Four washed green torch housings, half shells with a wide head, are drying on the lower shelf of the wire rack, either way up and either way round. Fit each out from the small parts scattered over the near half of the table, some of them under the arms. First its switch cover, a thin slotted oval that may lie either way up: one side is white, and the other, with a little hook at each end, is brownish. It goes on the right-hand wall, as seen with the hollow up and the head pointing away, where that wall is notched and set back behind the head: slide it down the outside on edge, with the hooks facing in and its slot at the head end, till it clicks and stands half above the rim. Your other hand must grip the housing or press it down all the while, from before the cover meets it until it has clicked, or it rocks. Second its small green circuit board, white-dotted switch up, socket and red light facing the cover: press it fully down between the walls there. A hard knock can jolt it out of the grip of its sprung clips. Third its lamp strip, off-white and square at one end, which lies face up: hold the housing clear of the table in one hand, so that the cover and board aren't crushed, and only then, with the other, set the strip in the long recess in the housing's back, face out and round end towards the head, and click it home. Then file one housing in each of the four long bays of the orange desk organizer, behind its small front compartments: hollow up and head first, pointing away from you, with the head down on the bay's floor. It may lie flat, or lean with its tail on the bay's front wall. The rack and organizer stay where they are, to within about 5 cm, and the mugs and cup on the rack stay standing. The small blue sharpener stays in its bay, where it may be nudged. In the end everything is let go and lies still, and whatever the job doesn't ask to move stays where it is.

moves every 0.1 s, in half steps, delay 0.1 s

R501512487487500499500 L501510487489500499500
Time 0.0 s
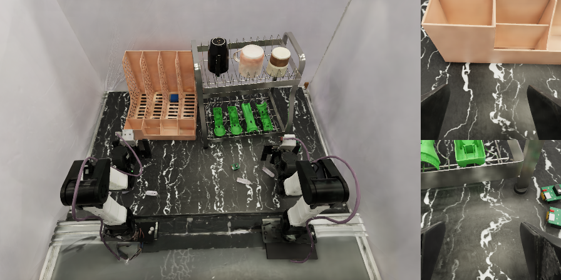C557 R570728385500521598600502499089 L420727388503522597600493498089

R502524475475500498500 L502518475477500498500
R501496463473500499500 L502488460475500498500
R499460457477500498500 L500452452477500500500
R500436459475498498500 L501424454477500500500
R500436459468498498500 L502422458471500499500
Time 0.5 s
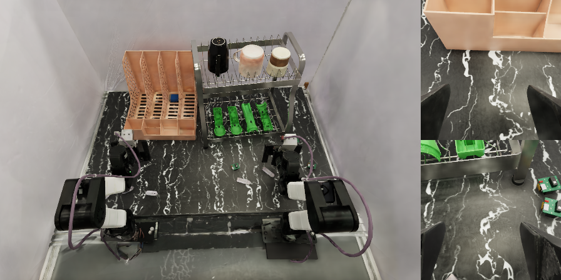C557 R570723380500527596600501499089 L420723382503530595600493499089

R498454453452496498500 L502440450454500499500
R500472442437496497500 L505458437440500499500
R502474425427496498500 L506464418432500499500
R502466411425496498500 L507458403428500502500
R505458387421496497500 L507454383424500503500
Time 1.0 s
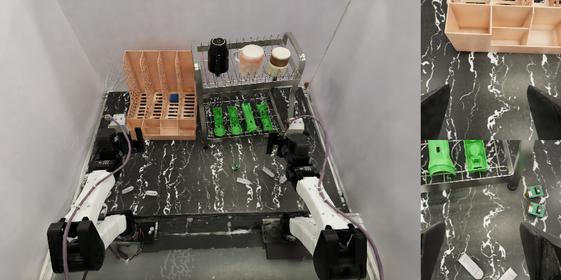C557 R569703376499543590600500501089 L421702377503545589600492500089

R506452370419496498500 L507448366422502503500
R508446360416496501500 L510444361420504504500
R507444356412496502500 L508444360417504505500
R507444391426496502500 L508444395433506505500
R504440427445498502500 L509442430452506504500
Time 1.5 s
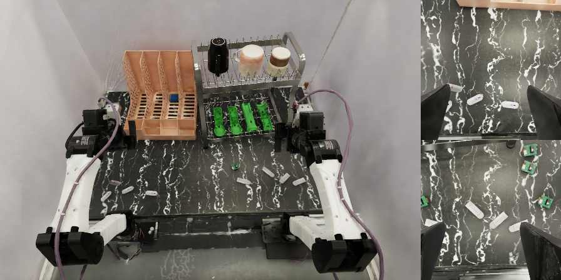C557 R570684360498573569600501503089 L422684361503573568600493503089

R503454462467498500500 L507454461472506505500
R502462485484500500500 L506460484486506503500
R503482489492500500500 L504478491493504504500
R504492491 L502488491497504503500
R504498491 L502494491
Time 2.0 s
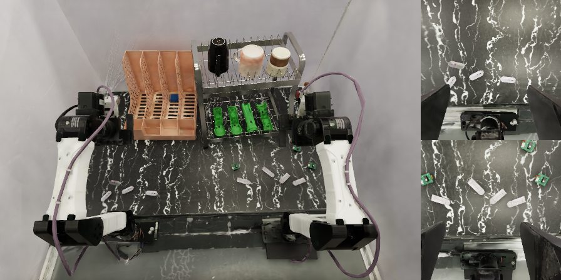C557 R571674356497582557600501503089 L423675357504581558600494503089

R502498493 L502494493
R503496495 L502494493
R503496495 L501494496
R503496497 L501492496
L500492498
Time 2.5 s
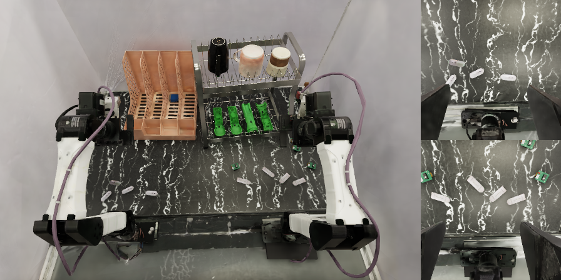C557 R571674356497583556600501503089 L423675356504582557600494502089

L500494500
hold
hold
hold
R494492533519496503468
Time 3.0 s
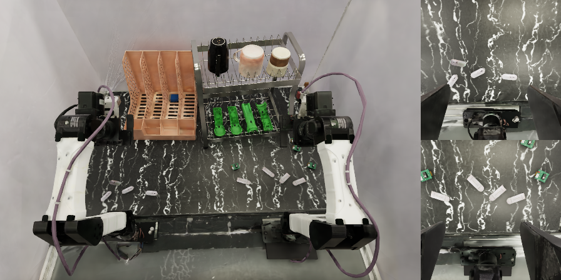C557 R571674355497583556600501503089 L423674356504582557600495501089

R488486565538494505468
R482500593557490506477
R479516606570488507500
R478530619574488506500
R478530633576488506500
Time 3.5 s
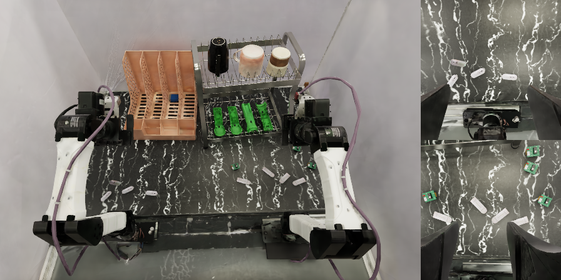C557 R569679364492571570600503508057 L423674356504582557600495501089

R481526643575488504500
R481524643573488502500
R479514637575490502500
R479504631577490501500
R481514612560494501500
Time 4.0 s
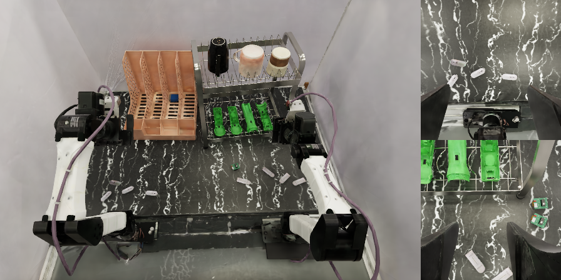C557 R567696384487548587599502514057 L423674356504582557600495501089

R485524595542496502500
R483522597529498501500
R480526602521500501500
R475528597510500499500
R474516593506498500500
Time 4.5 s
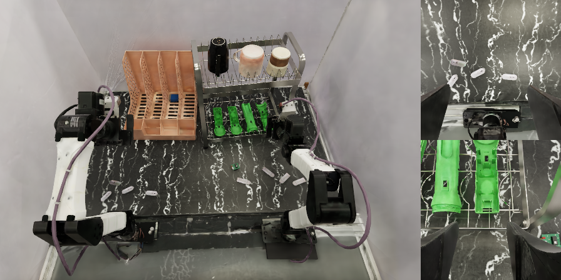C557 R566710401485539591599501515057 L423674356504582557600495501089

R479492573508500500500
R485486553508500500500
R487486530508500500500
R488484517508500500500
R488484511508500500500
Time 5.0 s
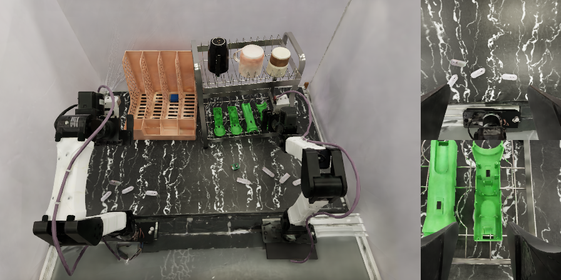C557 R564714412484541590599501516057 L423674356504582557600495501089

R488484509508500500500
R488484509508500500500
R488484509508500500500
R492484508508502500500
R496486507506502500500
R501490506
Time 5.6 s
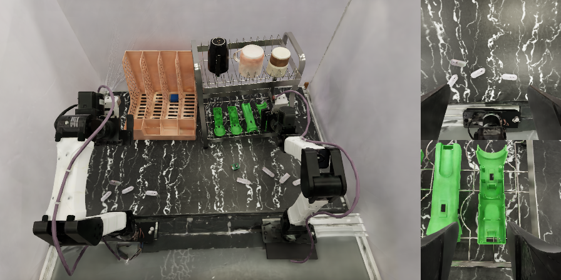C557 R562713412484539591599501517057 L423674356504582557600495501089

R503494503
hold
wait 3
R500514508
R499526519498498500500
R500540525496496499500
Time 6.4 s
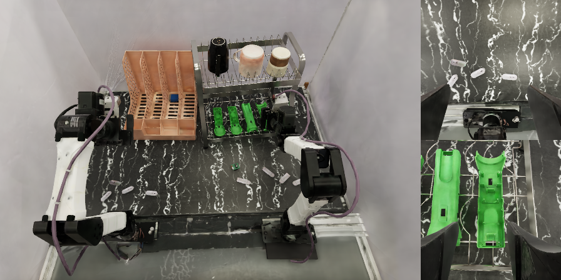C557 R562712414485537591599500516057 L423674356504582557600495501089

R502546524492496500500
R501530514496496499500
R501522514496496499500
R501518512
R501522514
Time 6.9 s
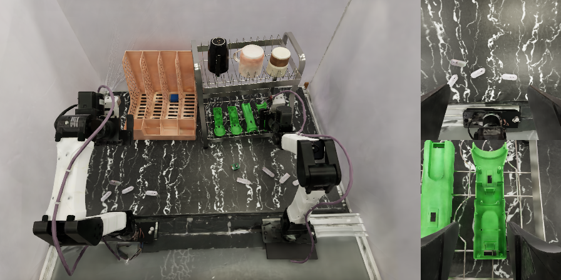C557 R562719418485541590599501516057 L423674356504582557600495501089

R501522506496496499500
R503520503496496499500
R503514505
R504518507496496499500
R503524505494496500500
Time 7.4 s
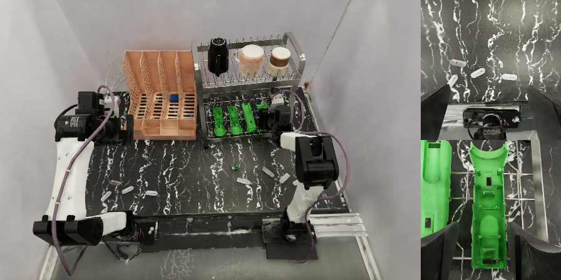C557 R562722419485542589599501516057 L423674356504582557600495501089

R506524507494496500500
R505518503496496499500
R506516499
R505512497
R505508497
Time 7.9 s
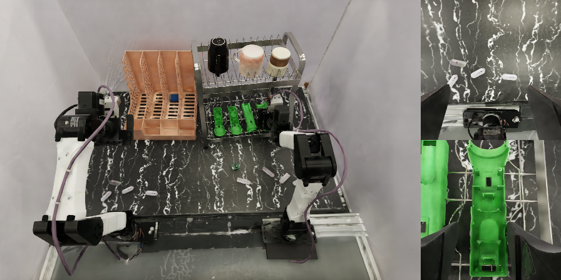C557 R562724421485543589599501517057 L423674356504582557600495501089

R505508497
R507508496
R505508497
R505508495
R501508496
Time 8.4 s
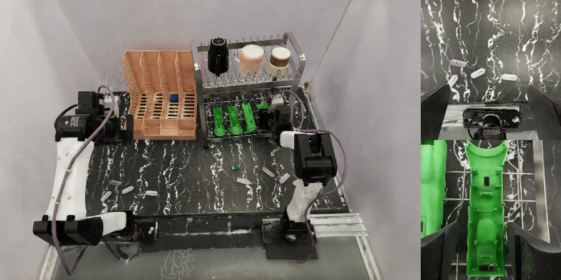C557 R563724421484544589598501517057 L423674356504582557600495501089

R499506496
R499506496
R499506496
R501504496
R501504496
R501504496
R501504496
R501504498
R501504498
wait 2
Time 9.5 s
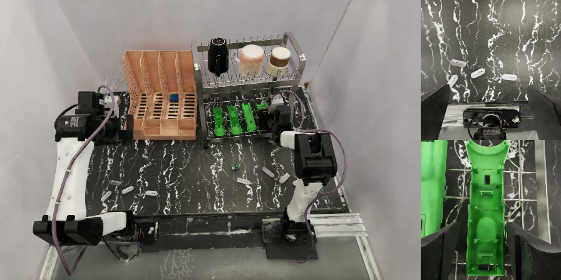C557 R563725421483544588598501518057 L423674356504582557600495501089

R500502498500500500470
R500502498500500500470
R500502498500500500479
R500502498500500500488
R500502498500500500488
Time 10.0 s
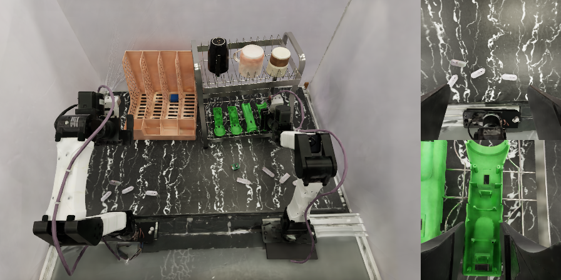C557 R563725421483544588598501518041 L423674356504582557600495501089

R500502498500500500488
hold
hold
hold
hold
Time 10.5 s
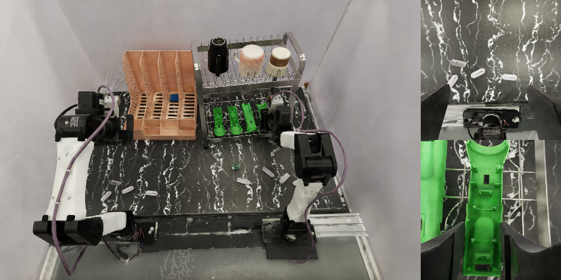C557 R563725420483544588598501518041 L423674356504582557600495501089

R500490502502500500490
R500478506504500501490
R500460506508500500490
R499440504513500501490
R499420504516500500490
R499400504521500501490
R499410504519500501490
R499434504515500500490
R499458504508500500490
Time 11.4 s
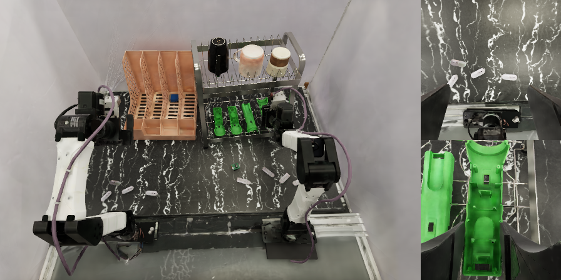C557 R563717420483539590598500518041 L423674356504582557600495501089

R499470504506500500490
R500470506506500500490
R500466508508500500490
R500466508508500500490
R500468508508500500490
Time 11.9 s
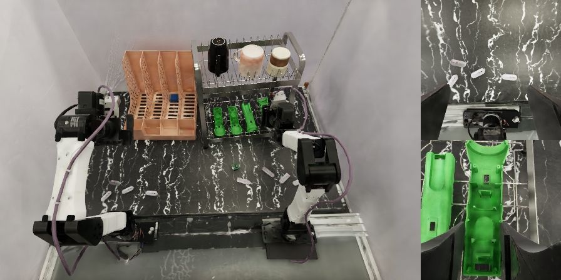C557 R563716420483539590598500518041 L423674356504582557600495501089

R500472508508500500490
R500480508
R500488506
R500492506
R499496504
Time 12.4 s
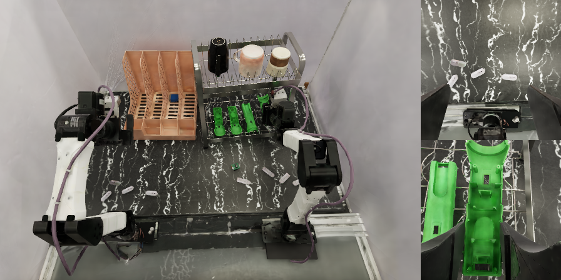C557 R563713421483537591598500518041 L423674356504582557600495501089

R499496504
hold
hold
hold
hold
hold
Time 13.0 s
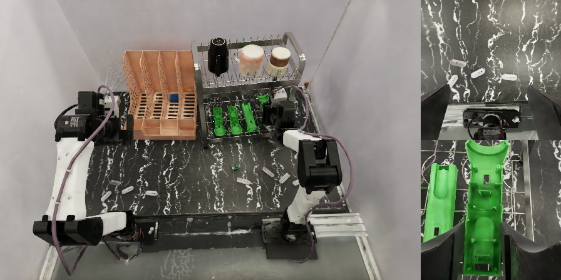C557 R563712421483536592598500518041 L423674356504582557600495501089

hold
hold
hold
R500504498
R500506475496498501490 L510514506500498498480
R503510454492498500490 L517528512499498496480
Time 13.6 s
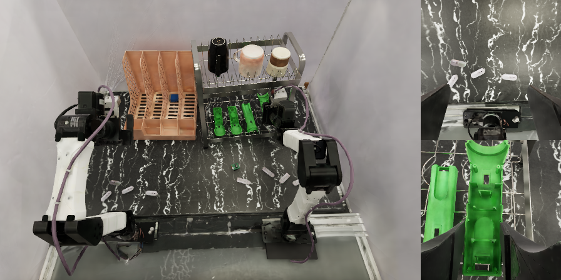C557 R563712421483535592598500518041 L423674356504582557600495501086

R512506408488500501490 L538574503488500495486
R521504369484502500490 L551616489476502496500
R526492366480510503490 L558644469468504498500
R528482382481516505490 L557648457468504498500
R494494386474526513490 L548648436468502502500
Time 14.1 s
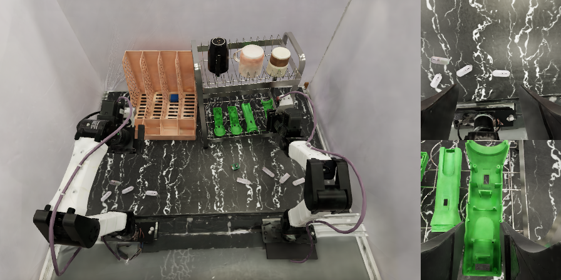C557 R565705406484535592599500517041 L432691353508589545600493497069

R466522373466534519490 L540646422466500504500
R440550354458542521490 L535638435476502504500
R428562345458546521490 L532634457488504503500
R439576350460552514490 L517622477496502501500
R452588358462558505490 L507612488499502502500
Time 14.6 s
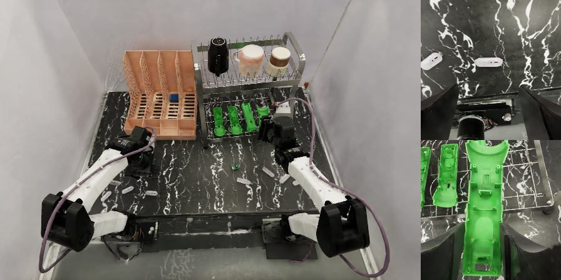C557 R551696386490540591599512506041 L440719340508596526599494491069

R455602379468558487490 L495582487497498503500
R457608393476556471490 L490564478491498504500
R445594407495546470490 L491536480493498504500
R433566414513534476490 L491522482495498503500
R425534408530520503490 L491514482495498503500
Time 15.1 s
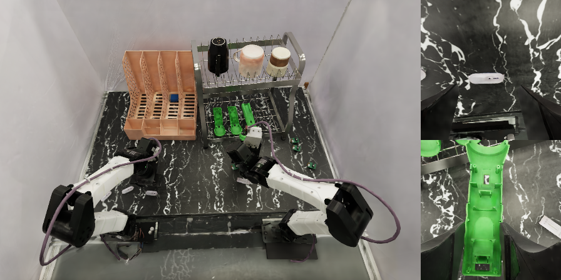C557 R528711364505553585599508489041 L440732338508597524599494491069

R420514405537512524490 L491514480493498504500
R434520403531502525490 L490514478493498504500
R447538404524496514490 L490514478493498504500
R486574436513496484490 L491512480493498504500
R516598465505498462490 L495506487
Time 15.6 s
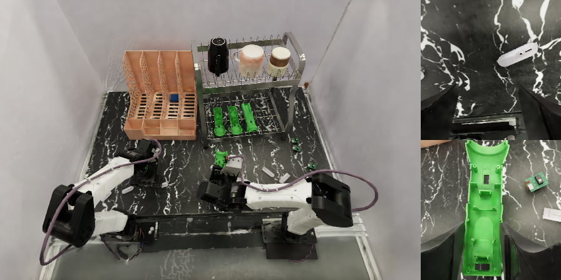C557 R505714343490542590597526498041 L440733337508597523599494492069

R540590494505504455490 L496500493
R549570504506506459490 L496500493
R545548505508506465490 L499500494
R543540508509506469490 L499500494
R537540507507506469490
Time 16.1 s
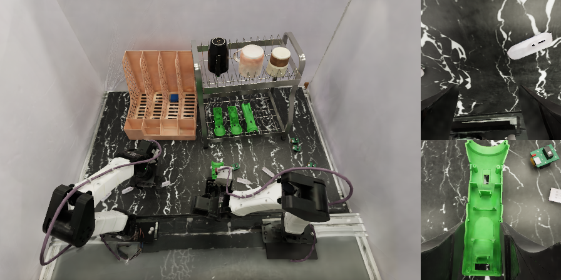C557 R504728339495545589599512500041 L439733336507597522600495492069

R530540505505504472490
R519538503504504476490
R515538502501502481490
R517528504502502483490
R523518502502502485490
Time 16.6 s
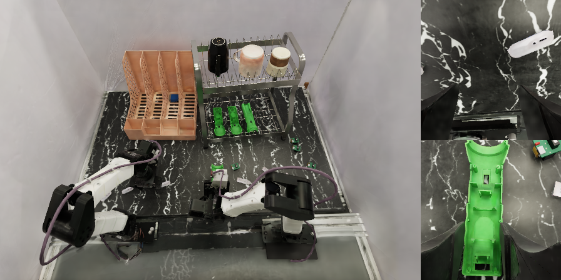C557 R503735340498546589600505499041 L439733336506598521600495492069

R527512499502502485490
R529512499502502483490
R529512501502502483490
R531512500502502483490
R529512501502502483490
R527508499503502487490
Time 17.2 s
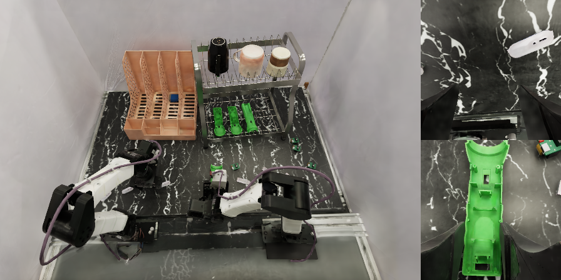C557 R503736340498546589600505499041 L439733336506598521600495492069

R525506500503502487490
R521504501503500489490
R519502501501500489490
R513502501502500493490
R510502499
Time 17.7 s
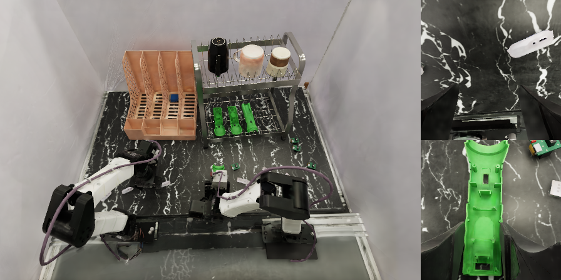C557 R505737340501546589600501498041 L439733336506598521600495492069

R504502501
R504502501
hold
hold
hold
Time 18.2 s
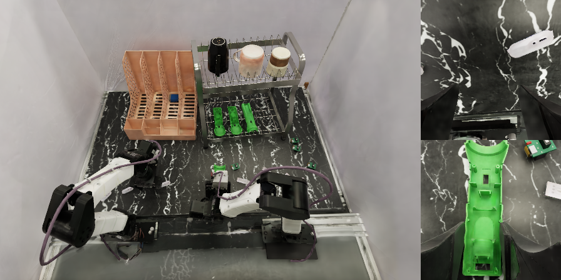C557 R506737340502545589600500498041 L439733336506598521600495492069

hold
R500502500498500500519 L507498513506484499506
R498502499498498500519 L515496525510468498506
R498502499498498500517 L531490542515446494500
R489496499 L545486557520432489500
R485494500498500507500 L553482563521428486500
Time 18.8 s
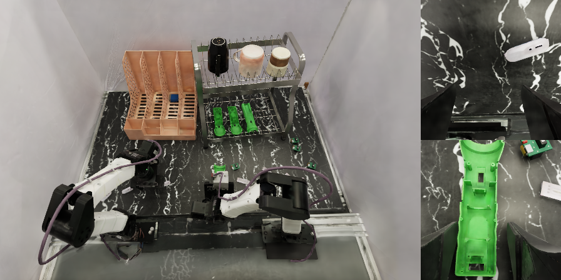C557 R508738340503545589600496499058 L442734337504597524600495505075

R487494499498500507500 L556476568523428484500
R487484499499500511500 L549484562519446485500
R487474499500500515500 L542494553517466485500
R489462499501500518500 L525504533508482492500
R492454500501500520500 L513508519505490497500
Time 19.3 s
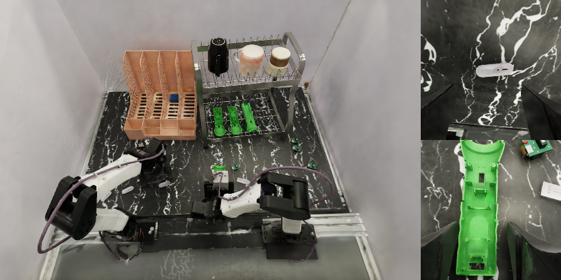C557 R507737340502545589600498499058 L450733343502595532593487534075

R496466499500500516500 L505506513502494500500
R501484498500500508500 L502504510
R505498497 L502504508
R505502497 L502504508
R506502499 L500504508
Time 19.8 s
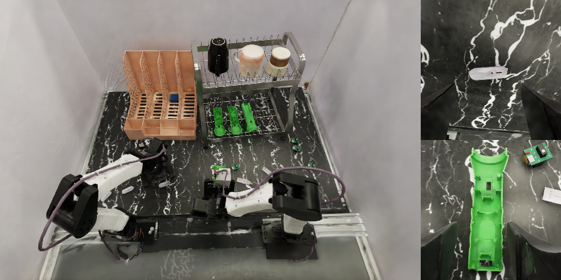C557 R506731340498544590600506499058 L452733344502594533592485536075

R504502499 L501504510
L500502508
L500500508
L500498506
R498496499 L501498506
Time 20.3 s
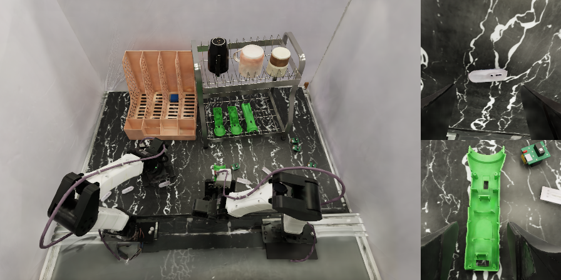C557 R507732340499544590600505499058 L452734345501594533592486537075

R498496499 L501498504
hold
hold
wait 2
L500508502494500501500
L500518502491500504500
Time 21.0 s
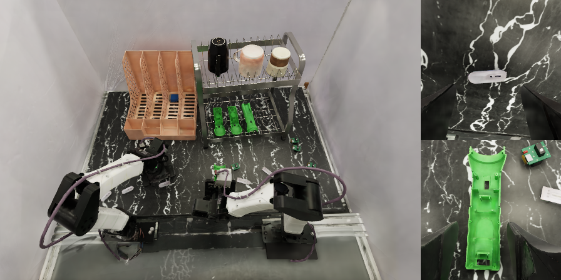C557 R506732340498544590600506499058 L452734345501594533592486537075

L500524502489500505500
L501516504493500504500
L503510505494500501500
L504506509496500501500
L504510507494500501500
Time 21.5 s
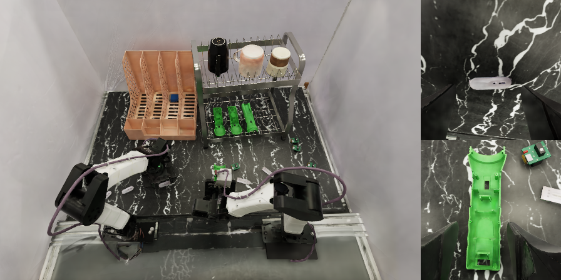C557 R506732340498544590600506499058 L451738345498596527592492538075

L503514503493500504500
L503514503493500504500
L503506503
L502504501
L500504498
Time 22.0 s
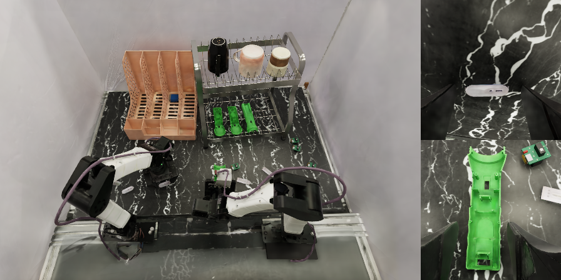C557 R506732340498544590600506499058 L452740346496597523592495538075

L499504496
L499504496
L499504496
L499504496
L499504496
L499504496
L499504496
L499504496
L499504496
L499504496
R512484499497502488476 L499504496498500500461
R526466498496502476476 L499504496498500500461
R522418505495504479483 L499504496498500500472
R517382508496506484500 L499504494498502500490
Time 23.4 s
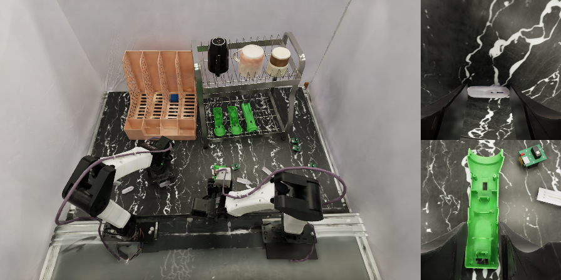C557 R507729340501545589600502499035 L452740346496597523592495538047

R533368539498522499500 L499504494498502500490
R559374570498536507500 L499504494498500500490
R598406593498552509500 L499488496505502497490
R614426599499556513500 L499474494513502493490
R620442591500558516500 L487444483502502501490
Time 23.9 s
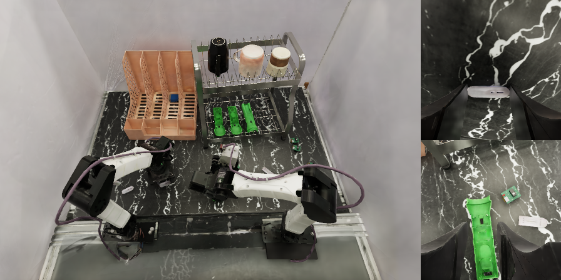C557 R513705352515545588597508479035 L452740346496597524592494538047

R621450587502558522500 L478414470490502511490
R625456578502560526500 L486402501499506519490
R625460571502560531500 L495402530511510526490
R622470560498560540500 L520428553530522536490
R617478555494560551500 L539450571543530547490
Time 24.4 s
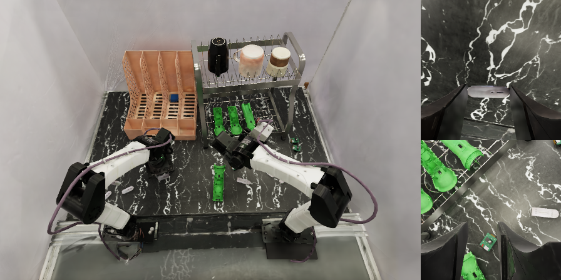C557 R539696372544548576578522441035 L453726350492595530594497535047

R590490545489556569500 L564470566553538555490
R562500540486550584500 L581474568561540555490
R503512530479534596500 L602464559572540548490
R458522521473520604500 L615454555579538542490
R409534498462508604500 L625442537583536535490
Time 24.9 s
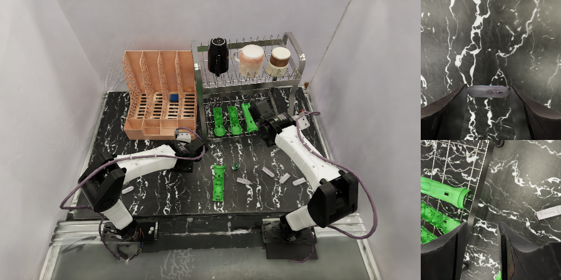C557 R558691383543571555536542417035 L469725357479578559598520508047

R384544480452500605500 L631434521585534528490
R368546451443498599500 L631424496586530522490
R361538432435498595500 L630418477586528515490
R359524416427500588500 L617418464577524511490
R359514406422502584500 L602422456566522508490
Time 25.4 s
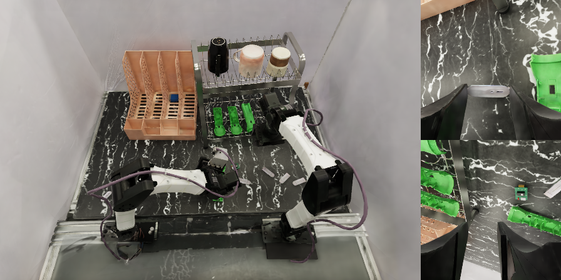C557 R542697378497596529512529405035 L496721355491541591593536493047

R359498398415504581500 L574428473541516506490
R361482393410508578500 L551436491520512507490
R374480402416506567500 L530442511509504504490
R390480416421506555500 L517448518
R423508441443500529500 L506460517
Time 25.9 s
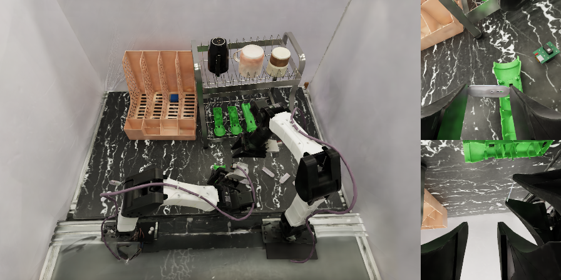C557 R521699364458590487505488401035 L510714349502525597591540488047

R449534461461494510500 L498470515
R468542473475492500500 L495476512
R478542479483492496500 L495476512
R485528483487496497500 L495476512
R490520486489496499500 L495476512
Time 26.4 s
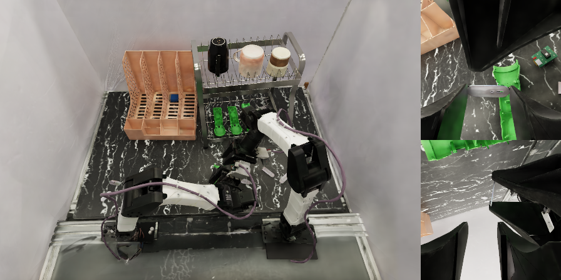C557 R513705359455584470509471405035 L511713350502525597590541487047

R495516489489498499500 L496478509
R495514489492500500500 L498478507
R495512489492500500500 L499484502
R495510489492500500500 L498488500
R496508491492500500500 L498492500
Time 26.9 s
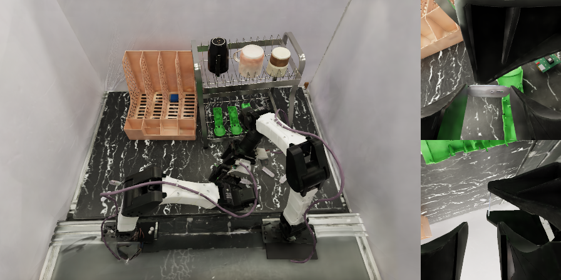C557 R513706358456584469510470405035 L511711351501523597590542489047

R496508493494500500500 L498492500
R497504495 L498494500
R497500495 L498494500
R497496497 L498496499
R498496499 L500498498
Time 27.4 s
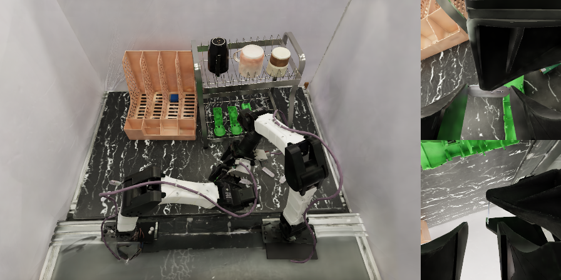C557 R513707358457584467510468406035 L511710351501523597590542490047

hold
L500504498
L500504498
L500504498
hold
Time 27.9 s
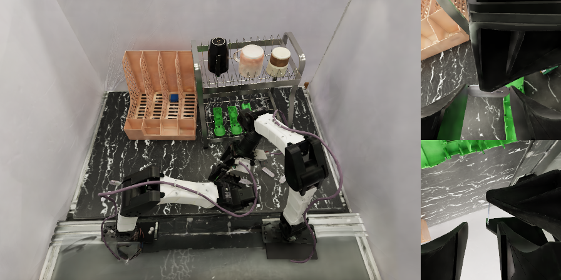C557 R512707358456583467510468406035 L511710351501523597590542490047

hold
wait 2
R497506497498500500500
R492512494496500501500
R490516492
R489518490496500499500
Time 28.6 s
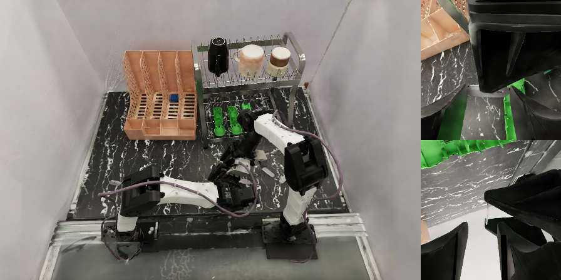C557 R512707357456583465510466406035 L510710351501523597590542490047

R490518492496498499500
R490518494
R492518494498498499500
R495514497
R497512497
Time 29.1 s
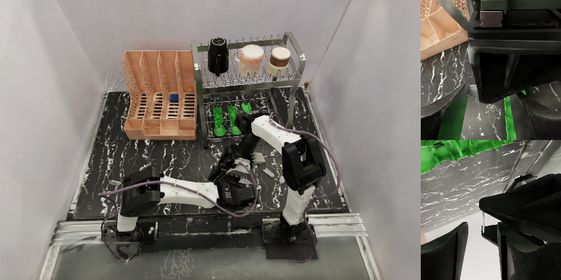C557 R511710355457582462510463408035 L510710351501523597590542489047

R497512497
R500512498
R500512498
R500510498
R501510498
R501510498
R501508498
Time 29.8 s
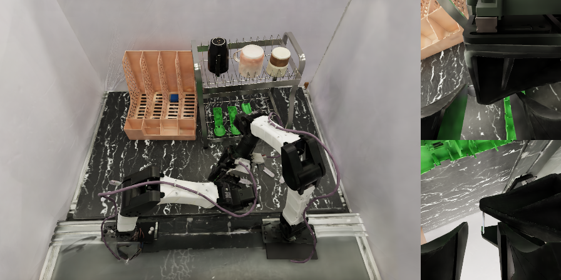C557 R510710355456582462510463408035 L510710351501524597590542489047

R502506500
R504506499
R504504499
R504504499 L500496502
R504502499 L500496502
R504502499 L500496502
L500496502
R501502498500500500466 L500496502
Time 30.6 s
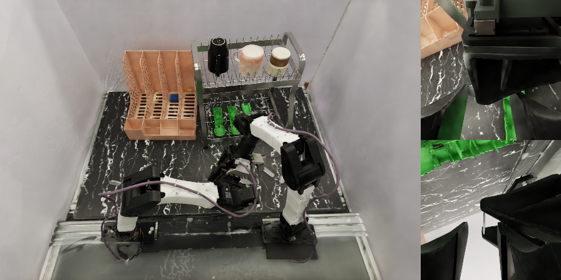C557 R510711355457582462510463408035 L510711351501524597590542489047

R501500498500500500466 L499496502
R500500500500500500478
R500494502
R500494502
R500494502
R500494502
R500494502
R500494502
R500496502
R500496502 L498500500498500500526
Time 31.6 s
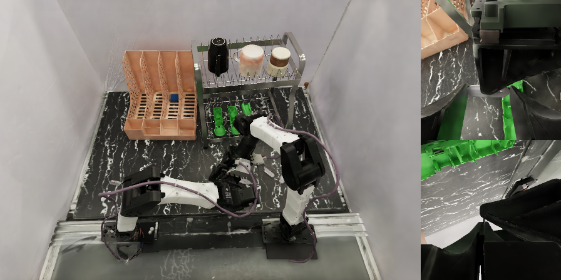C557 R510712354458582462509462408000 L511710351501523597591541489047

R500496502 L498500500498500500526
R499496502 L498502499498500499521
R497496505 L501504496
R496498507 L501506496
R496498507 L501506496
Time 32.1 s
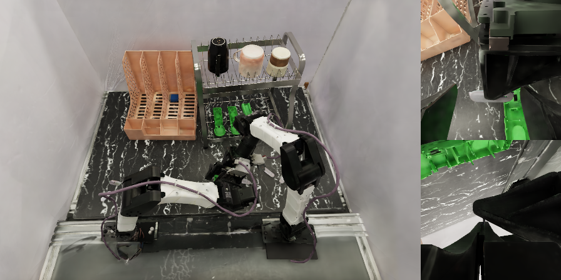C557 R510711353458582461512462408000 L510709352500521598591541491072

R496498507 L501506496
R496498507 L501506496
R495498505 L501506496
R497500505 L500504498
R497500503 L500504498
R502492508505504503500 L498506490499504502500
R506486509505504505500 L496508483499506504500
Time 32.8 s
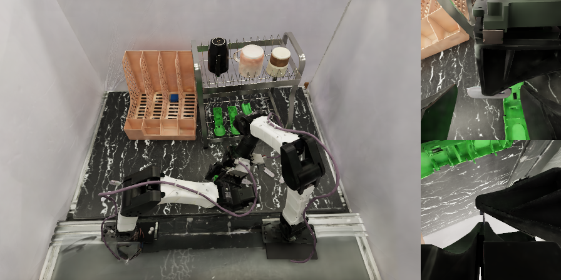C557 R510711354458582462511462408000 L510710351501523597591541490072

R509478510507506504500 L494510477500506506500
R513470511510506506500 L497510472500508506500
R528448512509500504500 L488512453499506504500
R542428510508494500500 L475516440
R535436516529476499500 L487516439497500486500
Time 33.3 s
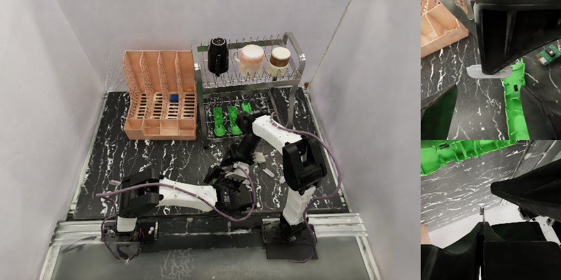C557 R512708357456583465508465407000 L509712347503524597590542487072

R528456514545458499500 L501514448495500472500
R517492494559436495500 L515514469493496446500
R511510487566422494500 L524516482488494429500
R501520481572412492500 L520514489487492415500
R500524484576408491500 L522508490485494407500
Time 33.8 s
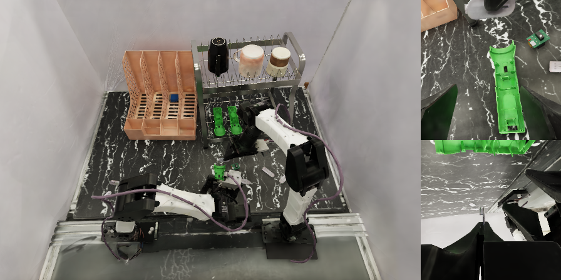C557 R513703359464590477532489406000 L508715340507527596596523487072

R504530491575406487500 L525506494486494411500
R506528500575406485500 L528502495487496417500
R503524512577406485500 L526518498492496442500
R504522517576408483500 L515538500494498468500
R502516526579408480500 L507564502498498499500
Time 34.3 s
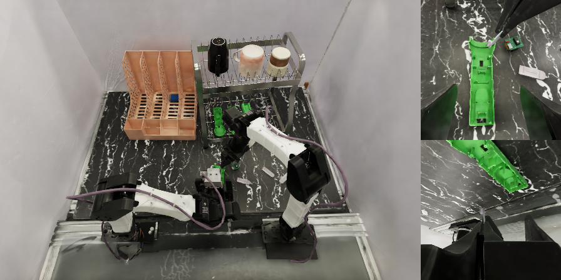C557 R510707352477597497576517438000 L510716338517529594597478489072

R501510535581408477500 L500586502499498519500
R497514538572418476500 L500584502500498525500
R495522536560428475500 L499572502500500523500
R501546520529452476500 L502538501501500510500
R505570503502472477500 L507516502
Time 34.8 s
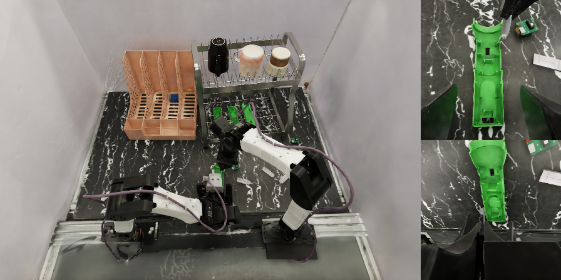C557 R509712351482596521597520488000 L509728338514531594598485490072

R512574497490486478500 L507514502
R515570492486492479500 L507514502
R513540493495492487500 L507514502
R509518496500494494500 L505514503
R509508496503494495500 L505512503
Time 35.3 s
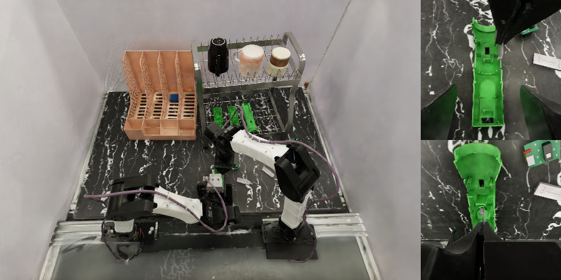C557 R509722350491599514599510493000 L509729338514532594598485490072

R510508498503494495500 L504508501
R509508496503494495500
R510508498503494495500 L502498501
R508506498503494497500 L502494501
R503500503504496499500 L502494501
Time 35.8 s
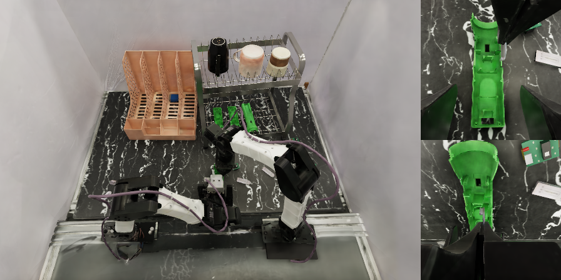C557 R510723349492599513599509495000 L509730338514532594599486490072

R500498506 L500496502
R498494507
R497494505
R499494502
R498494500
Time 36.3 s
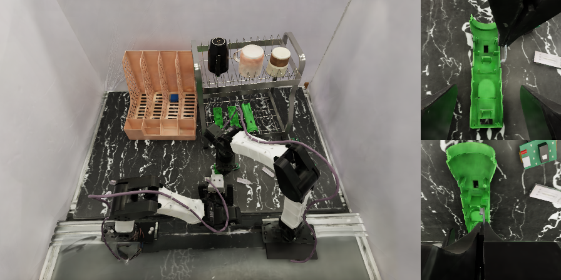C557 R511724350493599514600508496000 L510730338514532594599486490072

R498494500
R498496500
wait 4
L498510500501500506500
L498520500500500508500
L498528500501498512500
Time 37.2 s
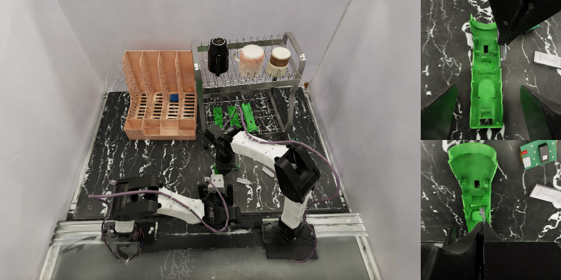C557 R511723350492599515600508496000 L510730338514532594599486490072

L500526500501498510500
L500522502501498510500
L499516502502498508500
L499518502502498508500
L499522502500498508500
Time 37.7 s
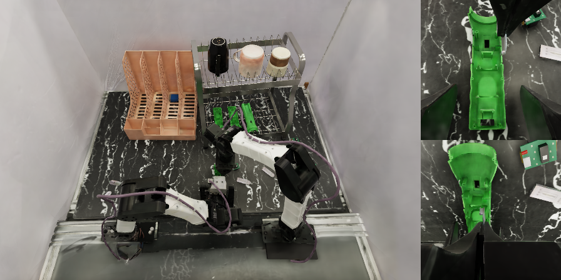C557 R511723350492599515600508496000 L510734338512533594599491490072

L499522502500498508500
L499514502501498506500
L498508500
L498504500
hold
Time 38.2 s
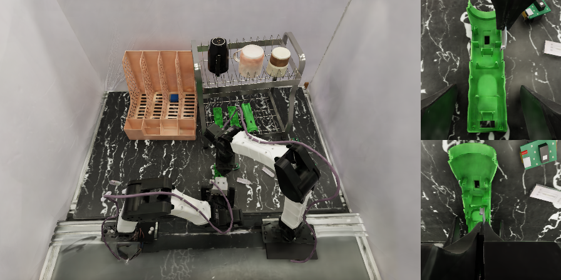C557 R511723350492599515600508496000 L510737338511533594599494491072

hold
L498504500
L498504500
L496502499
L498500499
hold
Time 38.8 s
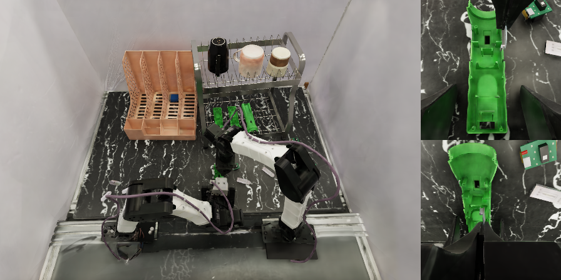C557 R511723350492599515600508496000 L510737338510532594599495491072

hold
hold
hold
R502504501498500499500 L500500500500502500460
R504510501497502497500 L500500500498502500460
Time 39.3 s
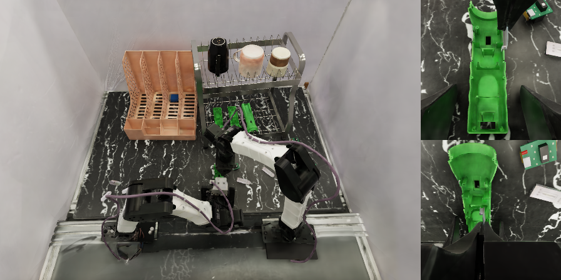C557 R511723350492599515600508496000 L510737338510532594600495492067

R507516502495502495500 L500500500498502500467
R509520502494502493500 L498502500499502502488
R511526503494502493500 L500502498498502500488
R511530503492504492500 L500502498498502500488
R514532505491504490500
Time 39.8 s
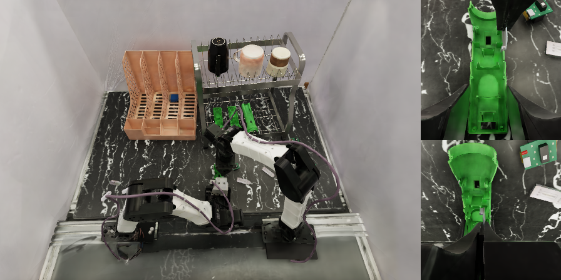C557 R511724350493599515600508496000 L510737339510532594600496491040

R514534505491504490500
R512528505492504492500
R510522506494504493500
R510518506495504495500
R510516506495504495500
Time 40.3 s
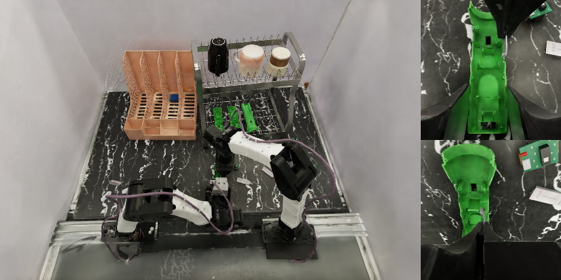C557 R511726349495599512600506496000 L510737339510532594599496491040

R510516506495504495500
R510516506495504495500
R508512506497504497500
R505506503
hold
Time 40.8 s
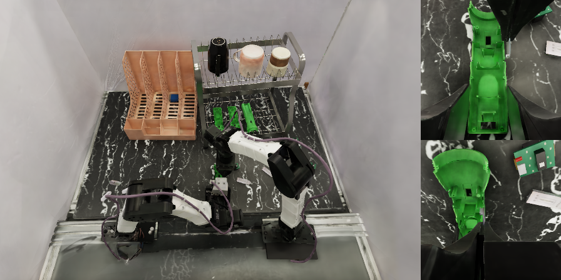C557 R512729350497599510600504495000 L510737339510532594599495491040

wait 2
R501502504500500498500
R503508505497502497500
R504514509
R508518508495504495500
R506522507494502493500
R503524503494502493500
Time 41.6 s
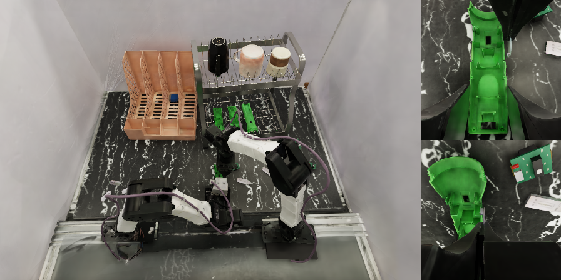C557 R513731351499600509600502493000 L510737338510532594599495491040

R500518502495500495500
R502520501497500495500
R503522503496498493500
R501522506498498492500
R501526506498498492500
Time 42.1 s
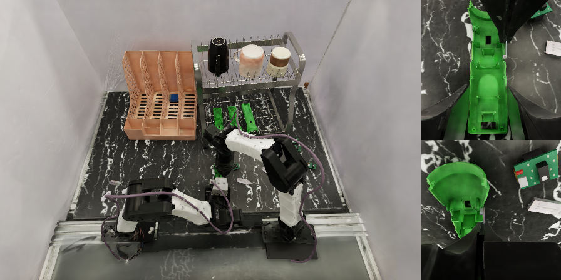C557 R512732351499600505600501492000 L510737338510533594599495491040

R498528507499498494500
R498528507500498494500
R498526507
R498526507
R498526507
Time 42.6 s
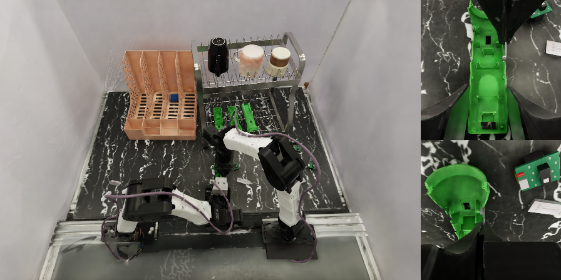C557 R512733351501600503600499492000 L510737338510533594599495491040

R498526507
R498526509
R498526509
R498526509
R498526509
R498526509
R498526507
R498526509
R498526509
R498526507
R503532512503500495500
R508538515504502493500
R511550520506502490500
R514560521508502490500
R514562523508502490500
R514558521508502490500
R514556521510502489500
R514556521510502489500
R514556521510502489500
R508534515507502494500
R504514507503502497500
R504514507
R504514507
R504516507
R504516507
R504516507
R504516507
R504516507
R504516507
R504516507
R504516507
R504516507
R504516507
R504516507
R499512504508500500500
R493510504512498505500
R492510502512498505500
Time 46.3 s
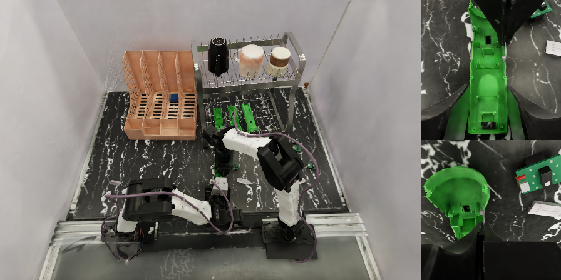C557 R512734352502600503600499493000 L510737338510533594599495491040

R493508498514496505500
R494506493512496505500
R495504489512496505500
R495504489509496504500
R495504489507496502500
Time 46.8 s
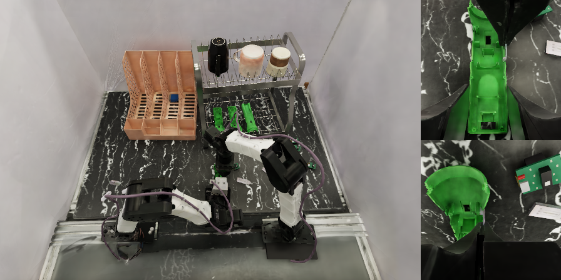C557 R512734351498600507600502493000 L510737338510533594599495491040

R495504489
R495504489
R495504489
R495504489
R496504491
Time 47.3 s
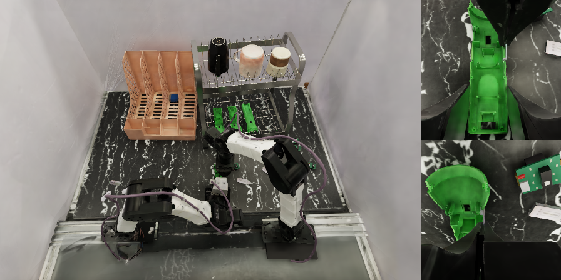C557 R512734351498600509600503494000 L510737338510533594599495491040

R496504491
R496504491
R496504491
R496504491
R498504492
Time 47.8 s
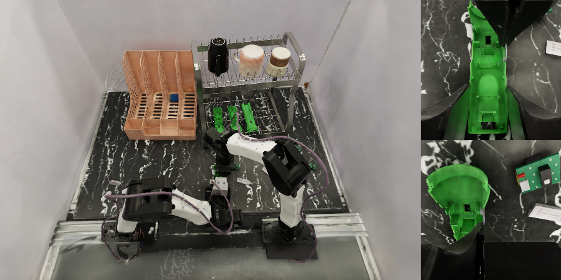C557 R512734351498599512600502494000 L510737338510533594599495491040

R498504492
R498504492
R498504492
R498504492
R498504492
R498504492
R498504492
R496504493
R499510494494498500500
R499516496493500498500
R499520496493500496500
R500526498491500496500
R500530498490500494500
R500534500490500492500
R500534500490500494500
R500534500491500496500
R500534500493500496500
R500534500493500496500
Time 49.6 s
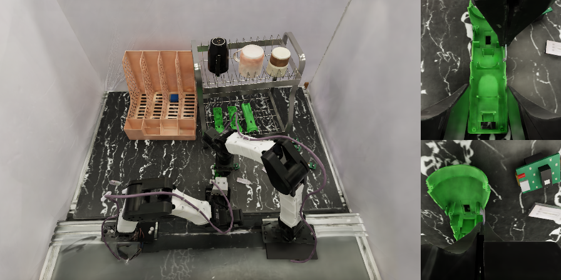C557 R512734351500599510600501494000 L510737338510533594599495491040

R500534500493500496500
R500534500493500496500
R500534500493500496500
R500534500493500496500
R500534500493500496500
R500534500493500496500
R500534500493500496500
R500534500493500496500
R500534500493500496500
R500534500493500496500
R500534500493500496500
R500534500493500498500
R500534500493500496500
R500534500493500496500
R500534500493500498500
R500534500493500498500
R500534500493500498500
R500518502496502501514
R501500504501502504512
R501502504501502504511
R491502504500502508500
R491502504498502507500
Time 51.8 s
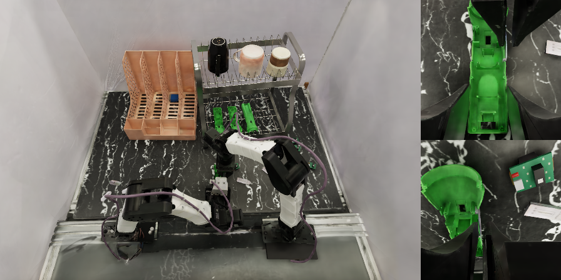C557 R513734351501599511600500494012 L510737338510533594599495491040

R491504504498502507500
R491492504501502510500
R491480504503502512500
R491470504506502515500
R491460504508502516500
R508428498500504502533
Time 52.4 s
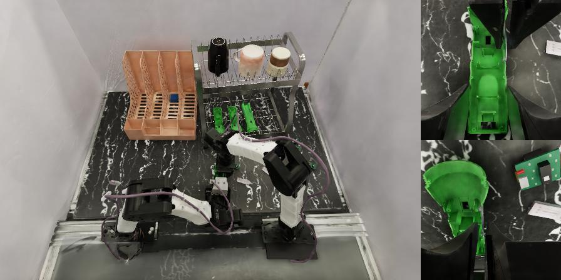C557 R512733350497599511600503495012 L510737338510533594599495491040

R522400488489508490533
R514388507493520496524
R507388521499532502500
R519422532504556509500
R525442543508574516500
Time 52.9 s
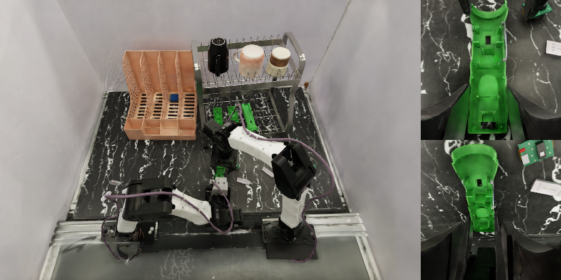C557 R509720352495599512599507488045 L510737338510533594599495491040

R542458553509592518500
R553470555509600520500
R553478555508604523500
R551480555510604524500
R552480557511602526500
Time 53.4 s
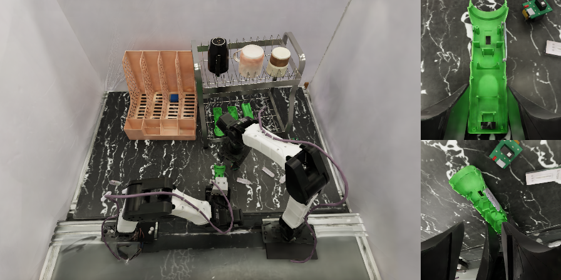C557 R516716360493598517580516442045 L510737338510533594599495491040

R552480559511600526500
R552500549504584517500
R550522541496568507500
R535546526487542497500
R528566514479522489500
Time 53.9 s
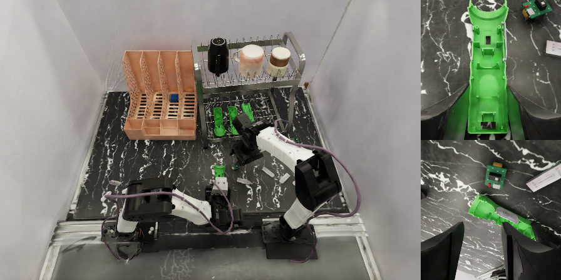C557 R524717368494597522541522412045 L510737338510533594599495491040

R520564507478512487500
R520550505483508490500
R519518510492508494500
R517502512497506497500
R517498512497506497500
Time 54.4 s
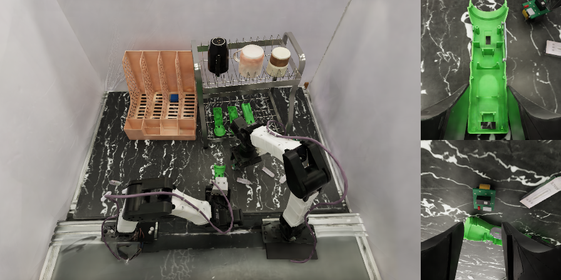C557 R525728368500599512538511408045 L510737338510533594599495491040

R517498512497506497500
R517498512497506497500
R517496512500506498500
R514494513
R509492512
R504492507
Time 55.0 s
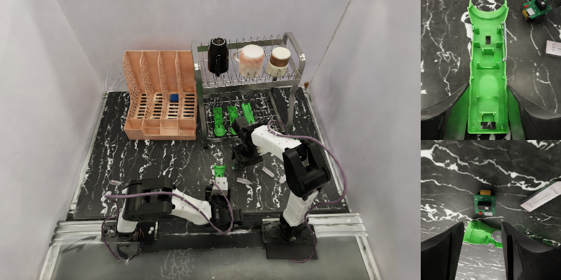C557 R527728369500599512535511407045 L510737338510533594599495491040

R502496501
R503500497
R505502495
R503502497
R504502499
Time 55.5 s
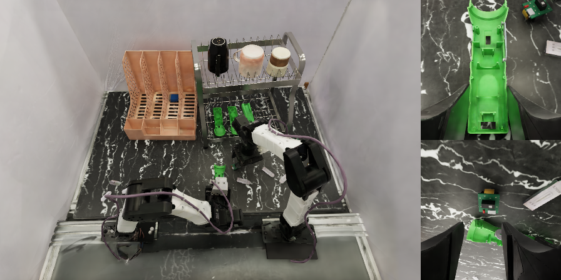C557 R527727370500599512535511407045 L510737338510533594599495491040

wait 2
R502512500497500497500
R504520499493500496500
R504526499492500494500
R502518500495500495500
R501512504498500499500
R499508504498500499500
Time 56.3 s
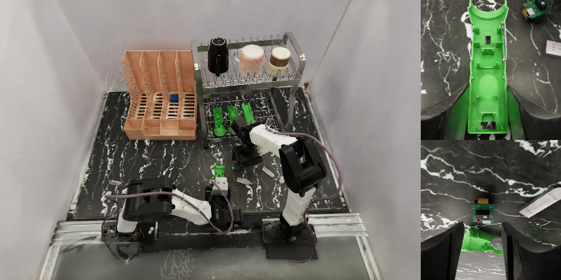C557 R528731369503600507535506407045 L510737338510533594599495491040

R499514504496500499500
R497516505495502497500
R499514504
R497506505
R497500503
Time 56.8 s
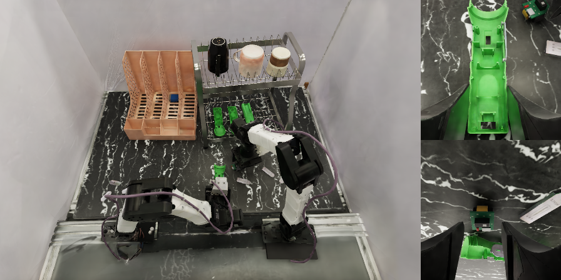C557 R528734369505600504535502406045 L510737338510533594599495491040

R497498505
R497498505
R497498505
R497498503
hold
hold
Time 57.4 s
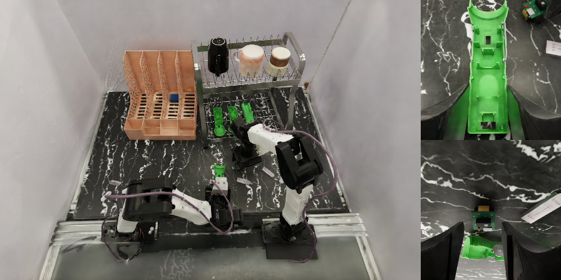C557 R528734369504600505534503406045 L510737338510533594599495491040

hold
R500500500500498500462
R500500500500498500462
R500500500500498500474
R500500500500498500492
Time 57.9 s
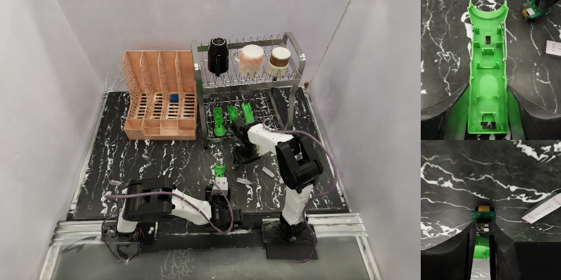C557 R528734370505600505534503406016 L510737338510533594599495491040

R500500500500498500492
R500500500500498500492
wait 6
R500486500505500503490
R500472500507500504490
R506452490506488500490
R514430482503476497490
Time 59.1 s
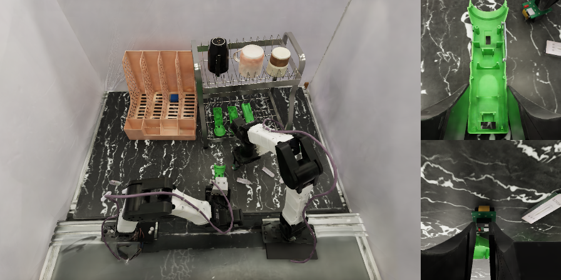C557 R528734369504600505535503406016 L510737338510533594599495491040

R518426481504450493490
R518432481504428491490
R521452478501408487490
R525464477499398486490
R523472484497392486490
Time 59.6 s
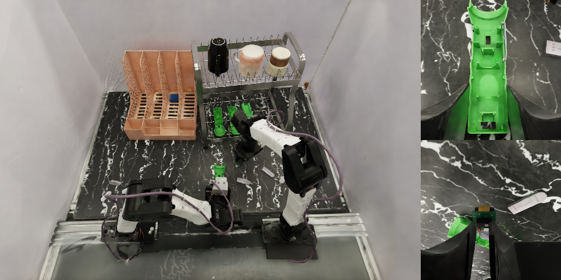C557 R530724367506599509563503422016 L510737338510533594599495491040

R518480491497390486490
R516492504492388485490
R514508515488388485490
R502518526484388496490
R492518535484388508490
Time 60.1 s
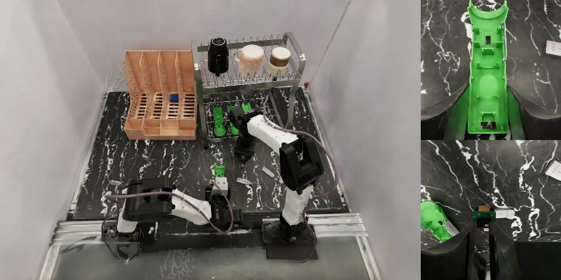C557 R532723366507599510597496474016 L510737338510533594599495491040

R484508541490402519490
R478502545496418526490
R482510552508448525490
R482520560520470522490
R488528534514486515490
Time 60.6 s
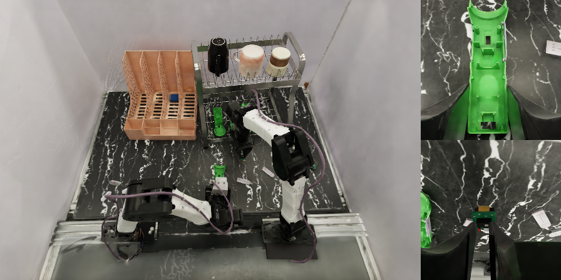C557 R532725371498600507597500524016 L510737338510533594599495491040

R497534503504492509490
R501534487497496505490
R499530488495498505490
R495524497495500505490
R495528497495502503490
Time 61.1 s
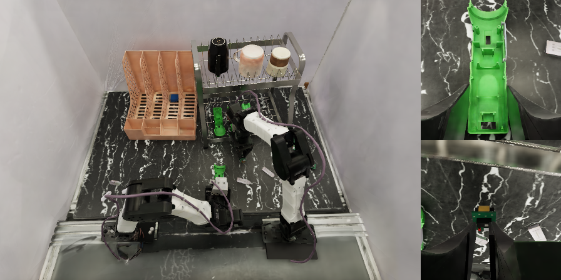C557 R533729373496600509596501529016 L510737338510533594599495491040

R497532495492502502490
R499530494492502502490
R497520497495502503490
R496512499
R496506501
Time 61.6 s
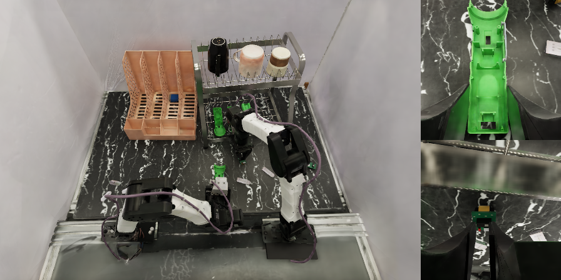C557 R533734372498600505596500529016 L510737338510533594599495491040

R494504501500502506490
R494504501500502506490
R494504501500502506490
R496504501
R496504499
R497504497
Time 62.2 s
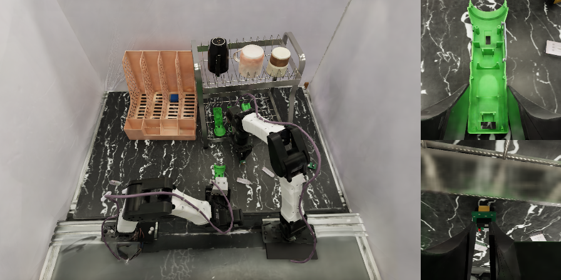C557 R533734372497600505596501528016 L510737338510533594599495491040

R499504494
R501502496
hold
hold
hold
R501500498500500498520
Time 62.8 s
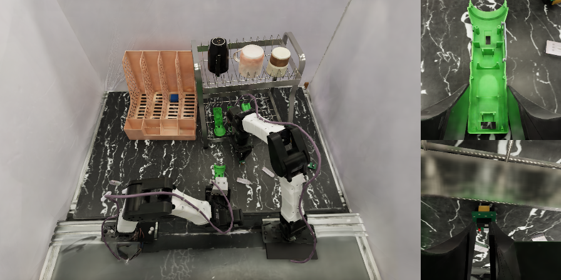C557 R533734372496600505596503528016 L510737338510533594599495491040

R501500498500500498520
R501500498500500500518
hold
hold
hold
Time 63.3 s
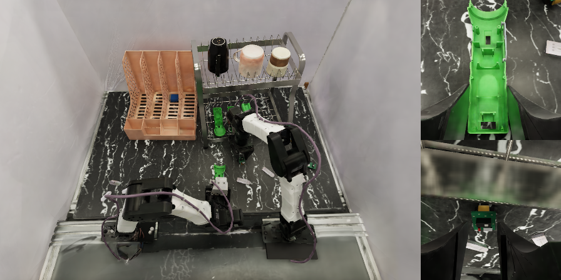C557 R533735372496600504596503528035 L510737338510533594599495491040

R499496502
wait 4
R499486502504500501500
R499476502507500502500
R499466502509500504500
R499458502512500505500
R502444491507508502500
R504436483500514500500
R504460474495538497500
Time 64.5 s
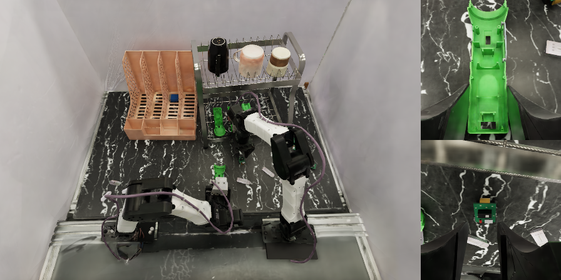C557 R533730372494599509596503527035 L510737338510533594599495491040

R499484471495558497500
R494484468500578500500
R493478465504590501500
R487448474517596508500
R481424488526600514500
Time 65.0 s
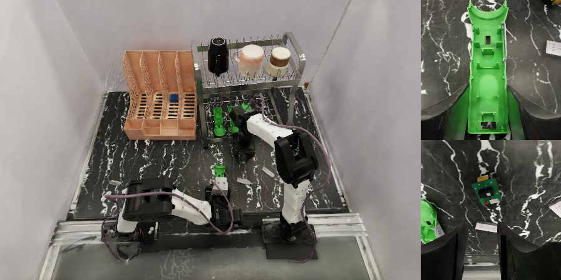C557 R532727367496600507600504492035 L510737338510533594599495491040

R484420502527602518500
R486428512524602521500
R497456519516602521500
R507476527509604520500
R516496537502606518500
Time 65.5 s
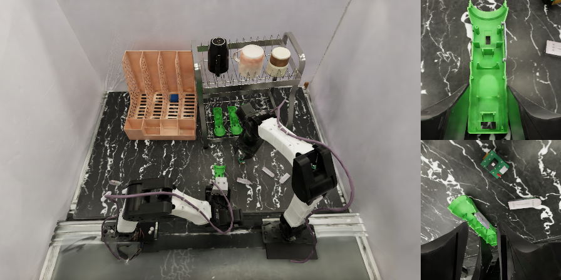C557 R529713369493597522578519441035 L510737338510533594599495491040

R527506549500608516500
R530526546494594510500
R531542540491576504500
R523566525483548496500
R516586513477524489500
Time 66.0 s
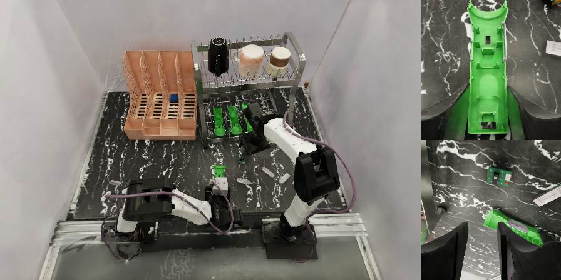C557 R533715377496598521534522409035 L510737338510533594599495491040

R509578504479510489500
R504558501485504491500
R505528505494504493500
R503512505
R505510505
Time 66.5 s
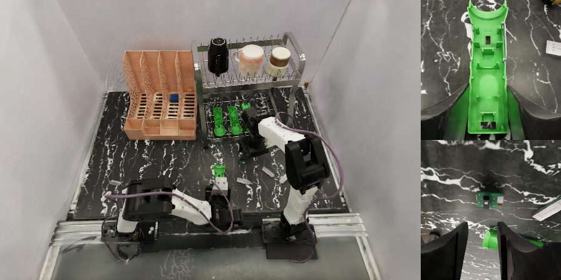C557 R534726378500599511529510405035 L510737338510533594599495491040

R505510505
R505510505
R505510505
R505508505
R503502505
R501498506
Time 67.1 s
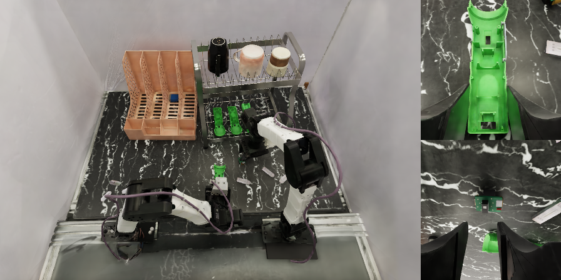C557 R535728378502600509528508404035 L510737338510533594599495491040

R499496504
R497496505
R497496503
hold
hold
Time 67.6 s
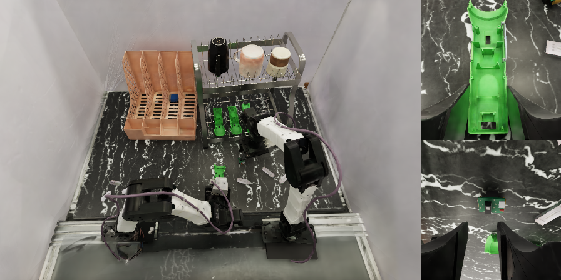C557 R535727379503599511528509404035 L510737338510533594599495491040

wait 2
R500512498498500500500
R500520498496500499500
R499526496493500498500
R500522494493498498500
R501518496494500500500
R501516496496500499500
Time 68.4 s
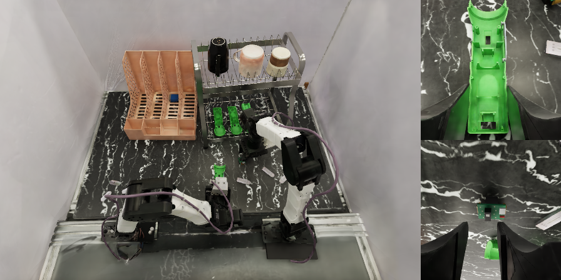C557 R535731379504600508528507404035 L510737338510533594599495491040

R499518496494498500500
R499522494493498498500
R499518494494498500500
R499510496496498499487
R500502498498498500487
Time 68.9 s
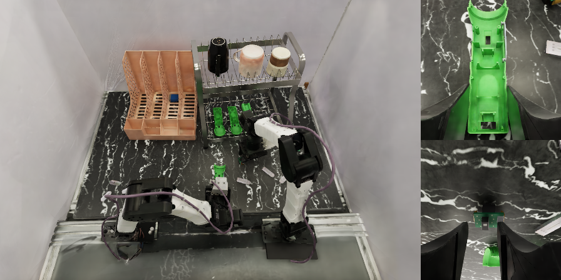C557 R535734378505600505528503404034 L510737338510533594599495491040

R500500498498498500490
hold
R499502496
R499502496
R499502496
R499500496
R499498496
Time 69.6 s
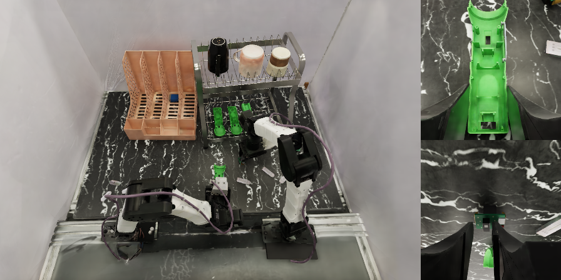C557 R535734379505600505528503404023 L510737338510533594599495491040

R499498496
R499498496
R499500496
R501500496
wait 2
R500500498500500500478
R500500498500502500478
R500500498500502502487
R500500498500502502494
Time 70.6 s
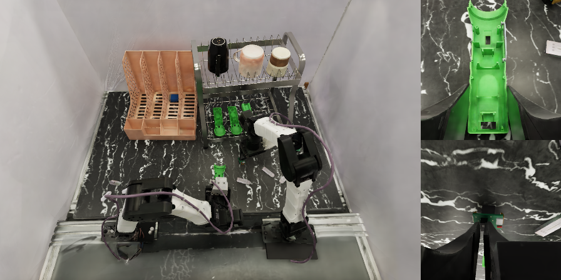C557 R535734378505600504528503404007 L510737338510533594599495491040

R500500498500502500494
R500500498500500500494
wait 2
R500486500504500501494
R500472500509500504494
R506438482500498500494
R511406468489496497494
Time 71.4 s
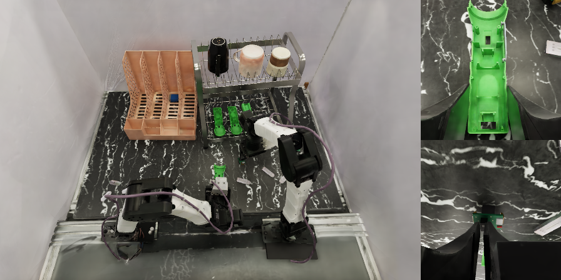C557 R535734378505600504528503404007 L510737338510533594599495491040

R500410461486484495494
R489428457487472497494
R483478418480448495494
R478514390476432494494
R461502403487416497494
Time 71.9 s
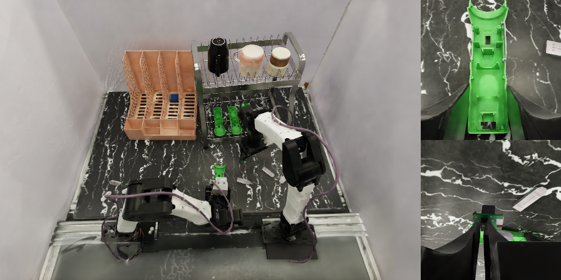C557 R533724370507600498541496409007 L510737338510533594599495491040

R450480424500406502494
R429448471521402509494
R417432496532400513494
R406436520544400512494
R402444535552400510494
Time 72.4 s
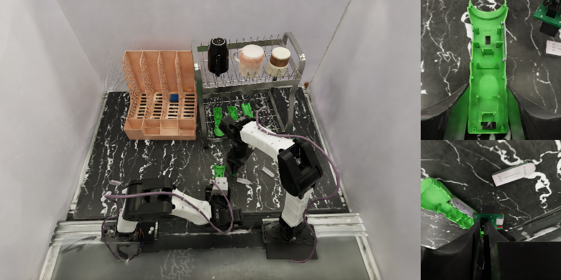C557 R520721354505600502583497445007 L510737338510533594599495491040

R406466530549408504494
R410478527542418502494
R439512520521446495494
R464546513503472487494
R489562513496490483494
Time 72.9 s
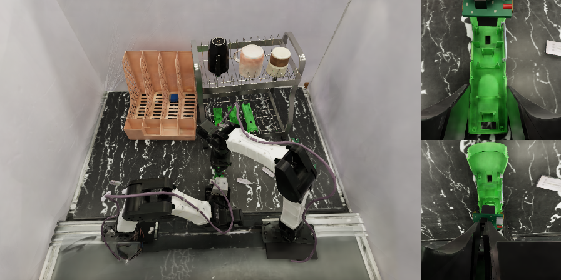C557 R506717351496598520599506491007 L510737338510533594599495491040

R499556513494496485494
R498526517502496491494
R496506517505498497494
R494500518508498498494
R493500520508498500494
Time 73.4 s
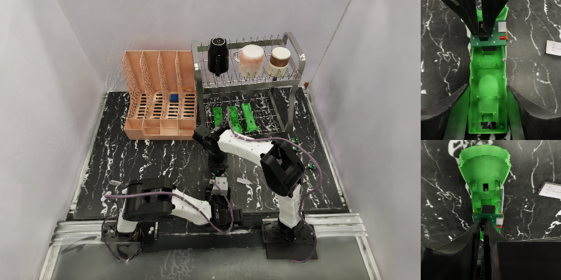C557 R506726350503599513600498494007 L510737338510533594599495491040

R493500520508498500494
R493500520508498500494
R494500518506498500494
R495500514
R498500509
R499500502
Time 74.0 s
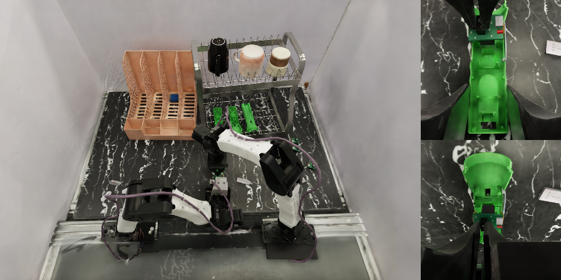C557 R505726352503599516600498494007 L510737338510533594599495491040

hold
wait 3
R498504500
R499508502502502501494
R499512504
R501514504
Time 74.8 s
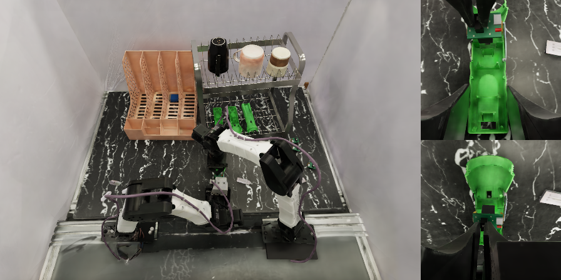C557 R505726353502598517600498495007 L510737338510533594599495491040

R506518499
R511522493
R514522490
R512516491
R511512493
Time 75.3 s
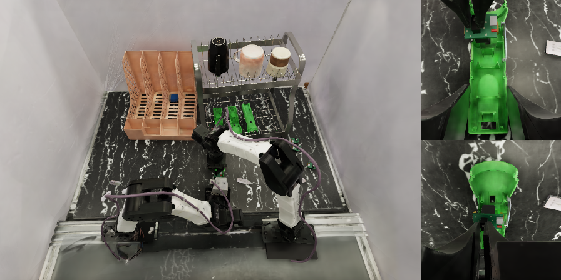C557 R504727353501598519600500495007 L510737338510533594599495491040

R509510494
R511510493
R511510493
R511508493
R505504497
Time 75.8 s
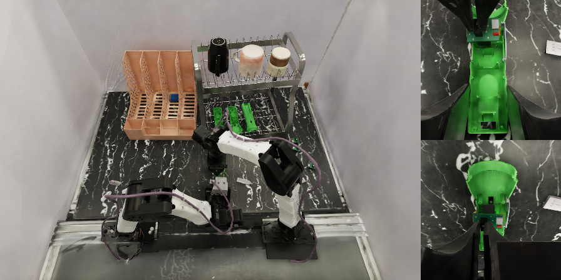C557 R505729353502598518600499495007 L510737338510533594599495491040

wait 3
R502504501498502499494
R504510501
R505514503495502497494
R505514503
R502512501
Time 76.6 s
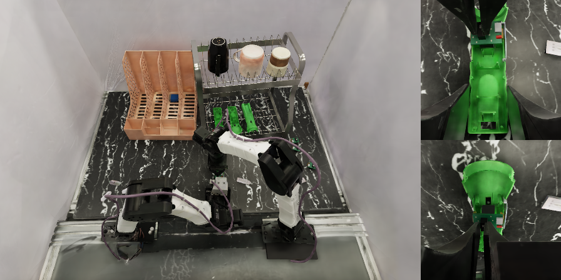C557 R506730353503598517600498494007 L510737338510533594599495491040

R500506502
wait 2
R484498504501500506494
R467492508503500514494
R456488513506498525494
R448484513508498533494
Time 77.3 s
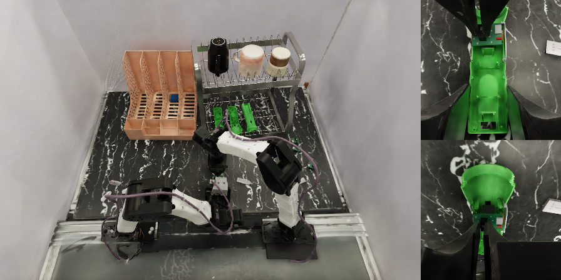C557 R505731353503599517600498494007 L510737338510533594599495491040

R448486513509496537494
R450484515510496539494
R454492514508496533494
R460500512506498525494
R479516505503498512494
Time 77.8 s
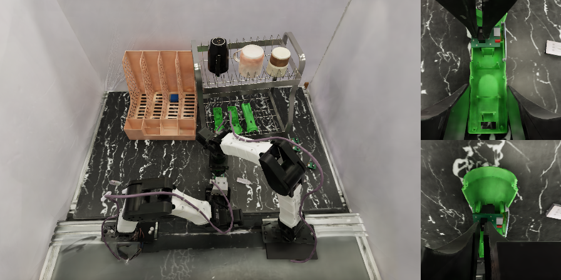C557 R505732353497598518600504494007 L510737338510533594599495491040

R496532499499500502494
R496534499
R511542493495500495494
R526550487493500487494
R528550487493500487494
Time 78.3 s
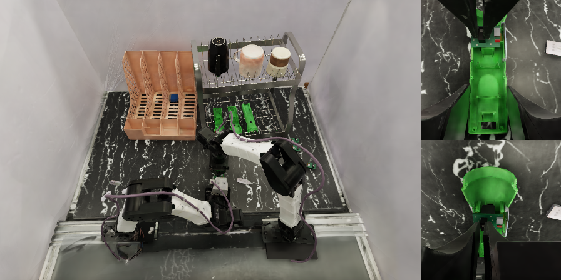C557 R505732353496598518600505494007 L510737338510533594599495491040

R526550487493500487494
R524548490495500487494
R520532491496500491494
R517516494496500493494
R511504495499500496494
R507494494500500498494
R507494494
R509494494
R507494496
R507494496
R505494497
R505494497
R505494497
R505494497
R505494497
R503496497
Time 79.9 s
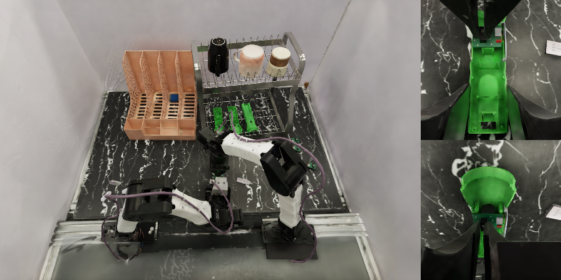C557 R506732353496598518600505494007 L510737338510533594599495491040

R501496498
R501496498
R501496498
R501496498
R501496498
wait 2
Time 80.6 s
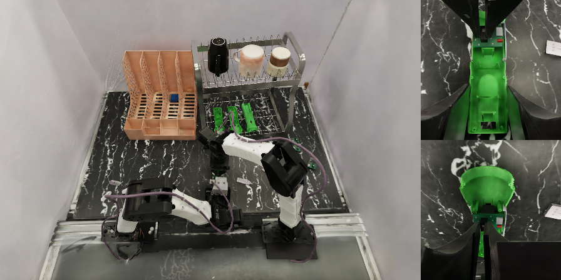C557 R506731353496598518600505494007 L510737338510533594599495491040

hold
R507516496495500495494
R516532496489502490494
R523550492485502483494
R532570490482502478494
R525572494485502481494
R520574497488502485494
R519574495490500484494
R519574495490500484494
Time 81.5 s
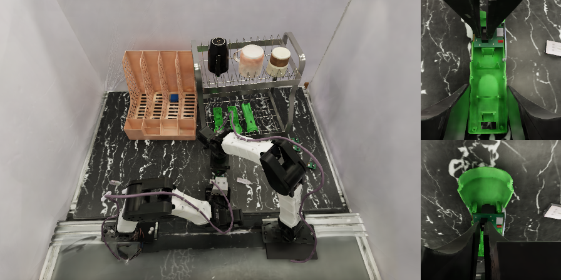C557 R506732353497599516600504493007 L510737338510533594599495491040

R517554496490500486494
R515534494491500488494
R507518496492500494494
R500502500496498499494
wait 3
R500504500
R500504500
R502506500
R502508500
R502510500
R502510500
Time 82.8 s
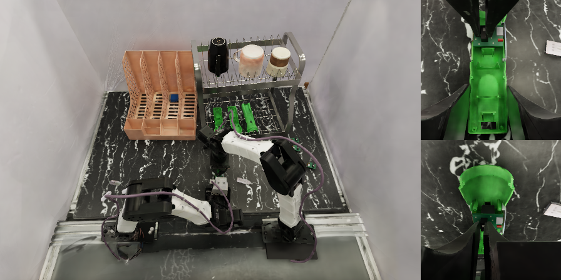C557 R506731353497599515600504494007 L510737338510533594599495491040

R502508500
R502508500
R500508500
R500504502
hold
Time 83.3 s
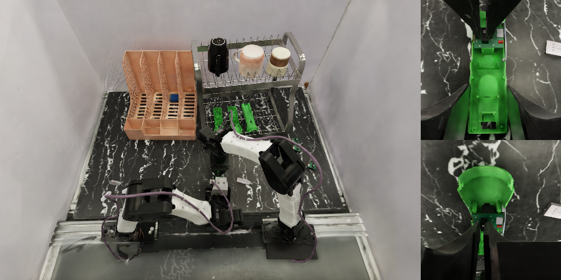C557 R506732353497599514600503494007 L510737338510533594599495491040

hold
R498502500500500500514
R498500500500500500510
R498500500500500500509
R494496501
R494496501
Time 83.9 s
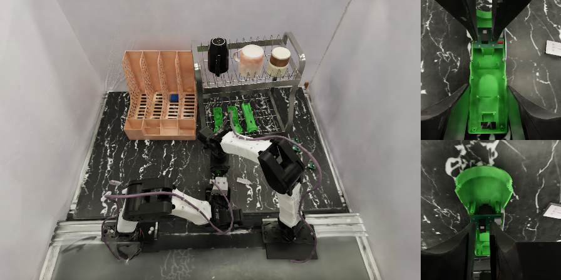C557 R507732353498599513600503494017 L510737338510533594599495491040

R494496501
R494486501505500505500
R494474501508500506500
R496464501511500510500
R494452501511500512500
R508422490503500503540
R517398479492500494540
R508388498498502500540
R494386518507502513530
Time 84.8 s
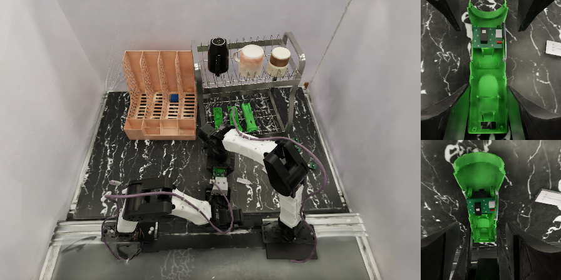C557 R508724352499599513600502494057 L510737338510533594599495491040

R512420524514506523525
R530440528519510532513
R551464514519512534500
R561482505519514534500
R558496500520512532500
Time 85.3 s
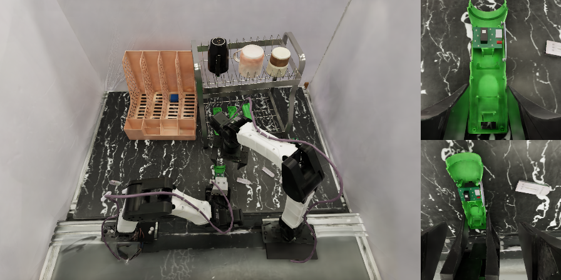C557 R517714355494598517599508486084 L510737338510533594599495491040

R530494505519508528500
R525500508521508528500
R527506508524508529500
R522506505518506524500
R514516505510506516500
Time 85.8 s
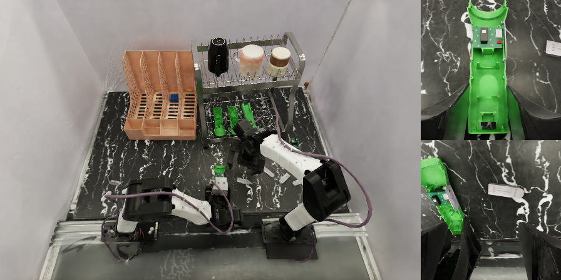C557 R531718351488597523596517477084 L510737338510533594599495491040

R496524509503502512500
R497540503496502507500
R498546499490502502500
R492540502490500501500
R487532505490498502500
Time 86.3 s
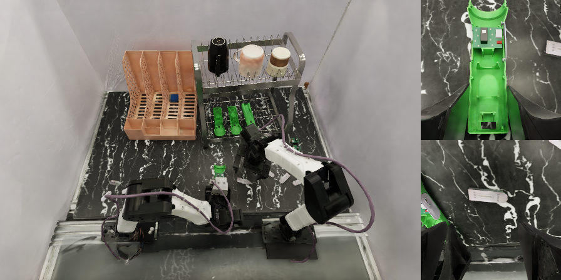C557 R535725350490598520595515473084 L510737338510533594599495491040

R485526506492498502500
R484518508495498503500
R482512511
R482508511500498506500
R483508513500498506500
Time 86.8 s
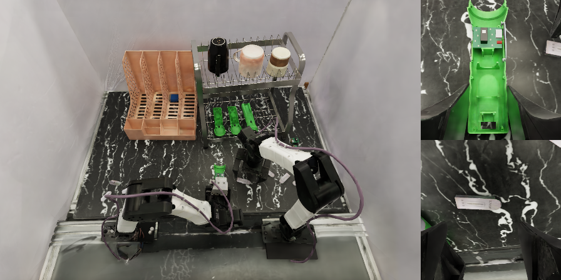C557 R536731349495599511596508471084 L510737338510533594599495491040

R483510513499498504500
R481504513501498506500
R480496518506500509500
R480490518509500510500
R478488518509500510500
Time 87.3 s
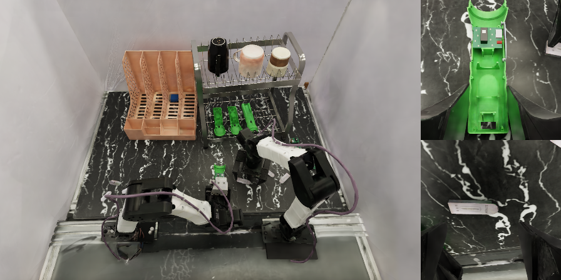C557 R536734348497600507596505471084 L510737338510533594599495491040

R478488518509500510500
R480488518509500510500
R480488518509498510500
R483490513506498509500
R488490509503498505500
R493492504
R496494501
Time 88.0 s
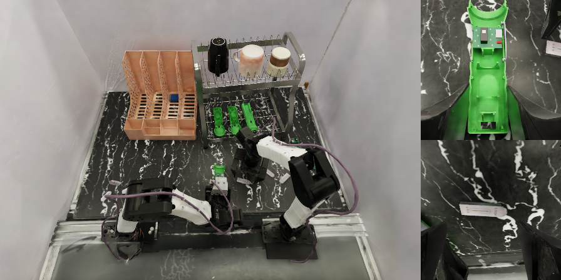C557 R534733350493599509595509472084 L510737338510533594599495491040

hold
R503500497
R503500497
R503502497
R503502495
R503502495
R503502497
R503502497
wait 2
R501512498495500497500
R501522498493502496500
R499528496490502494500
R499528496491502496500
R500526498491502496500
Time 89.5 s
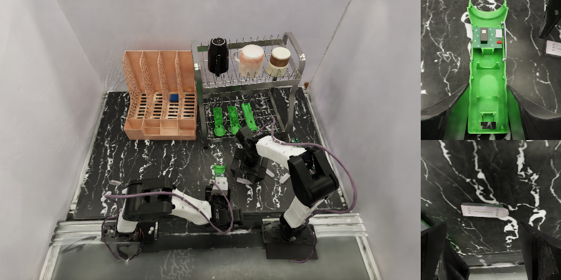C557 R534734350494600508596508472084 L510737338510533594599495491040

R498524500493502496500
R498526500490502494500
R498528500490502494500
R496526501493502496500
R496518501495502497500
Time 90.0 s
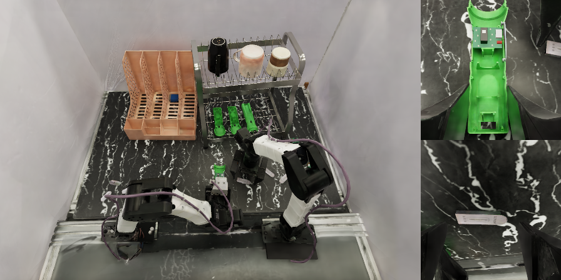C557 R534737350496600503596504471084 L510737338510533594599495491040

R497514503
R497510503
R495510503
R497510503
R495510503
R497510503
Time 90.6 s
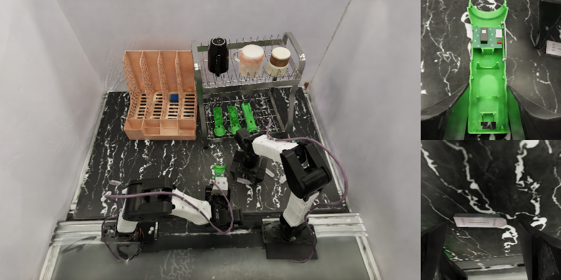C557 R534738349497600502596503471084 L510737338510533594599495491040

R497506503
R497502503
hold
hold
hold
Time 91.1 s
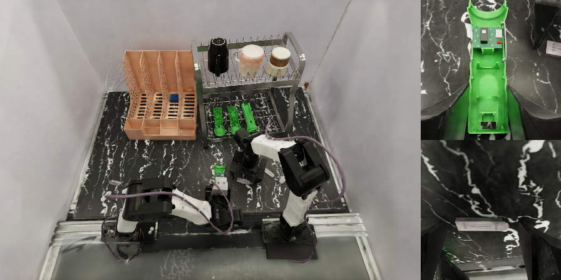C557 R534739350497600501595503470084 L510737338510533594599495491040

hold
hold
R501500498500500500461 L500486500501500496490
R501500498500500500461 L500472500502500491490
R502500500500500500472 L489456499500500500490
R502500500500500498489 L481440499499500511490
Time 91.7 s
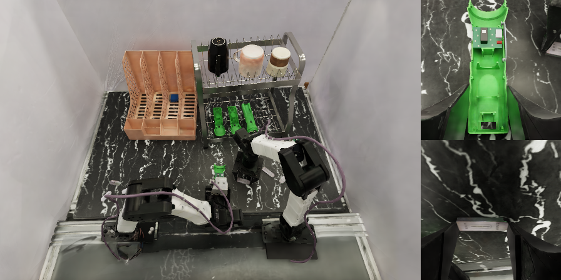C557 R534739350497600501595503470058 L509737338510533594599495491040

R502500500500500500489 L487406497492500510490
R502500500500500500489 L499378496489500505490
R502486500505500503490 L501370498465496490490
R502472500512500505490 L490376501446492481490
R506434484500502500490 L473394507424488470490
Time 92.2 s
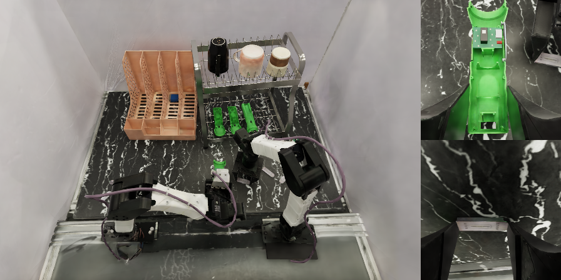C557 R534739350497600502595503470058 L509721338510541591600496491040

R511400468488502495490 L464410503414488462490
R481374482492506502490 L458428488406490456490
R450362498502506510490 L460436471401494453490
R414360503515506525490 L458446455400498449490
R391360503523506533490 L455450445400500447490
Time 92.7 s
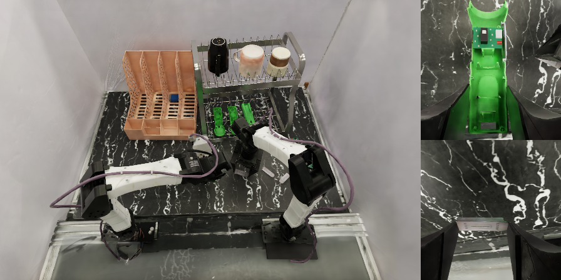C557 R528721353494600507595508470058 L500704342513577563595473513040

R379360494525506543490 L455452437401502444490
R375360486524506547490 L457450435404504440490
R377362471521504552490 L466452430405504435490
R379360461518502555490 L469456427406504431490
R376356451516500562490 L477460427405502427490
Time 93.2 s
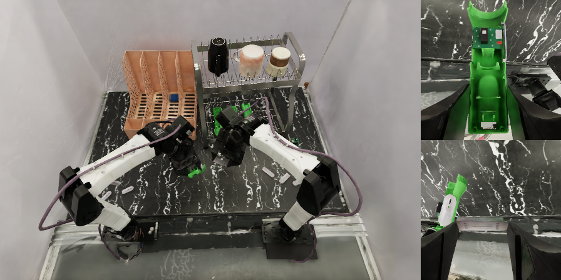C557 R506696351470593523590535474058 L487697339535592517581461544040

R371350446516498570490 L487460433409500424490
R377370445510496565490 L498456445412496421490
R385388445507494560490 L504458458414492421490
R411450465500494533490 L506462476416484420490
R433504486494494510490 L505462488416476420490
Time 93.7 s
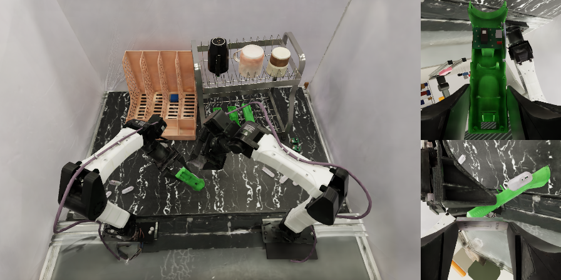C557 R486676339443578526576562480058 L481695333566572478560467573040

R455526503493496498490 L504458509420464419490
R467538508492498494490 L502454531424454420490
R480518503 L497462538436452434490
R487494499 L494468541447454447490
R489486499501498506490 L500470533462466464490
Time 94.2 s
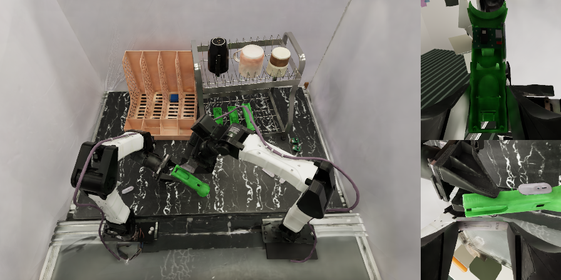C557 R479682338445581522578559478058 L478696336590532470534492594040

R489486499501498506490 L505472528473474476490
R492486500501498506490 L510468516490486484490
R492486500501498506490 L511468503497492488490
R494490501 L510466499501496489490
R494492501 L510466499501496489490
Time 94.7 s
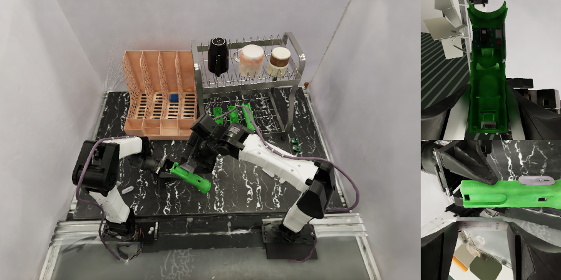C557 R479681338444580522578559479058 L478696338594524476525500597040

R496494501 L507472502497496488490
R496496501 L507476504497496488490
R498496500 L505476503497496488490
L505474503497496488490
L505476503497496488490
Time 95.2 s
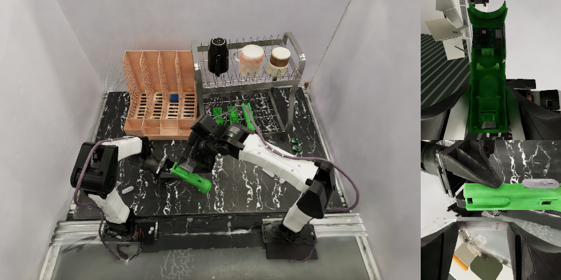C557 R478680338443579522577561479058 L478695338594524476525499597040

L505478503498496490490
L502482501498496492490
L500488502
L500494500
hold
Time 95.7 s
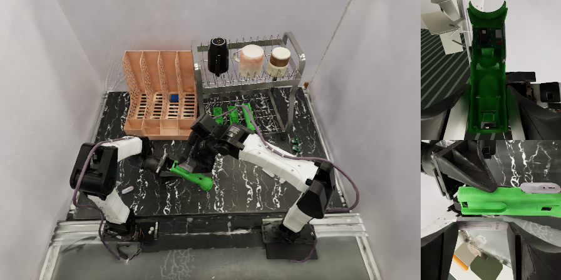C557 R478680338443579522577561479058 L479692338596519478523498597040

hold
hold
hold
hold
hold
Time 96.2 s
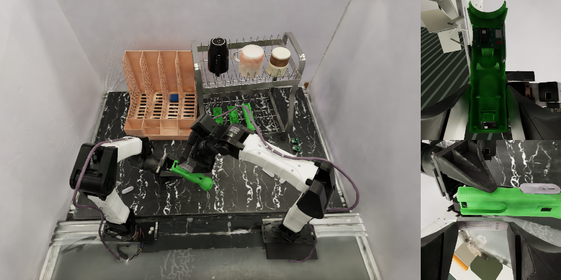C557 R478680338443579522577561479058 L479691338596519478523500597040

hold
R496506501498500499490
R490512502
R490512502
R488518503495502497490
R484524504495502495490
R483526504494502493490
R483528504494500493490
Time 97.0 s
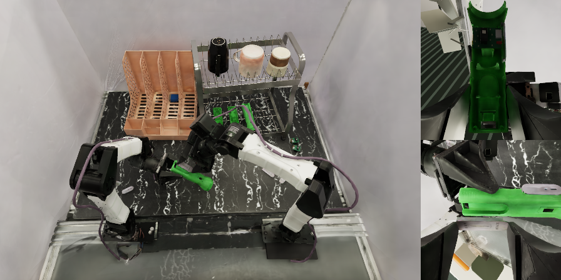C557 R477681339443579522576561478058 L479692338596519478523500597040

R484528504494500493490
R486528503494500493490
R490526501494500493490
R492522500497500495490
R496518499
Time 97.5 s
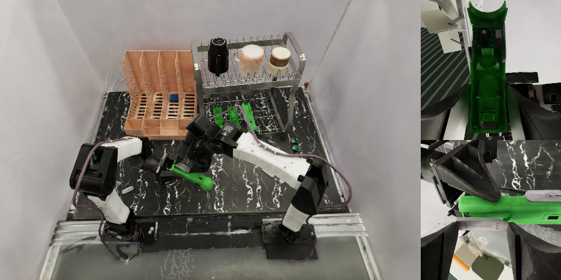C557 R475683339444581520577559477058 L479692338596519478523499597040

R498516499
R498516499
R498516499
R498516499
R498514500
R500510500
R500506502
R500504502
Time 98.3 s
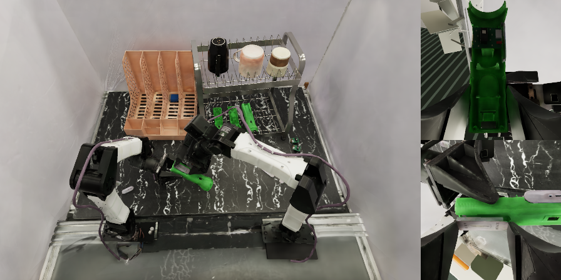C557 R475684339445582519578558477058 L479692338596519478523499597040

R500504502
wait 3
R500502502500500500514
R500502502500500500512
R500500502500500500510
hold
hold
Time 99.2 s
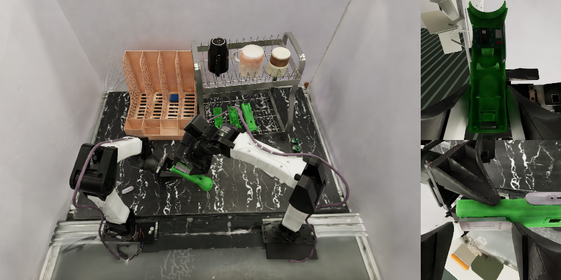C557 R474685339445581519578558477069 L479692338596519478523499597040

hold
hold
hold
R515482494501500504500
R526464489504502507500
R526464489504502507500
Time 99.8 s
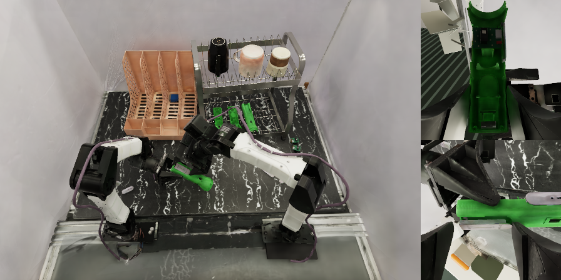C557 R474685339445582519578558477069 L479692338596519478523499597040

R520464491504502507500
R513472495503500505460
R510486498500500502460
R510490498500500502460
R510490498500502502475
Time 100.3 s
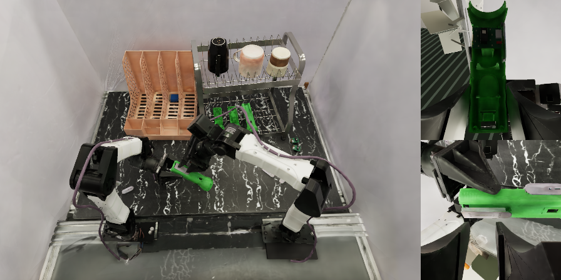C557 R476681338443580520577560478029 L479692338596519478523499597040

R510490498500502502480
R508490498500502502492
R506494500
hold
hold
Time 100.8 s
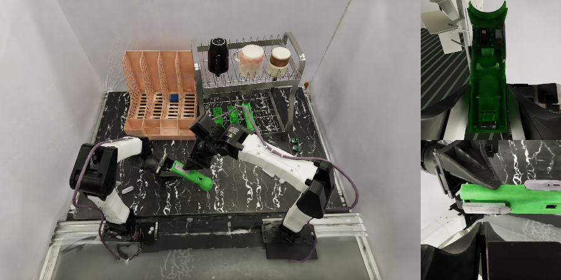C557 R477680338443579521576561478002 L479692338596519478523499597040

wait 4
R492508502500500498500
R487516505499498496500
R483524506497498495500
R477530508496498493500
R480530509496498493500 L500494502
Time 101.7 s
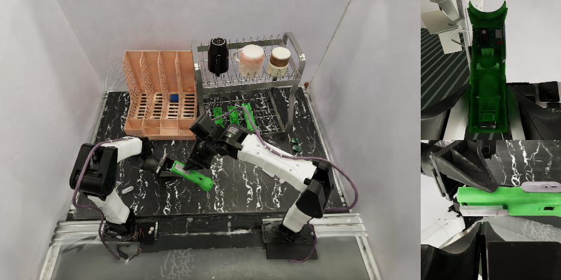C557 R477682338444580520577560477002 L479692338596519478523499597040

R484524508499500494500 L500490502499500496490
R485522508500500494500 L503482503499498494490
R488530509500500492500 L504472507499496490490
R488548511501502487500 L505458511506496490490
R491564515499502482500 L506446515510496489490
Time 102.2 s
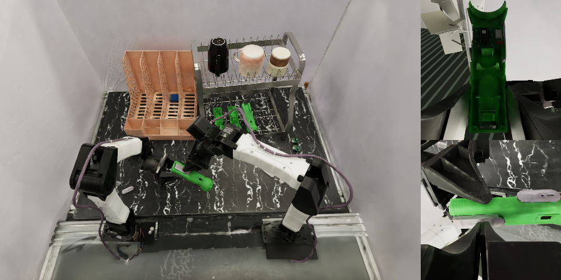C557 R476685339446582519578557476002 L479692338595520477523500597040

R494572516499502480500 L506440517514496488490
R499578519500504477500 L507438519513496486490
R500574516500504477500 L506436517508496482490
R498572517501504479500 L508436516505494480490
R497546513500502485500 L507452513497494478490
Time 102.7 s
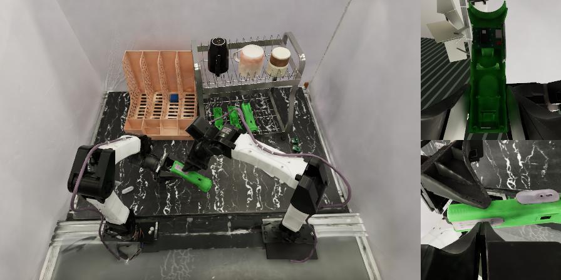C557 R476686339447583519579556475002 L479692338594526477525495597040

R496526509502500491500 L506468509488492478490
R494516508503500495500 L506472507486492479490
R493504504503498497500 L505484505485492481490
R492492502502498501500 L503490503486494485490
R492484500503498503500 L503498503489496488490
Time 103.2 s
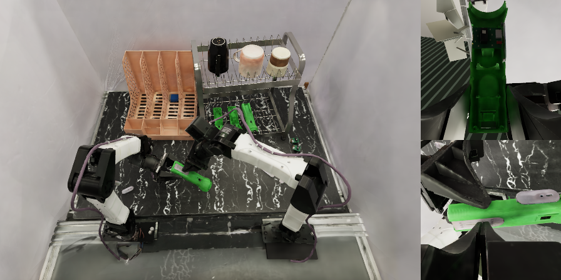C557 R476686339447583518579556475002 L479692337594524477525497597040

R492484502 L503498505494496491490
R496478499505498505500 L503498505494496491490
R498472499506498507500 L503498505494496493490
R501468498506498507500 L501496506496498493490
R505464497508498508500 L501496506498498492490
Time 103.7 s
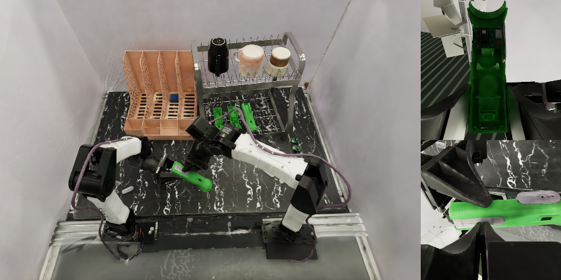C557 R476686339446582518578557475002 L479692337595522477524499597040

R507466496508498506500 L503496505496498493490
R507470496506500507500 L503496505497498495490
R506482499 L501496504
R504490499
hold
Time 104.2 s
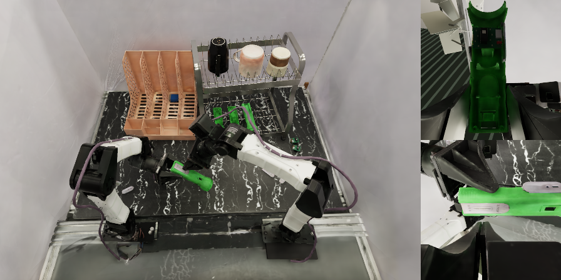C557 R477681338443579521576561477002 L479692338596519478523499597040

hold
hold
hold
L493510498510508514490
L484522494519514528490
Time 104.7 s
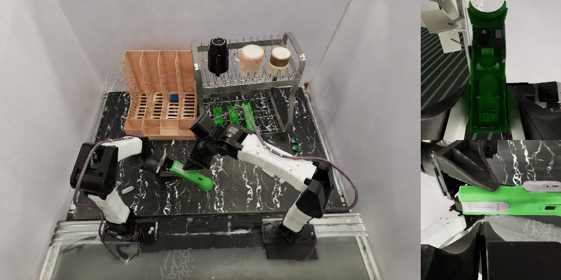C557 R477681338443579521576561477002 L479692338596519477523500597040

L465532509540520545490
L446540522558524560490
L426532550580520564490
L416524567594518563490
L410508576602514559490
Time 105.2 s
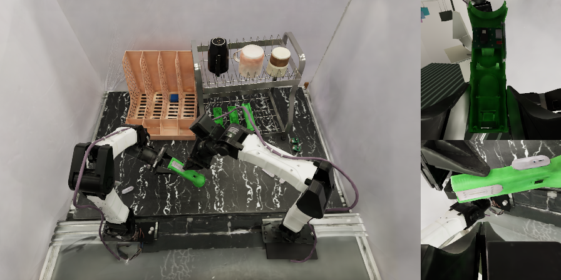C557 R477680338442579521576561477002 L474694343587545479533479592040

L408498585603512556490
L406484592604510554490
L403470599608508553490
L396460605609506555490
L392452610610506559490
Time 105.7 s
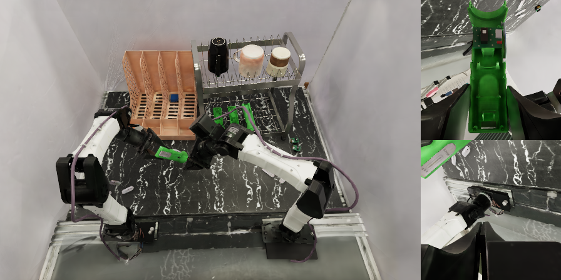C557 R477680338443579521576561477002 L460691357572569509547442567040

L385454616605508566490
L381456623603508571490
L372466631595508581490
L364470640590508589490
L356476648582508595490
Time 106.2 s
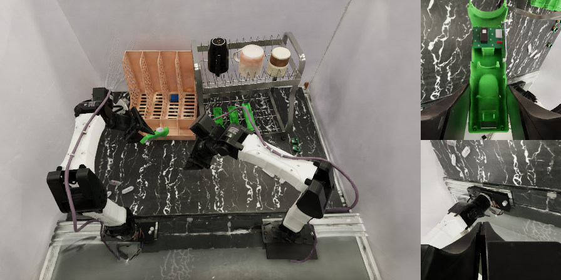C557 R477680338443579521576561477002 L443686372551575543570435530040

L350484656574508599490
L343494661564506606490
L337496665559504609490
L350492664554500598490
L363484660550496584490
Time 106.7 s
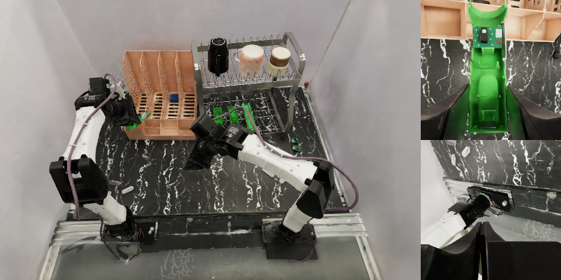C557 R477680338443579521576561477002 L423692393521577561596471504040

L407498637538494554490
L445512615528494530490
L468514578516494515490
L479510555511494510490
L480486544515494509490
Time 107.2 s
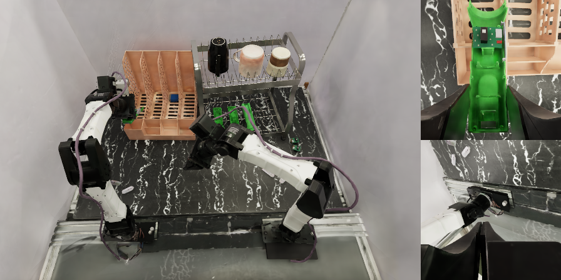C557 R477680338443579521576561477002 L413703408509577563599490499040

L481470540519494510490
L481462538521494511490
L481462538521494511490
L481462538521494511490
L481462538521494511490
L480462536521494509490
L481468532518494508490
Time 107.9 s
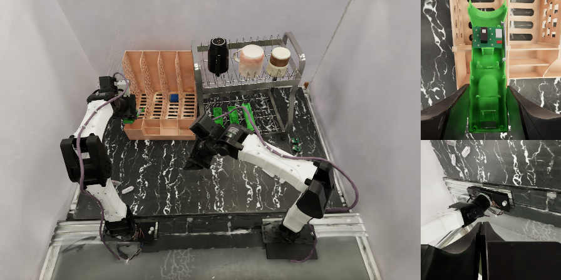C557 R477680338443579521576561477002 L413704409508577563600491499040

L487476524514496507490
L491484515509496504490
L496488507
L499492502
L500494498
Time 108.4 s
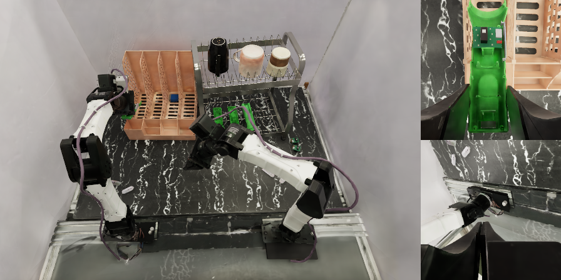C557 R477680338443579521576561477002 L411702413504573568600494500040

L501498498
L501498496
L501498496
L501498496
L501498496
L501498496
L499498496
L499498496
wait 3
L501504498
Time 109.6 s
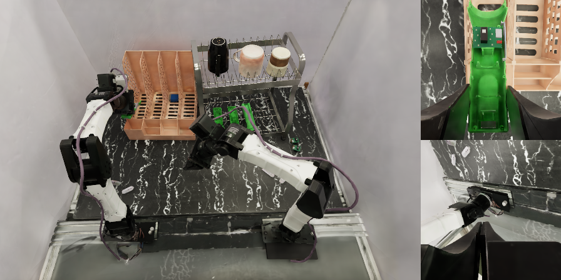C557 R477680338443579521576561477002 L411701413504572569600494500040

L500504498
L500504498
L499522504490500501490
L499542513482500501490
L500556525475500500490
L501578535471500499490
L504592532469500500490
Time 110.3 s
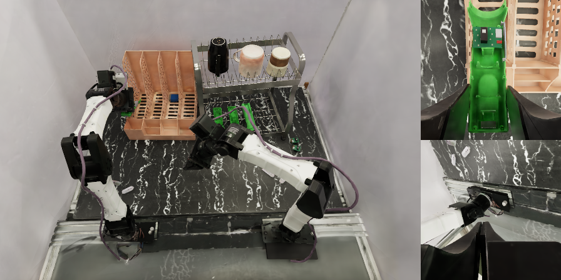C557 R477680338443579521576561477002 L410701416504574567600494501040

L507588529469500500490
L508572533477500500490
L507558537484502500490
L506554533485502500490
L505546519487500499490
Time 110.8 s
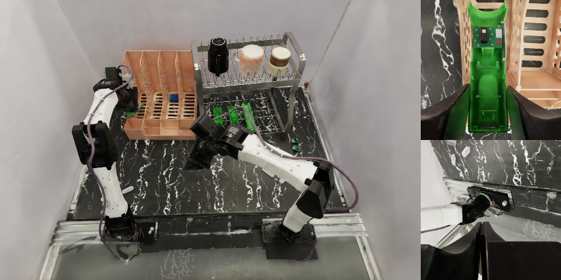C557 R477680338443579521576561477002 L410709424504581559600494501040

L507548511490500501490
L507552502492500500490
L507554504492502500490
L507560504492502500490
L507562504492502500490
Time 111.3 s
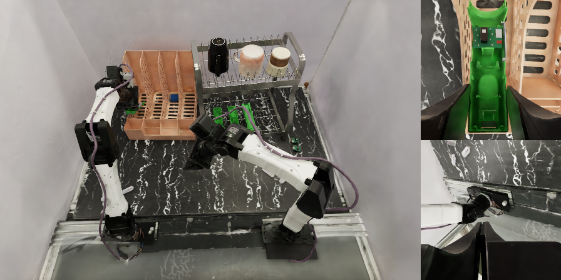C557 R477680338443579521576561477002 L410711426504581558600494501040

L507568502492502500490
L507570502490502501490
L508570500490502501490
L507562502490502501490
L508558500492502500490
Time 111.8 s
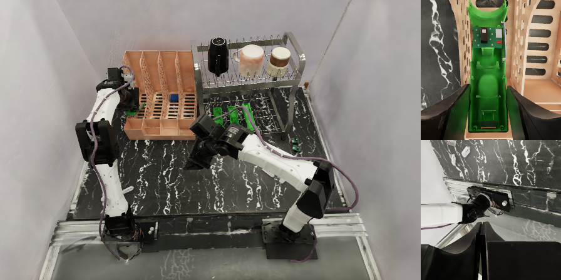C557 R477680338443579521576561477002 L410714426504582558600494502040

L506552500492502500490
L508550500492502500490
L506548500492502500490
L506548500492502500490
L506546500492502500490
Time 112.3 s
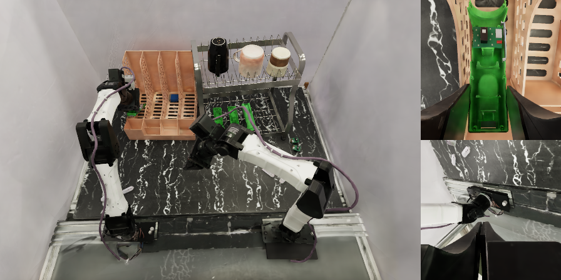C557 R477680338443579521576561477002 L410716427504582557600494501040

L505534497494500500490
L502514500
hold
hold
hold
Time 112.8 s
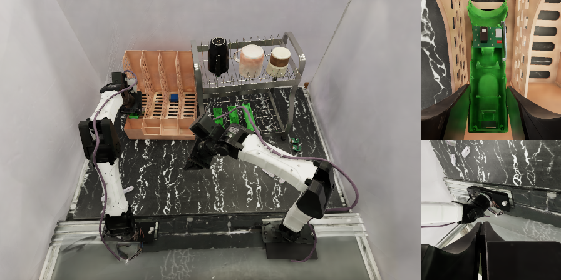C557 R477680338443579521576561477002 L411720427505583555600494501040

R519490493499498494540 L500502498498500500514
R540480486497498488540 L501502498498500500514
R545452507516496496540 L500502498498500500512
R541420533537494507517
R558426568564492509512 L501490487
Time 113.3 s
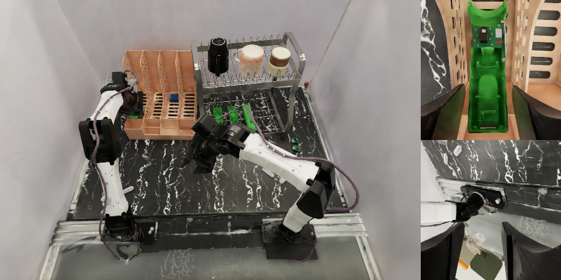C557 R481679337446581521578558478049 L411720427504583555600494501053

R573446593582492504500 L500476477
R588486612589494494500 L499462471
R592518621591498483500 L499442471
R591530630589500476500 L499434480
R590526634586502474500 L499434486508500500500
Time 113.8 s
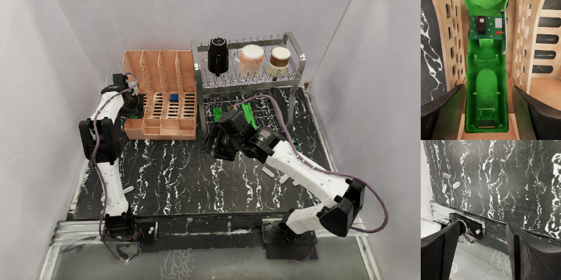C557 R499678351447568551580559505056 L411722424505586551600494501053

R594518635583504471500 L498440490508500500500
R600512634581506469500 L498448492508500500500
R606510626576506464500 L496454493506500500500
R613510620570508460500 L496454493506500500500
R618504615567510456500 L497458495506500500500
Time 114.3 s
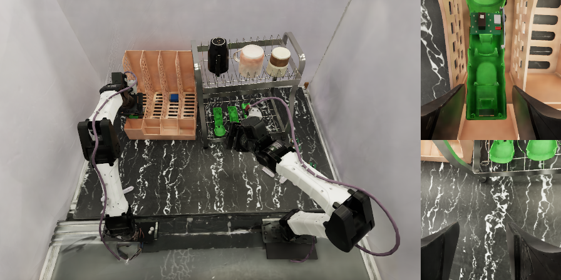C557 R521693371463554576592535519056 L411719423505585552600494501053

R623498611567510454500 L495468497
R609494606560512460500 L496484499
R597496605554512468500 L496500501
R549508613539506482500 L499506502
R512522623527502493500 L499506502
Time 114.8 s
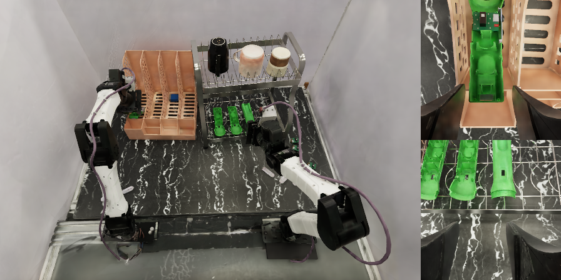C557 R545703389483538591599506516056 L412713422504584555600494501053

R488528616512498497500 L499506504
R480522608504496499500 L499506504
R483490589509496502500 L499506504
R489480569511498501500 L499504504
R490480542509498502500 L501504504
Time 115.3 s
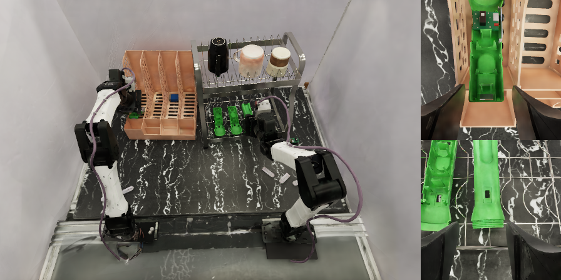C557 R546714406487541590599500514056 L412714422504584555600494501053

R489480530509496504500 L501506504
R489478523509498504500 L500508502
R491480521509498504500 L500510502
R491480521509498504500 L500508502
R491480521509498504500 L500508502
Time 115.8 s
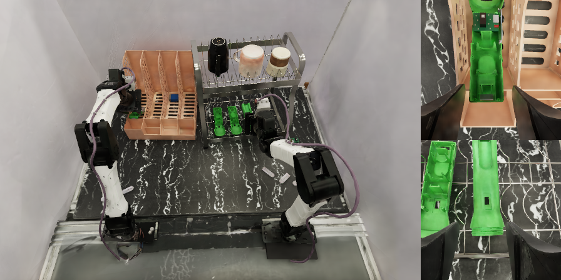C557 R546714408487541590599500514056 L412713422504584555600494501053

R492482518509498502500 L500504502
R493484512507498502500
R496490507
R499496502
hold
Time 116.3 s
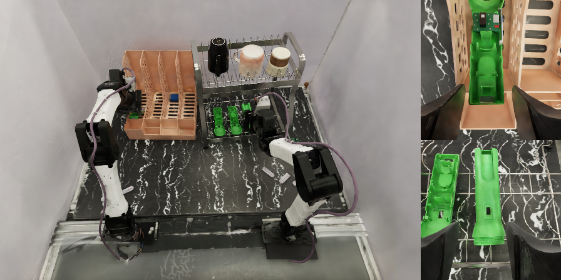C557 R545712410487537592599501514056 L412714423504584554600494501053

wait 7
R496512509498496500500
R493522520497494503500
R492532527494494501500
R493532529494494501500
R493528529497494503500
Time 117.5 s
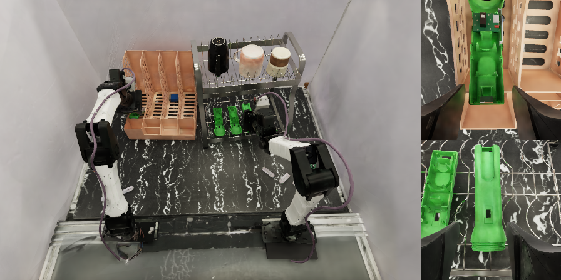C557 R545716413485540590599501516056 L412714423504584554600494501053

R495524528499494502500
R495514520
R496512517499496502500
R494508516
R495510520500496502500
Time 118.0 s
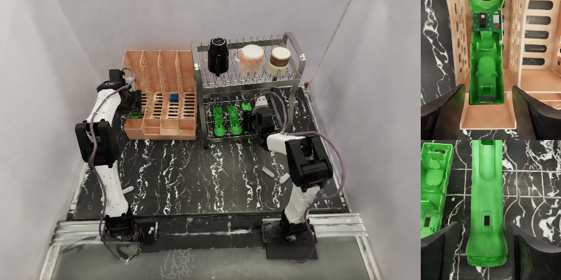C557 R545722416483543589598503518056 L412714423504584554600494501053

R497510511
R498510509498498500500
R499506511
R500506515
R499512513498500500500
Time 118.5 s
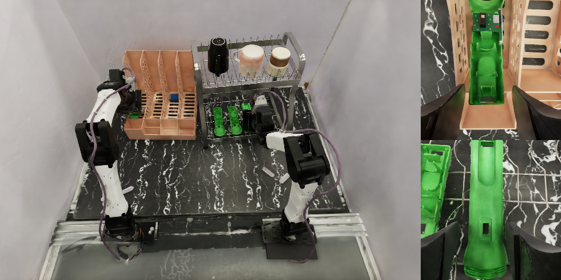C557 R545724419482544588598503519056 L412714423504584554600494501053

R499512511
R498504509
R499500504
hold
hold
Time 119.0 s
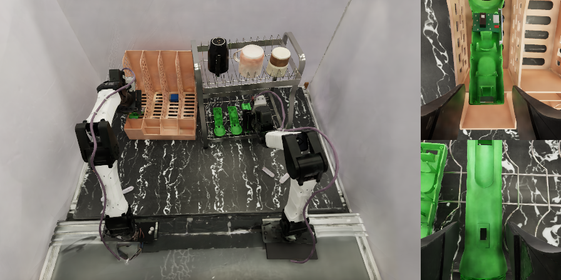C557 R545726420482545587598503519056 L412714423504584554600494501053

hold
R497498503
R499498502
R498498500
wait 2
R500500500500500500472
R500500500500500500472
R500500500500500500479
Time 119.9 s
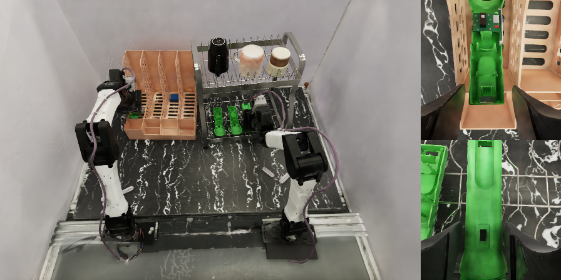C557 R545726420482545587598503519045 L412714423504584554600494501053

R500500500500500500488
R500500500500500500488
R500500500500500500488
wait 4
R499488504502500500490
R498478507504500501490
R500458506509500502490
R499440502511500503490
R500420500515500502490
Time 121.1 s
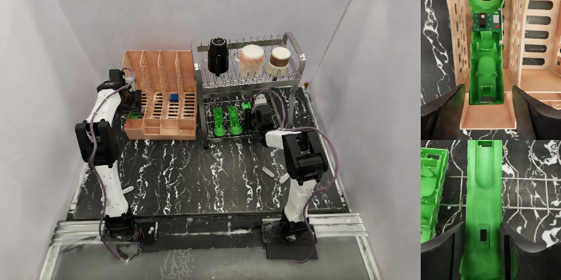C557 R545725421482544588598503519040 L412714423504584554600494501053

R500400500519500503490
R500414498517500504490
R501440498511500501490
R501468496
R501480496
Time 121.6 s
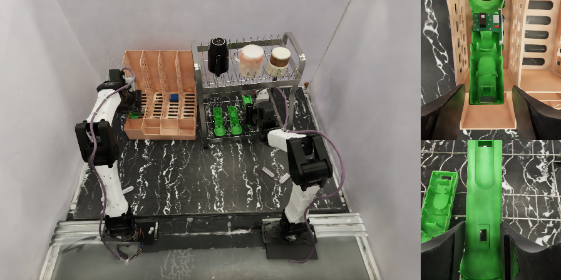C557 R544715422481537591598504519040 L412714423504584554600494501053

R501480496
R501480496
R501480496
R501480498
R500486500
hold
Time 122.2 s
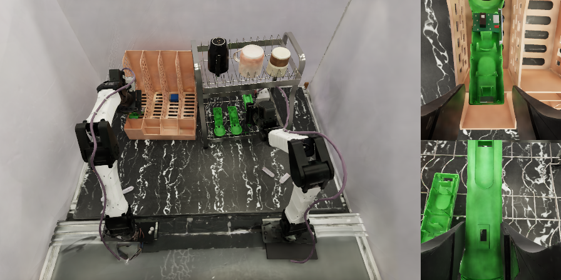C557 R544713421481536591598504519040 L412714423504584554600494501053

R500504500
R500506500
R498504500
R500504500
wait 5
R503504481498502500490 L501490481500502500512
R507506461496502499490 L503480464498502500512
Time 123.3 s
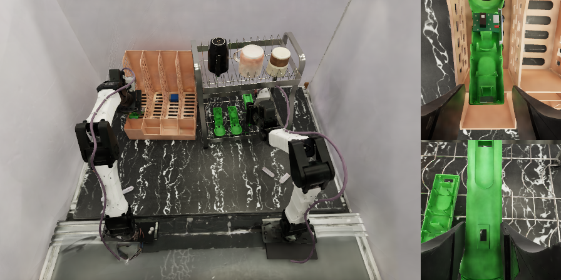C557 R545712421481536591598503519040 L412714423504584554600494501055

R512504410492502500490 L526454440504508499509
R518502368489502499490 L547422418510514499500
R515482348486500501490 L590406413518526498500
R506466352486498503490 L625402425524536496500
R481460360477492524490 L658428433523546494500
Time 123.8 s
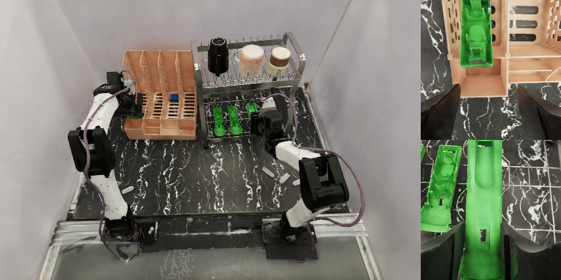C557 R548708403481538590598503520040 L417706411507582556600494496065

R464472358463488542490 L667458433519550493500
R459498356442488558490 L658478425515552494500
R456520350424488565490 L651480421517552494500
R467536362407496565490 L648476415521554493500
R480532379400504562490 L647472411524556490500
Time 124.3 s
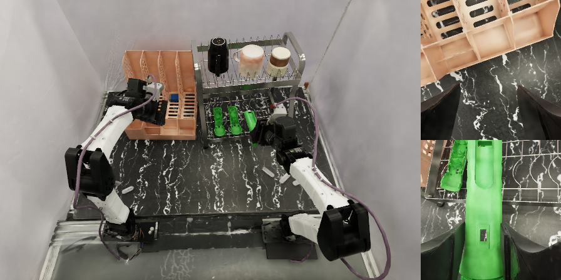C557 R543695380464544582592531523040 L447697398529575559593493463065

R491522397395512559490 L645478406524558488500
R494516403393516558490 L642484402524560488500
R490514412391518557490 L639492399523564486500
R485510415391520557490 L637496395523566486500
R471512417389518557490 L638496393524570482500
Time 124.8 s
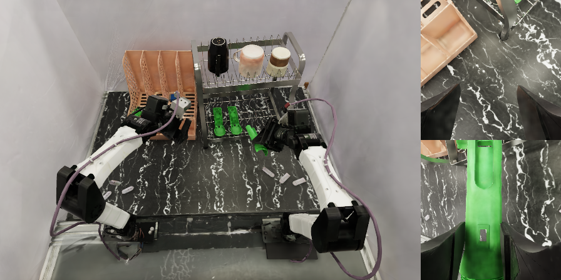C557 R544690368452566558577563491040 L474694379555565552572494431065

R463510419389516557490 L639492390528572479500
R454512425389514559490 L634500394526570479500
R450508434389514559490 L626508396522566480500
R447508445391514559490 L601528427510548491500
R443504455391514559490 L577548454499530502500
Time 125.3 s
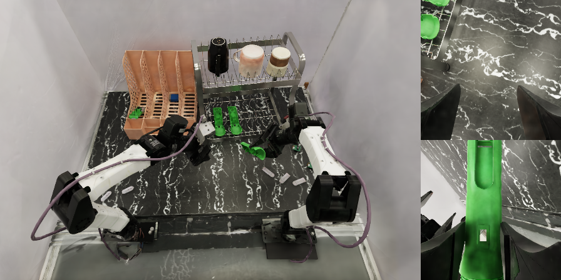C557 R539691362435573521555564446040 L499696359579553530536499407065

R443504463391516557490 L551554481494516508500
R443500469389518557490 L533554494490508511500
R443494479388520555490 L520524499497504505500
R443490488385524552490 L515500500
R443488494394522545490 L512494497
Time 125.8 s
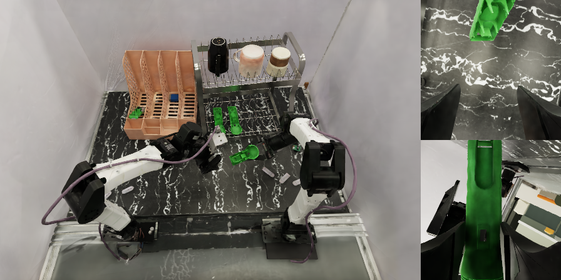C557 R533697362417555491533536413040 L507704356579558520527496404065

R446488499405522539490 L510496498
R450484498430516526490 L510496498
R452484498450512515490 L508496498
R460482487469506508490 L508496498
R466482482480500503490 L504498501
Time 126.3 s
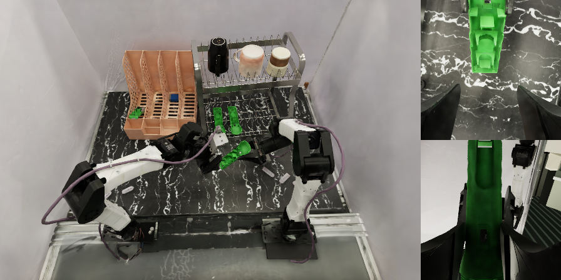C557 R525699365409538481524509403040 L508704355579558520526496404065

R480482478484500502490
R487480481484502504490
R492486484483502504490
R493490481480502503490
R493490481478502503490
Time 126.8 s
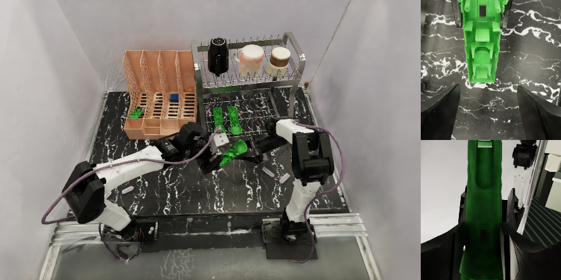C557 R522698365410538481524510404040 L508703355580557520526497404065

R493490481478502503490
R495490481481502505490
R496490484484502504490
R498490490488502503490
R499492496
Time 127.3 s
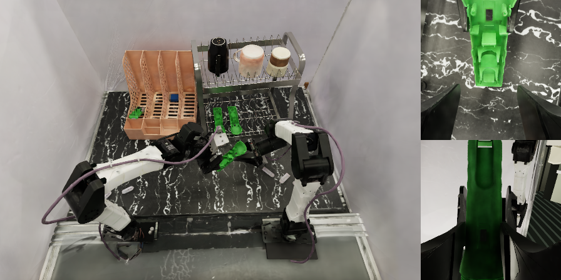C557 R522698363409536479524503403040 L508704355579557520526497404065

R500494498
hold
hold
hold
hold
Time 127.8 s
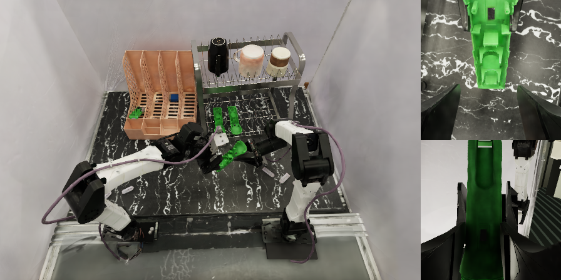C557 R522696363409535478523500403040 L508704356579557520526497404065

L511508503500502500500
L522514505
L522512505
L523512502500504498500
L521506503
L522504505499504496500
L517504502
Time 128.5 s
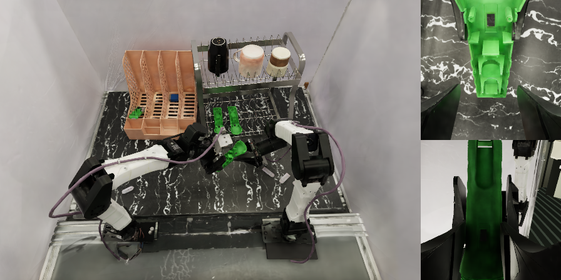C557 R522696363409535478523500403040 L511707357579558519525497403065

L516504498
L516504496
L517506496498504499500
L519510495
L516508496
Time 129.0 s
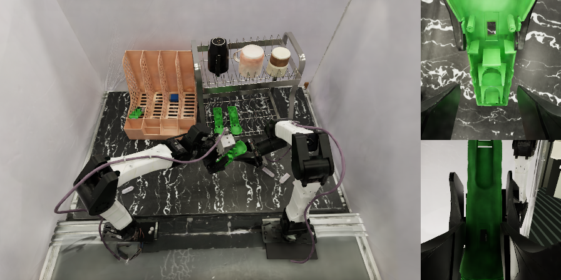C557 R522696363409535478523500403040 L514709357579559518524497403065

L511502495
L507498496
L505494497
L505496497
L503496495
L503498495
L503498495
L503498495
L501498496
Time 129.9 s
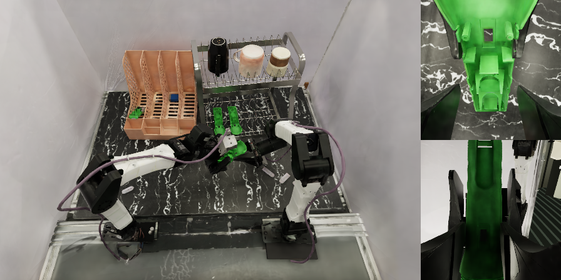C557 R522696363409535479523501403040 L515710357579558517523496403065

hold
hold
hold
hold
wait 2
L498500500500500500462
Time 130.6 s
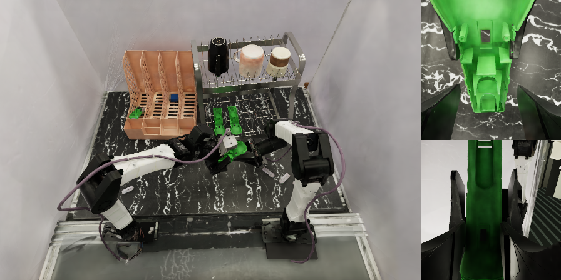C557 R522696363409535479523501403040 L515710357580558516523496403065

L498500500500500500462
L498500500500500500473
L498500500500500500488
L498500500500500500488
L500500500500500500488
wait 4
R500502500502500500526
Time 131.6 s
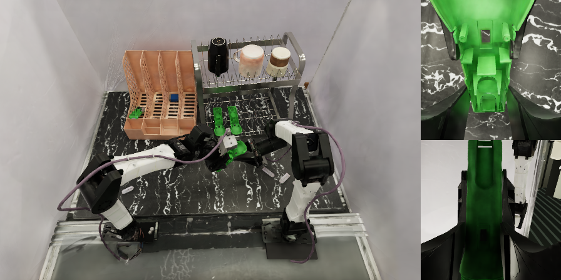C557 R522696363409535479523501403040 L515710357580558516523496403040

R500502500502500500526
R500502500500500500523
hold
hold
hold
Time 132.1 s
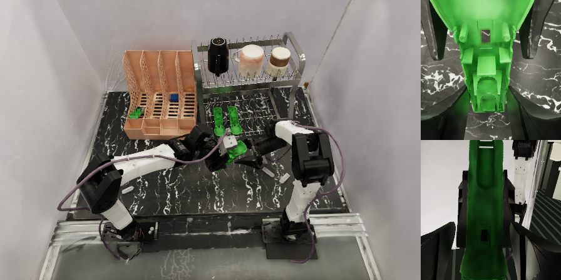C557 R522697363409535479523502403065 L515710357580558516523495403040

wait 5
R507506502496502499500 L492494500
R515512502492506500500 L485490498501498498490
R521516503489508499500 L478484495
R526522504487510499500 L473480492503498497490
R520516507489508499500 L445476479493494504490
R514514505492506500500 L418478469483488513490
R507510502494502500500 L412488460465470523490
R504510501494502500500 L418500455450456531490
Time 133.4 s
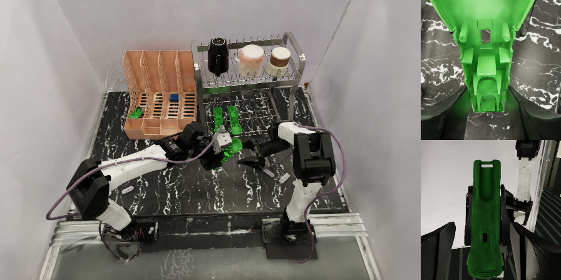C557 R524698363408535481520498402065 L509703355580557519526495404040

R505510503494502500500 L437520454439442538490
R505510503494502500500 L446532458437432543490
R505508503 L449552455438424547490
R504506501 L446572456441418552490
L433590457449408558490
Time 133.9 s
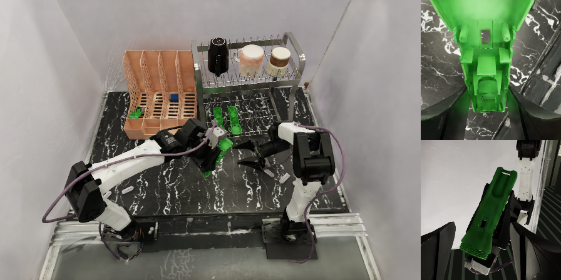C557 R525699364408535481519496402065 L502702348563575521557474422040

L424594461458402562490
L439604470467418558490
L455610478476438553490
L472610486480464544490
L483606488481484540490
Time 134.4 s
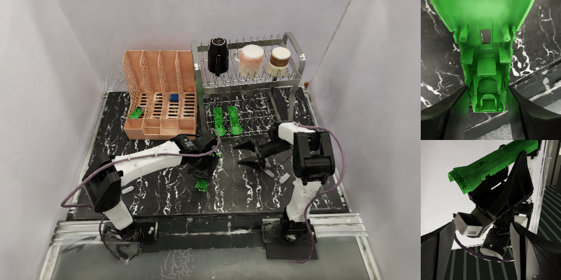C557 R525699363408534481519496402065 L496718340529594520590480461040

L482580492485494531490
L480556495492498525490
L483536496495498520490
L485530500496500517490
L489536499496500517490
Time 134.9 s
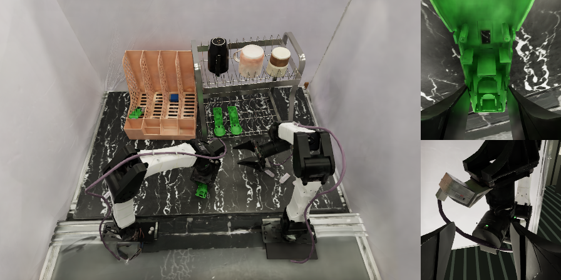C557 R525699363408534481519496402065 L495731339516598512594489467040

L489542499494500518490
L493542498494500516490
L498538499495500514490
L498528499497500511490
L493516496498500509490
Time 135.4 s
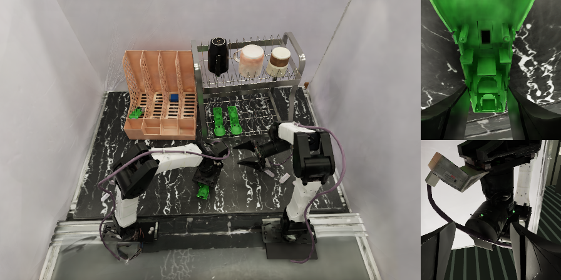C557 R525699363408534481519495402065 L496737339511599509594492467040

L490508494498502509490
L488506495498502509490
L488506493498502509490
L486506493499502511490
L486506493498502509490
L486506495498500509490
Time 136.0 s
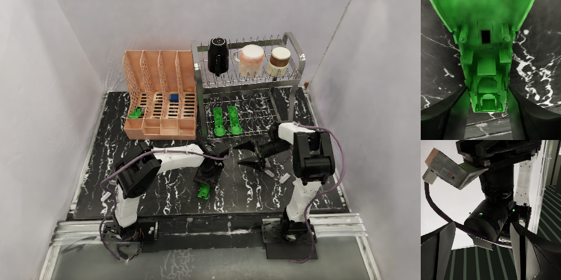C557 R525699363408534481519495402065 L497738339511599509594492467040

L487504497500500508490
L489504497500500506490
L489504499
L491504498
L494504500
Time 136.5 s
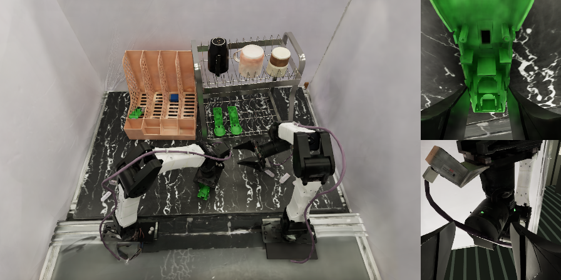C557 R525699363408534481519495402065 L496738339509599508594494467040

L493504498
L496502499
L496504499
L496502499
L496502499
L496502499
L496502499
L496502499
L496502499
L496502499
L496502499499500502519
L496502499499500502519
L498502499500500500517
hold
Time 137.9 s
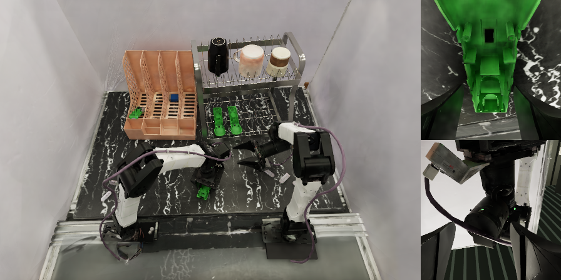C557 R525699363408534481519495402065 L495739339507599508594496467057

L507496502
L512492505502500493500
L514492505502500493500
L512492505502500493500
L509492504
L509492504
L507492502
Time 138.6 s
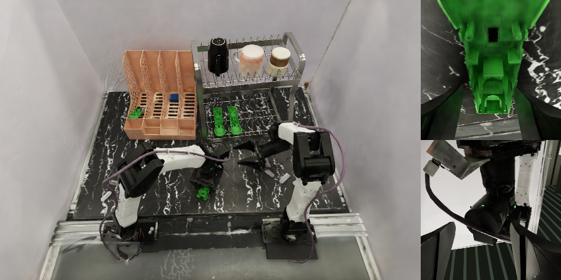C557 R525699363408534481519495402065 L494740338506600508594497467058

L506482500502500493500
L504470501504500491500
L504460501506500490500
L502458500506500490500
L485438491499500502511
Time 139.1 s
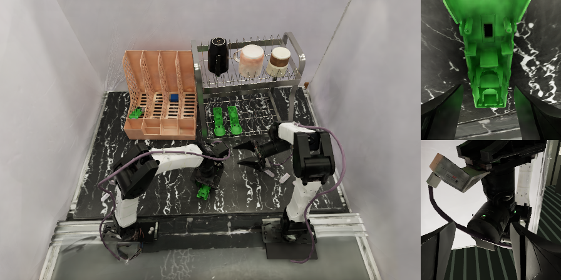C557 R525699363408534481519495402065 L496736339511599511594493467058

L469418483489500515511
L456400505494496510508
L450390529501492498500
L411400549513482486500
L386406564522476480500
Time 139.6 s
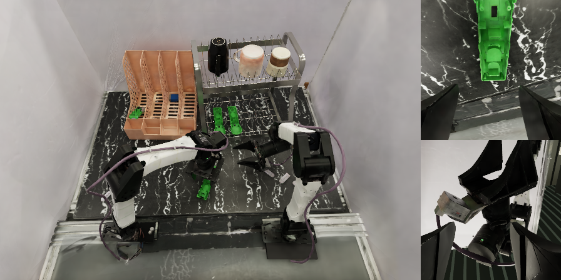C557 R525699363408534481519495402065 L493721342513598513595492469069

L361426556528470479500
L348446543529470482500
L344468527533468485500
L346476520536466487500
L347490506543464489500
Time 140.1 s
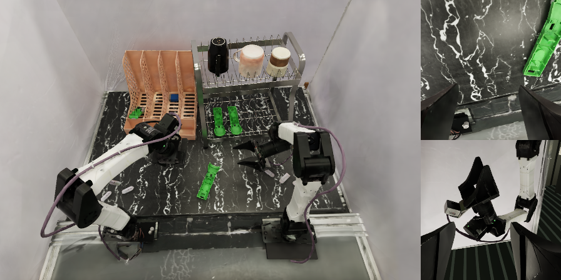C557 R525699363408534481519495402065 L463707350519592534598482491069

L347496499548462492500
L351512488551460499500
L353520483555458505500
L365534480552456511500
L373544480548456517500
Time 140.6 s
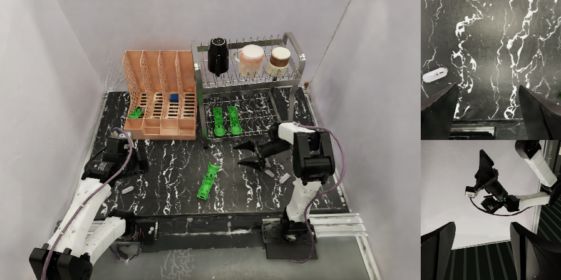C557 R525699363408534481519495402065 L432709345506575565596477518069

L400554488529462515500
L420560495509470512500
L451566508482482502500
L469568516466490496500
L487572514450496490500
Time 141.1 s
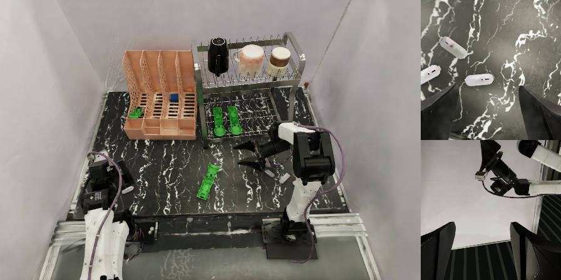C557 R525699363408534481519495402065 L414721340482569570589482541069

L493578506443498488500
L495550505458500490500
L495524512476500494500
L492502517492500500500
L493492520
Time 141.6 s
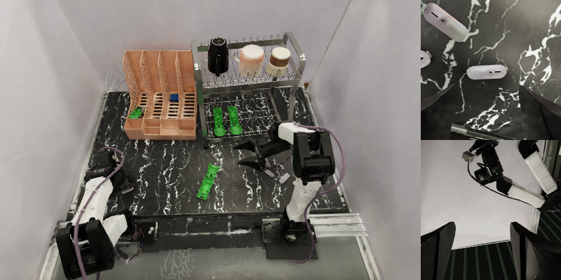C557 R525699363408534481519495402065 L414735336489591541588489547069

L493490520
L492492518
L492492517
L492492517
L494492516
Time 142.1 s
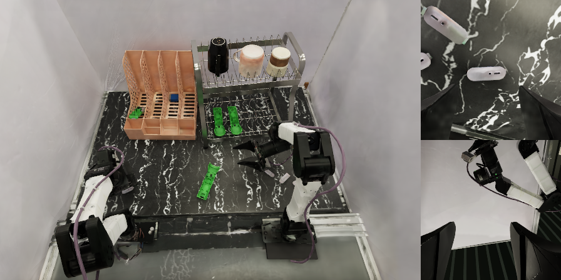C557 R525699363408534481519495402065 L414734337489591540588489547069

L495496512
L497498505
hold
hold
hold
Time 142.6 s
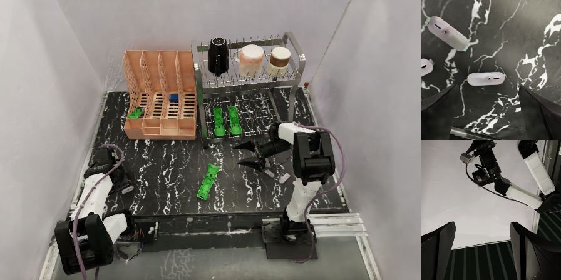C557 R525699363408534481519495402065 L413734339488590542588490547069

hold
L500512498491500496500
L500522498482500494500
L500528498478500493500
L500522498482500494500
L500518498486500495500
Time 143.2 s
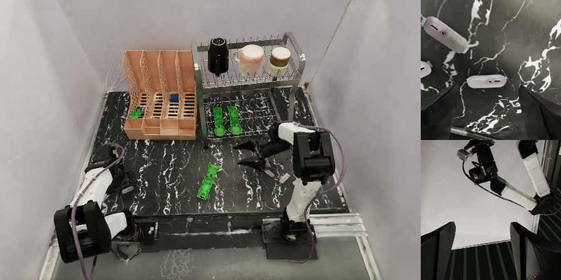C557 R525700363408534481519495402065 L413737339490594533588492548069

L499510502491500496500
L499514502486500495500
L500520498484500496500
L501520496484500496500
L501512496491500496500
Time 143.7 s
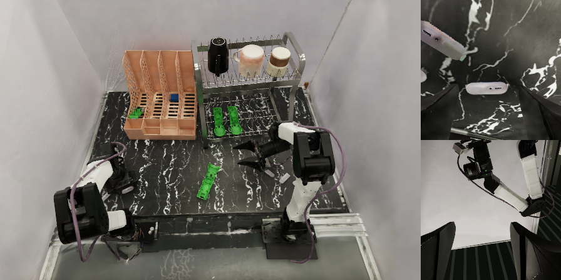C557 R525700363408534481519495402065 L413739339492597525588494548069

L499506496493500498500
L500504494
L502504493
L502504491
L502504491
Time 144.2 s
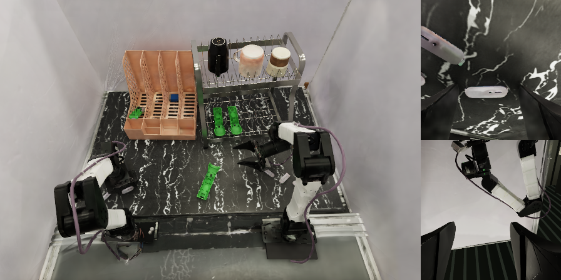C557 R525700363408534481519495402065 L413740340493597523588495548069

L502504491
L502504491
L502504491
L502504491
L502504491
L502504491
L502502491
R510506498497498497469 L502502491498500499467
R522512497495496495469 L502502491498500499467
R521514503494496483478 L500502494498500500476
R515512511495498470500 L503502495498500500490
R492490510498500451500 L501502496498500500490
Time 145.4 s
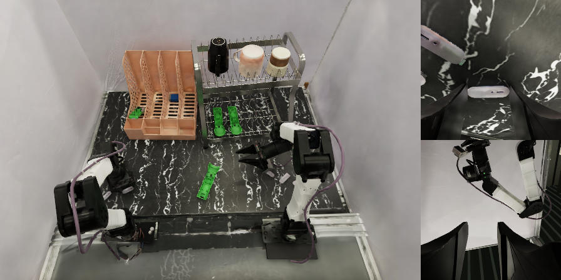C557 R527703364409537480519492402035 L413740339494597522587495548047

R476472510496504437500 L501502496498500500490
R469476522497516424500 L499486496513498503490
R466492537493526417500 L500472498527500508490
R454510545495528431500 L501442481510498506490
R440516548499522447500 L502414475488496501490
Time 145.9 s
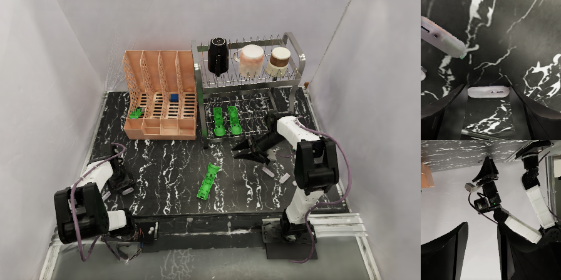C557 R522701366428567481511484402035 L413739337492596526587494548047

R433520521498504469500 L502398518494494508490
R433526496492492485500 L506394558511494518490
R453530487488492493500 L551414580534506527490
R468526487488494495500 L589426591552514528490
R479506497 L622436589564524525490
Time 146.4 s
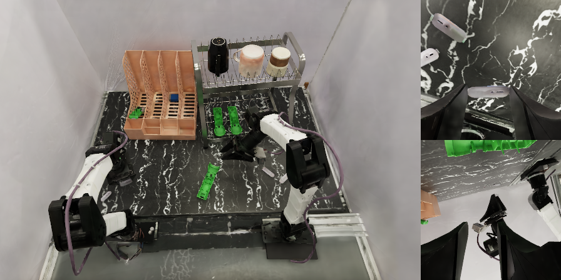C557 R512707366441577476509476403035 L417724342485595529590501543047

R486496501 L632438590575526520490
R486492503 L639440585579530517490
R488492503 L643442575576534516490
R488492503 L649440566574538516490
R488492503 L653434558575540518490
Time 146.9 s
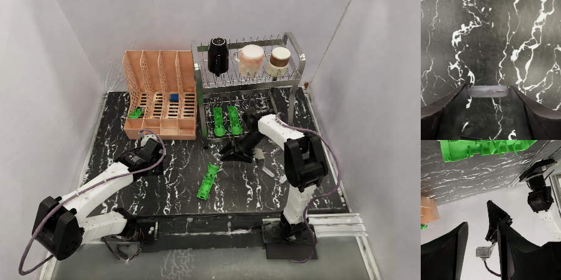C557 R511708366441577474509474404035 L444718352489577563599506510047

R488492503 L656436545573536521490
R493496504 L657434534573534521490
L661428534577528520490
L670416535581522517490
L668418538582510514490
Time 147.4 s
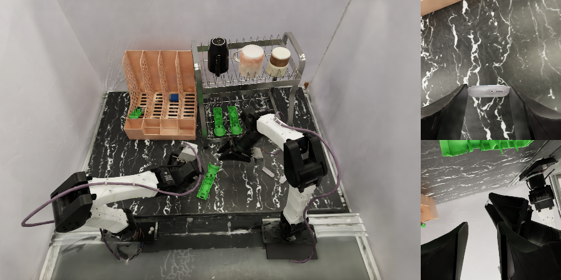C557 R509707366441577474509475404035 L472717355501551586594529481047

L664424535580500513490
L636448523563494513490
L611464513549490512490
L581464509529494509490
L562464509515500509490
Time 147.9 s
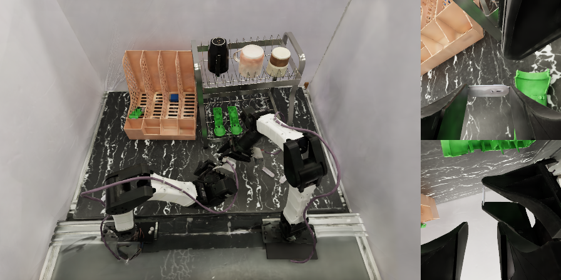C557 R509707366441577475509475404035 L498717359503521598582555486047

L548452511508500498490
L544444512507500488490
L535454508507500488490
L522468505506498490490
L515476502504498491490
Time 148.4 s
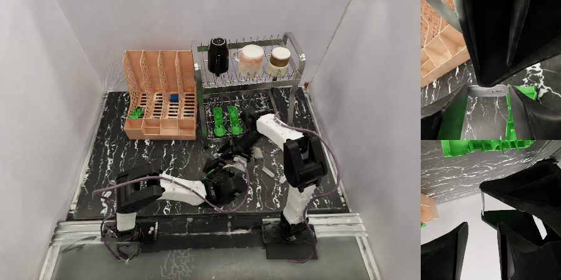C557 R509707366441577475509475404035 L504713361503518598580559487047

L515478502505498488490
L515478502505498488490
L515478502505498488490
L515478502505498488490
L513482503503498489490
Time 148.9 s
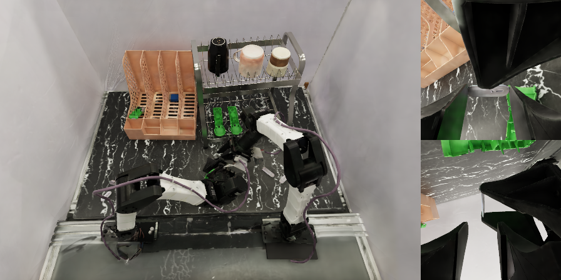C557 R509707366441577475509475404035 L505712361503518598580559487047

L506490500502498493490
L502496500
hold
hold
hold
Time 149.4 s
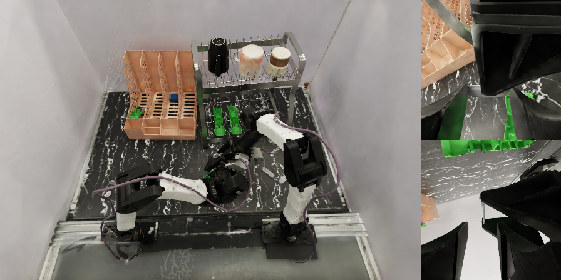C557 R509707366441577475509475404035 L506710362502516599582556489047

R497504497498498500500
R493508496496496499500
R490512494494496500500
R488512493494494500500
R487512489494494500500
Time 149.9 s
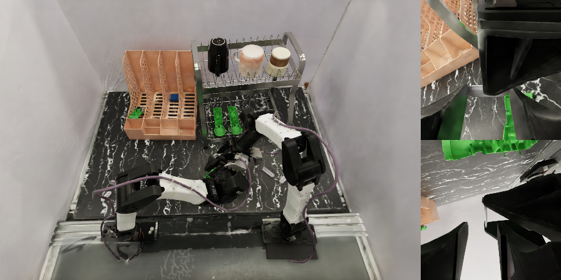C557 R509709367442577473509473404035 L506710362502516599582556489047

R485510489494494500500
R487506489496494499500
R491502490
R495500489
R498498490
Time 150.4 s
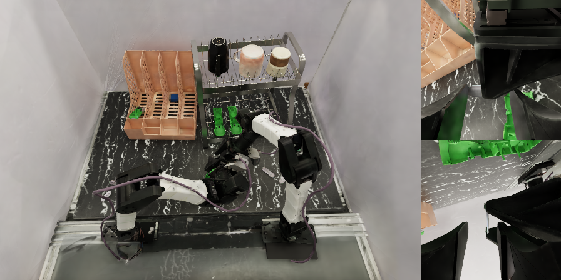C557 R507711366443577471511472405035 L506711361503516599582556489047

R499498490
R499498490
R499498490
R500500492
R500500492
R500500494
R500500494
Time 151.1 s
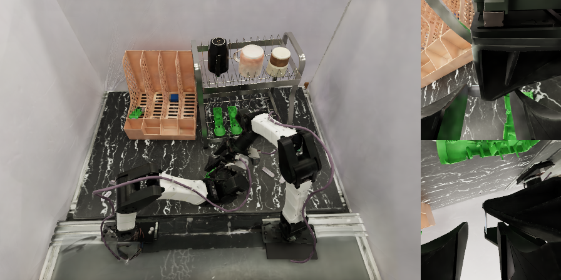C557 R507711366443577470512472405035 L506711361503516599582556489047

R500500494
R499500496
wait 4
R500502498498502500466
R500502498498502500466
R500502502500502500478
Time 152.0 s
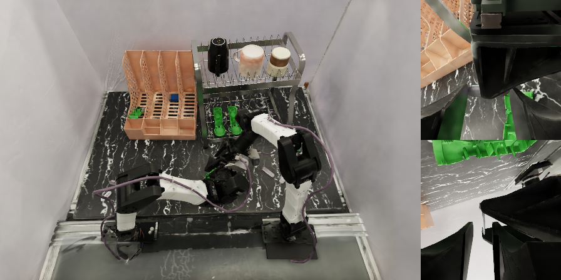C557 R506711365444577469513471405012 L506711361503516599582556489047

hold
hold
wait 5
L502500500500502498526
L502500500500500498526
L500500500500500500522
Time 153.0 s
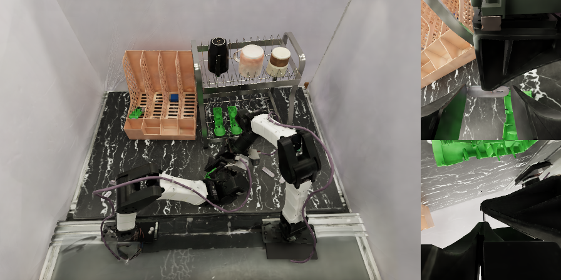C557 R507711365444577469512470405000 L506711361503516599582556488061

R499494504
R499494504
R499494504
R499494504
R497494505
R497494503
R497494505
R499494504
R504488507505502503500 L496504491499502502500
R509482510507502504500 L494508483499504504500
R511476512509504504500 L490510478499506504500
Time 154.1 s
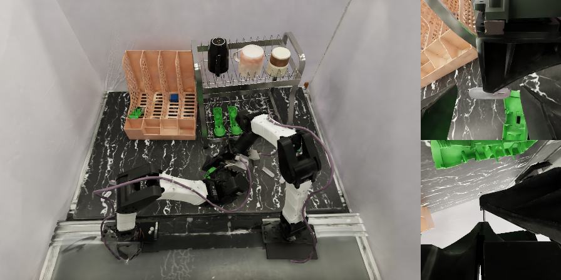C557 R507712364444577468512470406000 L506711361503516599582556488072

R516470515510506506500 L487514472500508506500
R533454510508502500500 L477518450497506503492
R549444506503498495500 L471514435497504497492
R557462496515484484500 L483504434494508468494
R562486482528472472500 L490500445491510447500
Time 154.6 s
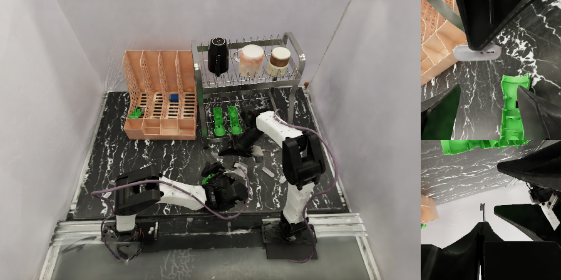C557 R510705368442577473510473404000 L505714354507519598580558483065

R567526456541454457500 L485500458485514423500
R570548443550444446500 L491498465478518406500
R568558442558436442500 L492496461476524397500
R559560446562432443500 L497490457473526393500
R535534485576434456500 L503486456474528397500
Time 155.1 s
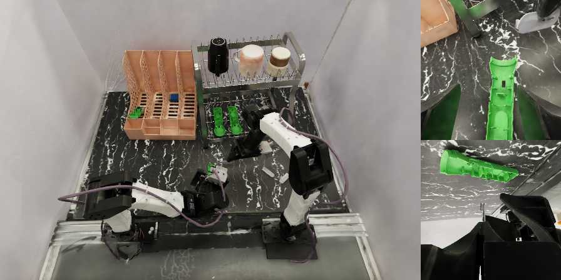C557 R518707359466592482530492405000 L499716347523522595594520472065

R516512515584438466500 L507482455476530405500
R483482548594440480500 L505502464480524431500
R459462566600442487500 L499526471485518458500
R444478549580430482500 L498556484489508490500
R439498528563420472500 L492580494492502517500
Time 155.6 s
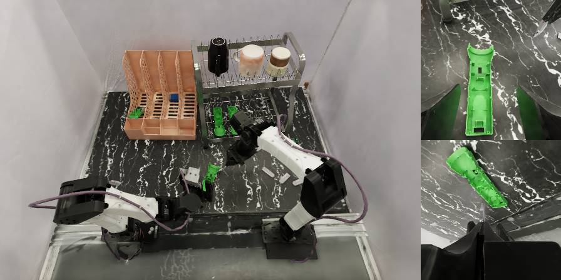C557 R514703355478596517563527427000 L497718340543520588590479461065

R434542508536420462500 L495576497495500522500
R427572506521424460500 L493560498496500517500
R451596510503452462500 L499526496
R474604513494474468500 L503506497
R498578515494490477500 L503500497
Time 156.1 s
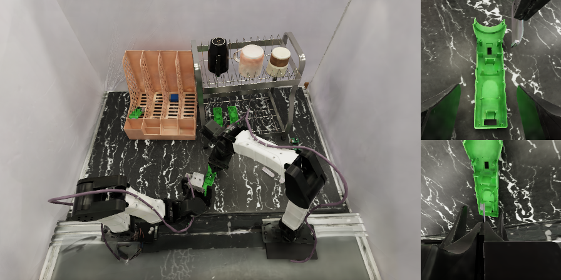C557 R501714349485597518591520464000 L495730340540528587592489462065

R504554516498496484500 L503500497
R502526518504496491500 L503500497
R501512518507496494500 L503500497
R499508519507496496500
R501508518507496496500
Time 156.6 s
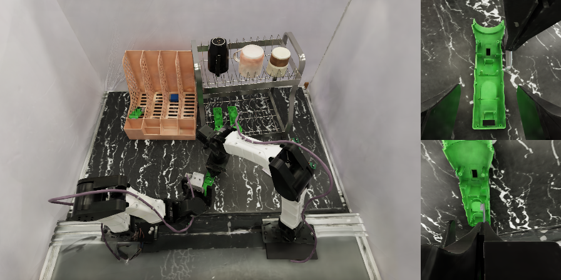C557 R501722348492599512593512465000 L496729340540527587592488462065

R502510516507496496500
R502512516507496496500 L498504499
R502510516507496496500 L496504499
R501508514505498497500 L496504499
R503504512 L496502499
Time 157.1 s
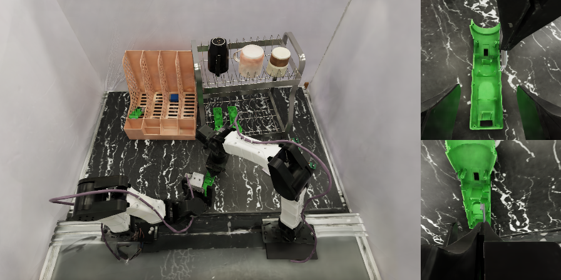C557 R500723349492599513594512467000 L496729340541527587591486462065

R502500508
R501498506
hold
hold
hold
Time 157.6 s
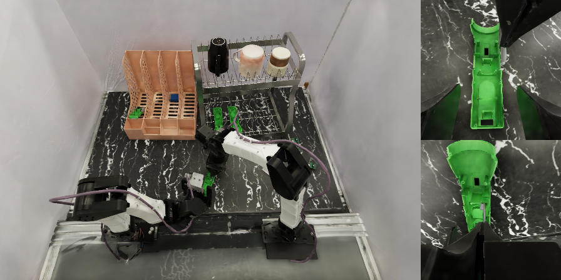C557 R501723350493599514594511467000 L496730340541527587591487462065

hold
L499514502500500506500
L500524502499500511500
L500530502497500513500
L503524503498498509500
L507514504500500506500
L514510505499500502500
L516510504499498504500
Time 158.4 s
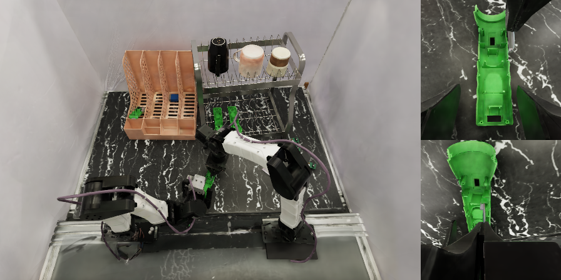C557 R501723351493599514594511467000 L494735339538531587592493462065

L518510506
L518510506499498502500
L514506505
L514500505
L516494504
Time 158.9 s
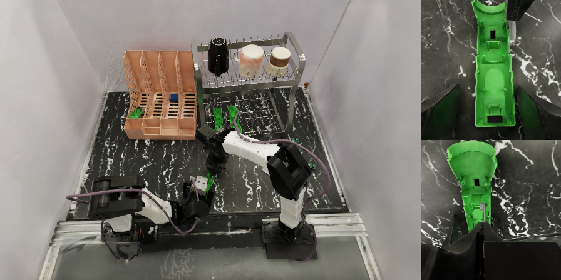C557 R501723351493599514594511467000 L494738339537534587592497462065

L516494504
L516494504
L514494505
L512494505
L505496505
hold
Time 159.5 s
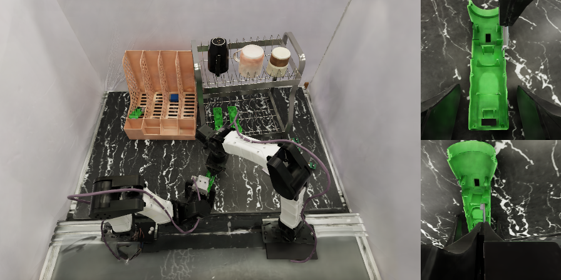C557 R501723351493599514594511467000 L496737340537533587592495462065

hold
hold
hold
R502504500500500498500 L500500500500500502463
R504510501497502497500 L500500500500502502463
R506514500 L500500500500502500473
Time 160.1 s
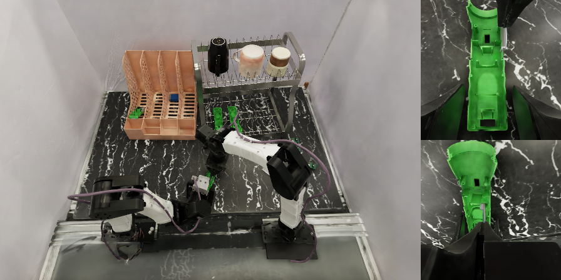C557 R501723351493599514594511467000 L496737340537533587592496462047

R509518502497502495500 L500500500500500500488
R509524502495502495500 L500500500500500500488
R510528499494502493500 L500500500500500500488
R512530499494502491500
R512530497494502491500
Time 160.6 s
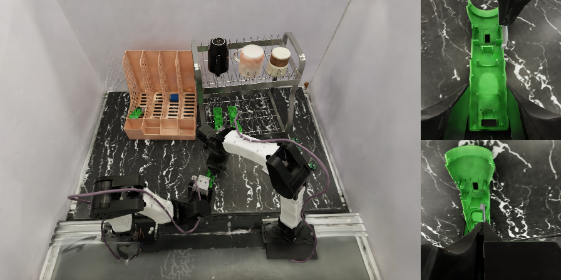C557 R501724352494599514593510466000 L496737340537533587592496462040

R510524498494502493500
R508520498495502495500
R508518498
R505516497
R505516497
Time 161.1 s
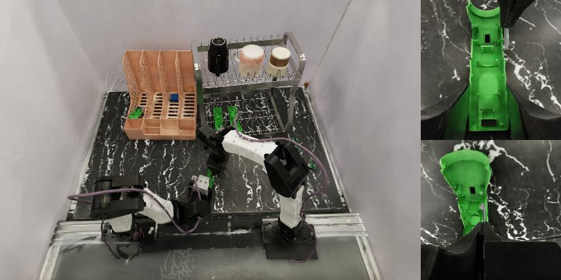C557 R502726352496599513593509465000 L496737340537533587592496462040

R505516495
R505514495
R505512495
R503508495
R503504497
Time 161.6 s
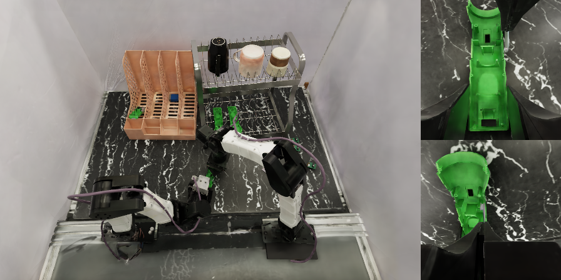C557 R502727352497599512593507465000 L496737340537533587592496462040

R503504497
R503504497
R501504498
hold
hold
hold
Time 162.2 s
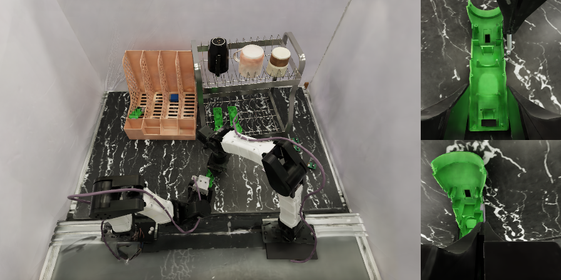C557 R503728351497599511593506465000 L496737340537533587592496462040

hold
R500504502500500498500
R501512504499502496500
R501520506497502495500
R500522506497502495500
R500514506
R503514503497500495500
R503518505496500493500
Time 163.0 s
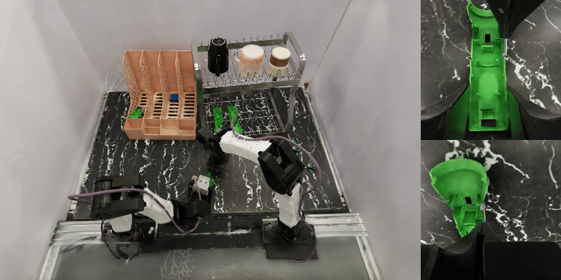C557 R502731352498600509593505464000 L496737340537533587592496462040

R502516508496500493500
R500522508496500493500
R500526508498500492500
R500528508499498494500
R500526508
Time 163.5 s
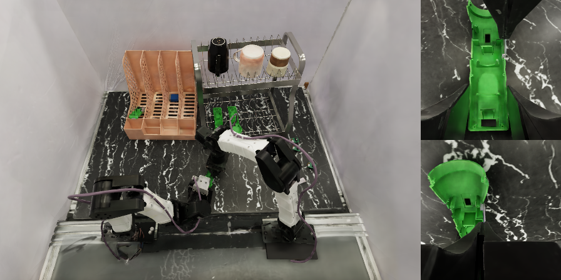C557 R502731352500600507593502463000 L496738340537533587592496462040

R500526508
R500526508
R500526508
R500526508
R500526508
R500526508
R500526508
R500526508
R500526508
R500526508
R500526508
R500526508
R511536510502500491500
R521544509503502487500
R528558512504502483500
R534570514503502479500
R536572513505502478500
R533568516505502478500
R533560514505502478500
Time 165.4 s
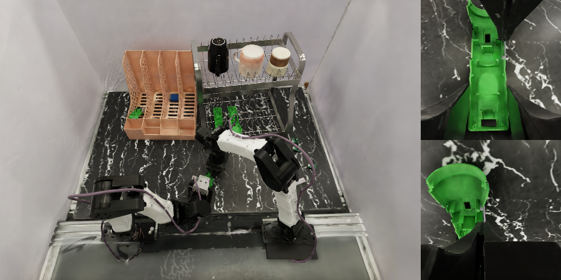C557 R502733352500600505593502464000 L496738340537533587592496462040

R533558516505502478500
R535560516505502478500
R523538509505502486500
R510514506502502493500
R510514506502502493500
R512516505502502493500
R512516505502502493500
R512516505502502493500
R512516505502502493500
R512516505502502493500
R512516505502502493500
R512516505502502493500
R512516505502502493500
R512516505502502493500
R512516505502502493500
R512516505502502493500
R512516505502502493500
R505508503505500495514
R500502500505498497512
R500502500505498497511
R499498502505498497500
R499498504507498496500
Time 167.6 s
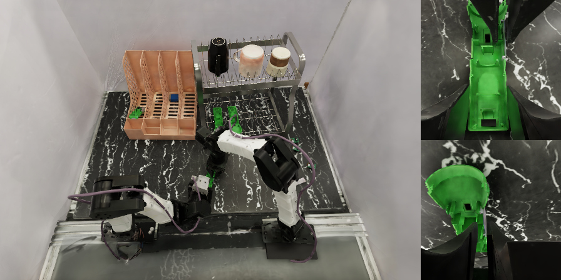C557 R502733352500600506593502464013 L497737340537533587593494463040

R499498504505498497500
R499486504508498500500
R499476504511498503500
R499464504512498505500
R497452503515498509500
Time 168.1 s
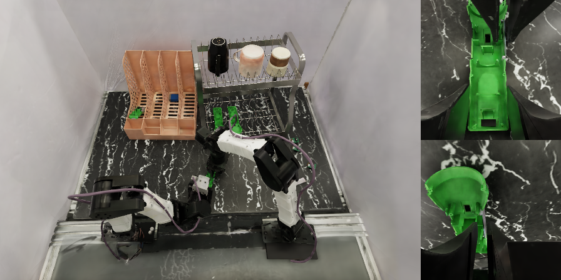C557 R503733352501600506593501463013 L497737340537533587593495463040

R507416496506496500509
R523388484496494491509
R546372495496490491507
R570368507499488496500
R613388513504488499500
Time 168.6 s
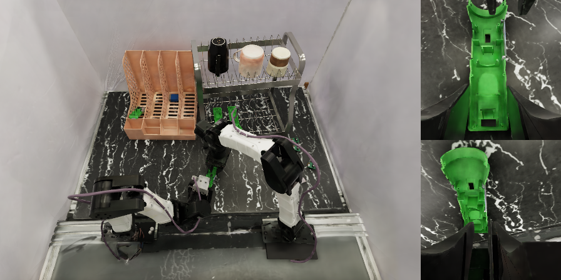C557 R503721353501600507594502465021 L496737340537533587592496462040

R640398522509490504500
R652414521514488507500
R659434509514484507500
R661458507516482504500
R660472511517480504500
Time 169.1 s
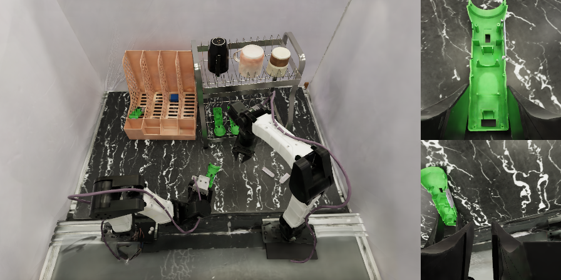C557 R530705358498599513593506463021 L496737340537533587592496462040

R658484522519480501500
R655492535522480498500
R654502546524480496500
R653510552523480492500
R654512556524480490500
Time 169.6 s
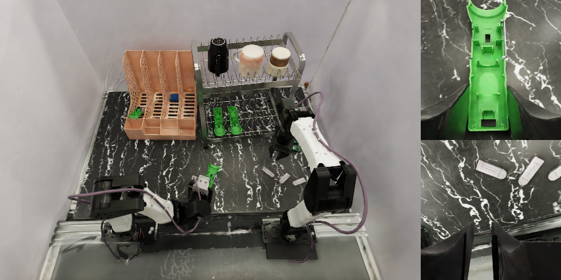C557 R564705362500598518592507463021 L496737340537533587592496462040

R656514562526480487500
R660524561521480486500
R661534558518480483500
R653546544511484487500
R645552536507488488500
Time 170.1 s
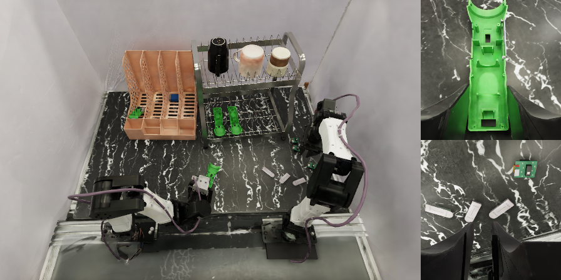C557 R596712368506597524593503463021 L496737340537533587592496462040

R596564521496492499500
R552572511485494506500
R517554512487492507500
R505536513491492504500
R506508515500494500500
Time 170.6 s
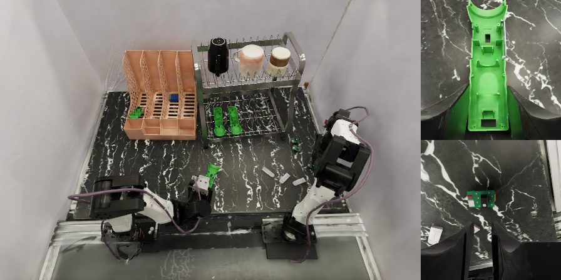C557 R610728366503599512592502462021 L496737340537533587592496462040

R505492519506494499500
R505486521508494498500
R505484521508494498500
R505484521508494498500
R505486521508494498500
R504488516506496499500
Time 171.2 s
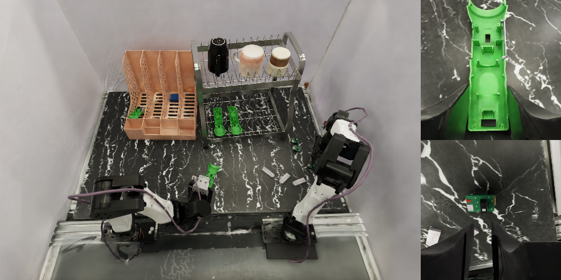C557 R611729367502599511593502462021 L496737340537533587592496462040

R502494510
R499498504
R499498504
R499500502
hold
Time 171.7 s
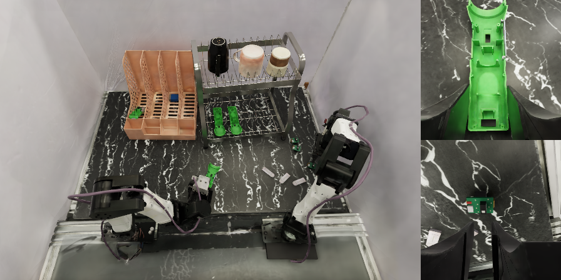C557 R612728368503599513593502464021 L496737340537533587592496462040

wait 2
R498512500498500500500
R498520500495498503500
R498526500493498504500
R498522500495498503500
R499516502496500501500
R499514504496500501500
R499518504
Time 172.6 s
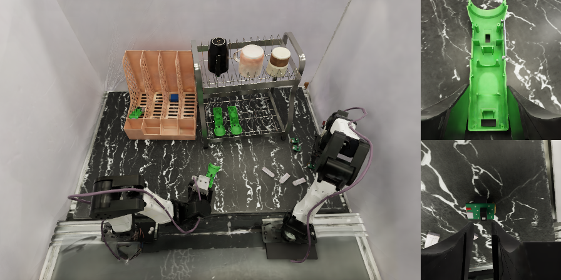C557 R611731368501600509593503464021 L496737340537533587592496462040

R499522502494500501500
R498518500
R498512500
R500504502
hold
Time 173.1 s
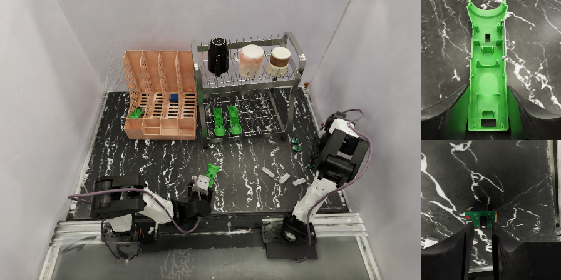C557 R611734368499600507593503464021 L496737340537533587592496462040

hold
hold
R500502502498500500479
R500502502498500500479
R500502500498500500487
R497502497498500500494
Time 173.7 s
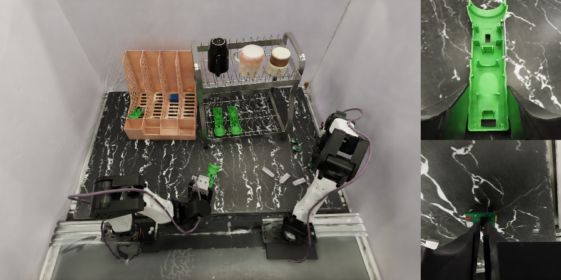C557 R611734369499600507593503464007 L496737340537533587592496462040

R497502497498500500494
R497502497500500500494
R497502497
R497500497
R497486497504500499494
R497472497507500496494
R483446488506488500494
R469420477503476505494
R444404465508452508494
R422400454511430510494
R407414451514414507494
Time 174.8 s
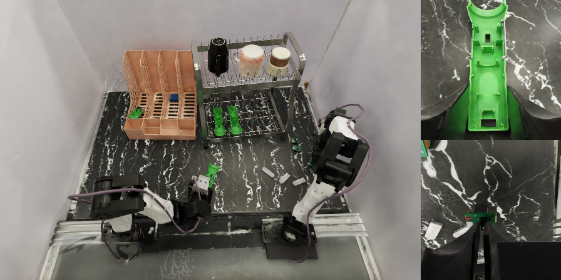C557 R607726367498600510597504476007 L496737340537533587592496462040

R400432447512406507494
R404458454507402504494
R409476467505402503494
R413488481504400501494
R415494489504400501494
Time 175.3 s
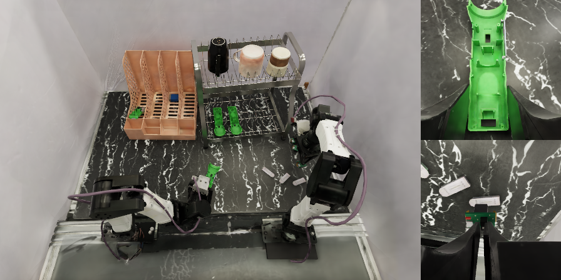C557 R591715358490599513594505533007 L496737340537533587592496462040

R417498498504400499494
R417500505503400497494
R412504512503400497494
R411508516503402495494
R409516525500404494494
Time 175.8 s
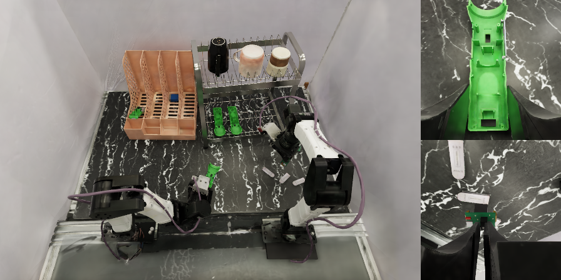C557 R576716360486599508557501582007 L496737340537533587592496462040

R406522534498404490494
R400524544501406489494
R395524549503408489494
R402528537506420490494
R410534529504430493494
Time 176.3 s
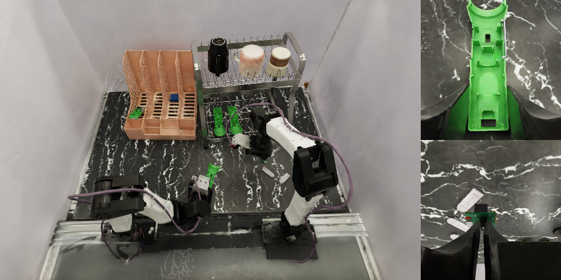C557 R557721366489599497500503600007 L496737340537533587592496462040

R431534530512452497494
R445530537517470504494
R477526522514486505494
R500526500506494500494
R514530488497498497494
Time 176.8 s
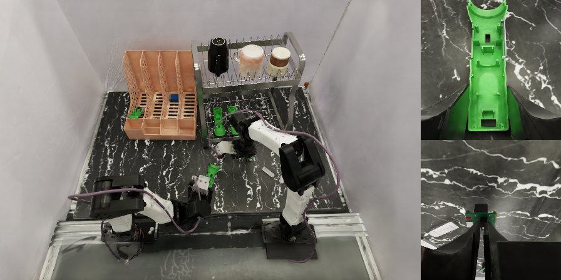C557 R545728370490599500474497596007 L496737340537533587592496462040

R512524489495498495494
R508518498495498497494
R508522500495498495494
R509524502495498495494
R507522504497498495494
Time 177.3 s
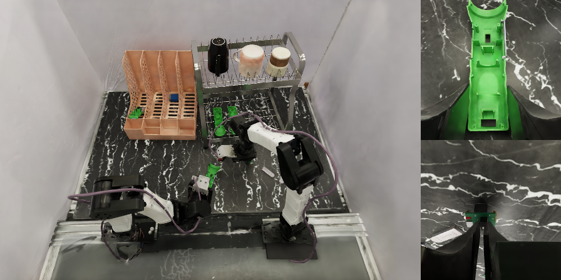C557 R546732369492600497473501596007 L496737340537533587592496462040

R507514504
R507506504
R507502502
R507502502
R507502502
R507502502
R504502501
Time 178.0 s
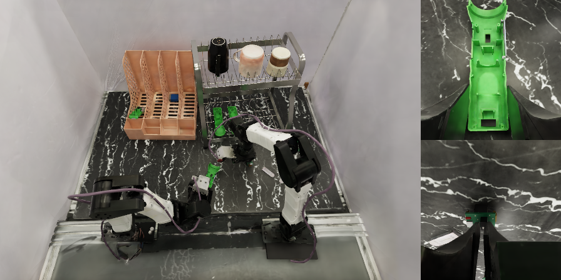C557 R546734369493600495473503596007 L496737340537533587592496462040

R504502501
hold
hold
R502502500500502498520
R502502500500500498520
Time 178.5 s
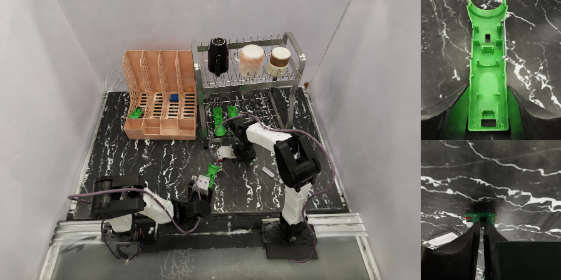C557 R546734369493600495472503596008 L496737340537533587592496462040

R502502500500500498518
hold
R498494499
R498494499
R498494499
R498494500
R498494499
R498494499
R498496499
R498486500503502503500
R498474500505502505500
R498466500508502506500
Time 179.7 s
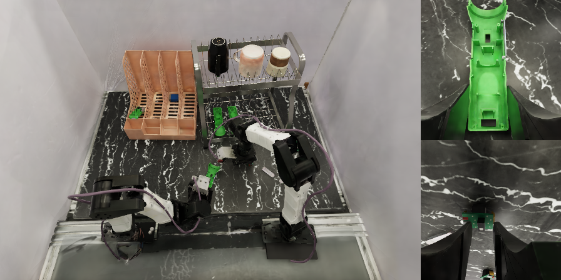C557 R547735370495600496472502596026 L496737340537533587592496462040

R498458499510500508500
R504448491505514505506
R512442481499526502506
R515450480497554503505
R517458485501576504500
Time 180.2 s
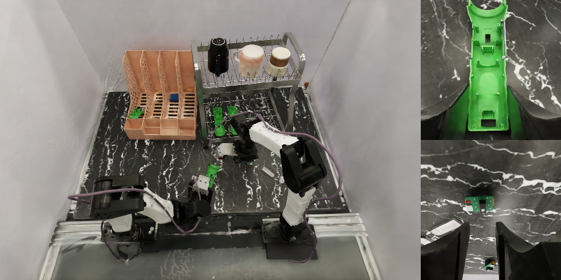C557 R547727369492600501477497597031 L496737340537533587592496462040

R519470485501596506500
R521476486502608508500
R521480486502614508500
R519482487504616507500
R514484488504616509500
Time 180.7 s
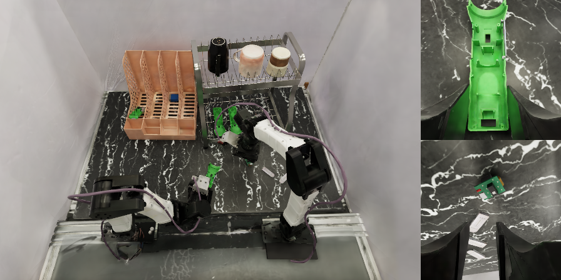C557 R547723364490599505529498596032 L496737340537533587592496462040

R511488487502618510500
R509492487501618510500
R508494490501618510500
R505496495502618510500
R504494499503618512500
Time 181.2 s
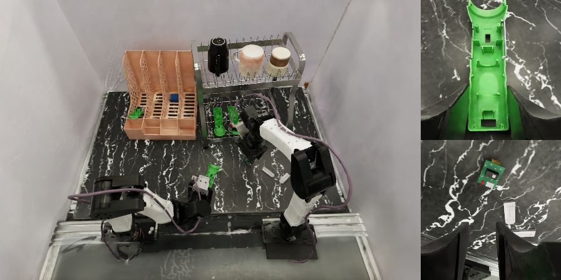C557 R545720362490599511582502558032 L496737340537533587592496462040

R501494506505618511500
R501492512505618513500
R500492516507618513500
R501494520508618515500
R502492526508618515500
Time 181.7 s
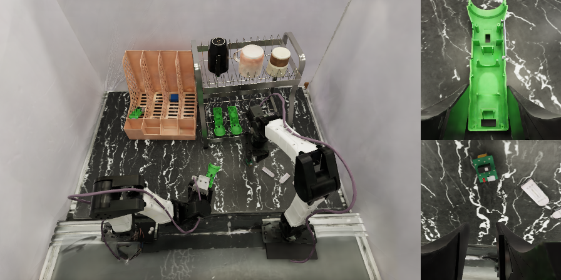C557 R542718363492598516599509495032 L496737340537533587592496462040

R503492530508618516500
R507492535508618516500
R509492537508618516500
R513496542508618516500
R516500546506618517500
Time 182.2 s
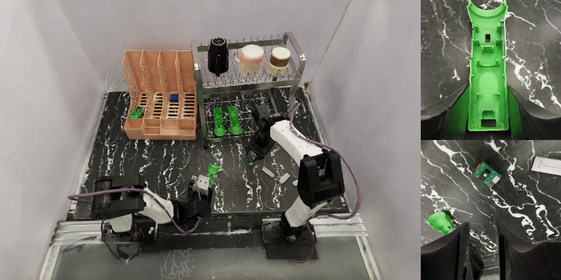C557 R541715369495597522574518436032 L496737340537533587592496462040

R519514543503602512500
R520526538500588506500
R517552525489556499500
R514578513480530493500
R514582505477514491500
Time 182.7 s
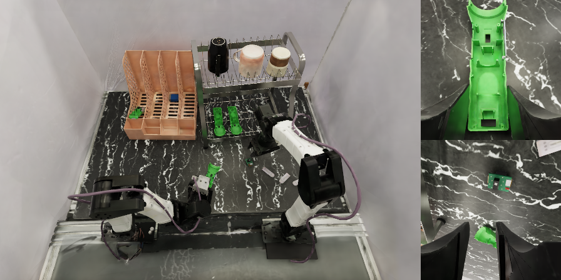C557 R542717376499598521533520408032 L496737340537533587592496462040

R511570501482508492500
R510538506491506496500
R510522506497506497500
R510516506500506498500
R508514506
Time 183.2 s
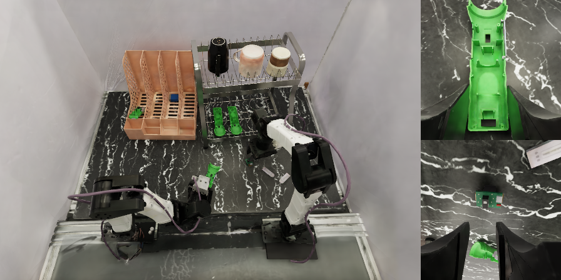C557 R542726376502599511531510405032 L496737340537533587592496462040

R508514506
R507514504
R509514502
R506512500
R506508499
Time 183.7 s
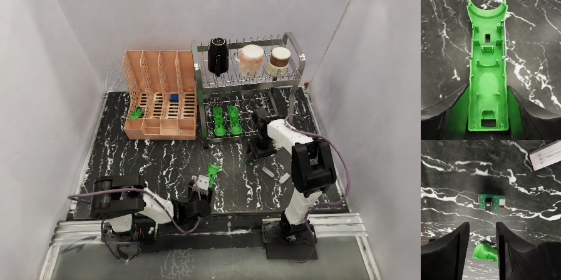C557 R543727377502599512529511405032 L496737340537533587592496462040

R504504499
hold
hold
hold
hold
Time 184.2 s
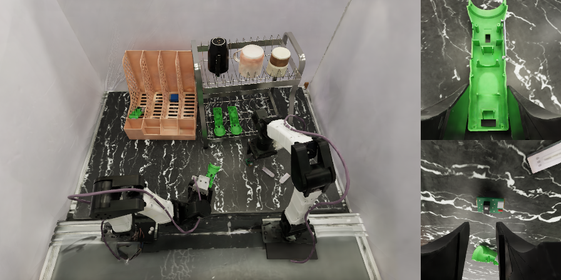C557 R543728376502599511529510405032 L496737340537533587592496462040

hold
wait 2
R500510500496500499500
R500518500493502498500
R498524500491502498500
R499518502494502500500
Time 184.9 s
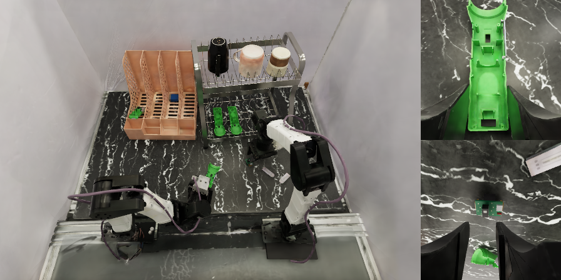C557 R544730376503600509529508404032 L496737340537533587592496462040

R497512505
R496508507498502500500
R496512507496502499500
R495518505494502500500
R496512507
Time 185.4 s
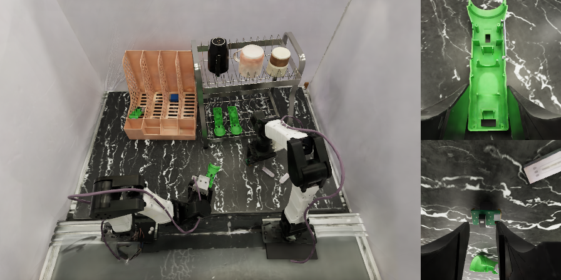C557 R544734376505600505528503404032 L496737340537533587592496462040

R494502510500500500490
R493496512502500501490
R493496514502500501492
R493496514
R493496514
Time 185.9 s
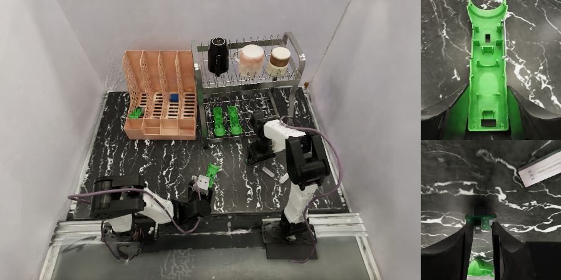C557 R544735375505600502527501404023 L496737340537533587592496462040

R493498514
R494498508
R495498505
hold
hold
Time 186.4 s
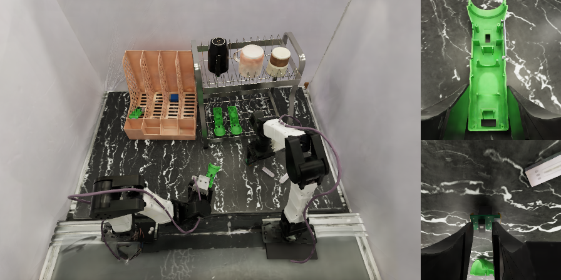C557 R544735376505600503527502404023 L496737340537533587592496462040

hold
hold
hold
R499498496500500500478
R499498496500500500478
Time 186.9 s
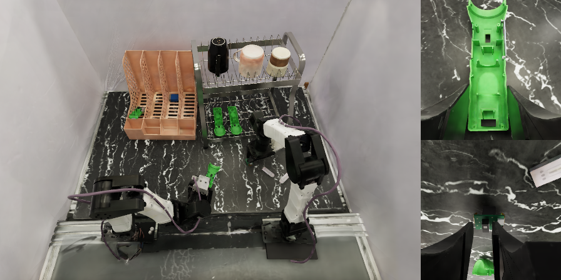C557 R543735377505600504527503404018 L496737340537533587592496462040

R501498496500500500487
R501500498500500500494
R501498498500500500494
R500498498500500500494
R500500498
R501500498
R501486498504500501494
R501472498509500502494
R505436480498498499494
R511404462486496493494
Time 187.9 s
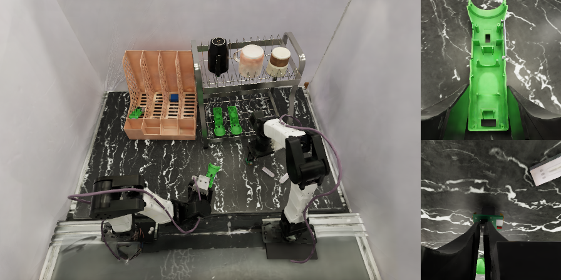C557 R543733377504600506527504404007 L496737340537533587592496462040

R485390458490484492494
R460388463498470492494
R422414437504448491494
R400434424508432492494
R387458421510420491494
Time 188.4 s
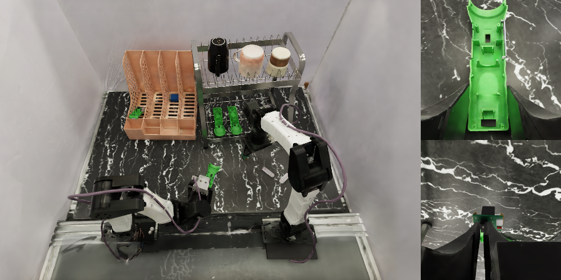C557 R534716372505600508541505409007 L496737340537533587592496462040

R384468432514414490494
R380478458518410491494
R376486476521408493494
R377518494516416490494
R379546504509424487494
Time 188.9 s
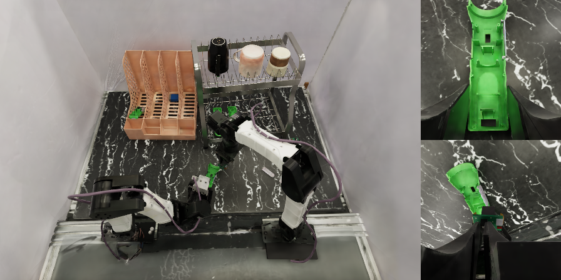C557 R508710357500598518582510444007 L496737340537533587592496462040

R419572508500452484494
R459586508491474480494
R496570507491490482494
R506550509492494485494
R506524507498496492494
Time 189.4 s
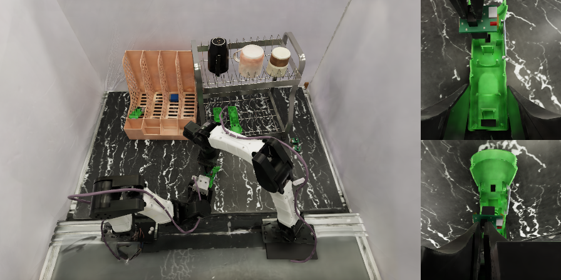C557 R495724355505599514594500465007 L496737340537533587592496462040

R504508509501496496494
R504504509
R504504509
R504504509
R504504509
R504504509
R504504507
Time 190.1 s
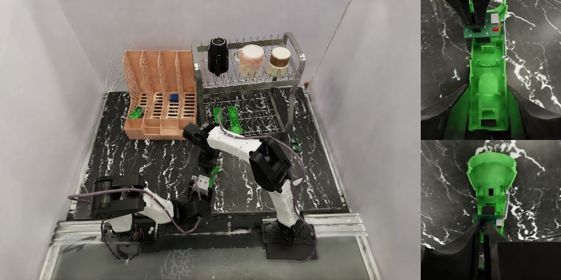C557 R495726355506599514594499466007 L496737340537533587592496462040

R503502505
hold
hold
hold
hold
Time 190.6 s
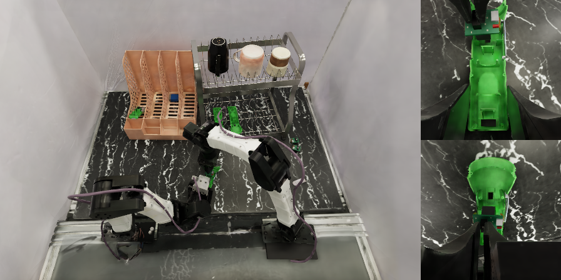C557 R496726356507599514594498467007 L496737340537533587592496462040

hold
R500504500
R500508500500500502494
R500512500
R502516500
R509520496
R515522492
R513518493
R507508494
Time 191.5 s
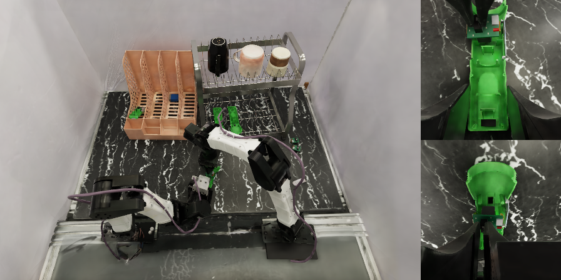C557 R496728356507599514594498467007 L496737340537533587592496462040

R501502496
R503500495
R502500493
R504500493
R503498495
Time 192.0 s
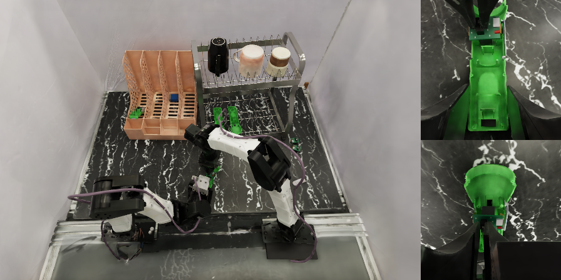C557 R497729356507599514594498467007 L496737340537533587592496462040

R501496496
R498492499
R498490499
R498490499
R500492498
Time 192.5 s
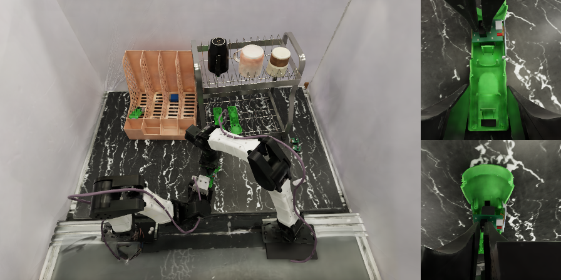C557 R497730356507599514594498467007 L496737340537533587592496462040

R500496498
hold
hold
R501502498
R501502498
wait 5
R501508498498502499494
R501514498497502497494
R501518498497502495494
R501518498497502495494
R501518498497502495494
R501518498
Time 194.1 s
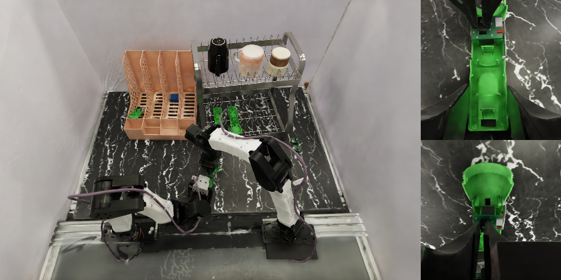C557 R497729356506599515594499467007 L496737340537533587592496462040

R500518498
R500516500
R500512500
R500508500
hold
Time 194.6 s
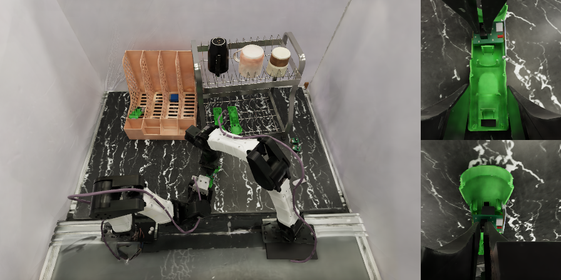C557 R497731356508599513594497466007 L496737340537533587592496462040

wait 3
R485496508504500507494
R469492516508500515494
R456488523512500524494
R445484528519500532494
R449486527519500534494
R453486524520498536494
R460492522518500531494
R466504521514500523494
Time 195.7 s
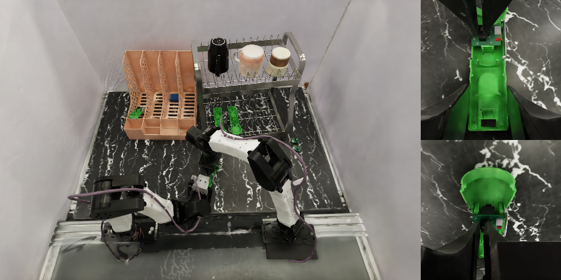C557 R496732356504599517594502466007 L496738340536533587593496463040

R485526512507500511494
R505546505500500498494
R516558500498500492494
R518566489494498491494
R519572479489498490494
R516570482489498490494
R516568482491498490494
R525550483491498490494
R532532488493500487494
R522512490496500493494
R508494492498498500494
R508498492
R510498491
R510498491
R510498491
R508498492
R510498491
R510498491
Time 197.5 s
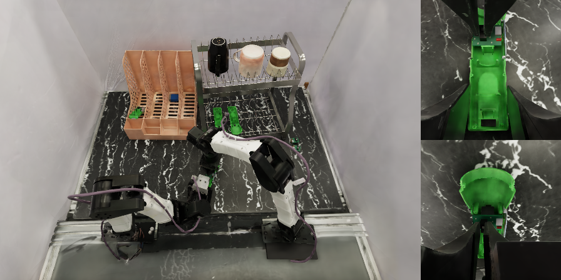C557 R496732356502598518594504466007 L496738340536533587593496463040

R508498492
R508498492
R504498493
R504498493
R505498495
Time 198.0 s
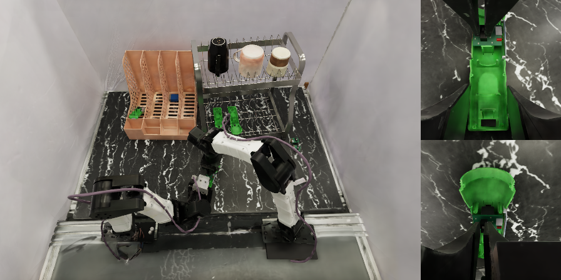C557 R497732356502598518594504466007 L496738340537533587593496462040

R503498495
R503498495
R501498496
L495500503
L495500503
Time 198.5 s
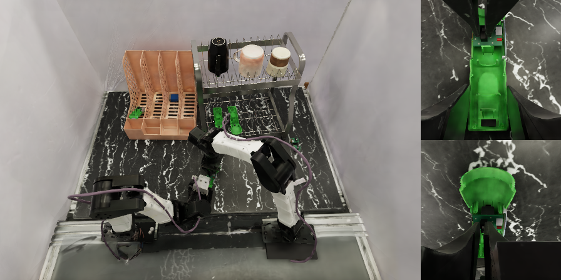C557 R498732355503598517594503466007 L497737339538533586592495462040

L495500503
L495500503
L495500503
L495500503
L495500503
L495500503
L494500501
R499500502500500500514 L494500501
R502502501500500500510 L494500501
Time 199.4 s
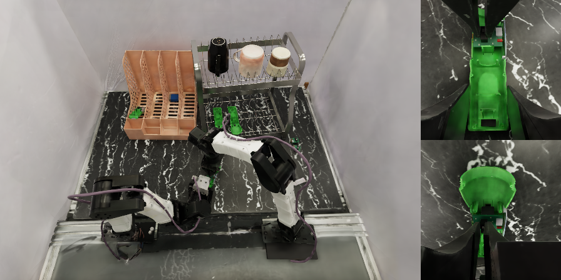C557 R498732355503599516594503466008 L497737339538533586592495461040

R502502501500500500509 L495500503
R500502506
R500502506
R500502506
R500490508507502502500
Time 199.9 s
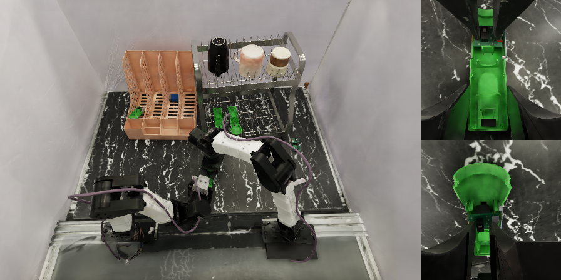C557 R498732354503599515594502467017 L496737340537533587592496462040

R498480509510502506500
R498470509510502508500
R498460509513502509500
R510430499502500500540
R521406493493500489540 L503502497
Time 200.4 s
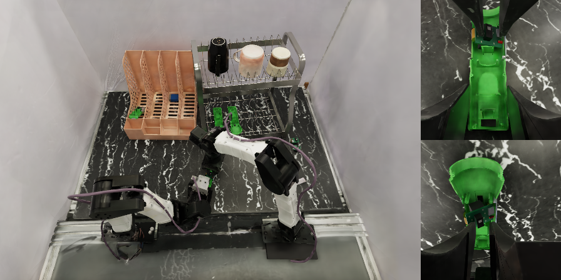C557 R499728353501599516594504467023 L496737340536532588593497463040

R517396525500500500540 L507502494
R510398557510502516530 L509502494498506499490
R558436576514512521525 L507502496498506499490
R595454589518518524513 L507502496
R627472586523522525500 L507502496
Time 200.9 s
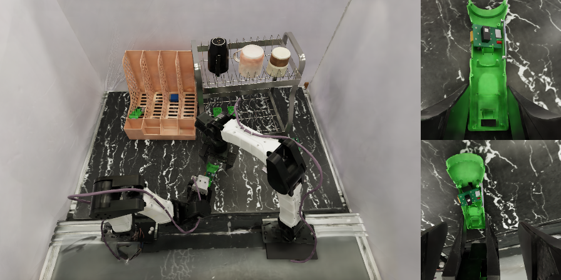C557 R507714357502599513593504464084 L495737340535532588593497464040

R637488579527522524500 L507502494
R636502565531520523500 L505502497
R635508559535518522500
R634512549540518521500
R635514544546518517500
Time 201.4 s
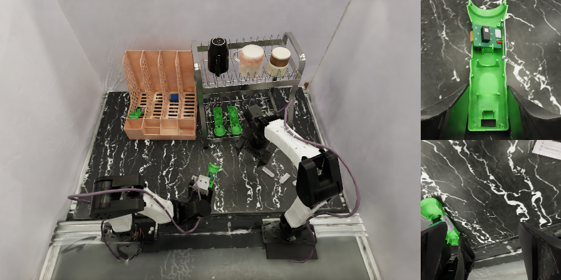C557 R540714363497598518583513446084 L497737340538533587592496462040

R615534531533520510500 L496502501
R595552524519518503500
R555572523498512500500
R530586521483508498500
R511576528483504498500
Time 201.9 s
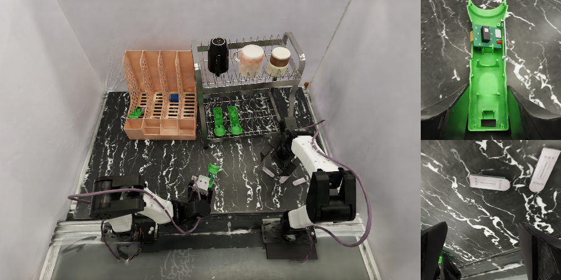C557 R561723359497598520574515434084 L496737340538533587592496461040

R505562528487502499500
R503530536
R502512541510502499500
R503504545514502499500
R503502545516502500500
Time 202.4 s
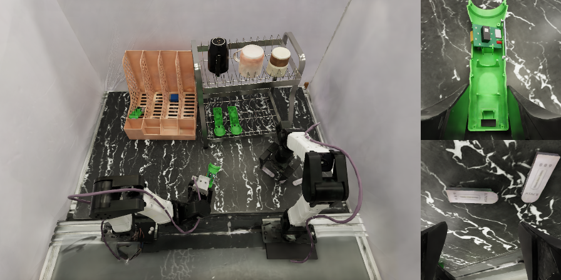C557 R562732357498600505574505432084 L496737340538533587592496461040

R503502545516502500500
R503502545516502500500
R502502541514502499500
R503500534512502499500
R502500524508502498500
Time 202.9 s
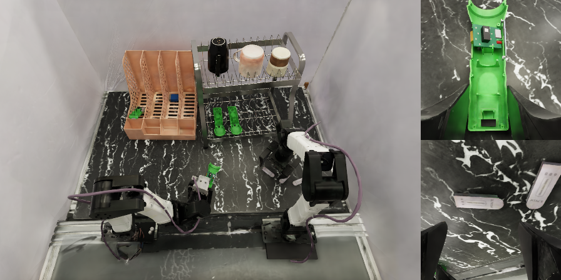C557 R562733360497600509573508433084 L496737340538533587592496461040

R501498514
R503500503
hold
R503500497
R503500495
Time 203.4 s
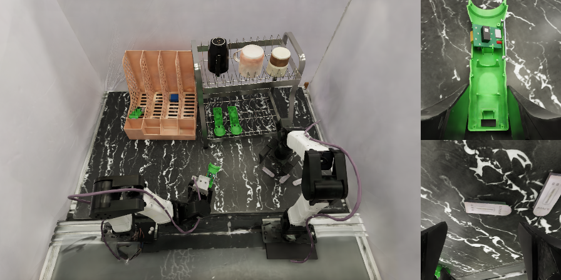C557 R562732363497599513573510433084 L496737340538533587592496461040

R501500496
R501500496
hold
R499500496
hold
R499480482492500500460
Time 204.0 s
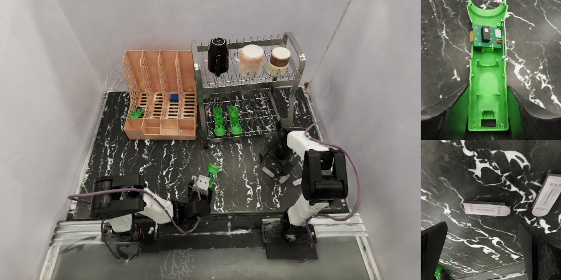C557 R562732363498599513573510432084 L496737340538533587592496461040

R498460468486500501460
R485434498500498502460
R470416530517498504473
R424424544533488508478
R381442543540480513489
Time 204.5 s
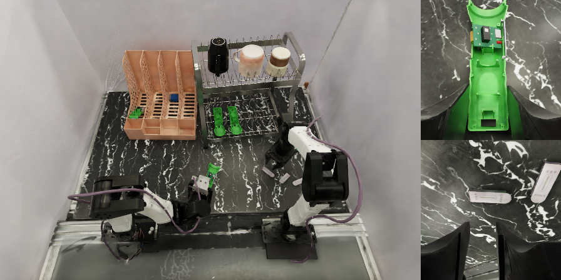C557 R561725365498599514573511432026 L496737340538533587592496461040

R343466517537470517500
R329476508536468522500
R327478492534470527500
R326476482532470529500
R327470467531470533500
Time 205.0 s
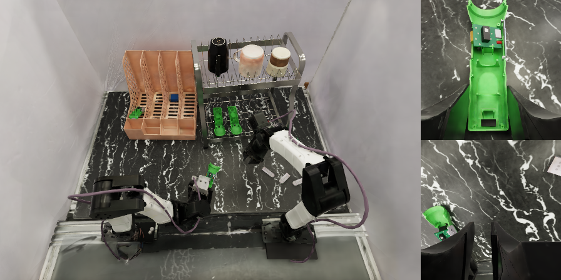C557 R533718365486594530584528453020 L496737340538533587592496461040

R329464459530470538500
R346476452521470534500
R360486453516472529500
R403524469501480512500
R437562481489486497500
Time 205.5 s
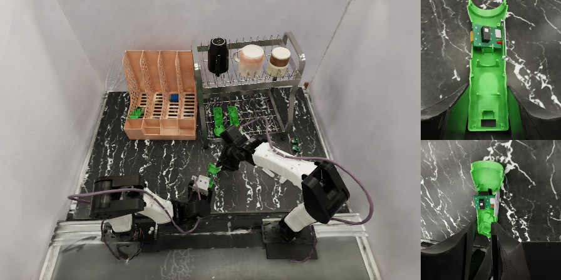C557 R505715354466586537586545475020 L496737340538533587592496461040

R469572493483494492500
R479552499488496495500
R481512505
R477492506502496508500
R477488506502496510500
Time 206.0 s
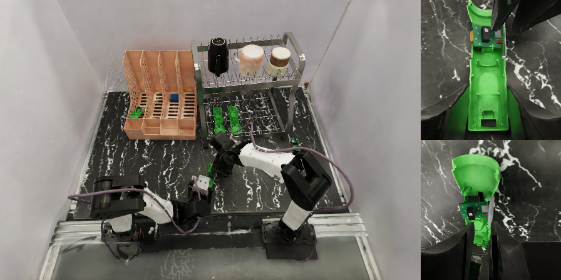C557 R502727352472592527590535473020 L496737340538533587592496461040

R478490503502496508500
R482494501502496508500
R482494501502496508500
R484494502501496506500
R487494499501496506500
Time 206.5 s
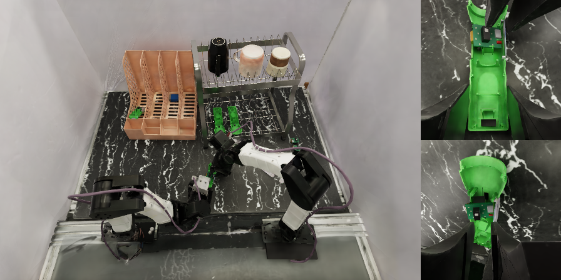C557 R501726353470591528589537474020 L496737340538533587592496461040

R491496498
R495498497
hold
hold
hold
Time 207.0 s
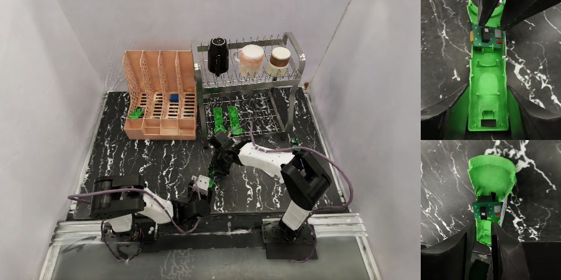C557 R499725353468590528588540475020 L496737340538533587592496461040

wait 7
R500508500499500496500
R498514500497500497500
R496518501497500495500
R495522503494500493500
R491524504494500493500
R487522507497500495500
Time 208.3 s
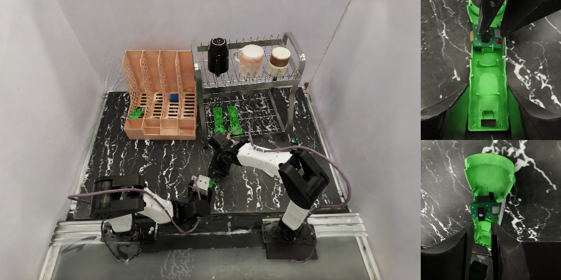C557 R499727352469591526589538475020 L496737340538533587592496461040

R488512509
R490506511
R492502510
R495500512
R495500512
R494500510
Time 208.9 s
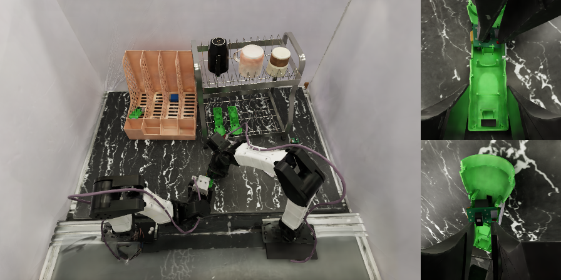C557 R498729352470592525590536475020 L496737340538533587592496461040

R496502509
R498502507
R501500504
R501500504
hold
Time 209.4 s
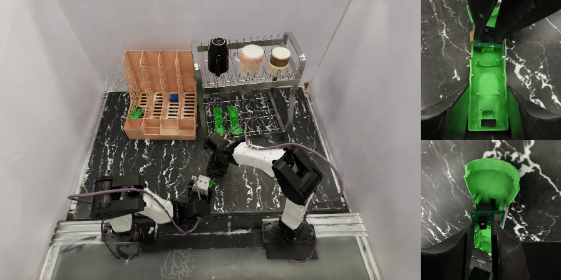C557 R498730353470592525590536475020 L496737340538533587592496461040

hold
hold
R500498502500500500480
R500498500500500500480
R500498500500500500489
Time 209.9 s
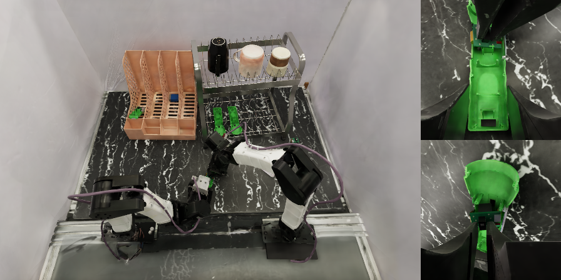C557 R498730353471592525590536475010 L496737340538533587592496461040

R501500498498500499494
R501500498498500499494
R502500500498500499494
R501502498
R503504497
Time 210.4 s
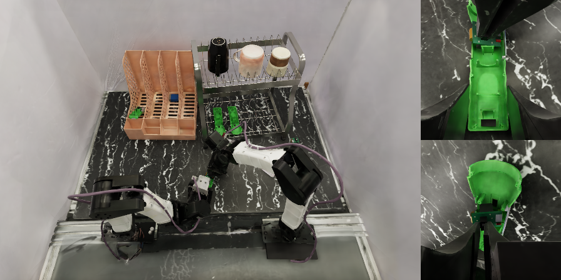C557 R497729354470592526590536475007 L496737340538533587592496461040

R501496498500500502494
R500486498503500503494
R500476498506500507494
R500470498506500509494
R500462498509498510494
R500460498509498510494
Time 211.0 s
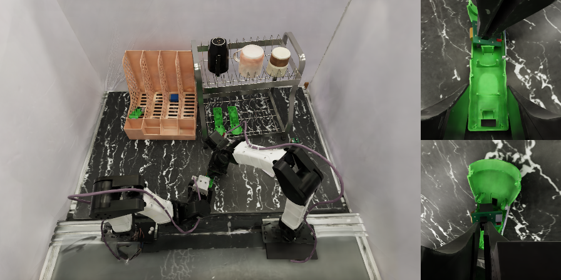C557 R497728354470592526590536475007 L496737340538533587592496461040

R515476488499504488494
R532494480489512464494
R532498481484514453494
R527504483483514449494
R531510482481512449494
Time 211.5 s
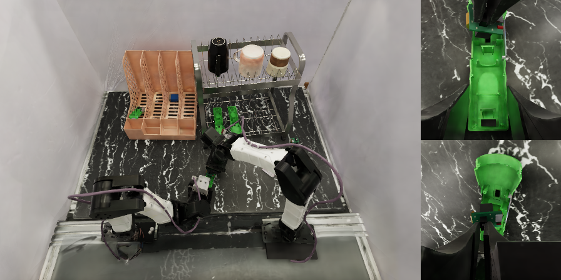C557 R497724354480594526592527472007 L496737340538533587592496461040

R532506481481512449494
R512502491485510458494
R494500500490508468494
R497500497492506477494
R508502492494504485494
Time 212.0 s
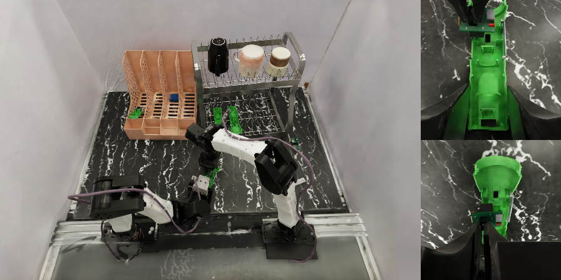C557 R494725356501598519594506466007 L496737340538533587592496461040

R521500486495504487494
R520500489498502490494
R515498492500502492494
R511500495500502494494
R509500496
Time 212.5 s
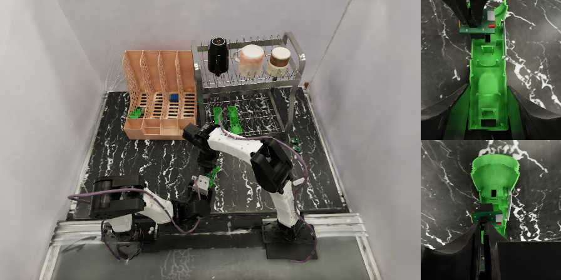C557 R495725355506598517594501465007 L496737340538533587592496461040

R505500495
R503500495
hold
hold
hold
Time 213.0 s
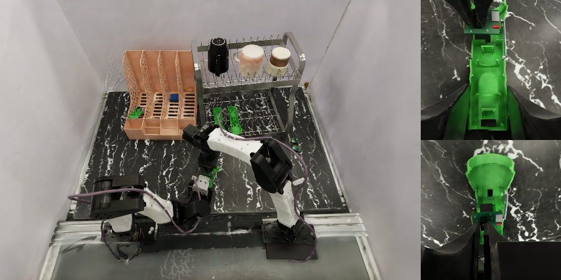C557 R496725355508598517594499465007 L496737340538533587592496461040

hold
R510504498499500494494
R515508494497502488494
R515508494497502486494
R511510495497502486494
R504512499497502486494
R500512502497502488494
R499512504497502488494
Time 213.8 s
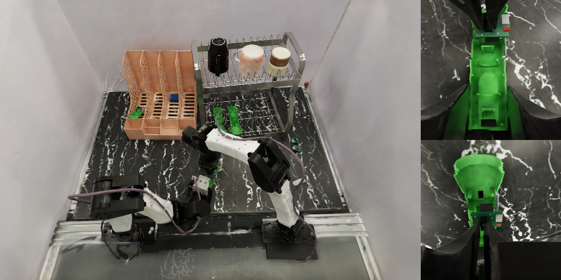C557 R498727354514598515593492464007 L496737340538533587592496461040

R497512505498502490494
R493512506498500492494
R493510504
R495508503
R495508503
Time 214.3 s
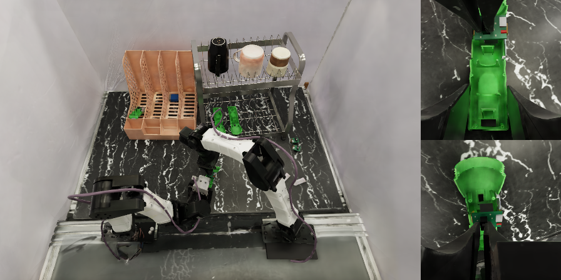C557 R498729354519597514592487464007 L496737340538533587592496461040

R495508503
R495508503
R495508503
R495506503
R495506503
R495506503
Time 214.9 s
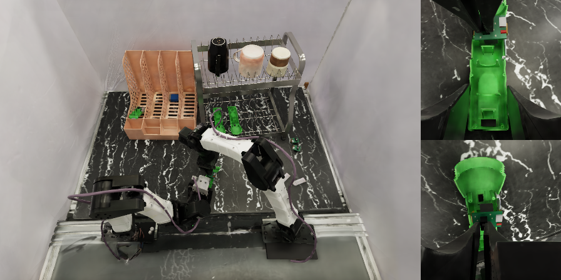C557 R497729354520597514592486464007 L496737340538533587592496461040

R497506503
R497506503
R497506503
R499504502
R499504502
R498504500
R498504500
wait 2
R497498503503498503494
R495496503506494509494
R495496503506494509494
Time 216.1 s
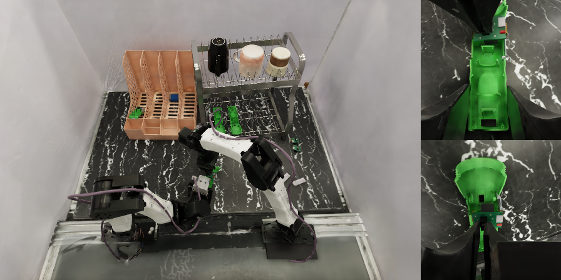C557 R497729354520597514592486464007 L496737340538533587592496461040

R495494503506494507494
R495494503503496505494
R495494503503496505494
R495494503503496505494
R495494503503496505494
R497494503503496505494
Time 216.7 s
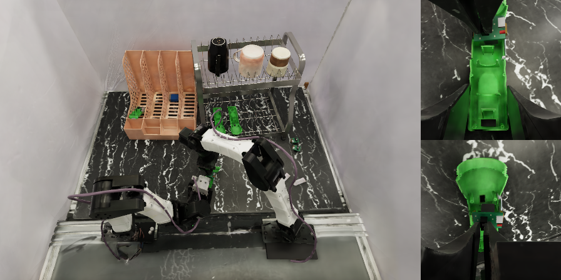C557 R497729354518597515593488465007 L496737340538533587592496461040

R497494503503498505494
R497496503
R495494503
R497496503
R497496503
R497494503
R495494503504498507494
R495494503507498511494
R495494503507498511494
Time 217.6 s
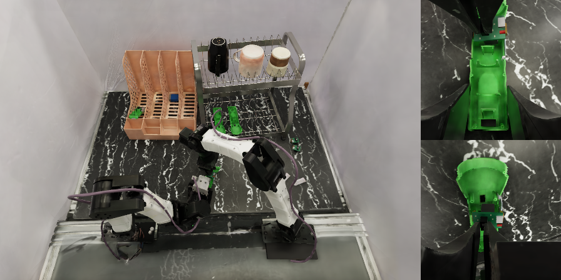C557 R497729354517597516593489465007 L496737340538533587592496461040

R495494503506498509494
R495496503503498505494
R495496503
R495496503
R495496503
R495496503
R495496503
R495496503
R495496503
R495496503
R495496503
R495496503
R495494503
R493492506503498505494
R493494506503498505494
R493492506503498505494
R493494506
R493492506503500505494
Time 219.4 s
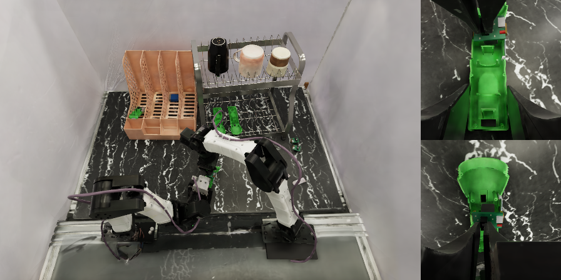C557 R497729354515597517593491465007 L496737340538533587592496461040

R493494506
R493492506503500505494
R493492506
R493494506
R493494506
R493494506
R495494503
R495494503
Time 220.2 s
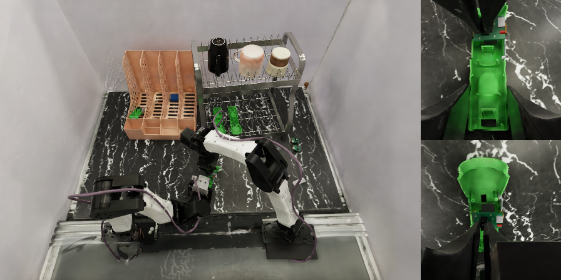C557 R497729354514597518594492466007 L496737340537533587592496462040

R497494503
R500496500 L503500497
R501496498 L503500497
R500496498 L503500497
R501496498 L505500497
R501496498 L505500497
R501496498 L505500497
R501496498 L505500497
R501496498 L503500497
R501496498 L503500497
R500496500501500504494 L503500497
R503494497501500504494 L500504498
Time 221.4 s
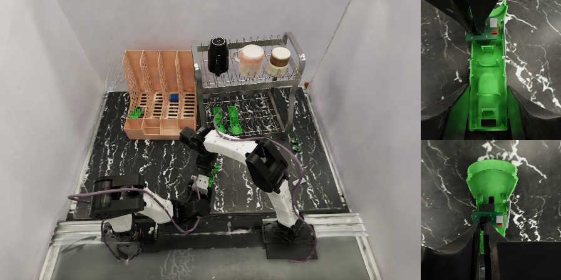C557 R494728356511597521594497465007 L496737340537532587593495462040

R509494494 L496506499
R510496491 L496506499
R510502491 L496506499
R514506488496498493494 L496506499
R514506488494498493494 L496506499
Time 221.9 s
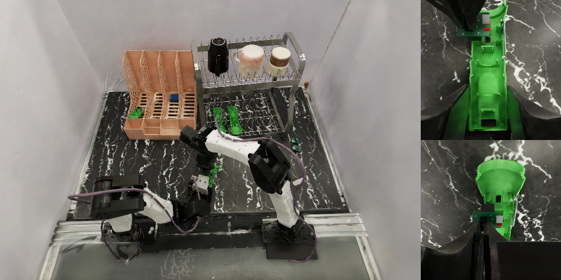C557 R494727357508597523594501465007 L497737340538532587592495462040

R514508488494498493494 L496504499
R514508490496500493494 L498504500
R510506491497498495494
R510504491497498495494
R509502496
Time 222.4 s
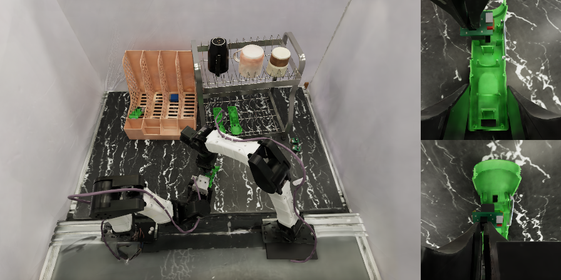C557 R494727356508597522594500465007 L496737340537533587592496462040

R505502497
R503502497
hold
hold
hold
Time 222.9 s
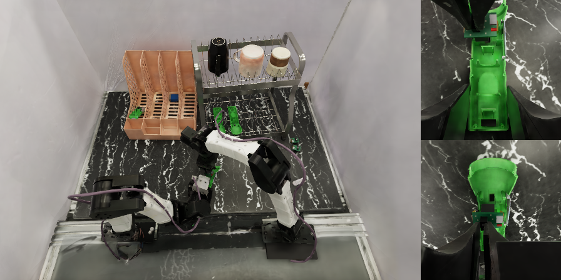C557 R495727355510597521594498465007 L496737340537533587592496462040

hold
R500498500
R500494500502500501494
R502492500
R504490499
R504488499
R506486499
R504484499
R502484501
R499486502
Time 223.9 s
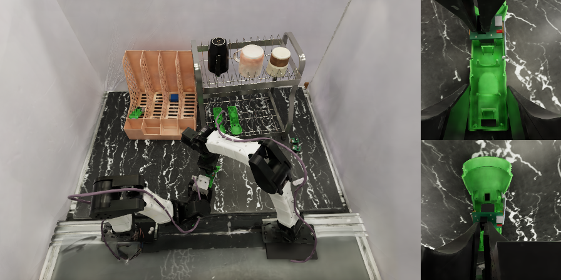C557 R496727355511597521594497465007 L496737340537533587592496462040

R499488502
R499488502
R499488502
R499488502
R499492502
hold
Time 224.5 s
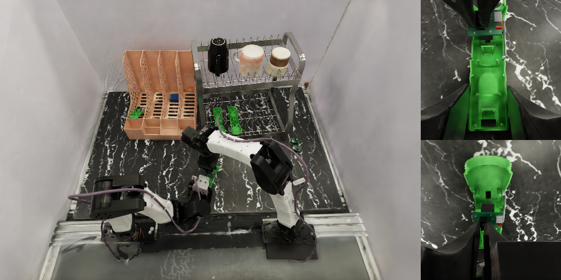C557 R496726355509597522594499465007 L496737340537533587592496462040

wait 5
R502506501
R502512501498500499494
R502514501
R499514502498500499494
R499516502
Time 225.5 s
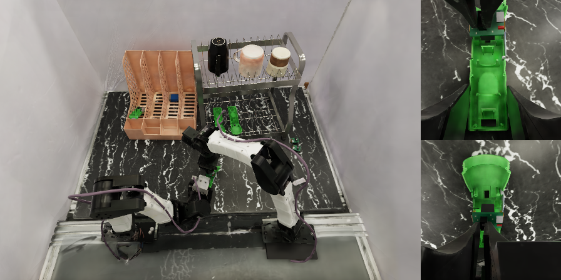C557 R497726354510597521594498465007 L496737340537533587592496462040

R499520502497500497494
R499522502
R500526502497500495494
R500526502497500495494
R500526502497500495494
R499524502
R499522502
R499518502
R497508503
R497504503
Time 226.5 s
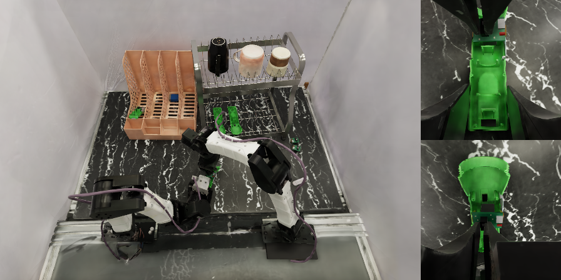C557 R497729354512597520594496465007 L496737340537533587592496462040

R497504503
R497504503
R499504502
R500504500
R500504500
R500504500
R500504502
R500504502
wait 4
R499500504497500503494
R498496507495498505494
R497496505495498505494
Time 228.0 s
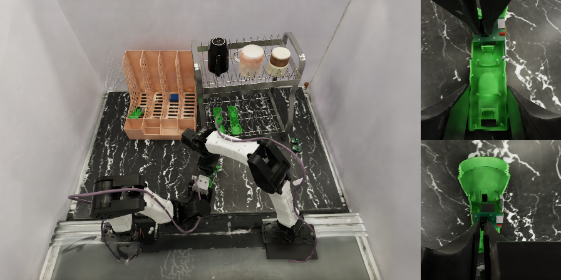C557 R497729354512597519594495466007 L496737340537533587592496462040

R497496505496500507494
R497496505496502507494
R497496505497502505494
R497496505497502505494
R497496505
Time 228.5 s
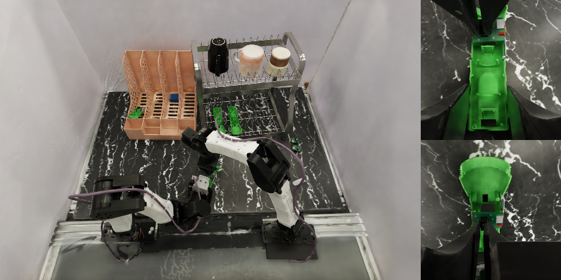C557 R497729354511598518594495466007 L496737340537533587592496462040

R499494504
R499494504
R499494502
R499494502
R499488496
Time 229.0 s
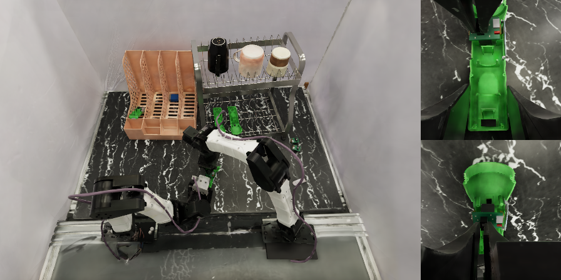C557 R496730356510598517594497465007 L496737340537533587592496462040

R500488494
R499488494
R502488493504498499494
R504490491507500494494
R504490493507500494494
R507490494505500497494
R505490495
R505490495
R505490495
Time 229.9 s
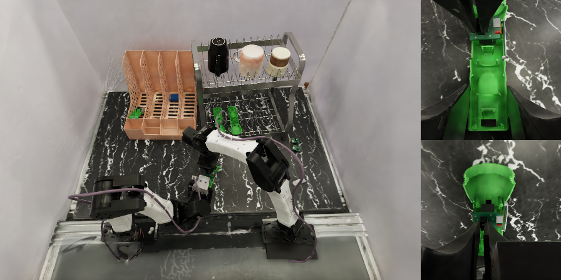C557 R496730356511598519594496466007 L496737340537533587592496462040

R505492495
R505492495
R505498495
R505502497
R503506497
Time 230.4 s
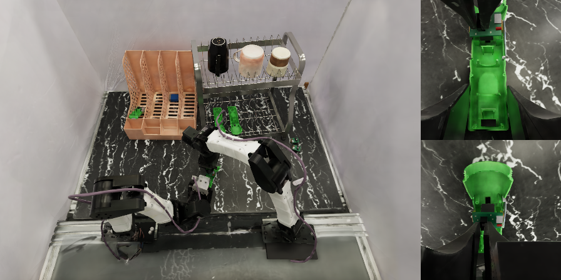C557 R497728356510597521594497465007 L496737340537533587592496462040

R501504498
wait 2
R498506499
R497508497500498498494
R497508497
R498508499
R500508500
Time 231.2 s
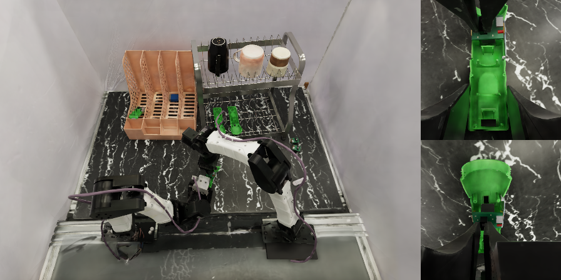C557 R497729355511597520594496466007 L496737340537533587592496462040

R500508502
R500508502
R500506502
R500506502
R500506502
R500506500
R500506500
R500506500
R500506500
R500506500
R500506500
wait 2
R500508502498502499494
R500514502497502497494
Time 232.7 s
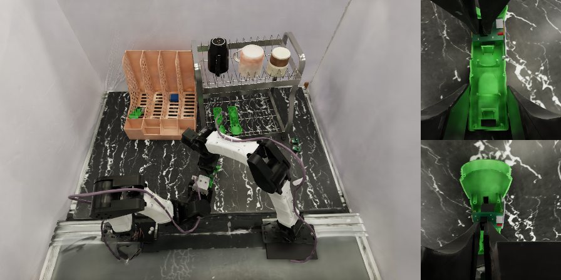C557 R497729355512597520594496466007 L496737340537533587592496462040

R500514502
R500510502
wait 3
R485498508503500505494
R467494517508500515494
R456490521510500524494
R445486526513500534494
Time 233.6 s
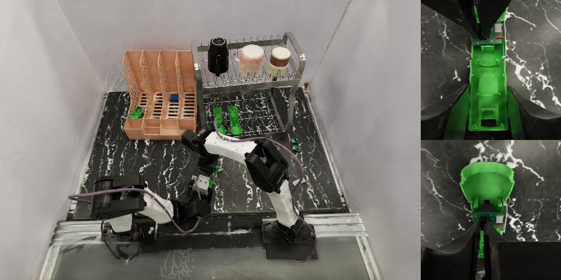C557 R496731355512597520594495466007 L496737340537533587592496462040

R447486526512498538494
R451484525511498543494
R455494520507498537494
R459506519505498530494
R478526510500498515494
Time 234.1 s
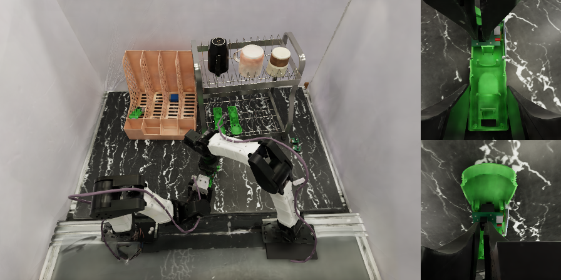C557 R496732355506597521594502466007 L496737340537533587593496462040

R498548500497500503494
R507558496493500498494
R515566492492500494494
R520572489489502490494
R520572489489502490494
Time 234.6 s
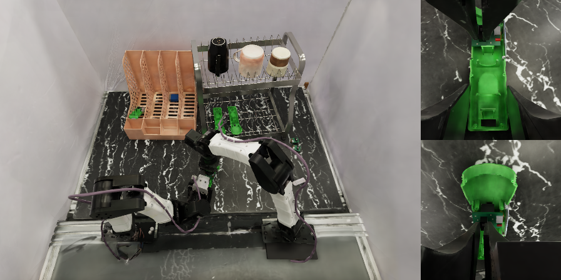C557 R496732355505598521594502466007 L496737340537533587593496462040

R518570489489502490494
R523552486489500490494
R527534483489500490494
R517514487493500496494
R508496490494500501494
R508498490
R508500492
R508500492
R508500492
R508500490
R508500492
R508500492
R508500492
R508500492
R508500490
R506500492
R506500492
R505500495
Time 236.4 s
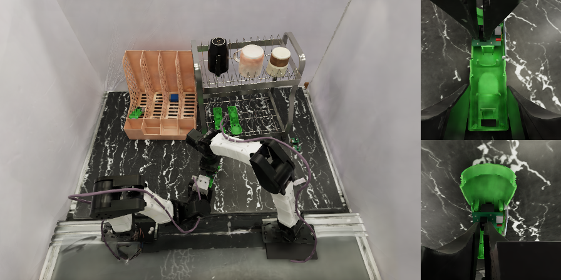C557 R496732355504598520594503466007 L496737340537533587592496462040

R505500495
R503500495
R503500495
R503500495
R503500495
R503500495
R503500495
R503500495
R503500495
R501500498500500498517
R498502500500500498517
R498502500500500500515
R488500511 L496500501
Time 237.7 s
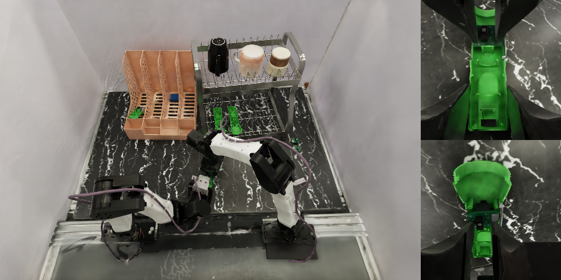C557 R498732353506598517594500466022 L497737340538533586592495461040

R482500517506500507500 L494500501
R481500515506500507500 L494500501
R481488515508500508500 L494500501
R481478515511502512500 L494500501
R482466517512502514500 L494500501
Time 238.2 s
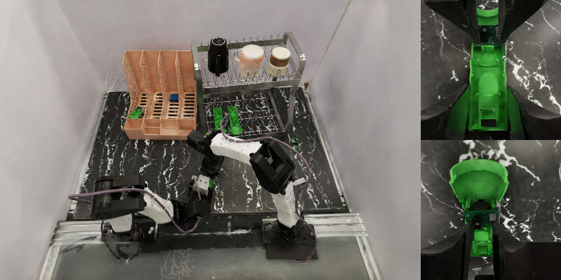C557 R499732353507598517594499467023 L497737340538533586592495461040

R482456517515502517500 L494500501
R495424505506502507540 L494500501
R507392494498500499540 L495500503
R508374515500500502540 L491502504
R505374538507502513524 L491504504
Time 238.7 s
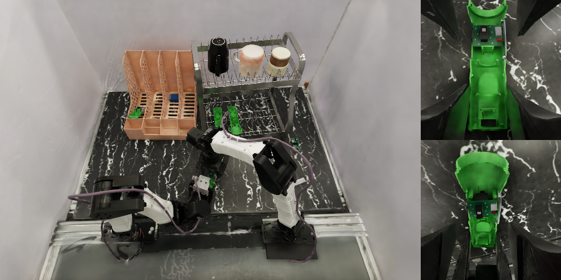C557 R499726352507599515595498467063 L497737339539532586592495461040

R536404567514508523519 L496502501
R566424589520516530509
R601446590522520531500
R615464587526520530500
R618478573530518530500
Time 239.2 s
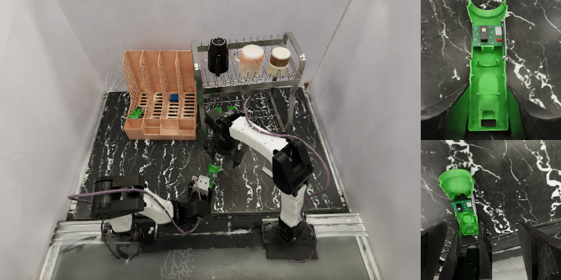C557 R515714360504599513591502459084 L496737339537533587592497461040

R617484570532518527500
R617488561538518528500
R618490559543518524500
R617500545546518519500
R615504539547518515500
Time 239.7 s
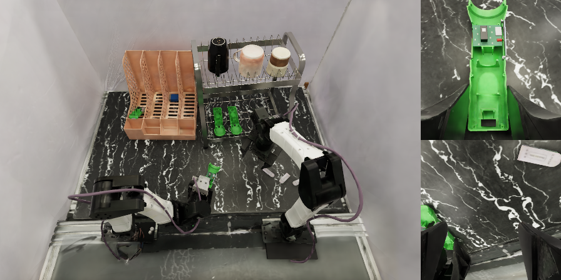C557 R545716362497598517582512443084 L496737339537533587592497461040

R593524532531516509500
R574542531517516504500
R538556536500510500500
R519568532487506499500
R505554538489502499500
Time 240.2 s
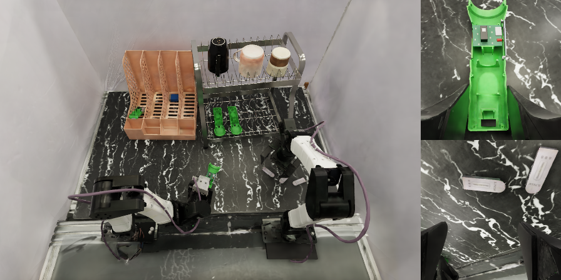C557 R562726358497599516574512434084 L496737339537533587592497461040

R504536540498502499500
R503508551512504499500
R504492557520504499500
R503488559523504500500
R503488559523504500500
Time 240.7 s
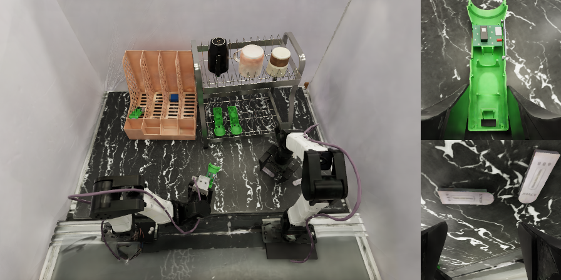C557 R562734355498600502574503433084 L496737339537533587592496462040

R503488559523504500500
R503488559523504500500
R504488555522504498500
R502492541516502500500
R502496524510502499500
R502498510
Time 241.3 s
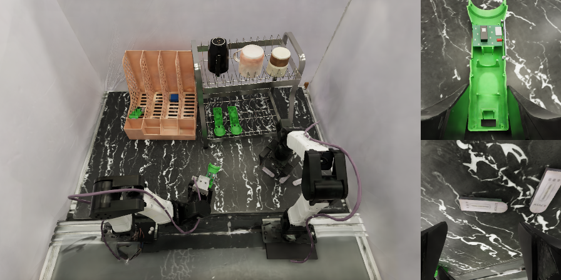C557 R562733362498599511574509433084 L496737339537533587592496462040

hold
hold
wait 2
R501510498494502500500
R501520498489502499500
R501526496487502499500
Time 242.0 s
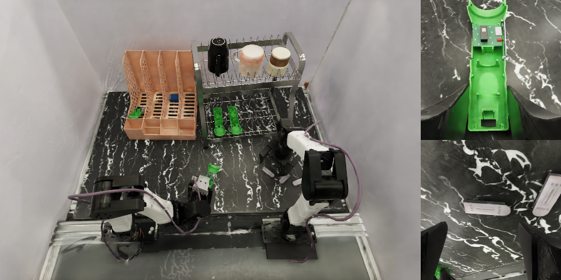C557 R562733363497599512573510433084 L496737339537533587592496462040

R500524494489500499500
R501520496491500498500
R501518498491500498500
R501522498489500499500
R501524498489500499500
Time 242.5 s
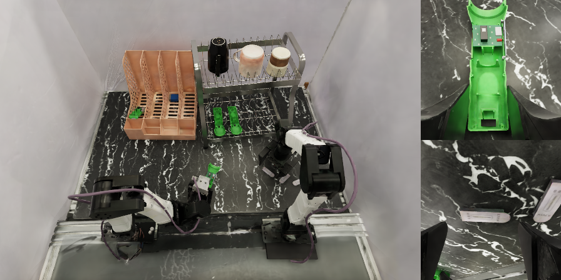C557 R562736363498600506573506432084 L496737339537533587592496462040

R501520498491500498500
R501514498494500500500
R501508498
R502504500
R501504498
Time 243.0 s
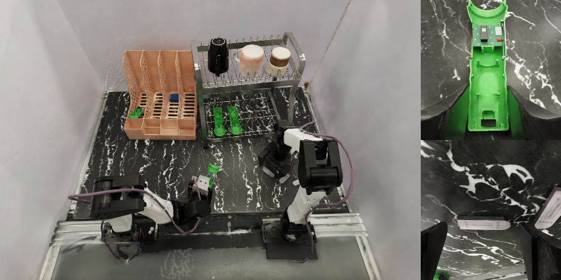C557 R562739363498600503573504432084 L496737339537533587592496462040

R501504498
R501504496
R501504498
hold
hold
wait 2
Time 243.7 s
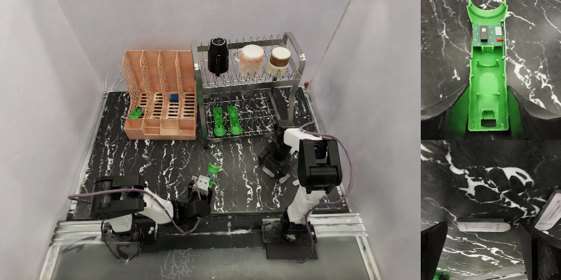C557 R562740363498600502573503431084 L496737339538533587592496461040

hold
R500500500501500498461 L500486500500500494490
R500500500501500498461 L500472500501500489490
R500500500500500500472 L491470498498500500490
R498500499500500500489 L483474496496500516490
R498500499500500500489 L484454494492502525490
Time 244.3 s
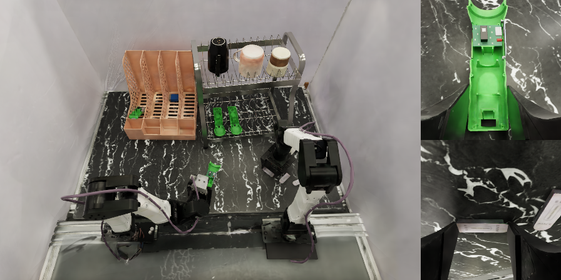C557 R563740363499600502573502431058 L496734339539531587592493461040

R498500499500500500489 L492428494488504526490
R498484499506500500490 L498408490470506520490
R498470499513500501490 L493406487453508516490
R496434484502502501490 L480430485429506514490
R494404468488504501490 L469456477411506514490
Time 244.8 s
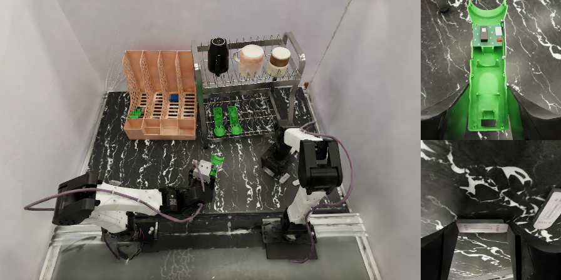C557 R563738363498600505573504431058 L500713340541541582591489460040

R465388478491502504490 L456480464396504514490
R439382489500500506490 L450486449388504508490
R400388486513492511490 L446496435385504502490
R370394483523486517490 L448502424382504499490
R356400477525484525490 L453504419382504491490
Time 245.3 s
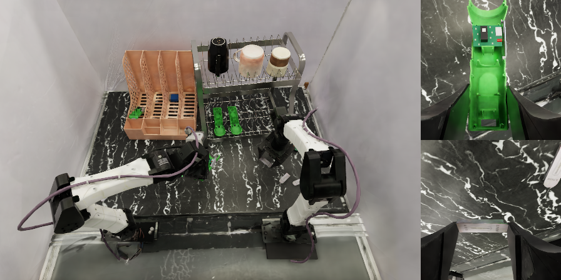C557 R554719365497599511574510434058 L494700341541575551591467475040

R353404473526484529490 L461494419384504482490
R354404469523484533490 L469488425386500473490
R354402463521484536490 L476480430388496466490
R355400458520482538490 L484472436389490460490
R356398454519480541490 L489466439390486456490
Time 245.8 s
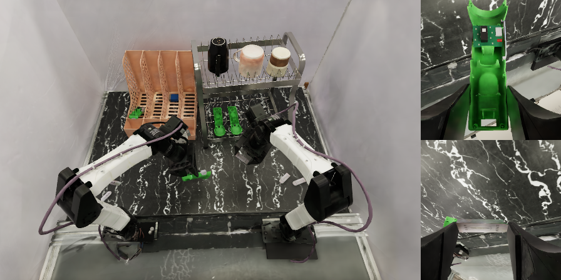C557 R527701359480595525580530448058 L485699335550587503586450510040

R356398452515478544490 L493462446391480453490
R356396452514476546490 L496462453391476453490
R353392448512474548490 L496466460390472456490
R352388447511472551490 L497466470390466458490
R352402445508470548490 L496464484393460459490
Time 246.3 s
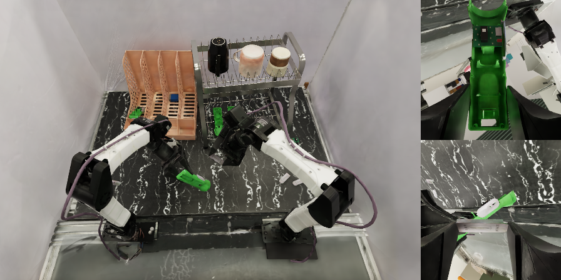C557 R502684348456585529578552465058 L482697333570565471569451553040

R352418447503470543490 L495460495393454459490
R382478464495476520490 L495456514393448459490
R411526481490482502490 L495454530393442459490
R447544495490490494490 L495458536407444466490
R468540496490494494490 L494466541416448472490
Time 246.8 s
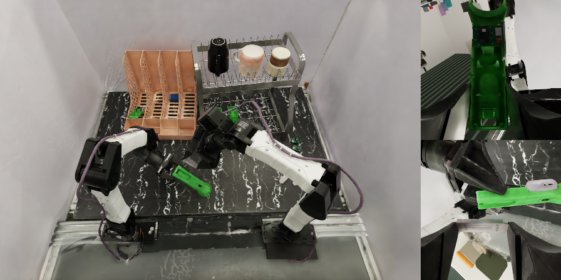C557 R482678341443579520576561476058 L479696335588533466542480589040

R478510495496496501490 L498470533437462481490
R483494492499496504490 L503476528450472488490
R483488492500496506490 L508476515467484492490
R485488491500494506490 L509474504482492494490
R485490491500494506490 L508472500488494493490
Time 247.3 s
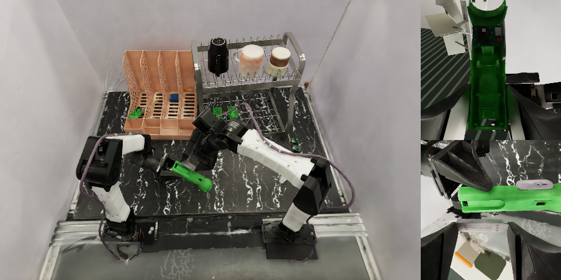C557 R480682341446582518578557474058 L478695340594521475526500597040

R485490491500494506490 L508470498488496493490
R488492493499496504490 L508474498486496493490
R488494495 L506476499484496494490
R491496498 L506476500484494494490
R496498499 L506476499484494494490
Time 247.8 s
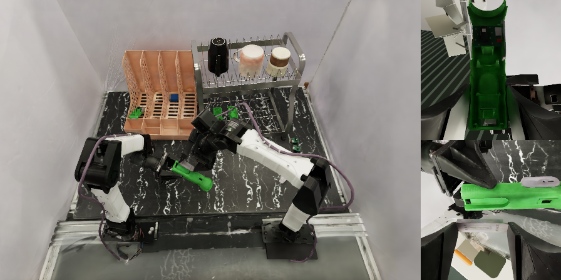C557 R479681340444581517577558475058 L479694340595521475526498597040

L504478499484496494490
L502482500488496493490
L500490502491498496490
L500496502493498498490
hold
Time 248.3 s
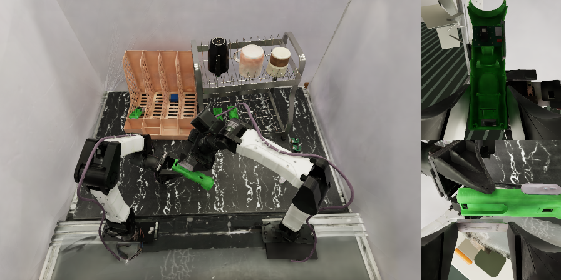C557 R478681340443581516577559475058 L479691340596517476524503597040

L500504500
L500506500
L500506500
L500504500
hold
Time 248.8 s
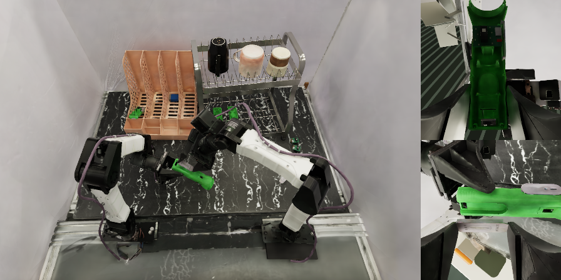C557 R478681340443581516577559475058 L479691340596516476523505597040

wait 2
R497506503
R493512504500500498490
R489518505499498496490
R487522507
R489520507497500495490
R489516507
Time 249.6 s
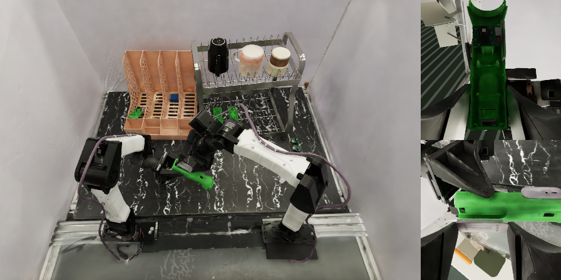C557 R477683340445582515578557475058 L479691340596516476523505597040

R489512507500500498490
R489512507
R491510506
R495506505
R499506502
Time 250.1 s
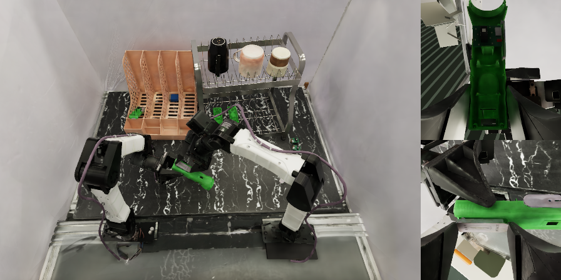C557 R475685341445582515578557475058 L479691340596516476523505597040

R499504502
R499504502
R499504502
hold
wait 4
R500500500500500498514
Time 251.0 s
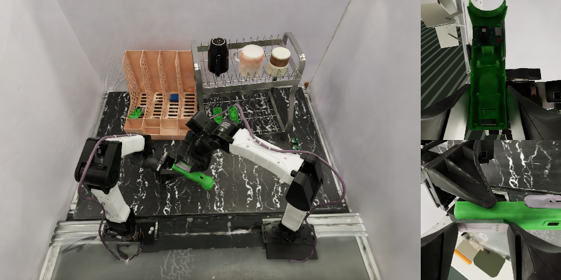C557 R475685341445582514579556475058 L479691340596516476524504597040

R500500500500500498511
R500500502500500498510
R504502499
R504502499
R504502499
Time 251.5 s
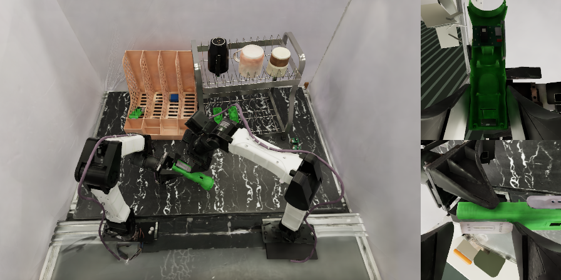C557 R475685342445583514579556475069 L479692340596517476524504597040

R504502499
R504502499
R516484496503502503500
R525464494506502507500
R525464494506502507500
R523468494506502507500
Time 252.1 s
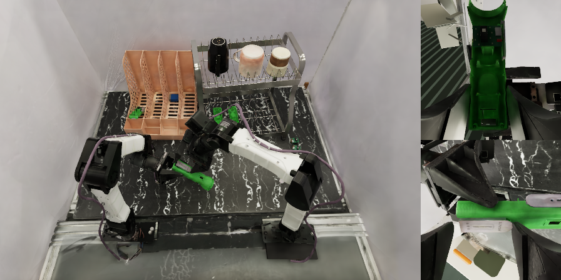C557 R475684341445582515578557475069 L479692340596517476524504597040

R519480495503502505460
R516494498500502502460
R514500499500502500460
R512496499500502502475
R510494499500502502480
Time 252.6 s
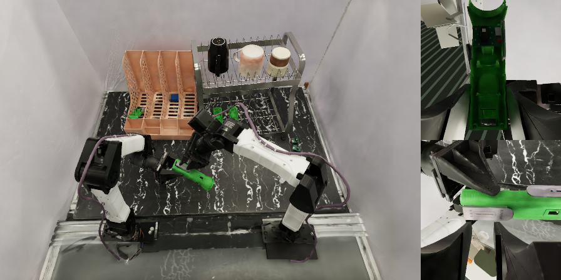C557 R477682340444581516577558475021 L479692340596517476524504597040

R506492500502500501492
R503492503
R501498506
R501500506
hold
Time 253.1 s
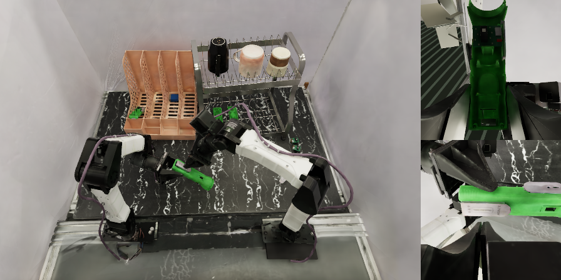C557 R478681340443581516577559475003 L479692340596517476524504597040

hold
hold
hold
R494506500
R488512501498498499500
R484520502497498497500
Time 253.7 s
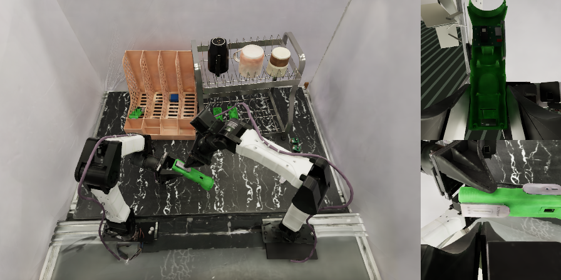C557 R478681340443581516577559476003 L479692340596517476524505597040

R480528503495498495500
R480532503496498493500 L500494502
R482528502497498495500 L503490503499498496490
R486528503499500494500 L503482505501498496490
R489534507500502492500 L504474507505498495490
R490552509499502486500 L505462511509498494490
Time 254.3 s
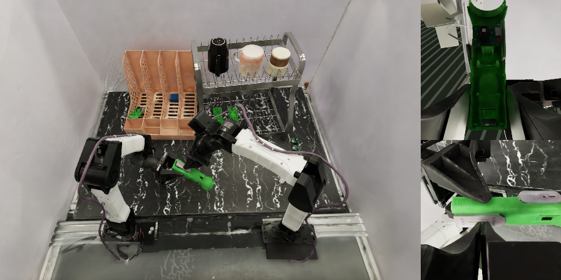C557 R477685341446583514579556474003 L479691340596517476524505597040

R493570512498504482500 L505452513511498493490
R495580512497504478500 L505448513511498493490
R500584508496504476500 L505446511510498491490
R500582506496504476500 L506444509505496488490
R500580506494502477500 L506444509503494487490
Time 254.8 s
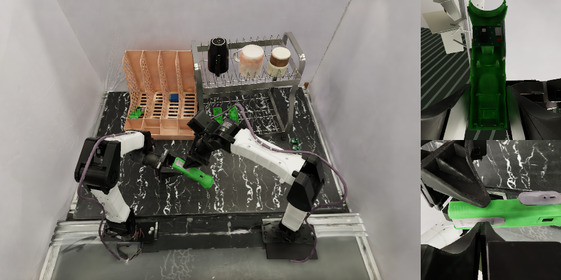C557 R476686342446583515579556474003 L479691341594521475526499597040

R497554503496502484500 L504460501494492485490
R496532499498500490500 L503474497488492486490
R496524499499500494500 L503480495486492487490
R493510498498500499500 L502490493487492489490
R493500496500500500500 L500496492487494491490
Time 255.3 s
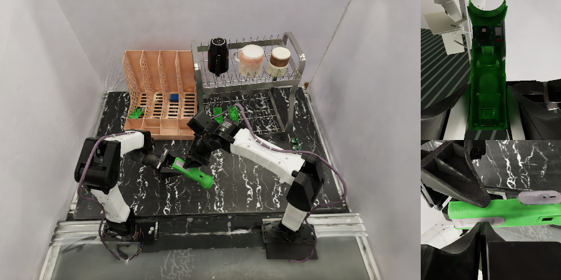C557 R476686342446583515579556474003 L479691341595520475526500597040

R493490496500500502500 L500502492490496494490
R493490498 L500504494493498496490
R498484499503500503500 L500504494495498497490
R501480496 L500504494
R505476495503500505500 L500506494
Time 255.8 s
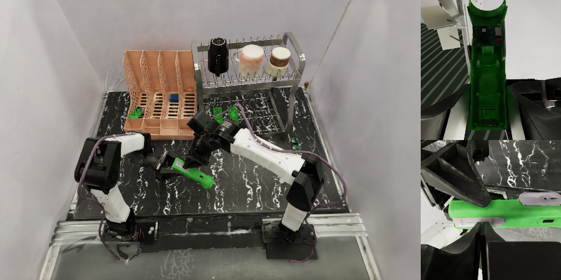C557 R476685341446583514579556474003 L479691340595518476524503597040

R506472492504500507500 L501504496
R508470492504500507500 L501504496
R508474492503500505500 L501504496
R506486492 L501504498
R505496495
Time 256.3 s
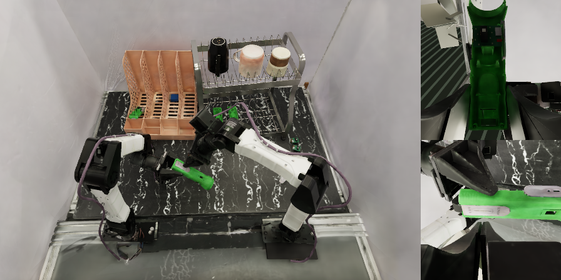C557 R477681341443580516577559476003 L479691340596517476524504597040

R503500495
R503500495
R503500495
R503500495
R503500495
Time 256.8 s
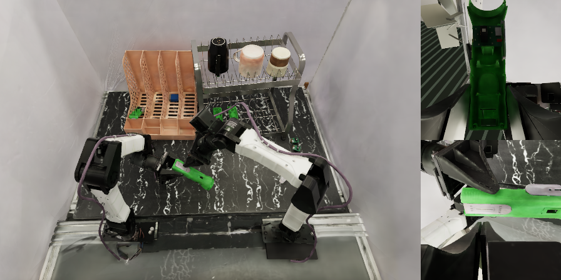C557 R477681340443580516577559476003 L479691340596517476524504597040

R503500495
R501502496
R501502498
hold
hold
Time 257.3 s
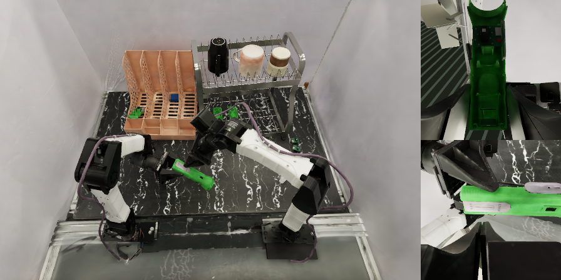C557 R478680340443580516577559476003 L479691340596517476524504597040

hold
L490516494506508515490
L483530488514516530490
L461546500534524551490
L441552513550528566490
L425542538571524571490
L416534550584520570490
L413520563591518566490
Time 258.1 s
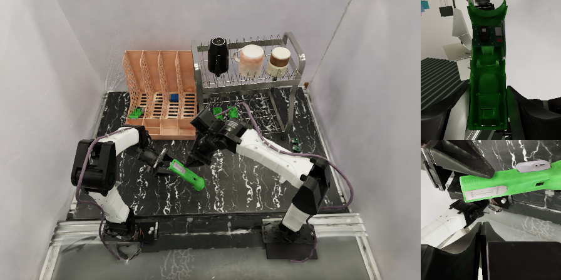C557 R478680340443580516577559476003 L474697342585546474534489593040

L410510578598516562490
L411492590603516556490
L411478597604514554490
L411460603606516554490
L408448608609514555490
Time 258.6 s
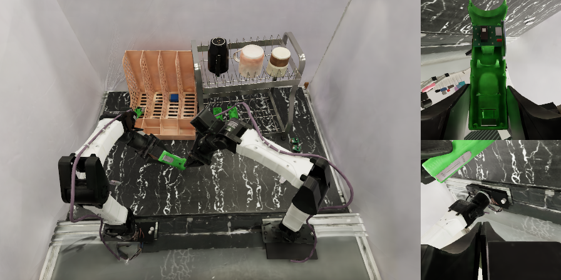C557 R478680340443580516577559476003 L462695354567575504548453574040

L405442613606516560490
L404438617603516565490
L398440629599516574490
L395442640595516581490
L392454653589516591490
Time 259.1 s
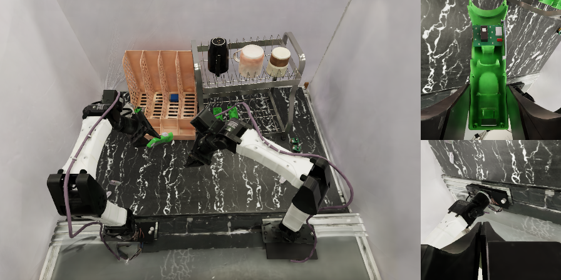C557 R478680340443580516577559476003 L449688369547579540570439537040

L391460664582514597490
L395476679574514603490
L401488688567512609490
L420496683557510595490
L439496674551506580490
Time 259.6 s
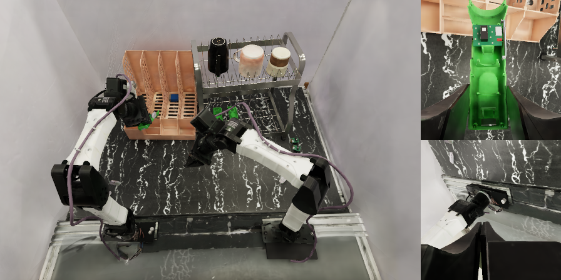C557 R478680340443580516577559476003 L436690392518576562596472507040

L460504644537504548490
L478512619525502527490
L483514579516500513490
L485512553509498510490
L484492541513498509490
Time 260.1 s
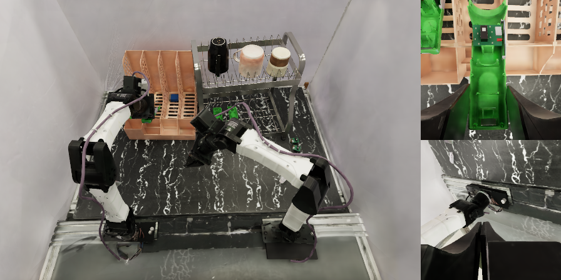C557 R478680340443580516577559476003 L434702407508577564600491499040

L483478539515496509490
L483472537517496508490
L481470538518496508490
L481470538518496508490
L481470538517496510490
L480470536517496508490
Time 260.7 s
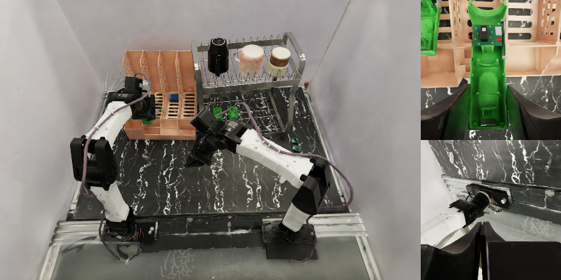C557 R478680340443580516577559476003 L434704408508577563600491498040

L483474531514496507490
L486486518510496506490
L489496507503496503490
L494502501
L497504497
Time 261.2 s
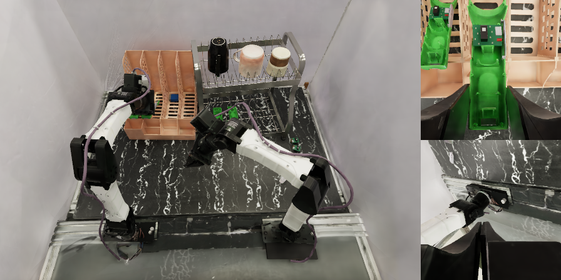C557 R478680340443580516577559476003 L432700413506573569600494498040

L501504498
L501502498
L501502498
hold
L501502496
L501502496
L501500496
L501502496
L501520504490500501490
L501538510482500501490
L502552522477500500490
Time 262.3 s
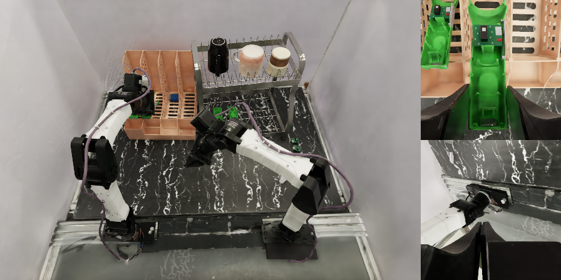C557 R478680340443580516577559476003 L432701414505574568600495499040

L500562523475500500490
L500558523475500500490
L500550525479500499490
L500538531485500500490
L502532531489500499490
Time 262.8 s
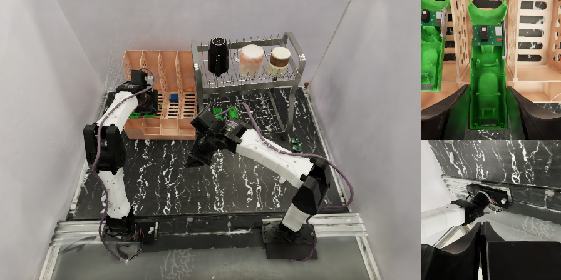C557 R478680340443580516577559476003 L432711421504581558600495500040

L501526527489500499490
L501516514493502498490
L501516504
L501520496496502499490
L501524498
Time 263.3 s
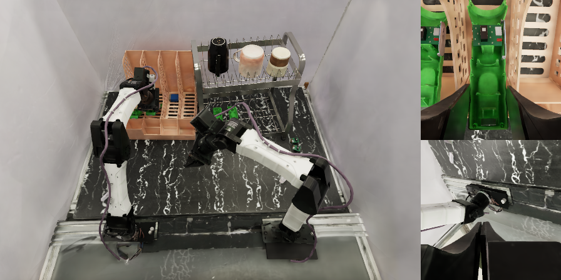C557 R478680340443581516577559476003 L432714426504583556600495500040

L502528500
L504532499
L503536497
L503538495
L503538495
L503530495
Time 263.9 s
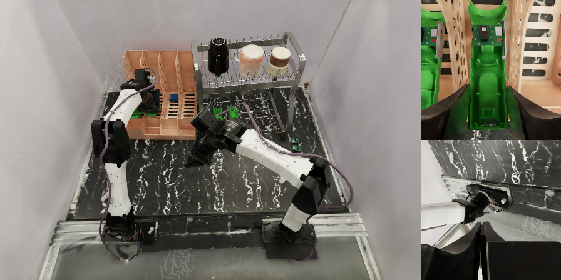C557 R478680340443581516577559476003 L432717427504583556600495500040

L503524497
L503522497
L503520495
L502520493
L502522493
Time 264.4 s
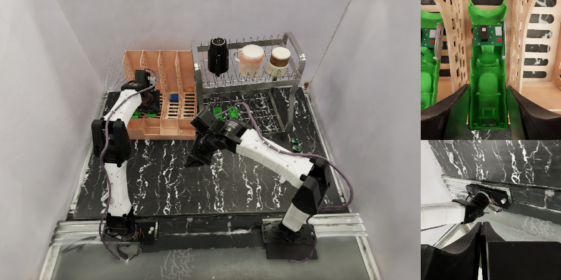C557 R478680340443581516577559476003 L432718427504583556600495500040

L502518493
L501510498
L502504500
hold
hold
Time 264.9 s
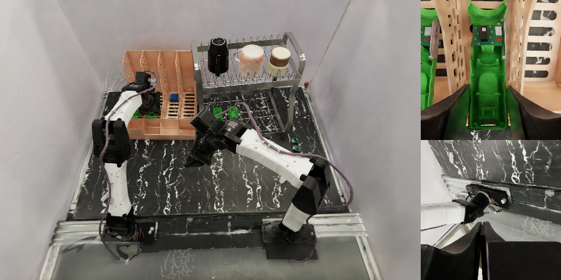C557 R478680340443581516577559476003 L432720426504583555600495500040

hold
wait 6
R519490493499500496540 L501502498498500499514
R540478486498498490540 L501502498498500500514
R544454510517498496540 L501502498498500500512
R540424535540496504517
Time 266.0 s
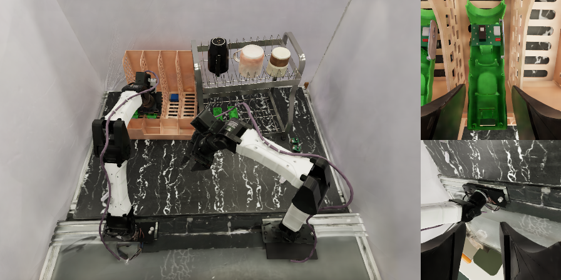C557 R480681339445582515579556475042 L432720426505583555600494499053

R548434568573496504512 L497488488
R557450589595496499500 L497476478496498501500
R568484607607496490500 L498462474
R575510623608500479500 L498446474502498501500
R579522641606506471500 L498442482506498500500
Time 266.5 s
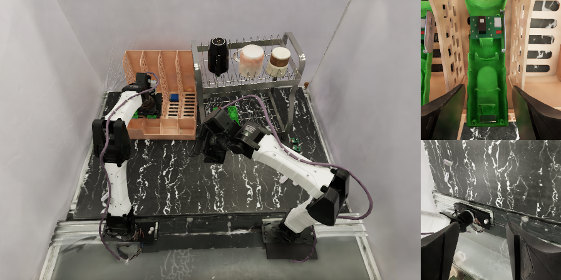C557 R490678346447574541581559500056 L432721424505586551600495499053

R583518648603510468500 L498440490510498499500
R596510651598514465500 L497442495510498499500
R606500649596518463500 L500452498508498500500
R619492645591522459500 L500456498508498500500
R624484638586524456500 L500456498508498500500
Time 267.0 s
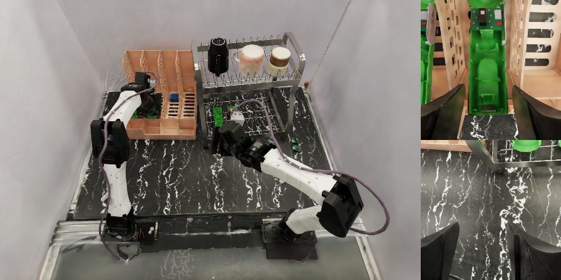C557 R508696368465557574593531520056 L432719422505586551600495499053

R611486629573522463500 L498458500510498499500
R598492620562518470500 L499464502508498500500
R551504621544510485500 L499480502
R513518625530500495500
R493522617516498498500 L499512502
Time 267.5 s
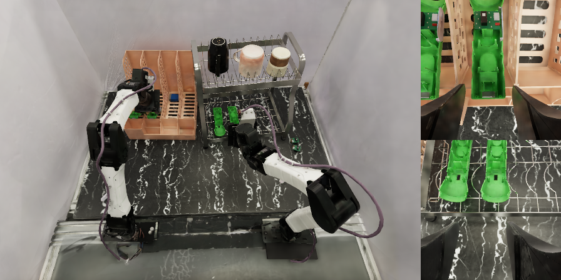C557 R527707389485539591599504515056 L432712422505583555600494499053

R489516610508498498500 L499512502
R490484589511500501500 L499510502
R493472570511502503500 L500510502
R496468542511500503500 L500510502
R497468528511500503500 L500510502
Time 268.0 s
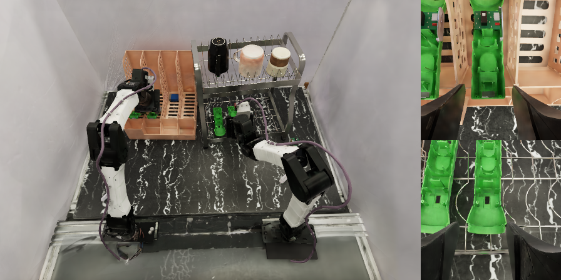C557 R527716404487542590599500514056 L432712422505583555600494500053

R499470519511500503500 L499510502
R499470519511500503500 L499510502
R499470519511500503500 L499510502
R499470519511500503500 L500504502
R498472517509500504500
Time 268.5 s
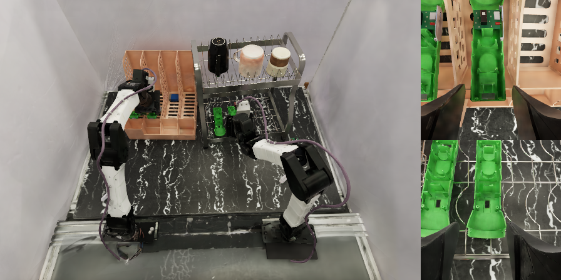C557 R527715405487541590599500514056 L432714422505584554600494500053

R499478513507500502500 L500496502
R498488507 L499496502
R499496502 L499496502
L500496502
L500496502
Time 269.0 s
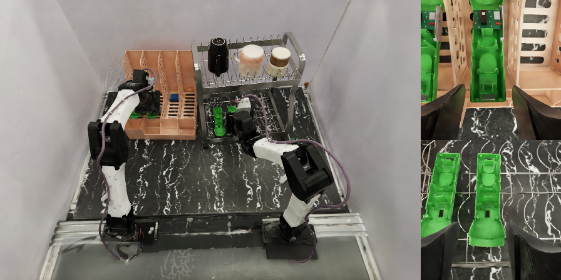C557 R526712408487537592599501514056 L432714422505584554600494500053

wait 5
R497510511500498502500
R494516524501498506500
R494528533501498506500
R497534536
R498530532500500506500
R497524528
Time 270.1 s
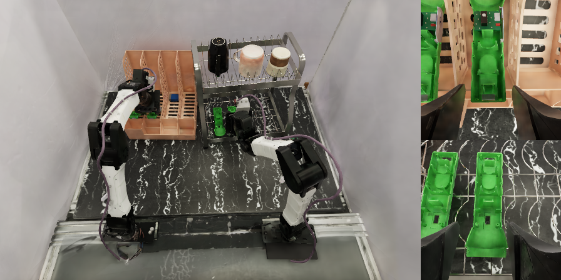C557 R526717412486539591599502515056 L432714422505584554600494500053

R498514523
R499512519501502504500
R500512515
R501512514
R503514512499502502500
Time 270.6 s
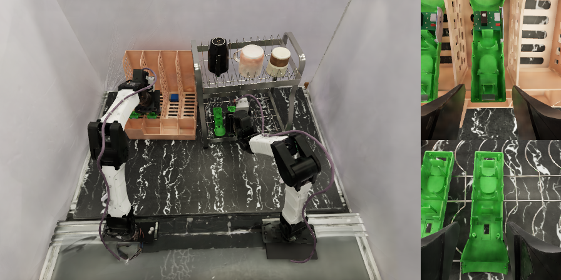C557 R525721415486539591599503515056 L432714422505584554600494500053

R505516513
R503512512
R501508506
R501504504
hold
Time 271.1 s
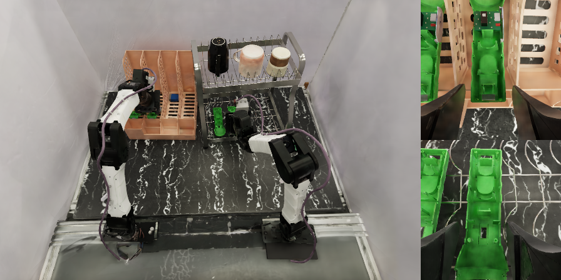C557 R526724417486541590599502514056 L432714422505584554600494500053

hold
hold
R500500502500502502471
R500500502500502502471
R500500500500502502479
R503508495498502499489
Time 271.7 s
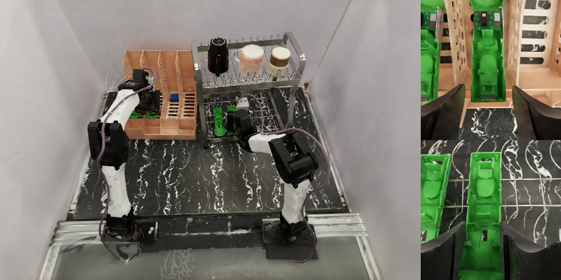C557 R526723417486539591599504514039 L432714422505584554600494500053

R503506495498502499490
R503504497498502499490
R503504497
R503504495
R503504497
R503504497
R502492501502502500490
R501480506504502501490
R501462504507500502490
R500444502511500503490
R502424501514500507490
R502406501518500508490
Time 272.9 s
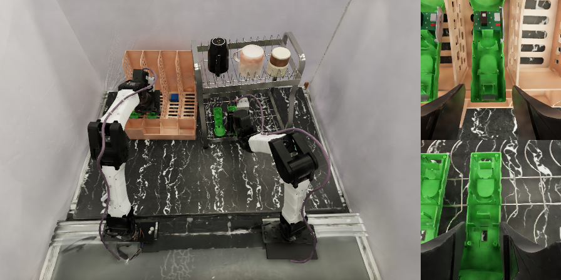C557 R526723417486539591599504513039 L432714422505584554600494500053

R500414502517500508490
R500436502514500505490
R500462502509500504490
R500472502507500502490
R500472502507500502490
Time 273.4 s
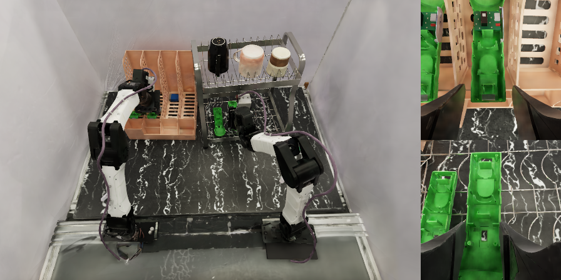C557 R526715418485534593599506513039 L432714422505584554600494500053

R500472502507500502490
R500472502505500503490
R500474502
R500482502
R500492502
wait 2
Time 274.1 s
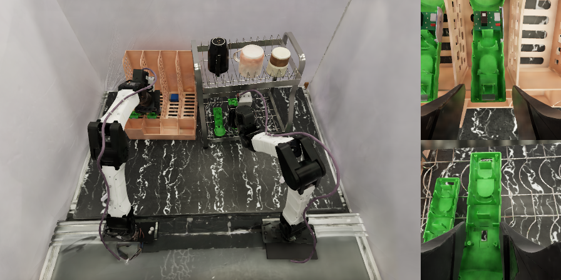C557 R526711418485532594599507513039 L432714422505584554600494500053

hold
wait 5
R498504499
R505506478498502499490 L499490480498500500521
R512508456495506497490 L498480459496502501521
R514502410493504496490 L485456425501506504515
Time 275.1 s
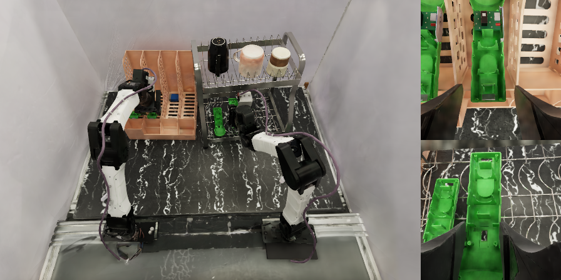C557 R526711418486532594599507513039 L432714422505584554600494500066

R515496370490502492490 L472430396505512505500
R496482371489490490490 L442422378511516510500
R478474388489478488490 L414426381515518511500
R475490403482456478490 L401462377510518514500
R476518399472436464490 L401496377504520516500
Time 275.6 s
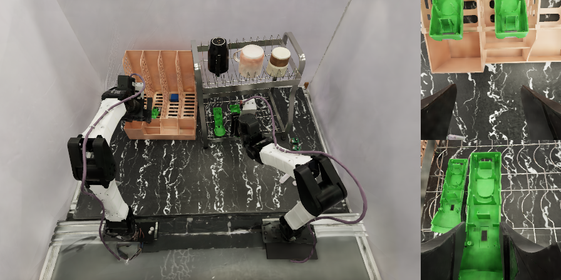C557 R527702400483533593598506516039 L422704401502584555600499497074

R477538384466412457490 L418522372502524518500
R476542374466400455490 L428528370502526518500
R481540369472390462490 L441536366507528519500
R482534364477384467490 L449538371509530518500
R480534365484378477490 L460554374507528519500
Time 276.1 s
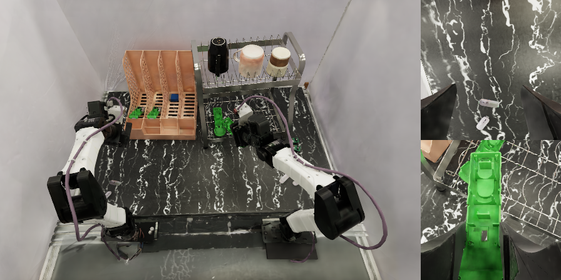C557 R527701381452550572581493558039 L404708372497585553599510491074

R478534363490374484490 L472568379502528518500
R477532386505376497490 L487586406492522508500
R478526405518376506490 L494596429481516499500
R472526412521382519490 L499598465470510487500
R467536409517384527490 L504602483462506481500
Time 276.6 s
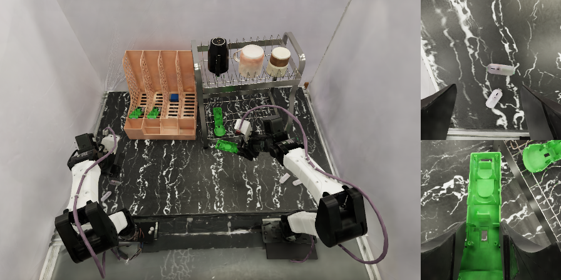C557 R530705364423556532529486595039 L397721349494588548597515483074

R451538395505392536490 L507582494468506481500
R444530386494398541490 L506560500478504487500
R443534405485420539490 L504524507494504493500
R446540427478440535490 L501506512
R461560452470464522490 L501500510
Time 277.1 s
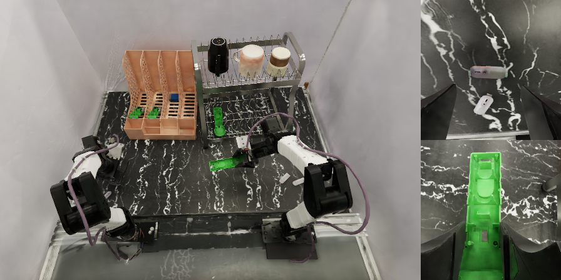C557 R526714355412545487477485596039 L397734346503595530598503481074

R472574470468480510490 L502498510
R482562476468490506490 L502500508
R485544473470492505490 L504500507
R485530473477494508490 L504500507
R485524475477494508490 L504500507
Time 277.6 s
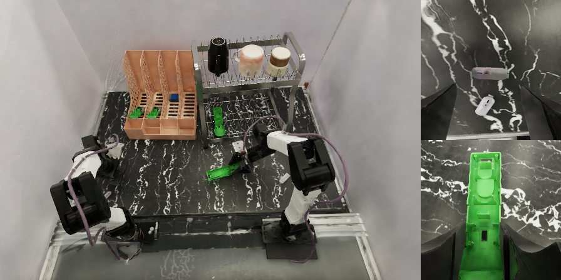C557 R524727354413542473469496595039 L397733346503595531598504480074

R487530474477494506490 L503500505
R486534479478494503490
R488536485482496502490
R490540486485496500490
R492530484488496501490
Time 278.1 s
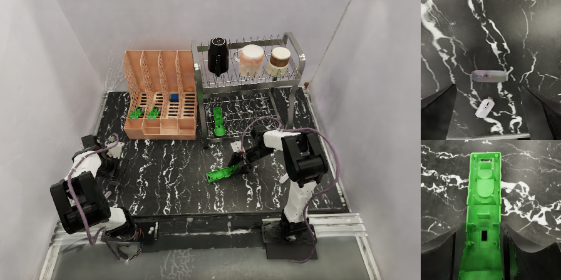C557 R524733355414542470468502595039 L398733347504595532598503479074

R491520482488494501490
R492510477488494501490
R492508475488496501490
R494508468486496501490
R495510464486496501490
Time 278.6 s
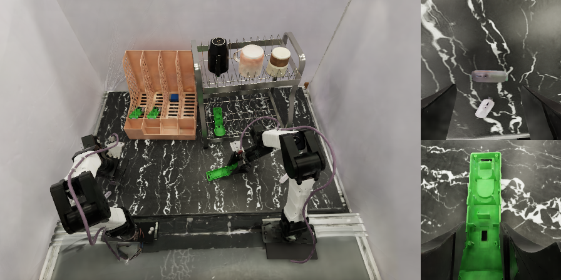C557 R524735357414542471468500595039 L398733347504595532598503479074

R496510466486496501490
R498508469486498501490
R498504478488498501490
R500502484492500500490
R499500488
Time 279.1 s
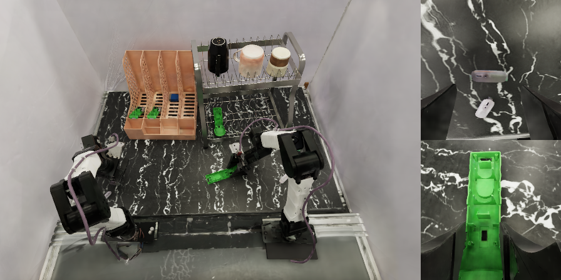C557 R523736354415541468466504594039 L398733347504595532598503479074

R500500492
R500500494
hold
hold
hold
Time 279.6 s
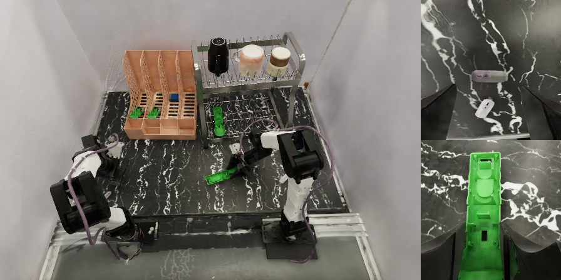C557 R523736353414540467466505594039 L398733347504595532598503479074

hold
hold
hold
hold
hold
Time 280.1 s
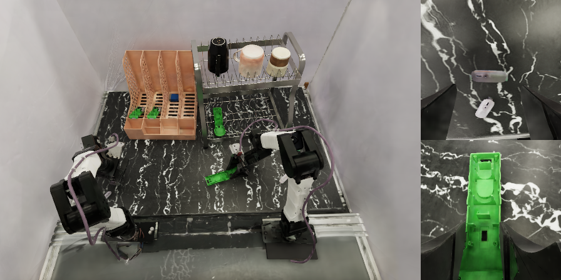C557 R523735352414539467467507594039 L398733347504595532598503479074

hold
R501500504
R501500504502498500521 L500516498493500498500
R501500504502498500521 L498530499486502495500
R501500504502498500518 L496542499482502492500
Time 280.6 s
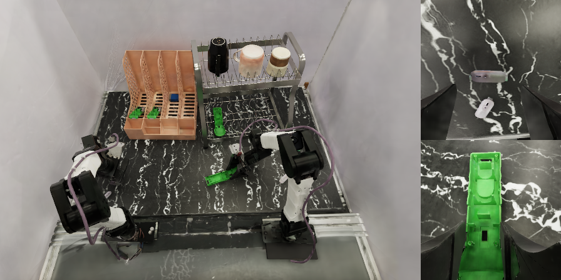C557 R523736352415540466466508594049 L398735347505595530598501479074

R501498510 L494540501482502492500
R499496513505500505500 L491524506489502497500
R498496515505502505500 L492508508
R498496515505502505500 L495502505
R497488513507502504500
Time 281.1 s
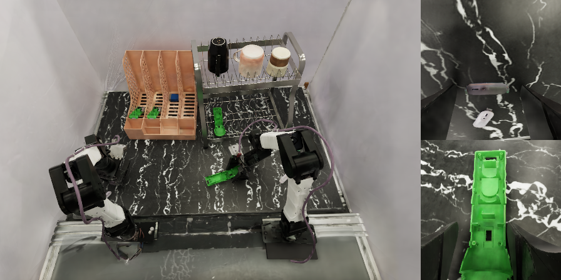C557 R523736351416541465465508593058 L397740347510597520598495479074

R497480511510502506500
R496476509512500505500
R496476507510500506500
R498472507512500505500
R497472505510502506500
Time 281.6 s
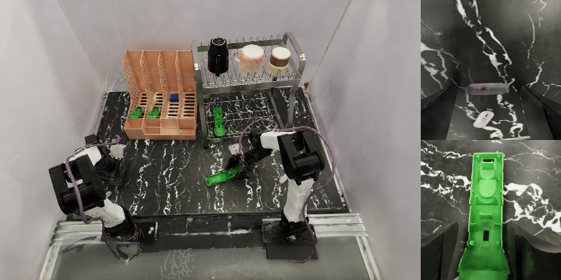C557 R523735352415541466465506594058 L397740347510597520598495479074

R499468502512502505500
R498468500510502506500
R500478498507502504500
R501488496
R500494494
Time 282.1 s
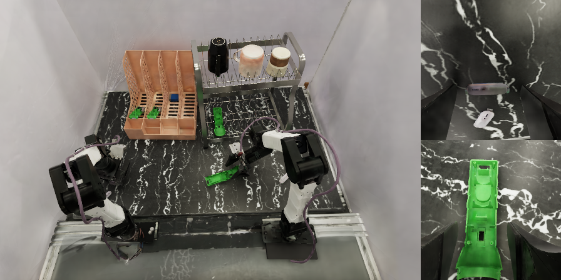C557 R523731353415541468465499594058 L397740347510597520597495478074

R501496496
R500496494
R500496494
R501494496
R498492500
R499494502
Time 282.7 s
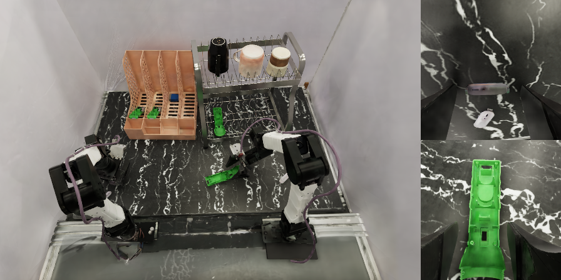C557 R523731352415542469465499594058 L397740347510597520597495478074

hold
hold
hold
R503478487487500497476 L500502500500500500462
R508458475476500494476 L500502498500500500462
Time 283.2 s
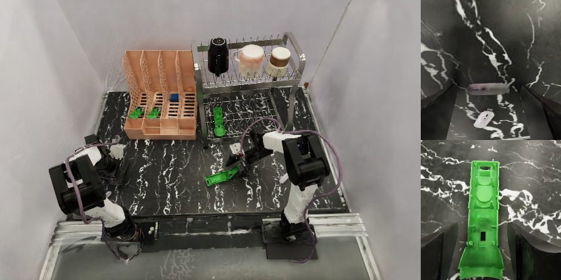C557 R523730352414541469465499594055 L397740347510597520597495478069

R509418479470502489482 L500502498500500500473
R508382490471504485500 L501502498500498500490
R509382487468512471500 L501502498500498500490
R512400474460518456500 L501502498500498500490
R513446460452528440500 L500486498507498502490
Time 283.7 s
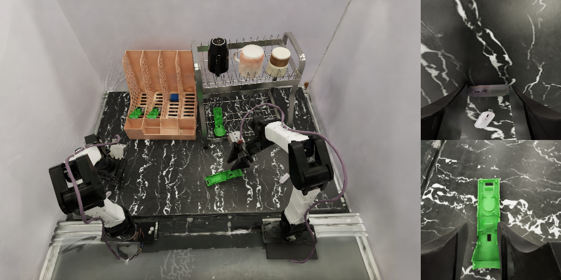C557 R523714352415542468469511595035 L397740347510597520597495478047

R510482456449534428500 L500472498514498507490
R507504455447544423500 L511440487506500499490
R509510463451554422500 L525408475493500489490
R508506475458564424500 L544394503504506483490
R506504484465572426500 L562394532519512477490
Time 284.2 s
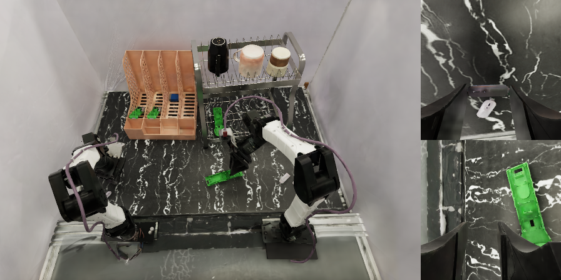C557 R522706342427560468499546589035 L397733348507597523597498478047

R499502490471580433500 L611414540535526468490
R495500495476586436500 L653426542546538462490
R488498503479592443500 L682440532550550454490
R485498506483598449500 L691454522551554448490
R481496515487604458500 L691462514548556445490
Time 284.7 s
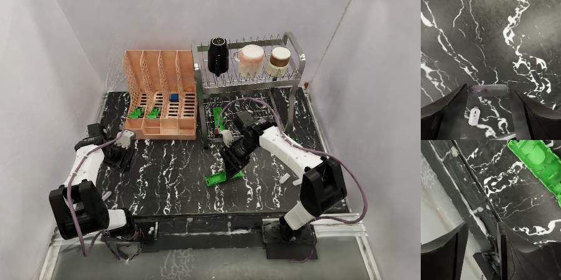C557 R518702336441578482551554567035 L414721356526588540590494456047

R478492518493606465500 L690462516547560443490
R473486525496610474500 L689456512545564441490
R469484533499614482500 L686452509544568439490
R467482541501614489500 L681448500540572438490
R467480548503614495500 L678446488536574437490
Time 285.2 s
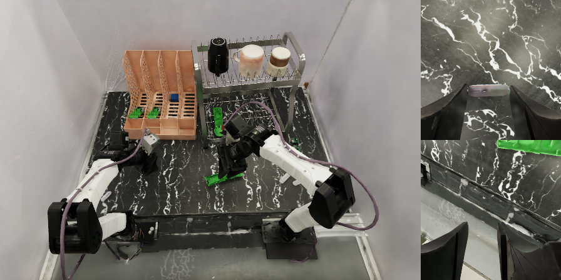C557 R510698335451587505586547521035 L446720358563566541563488423047

R467488548504600499500 L674444477534580438490
R468498545504586499500 L669446468532582438490
R471522532500554494500 L662444457534586438490
R474542519495526487500 L658442448536590437490
R481552515494510483500 L644448433532590438490
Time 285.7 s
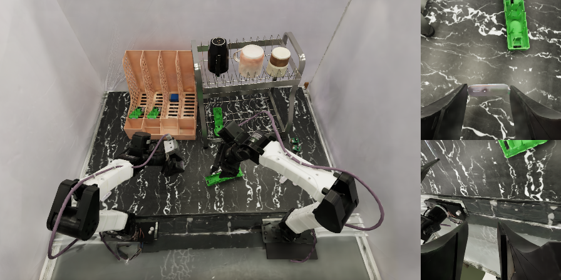C557 R503696339458588521585547477035 L476718357592537514518491402047

R486556512491502482500 L630456420529590443490
R491536513499502488500 L602466414519578454490
R493518512504500493500 L579470414510566465490
R495510514507500494500 L549466432497542480490
R495508514507500494500 L530466447486524495490
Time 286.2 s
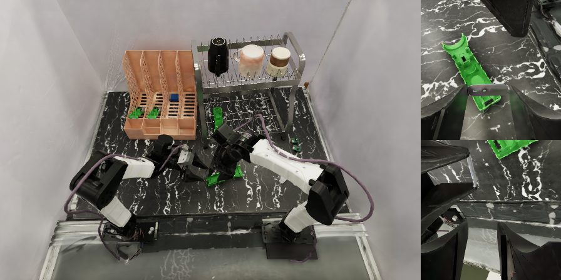C557 R501702339463592515587540472035 L499718346596514474474503404047

R495508514509500494500 L516454465489514499490
R495510514509500494500 L514446474495512495490
R495508514507500494500 L510446481499510494490
R496506516507502496500 L508456483497508495490
R498500515508502498500 L504466484495508497490
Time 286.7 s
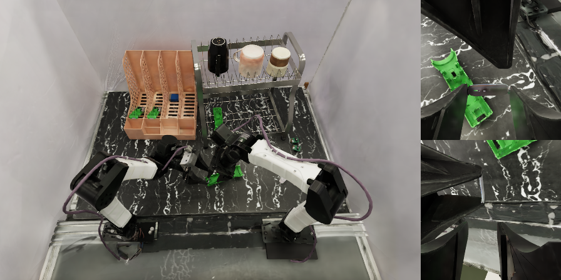C557 R501704338465592515588538472035 L502715343594512469469502405047

R497494513506500500500 L504470483495508497490
R496492507 L504470484497508497490
R497492505 L504470484497508497490
L504472484497508497490
L501482487498506499490
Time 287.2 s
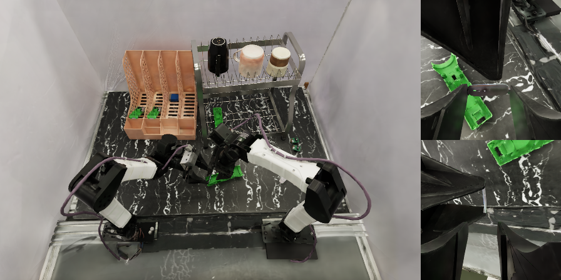C557 R501704340465592518588539473035 L502713342594511468468502405047

L499494490496504499490
L499502494
L499504496
L500504500
L500504500
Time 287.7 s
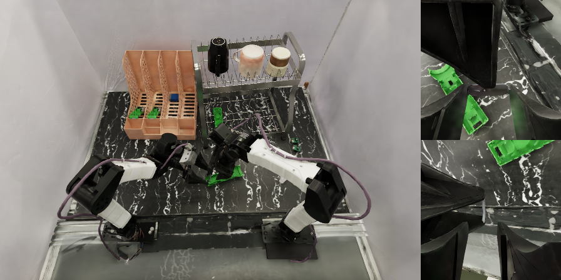C557 R501703340465592518588539473035 L502710341593510466466500406047

L500504500
L500504500
L500506500
L498506500
L498508499
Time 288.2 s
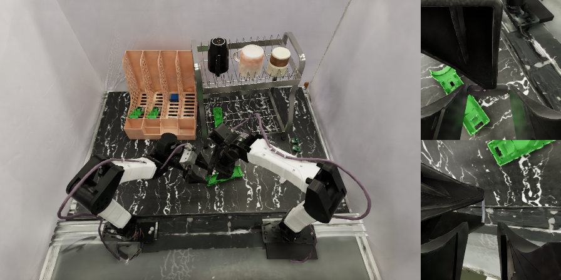C557 R501704340465592518588539473035 L503710341593509466465501406047

L498508499
L498508499
L498506500
L500504500
hold
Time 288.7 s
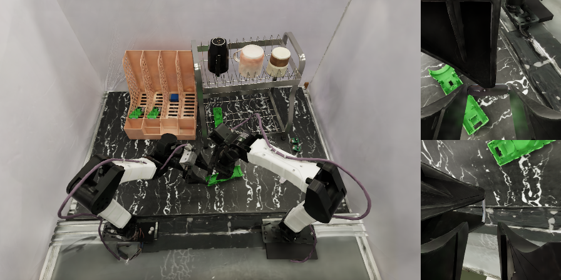C557 R501704340465592518588539473035 L502711340593510466465501406047

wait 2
R498510499497500497500
R496516499495500495500
R494522501494498493500
R496516501495500495500
R496512499497498497500
R494510500497498497500
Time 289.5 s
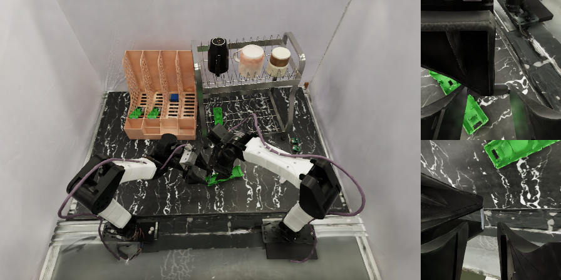C557 R500707341468593516589535472035 L502711340593510466465500406047

R492512500497498495500
R492516500495498495500
R495512497
R499508496
R499504496
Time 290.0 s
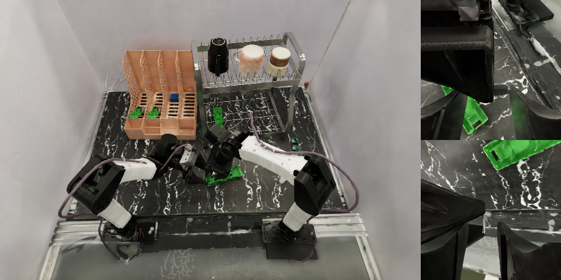C557 R499708341470594513590533472035 L502711340594510466466500406047

hold
hold
hold
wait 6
R500502500502500500466
R500502500502500500466
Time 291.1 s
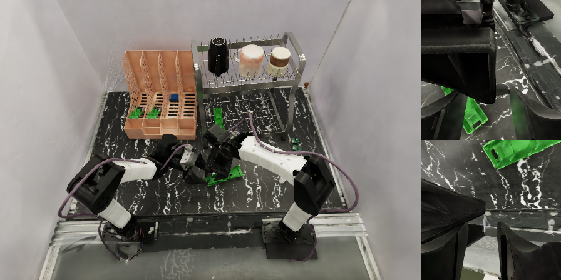C557 R498709341470595512590532472028 L502711340594510466466500406047

R500502502500500500479
hold
hold
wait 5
L500498502502500500526
L500498502502500500526
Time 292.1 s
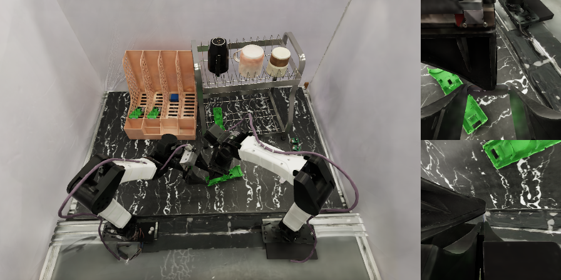C557 R498709341470595512591532473000 L502711340594510466466500406049

L500498502500500500522
hold
hold
R503500497
R501498498
R501498498
R501498498
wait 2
R505490497502500501500 L492506502499498502500
R507482496505500503500 L485510506497496503500
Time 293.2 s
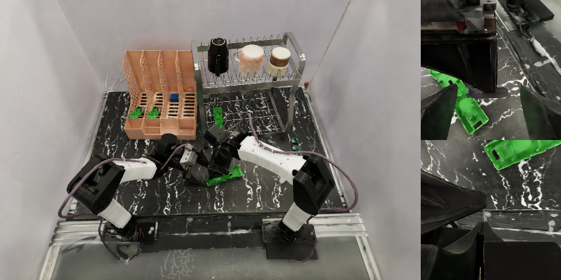C557 R498709341470594513591533473000 L502711341593510466466500406072

R509474494506500507500 L477514508497492503500
R511464495508502508500 L475516508497492503500
R525440492505506503500 L459528508495492505488
R538420486500512498500 L445540504494496508488
R535428510498534500500 L455546518501490512491
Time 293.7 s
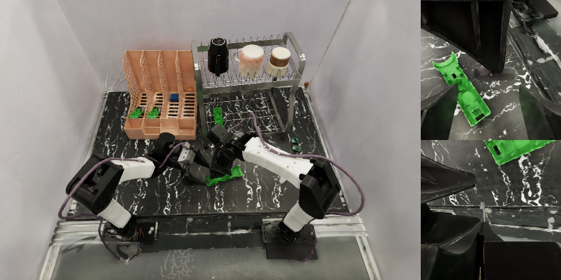C557 R500705340468594514590535473000 L499712343595511469469499405065

R528438536504556507500 L470544528506482515500
R540482552500582506500 L508536549517462518500
R552514557495596503500 L533532572524440523500
R566540558492610502500 L555516569522424513500
R570548563492616502500 L563494562518412499500
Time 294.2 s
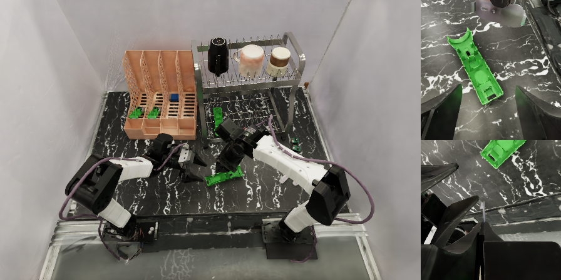C557 R507700345474594521574534442000 L498719349596521484484503401061

R568554555496606499500 L552464559514408480500
R566556547495594495500 L539436564512408466500
R549570531488562486500 L523454550505428470500
R533578516481536482500 L514484530498452478500
R517570512481518482500 L503534514488474495500
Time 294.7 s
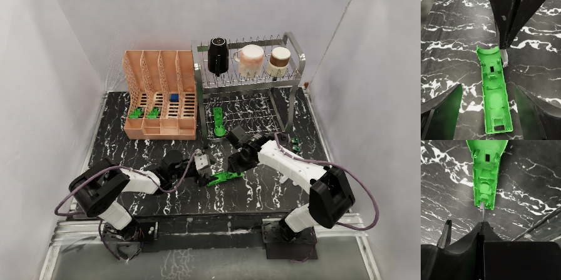C557 R519713353491597522536523410000 L509717352596518522521508403061

R512560507484510485500 L498580500482488511500
R510530508494506491500 L493584498481492515500
R508512508499506496500 L493568496485494512500
R508506506 L494536500491494506500
R510504506 L494520501497494503500
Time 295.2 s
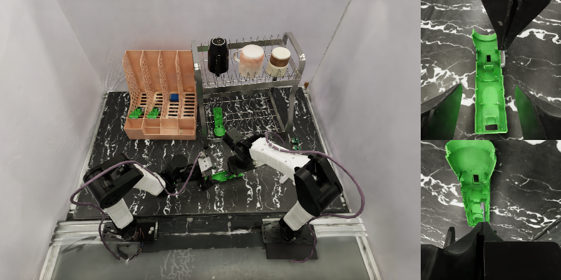C557 R519722354498599514533514407000 L509728351594525524525501403061

R509504504 L495510503498494500500
R509506504 L495508503498494500500
R509506504 L495508503500494500500
R509506502 L495510503498494500500
R507504502 L495508503500494500500
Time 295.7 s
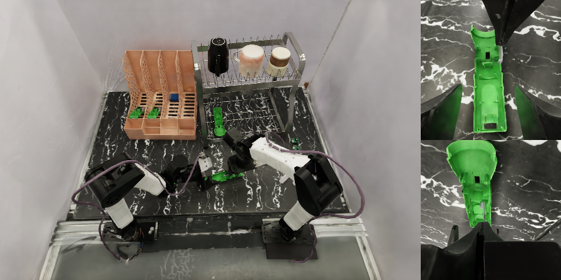C557 R520722355498599514531514406000 L509729351593526524525500403061

R504502501 L497506503
hold
hold
hold
hold
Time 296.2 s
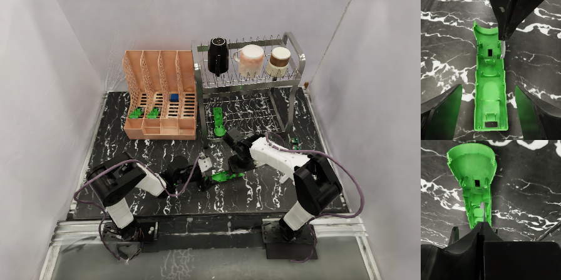C557 R521723355499599514531514406000 L508730352593526527528500404061

hold
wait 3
L500514498497500503500
L500524498493500506500
L500530498491500506500
L500520500495500505500
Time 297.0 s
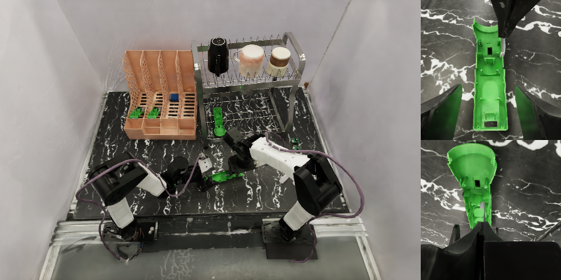C557 R521723355499599514531514406000 L508731352592528527528499404061

L502514501497500503500
L505512503497500503500
L505516503
L505514505497500503500
L508508506497500503500
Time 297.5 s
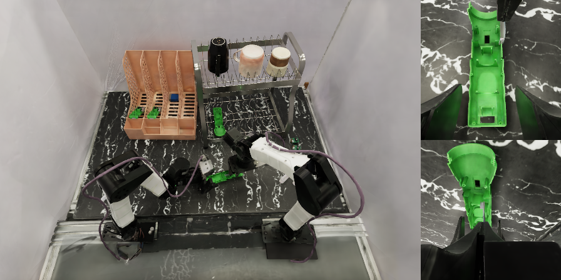C557 R521723355499599514531514406000 L507736351591532525528496404061

L508498508
L511494510
L509494510
L508494508
L508494508
L508494508
L508496506
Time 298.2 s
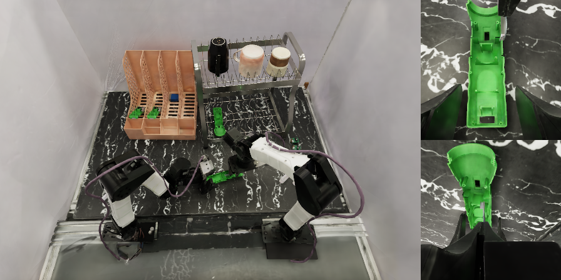C557 R521723355499599514531514406000 L507737351591533525528496404061

L503498503
hold
hold
hold
R500506498498498499500 L500498500501500498467
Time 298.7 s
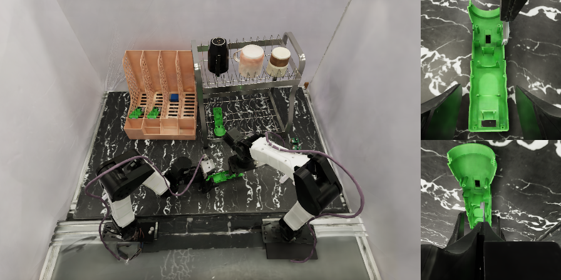C557 R521723355499599514531514406000 L508737351591534525528495404061

R501512496495498497500 L500498502501500498467
R502516493495498497500 L500498502501500498476
R502516491495498497500 L500498502501500498488
R500514492495498497500 L500498500501500498488
R500516492495498495500 L500498500501500498488
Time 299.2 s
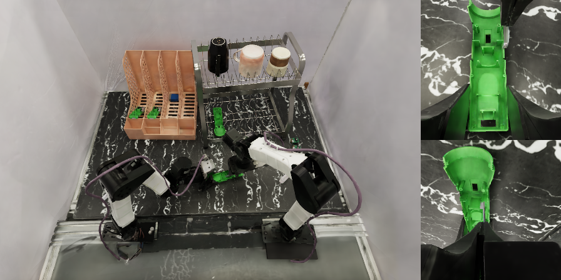C557 R521725355501599512531512406000 L508737351591533525528495404040

R500518492495498495500
R499516490495498495500
R500510492
R498506492
R499502494
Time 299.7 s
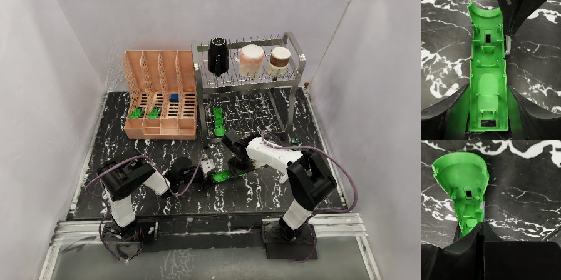C557 R521728354503600509531508405000 L509737352591532525528496404040

R499502494 L497502497
R499502494 L498502499
R499502494
R499502494
R501502496
R501502496
R501500496
R501500496
hold
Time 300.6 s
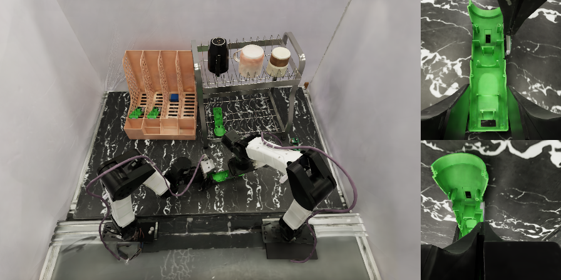C557 R521728354503600509532508405000 L508737352591532525528496404040

hold
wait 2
R502504500
R504510499496500499500
R504518499493500496500
R504522501492502494500
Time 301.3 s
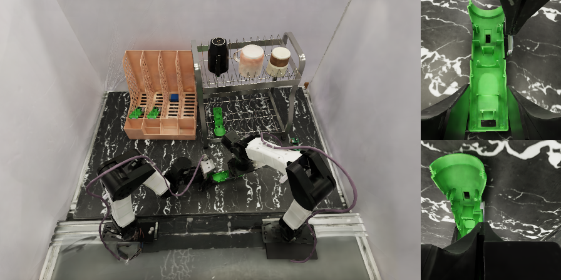C557 R521729353504600508532507406000 L508737351591533525528496404040

R503518503493502496500
R508516500492502494500
R509516502492502494500
R509518502490504494500
R509522504490504494500
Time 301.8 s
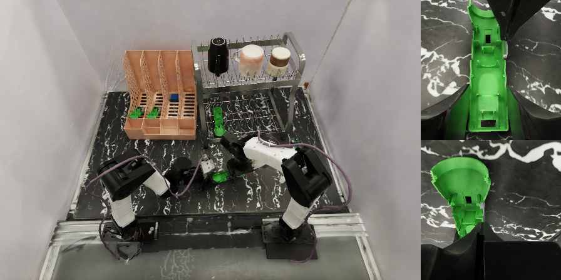C557 R521731354505600507532505405000 L508737351591533524527495404040

R508526506490504494500
R508526508492504494500
R508518506495502495500
R508518506495502497500
R508518506
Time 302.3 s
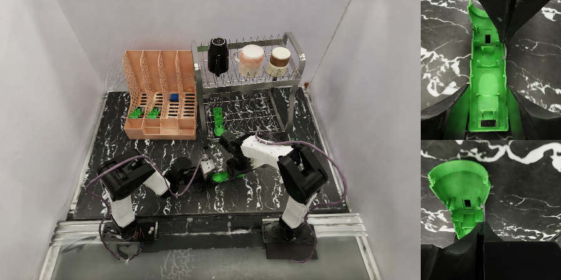C557 R521732354507600504532501405000 L508737351591533524527495404040

R508518506
R508518506
R508518506
R508518506
R508518506
R508518506
R508518506
R508518506
R508518506
R508518506
R503510503500500500514
R498500500502498501512
R498500500502498501511
R497494505
R498494507
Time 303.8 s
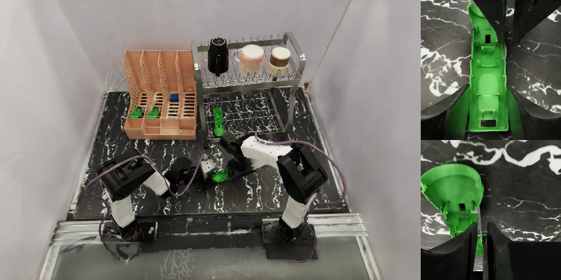C557 R522733354508600503531500405013 L508737351591533525528496404040

R496494507
R496482507508498506500
R496472507511498510500
R496460507513498511500
R496452507516500513500
R509430496502500501533
R526410481487498489533
R550404502486506485523
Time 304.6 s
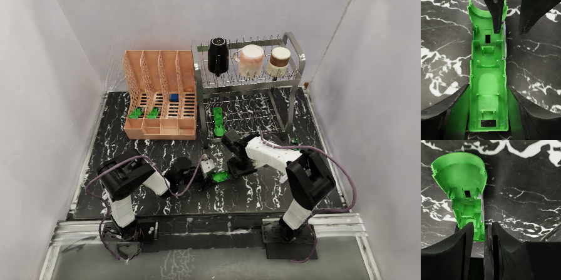C557 R522726353505600507532506405033 L508737351591533525528496404040

R573406529491514488500
R621446539493528487500
R652472546495538487500
R665486547499546488500
R667492547504548491500
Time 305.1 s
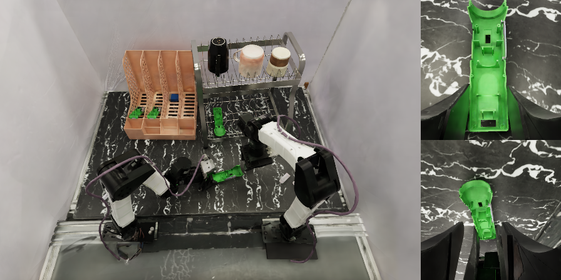C557 R539716362512599502516500401045 L508737351591533525528496404040

R667496547508554490500
R666494553512558489500
R663490564517558487500
R659488573521556486500
R658486594527546485500
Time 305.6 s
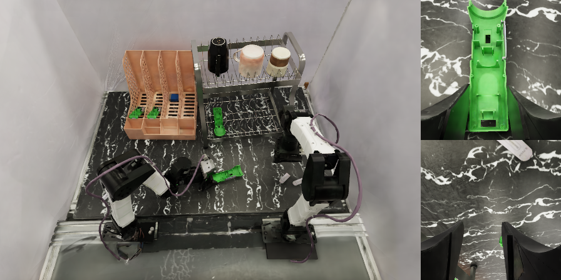C557 R573716371518598498477503403045 L508737351591533525528496404040

R657484613531536484500
R643494627531522484500
R631504634529512484500
R584540594508504492500
R546570550490502501500
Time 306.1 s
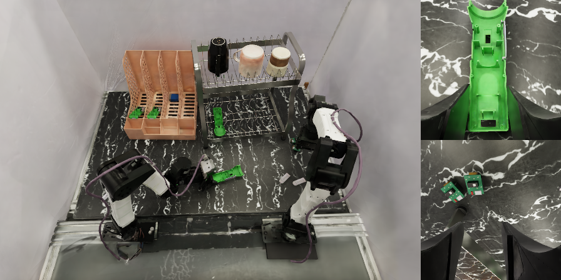C557 R600717390525597506457516411045 L508737351591532525528495404040

R519566518484502504500
R510548506487502505500
R510514508
R511496512
R513490511
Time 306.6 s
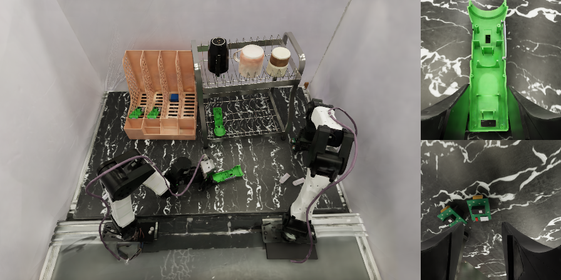C557 R602729392523597496457506410045 L508737351591532525528496404040

R513490511
R513490511
R511490512
R511490510
R505496505
hold
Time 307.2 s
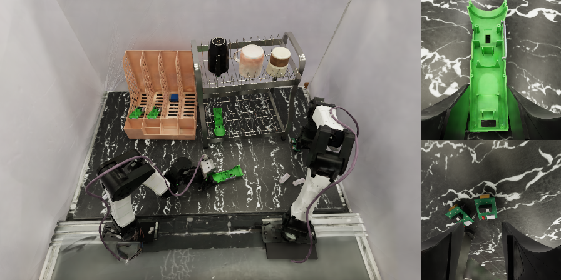C557 R604727394524597498456509411045 L508737351591532525528496404040

R498504499
R498502499
hold
hold
hold
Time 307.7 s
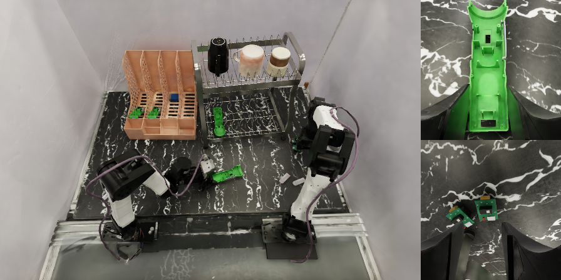C557 R604728394524597497456508410045 L508737351591532525528496404040

hold
R500510500498500500491
R500518500496500501491
R500524500494500501493
R500518500
R500514502
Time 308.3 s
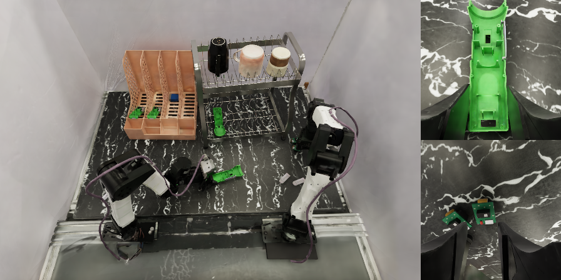C557 R604730393522597495456505410037 L508737351591532525528496404040

R503512503498500500500
R503516503
R503520503496500501500
R502516501
R501508504
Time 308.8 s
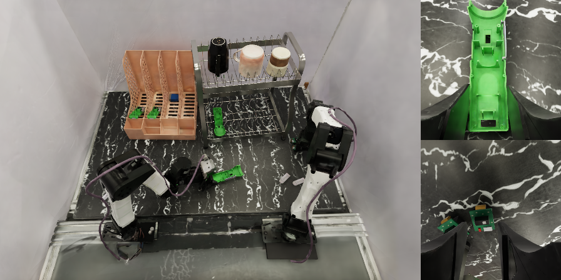C557 R604733393522597492456502410037 L508737351591532525528496404040

R501502504
R501500504
R501500504
R501500504
R501500504
R501500504
R501500504
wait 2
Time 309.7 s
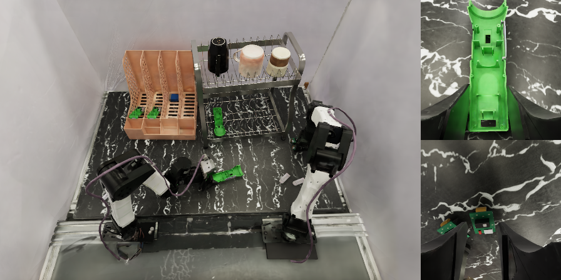C557 R604734393522597492456502410037 L508737351591532525528496404040

hold
hold
R500500500500500500470
R500500498500500500470
R500500498500500500480
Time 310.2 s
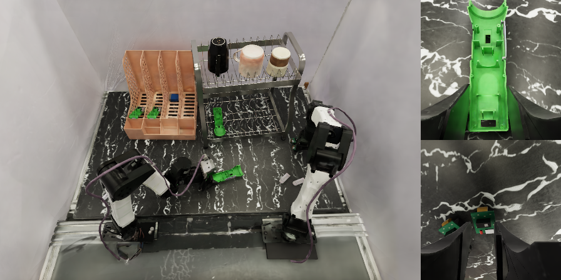C557 R604734394522597492456503410022 L508737351591532525528496404040

R500500498500500500491
R500500498500500500491
R500500498498500500491
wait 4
R500490498502500500490
R500480500504500499490
R500470500508500498490
R500460498510500498490
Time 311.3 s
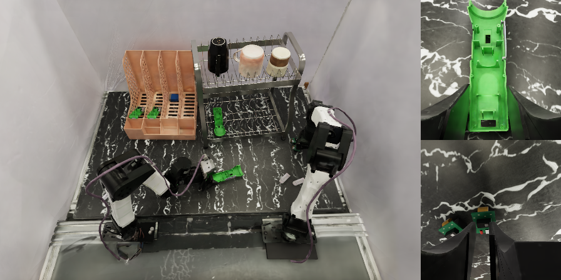C557 R604734394522597492456503410017 L508737351591532525528496404040

R489438472508488500490
R476422446505474503490
R442422432503446503490
R413432435505424503490
R392454439503406503490
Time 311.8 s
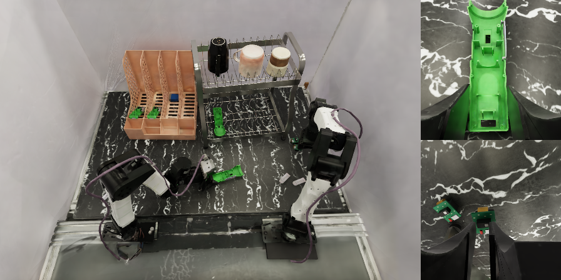C557 R600724388522597499468507406017 L508737351591532525528496404040

R379470446501394504490
R385482455502390501490
R397490460504390501490
R405496468506390499490
R410500477508388498490
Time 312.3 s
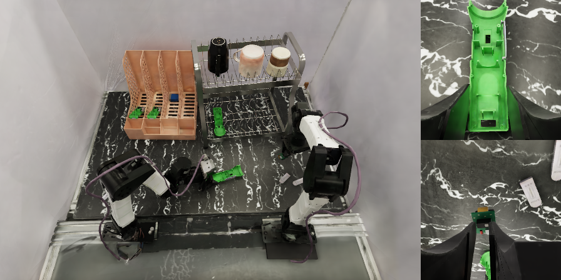C557 R577719375517598510528504404017 L508737351591532525528496404040

R414504487508388498490
R416508492510386498490
R417510505510388498490
R414512511512386497490
R420516516514396499490
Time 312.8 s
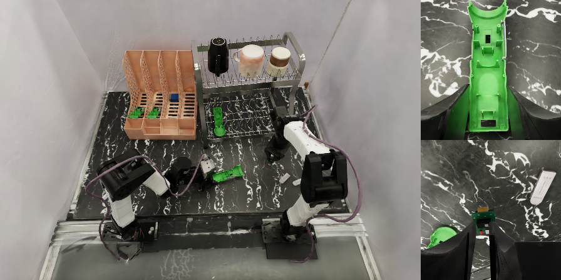C557 R560721368508598518582504443017 L508737351591532525528496404040

R423524515514406497490
R438532524518434499490
R447536536526456504490
R472540519519478503490
R487540499511488503490
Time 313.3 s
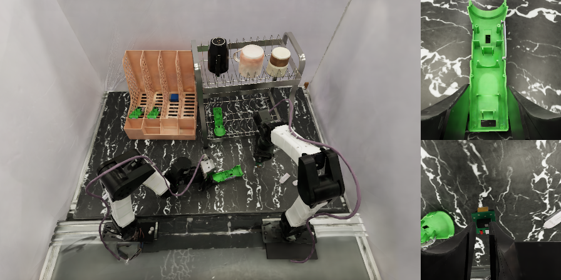C557 R550725367499596527599505485017 L508737351591532525528496404040

R491532496504494501490
R490524501502494501490
R488518509502496501490
R489522507498496500490
R490526502495496497490
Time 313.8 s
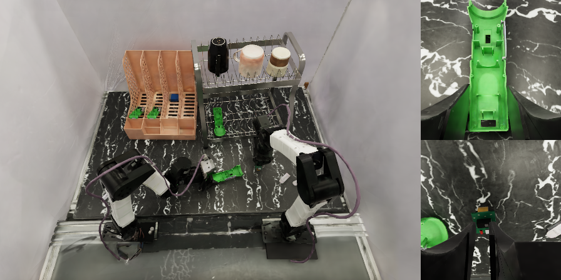C557 R550730366499597526599505487017 L508737351591532525528496404040

R492524502495496497490
R491516504
R492506508
R490500509
R490500509
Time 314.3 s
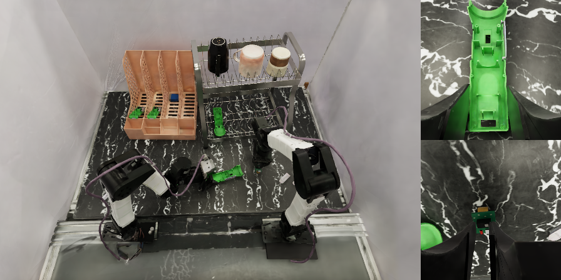C557 R550734365500598521599502487017 L508737351591532525528496404040

R490500511504496501490
R490500511504496501490
R490500511
R490500509
R492500508
R492500508
R492500508
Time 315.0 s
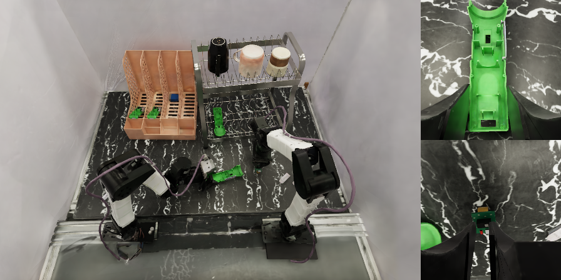C557 R550734364501598521599501489017 L508737351591532525528496404040

R492500508
R494500508
R494500510
R494500510
R494500510
R494500510
R494500510
R494500508
R494500508
R494500510505502503520
R494500510505502503520
R496500507502500501517
R509498487
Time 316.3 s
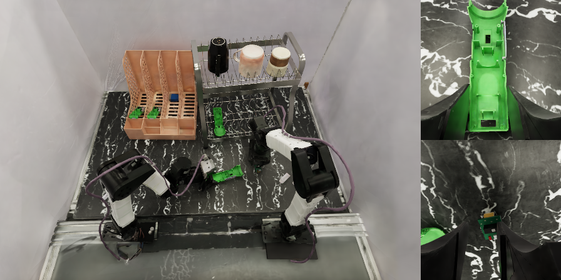C557 R548734368498597526599505489035 L508737351591532525528496404040

R515498480492502494500
R517498477490502494500
R515498480492502494500
R514498482493502496500
R512498489
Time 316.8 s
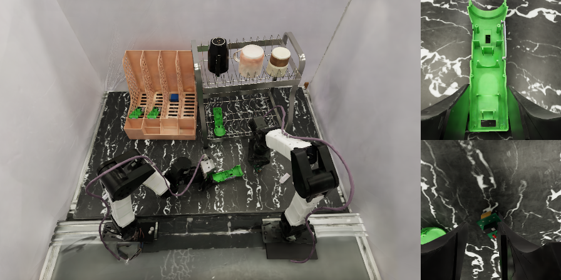C557 R548734367498597524599504489035 L508737351591532525528496404040

R509496496
R504496501
R503486503506500500500
R503476505513500501500
R501466506515500502500
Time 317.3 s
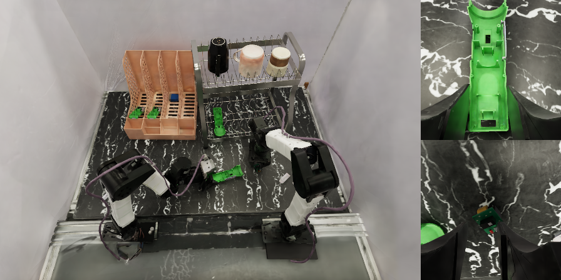C557 R548734365499598522599503489035 L508737351591532525528496404040

R503464503516500504500
R503458489507510504500
R505452478497522505500
R504456474493548512500
R500460484497570519500
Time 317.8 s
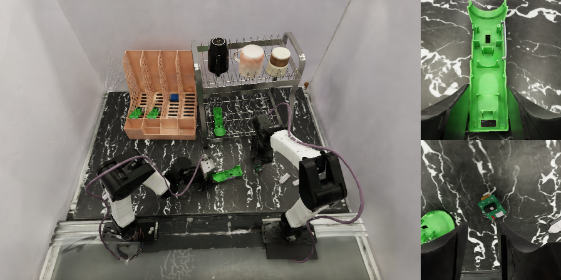C557 R548725365498596529599507485035 L508737351591532525528496404040

R502472485498588525500
R503478487499598529500
R503484487498602532500
R504490484496604532500
R504494483492606533500
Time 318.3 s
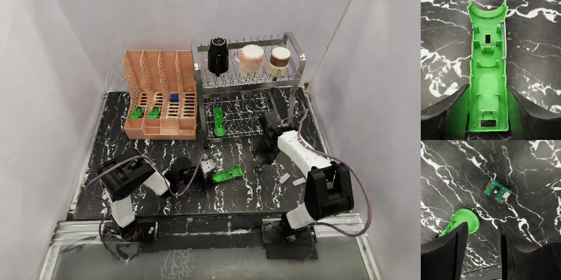C557 R549717366500595531577520439035 L508737351591532525528496404040

R504496484492606535500
R507498488492606535500
R510500489492604535500
R509514496488588528500
R508532498485570520500
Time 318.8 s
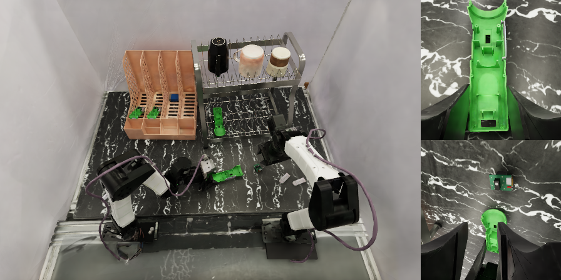C557 R552713368502595531524529407035 L508737351591532525528496404040

R503562497473542509500
R500588494464520503500
R499588490465508501500
R498568492473504501500
R495534497488504503500
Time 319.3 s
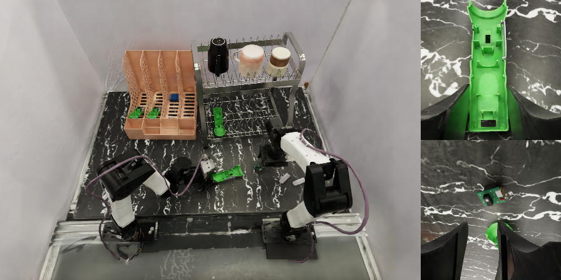C557 R554724369505599515503515401035 L508737351591532525528496404040

R496518501495502503500
R496512501
R496512501
R496512499
R496512499
R496510499
R498508499
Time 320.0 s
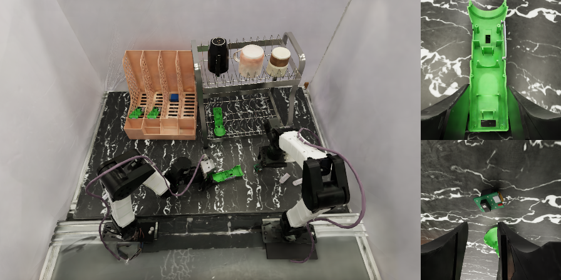C557 R553726369505599512502512401035 L508737351591532525528496404040

R500506498
R501504498
R501502496
R501502496
R501502496
R501502496
R501502496
R501502496
hold
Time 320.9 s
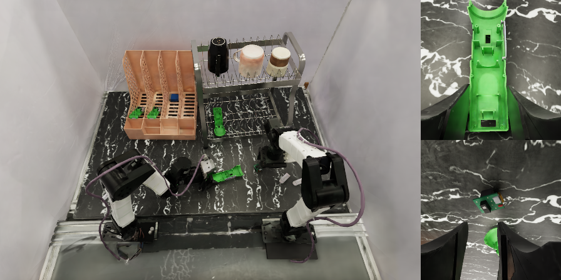C557 R553727369504599512501512401035 L508737351591532525528496404040

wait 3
R500496498500486498500
R499494494497470497500
R498490499499450496500
R496484507500434494500
R496480516503430495500
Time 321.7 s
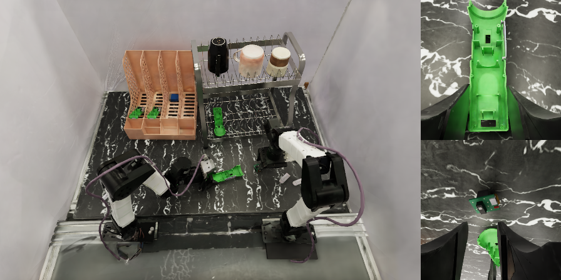C557 R553728368504599511513511401035 L508737351591532525528496404040

R497478519505432495500
R496488517505450497500
R495498520508468498500
R497504511504482499500
R497508505500490500500
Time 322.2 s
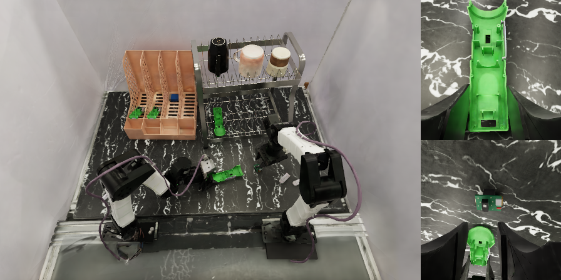C557 R552727368503599513540511409035 L508737351591532525528496404040

R497506503500494500500
R497504503
R497502503
R497502503
R497502503
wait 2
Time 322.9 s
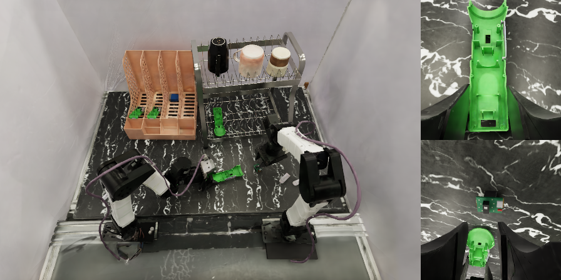C557 R552727369503599514542511410035 L508737351591532525528496404040

hold
hold
hold
hold
R500510500496500499500
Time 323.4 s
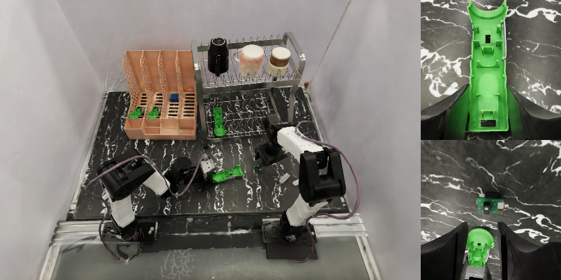C557 R552728369502599514543511411035 L508737351591532525528496404040

R500520500491500498500
R500524500489500499500
R499514502494500500500
R498506507498500499500
R496504509500500498500
R497508511498500499500
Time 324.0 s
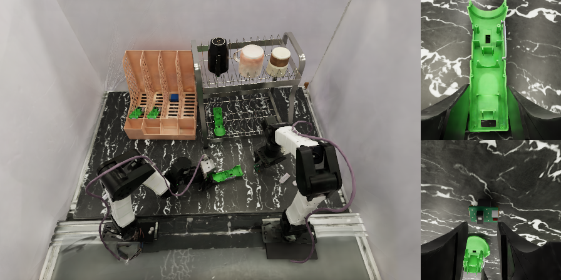C557 R552732368503600507544505410035 L508737351591532525528496404040

R497510511496500499500
R497506513
R498498515502500500486
R497494513502500500486
R498492509502500500489
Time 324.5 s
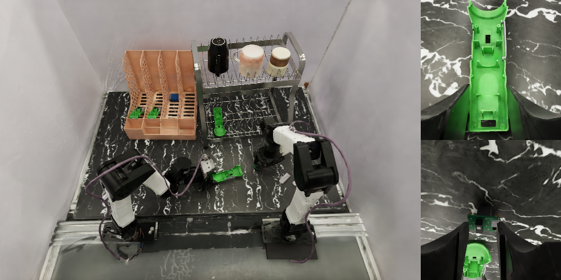C557 R552735368504600504544502410029 L508737351591532525528496404040

R498494509
R498494509
R498494509
R498494509502502500507
R498494507
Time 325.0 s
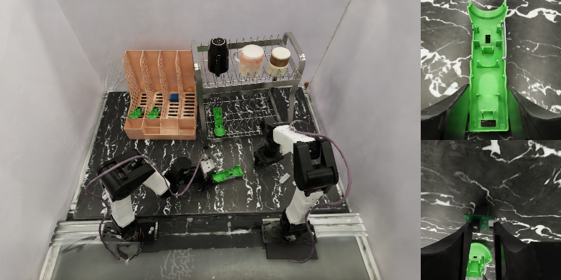C557 R551735369503600504544502410025 L508737351591532525528496404040

R499496502
hold
hold
hold
R501498498500500498490
hold
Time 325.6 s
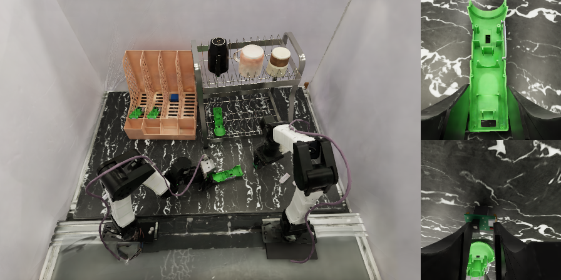C557 R551735370503600505544503410025 L508737351591532525528496404040

hold
hold
hold
hold
hold
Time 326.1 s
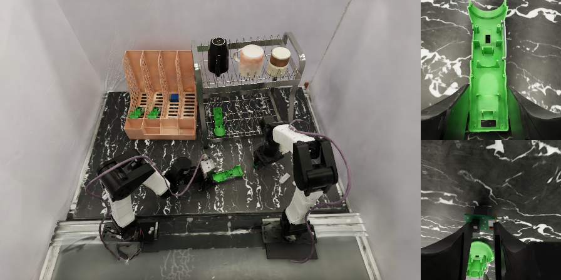C557 R551735369504600505544503410025 L508737351591532525528496404040

R500484502506500500490
R500470502513500503490
R502436485500502500490
R506408466487504497490
R486402479489510497490
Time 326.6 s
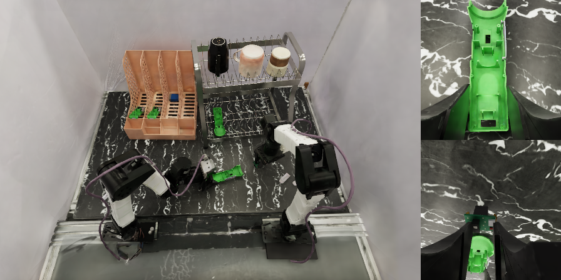C557 R551730369504600507543505410025 L508737351591532525528496404040

R468408498500514498490
R440438492506518499490
R425462490509522502490
R420480485509524502490
R421486483509524504490
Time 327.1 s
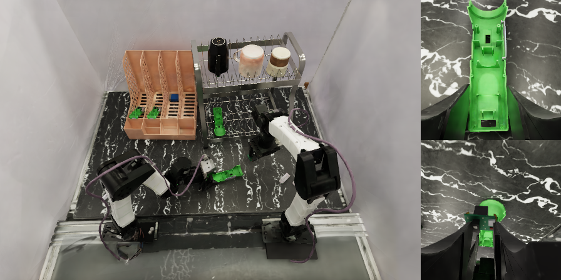C557 R541716369505600509539506408025 L508737351591532525528496404040

R421486483512522505490
R418484479512522505490
R439484487512518505490
R445496485507514504490
R451504488505510503490
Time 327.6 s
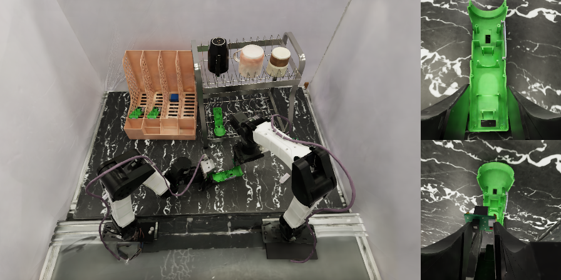C557 R526715364504599511532509406025 L508737351591532525528496404040

R453508487502506501490
R467522492498502499490
R486534501493502496490
R498542507490502494490
R500538506492500494490
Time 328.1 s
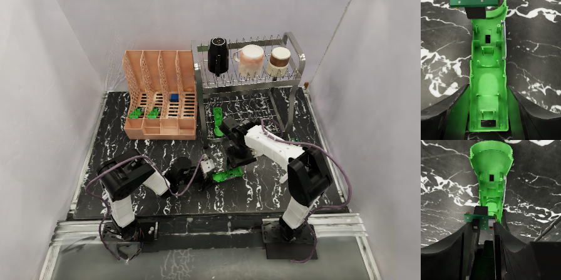C557 R520718360506599509531507405025 L508737351591532525528496404040

R500530508495500495490
R500524508495500497490
R500524508
R500524508495500497490
R502526508
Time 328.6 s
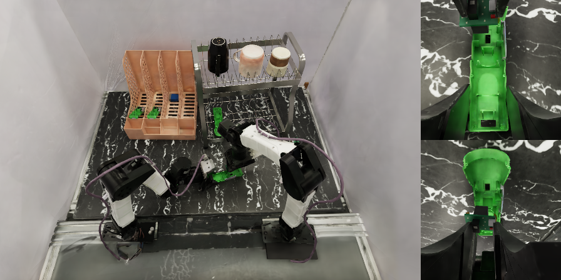C557 R520723360509599505531502405025 L508737351591532525528496404040

R501522506
R501516506
R501512504
R503512503
R503512503
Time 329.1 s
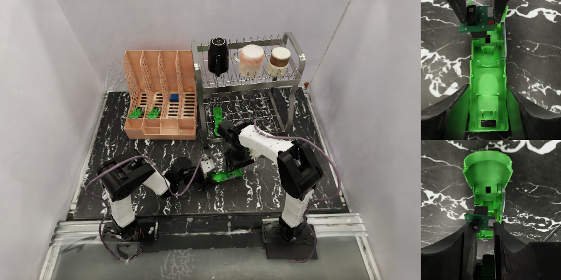C557 R520724361510599504531501405025 L508737351591532525528496404040

R503512503
R504510499
R503506497
R505504497
R505502497
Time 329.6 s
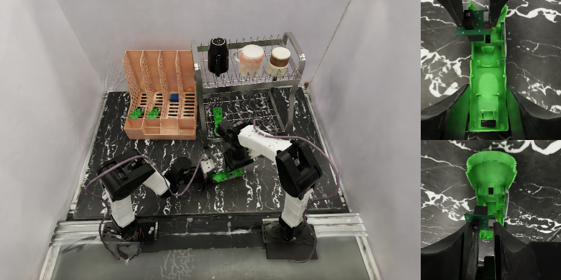C557 R519725361510599504531501405025 L508737351591532525528496404040

R505502497
hold
hold
hold
hold
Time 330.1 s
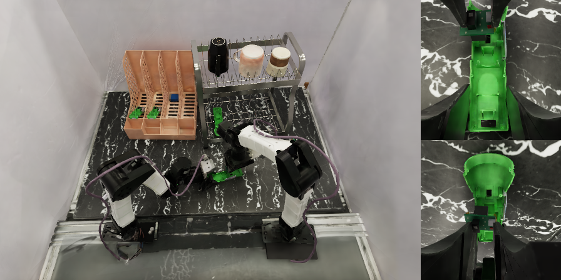C557 R520726361510599504532500405025 L508737351591532525528496404040

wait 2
R509480487493500496490
R518460475487500491490
R513434501496500499490
R500416531510502508490
R524440562518508514490
R552468574520514515490
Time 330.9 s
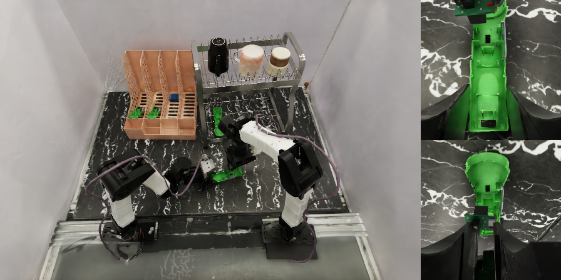C557 R522720363511599503530499405025 L508737351591532525528496404040

R592500580522522513490
R613520581522526513490
R615528564521526509490
R611524555520526507490
R575524551527518508490
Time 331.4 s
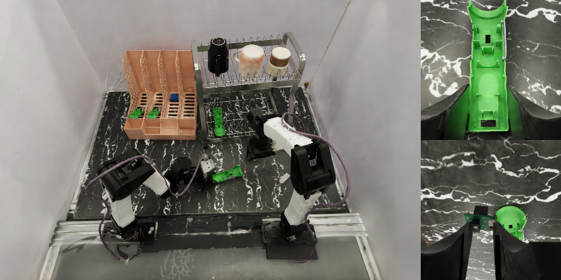C557 R544724375509599507511506401025 L508737351591532525528496404040

R544526553535514508490
R516526529527504508490
R502520508517500504490
R496508509511498503490
R495504512507500502490
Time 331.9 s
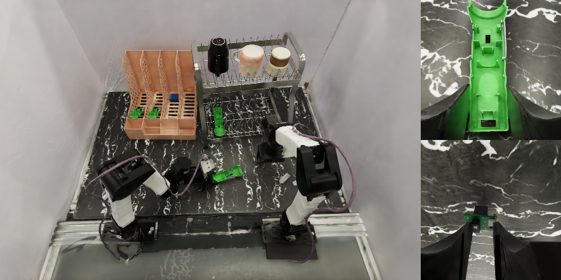C557 R554732375508599511502511401025 L508737351591532525528496404040

R492502518505500503490
R494506516500500502490
R495512512
R495516512496500501490
R494506516
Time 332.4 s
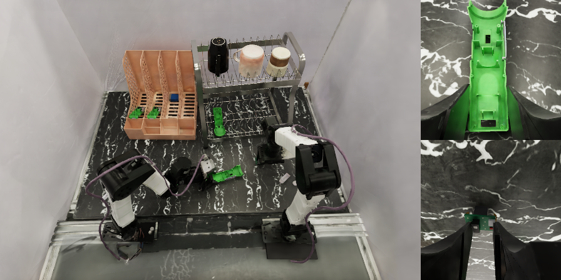C557 R554734375508599510502510400025 L508737351591532525528496404040

R494502516
R492498518
R492498518
R492498518
R492498518
R494498516
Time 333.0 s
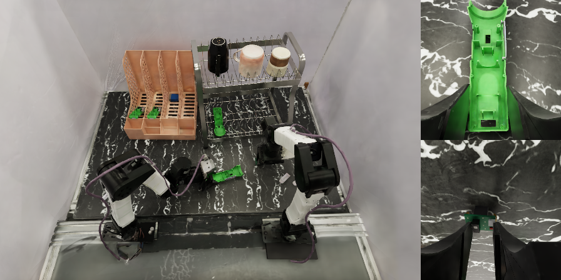C557 R554735375509599508503508400025 L508737351591532525528496404040

R494498516
R494498516507500502490
R493498514507500502490
R493498514507500502490
R493498514507500502490
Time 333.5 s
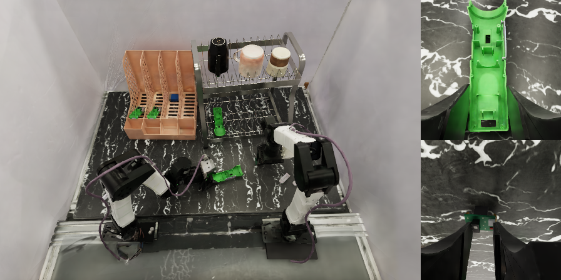C557 R554735376509599508503508400025 L508737351591532525528496404040

R498498507
hold
R501498489
R502500483494500500490
R502500483494500500490
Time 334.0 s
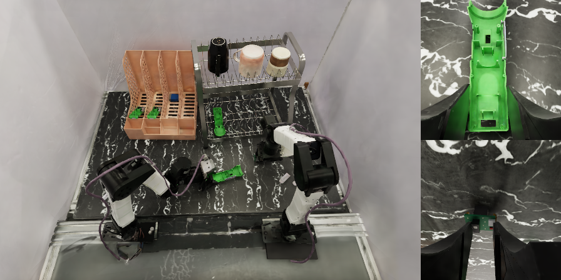C557 R553735379507599513503513401025 L508737351591532525528496404040

R502500493498500499517
R500500500500500500517
R500500502500500500514
hold
hold
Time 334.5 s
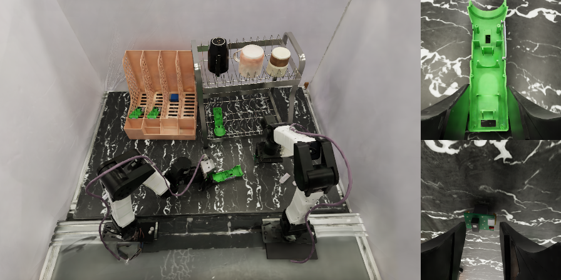C557 R553735379507599513503513401040 L508737351591532525528496404040

hold
R499490502504500501500
R499480502508500500500
R499470502511500501500
R500460502515500502500
R502456493501500504486
R502456483484498504486
R500464492480498503490
R502468508486498501500
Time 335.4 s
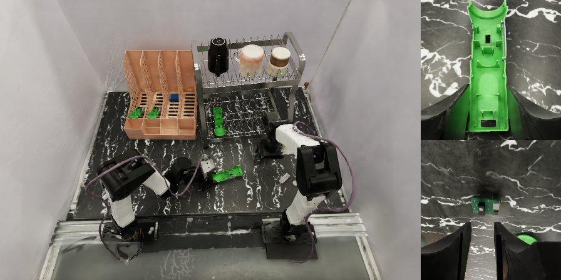C557 R552728380505599516502516401027 L508737351591532525528496404040

R505490505490498501500
R506504500494498500500
R506510500
R507512496
R506514492496498499500
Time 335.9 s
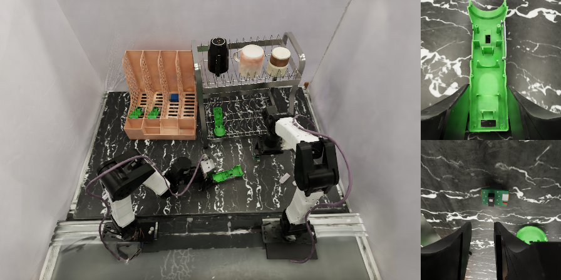C557 R552726383504599512502512401027 L508737351591532525528496404040

R506512492
R508510492
R508510492
R508510492
R506510492
R506510492
R506510492
R505510495
R501506498
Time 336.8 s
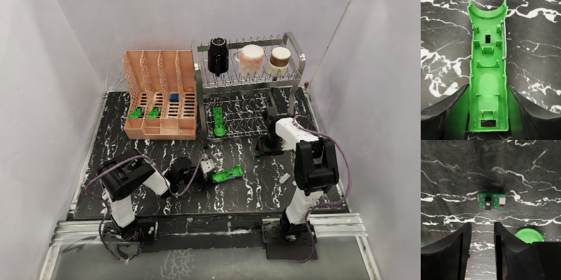C557 R553727382504599511502511401027 L508737351591532525528496404040

hold
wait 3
R500510500496500499500
R500518500494500500500
R502524500491502498500
R501514504
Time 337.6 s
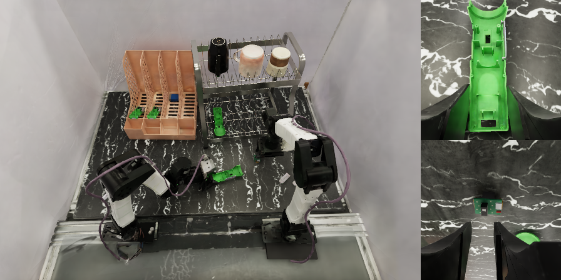C557 R553730381505600508503508400027 L508737351591532525528496404040

R501508506498502499500
R500506508498502500500
R501510510498502499500
R501512510496502499500
R501506512
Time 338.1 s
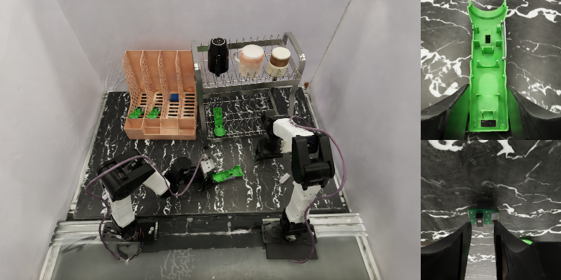C557 R553734380506600503503503400027 L508737351591532525528496404040

R500498516502502500495
R500494516504502501495
R501494518
R501494518
R501494518
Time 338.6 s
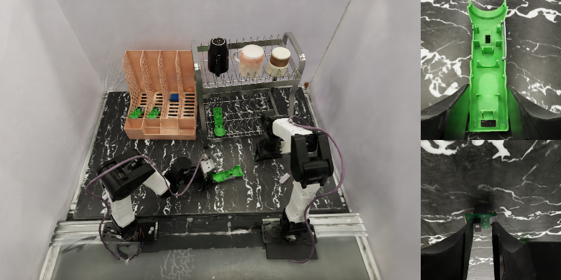C557 R553735379505600501503500400023 L508737351591532525528496404040

R500494516
R501496512
R501496506
hold
hold
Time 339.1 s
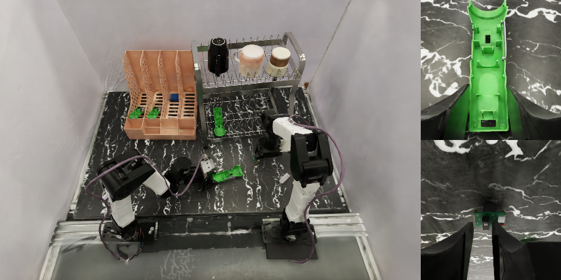C557 R553734382505600503502503400023 L508737351591532525528496404040

hold
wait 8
R501498498500500498478
R502498500500500498478
R500498500500500498487
R500498500500500500494
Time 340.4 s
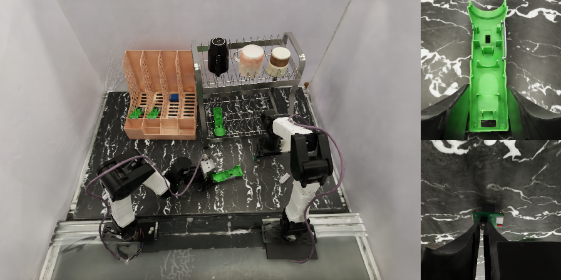C557 R553734382505600503502502400007 L508737351591532525528496404040

R500500500500500500494
R498500500500500500494
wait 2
R498486500504500501494
R498472500511500501494
R500440485500500500494
R502410468489500499494
R489408464490500501494
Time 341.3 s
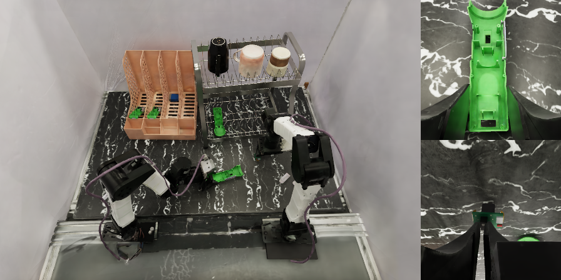C557 R554730382505600504502504400007 L508737351591532525528496404040

R474422463496498501494
R455464427497488503494
R436492401499480502494
R418496397503466503494
R410486411510456506494
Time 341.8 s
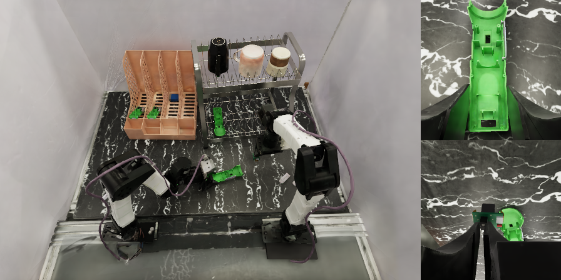C557 R548719372506600503508503400007 L508737351591532525528496404040

R398468456518464506494
R393464476519474503494
R392488490512486499494
R393506500507494494494
R430546501493498489494
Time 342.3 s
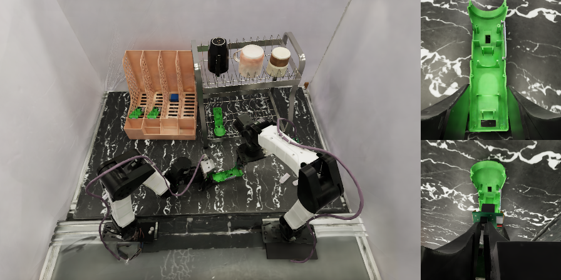C557 R526713362502599513529512405007 L508737351591532525528496404040

R465578499480498485494
R495574497480500486494
R500554502485502489494
R499526504495502497494
R497512505
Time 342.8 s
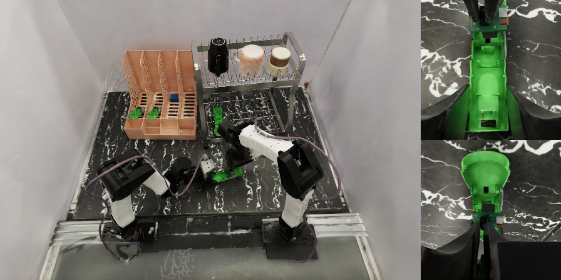C557 R520724360510599503532500405007 L508737351591532525528496404040

R497506505
R497506505
R497506505
R497506505
R499506504
R499506502
R500506502
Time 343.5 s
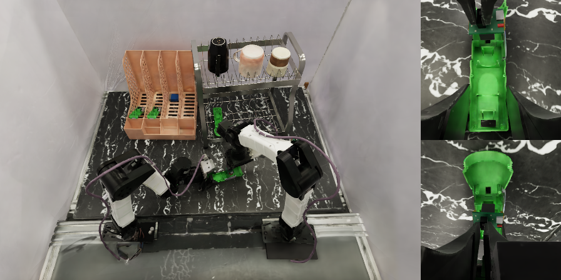C557 R520725361510599504531500405007 L508737351591532525528496404040

R502506500
R501506498
R501502498
hold
R501502496
R501502496
hold
R501502498
R501502498
R501502496
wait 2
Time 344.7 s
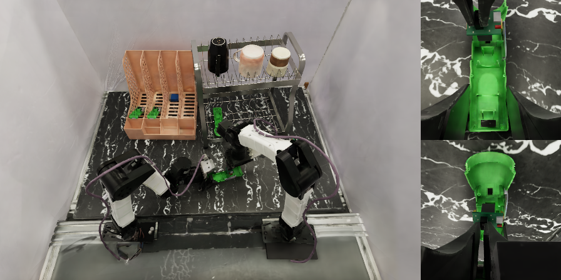C557 R520725361510599504531500405007 L508737351591532525528496404040

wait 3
R500504498498498499494
R500508498
R500510498495498497494
R500512498
R500510500495498497494
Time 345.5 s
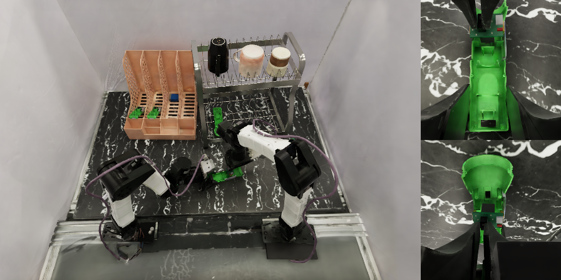C557 R520727361511599502531498405007 L508737351591532525528496404040

R498508500
R498504500
hold
hold
hold
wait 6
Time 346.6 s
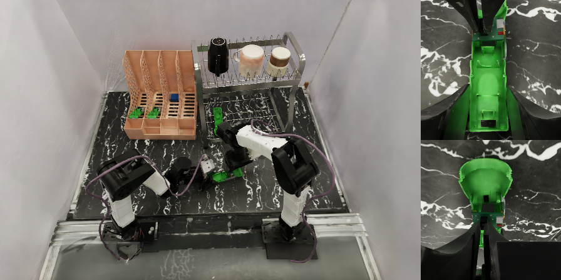C557 R520729361512599500531496405007 L508737351591533525528495404040

R499496502
hold
hold
hold
hold
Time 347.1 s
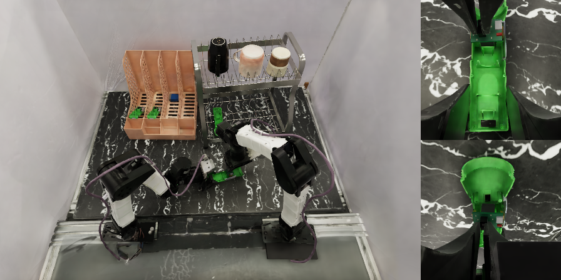C557 R520729361512599500532496405007 L508737351591532525528496404040

hold
R500506500498502499494
R502512500497502497494
R502514500
R502512500
R502506500
R502506500
R502506500
R502506500
R502506500
R502504500
R502504500
R502504500
R502504500
R502504500
hold
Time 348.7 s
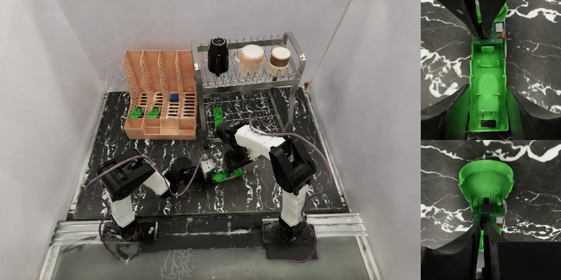C557 R520730361513599499531494405007 L508737351591532525528496404040

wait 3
R494498516507500502494
R486496533514502507494
R480492544525502510494
R474486554536504512494
R479486549540504511494 L501500496
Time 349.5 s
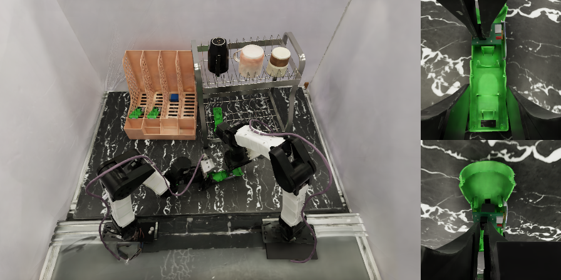C557 R519731362513599501531497405007 L508737352591533526529496404040

R483480546541504508494 L503500495
R490486542536502505494 L502500493
R497498538527502499494 L502500493
R513514519515502492494 L502500493
R529532501504502483494 L502500493
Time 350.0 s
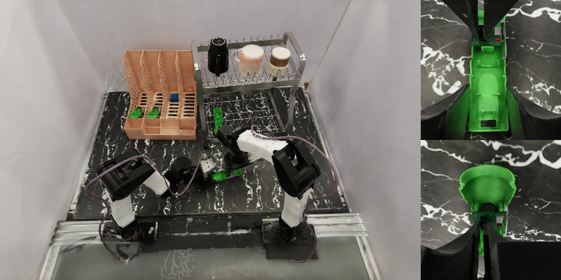C557 R520732362512599509530505405007 L508737352591533527530496405040

R537540491498500478494 L502500493
R547548474491500473494 L502500493
R556556459484498469494 L503498495
R553554464486498470494 L503498495
R553552464486498470494 L503498495
R553552464486498470494 L503498495
R542536469488498476494 L503498495
R532518473491498482494 L503498495
R520504481495498489494 L503498495
R507490488499498496494 L503498495
R511492485499498494494 L503498495
R511492485499498494494 L503498495
R509494487499498494494
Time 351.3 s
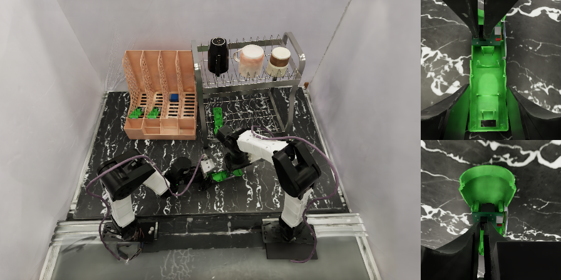C557 R520732362512599508530504405007 L508737352591533526529496404040

R508494492
R507494494
R505494497 L499498504
R504494499 L498498507
R502494501 L496498509
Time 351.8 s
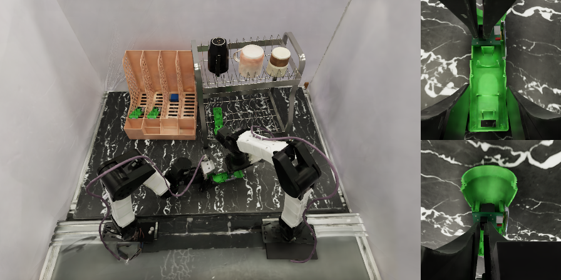C557 R521732360514599507530502405007 L509737350592532523526495404040

R503494503 L497498511
R501494504 L497498511
R501496504 L497500511
R501498504 L494502510
L494502510
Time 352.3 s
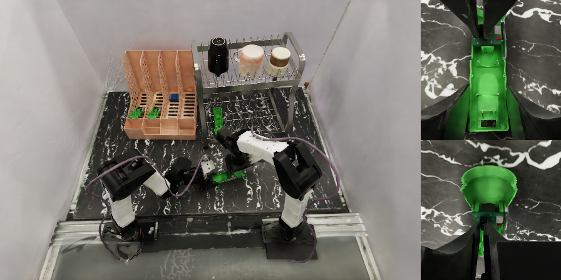C557 R521731360514599507531503405007 L509737350592532523526495404040

L496502509
L496502507
L496502507
L496502507
L497502505
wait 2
R506514492497500497494
R515528484492500492494
R525548475486500487494
R535568466481500480494
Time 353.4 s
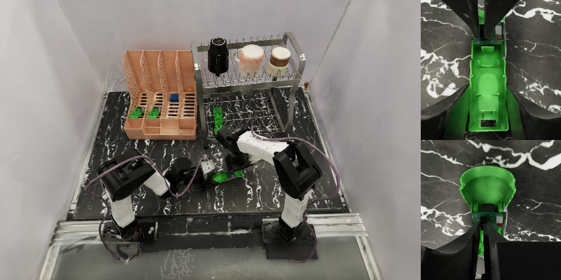C557 R521732360514599508531504405007 L509737351591532524527495404040

R535564466481500480494
R530568470483500482494
R523570478486500485494
R524570480486500485494
R524570480486500485494
R524550480486500485494
R523532478488500486494
R514516488492500492494
R505502497497500497494
R507502496
R505502495
R505504495
R505504495
R507504496
R507504496
R505504495
R505504495
R505504495
R505502497
R505504495
R505504495
R505504495
R505504495
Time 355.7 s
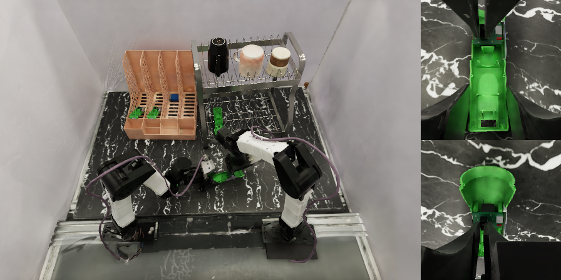C557 R521732360515599508531504405007 L509737351591532524527495404040

R501502498498500499517
R498502500498500500517
R496500501498500500515
R488498503
R488498501500500506500
R488498501500500508500
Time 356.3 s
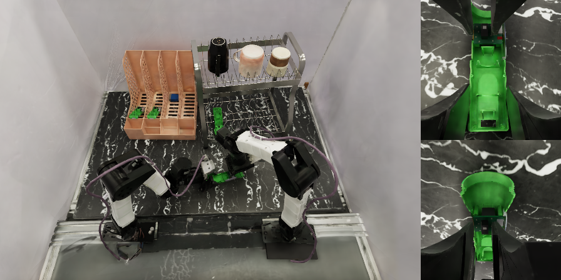C557 R522732360518598508531502405022 L509737350592532524527495404040

R486486501502500510500
R486476501505500513500
R486464501510500514500
R486454501513500517500
R495426487501498510540
R502406477488496503540
R498396490489476507540 L502500493
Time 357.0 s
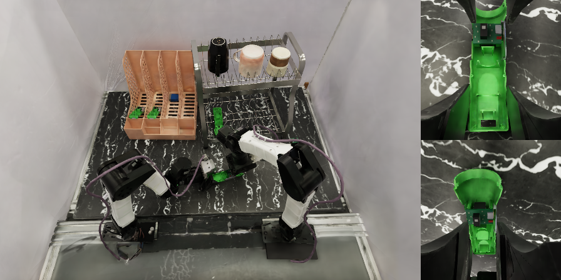C557 R524727359518598509531503405047 L508737352591533526529496404040

R491394506496458516524 L502500493
R511426512501436520519 L502500493
R526444514504420526508 L500500494
R542462512508410525500 L501500496
R547478507510402524500 L501500496
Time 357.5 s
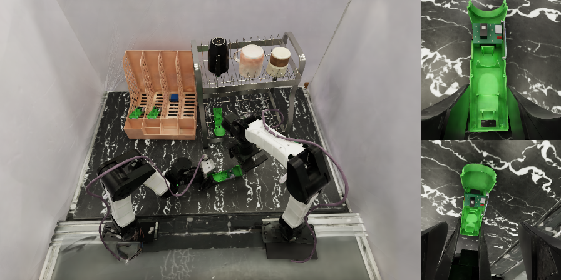C557 R529714359516598509555498417083 L508737352591532526529496404040

R548492509514396521500 L501500496
R547496513518394520500 L501500496
R549498521521392519500
R550498525527392516500
R549500531530392513500
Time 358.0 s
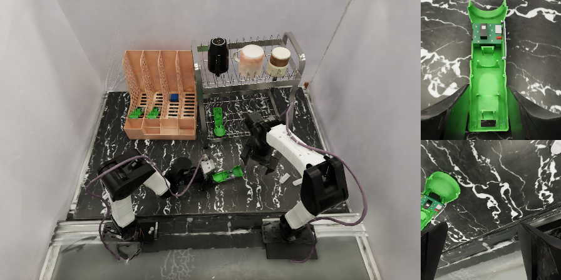C557 R546714353509599513590497457083 L509737351591532525528496404040

R548502535533390510500
R549502539534392506500
R550502543538392503500
R550502549540390496500
R551500553544390493500
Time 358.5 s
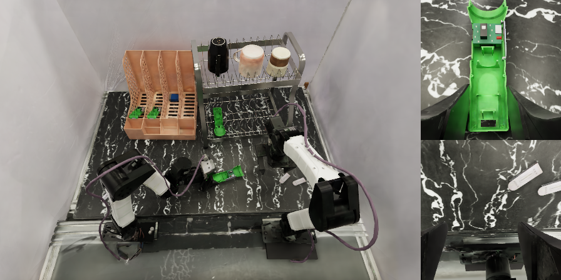C557 R563717348502598520599495513083 L509737351591532525528496404040

R545506557541394490500
R544512559536400489500
R528528555521422495500
R517540549510444499500
R498554542495466505500
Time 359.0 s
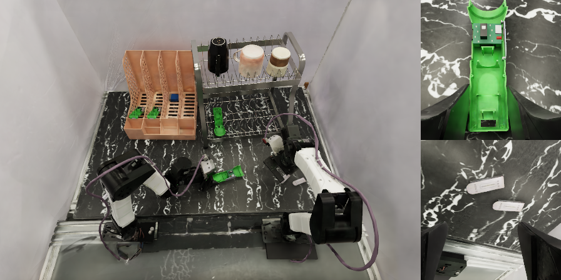C557 R579722347501597524580484559083 L509737351591532525528496404040

R487570532484482510500
R485560529486492512500
R485544529494496510500
R483516539509498512500
R483502546517498512500
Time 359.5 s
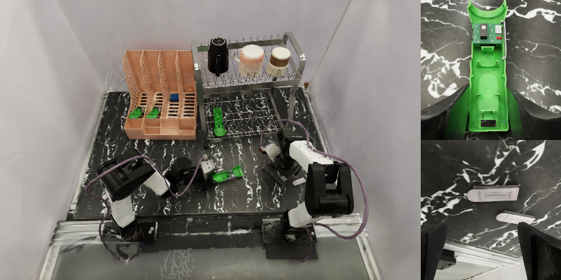C557 R581733344502600502574497568083 L509737351591532525528496404040

R483496548522498513500
R481496548522498513500
R481496548522498513500
R481496548522498513500
R483494546519498512500
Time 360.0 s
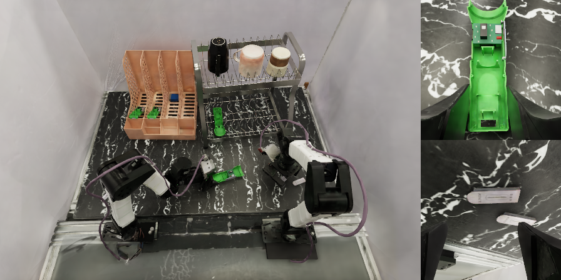C557 R581733345502600503573497568083 L509737351591532525528496404040

R485494539517500510500
R489494530513500509500
R494498516508500506500
R498498507
hold
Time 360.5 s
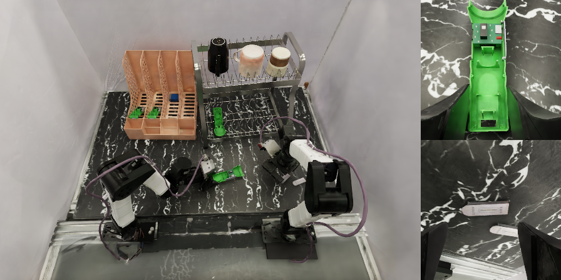C557 R579733350497599510573496568083 L509737351591532525528496404040

hold
hold
hold
hold
hold
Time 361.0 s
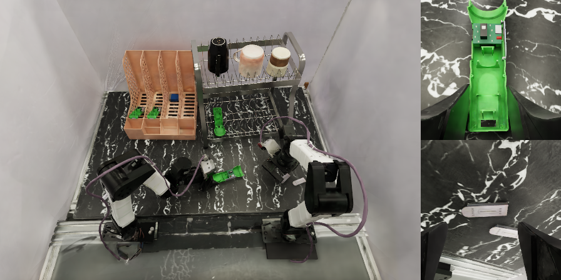C557 R579733350496599511573495568083 L509737351591532525528495404040

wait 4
R501512496493500498500
R503520495489500499500
R503526497485500498500
R503526495487500497500
R503524495487500497500
R503522495489500499500
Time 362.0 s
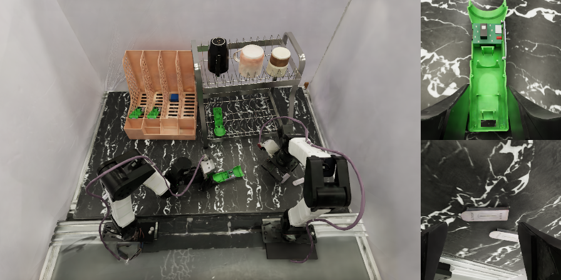C557 R579735350496600507573498568083 L509737351591532525528495404040

R503526495487500499500
R505530495485500498500
R505526497487500497500
R503520497491500498500
R503512497
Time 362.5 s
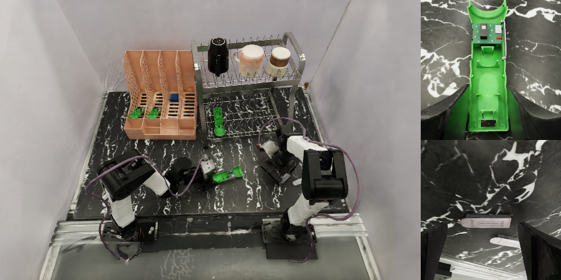C557 R579738350496600501573502568083 L508737351591532525528495404040

R504510499
R503510497
R503510497
R503508497
R503506497
R502504500
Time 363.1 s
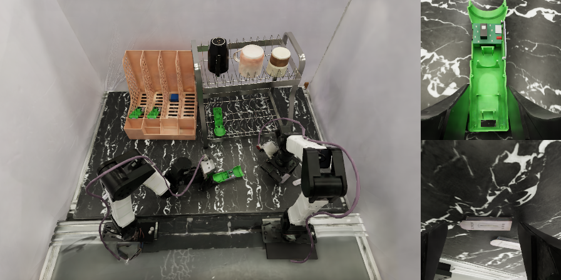C557 R579739350496600499573503568083 L508737351591532525528495404040

hold
hold
hold
hold
hold
R500500498498500500462 L500486500501500498490
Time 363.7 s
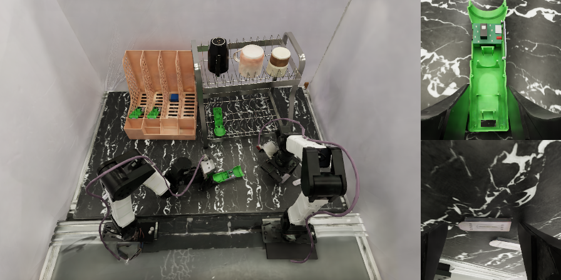C557 R580739350497600499573503568083 L508737351591532525528495404040

R500500498498500500462 L500472500505500495490
R500500498500500500473 L494476493497500503490
R498500500500500500489 L491488488487500514490
R498500500500500502489 L491466482476502518490
R498500499500500502489 L495436481469502518490
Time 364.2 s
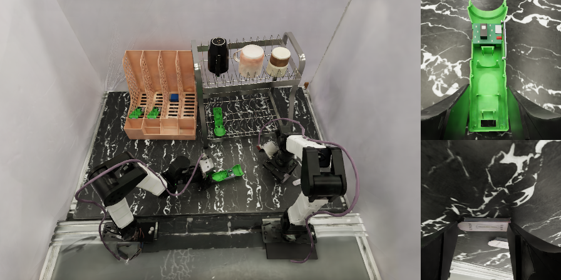C557 R580740350498600499573502568058 L507733350591533524528495404040

R498486500507500502490 L498406474455500509490
R498470500515500500490 L494398460439500503490
R499436486502496500490 L484448446413498508490
R500404467489494499490 L476494436396496512490
R478388479491476496490 L474524430385494517490
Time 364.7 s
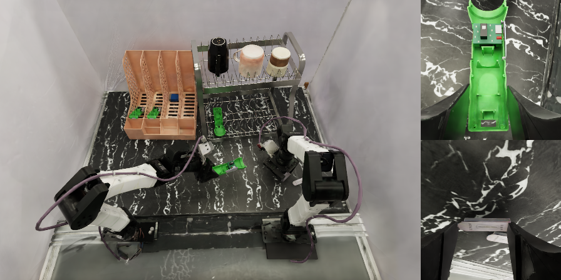C557 R580735351498600503573500568058 L507712347591537518529473408040

R455382495501460496490 L475526426380492516490
R421390497516438496490 L480512431380490514490
R400398496526424496490 L481500435382488513490
R392408488532418498490 L482488438381486511490
R392412488535416499490 L485480442383484511490
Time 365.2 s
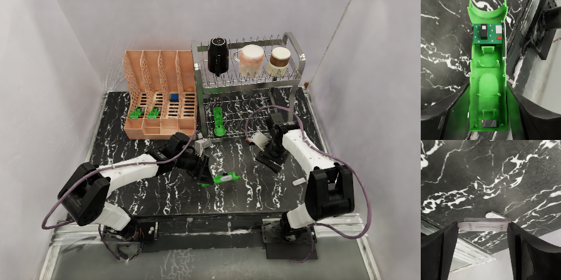C557 R568716353496599511549492587058 L502714337587550499541428444040

R392414488538416503490 L487474448381484511490
R389416487538416505490 L488466453381482511490
R388416483541414508490 L490460461381480511490
R385414479544414510490 L489454466381480511490
R387410477545416513490 L491450473381480511490
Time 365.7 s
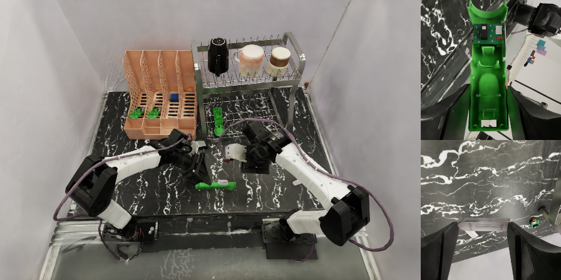C557 R549703349482595526497473596058 L500709331585549481551414503040

R384406476547416515490 L493448481379478512490
R382402474548416517490 L494446491379478512490
R379400471549416521490 L494444500379478510490
R376396467551416522490 L494444510377478511490
R373394464553416524490 L494444518374476509490
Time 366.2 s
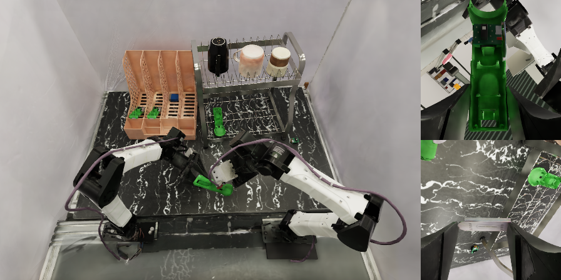C557 R529689344459586531452451573058 L498702331586540468552438559040

R374406460547422521490 L496446526374478509490
R380418458542430520490 L496448534376478507490
R405468475522452507490 L501458535395480508490
R425516490504472493490 L503470534412482510490
R449534503497488488490 L509468529441488503490
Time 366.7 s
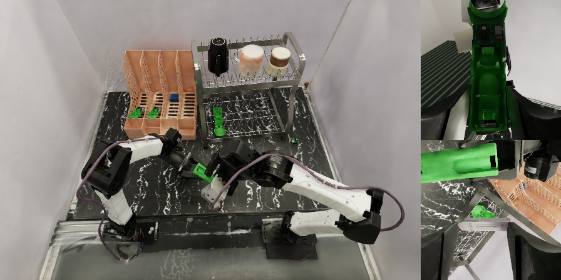C557 R511680339443577527432437536058 L498696338589527462542486589040

R464532503496494491490 L515466525462492497490
R476506496 L514466513478496493490
R482488494501494506490 L510466498485500491490
R484484494502494508490 L502470491487502491490
R484482494502496508490 L501474487487504491490
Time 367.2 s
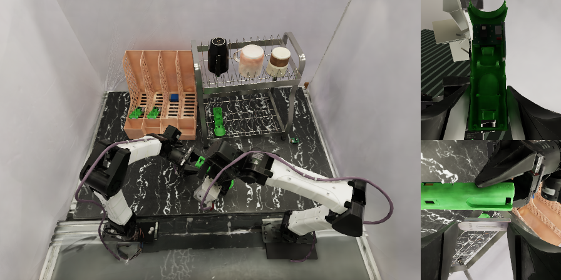C557 R507687341449583524426444537058 L500694343591524465536498593040

R484484494502496508490 L501482487485506491490
R484484494502496508490 L501484487484506494490
R486486495501496506490 L500486485484506494490
R489488497501498506490 L500486485484506494490
R491490498 L501486487486506493490
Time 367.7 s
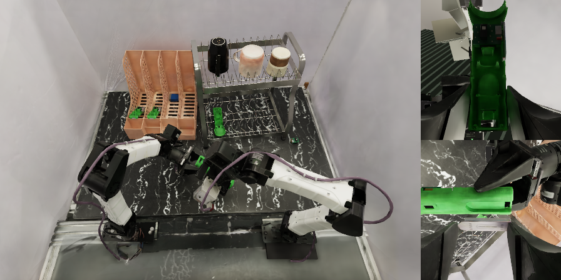C557 R506685340448582523426443535058 L500692343591523465536497593040

R496496499 L500490492486504495490
L499496496489502499490
L500500500494500500490
L500504502
L501506504
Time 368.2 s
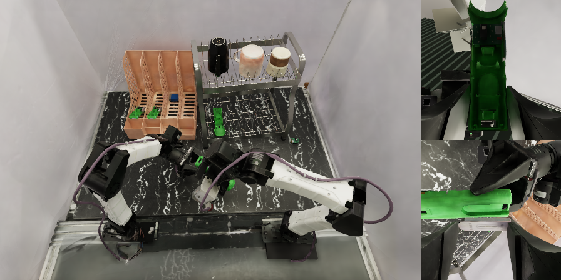C557 R505685340446581523427441534058 L500690341591518462538502592040

L500506502
L500506502
L500504502
L500504500
L500504500
hold
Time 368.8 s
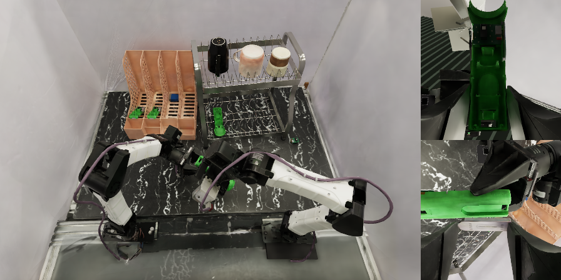C557 R505684340446581523427441534058 L500690341591518462538503592040

hold
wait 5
R496510501497500497490
R493516504
R493516504
R491520504496500493490
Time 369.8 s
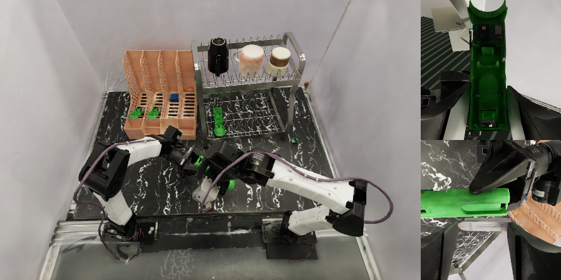C557 R505684340446581523427441534058 L500691341591518462538503592040

R487524505496500491490
R487524507496500491490
R485520508496500493490
R485514508499500494490
R487512507
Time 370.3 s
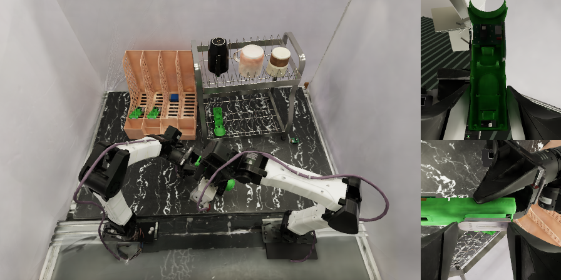C557 R504688340449584521424445535058 L500691341591518462538503593040

R487506507
R489504507
R493504506 L500496502
R495504505 L500496502
R495504505 L500496502
R495504503 L500496502
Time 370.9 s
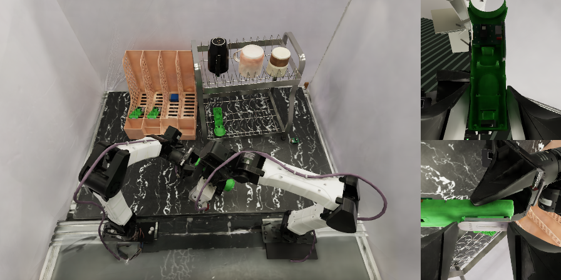C557 R503689341450584522424445536058 L500691341591519462538503593040

R494502501 L500496502
R496500499 L500496502
L500496502
L500496502
L500496502
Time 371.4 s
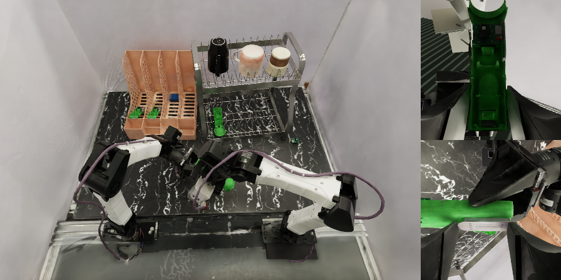C557 R502689342451584522424446536058 L500691341591519462538503593040

L500496502
L500496502
L500496502
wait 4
R499500496498500500514
R499500496498500500512
R500500498498500500510
R503500505
R503500505
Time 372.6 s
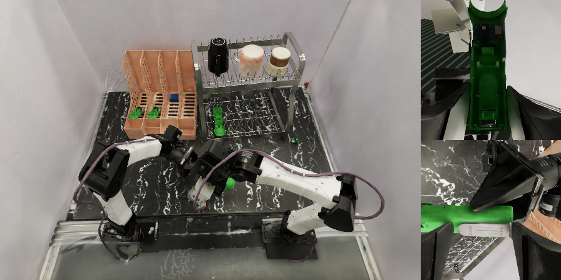C557 R502689341450584520424446536069 L500690342591519463538502593040

R503502503
R503500505
R504500507
R516482500505502505500
R527466493507502511500
R525466492507502511500
R523474492506502509500
R517496496502502501460
R513512501501502496460 L500504498
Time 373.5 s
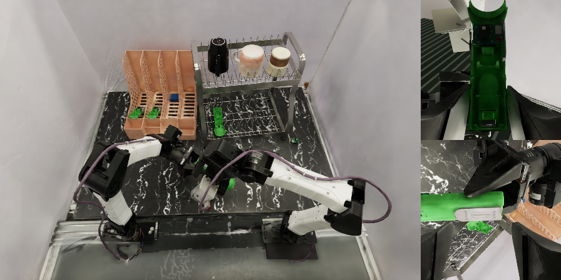C557 R503683340445580522427440534064 L500690342591519463538502593040

R513514501501502496460
R512514499501502496475 L500504498
R510512499499502496480 L500504498
R508504500500502498492
R504496501
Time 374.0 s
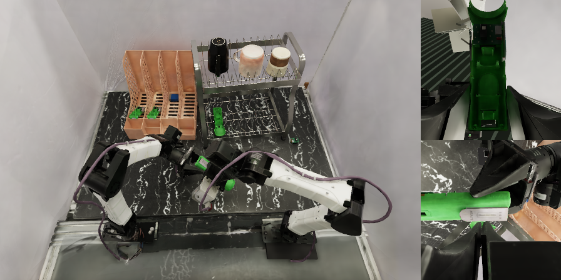C557 R504685340447582522426442535003 L500691341591519462538502593040

R504496499
R504498499
hold
hold
hold
hold
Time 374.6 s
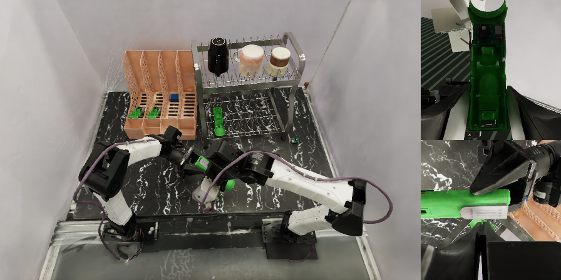C557 R505685340446581523426442535003 L500691341591519462538503593040

R494506501
R489512505499500496500
R485518506497498495500
R480526509496500491500
R481526507496498491500 L500494498501502498490
R484518504497498495500 L500486498503502495490
R487516499495496497500 L501472496506502492490
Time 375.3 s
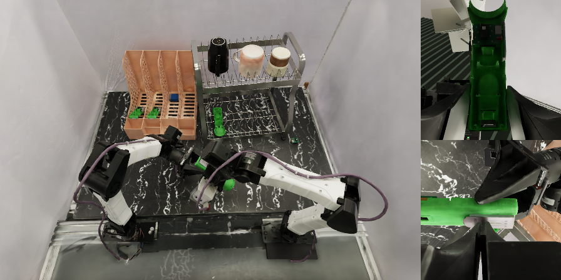C557 R504689341451584522424446536003 L500691341591519462538503593040

R486524495493496496500 L501458496514502490490
R485540491490494492500 L500440492521502486490
R484554487485492489500 L497422488531502482490
R483560484484492487500 L497414486532504480490
R487566483482492486500 L496412484530504478490
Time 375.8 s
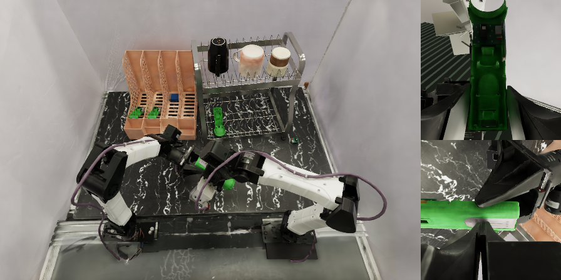C557 R504689341451584522424446536003 L500690341591522464537499593040

R489564480482492486500 L498412484522508474490
R492560484482492486500 L498412484522510472490
R493538487487494491500 L501440487506510476490
R494522493493496496500 L502460491497510478490
R494514493495496497500 L504470493491510482490
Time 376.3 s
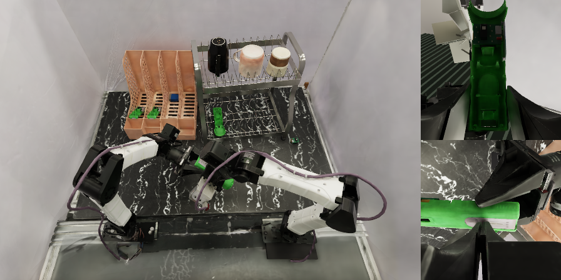C557 R503689341451584521424446536003 L499690341591526467535496594040

R493508498495498497500 L503484495488508485490
R494500500498498500500 L503494497487508489490
R495492503500500502500 L502504500488504493490
R494490501 L502506501491504496490
R498484500501498504500
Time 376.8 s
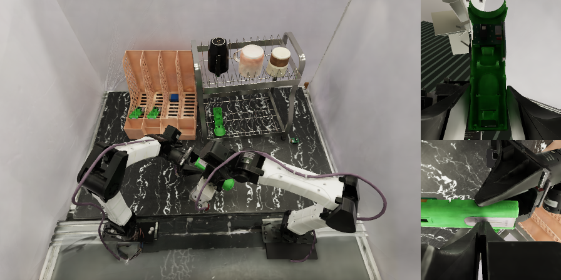C557 R503689341451584521424446536003 L500691341591520463537502593040

R500480498501498506500
R503474497504498507500 L502494500
R505470497504498509500 L502492500
R507472496504498509500 L502492501
R507478496504498507500 L502494501
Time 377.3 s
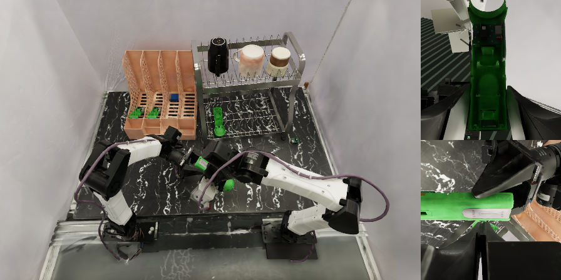C557 R504686340448583522425444535003 L499691341591519462538503593040

R503488497 L502496501
R500496498
hold
R498504500
hold
hold
R498504500
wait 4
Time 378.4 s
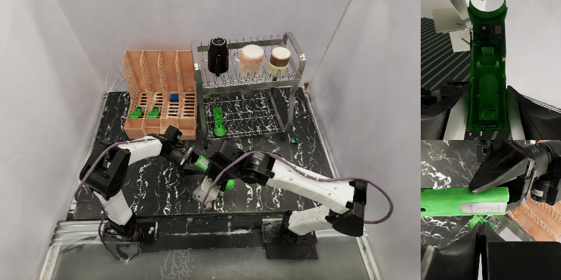C557 R505684340446581523427441534003 L500691341591519462538502592040

hold
hold
L496520501509496518490
L493542504516492537490
L478562510532486562490
L460574514547482579490
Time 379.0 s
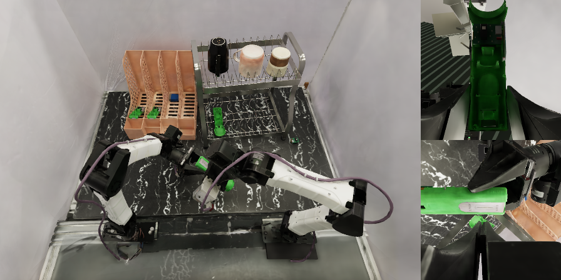C557 R505684340446581523426442534003 L500693342590525463537503593040

L438558526568484582490
L425542538582488580490
L414518553594492571490
L408504560599498566490
L406480567602502561490
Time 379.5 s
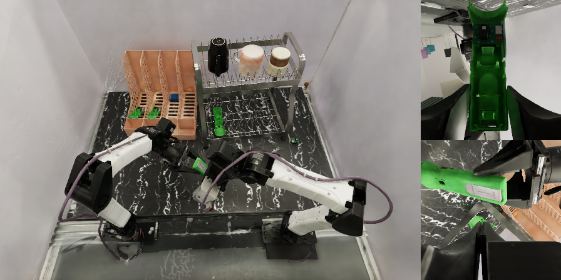C557 R505684340446581523426442534003 L493698345574566488534479592040

L405458574605506558490
L405444582609510557490
L403436589610512559490
L398442602605514566490
L395448615599514574490
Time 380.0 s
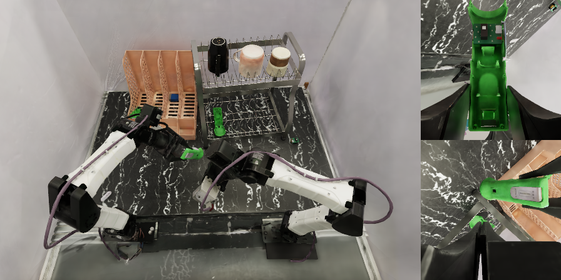C557 R505684340446581523426442534003 L481688355556578529549441564040

L395460632591516582490
L396468642586518588490
L399490655573520591490
L400502666567520594490
L398506676559520596490
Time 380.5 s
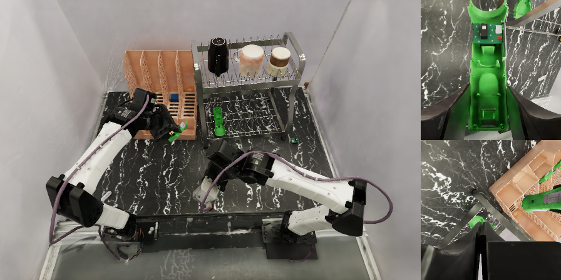C557 R505684340446581523426442534003 L469684374534575557580445525040

L395506679556520599490
L402504677550516591490
L412506673543512580490
L439518643532506552490
L463530617521502528490
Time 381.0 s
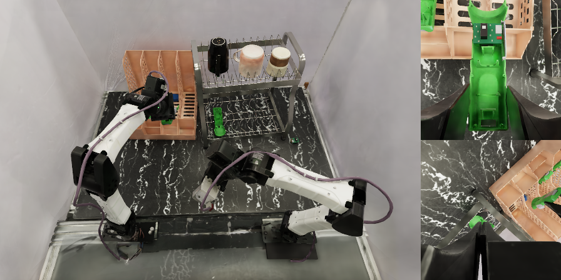C557 R505684340446581523426441534003 L457693401512574567599484500040

L473528573512498514490
L477520547506496509490
L478498535510494508490
L477480533514494507490
L476476529516494506490
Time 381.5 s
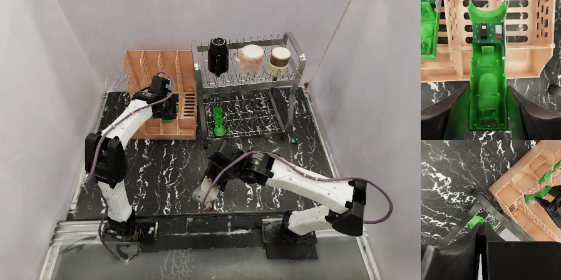C557 R505684340446581523426441534003 L456703409509576564600491497040

L476476529516492506490
L476478529516492506490
L476478529516492506490
L480478526514492505490
L480482519512492505490
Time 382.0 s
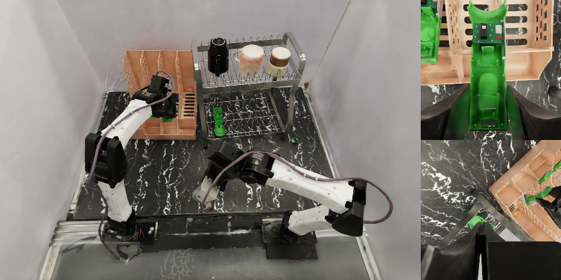C557 R505684340446581523426441534003 L455702411509575566600491496040

L486486512507494504490
L491490506505496503490
L497494503
L498494500
L500496498
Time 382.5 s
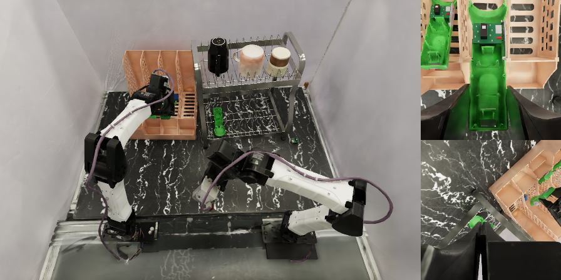C557 R505684340446581523426441534003 L453701413506572569600493499040

L501496498
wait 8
L501520504490502501490
L501540510479502499490
L499554521475502500490
L496580526469502502490
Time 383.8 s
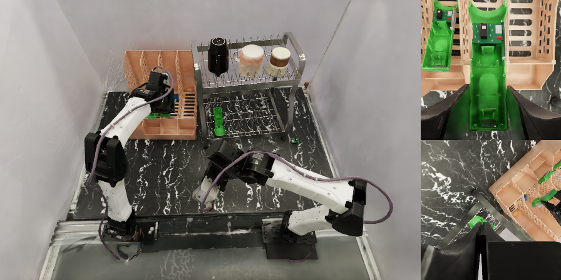C557 R505684340446581523426441534003 L453699415506572569600493499040

L497594521466502503490
L499586521469502502490
L501570529475502500490
L501558529482502501490
L501550527485502500490
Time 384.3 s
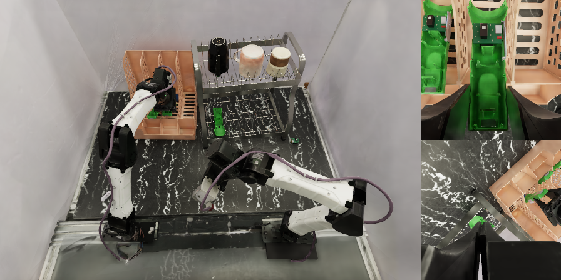C557 R505684340446581523426441534003 L452709423505580560600493501040

L501544512487502499490
L502546501488504501490
L504548499490504501490
L504550499492504500490
L504554501492504500490
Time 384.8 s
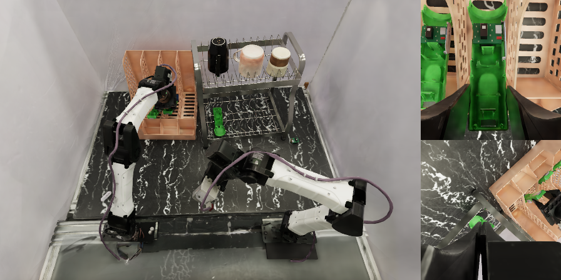C557 R505684340446581523426441534003 L452711426504581558600493502040

L502554501492504500490
L501560498492504500490
L501566496490502501490
L500568494488502501490
L501558496490502501490
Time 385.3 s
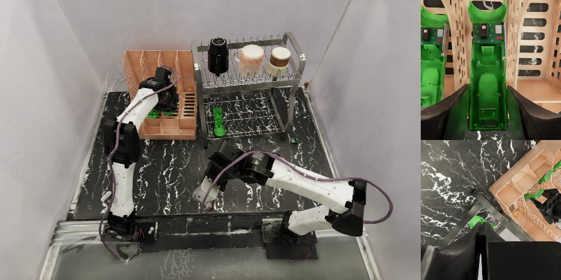C557 R505684340446581523426441534003 L452713427505581558600493502040

L501552498492502500490
L501550496492502500490
L500550494490502501490
L500548494490502501490
L500546494490502501490
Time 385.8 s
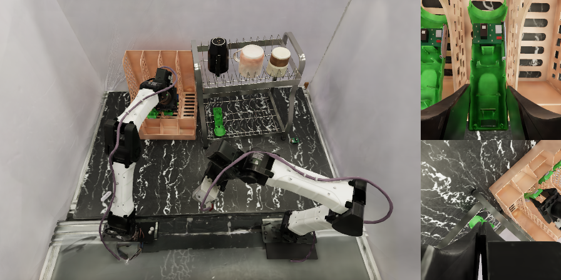C557 R505684340446581523426441534003 L452714427505581558600493502040

L500544494490502501490
L500532494494502501490
L501514496
hold
L499500496
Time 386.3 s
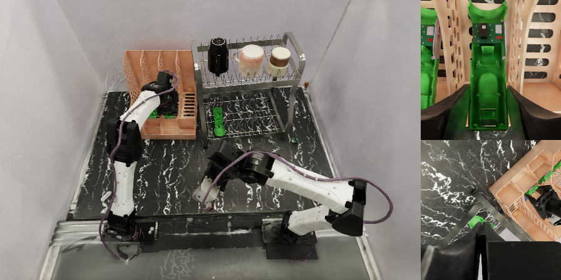C557 R505684340446581523426441534003 L452720427505583556600493501040

L499500494
L499500494
L500500494
L500500494
L499500494
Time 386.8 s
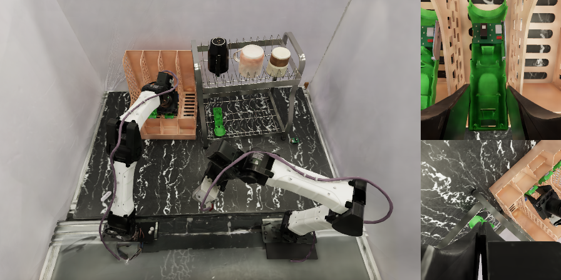C557 R505684340446581523426441534003 L452720427505583556600493501040

L499500494
L499500494
L499500494
R520490491497502495521 L499500494496500501514
R541482483493504489521 L499500494496500501514
R554458493494514501515 L499500496496500501512
R558430508498526515500 L501496504
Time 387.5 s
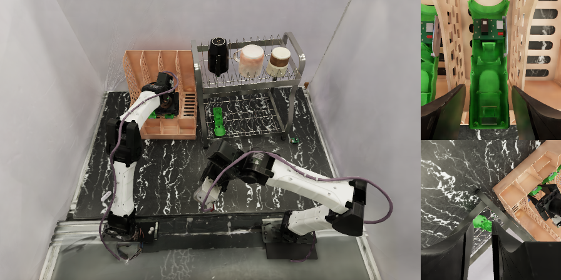C557 R507685339449583522425444535022 L452720425505584554600494501053

R584434532499546529500 L502482500
R606448552499564535500 L502468491
R624482557495574538500 L501456487
R628514556493578537500 L500442484505500497500
R617532555491578539500 L501440489507500496500
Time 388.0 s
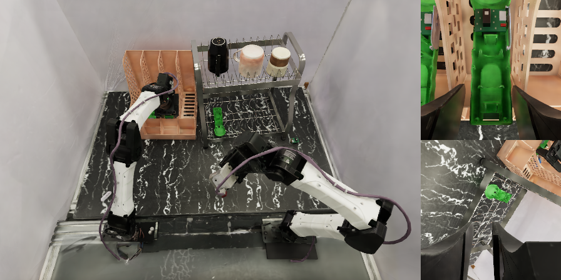C557 R525678345446575538449435556023 L452721423504586552600495501053

R609534555494578543500 L500444494510500498500
R599536557495578545500 L502454500510500498500
R594538561497576546500 L502464501510498498500
R591544566498574548500 L502468501508500498500
R589550568500570548500 L503468503508500498500
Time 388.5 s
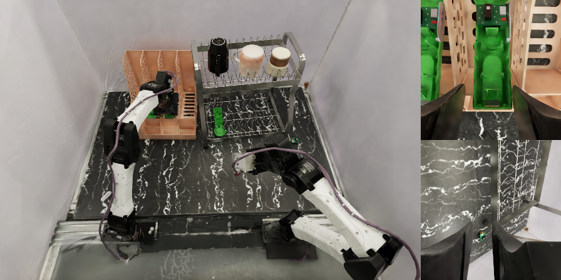C557 R549691354458568560497433574023 L451718422504585552600494501053

R590550572500568549500 L503466505508500498500
R589546576503566551500 L503472505508500498500
R584528588509562560500 L503484505
R579516600514560564500 L503492505
R574498613518554572500 L503500505
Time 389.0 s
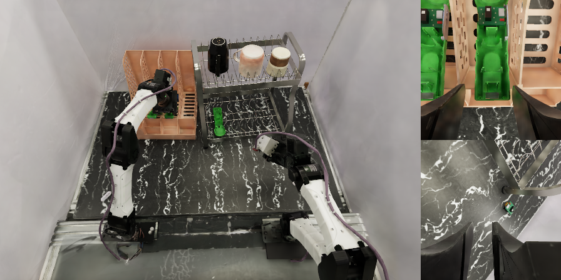C557 R570705365475563574549442565023 L451714422505584555600494501053

R570480623525548576500 L503502505
R568468631530540579500 L503502505
R568456638535536580500 L503502503
R570454639538528577500 L503502503
R577448641541522574500 L503502503
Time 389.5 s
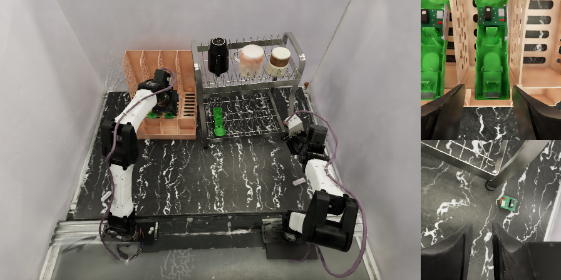C557 R585713384480552583588472539023 L451713422505584555600494501053

R578480612532520560500 L503502503
R575510586521516548500 L503502503
R546538550502512532500
R524556529491506521500
R504538517491502513500
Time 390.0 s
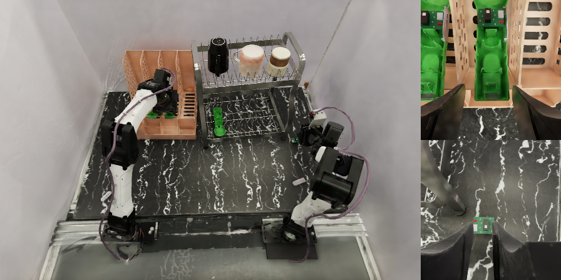C557 R599723399480543588598502521023 L451713422505583555600493501053

R500522515496500507500
R500498516
R501486518
R501480518506498500500 L500504500
R501478518506498500500 L500506498
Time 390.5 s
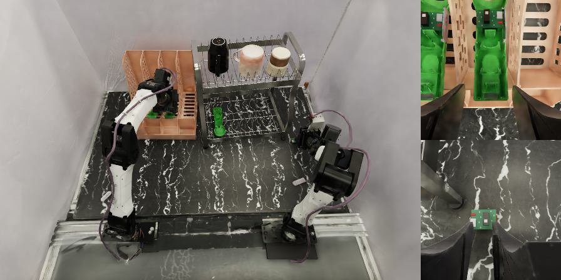C557 R599730398479547585598508520023 L452713422505583556600493501053

R501478518506498500500 L500506498
R501478518506498500500 L500506498
R500482515 L500506498
R498490509 L500506498
R497496503 L500506498
L500506498
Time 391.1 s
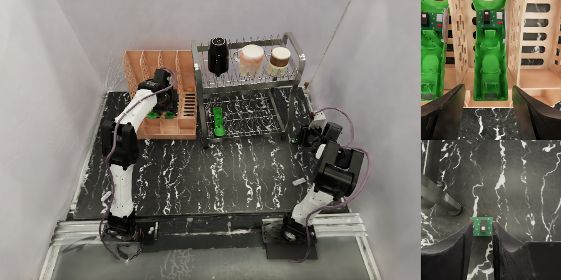C557 R600727400479545587598507520023 L452713423505583556600493501053

L500506498
L500506498
L500506498
R500510502498500500500 L500506498
R499518502496500501500 L500506498
R499524504495500503500 L500506498
R500518502 L500506498
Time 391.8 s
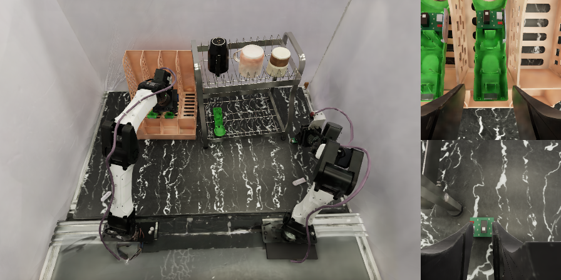C557 R600729400478546586597509521023 L452713423505583556600493501053

R501514504 L500506498
R501512504498500500500 L500506498
R500514506 L500504498
R500516506496500501500 L500504498
R501512504
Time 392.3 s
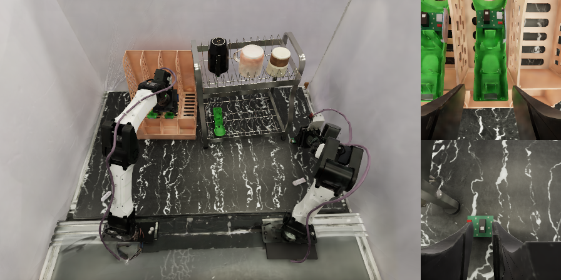C557 R600732401477548585597511520023 L452713423505583556600493501053

R499506504
hold
hold
hold
R499500502500500498478
R499500502500500498478
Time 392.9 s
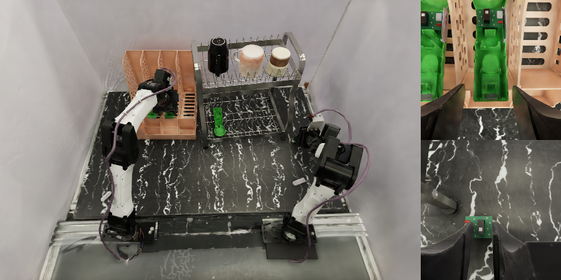C557 R600733401477549584597512520019 L452713422505583555600493501053

R498502500500500498487
R500502500500500498495
R502502500500500500495
R502502500500500500495
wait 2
R502484500503500497495
R502468500507500496495
R499462465503498497495
R497456431500494500495
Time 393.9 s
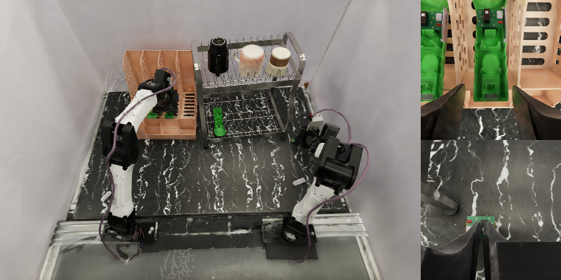C557 R599733401476548584597512520007 L452713422505583555600493501053

R477458403492482500495
R459470389484470500495
R424478404475448498495
R394484413470430497495
R375476429470418497495
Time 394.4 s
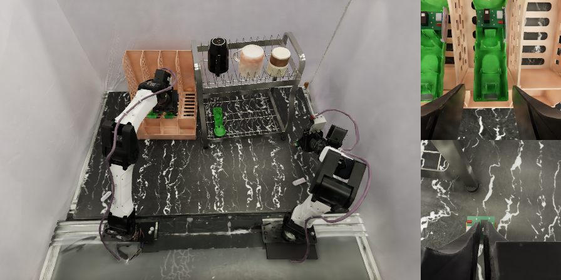C557 R596724389469553579594508532007 L452713422505583555600493501053

R362460436477408498495
R354456428482404501495
R355460415483404506495
R355474400483404513495
R357482392482406519495
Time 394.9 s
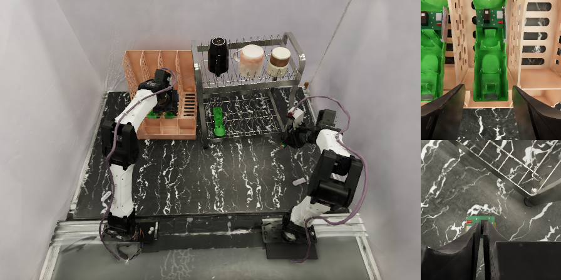C557 R577716382439562549566506575007 L452713422505583555600493501053

R359490389484406525495
R363488390489408532495
R371496397492414535495
R378504403495420538495
R400516424501438535495
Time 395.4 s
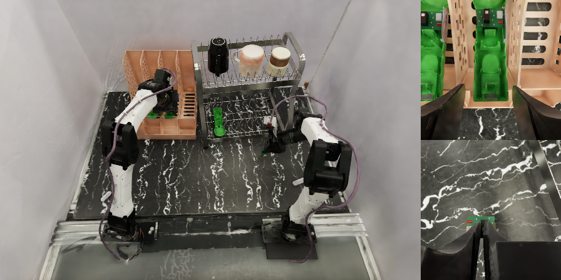C557 R556717369419558504514512598007 L452713422505583555600493501053

R420524446505452530495
R452532475514472521495
R473544490516486513495
R486542485508494508495
R490532478501498506495
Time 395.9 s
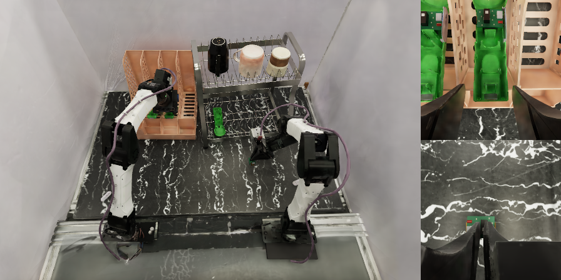C557 R547725366416553487487504599007 L452713422505583555600493501053

R491516473496498507495
R493508471491498506495
R493500473489500507495
R493500471487500507495
R492500469487500507495
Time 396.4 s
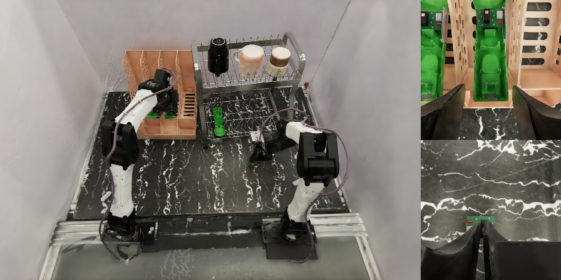C557 R546729366416553489486499599007 L452713422505583555600493501053

R492498469487500507495
R493498471487500507495
R493494479489500507495
R494492485491500504495
R496494491495502503495
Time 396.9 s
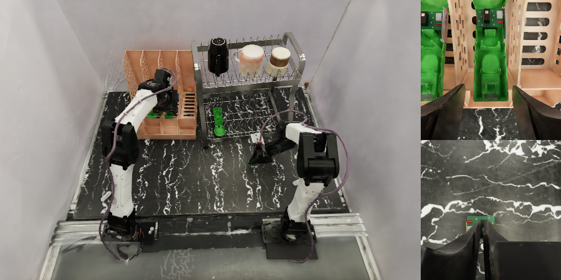C557 R546729363415551486485503599007 L452713422505583555600493501053

R497496497
hold
hold
hold
hold
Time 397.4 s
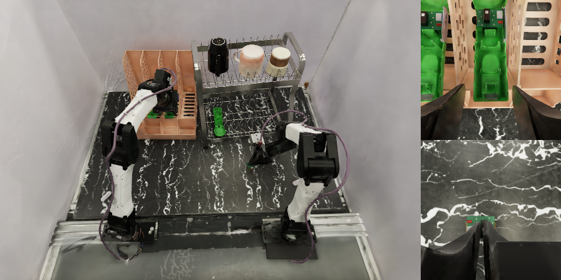C557 R545729362414549485486505599007 L452713422505583555600493501053

hold
hold
hold
hold
hold
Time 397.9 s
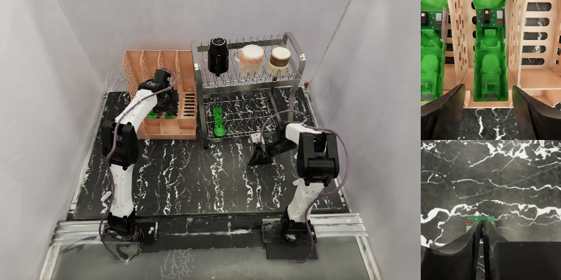C557 R545729362414549485486505599007 L452713422505583555600493501053

R501506504500498500495
R501512504498498499495
R501518504496498499495
R501524504494498500495
R501526504492498500495
R501524506494498500495
R502518508
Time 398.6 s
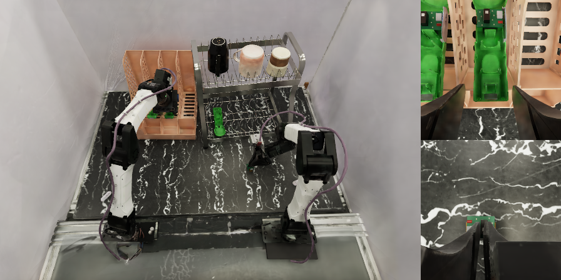C557 R545731361414549483486509599007 L452713422505583555600493501053

R502512508
R502508508
R502506510
R502506510
R502506508
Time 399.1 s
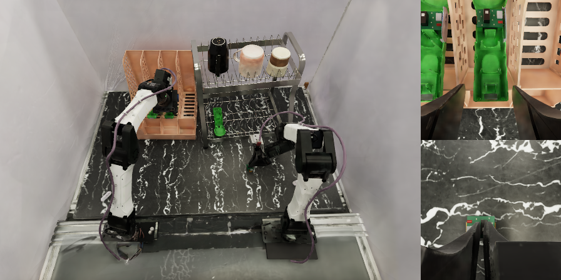C557 R545732362414548483486511598007 L452713422505583555600493501053

R500504502
hold
hold
hold
R500500500500500498523
R500500500500500498523
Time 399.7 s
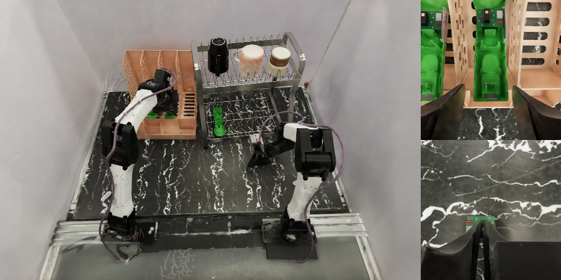C557 R545733362414548483486510598008 L452713422505583555600493501053

R500500500500500498520
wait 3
R502490500504500499500
R502480500508500498500
R502470500510500499500
R501462498514500499500
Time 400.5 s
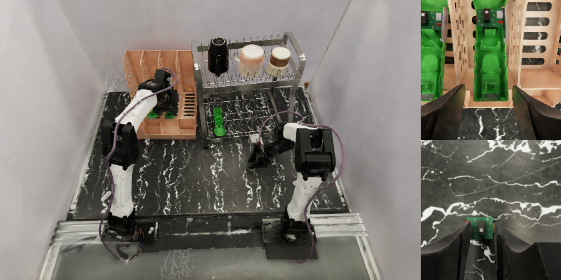C557 R545732363414549483485509598028 L452713422505583555600493501053

R503440489505500495528
R507424478494502491528
R514440488491506473520
R519462503493510456500
R518494514495522433500
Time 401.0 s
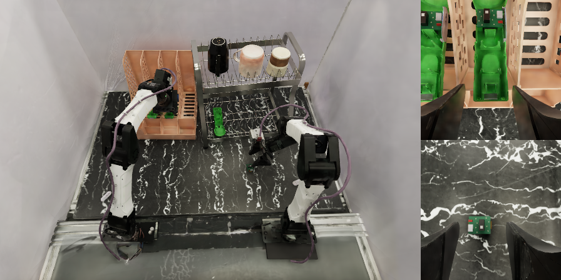C557 R546723364417554486486505599056 L452713422505583555600493501053

R518514522496534419500
R513516544508554416500
R512510565521568420500
R507496583537586435500
R498484591549598448500
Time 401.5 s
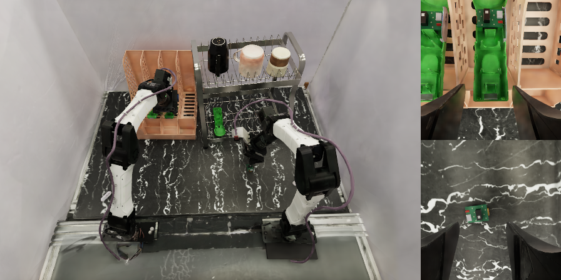C557 R544722366447585497505507600056 L452713422505583555600493501053

R486468590557606471500
R474454593565610488500
R466440587568610510500
R459428583572608525500
R456420571574604541500
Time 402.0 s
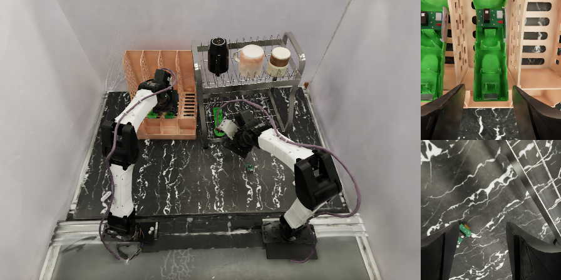C557 R534720376473587542552476582056 L452713422505583555600493501053

R454410563575602553500
R456404553577598567500
R456398546575594578500
R461402541573586583500
R464404536567578584500
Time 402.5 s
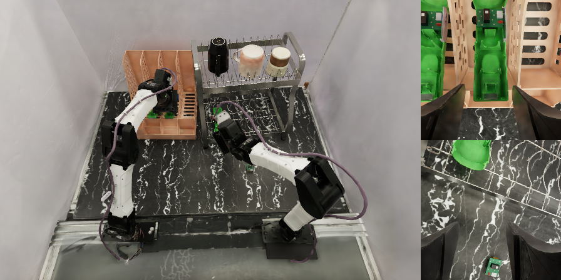C557 R519712382484560579589474538056 L452713422505583555600493501053

R465424542555556573500
R468442545544538559500
R471474571531518540500
R472506592520506524500
R486530600509504510500
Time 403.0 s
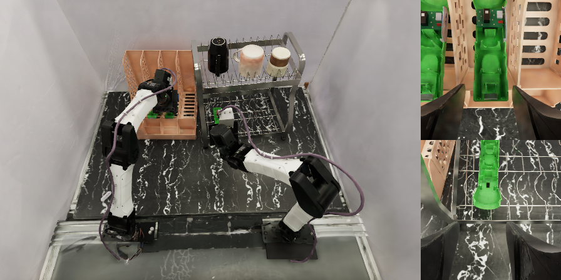C557 R509705389487536592599499514056 L452713422505583555600493501053

R498526608503504503500
R504504588505504503500
R502494565505502503500
R502488539507502502500
R502486526507502502500
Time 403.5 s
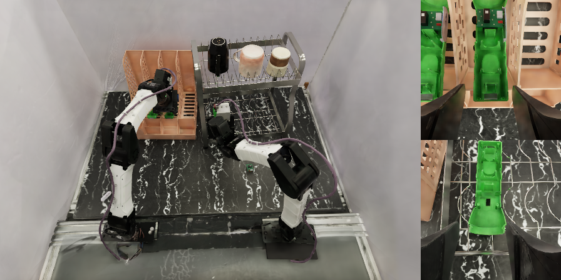C557 R507714402488540591599500513056 L452713422505583555600493501053

R507484521509504502500
R511484520509504502500
R511484520509504502500
R511484520509506502500
R509484518509506504500
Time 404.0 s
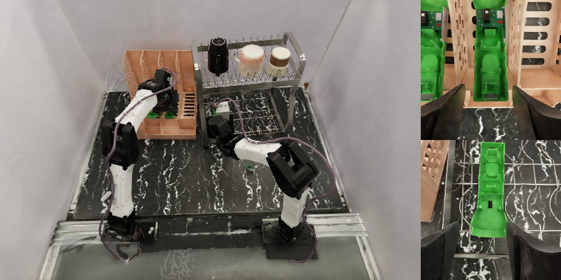C557 R507714403487540591599499514056 L452713422505583555600493501053

R506486515507504504500
R503486512507504502500
R503490505
R503494503
hold
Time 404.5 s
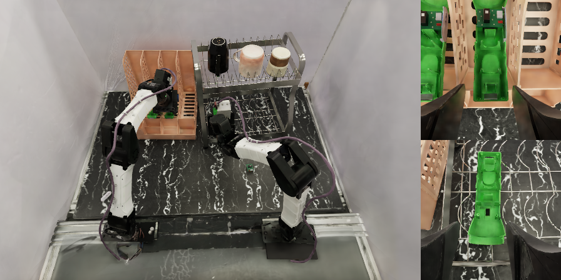C557 R507712405488537592599501513056 L452713422505583555600493501053

hold
hold
hold
hold
hold
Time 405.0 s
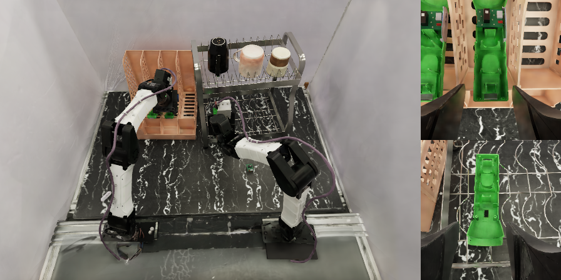C557 R508712405489536592599500512056 L452713422505583555600493501053

R495512512499498502500
R490520525
R492532533
R494538533497498503500
R493524520497496505500
R490518519499494504500
R488512517500494506500
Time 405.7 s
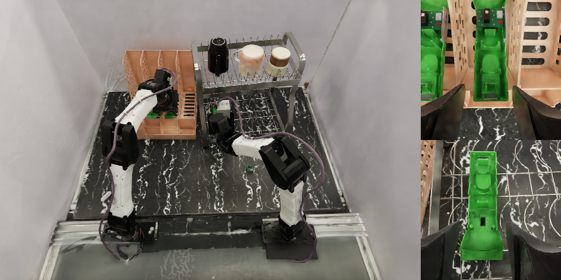C557 R508718410491538592600500510056 L452713422505583555600493501053

R488516519499494504500
R491516513497494505500
R492514510497496503500
R492512508
R492512510
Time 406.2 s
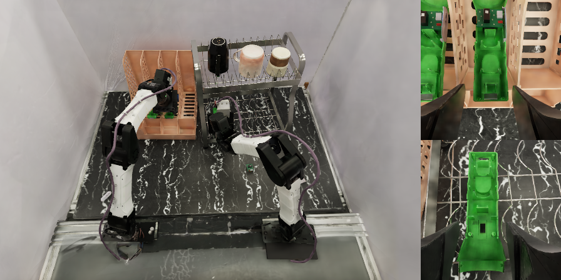C557 R508721413491539592600500510056 L452713422505583555600493501053

R496518509
R496520509496496501500
R494512510
R491506506
R492502502499494502500
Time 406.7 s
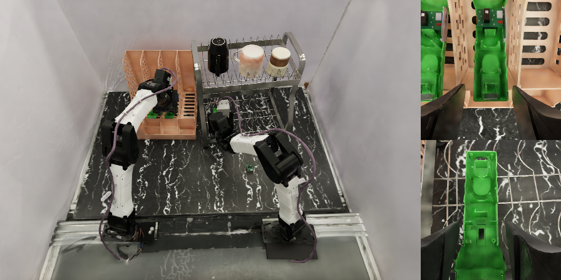C557 R508723415492540591600500509056 L452713422505583555600493501053

R496504499
R496504499
R496504499
R495504497
R495502497
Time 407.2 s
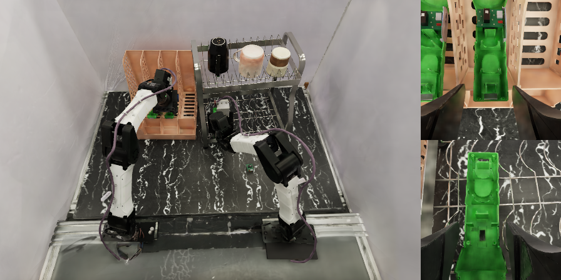C557 R508723415490540591599500510056 L452713422505583555600493501053

R497502497
hold
hold
R501504498
R501502498
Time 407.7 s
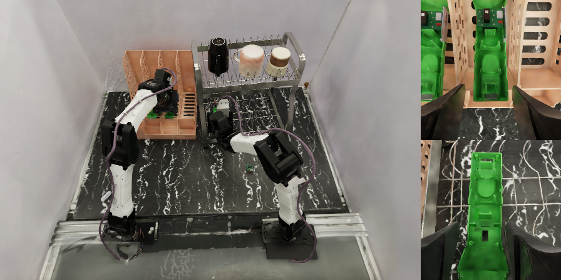C557 R507723415489540591599501512056 L452713422505583555600493501053

R503504497
R503504497500502500472
R503504497500502500472
R501502498500502500479
R501504498498502499490
R501504498498502499490
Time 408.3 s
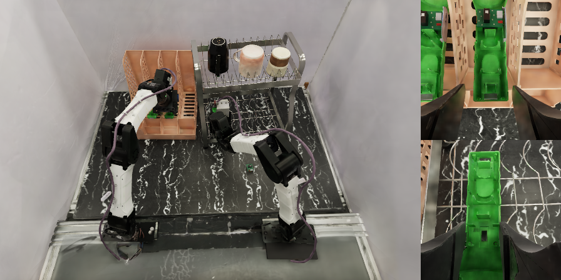C557 R507723415489539591599502512039 L452713422505583555600493501053

R501504498498502499490
R501504498
R503504497
R503502497
R501502498
R502492501500502500490
R501480506502502501490
R503460505507500504490
R501440504510500506490
R500420502513500509490
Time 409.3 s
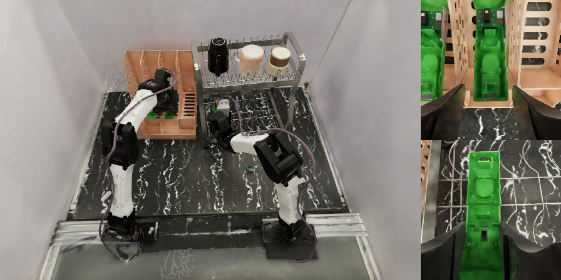C557 R507723415489540591599502511039 L452713422505583555600493501053

R502400501517500512490
R500406506517500512490
R498424507515500511490
R500450506512500507490
R500462506510500506490
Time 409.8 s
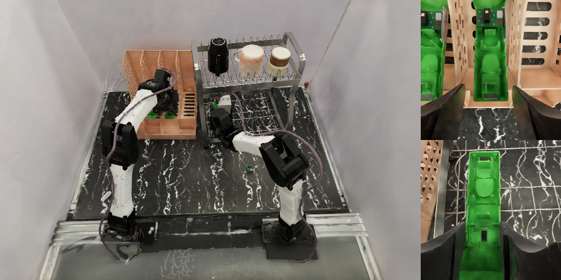C557 R507715415489536592599504511039 L452713422505583555600493501053

R498462507510500506490
R498462507510500506490
R498462507510500506490
R497464505508498506490
R497472505508500506490
R497484505505500505490
R499496504
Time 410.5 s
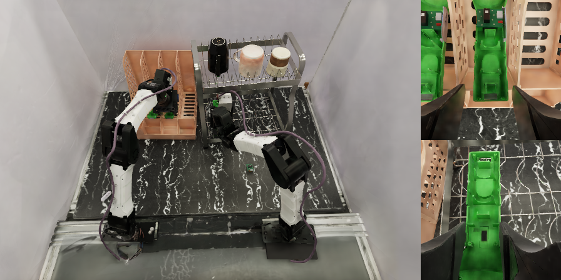C557 R507711415488533594599506511039 L452713422505583555600493501053

R500504502
R500508502
R500508500
R502508500
R500508500
R500508500
R500508500
R500508500
R500508500
R507508480498502499490 L498488482498498500515
R513508460495506497490 L495478464498496500515
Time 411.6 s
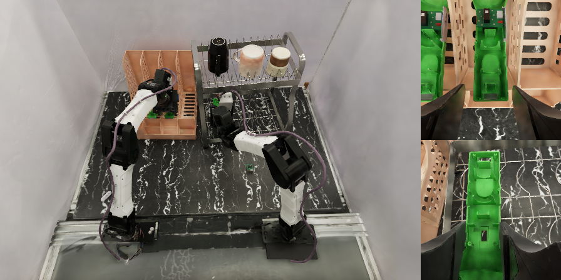C557 R507710416488531594599506511039 L452713422505583555600493501055

R516504417493506496490 L477452434500494498511
R516486383495506495490 L459420409505492497500
R495462375495494495490 L418394405515484494500
R479452386494486493490 L386386415521476495500
R486462404485468481490 L358410420521468495500
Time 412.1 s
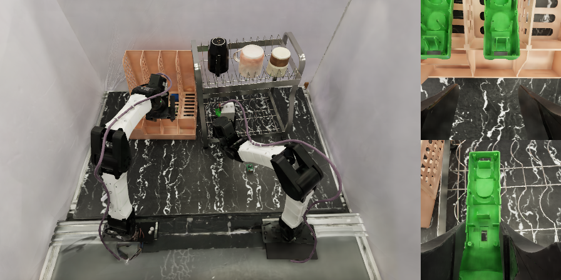C557 R509709400488535593599504511039 L446708408504585553600493504068

R502484409475452465490 L349440425517464496500
R516496401470432454490 L361468414514466497500
R521498394469416450490 L371474407514466499500
R529500385471404452490 L381478396518466499500
R534504382474398453490 L388480390520466499500
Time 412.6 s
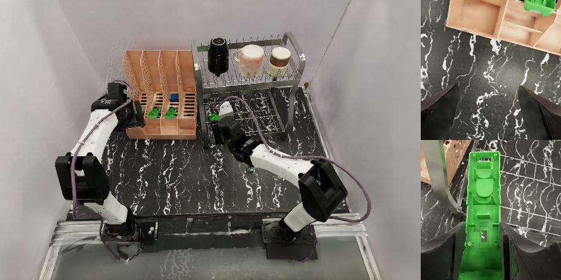C557 R510699385467545583591492540039 L418700389491582557596491528068

R535514376479392456490 L398492381521466501500
R532520372483386459490 L406502379519466503500
R531526379489384464490 L421522376518466506500
R531528385495382470490 L429534374516464506500
R519534396498384482490 L441550373516462506500
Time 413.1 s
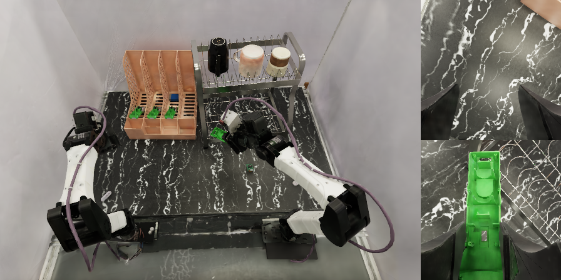C557 R522695369440559554553478582039 L400702362475577559585487552068

R507536403500384494490 L448558375517462508500
R480540412499386513490 L460576390510464506500
R459544418495386528490 L468588405502466501500
R433558424485394547490 L477588440490476492500
R419560426476402562490 L480588462479484483500
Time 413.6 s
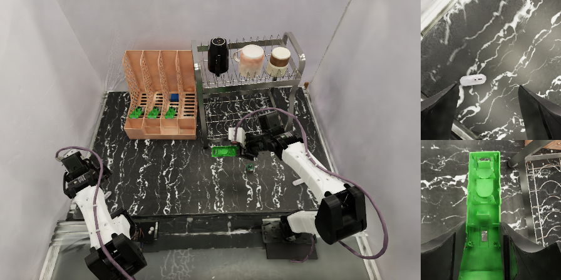C557 R527703360421560514497475597039 L392717336458574553566485574068

R428564442469428557490 L486580485469494475500
R446572456465450548490 L491578496464498470500
R470572470463474526490 L496562499471502476500
R484570479464488511490 L491534504482502486500
R491546482468494506490 L483500513
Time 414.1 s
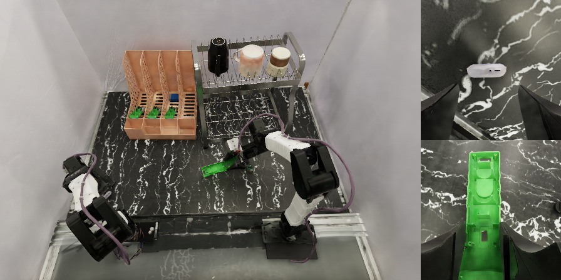C557 R519722355413544476468489594039 L394735330475592529559491580068

R492526484473496507490 L478486518504500507500
R490514486477496508490 L481486513506500507500
R490510486477498508490 L484488510503500505500
R491514488479498505490 L486488510503502505500
R493518489481498505490 L486488510503500505500
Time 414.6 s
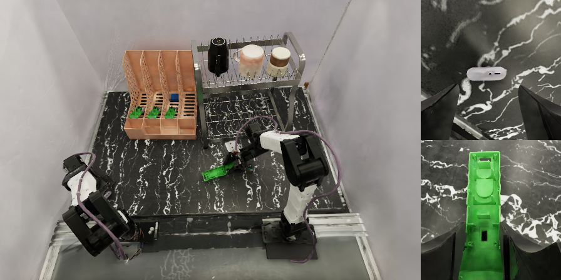C557 R519731355415544471467498594039 L393735331475593528559491580068

R493522498484498502490 L487490507
R494528501487498499490 L491494504
R496518499488498501490 L494498501
R498508492490498501490
R499502488490498501490
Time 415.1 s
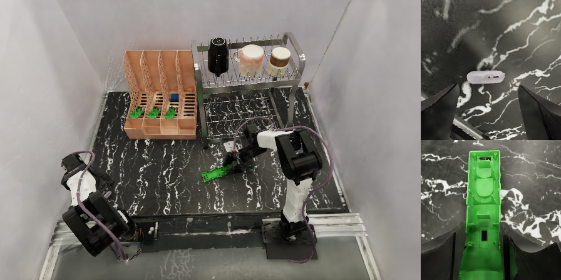C557 R519735357416544469466502594039 L392734332474592530560491580068

R499502488490498501490
R499502488490500501490
R499502486490500501490
R499502488490500501490
R499502488490500501490
R499500490492500500490
R499500490494500501490
R499500490
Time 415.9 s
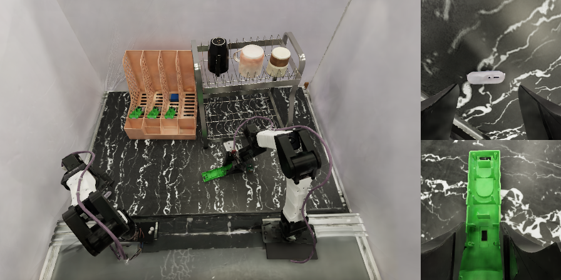C557 R519736357416543469466503594039 L392734332474592530560491580068

R499500490
R499500490
R499500490
R499500490
R499500490
R500500492
R500500494
R501500496
R501500496
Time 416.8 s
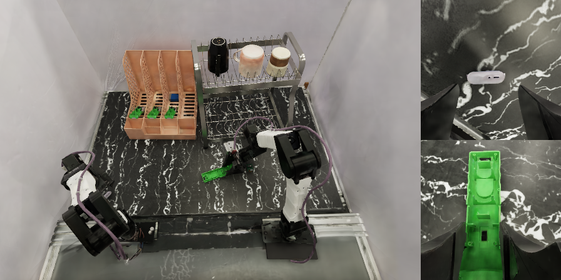C557 R519736356415542468466504594039 L392734332474592530560491580068

hold
hold
hold
hold
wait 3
R499500504502498500521 L500514500492500494500
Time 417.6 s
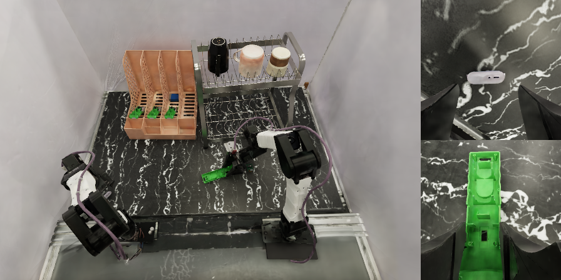C557 R519736355415541467466505594039 L392734332474592530560491580068

R499500504502498500521 L498528499484500485500
R499500504502498500517 L498542499479500481500
R498498509 L497542497479500481500
R497496511506500500500 L498528499486502487500
R497496513508500500500 L498512500492502494500
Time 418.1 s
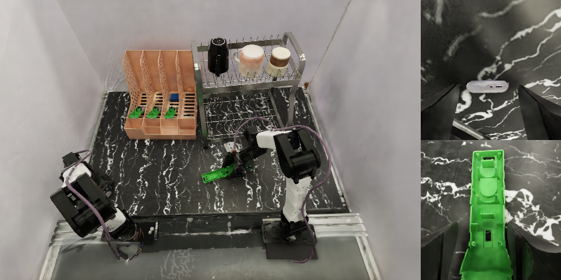C557 R519736354415541466466508594058 L392740332483597519559494581068

R499496511506500500500
R499488511511500501500 L503502497
R499482511511500501500 L505502495
R500476506513500503500 L505502495
R500476506511500503500 L505502495
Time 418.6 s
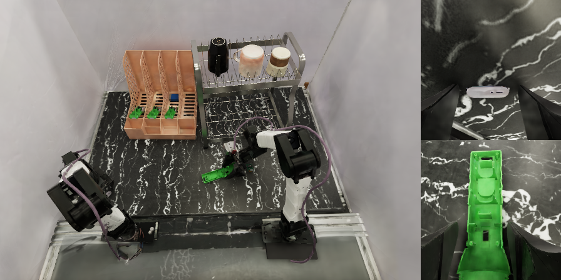C557 R519736355415542467466507594058 L391740332484597518559494581068

R499472504513500503500 L505502495
R500474502511500503500 L505502495
R500472500511500503500 L505502495
R502474500511500503500 L505502495
R501480496509500502500 L505502495
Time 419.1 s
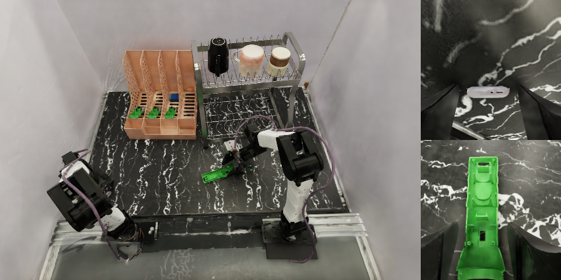C557 R519732356415542469466502594058 L391740332485597518559495581068

R501488496506500500500 L503502495
R502492493 L503502495
R502496493 L503502497
R502496493
R503496495
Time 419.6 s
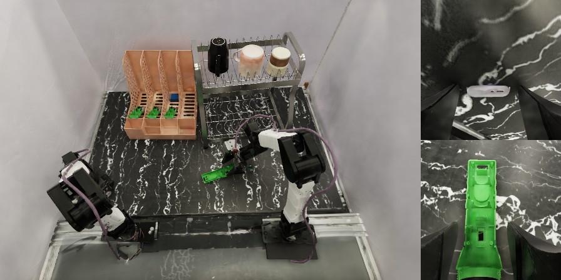C557 R518731356414542470466499594058 L391740332485597517559495581068

R501498498
hold
hold
hold
hold
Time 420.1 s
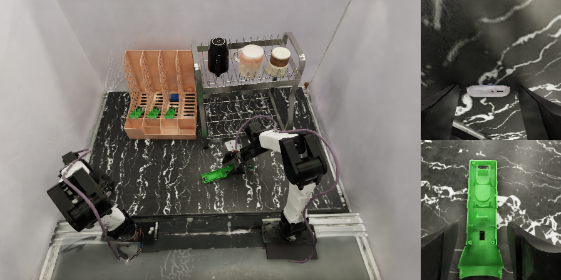C557 R519730356414543470466498594058 L391740332485597517559495581068

hold
R505480488489500497476 L500500498500500500468
R509460477478500493476 L500500498500500500468
R509418479470504489483 L500500498500500500477
R506382490472506486500 L502500500500500500490
R510376491460518479500 L502500500500500500490
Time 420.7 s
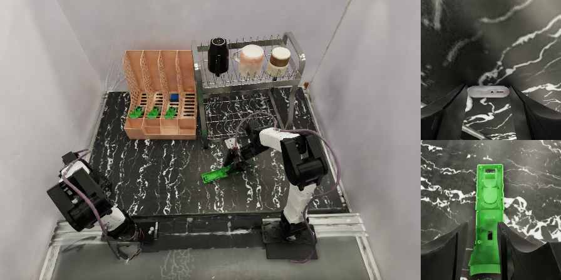C557 R519725354416543468467506594035 L391740332485597517559495581048

R515390486446528472500 L502500500500500500490
R523432476429540464500 L500486500508500508490
R523460476420548460500 L500470500516500515490
R523478478417552459500 L507440488506500507490
R521482484417556459500 L509412479491500498490
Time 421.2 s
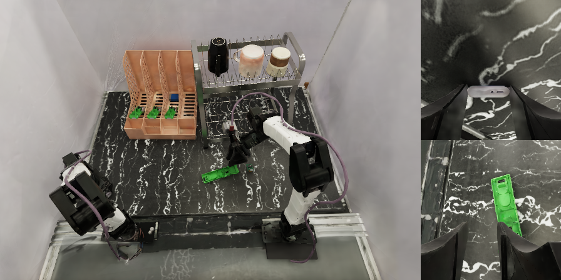C557 R520707352417547470487537592035 L392739331483596520559494580048

R518482491420560460500 L504406507489512507490
R517480494420562460500 L495406538495524522490
R514478497422564460500 L523430566503546536490
R510478498422564462500 L548444585511562545490
R506478500422566462500 L573454593521572550490
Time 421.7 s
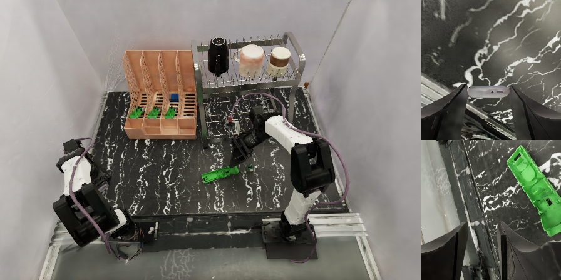C557 R522703349419553474528573562035 L394725336477595522572502570048

R505478505425568463500 L584462594529572550490
R502478510425570463500 L593466590539568548490
R501478514427570463500 L599462590546566544490
R500480516427572465500 L610448592557560537490
R499482521427574465500 L619434594564558531490
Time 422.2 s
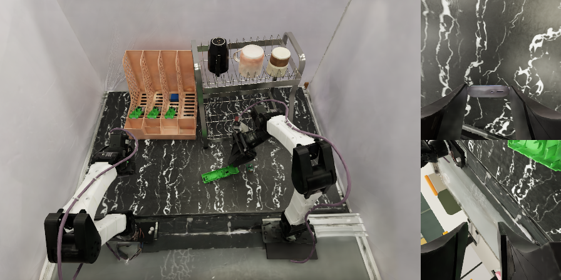C557 R520699350423560479559580509035 L414721350473583550596516524048

R499482527430576466500 L631422586567550522490
R497484530430576468500 L638412581570546515490
R498488533430578468500 L643404567569538505490
R499490537432580468500 L646398556568534499490
R502492541432582470500 L649396543564526494490
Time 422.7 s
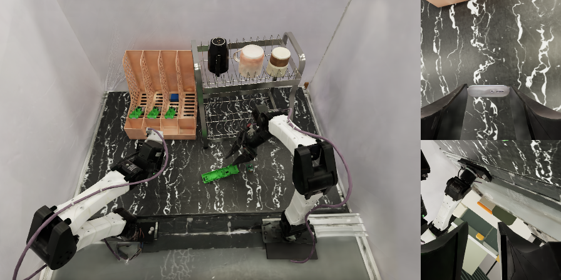C557 R517697355427567484565558450035 L441712361492558581596525491048

R503494543434582469500 L655396535562524493490
R505498546435584471500 L660398530562518491490
R508504548435584471500 L668394528561512489490
R510508549435586471500 L669414523560504491490
R512514548435584473500 L668436519556496494490
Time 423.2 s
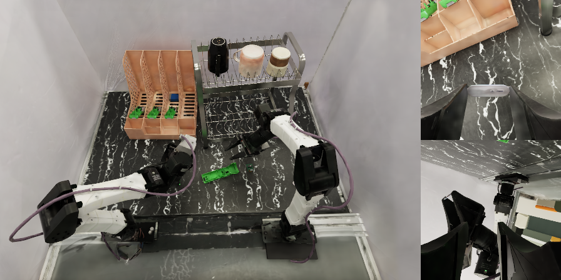C557 R517698363433574488538520409035 L472704364511535593591535477048

R506518542442574475500 L653478511548490502490
R503522536449562478500 L641508503543484506490
R491530521463536485500 L616520495534484506490
R477538506473514490500 L598526488528486505490
R473540499480500495500 L572506490516494506490
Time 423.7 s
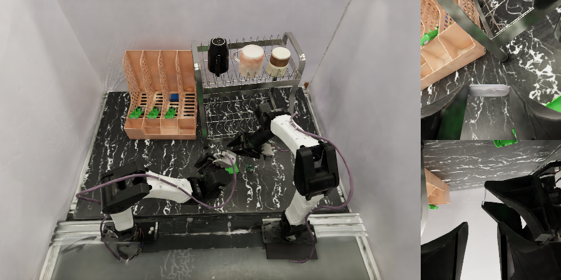C557 R519702370438578489503489401035 L499713365509517598583554483048

R469538493483494496500 L559492495506500509490
R479524497489496499500 L547466505504500499490
R486514503494498500500 L541452508504500493490
R491506506 L530464505504498493490
R493506506 L519476501505498495490
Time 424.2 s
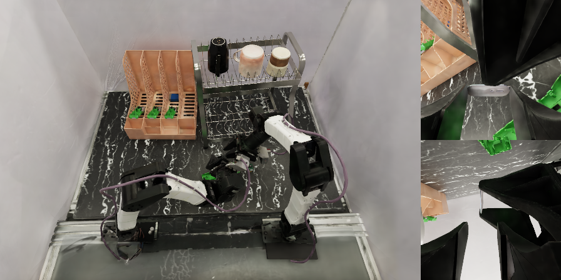C557 R515706369440578483503481402035 L509713365509514599580558485048

R493506506 L512486499
R493506504 L510488498
R493504504 L510486498503498495490
R494500501 L510486498502498493490
R496498501 L510486498502498493490
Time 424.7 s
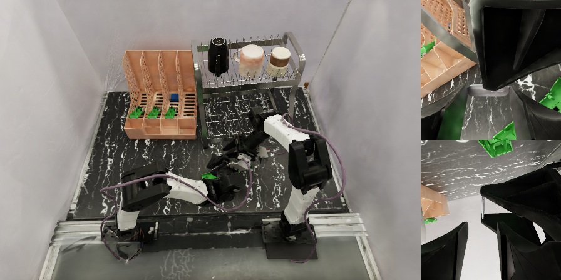C557 R515708370440578482504480402035 L509712365508514599580558485048

L508490498
L504496499
hold
hold
hold
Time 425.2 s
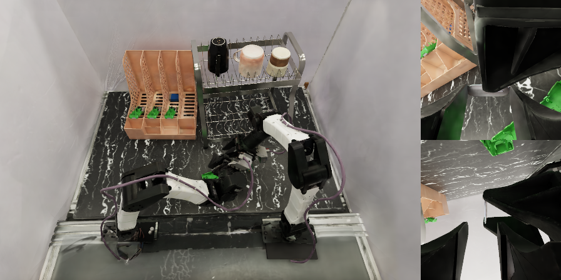C557 R514707370440578482504481402035 L510711365508513599581557486048

hold
hold
R495506497
R489510499498498500500
R485516498
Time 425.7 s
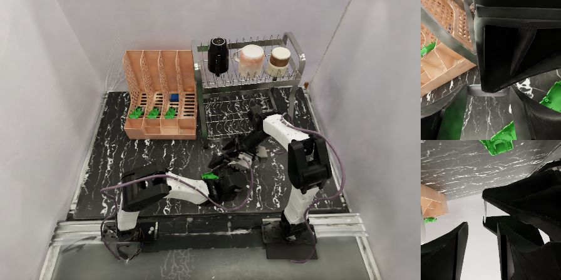C557 R514707370440578482504480402035 L510711365508513599582556486048

R485518498498498499500
R485516500498498500500
R487514499
R490514501500498500500
R492510502
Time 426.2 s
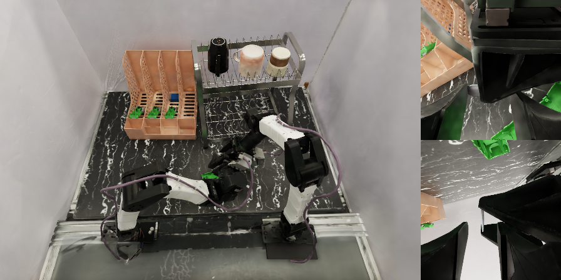C557 R512710369440577478506477403035 L510711365508513599581556486048

R494508501
R496506501
R498506500 L502496500
R498506500 L502496500
R499506502 L502496500
R499506502 L502496500
R500506502 L502496500
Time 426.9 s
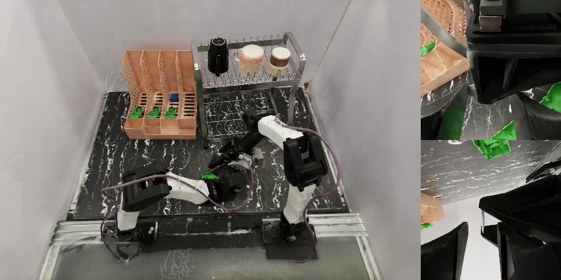C557 R511711369440577478506477403035 L510711365508513599581557486048

R502504501
R502504500
R502504500
R502504500
R503504497
R503504497500500498466
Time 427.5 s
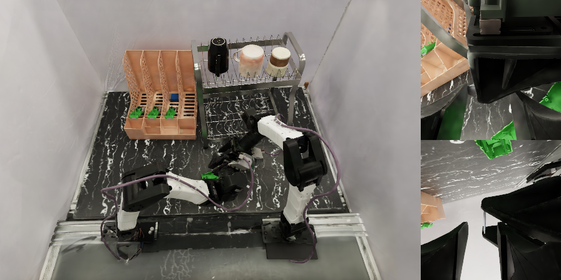C557 R510711369440577478506478403035 L510711365508513599581557486048

R503504497500500498466
R503504497500500498478
R501502498
hold
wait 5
L500498500500502500526
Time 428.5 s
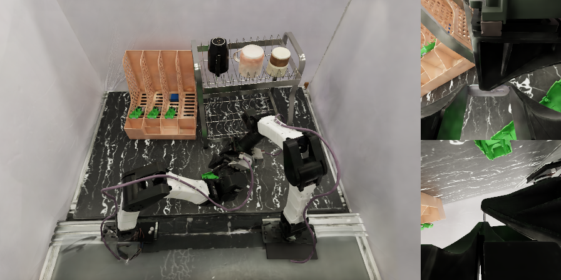C557 R511711369440577478506477403000 L511711365508513599581556486048

L500498500500502500526
L500498500500500500521
R499492504
R497490505
R497490505
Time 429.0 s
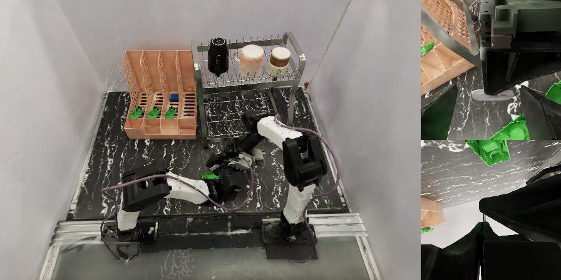C557 R511713368442579478506477403000 L511711365508513599582555486072

R497490505
R497490505
R497490505
R497490505
R497492505
R503486505501502504500 L496504493500502502500
R509482504503504505500 L492506485501504504500
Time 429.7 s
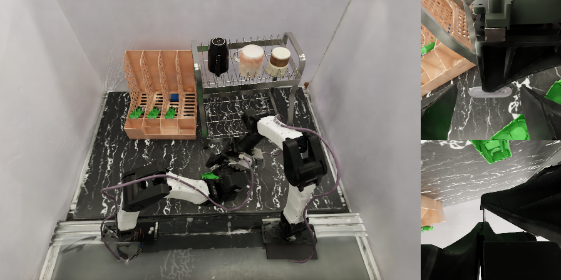C557 R511712369442578478506477403000 L511711365508513599581556486072

R514478505505506505500 L488512478500506506500
R520472505507508504500 L485518475500506506500
R517476504507506502500 L482524463497508505489
R513486501 L479530452494508501489
R509498496 L497530464483524492492
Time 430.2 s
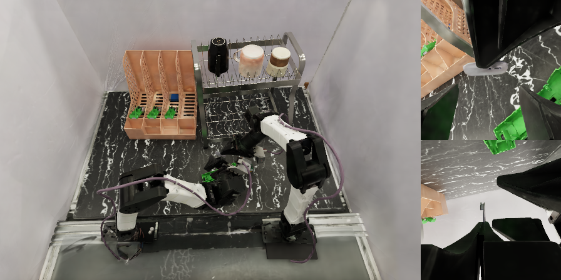C557 R512708370439578482504481402000 L509713361511514598579559483066

R507502496 L514528480475536482500
R522488490495500497500 L525518510466552471500
R535474483492498494500 L534512527460564465500
R548470496502498485500 L533504531461572458500
R552468511519496477500 L538496521465580453500
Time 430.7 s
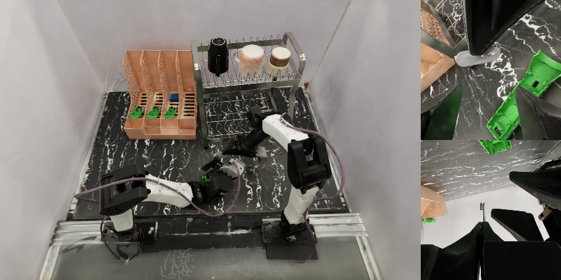C557 R515707369440578481504479402000 L509714360536526590577545456061

R560496501539492457500 L538492495474588453500
R567522489553490439500 L537488476479592452500
R562532482568486433500 L530480447488600452500
R551534489578480433500 L523468428496606452500
R525514525586480441500 L507476420501596456500
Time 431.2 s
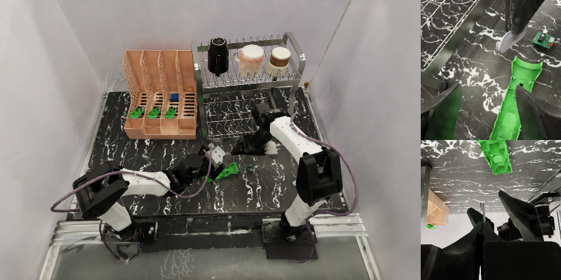C557 R523704366460592498507501400000 L509715363575527561559516421061

R510494557591482450500 L493484417505586464500
R497500544567488456500 L486514437501560479500
R491516513540494461500 L481536459496538491500
R484550477508498459500 L489560482490518502500
R480576460489500457500 L490586494485506512500
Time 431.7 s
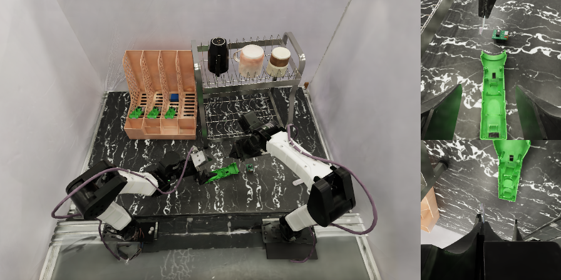C557 R519703363480594528526533409000 L506717355594516530530505405061

R484600471480502462500 L491584498485500514500
R489608490477502467500 L492568500488500511500
R500580506484506477500 L492538502495500505500
R505556511492506484500 L494522501
R504526516500506492500 L495514503
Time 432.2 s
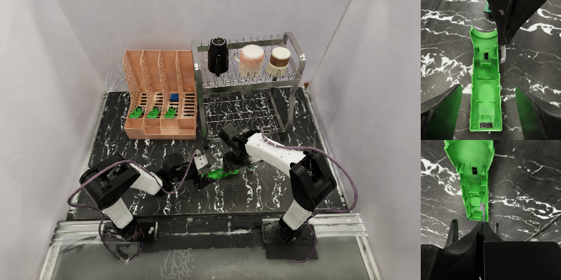C557 R515721356496599511534512407000 L505728353593526527528499404061

R501510518505504495500 L497512503
R499506519507504496500 L497512503
R498506517507504496500 L497512503
R500508516507504496500 L497512503
R501508518507504496500 L496508501
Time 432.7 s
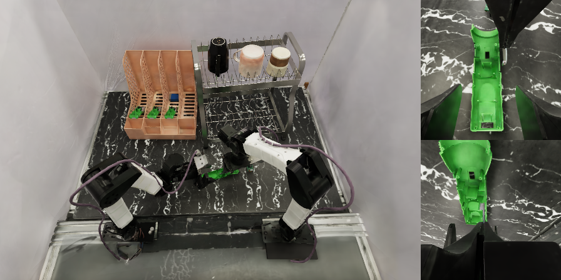C557 R515722356497599510534510406000 L505729354593526528529499404061

R502508516505502497500 L498502499
R503506514505502495500 L499500496
R502502510 L501500496
R501498506 L501500496
L501502496
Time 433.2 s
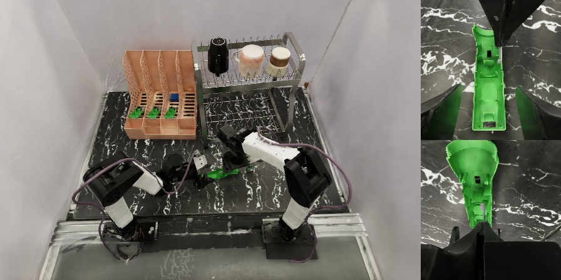C557 R515723358499599512532512406000 L504729354593525528529500404061

hold
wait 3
L500512500497500503500
L500522500495500505500
L500530502494500508500
L500524502493500506500
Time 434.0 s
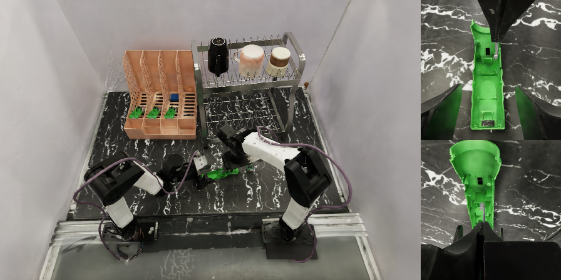C557 R515723359500599513532513406000 L504731354592527527529498404061

L503518503495500505500
L506514507
L506516507495500503500
L506518509495500505500
L509512510
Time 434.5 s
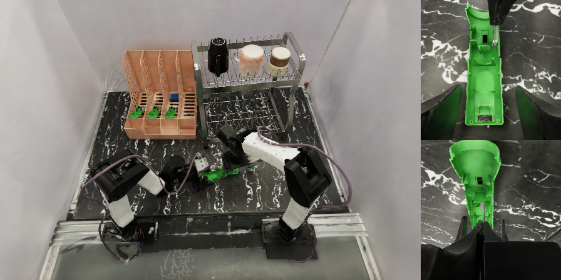C557 R515723359500599513532512406000 L503736353591531526529496404061

L511504510
L508502508
L509494510
L509490512
L509490510
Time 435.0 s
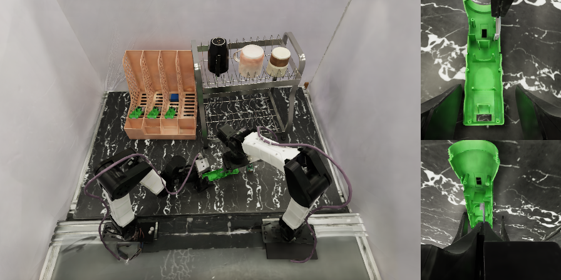C557 R515723359500599513532512406000 L503738353591533525529495404061

L508492508
L503498503
hold
hold
hold
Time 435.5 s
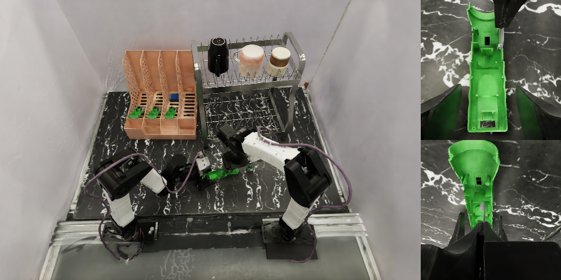C557 R515723359500599513532512406000 L504737354591532526529496404061

hold
hold
hold
hold
R501506498 L502500500500500500466
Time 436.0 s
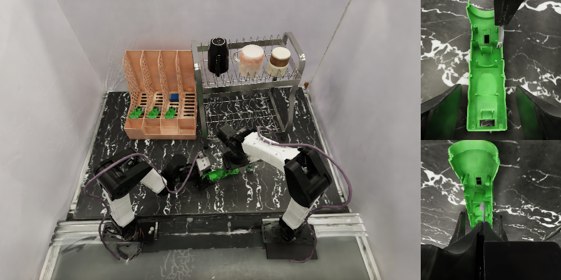C557 R515723359500599513532512406000 L504737354591532526529495404061

R503512497496500499500 L502500500500500500466
R505516495 L500500500500500500476
R507522494493500496500 L499500502500500500488
R509526494492500494500 L500500502500500500488
R511530493492500494500 L502500500500500500488
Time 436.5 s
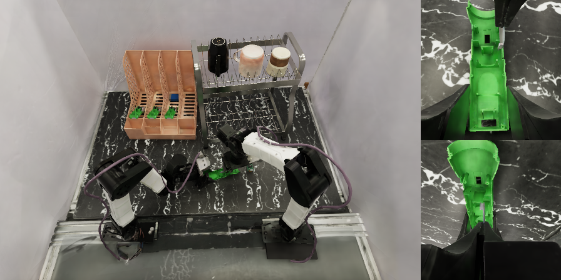C557 R515723358500599512532511406000 L504737354591532526529495404040

R510528491492500494500
R510526491492500494500
R511524493495500495500
R511522493495500495500
R511518493495500497500
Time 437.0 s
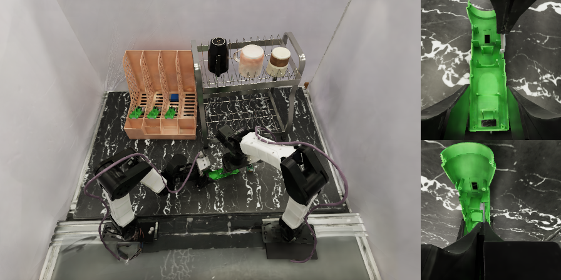C557 R515726358502600510533509406000 L504737354591533526529495404040

R511518493
R511518493
R511518493
R509516494
R505512497
R502506500
hold
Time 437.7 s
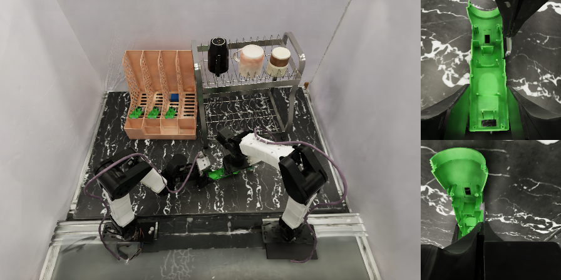C557 R516728357503600507533506406000 L504737354591533526529495404040

hold
hold
R504506501500502498500
R510512499497504495500
R510520499494504493500
R508524500492504492500
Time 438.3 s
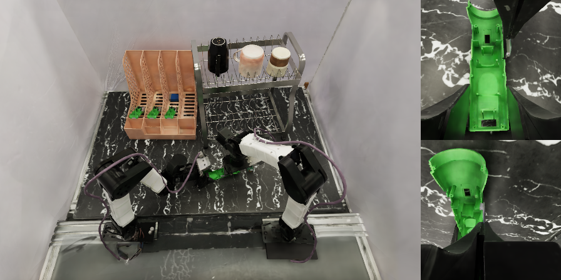C557 R516729356503600507534505406000 L504737354591533526529495404040

R509518502494504493500
R506516499492504494500
R508516498492504494500
R508518498492504494500
R509522502492504492500
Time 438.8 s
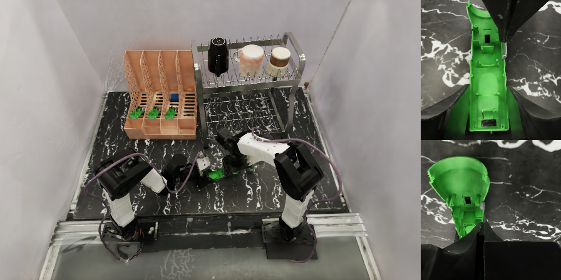C557 R517731357505600505533503406000 L504737354591533526528496404040

R509526504492504492500
R509528504492504492500
R507522504494504493500
R507518504497502495500
R507518504499502494500
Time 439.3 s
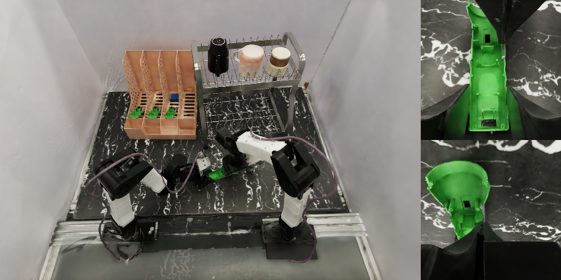C557 R517733358506600502532500405000 L504737354591533526528496404040

R507518504499502494500
R507518504499504494500
R507518504499504494500
R507518504499504494500
R507518504499502494500
R507518504499502494500
R507518504499502494500
R507518504499504494500
R507518504499504494500
R507518504499504494500
R502510501501502496514
R500502500503500497512
R500502500503500497511
hold
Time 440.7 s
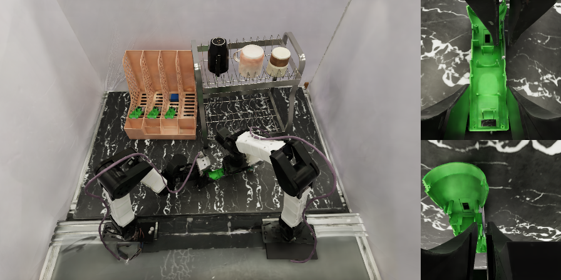C557 R517734358506600501532499405013 L504737354591533526529495405040

R503496503
R503496503
R503486503506502500500
R503474503509502504500
R500464502512502505500
R499454504515500509500
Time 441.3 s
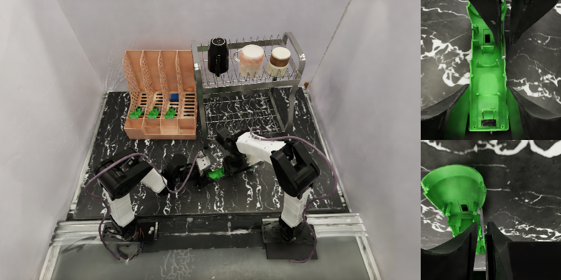C557 R517733357506600502532500405013 L504737354591533526529495405040

R509426494502500500513
R521406476487500489514
R515398502495500495510
R508398531510500506500
R538432552522506513500
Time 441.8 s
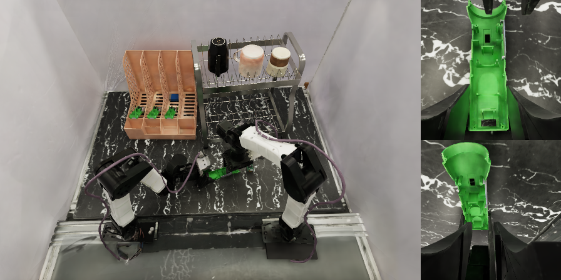C557 R517720359505600505532503405026 L504737354591533526529495404040

R567450568534510520500
R602464575543518522500
R619478571549520521500
R602502553536518512500
R582522537522514505500
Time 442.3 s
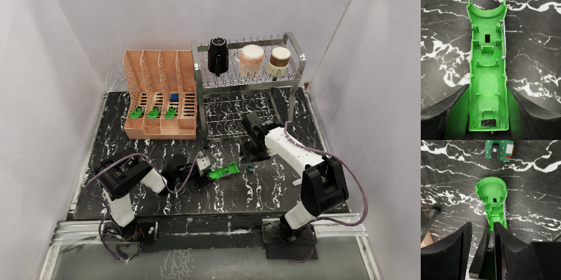C557 R535713367498598521518521404026 L504737355591533526529496404040

R544552518497506497500
R523576502477502491500
R510570499475500492500
R506560499478500493500
R505526505491500496500
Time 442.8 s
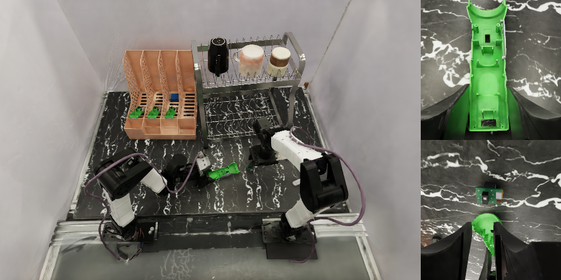C557 R543725368502599514513513402026 L504737354591532526529496404040

R504506509
R502498510
R503496512
R501496512
R501496514
R501496514
R501496512
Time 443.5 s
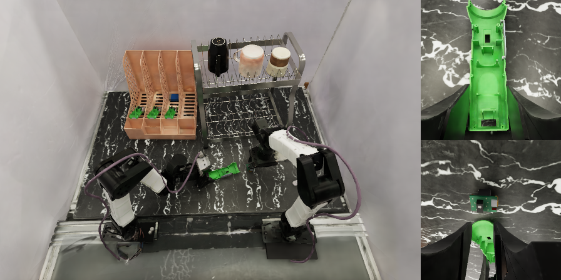C557 R544728368503599510513510401026 L504737354591532526529496404040

R502496508
R501498504
hold
hold
hold
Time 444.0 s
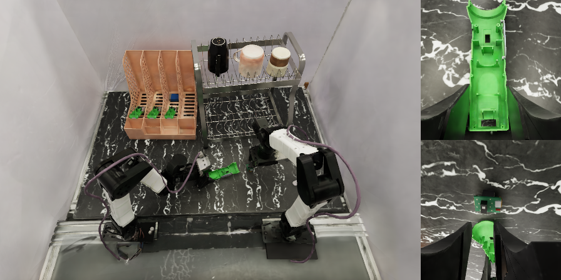C557 R544728369503599511513511401026 L504737354591533526529496404040

hold
R500510500496500499500
R500518502493500498500
R500524502491500498500
R500518500493500498500
R500514500494500500500
R500512500494500500500
R500518500491500498500
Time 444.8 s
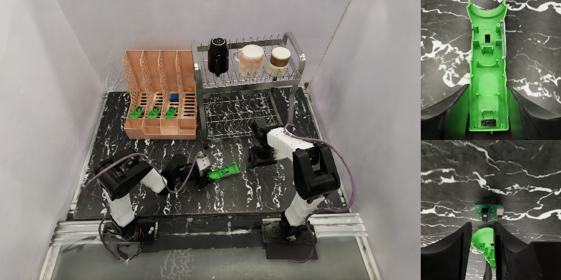C557 R544731370504600508513507401026 L504737354591533526529496404040

R500522498491500498500
R499516496493500498500
R499508496496500499496
R499502496
hold
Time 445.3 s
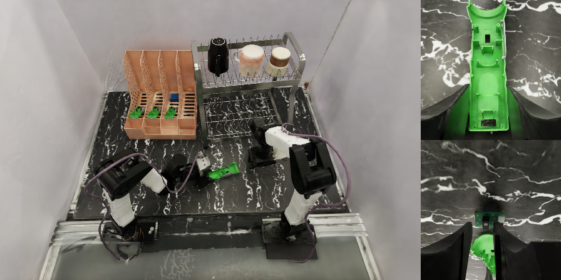C557 R544734370505600505513504401024 L504737354591533526529496404040

R499502496
R499502496
R499502496
R499502496
R499502496
R499500496
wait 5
R500500498498500500478
R500500498498500500478
R500500500500500500487
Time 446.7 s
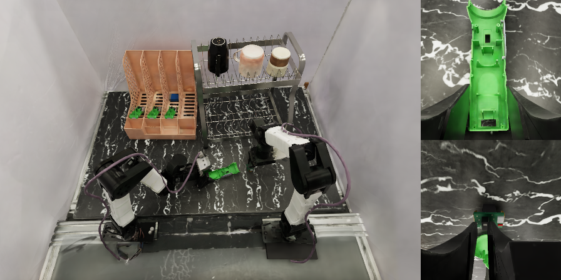C557 R544734370506600504513503401010 L504737354591533526529496404040

R500500500500500500494
R500500500500500500494
R500500500500500502494
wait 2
R498486500505500503494
R498472500511500503494
R504442483500500500494
R508412465487502497494
R495398479491500496494
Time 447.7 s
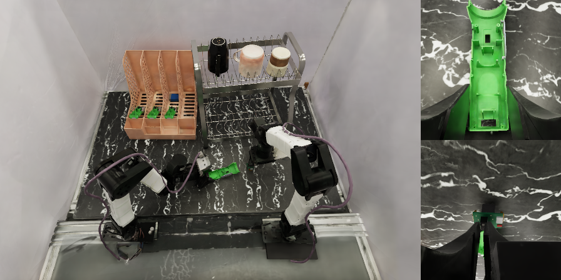C557 R544731370506600505513504401007 L504737354591533526529496404040

R479398499499498496494
R452428500506494499494
R429452497510490498494
R434476492510490498494
R432482490510490498494
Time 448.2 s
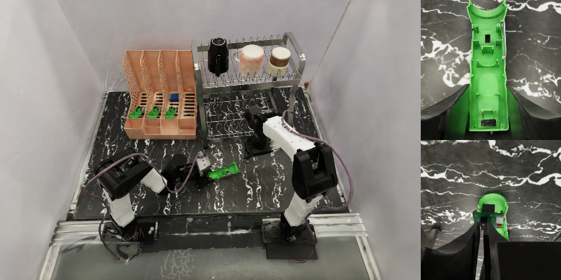C557 R536716370505600507518506402007 L504737354591533526529496404040

R432486490510490498494
R421486489512488497494
R420502485507486496494
R432516484503488495494
R450522490500492494494
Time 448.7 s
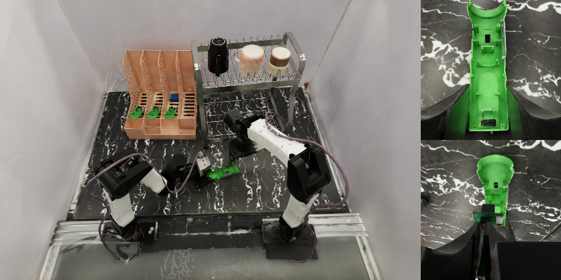C557 R520714366504599512530510405007 L504737354591533526529496404040

R475528498496496493494
R489528505496500493494
R500530506496502493494
R501528506496502493494
R501524506497502495494
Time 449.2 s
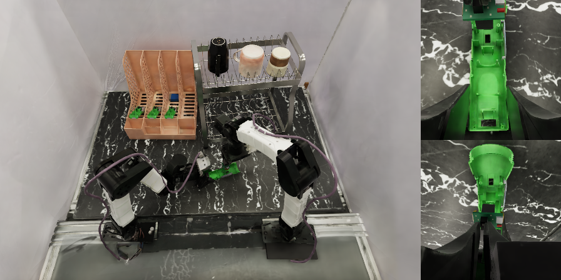C557 R516720364508599507534504406007 L504737354591533526529496404040

R501520506499502494494
R501514506
R500512506501502496494
R502514508499502496494
R502518508
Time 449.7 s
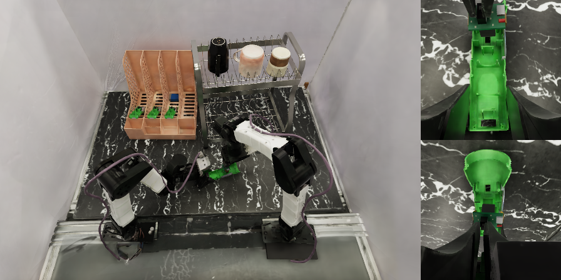C557 R516723364510599504534500406007 L504737354591533526529496404040

R502514508
R500506506
R500502506
R500502506
R500502506
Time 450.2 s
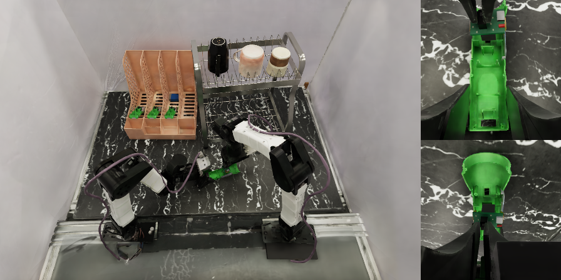C557 R516725364511599502534498406007 L504737354591533526529496404040

R501502506
R501502504
hold
hold
hold
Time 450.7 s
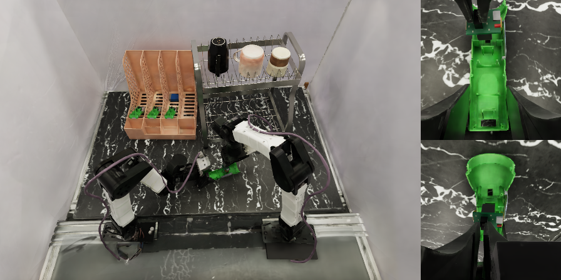C557 R516725365511599504533500406007 L504737354591533526529496404040

hold
R500506498
R500510498
R500512498
R503516497
R504518493
R508520490497500497494
R506516490
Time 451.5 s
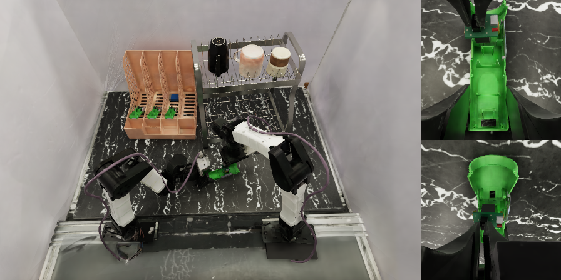C557 R516727365511599504533500406007 L504737354591533526529496404040

R504510493
R505508495
R504506493
R504506493
R504506493
R504506493
R503504495
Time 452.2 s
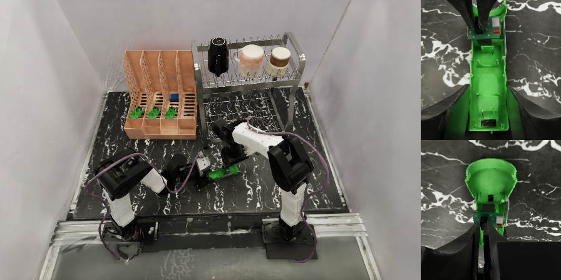C557 R516728365512599504533499405007 L504737354591533526529496404040

hold
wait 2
R500506498498500499494
R501512498
R501514498495500497494
R500508498
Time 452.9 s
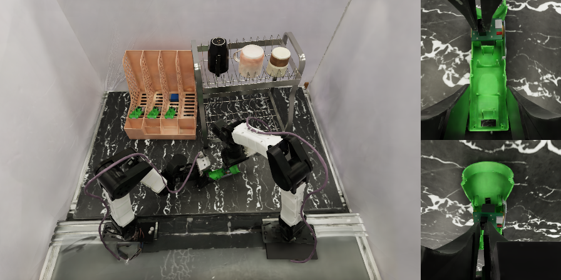C557 R517729364513599502532498405007 L504737354591533526529496404040

hold
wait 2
R492496517507500504494
R486494533514502507494
R480492544523502511494
R477488555533504514494
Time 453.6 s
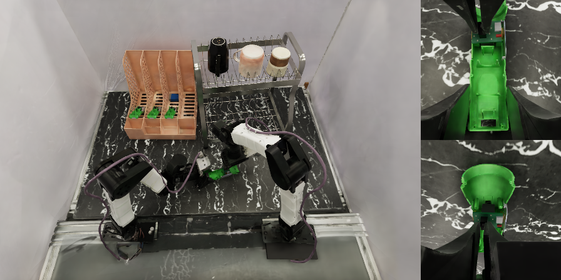C557 R517731364513599502532498405007 L504737354591533526529495404040

R480488552534504514494
R485488547536504513494
R490496544531504509494
R498504540525504502494
R514522521515504492494
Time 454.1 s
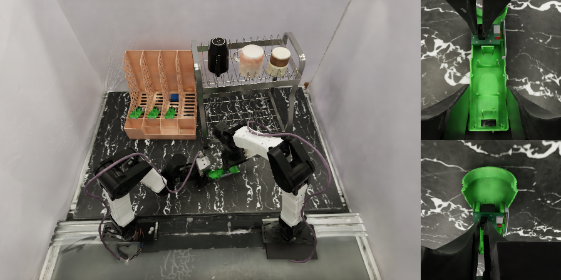C557 R516731365511599508533504406007 L504737355591533526530496405040

R530540503504502484494
R539550492499502480494
R544558477492500475494
R548566463483500473494
R547564465485500475494
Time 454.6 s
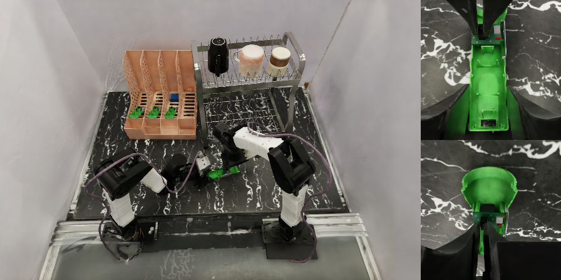C557 R516732365511599509533505406007 L504737355591533527530495405040

R546562468486500477494
R538544472489500480494
R532526473490500484494
R520510482494500491494
R508494490500500498494
R511498487
R511498487
R511498487
R511498487
R511498487
R511498487
R511498487
R510498489
R508498492
R507498494
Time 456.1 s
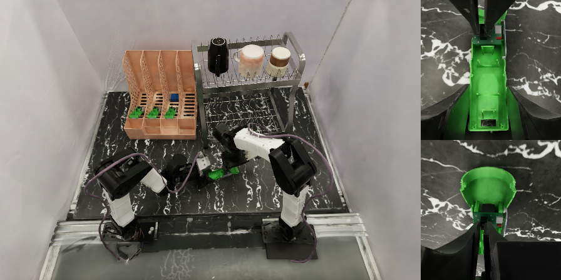C557 R517732364511599509533505406007 L504737354591533525529495404040

R507498496 L499498504
R505498497 L497498505
R504498499 L497498505
R504498499 L498498507
L498498507
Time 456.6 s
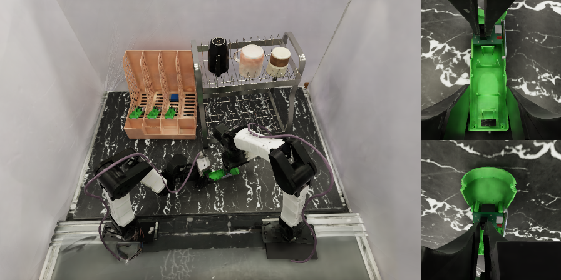C557 R517731363512599508533504406007 L504737354591533525528495404040

L498498507
L498498507
L498498507
L497498505
hold
R502500501500500498517
R500502502500500498517
R499504502500500498515
R488502509
R486502510
R486502510
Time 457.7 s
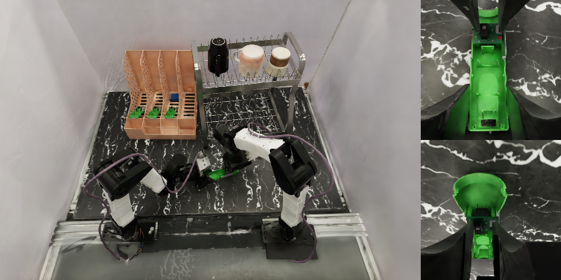C557 R519732362515599507533502406023 L504737354591532525528495404040

R486492510504500509500
R486480510507500511500
R486470510509500512500
R484460510512498515500
R495430495502496508540
R506408482489492499540 L500504498
R506400500493474504540 L501504496
R505400521501456512523 L501504496
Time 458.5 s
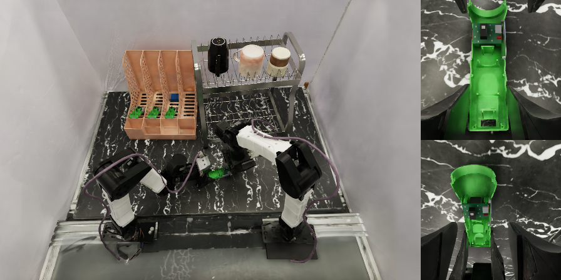C557 R520722361515599507535501406063 L504737354591532526529496404040

R541432531506436517518 L501504496
R569450536511422520508 L500504498
R593470532513414517500 L500504498
R600486526516406515500 L500504498
R599500523519402512500 L501504498
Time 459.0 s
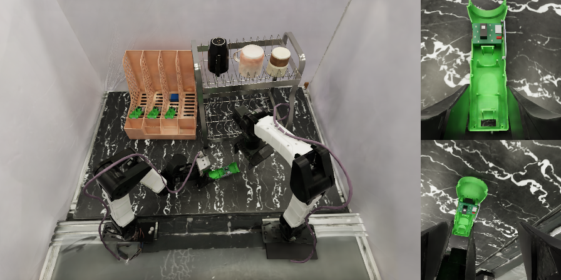C557 R535711362510599511563502423083 L504737354591532526529496404040

R597506525523400509500 L500504498
R599506524528398505500 L500504498
R598506529533398502500 L500504498
R600508528534398497500 L501504498
R600508530537398491500 L501504498
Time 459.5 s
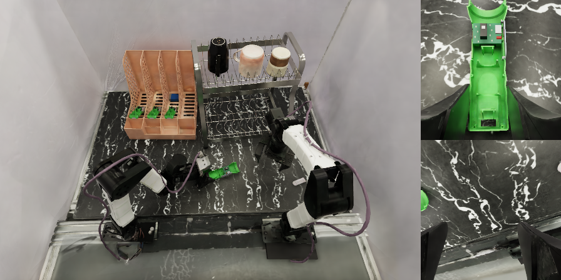C557 R560713356505599516593501463083 L504737354591532526529496404040

R601510532537396484500 L500504498
R603510534540396478500
R600514535535400475500
R598516537532406471500
R577532534520426481500
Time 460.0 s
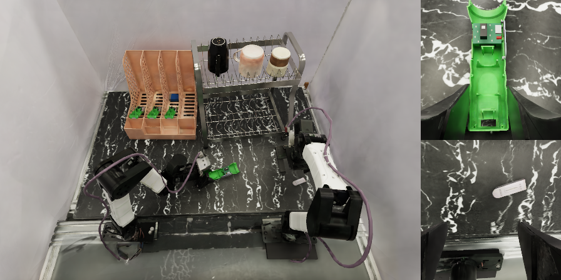C557 R583718348506597526599491513083 L504737354591533526529495404040

R557546531508448490500
R529562534492468502500
R510576532482484511500
R500568531485492512500
R500548533492496510500
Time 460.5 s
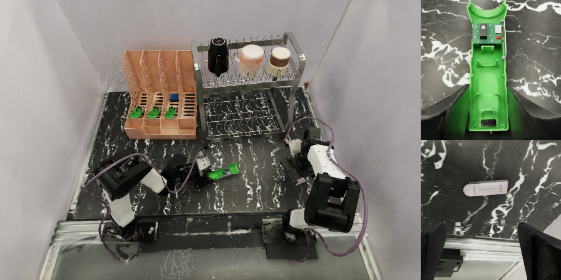C557 R593729343504599511592492537083 L504737354591532526528495404040

R503520543508498506500
R502508547516498506500
R503500551520500505500
R503498551522500505500
R501498551522500505500
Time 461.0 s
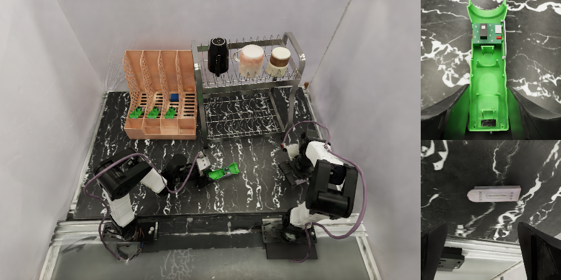C557 R593733341502600502592497539083 L504737354591532526528496404040

R501498551522500505500
R502498549519500503500
R500500539516500504500
R499502527511498503500
R497502513507498502500
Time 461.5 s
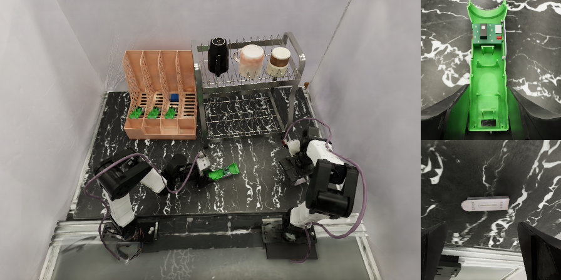C557 R594733346501600510592495538083 L504737354591533526528495404040

R499502504
hold
R501500496
R500502494
R500502492
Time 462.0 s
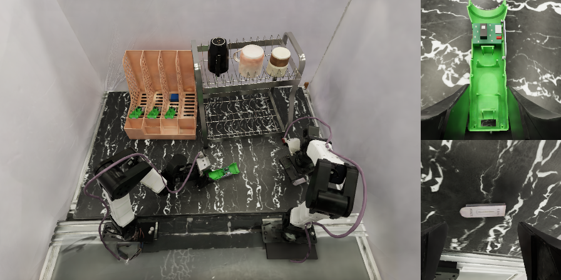C557 R594733348500599513592495539083 L504737354591533526528495404040

R498502492
R498502492
R498502492
R499502494
R499500494
R499500496
R501500496
R501510496492502500500
R501518496488502501500
R501524498486502501500
R502520500488502503500
R503514505492502502500
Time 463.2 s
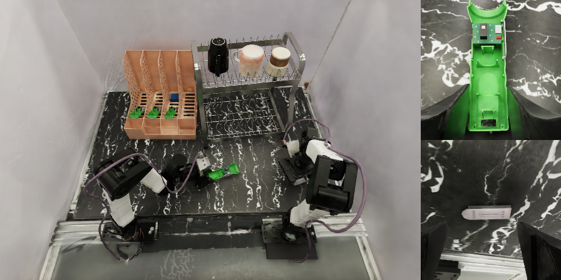C557 R593736346498600507592499539083 L504737354591533526528495404040

R504512509494502501500
R505514511492502502500
R507516513492502500500
R508512516494502500500
R508506516
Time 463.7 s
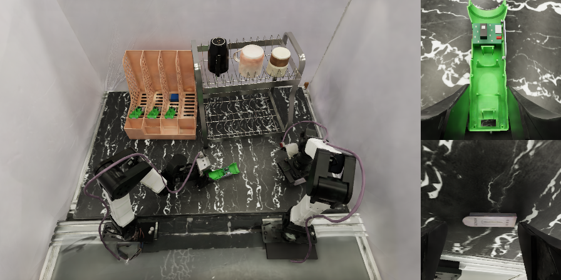C557 R593739345497600501592503539083 L504737354591533526528495404040

R508500516
R506498515
R506498515
R505498513
R504500507
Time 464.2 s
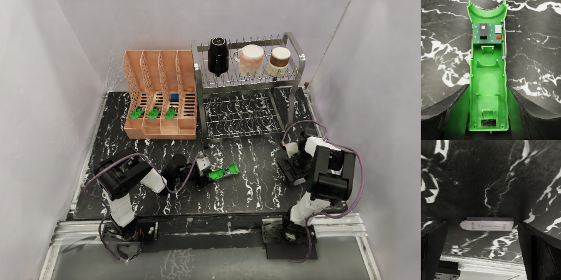C557 R593740347497600500592503539083 L504737354591533526528495404040

hold
hold
hold
R502500500500500500462 L500486500501500498490
R502500500500500500462 L500472498505500495490
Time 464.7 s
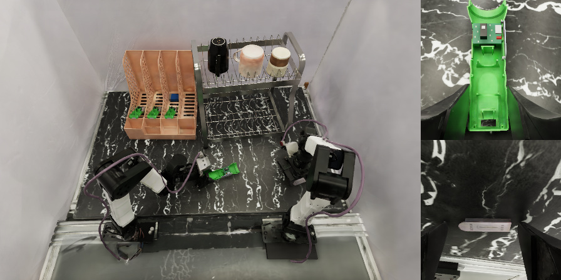C557 R593739348497600500592503538078 L504737354591533526528495404040

R500500500500500500472 L494476493497500503490
R498500499498500500489 L491480488486500510490
R498500499499500502489 L492444484476500512490
R496500499499500502489 L494414483470500514490
R496486499508500500490 L487388481453494510490
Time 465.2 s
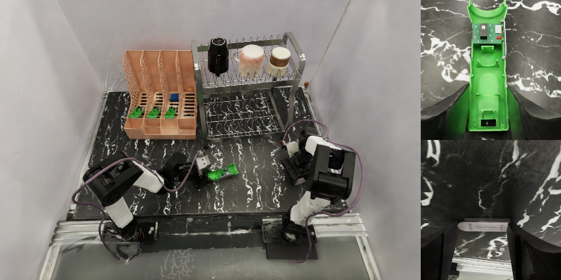C557 R594740348498600501592502538058 L503733352590536524529493404040

R498470499516500496490 L474386471436488506490
R492434484502496500490 L454430458410480510490
R486404469488494503490 L441470447392476515490
R461386485488472503490 L439494437383472517490
R439380503496452501490 L440494433380470516490
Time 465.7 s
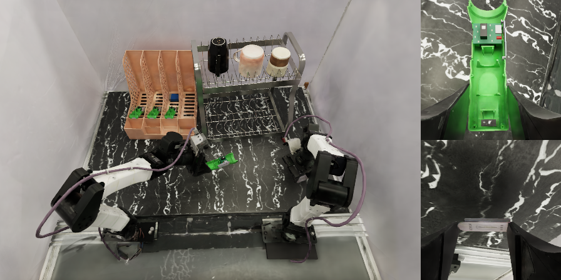C557 R594731348499600503592500538058 L499712352588543520538463415040

R403388508508430500490 L442480432384466513490
R384396507516418498490 L444468432385466510490
R376408498520412499490 L445462436386464506490
R375416495523408500490 L447458437386462504490
R375420495526408504490 L448456441385462500490
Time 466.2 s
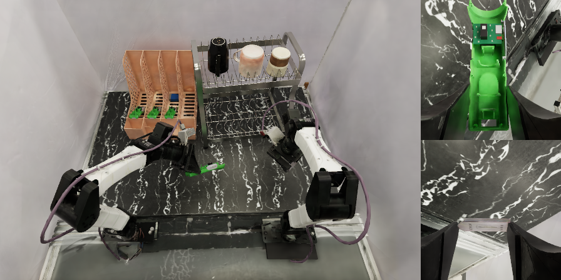C557 R577711352497599512567493574058 L488708345582557509556427461040

R373422495528406505490 L449452447384462498490
R369424494531404509490 L454450450383462493490
R366426493532404511490 L459446451382460489490
R363428489532402511490 L467448451381462485490
R361430488534402512490 L474446455380464481490
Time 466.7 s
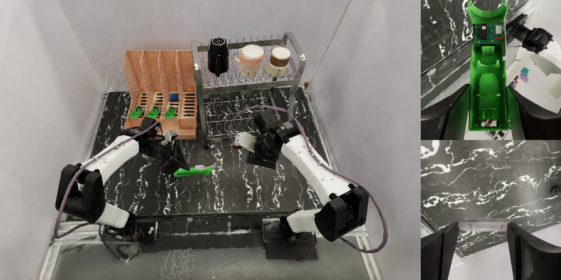C557 R555699351484596523516479597058 L479702341582558496557421525040

R357432482534402512490 L482446463383466478490
R355432481535404516490 L488446468383466476490
R347426481538404519490 L493448473384464474490
R342426480538404521490 L496452474382464472490
R335428478540406521490 L495458481377462471490
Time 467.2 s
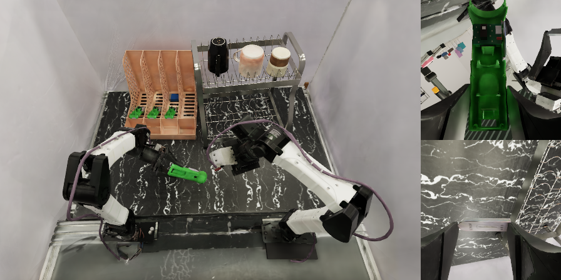C557 R531688349465590524463463585058 L474697339589543485539447575040

R329434475540406521490 L496458491375460470490
R325436468541408523490 L497458503386462473490
R324436464542408527490 L498460509399464476490
R326442455540414527490 L503462514426474484490
R326450449537418526490 L507468513446482489490
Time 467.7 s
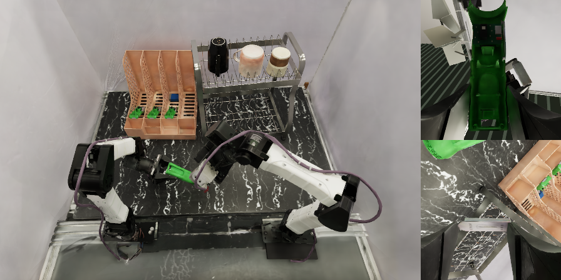C557 R503680346446583516430445546058 L473696339596523484518493598040

R361490457524442513490 L510468508467490494490
R395526469510462499490 L512468497483496496490
R436538485502480493490 L510468491488498495490
R459530492500488494490 L508470490488498495490
R473506492502490501490 L504476493484498494490
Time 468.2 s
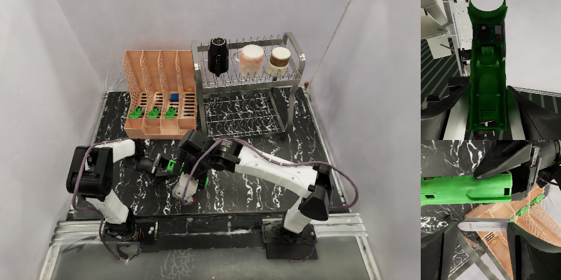C557 R483686342445583506419445521058 L474694341597522487514500599040

R483488490503492505490 L504478493482498494490
R485482489504492507490 L504476493482498494490
R485482489504492507490 L504476493480498495490
R485484489504492507490 L502478493482498494490
R485484489502492508490 L502480493484498496490
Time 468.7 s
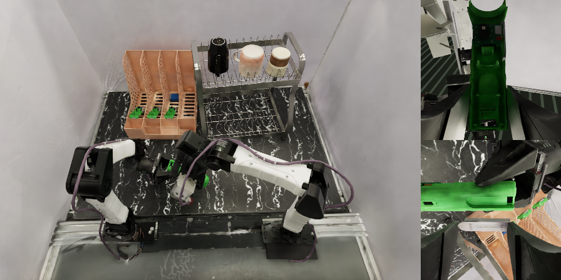C557 R482687342446584506418446520058 L475693341597520487513501599040

R487484491502494508490 L500486494487498497490
R488484493502496508490 L501490496492500500490
R491486496501498506490 L499496496
R493488498
R498490499
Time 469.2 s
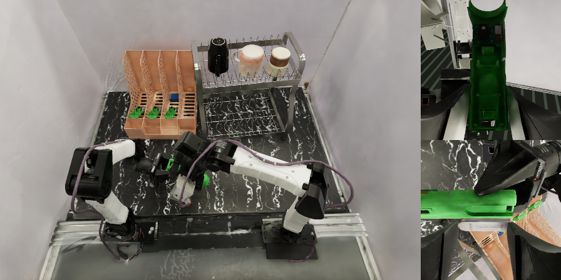C557 R481686341445583505419445518058 L475691340597518486512508599040

R500496500 L500504502
L500504502
L500504502
L500504502
L500504502
L500504502
L500504502
L500504502
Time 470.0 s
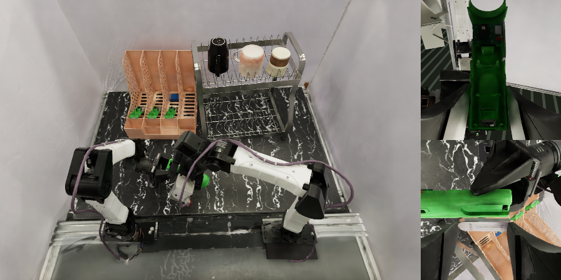C557 R480685341443582505419443517058 L475691340597518486512508599040

hold
hold
hold
hold
R498510500
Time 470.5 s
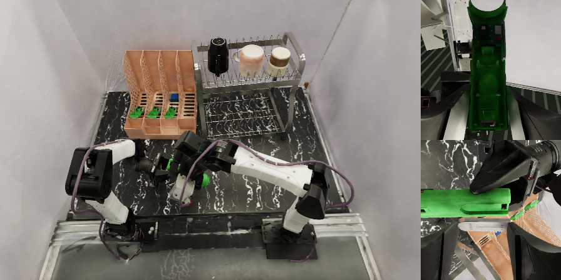C557 R480685341443582505420443517058 L475691340597518486512507599040

R494514500499498496490
R490520501
R487524499497498495490
R484530500496498493490
R482534501496498491490
R480532501496498493490
R484524500499498494490
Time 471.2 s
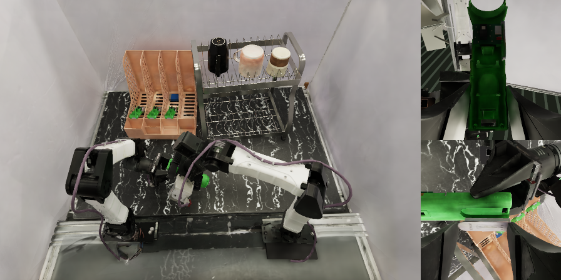C557 R479687341445583505418445517058 L475691340597518486513507599040

R488516501
R490512501
R490512502
R490512502
R490512502
R492512502
R494510501
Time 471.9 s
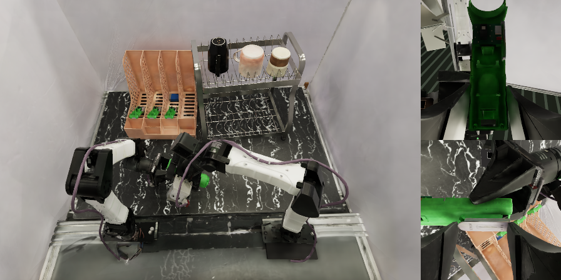C557 R478689341446584504418446517058 L475691340597518486513507599040

R498504500
hold
hold
R500502500500500500514
R500502500500500500512
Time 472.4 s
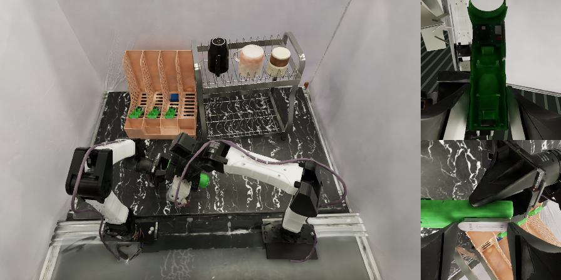C557 R478689341446584504417446517058 L475691340597519486513507599040

R500502500500500500510
hold
hold
hold
hold
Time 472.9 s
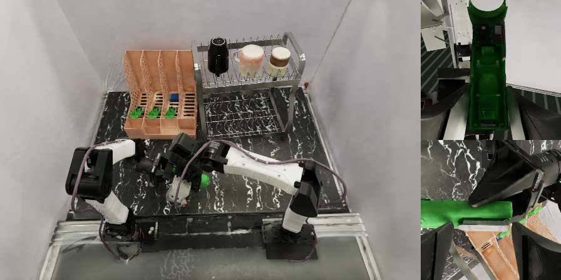C557 R477689341446584504418446517069 L475691340597519486513507599040

hold
R514484499501502504500
R526466498502502508500
R526468498502502508500
R524468498502502508500
R518478498501502504460
R514490499500502502460
R512496499500502500460
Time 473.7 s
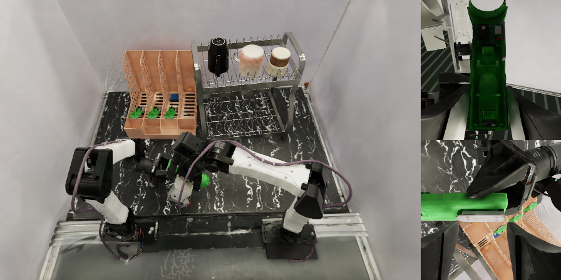C557 R479686340443582505419443516044 L475691340597519486513507599040

R513496501500502500475
R513494501500502500480
R510492499500500500492
R508494500
R506500500
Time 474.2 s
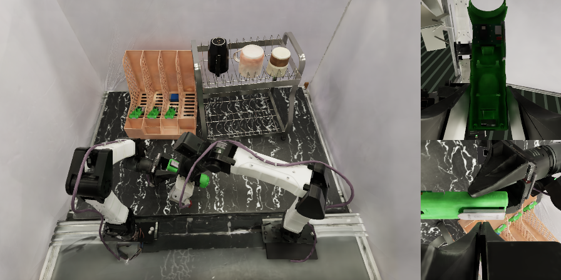C557 R479685340443582505420443516002 L475691340597519486513507599040

R504504501
R502504501
R502504501
hold
hold
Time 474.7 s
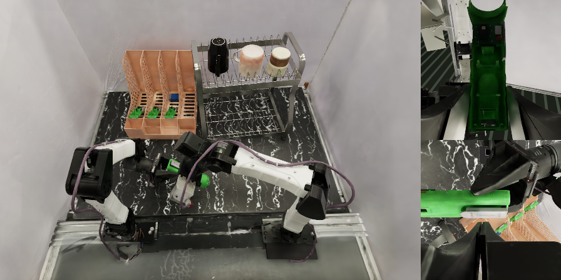C557 R480685340444582505419444517002 L475691340597519486513507599040

hold
R492508500
R488514501498500499500
R482520502497500497500
R478528503497498495500
R478532502496498493500 L500494500501498498490
R481528497497498495500 L500490502501498496490
R483526492495496495500 L501482504502496493490
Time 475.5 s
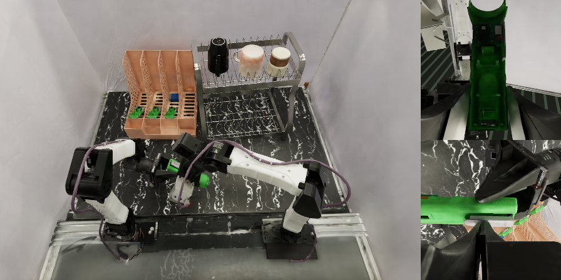C557 R480689340446584503417447517002 L475691340597519486513508599040

R485534489494496493500 L501472506506496492490
R483552484491494488500 L502460510512496491490
R483570475486492485500 L501448514518496491490
R485580475483492482500 L502442516520496491490
R491586471482492480500 L501440514518496489490
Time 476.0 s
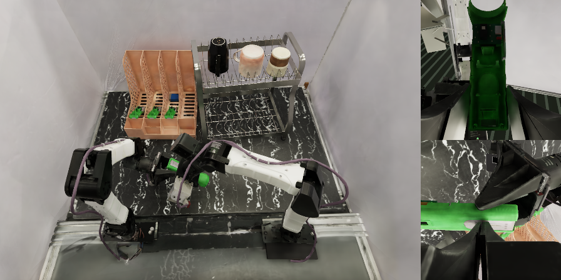C557 R479690340446584502417447517002 L475691341597521486513505599040

R491584471482492480500 L501440514513494484490
R491584471482492480500 L501440512510494481490
R493556481488496486500 L503456505499492480490
R493532487492498494500 L502470501493492479490
R494522491495498495500 L504476499488492478490
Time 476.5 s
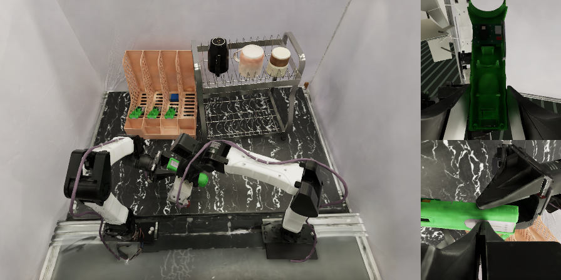C557 R479690340447585502417447517002 L475691341595526485515501599040

R495508495498500499500 L503484495487492481490
R496496499500502500500 L503492495487494483490
R495488503503502503500 L501498496490496486490
R495484505 L501498498491496490490
R499480502505502505500 L501498496494496491490
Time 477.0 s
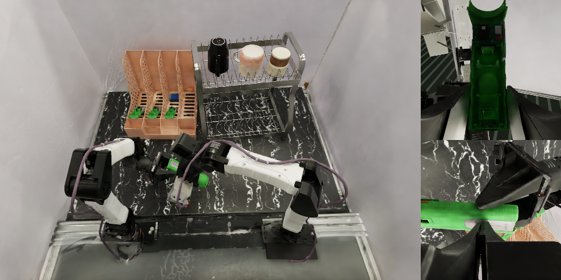C557 R479690340447585502417447517002 L475691341597522486513505599040

R502474500505502505500 L500498494496498493490
R504470499506502507500 L500498494497498495490
R508468500506502507500 L500500494
R510466499506502507500 L500502494
R510472499504502507500 L500504494
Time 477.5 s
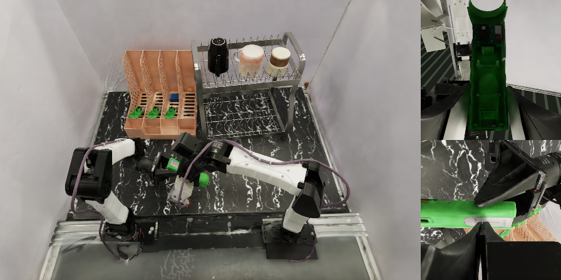C557 R479688340445584502418446516002 L475691341597519487512507599040

R508480500503502505500 L499502496
R507488502
R505496503
R503500503
hold
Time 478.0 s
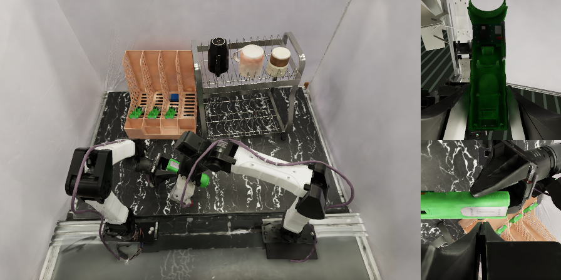C557 R480685340443582503419443516002 L475691340597518486512507599040

hold
hold
R500496502
R499494502
R499496502
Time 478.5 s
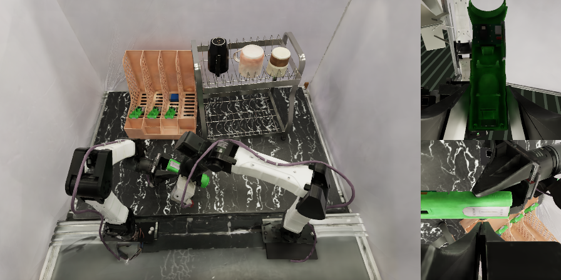C557 R480685340443582503419444516002 L475691340597518486513507599040

R499498502
R497498503
hold
hold
hold
hold
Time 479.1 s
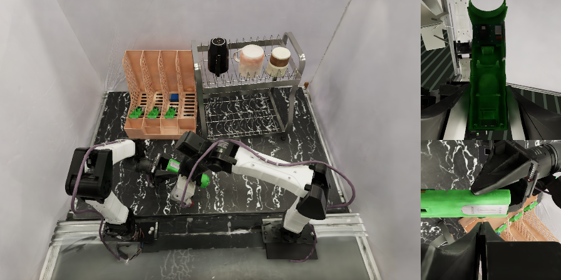C557 R480685340443582504419443516002 L475691340597518486513508599040

hold
L500516494501508518490
L499530486499518537490
L491538490510524564490
L485540498521526583490
L475530517544522592490
L467520533561518594490
L460504555577514586490
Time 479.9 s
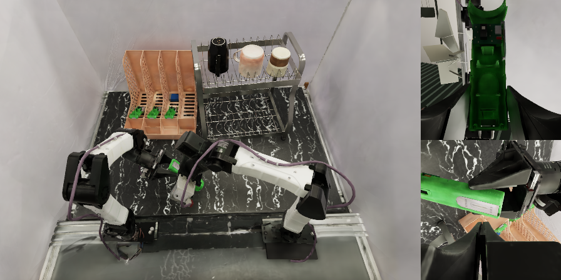C557 R480685340443582504419443516002 L474694341584551481523500597040

L459492574588510577490
L459472589597510566490
L461454599606510560490
L464434610611512555490
L465418616614516552490
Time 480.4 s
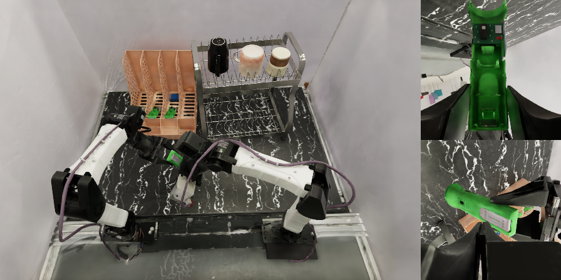C557 R480685340443582504419443516002 L470690351557581509537465586040

L469412630613518554490
L469410638611520556490
L474420651607522566490
L478428665605524572490
L489460676592526578490
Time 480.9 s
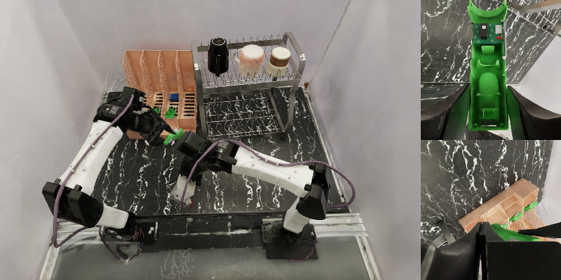C557 R480685340443582504419443516002 L467679367539579547563440550040

L494482681581528583490
L501500685573526587490
L506506686570526590490
L514510678563522577490
L522510668557520564490
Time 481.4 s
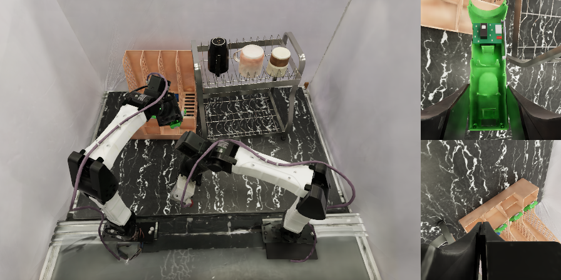C557 R480685340443582504419443516002 L469688392518576562593467514040

L523512641542512537490
L523516614531508515490
L512510580520502505490
L504502557515500500490
L504480547518498499490
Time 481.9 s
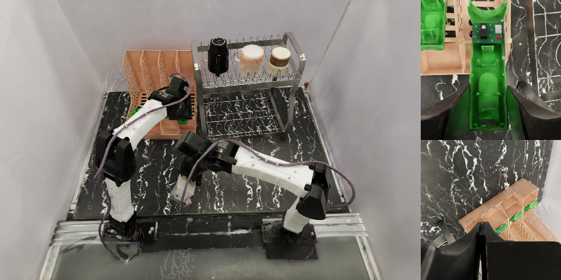C557 R480685340443582504419443516002 L472704407511577562599486499040

L501464545522496497490
L501456543524494498490
L501454543524494498490
L499454544524494498490
L499454544524494498490
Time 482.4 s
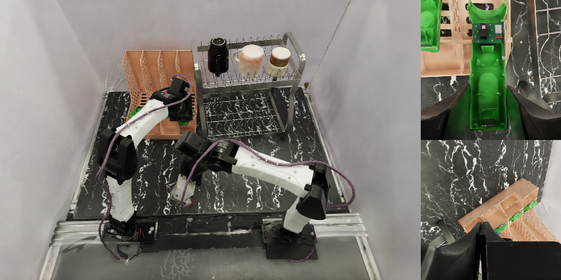C557 R480685340443582505420443516002 L473705407512578561599486498040

L498460540522494498490
L498470533518494499490
L498478523515494500490
L500486515510496499490
L500492506
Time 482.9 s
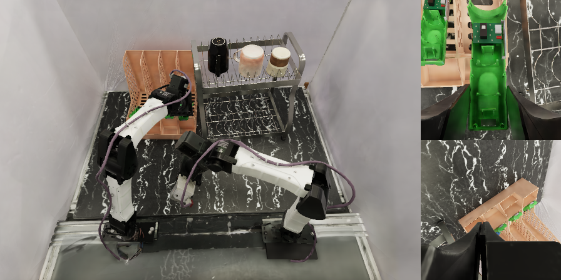C557 R480685340443582505420443516002 L473701412511573568599486499040

L500496500
L501500496
L500502494
L500502492
L499502494
L499502494
L499502494
L500502494
L500502494
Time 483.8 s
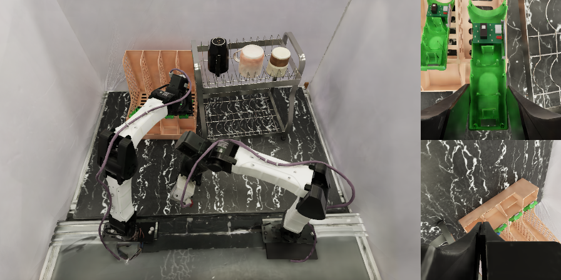C557 R480685340443582505420443516002 L473701413511571570599485500040

L499500494
L499498496
L499496496
L501494498
L501494498
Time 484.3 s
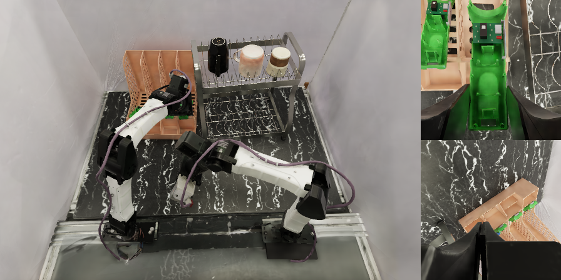C557 R480685340443582505420443516002 L472701413510572569599486500040

hold
hold
hold
hold
L499522504488502501490
L499540513480504501490
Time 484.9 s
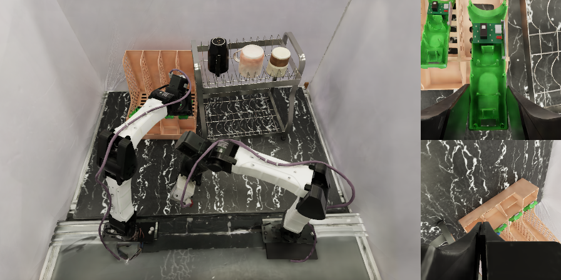C557 R480685340443582505420443516002 L472701413511572569599486500040

L500552525475504500490
L499572537472502503490
L499584535470502505490
L502582532470502505490
L503568536478502503490
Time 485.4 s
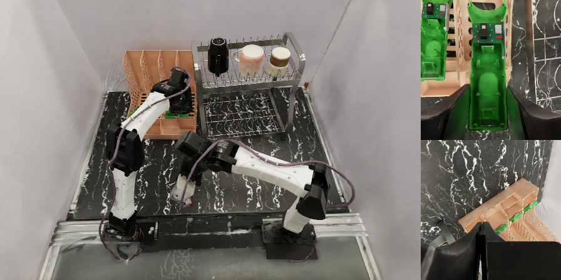C557 R480685340443582505420443516002 L472706418511578561599485501040

L504554540484502502490
L501546537490502502490
L500540525490502502490
L501542514493502504490
L502544510495504503490
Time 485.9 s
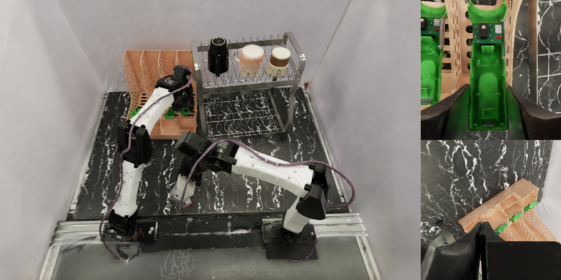C557 R480685340443582505420443516002 L473711425511581557599484503040

L502548510497504503490
L501552510
L502552510
L502548510
L501546512497502503490
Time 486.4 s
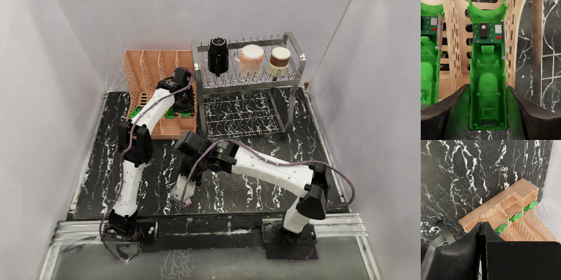C557 R480685340443582505420443516002 L473714425511582556599485503040

L501548510
L501542510
L501542510
L500542508
L500542508
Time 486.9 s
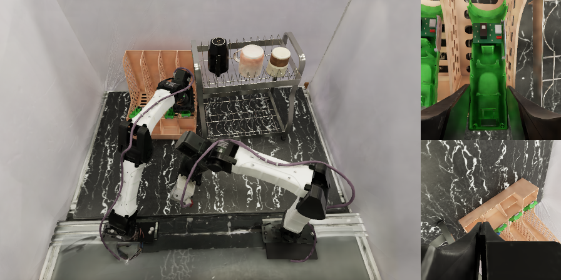C557 R480685340443582505420443516002 L473715426511582557599485503040

L500540506495502503490
L499530502
L498512500
hold
hold
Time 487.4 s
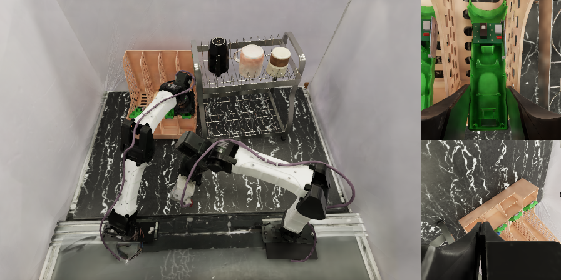C557 R480685340443582505420443516002 L473719426511583555599486502040

hold
R519494495499500494500 L498502499500500500514
R538488488495500489500 L498502499500500500514
R552464487497502488500 L498502499500500500512
R563442486498504490500 L500494500
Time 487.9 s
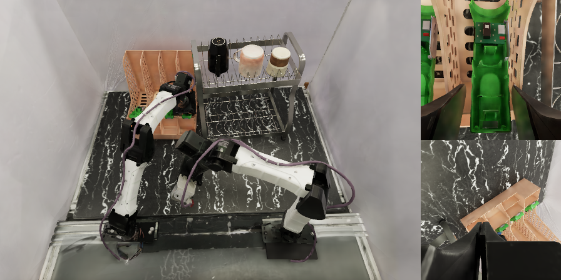C557 R482684340445583504418445517002 L473721426510583555599486502053

R557442490499506494500 L504490501
R552438477501508496500 L502478491
R548440463500510492500 L501468479500500500500
R531436451501506496500 L500454475
R516432440502500501500 L497438472
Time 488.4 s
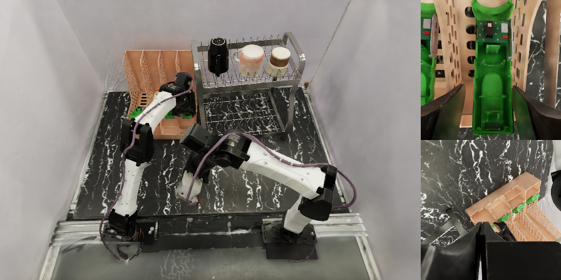C557 R488672336446584505418446519002 L472722426510584554599487502053

R509452452500498502500 L494418450
R506468467500500502500 L494404429504496499500
R507484486 L495412433504496499500
R506496492 L500416426
R505502497 L501432421500498500500
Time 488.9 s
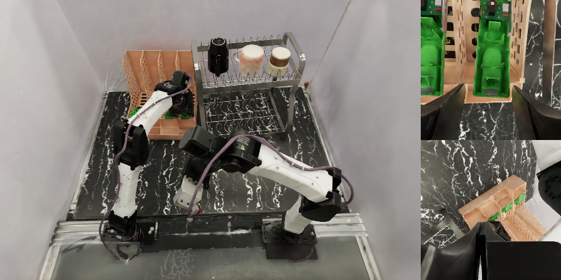C557 R487663329442582504420443517002 L471713418510584554599486502053

R506504499 L494454421495496503500
R504502499 L495444425497496503500
R504502499 L494438434499494502500
R504502499 L494440434499494502500
L494452450499494502500
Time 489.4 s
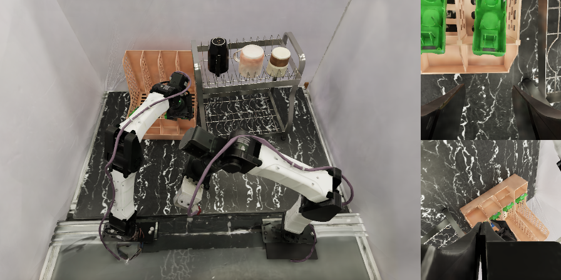C557 R487663329443582505420443517002 L470706407510585552599487502053

L496456458
L497462464500496502500
L499460465
L500452467506498500500
L500450469506498500500
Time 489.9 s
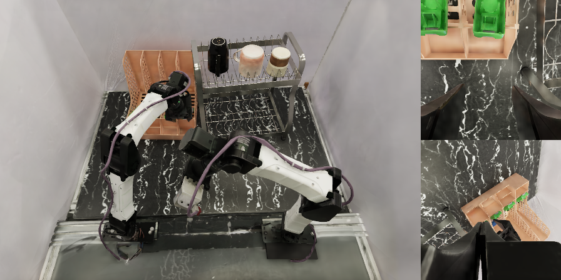C557 R488663329444582505419444518002 L471702403510585551599487503053

L497456472506496500500
L500460475506496499500
L500464477
L500464477506498499500
L501468479
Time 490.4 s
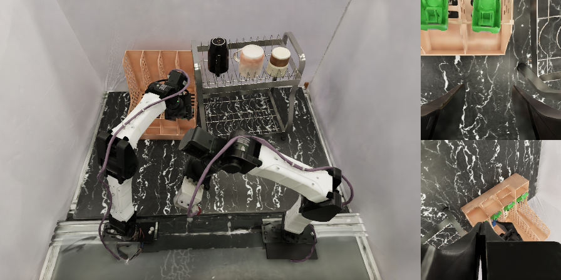C557 R488663329444582505419444518002 L471698401511584553599486502053

L499470482
L500472484
L500476485
L500476485
L500476485
L500478485
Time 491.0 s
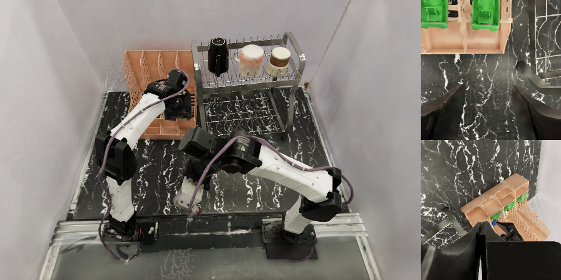C557 R488663329444582505419444518002 L471696400511583554599486501053

L497486488
L496496493
L496506499
L498510500
L499508502
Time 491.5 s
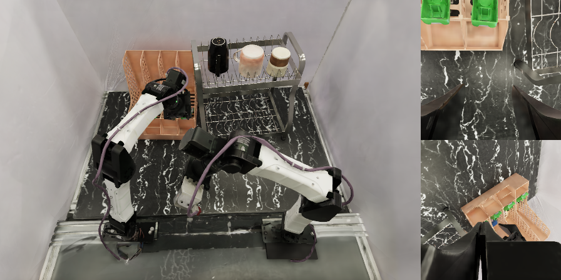C557 R488663329444582505419444518002 L471693398511582556599485502053

L500508502
L501508504
L501508504
L501508504
L501506504
L501506504
R512504514495514503540 L501506504
R523506527489528505540 L501506504
R550516551479554505540
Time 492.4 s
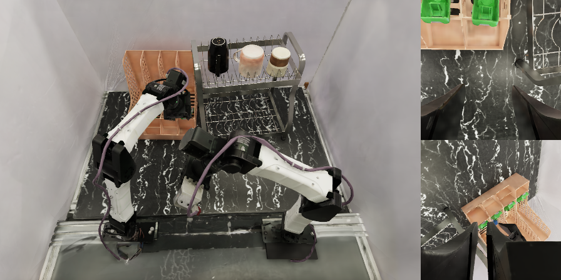C557 R488664329444583505419444519026 L471694398510583555599486502053

R578516571473572509521
R601518582470588512516 L500496502
R613520581470594514507 L500496502
R615524570469596514500 L500496502
R613530564469598516500 L500496502
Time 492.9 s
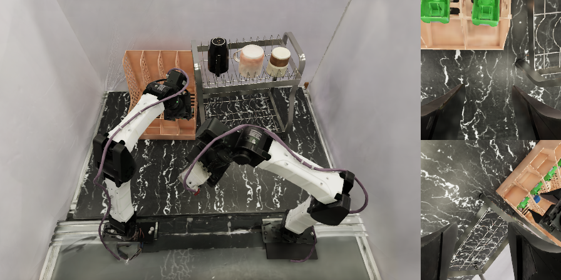C557 R503669338447583515437450559060 L471694398510583555599486502053

R613534554469600516500 L500496502
R613538548471600518500
R611536538472602519500
R609538532474602521500
R607540523475602523500
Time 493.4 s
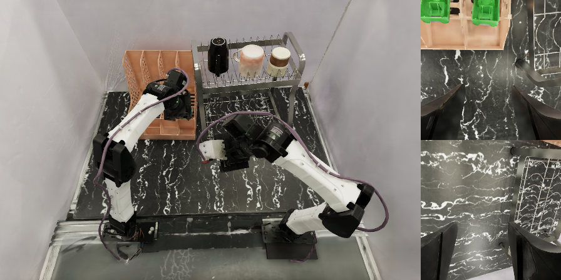C557 R524677344454584528486463592060 L471694398510583555599486502053

R605544517477602524500
R602544511478604526500
R597546508480604526500
R591546502482604527500
R588550498484606527500
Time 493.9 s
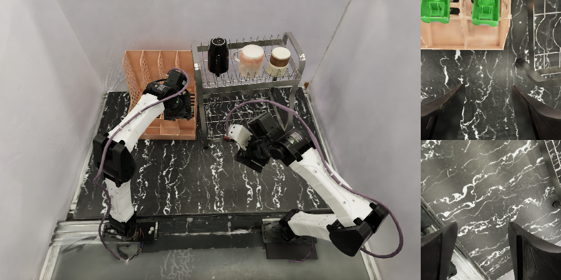C557 R541685344465585539546480586060 L471694398510583555599486502053

R583550493486604528500
R579550493488602528500
R566546492491586521500
R555542490492570517500
R539530492495548512500
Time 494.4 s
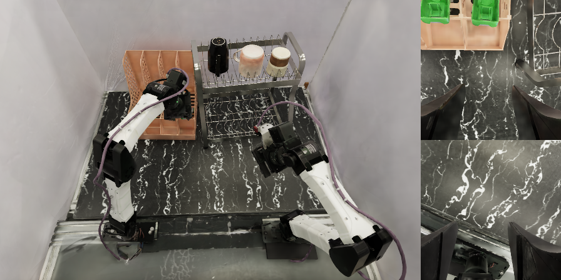C557 R553694341478586546588497548060 L471694398510583555599486502053

R530524495496536507500
R518514499499522504500
R513510501500514502500
R511508501502510500500
R511508503502508500500
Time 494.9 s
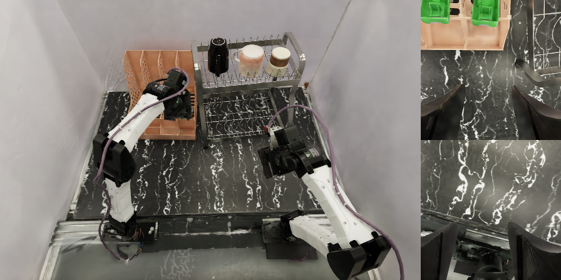C557 R555697340481587546594503533060 L471694398510583555599486502053

R511508503502506500500
R511508503502506500500
R509506504
R505502503
R501500504
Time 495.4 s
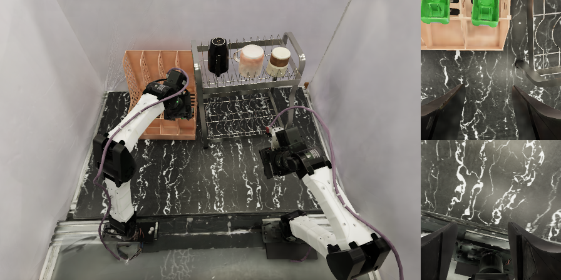C557 R556698340482586547595503531060 L471694399510583555599486502053

hold
hold
hold
hold
hold
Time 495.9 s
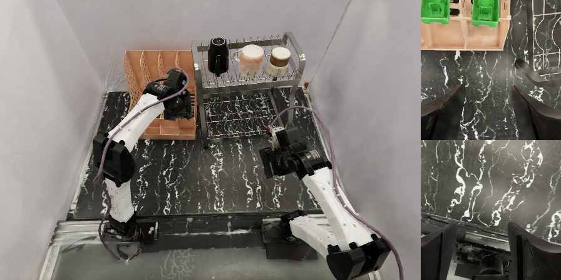C557 R556698340483586548595503530060 L471694399510583555599486502053

hold
hold
hold
hold
hold
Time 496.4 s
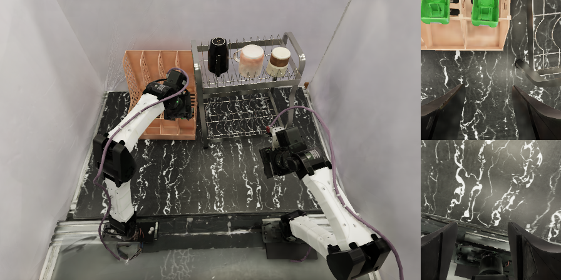C557 R557698340483586548595502530060 L471694399510583555599486502053

hold
hold
hold
hold
hold
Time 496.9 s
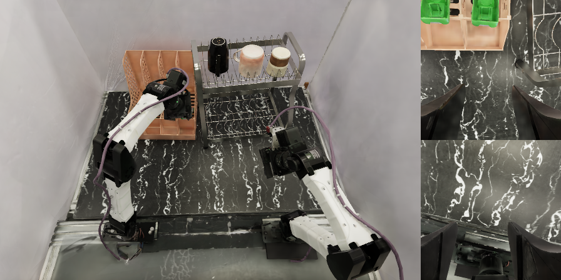C557 R557698340483586548595502530060 L471694399510583555599486502053

done
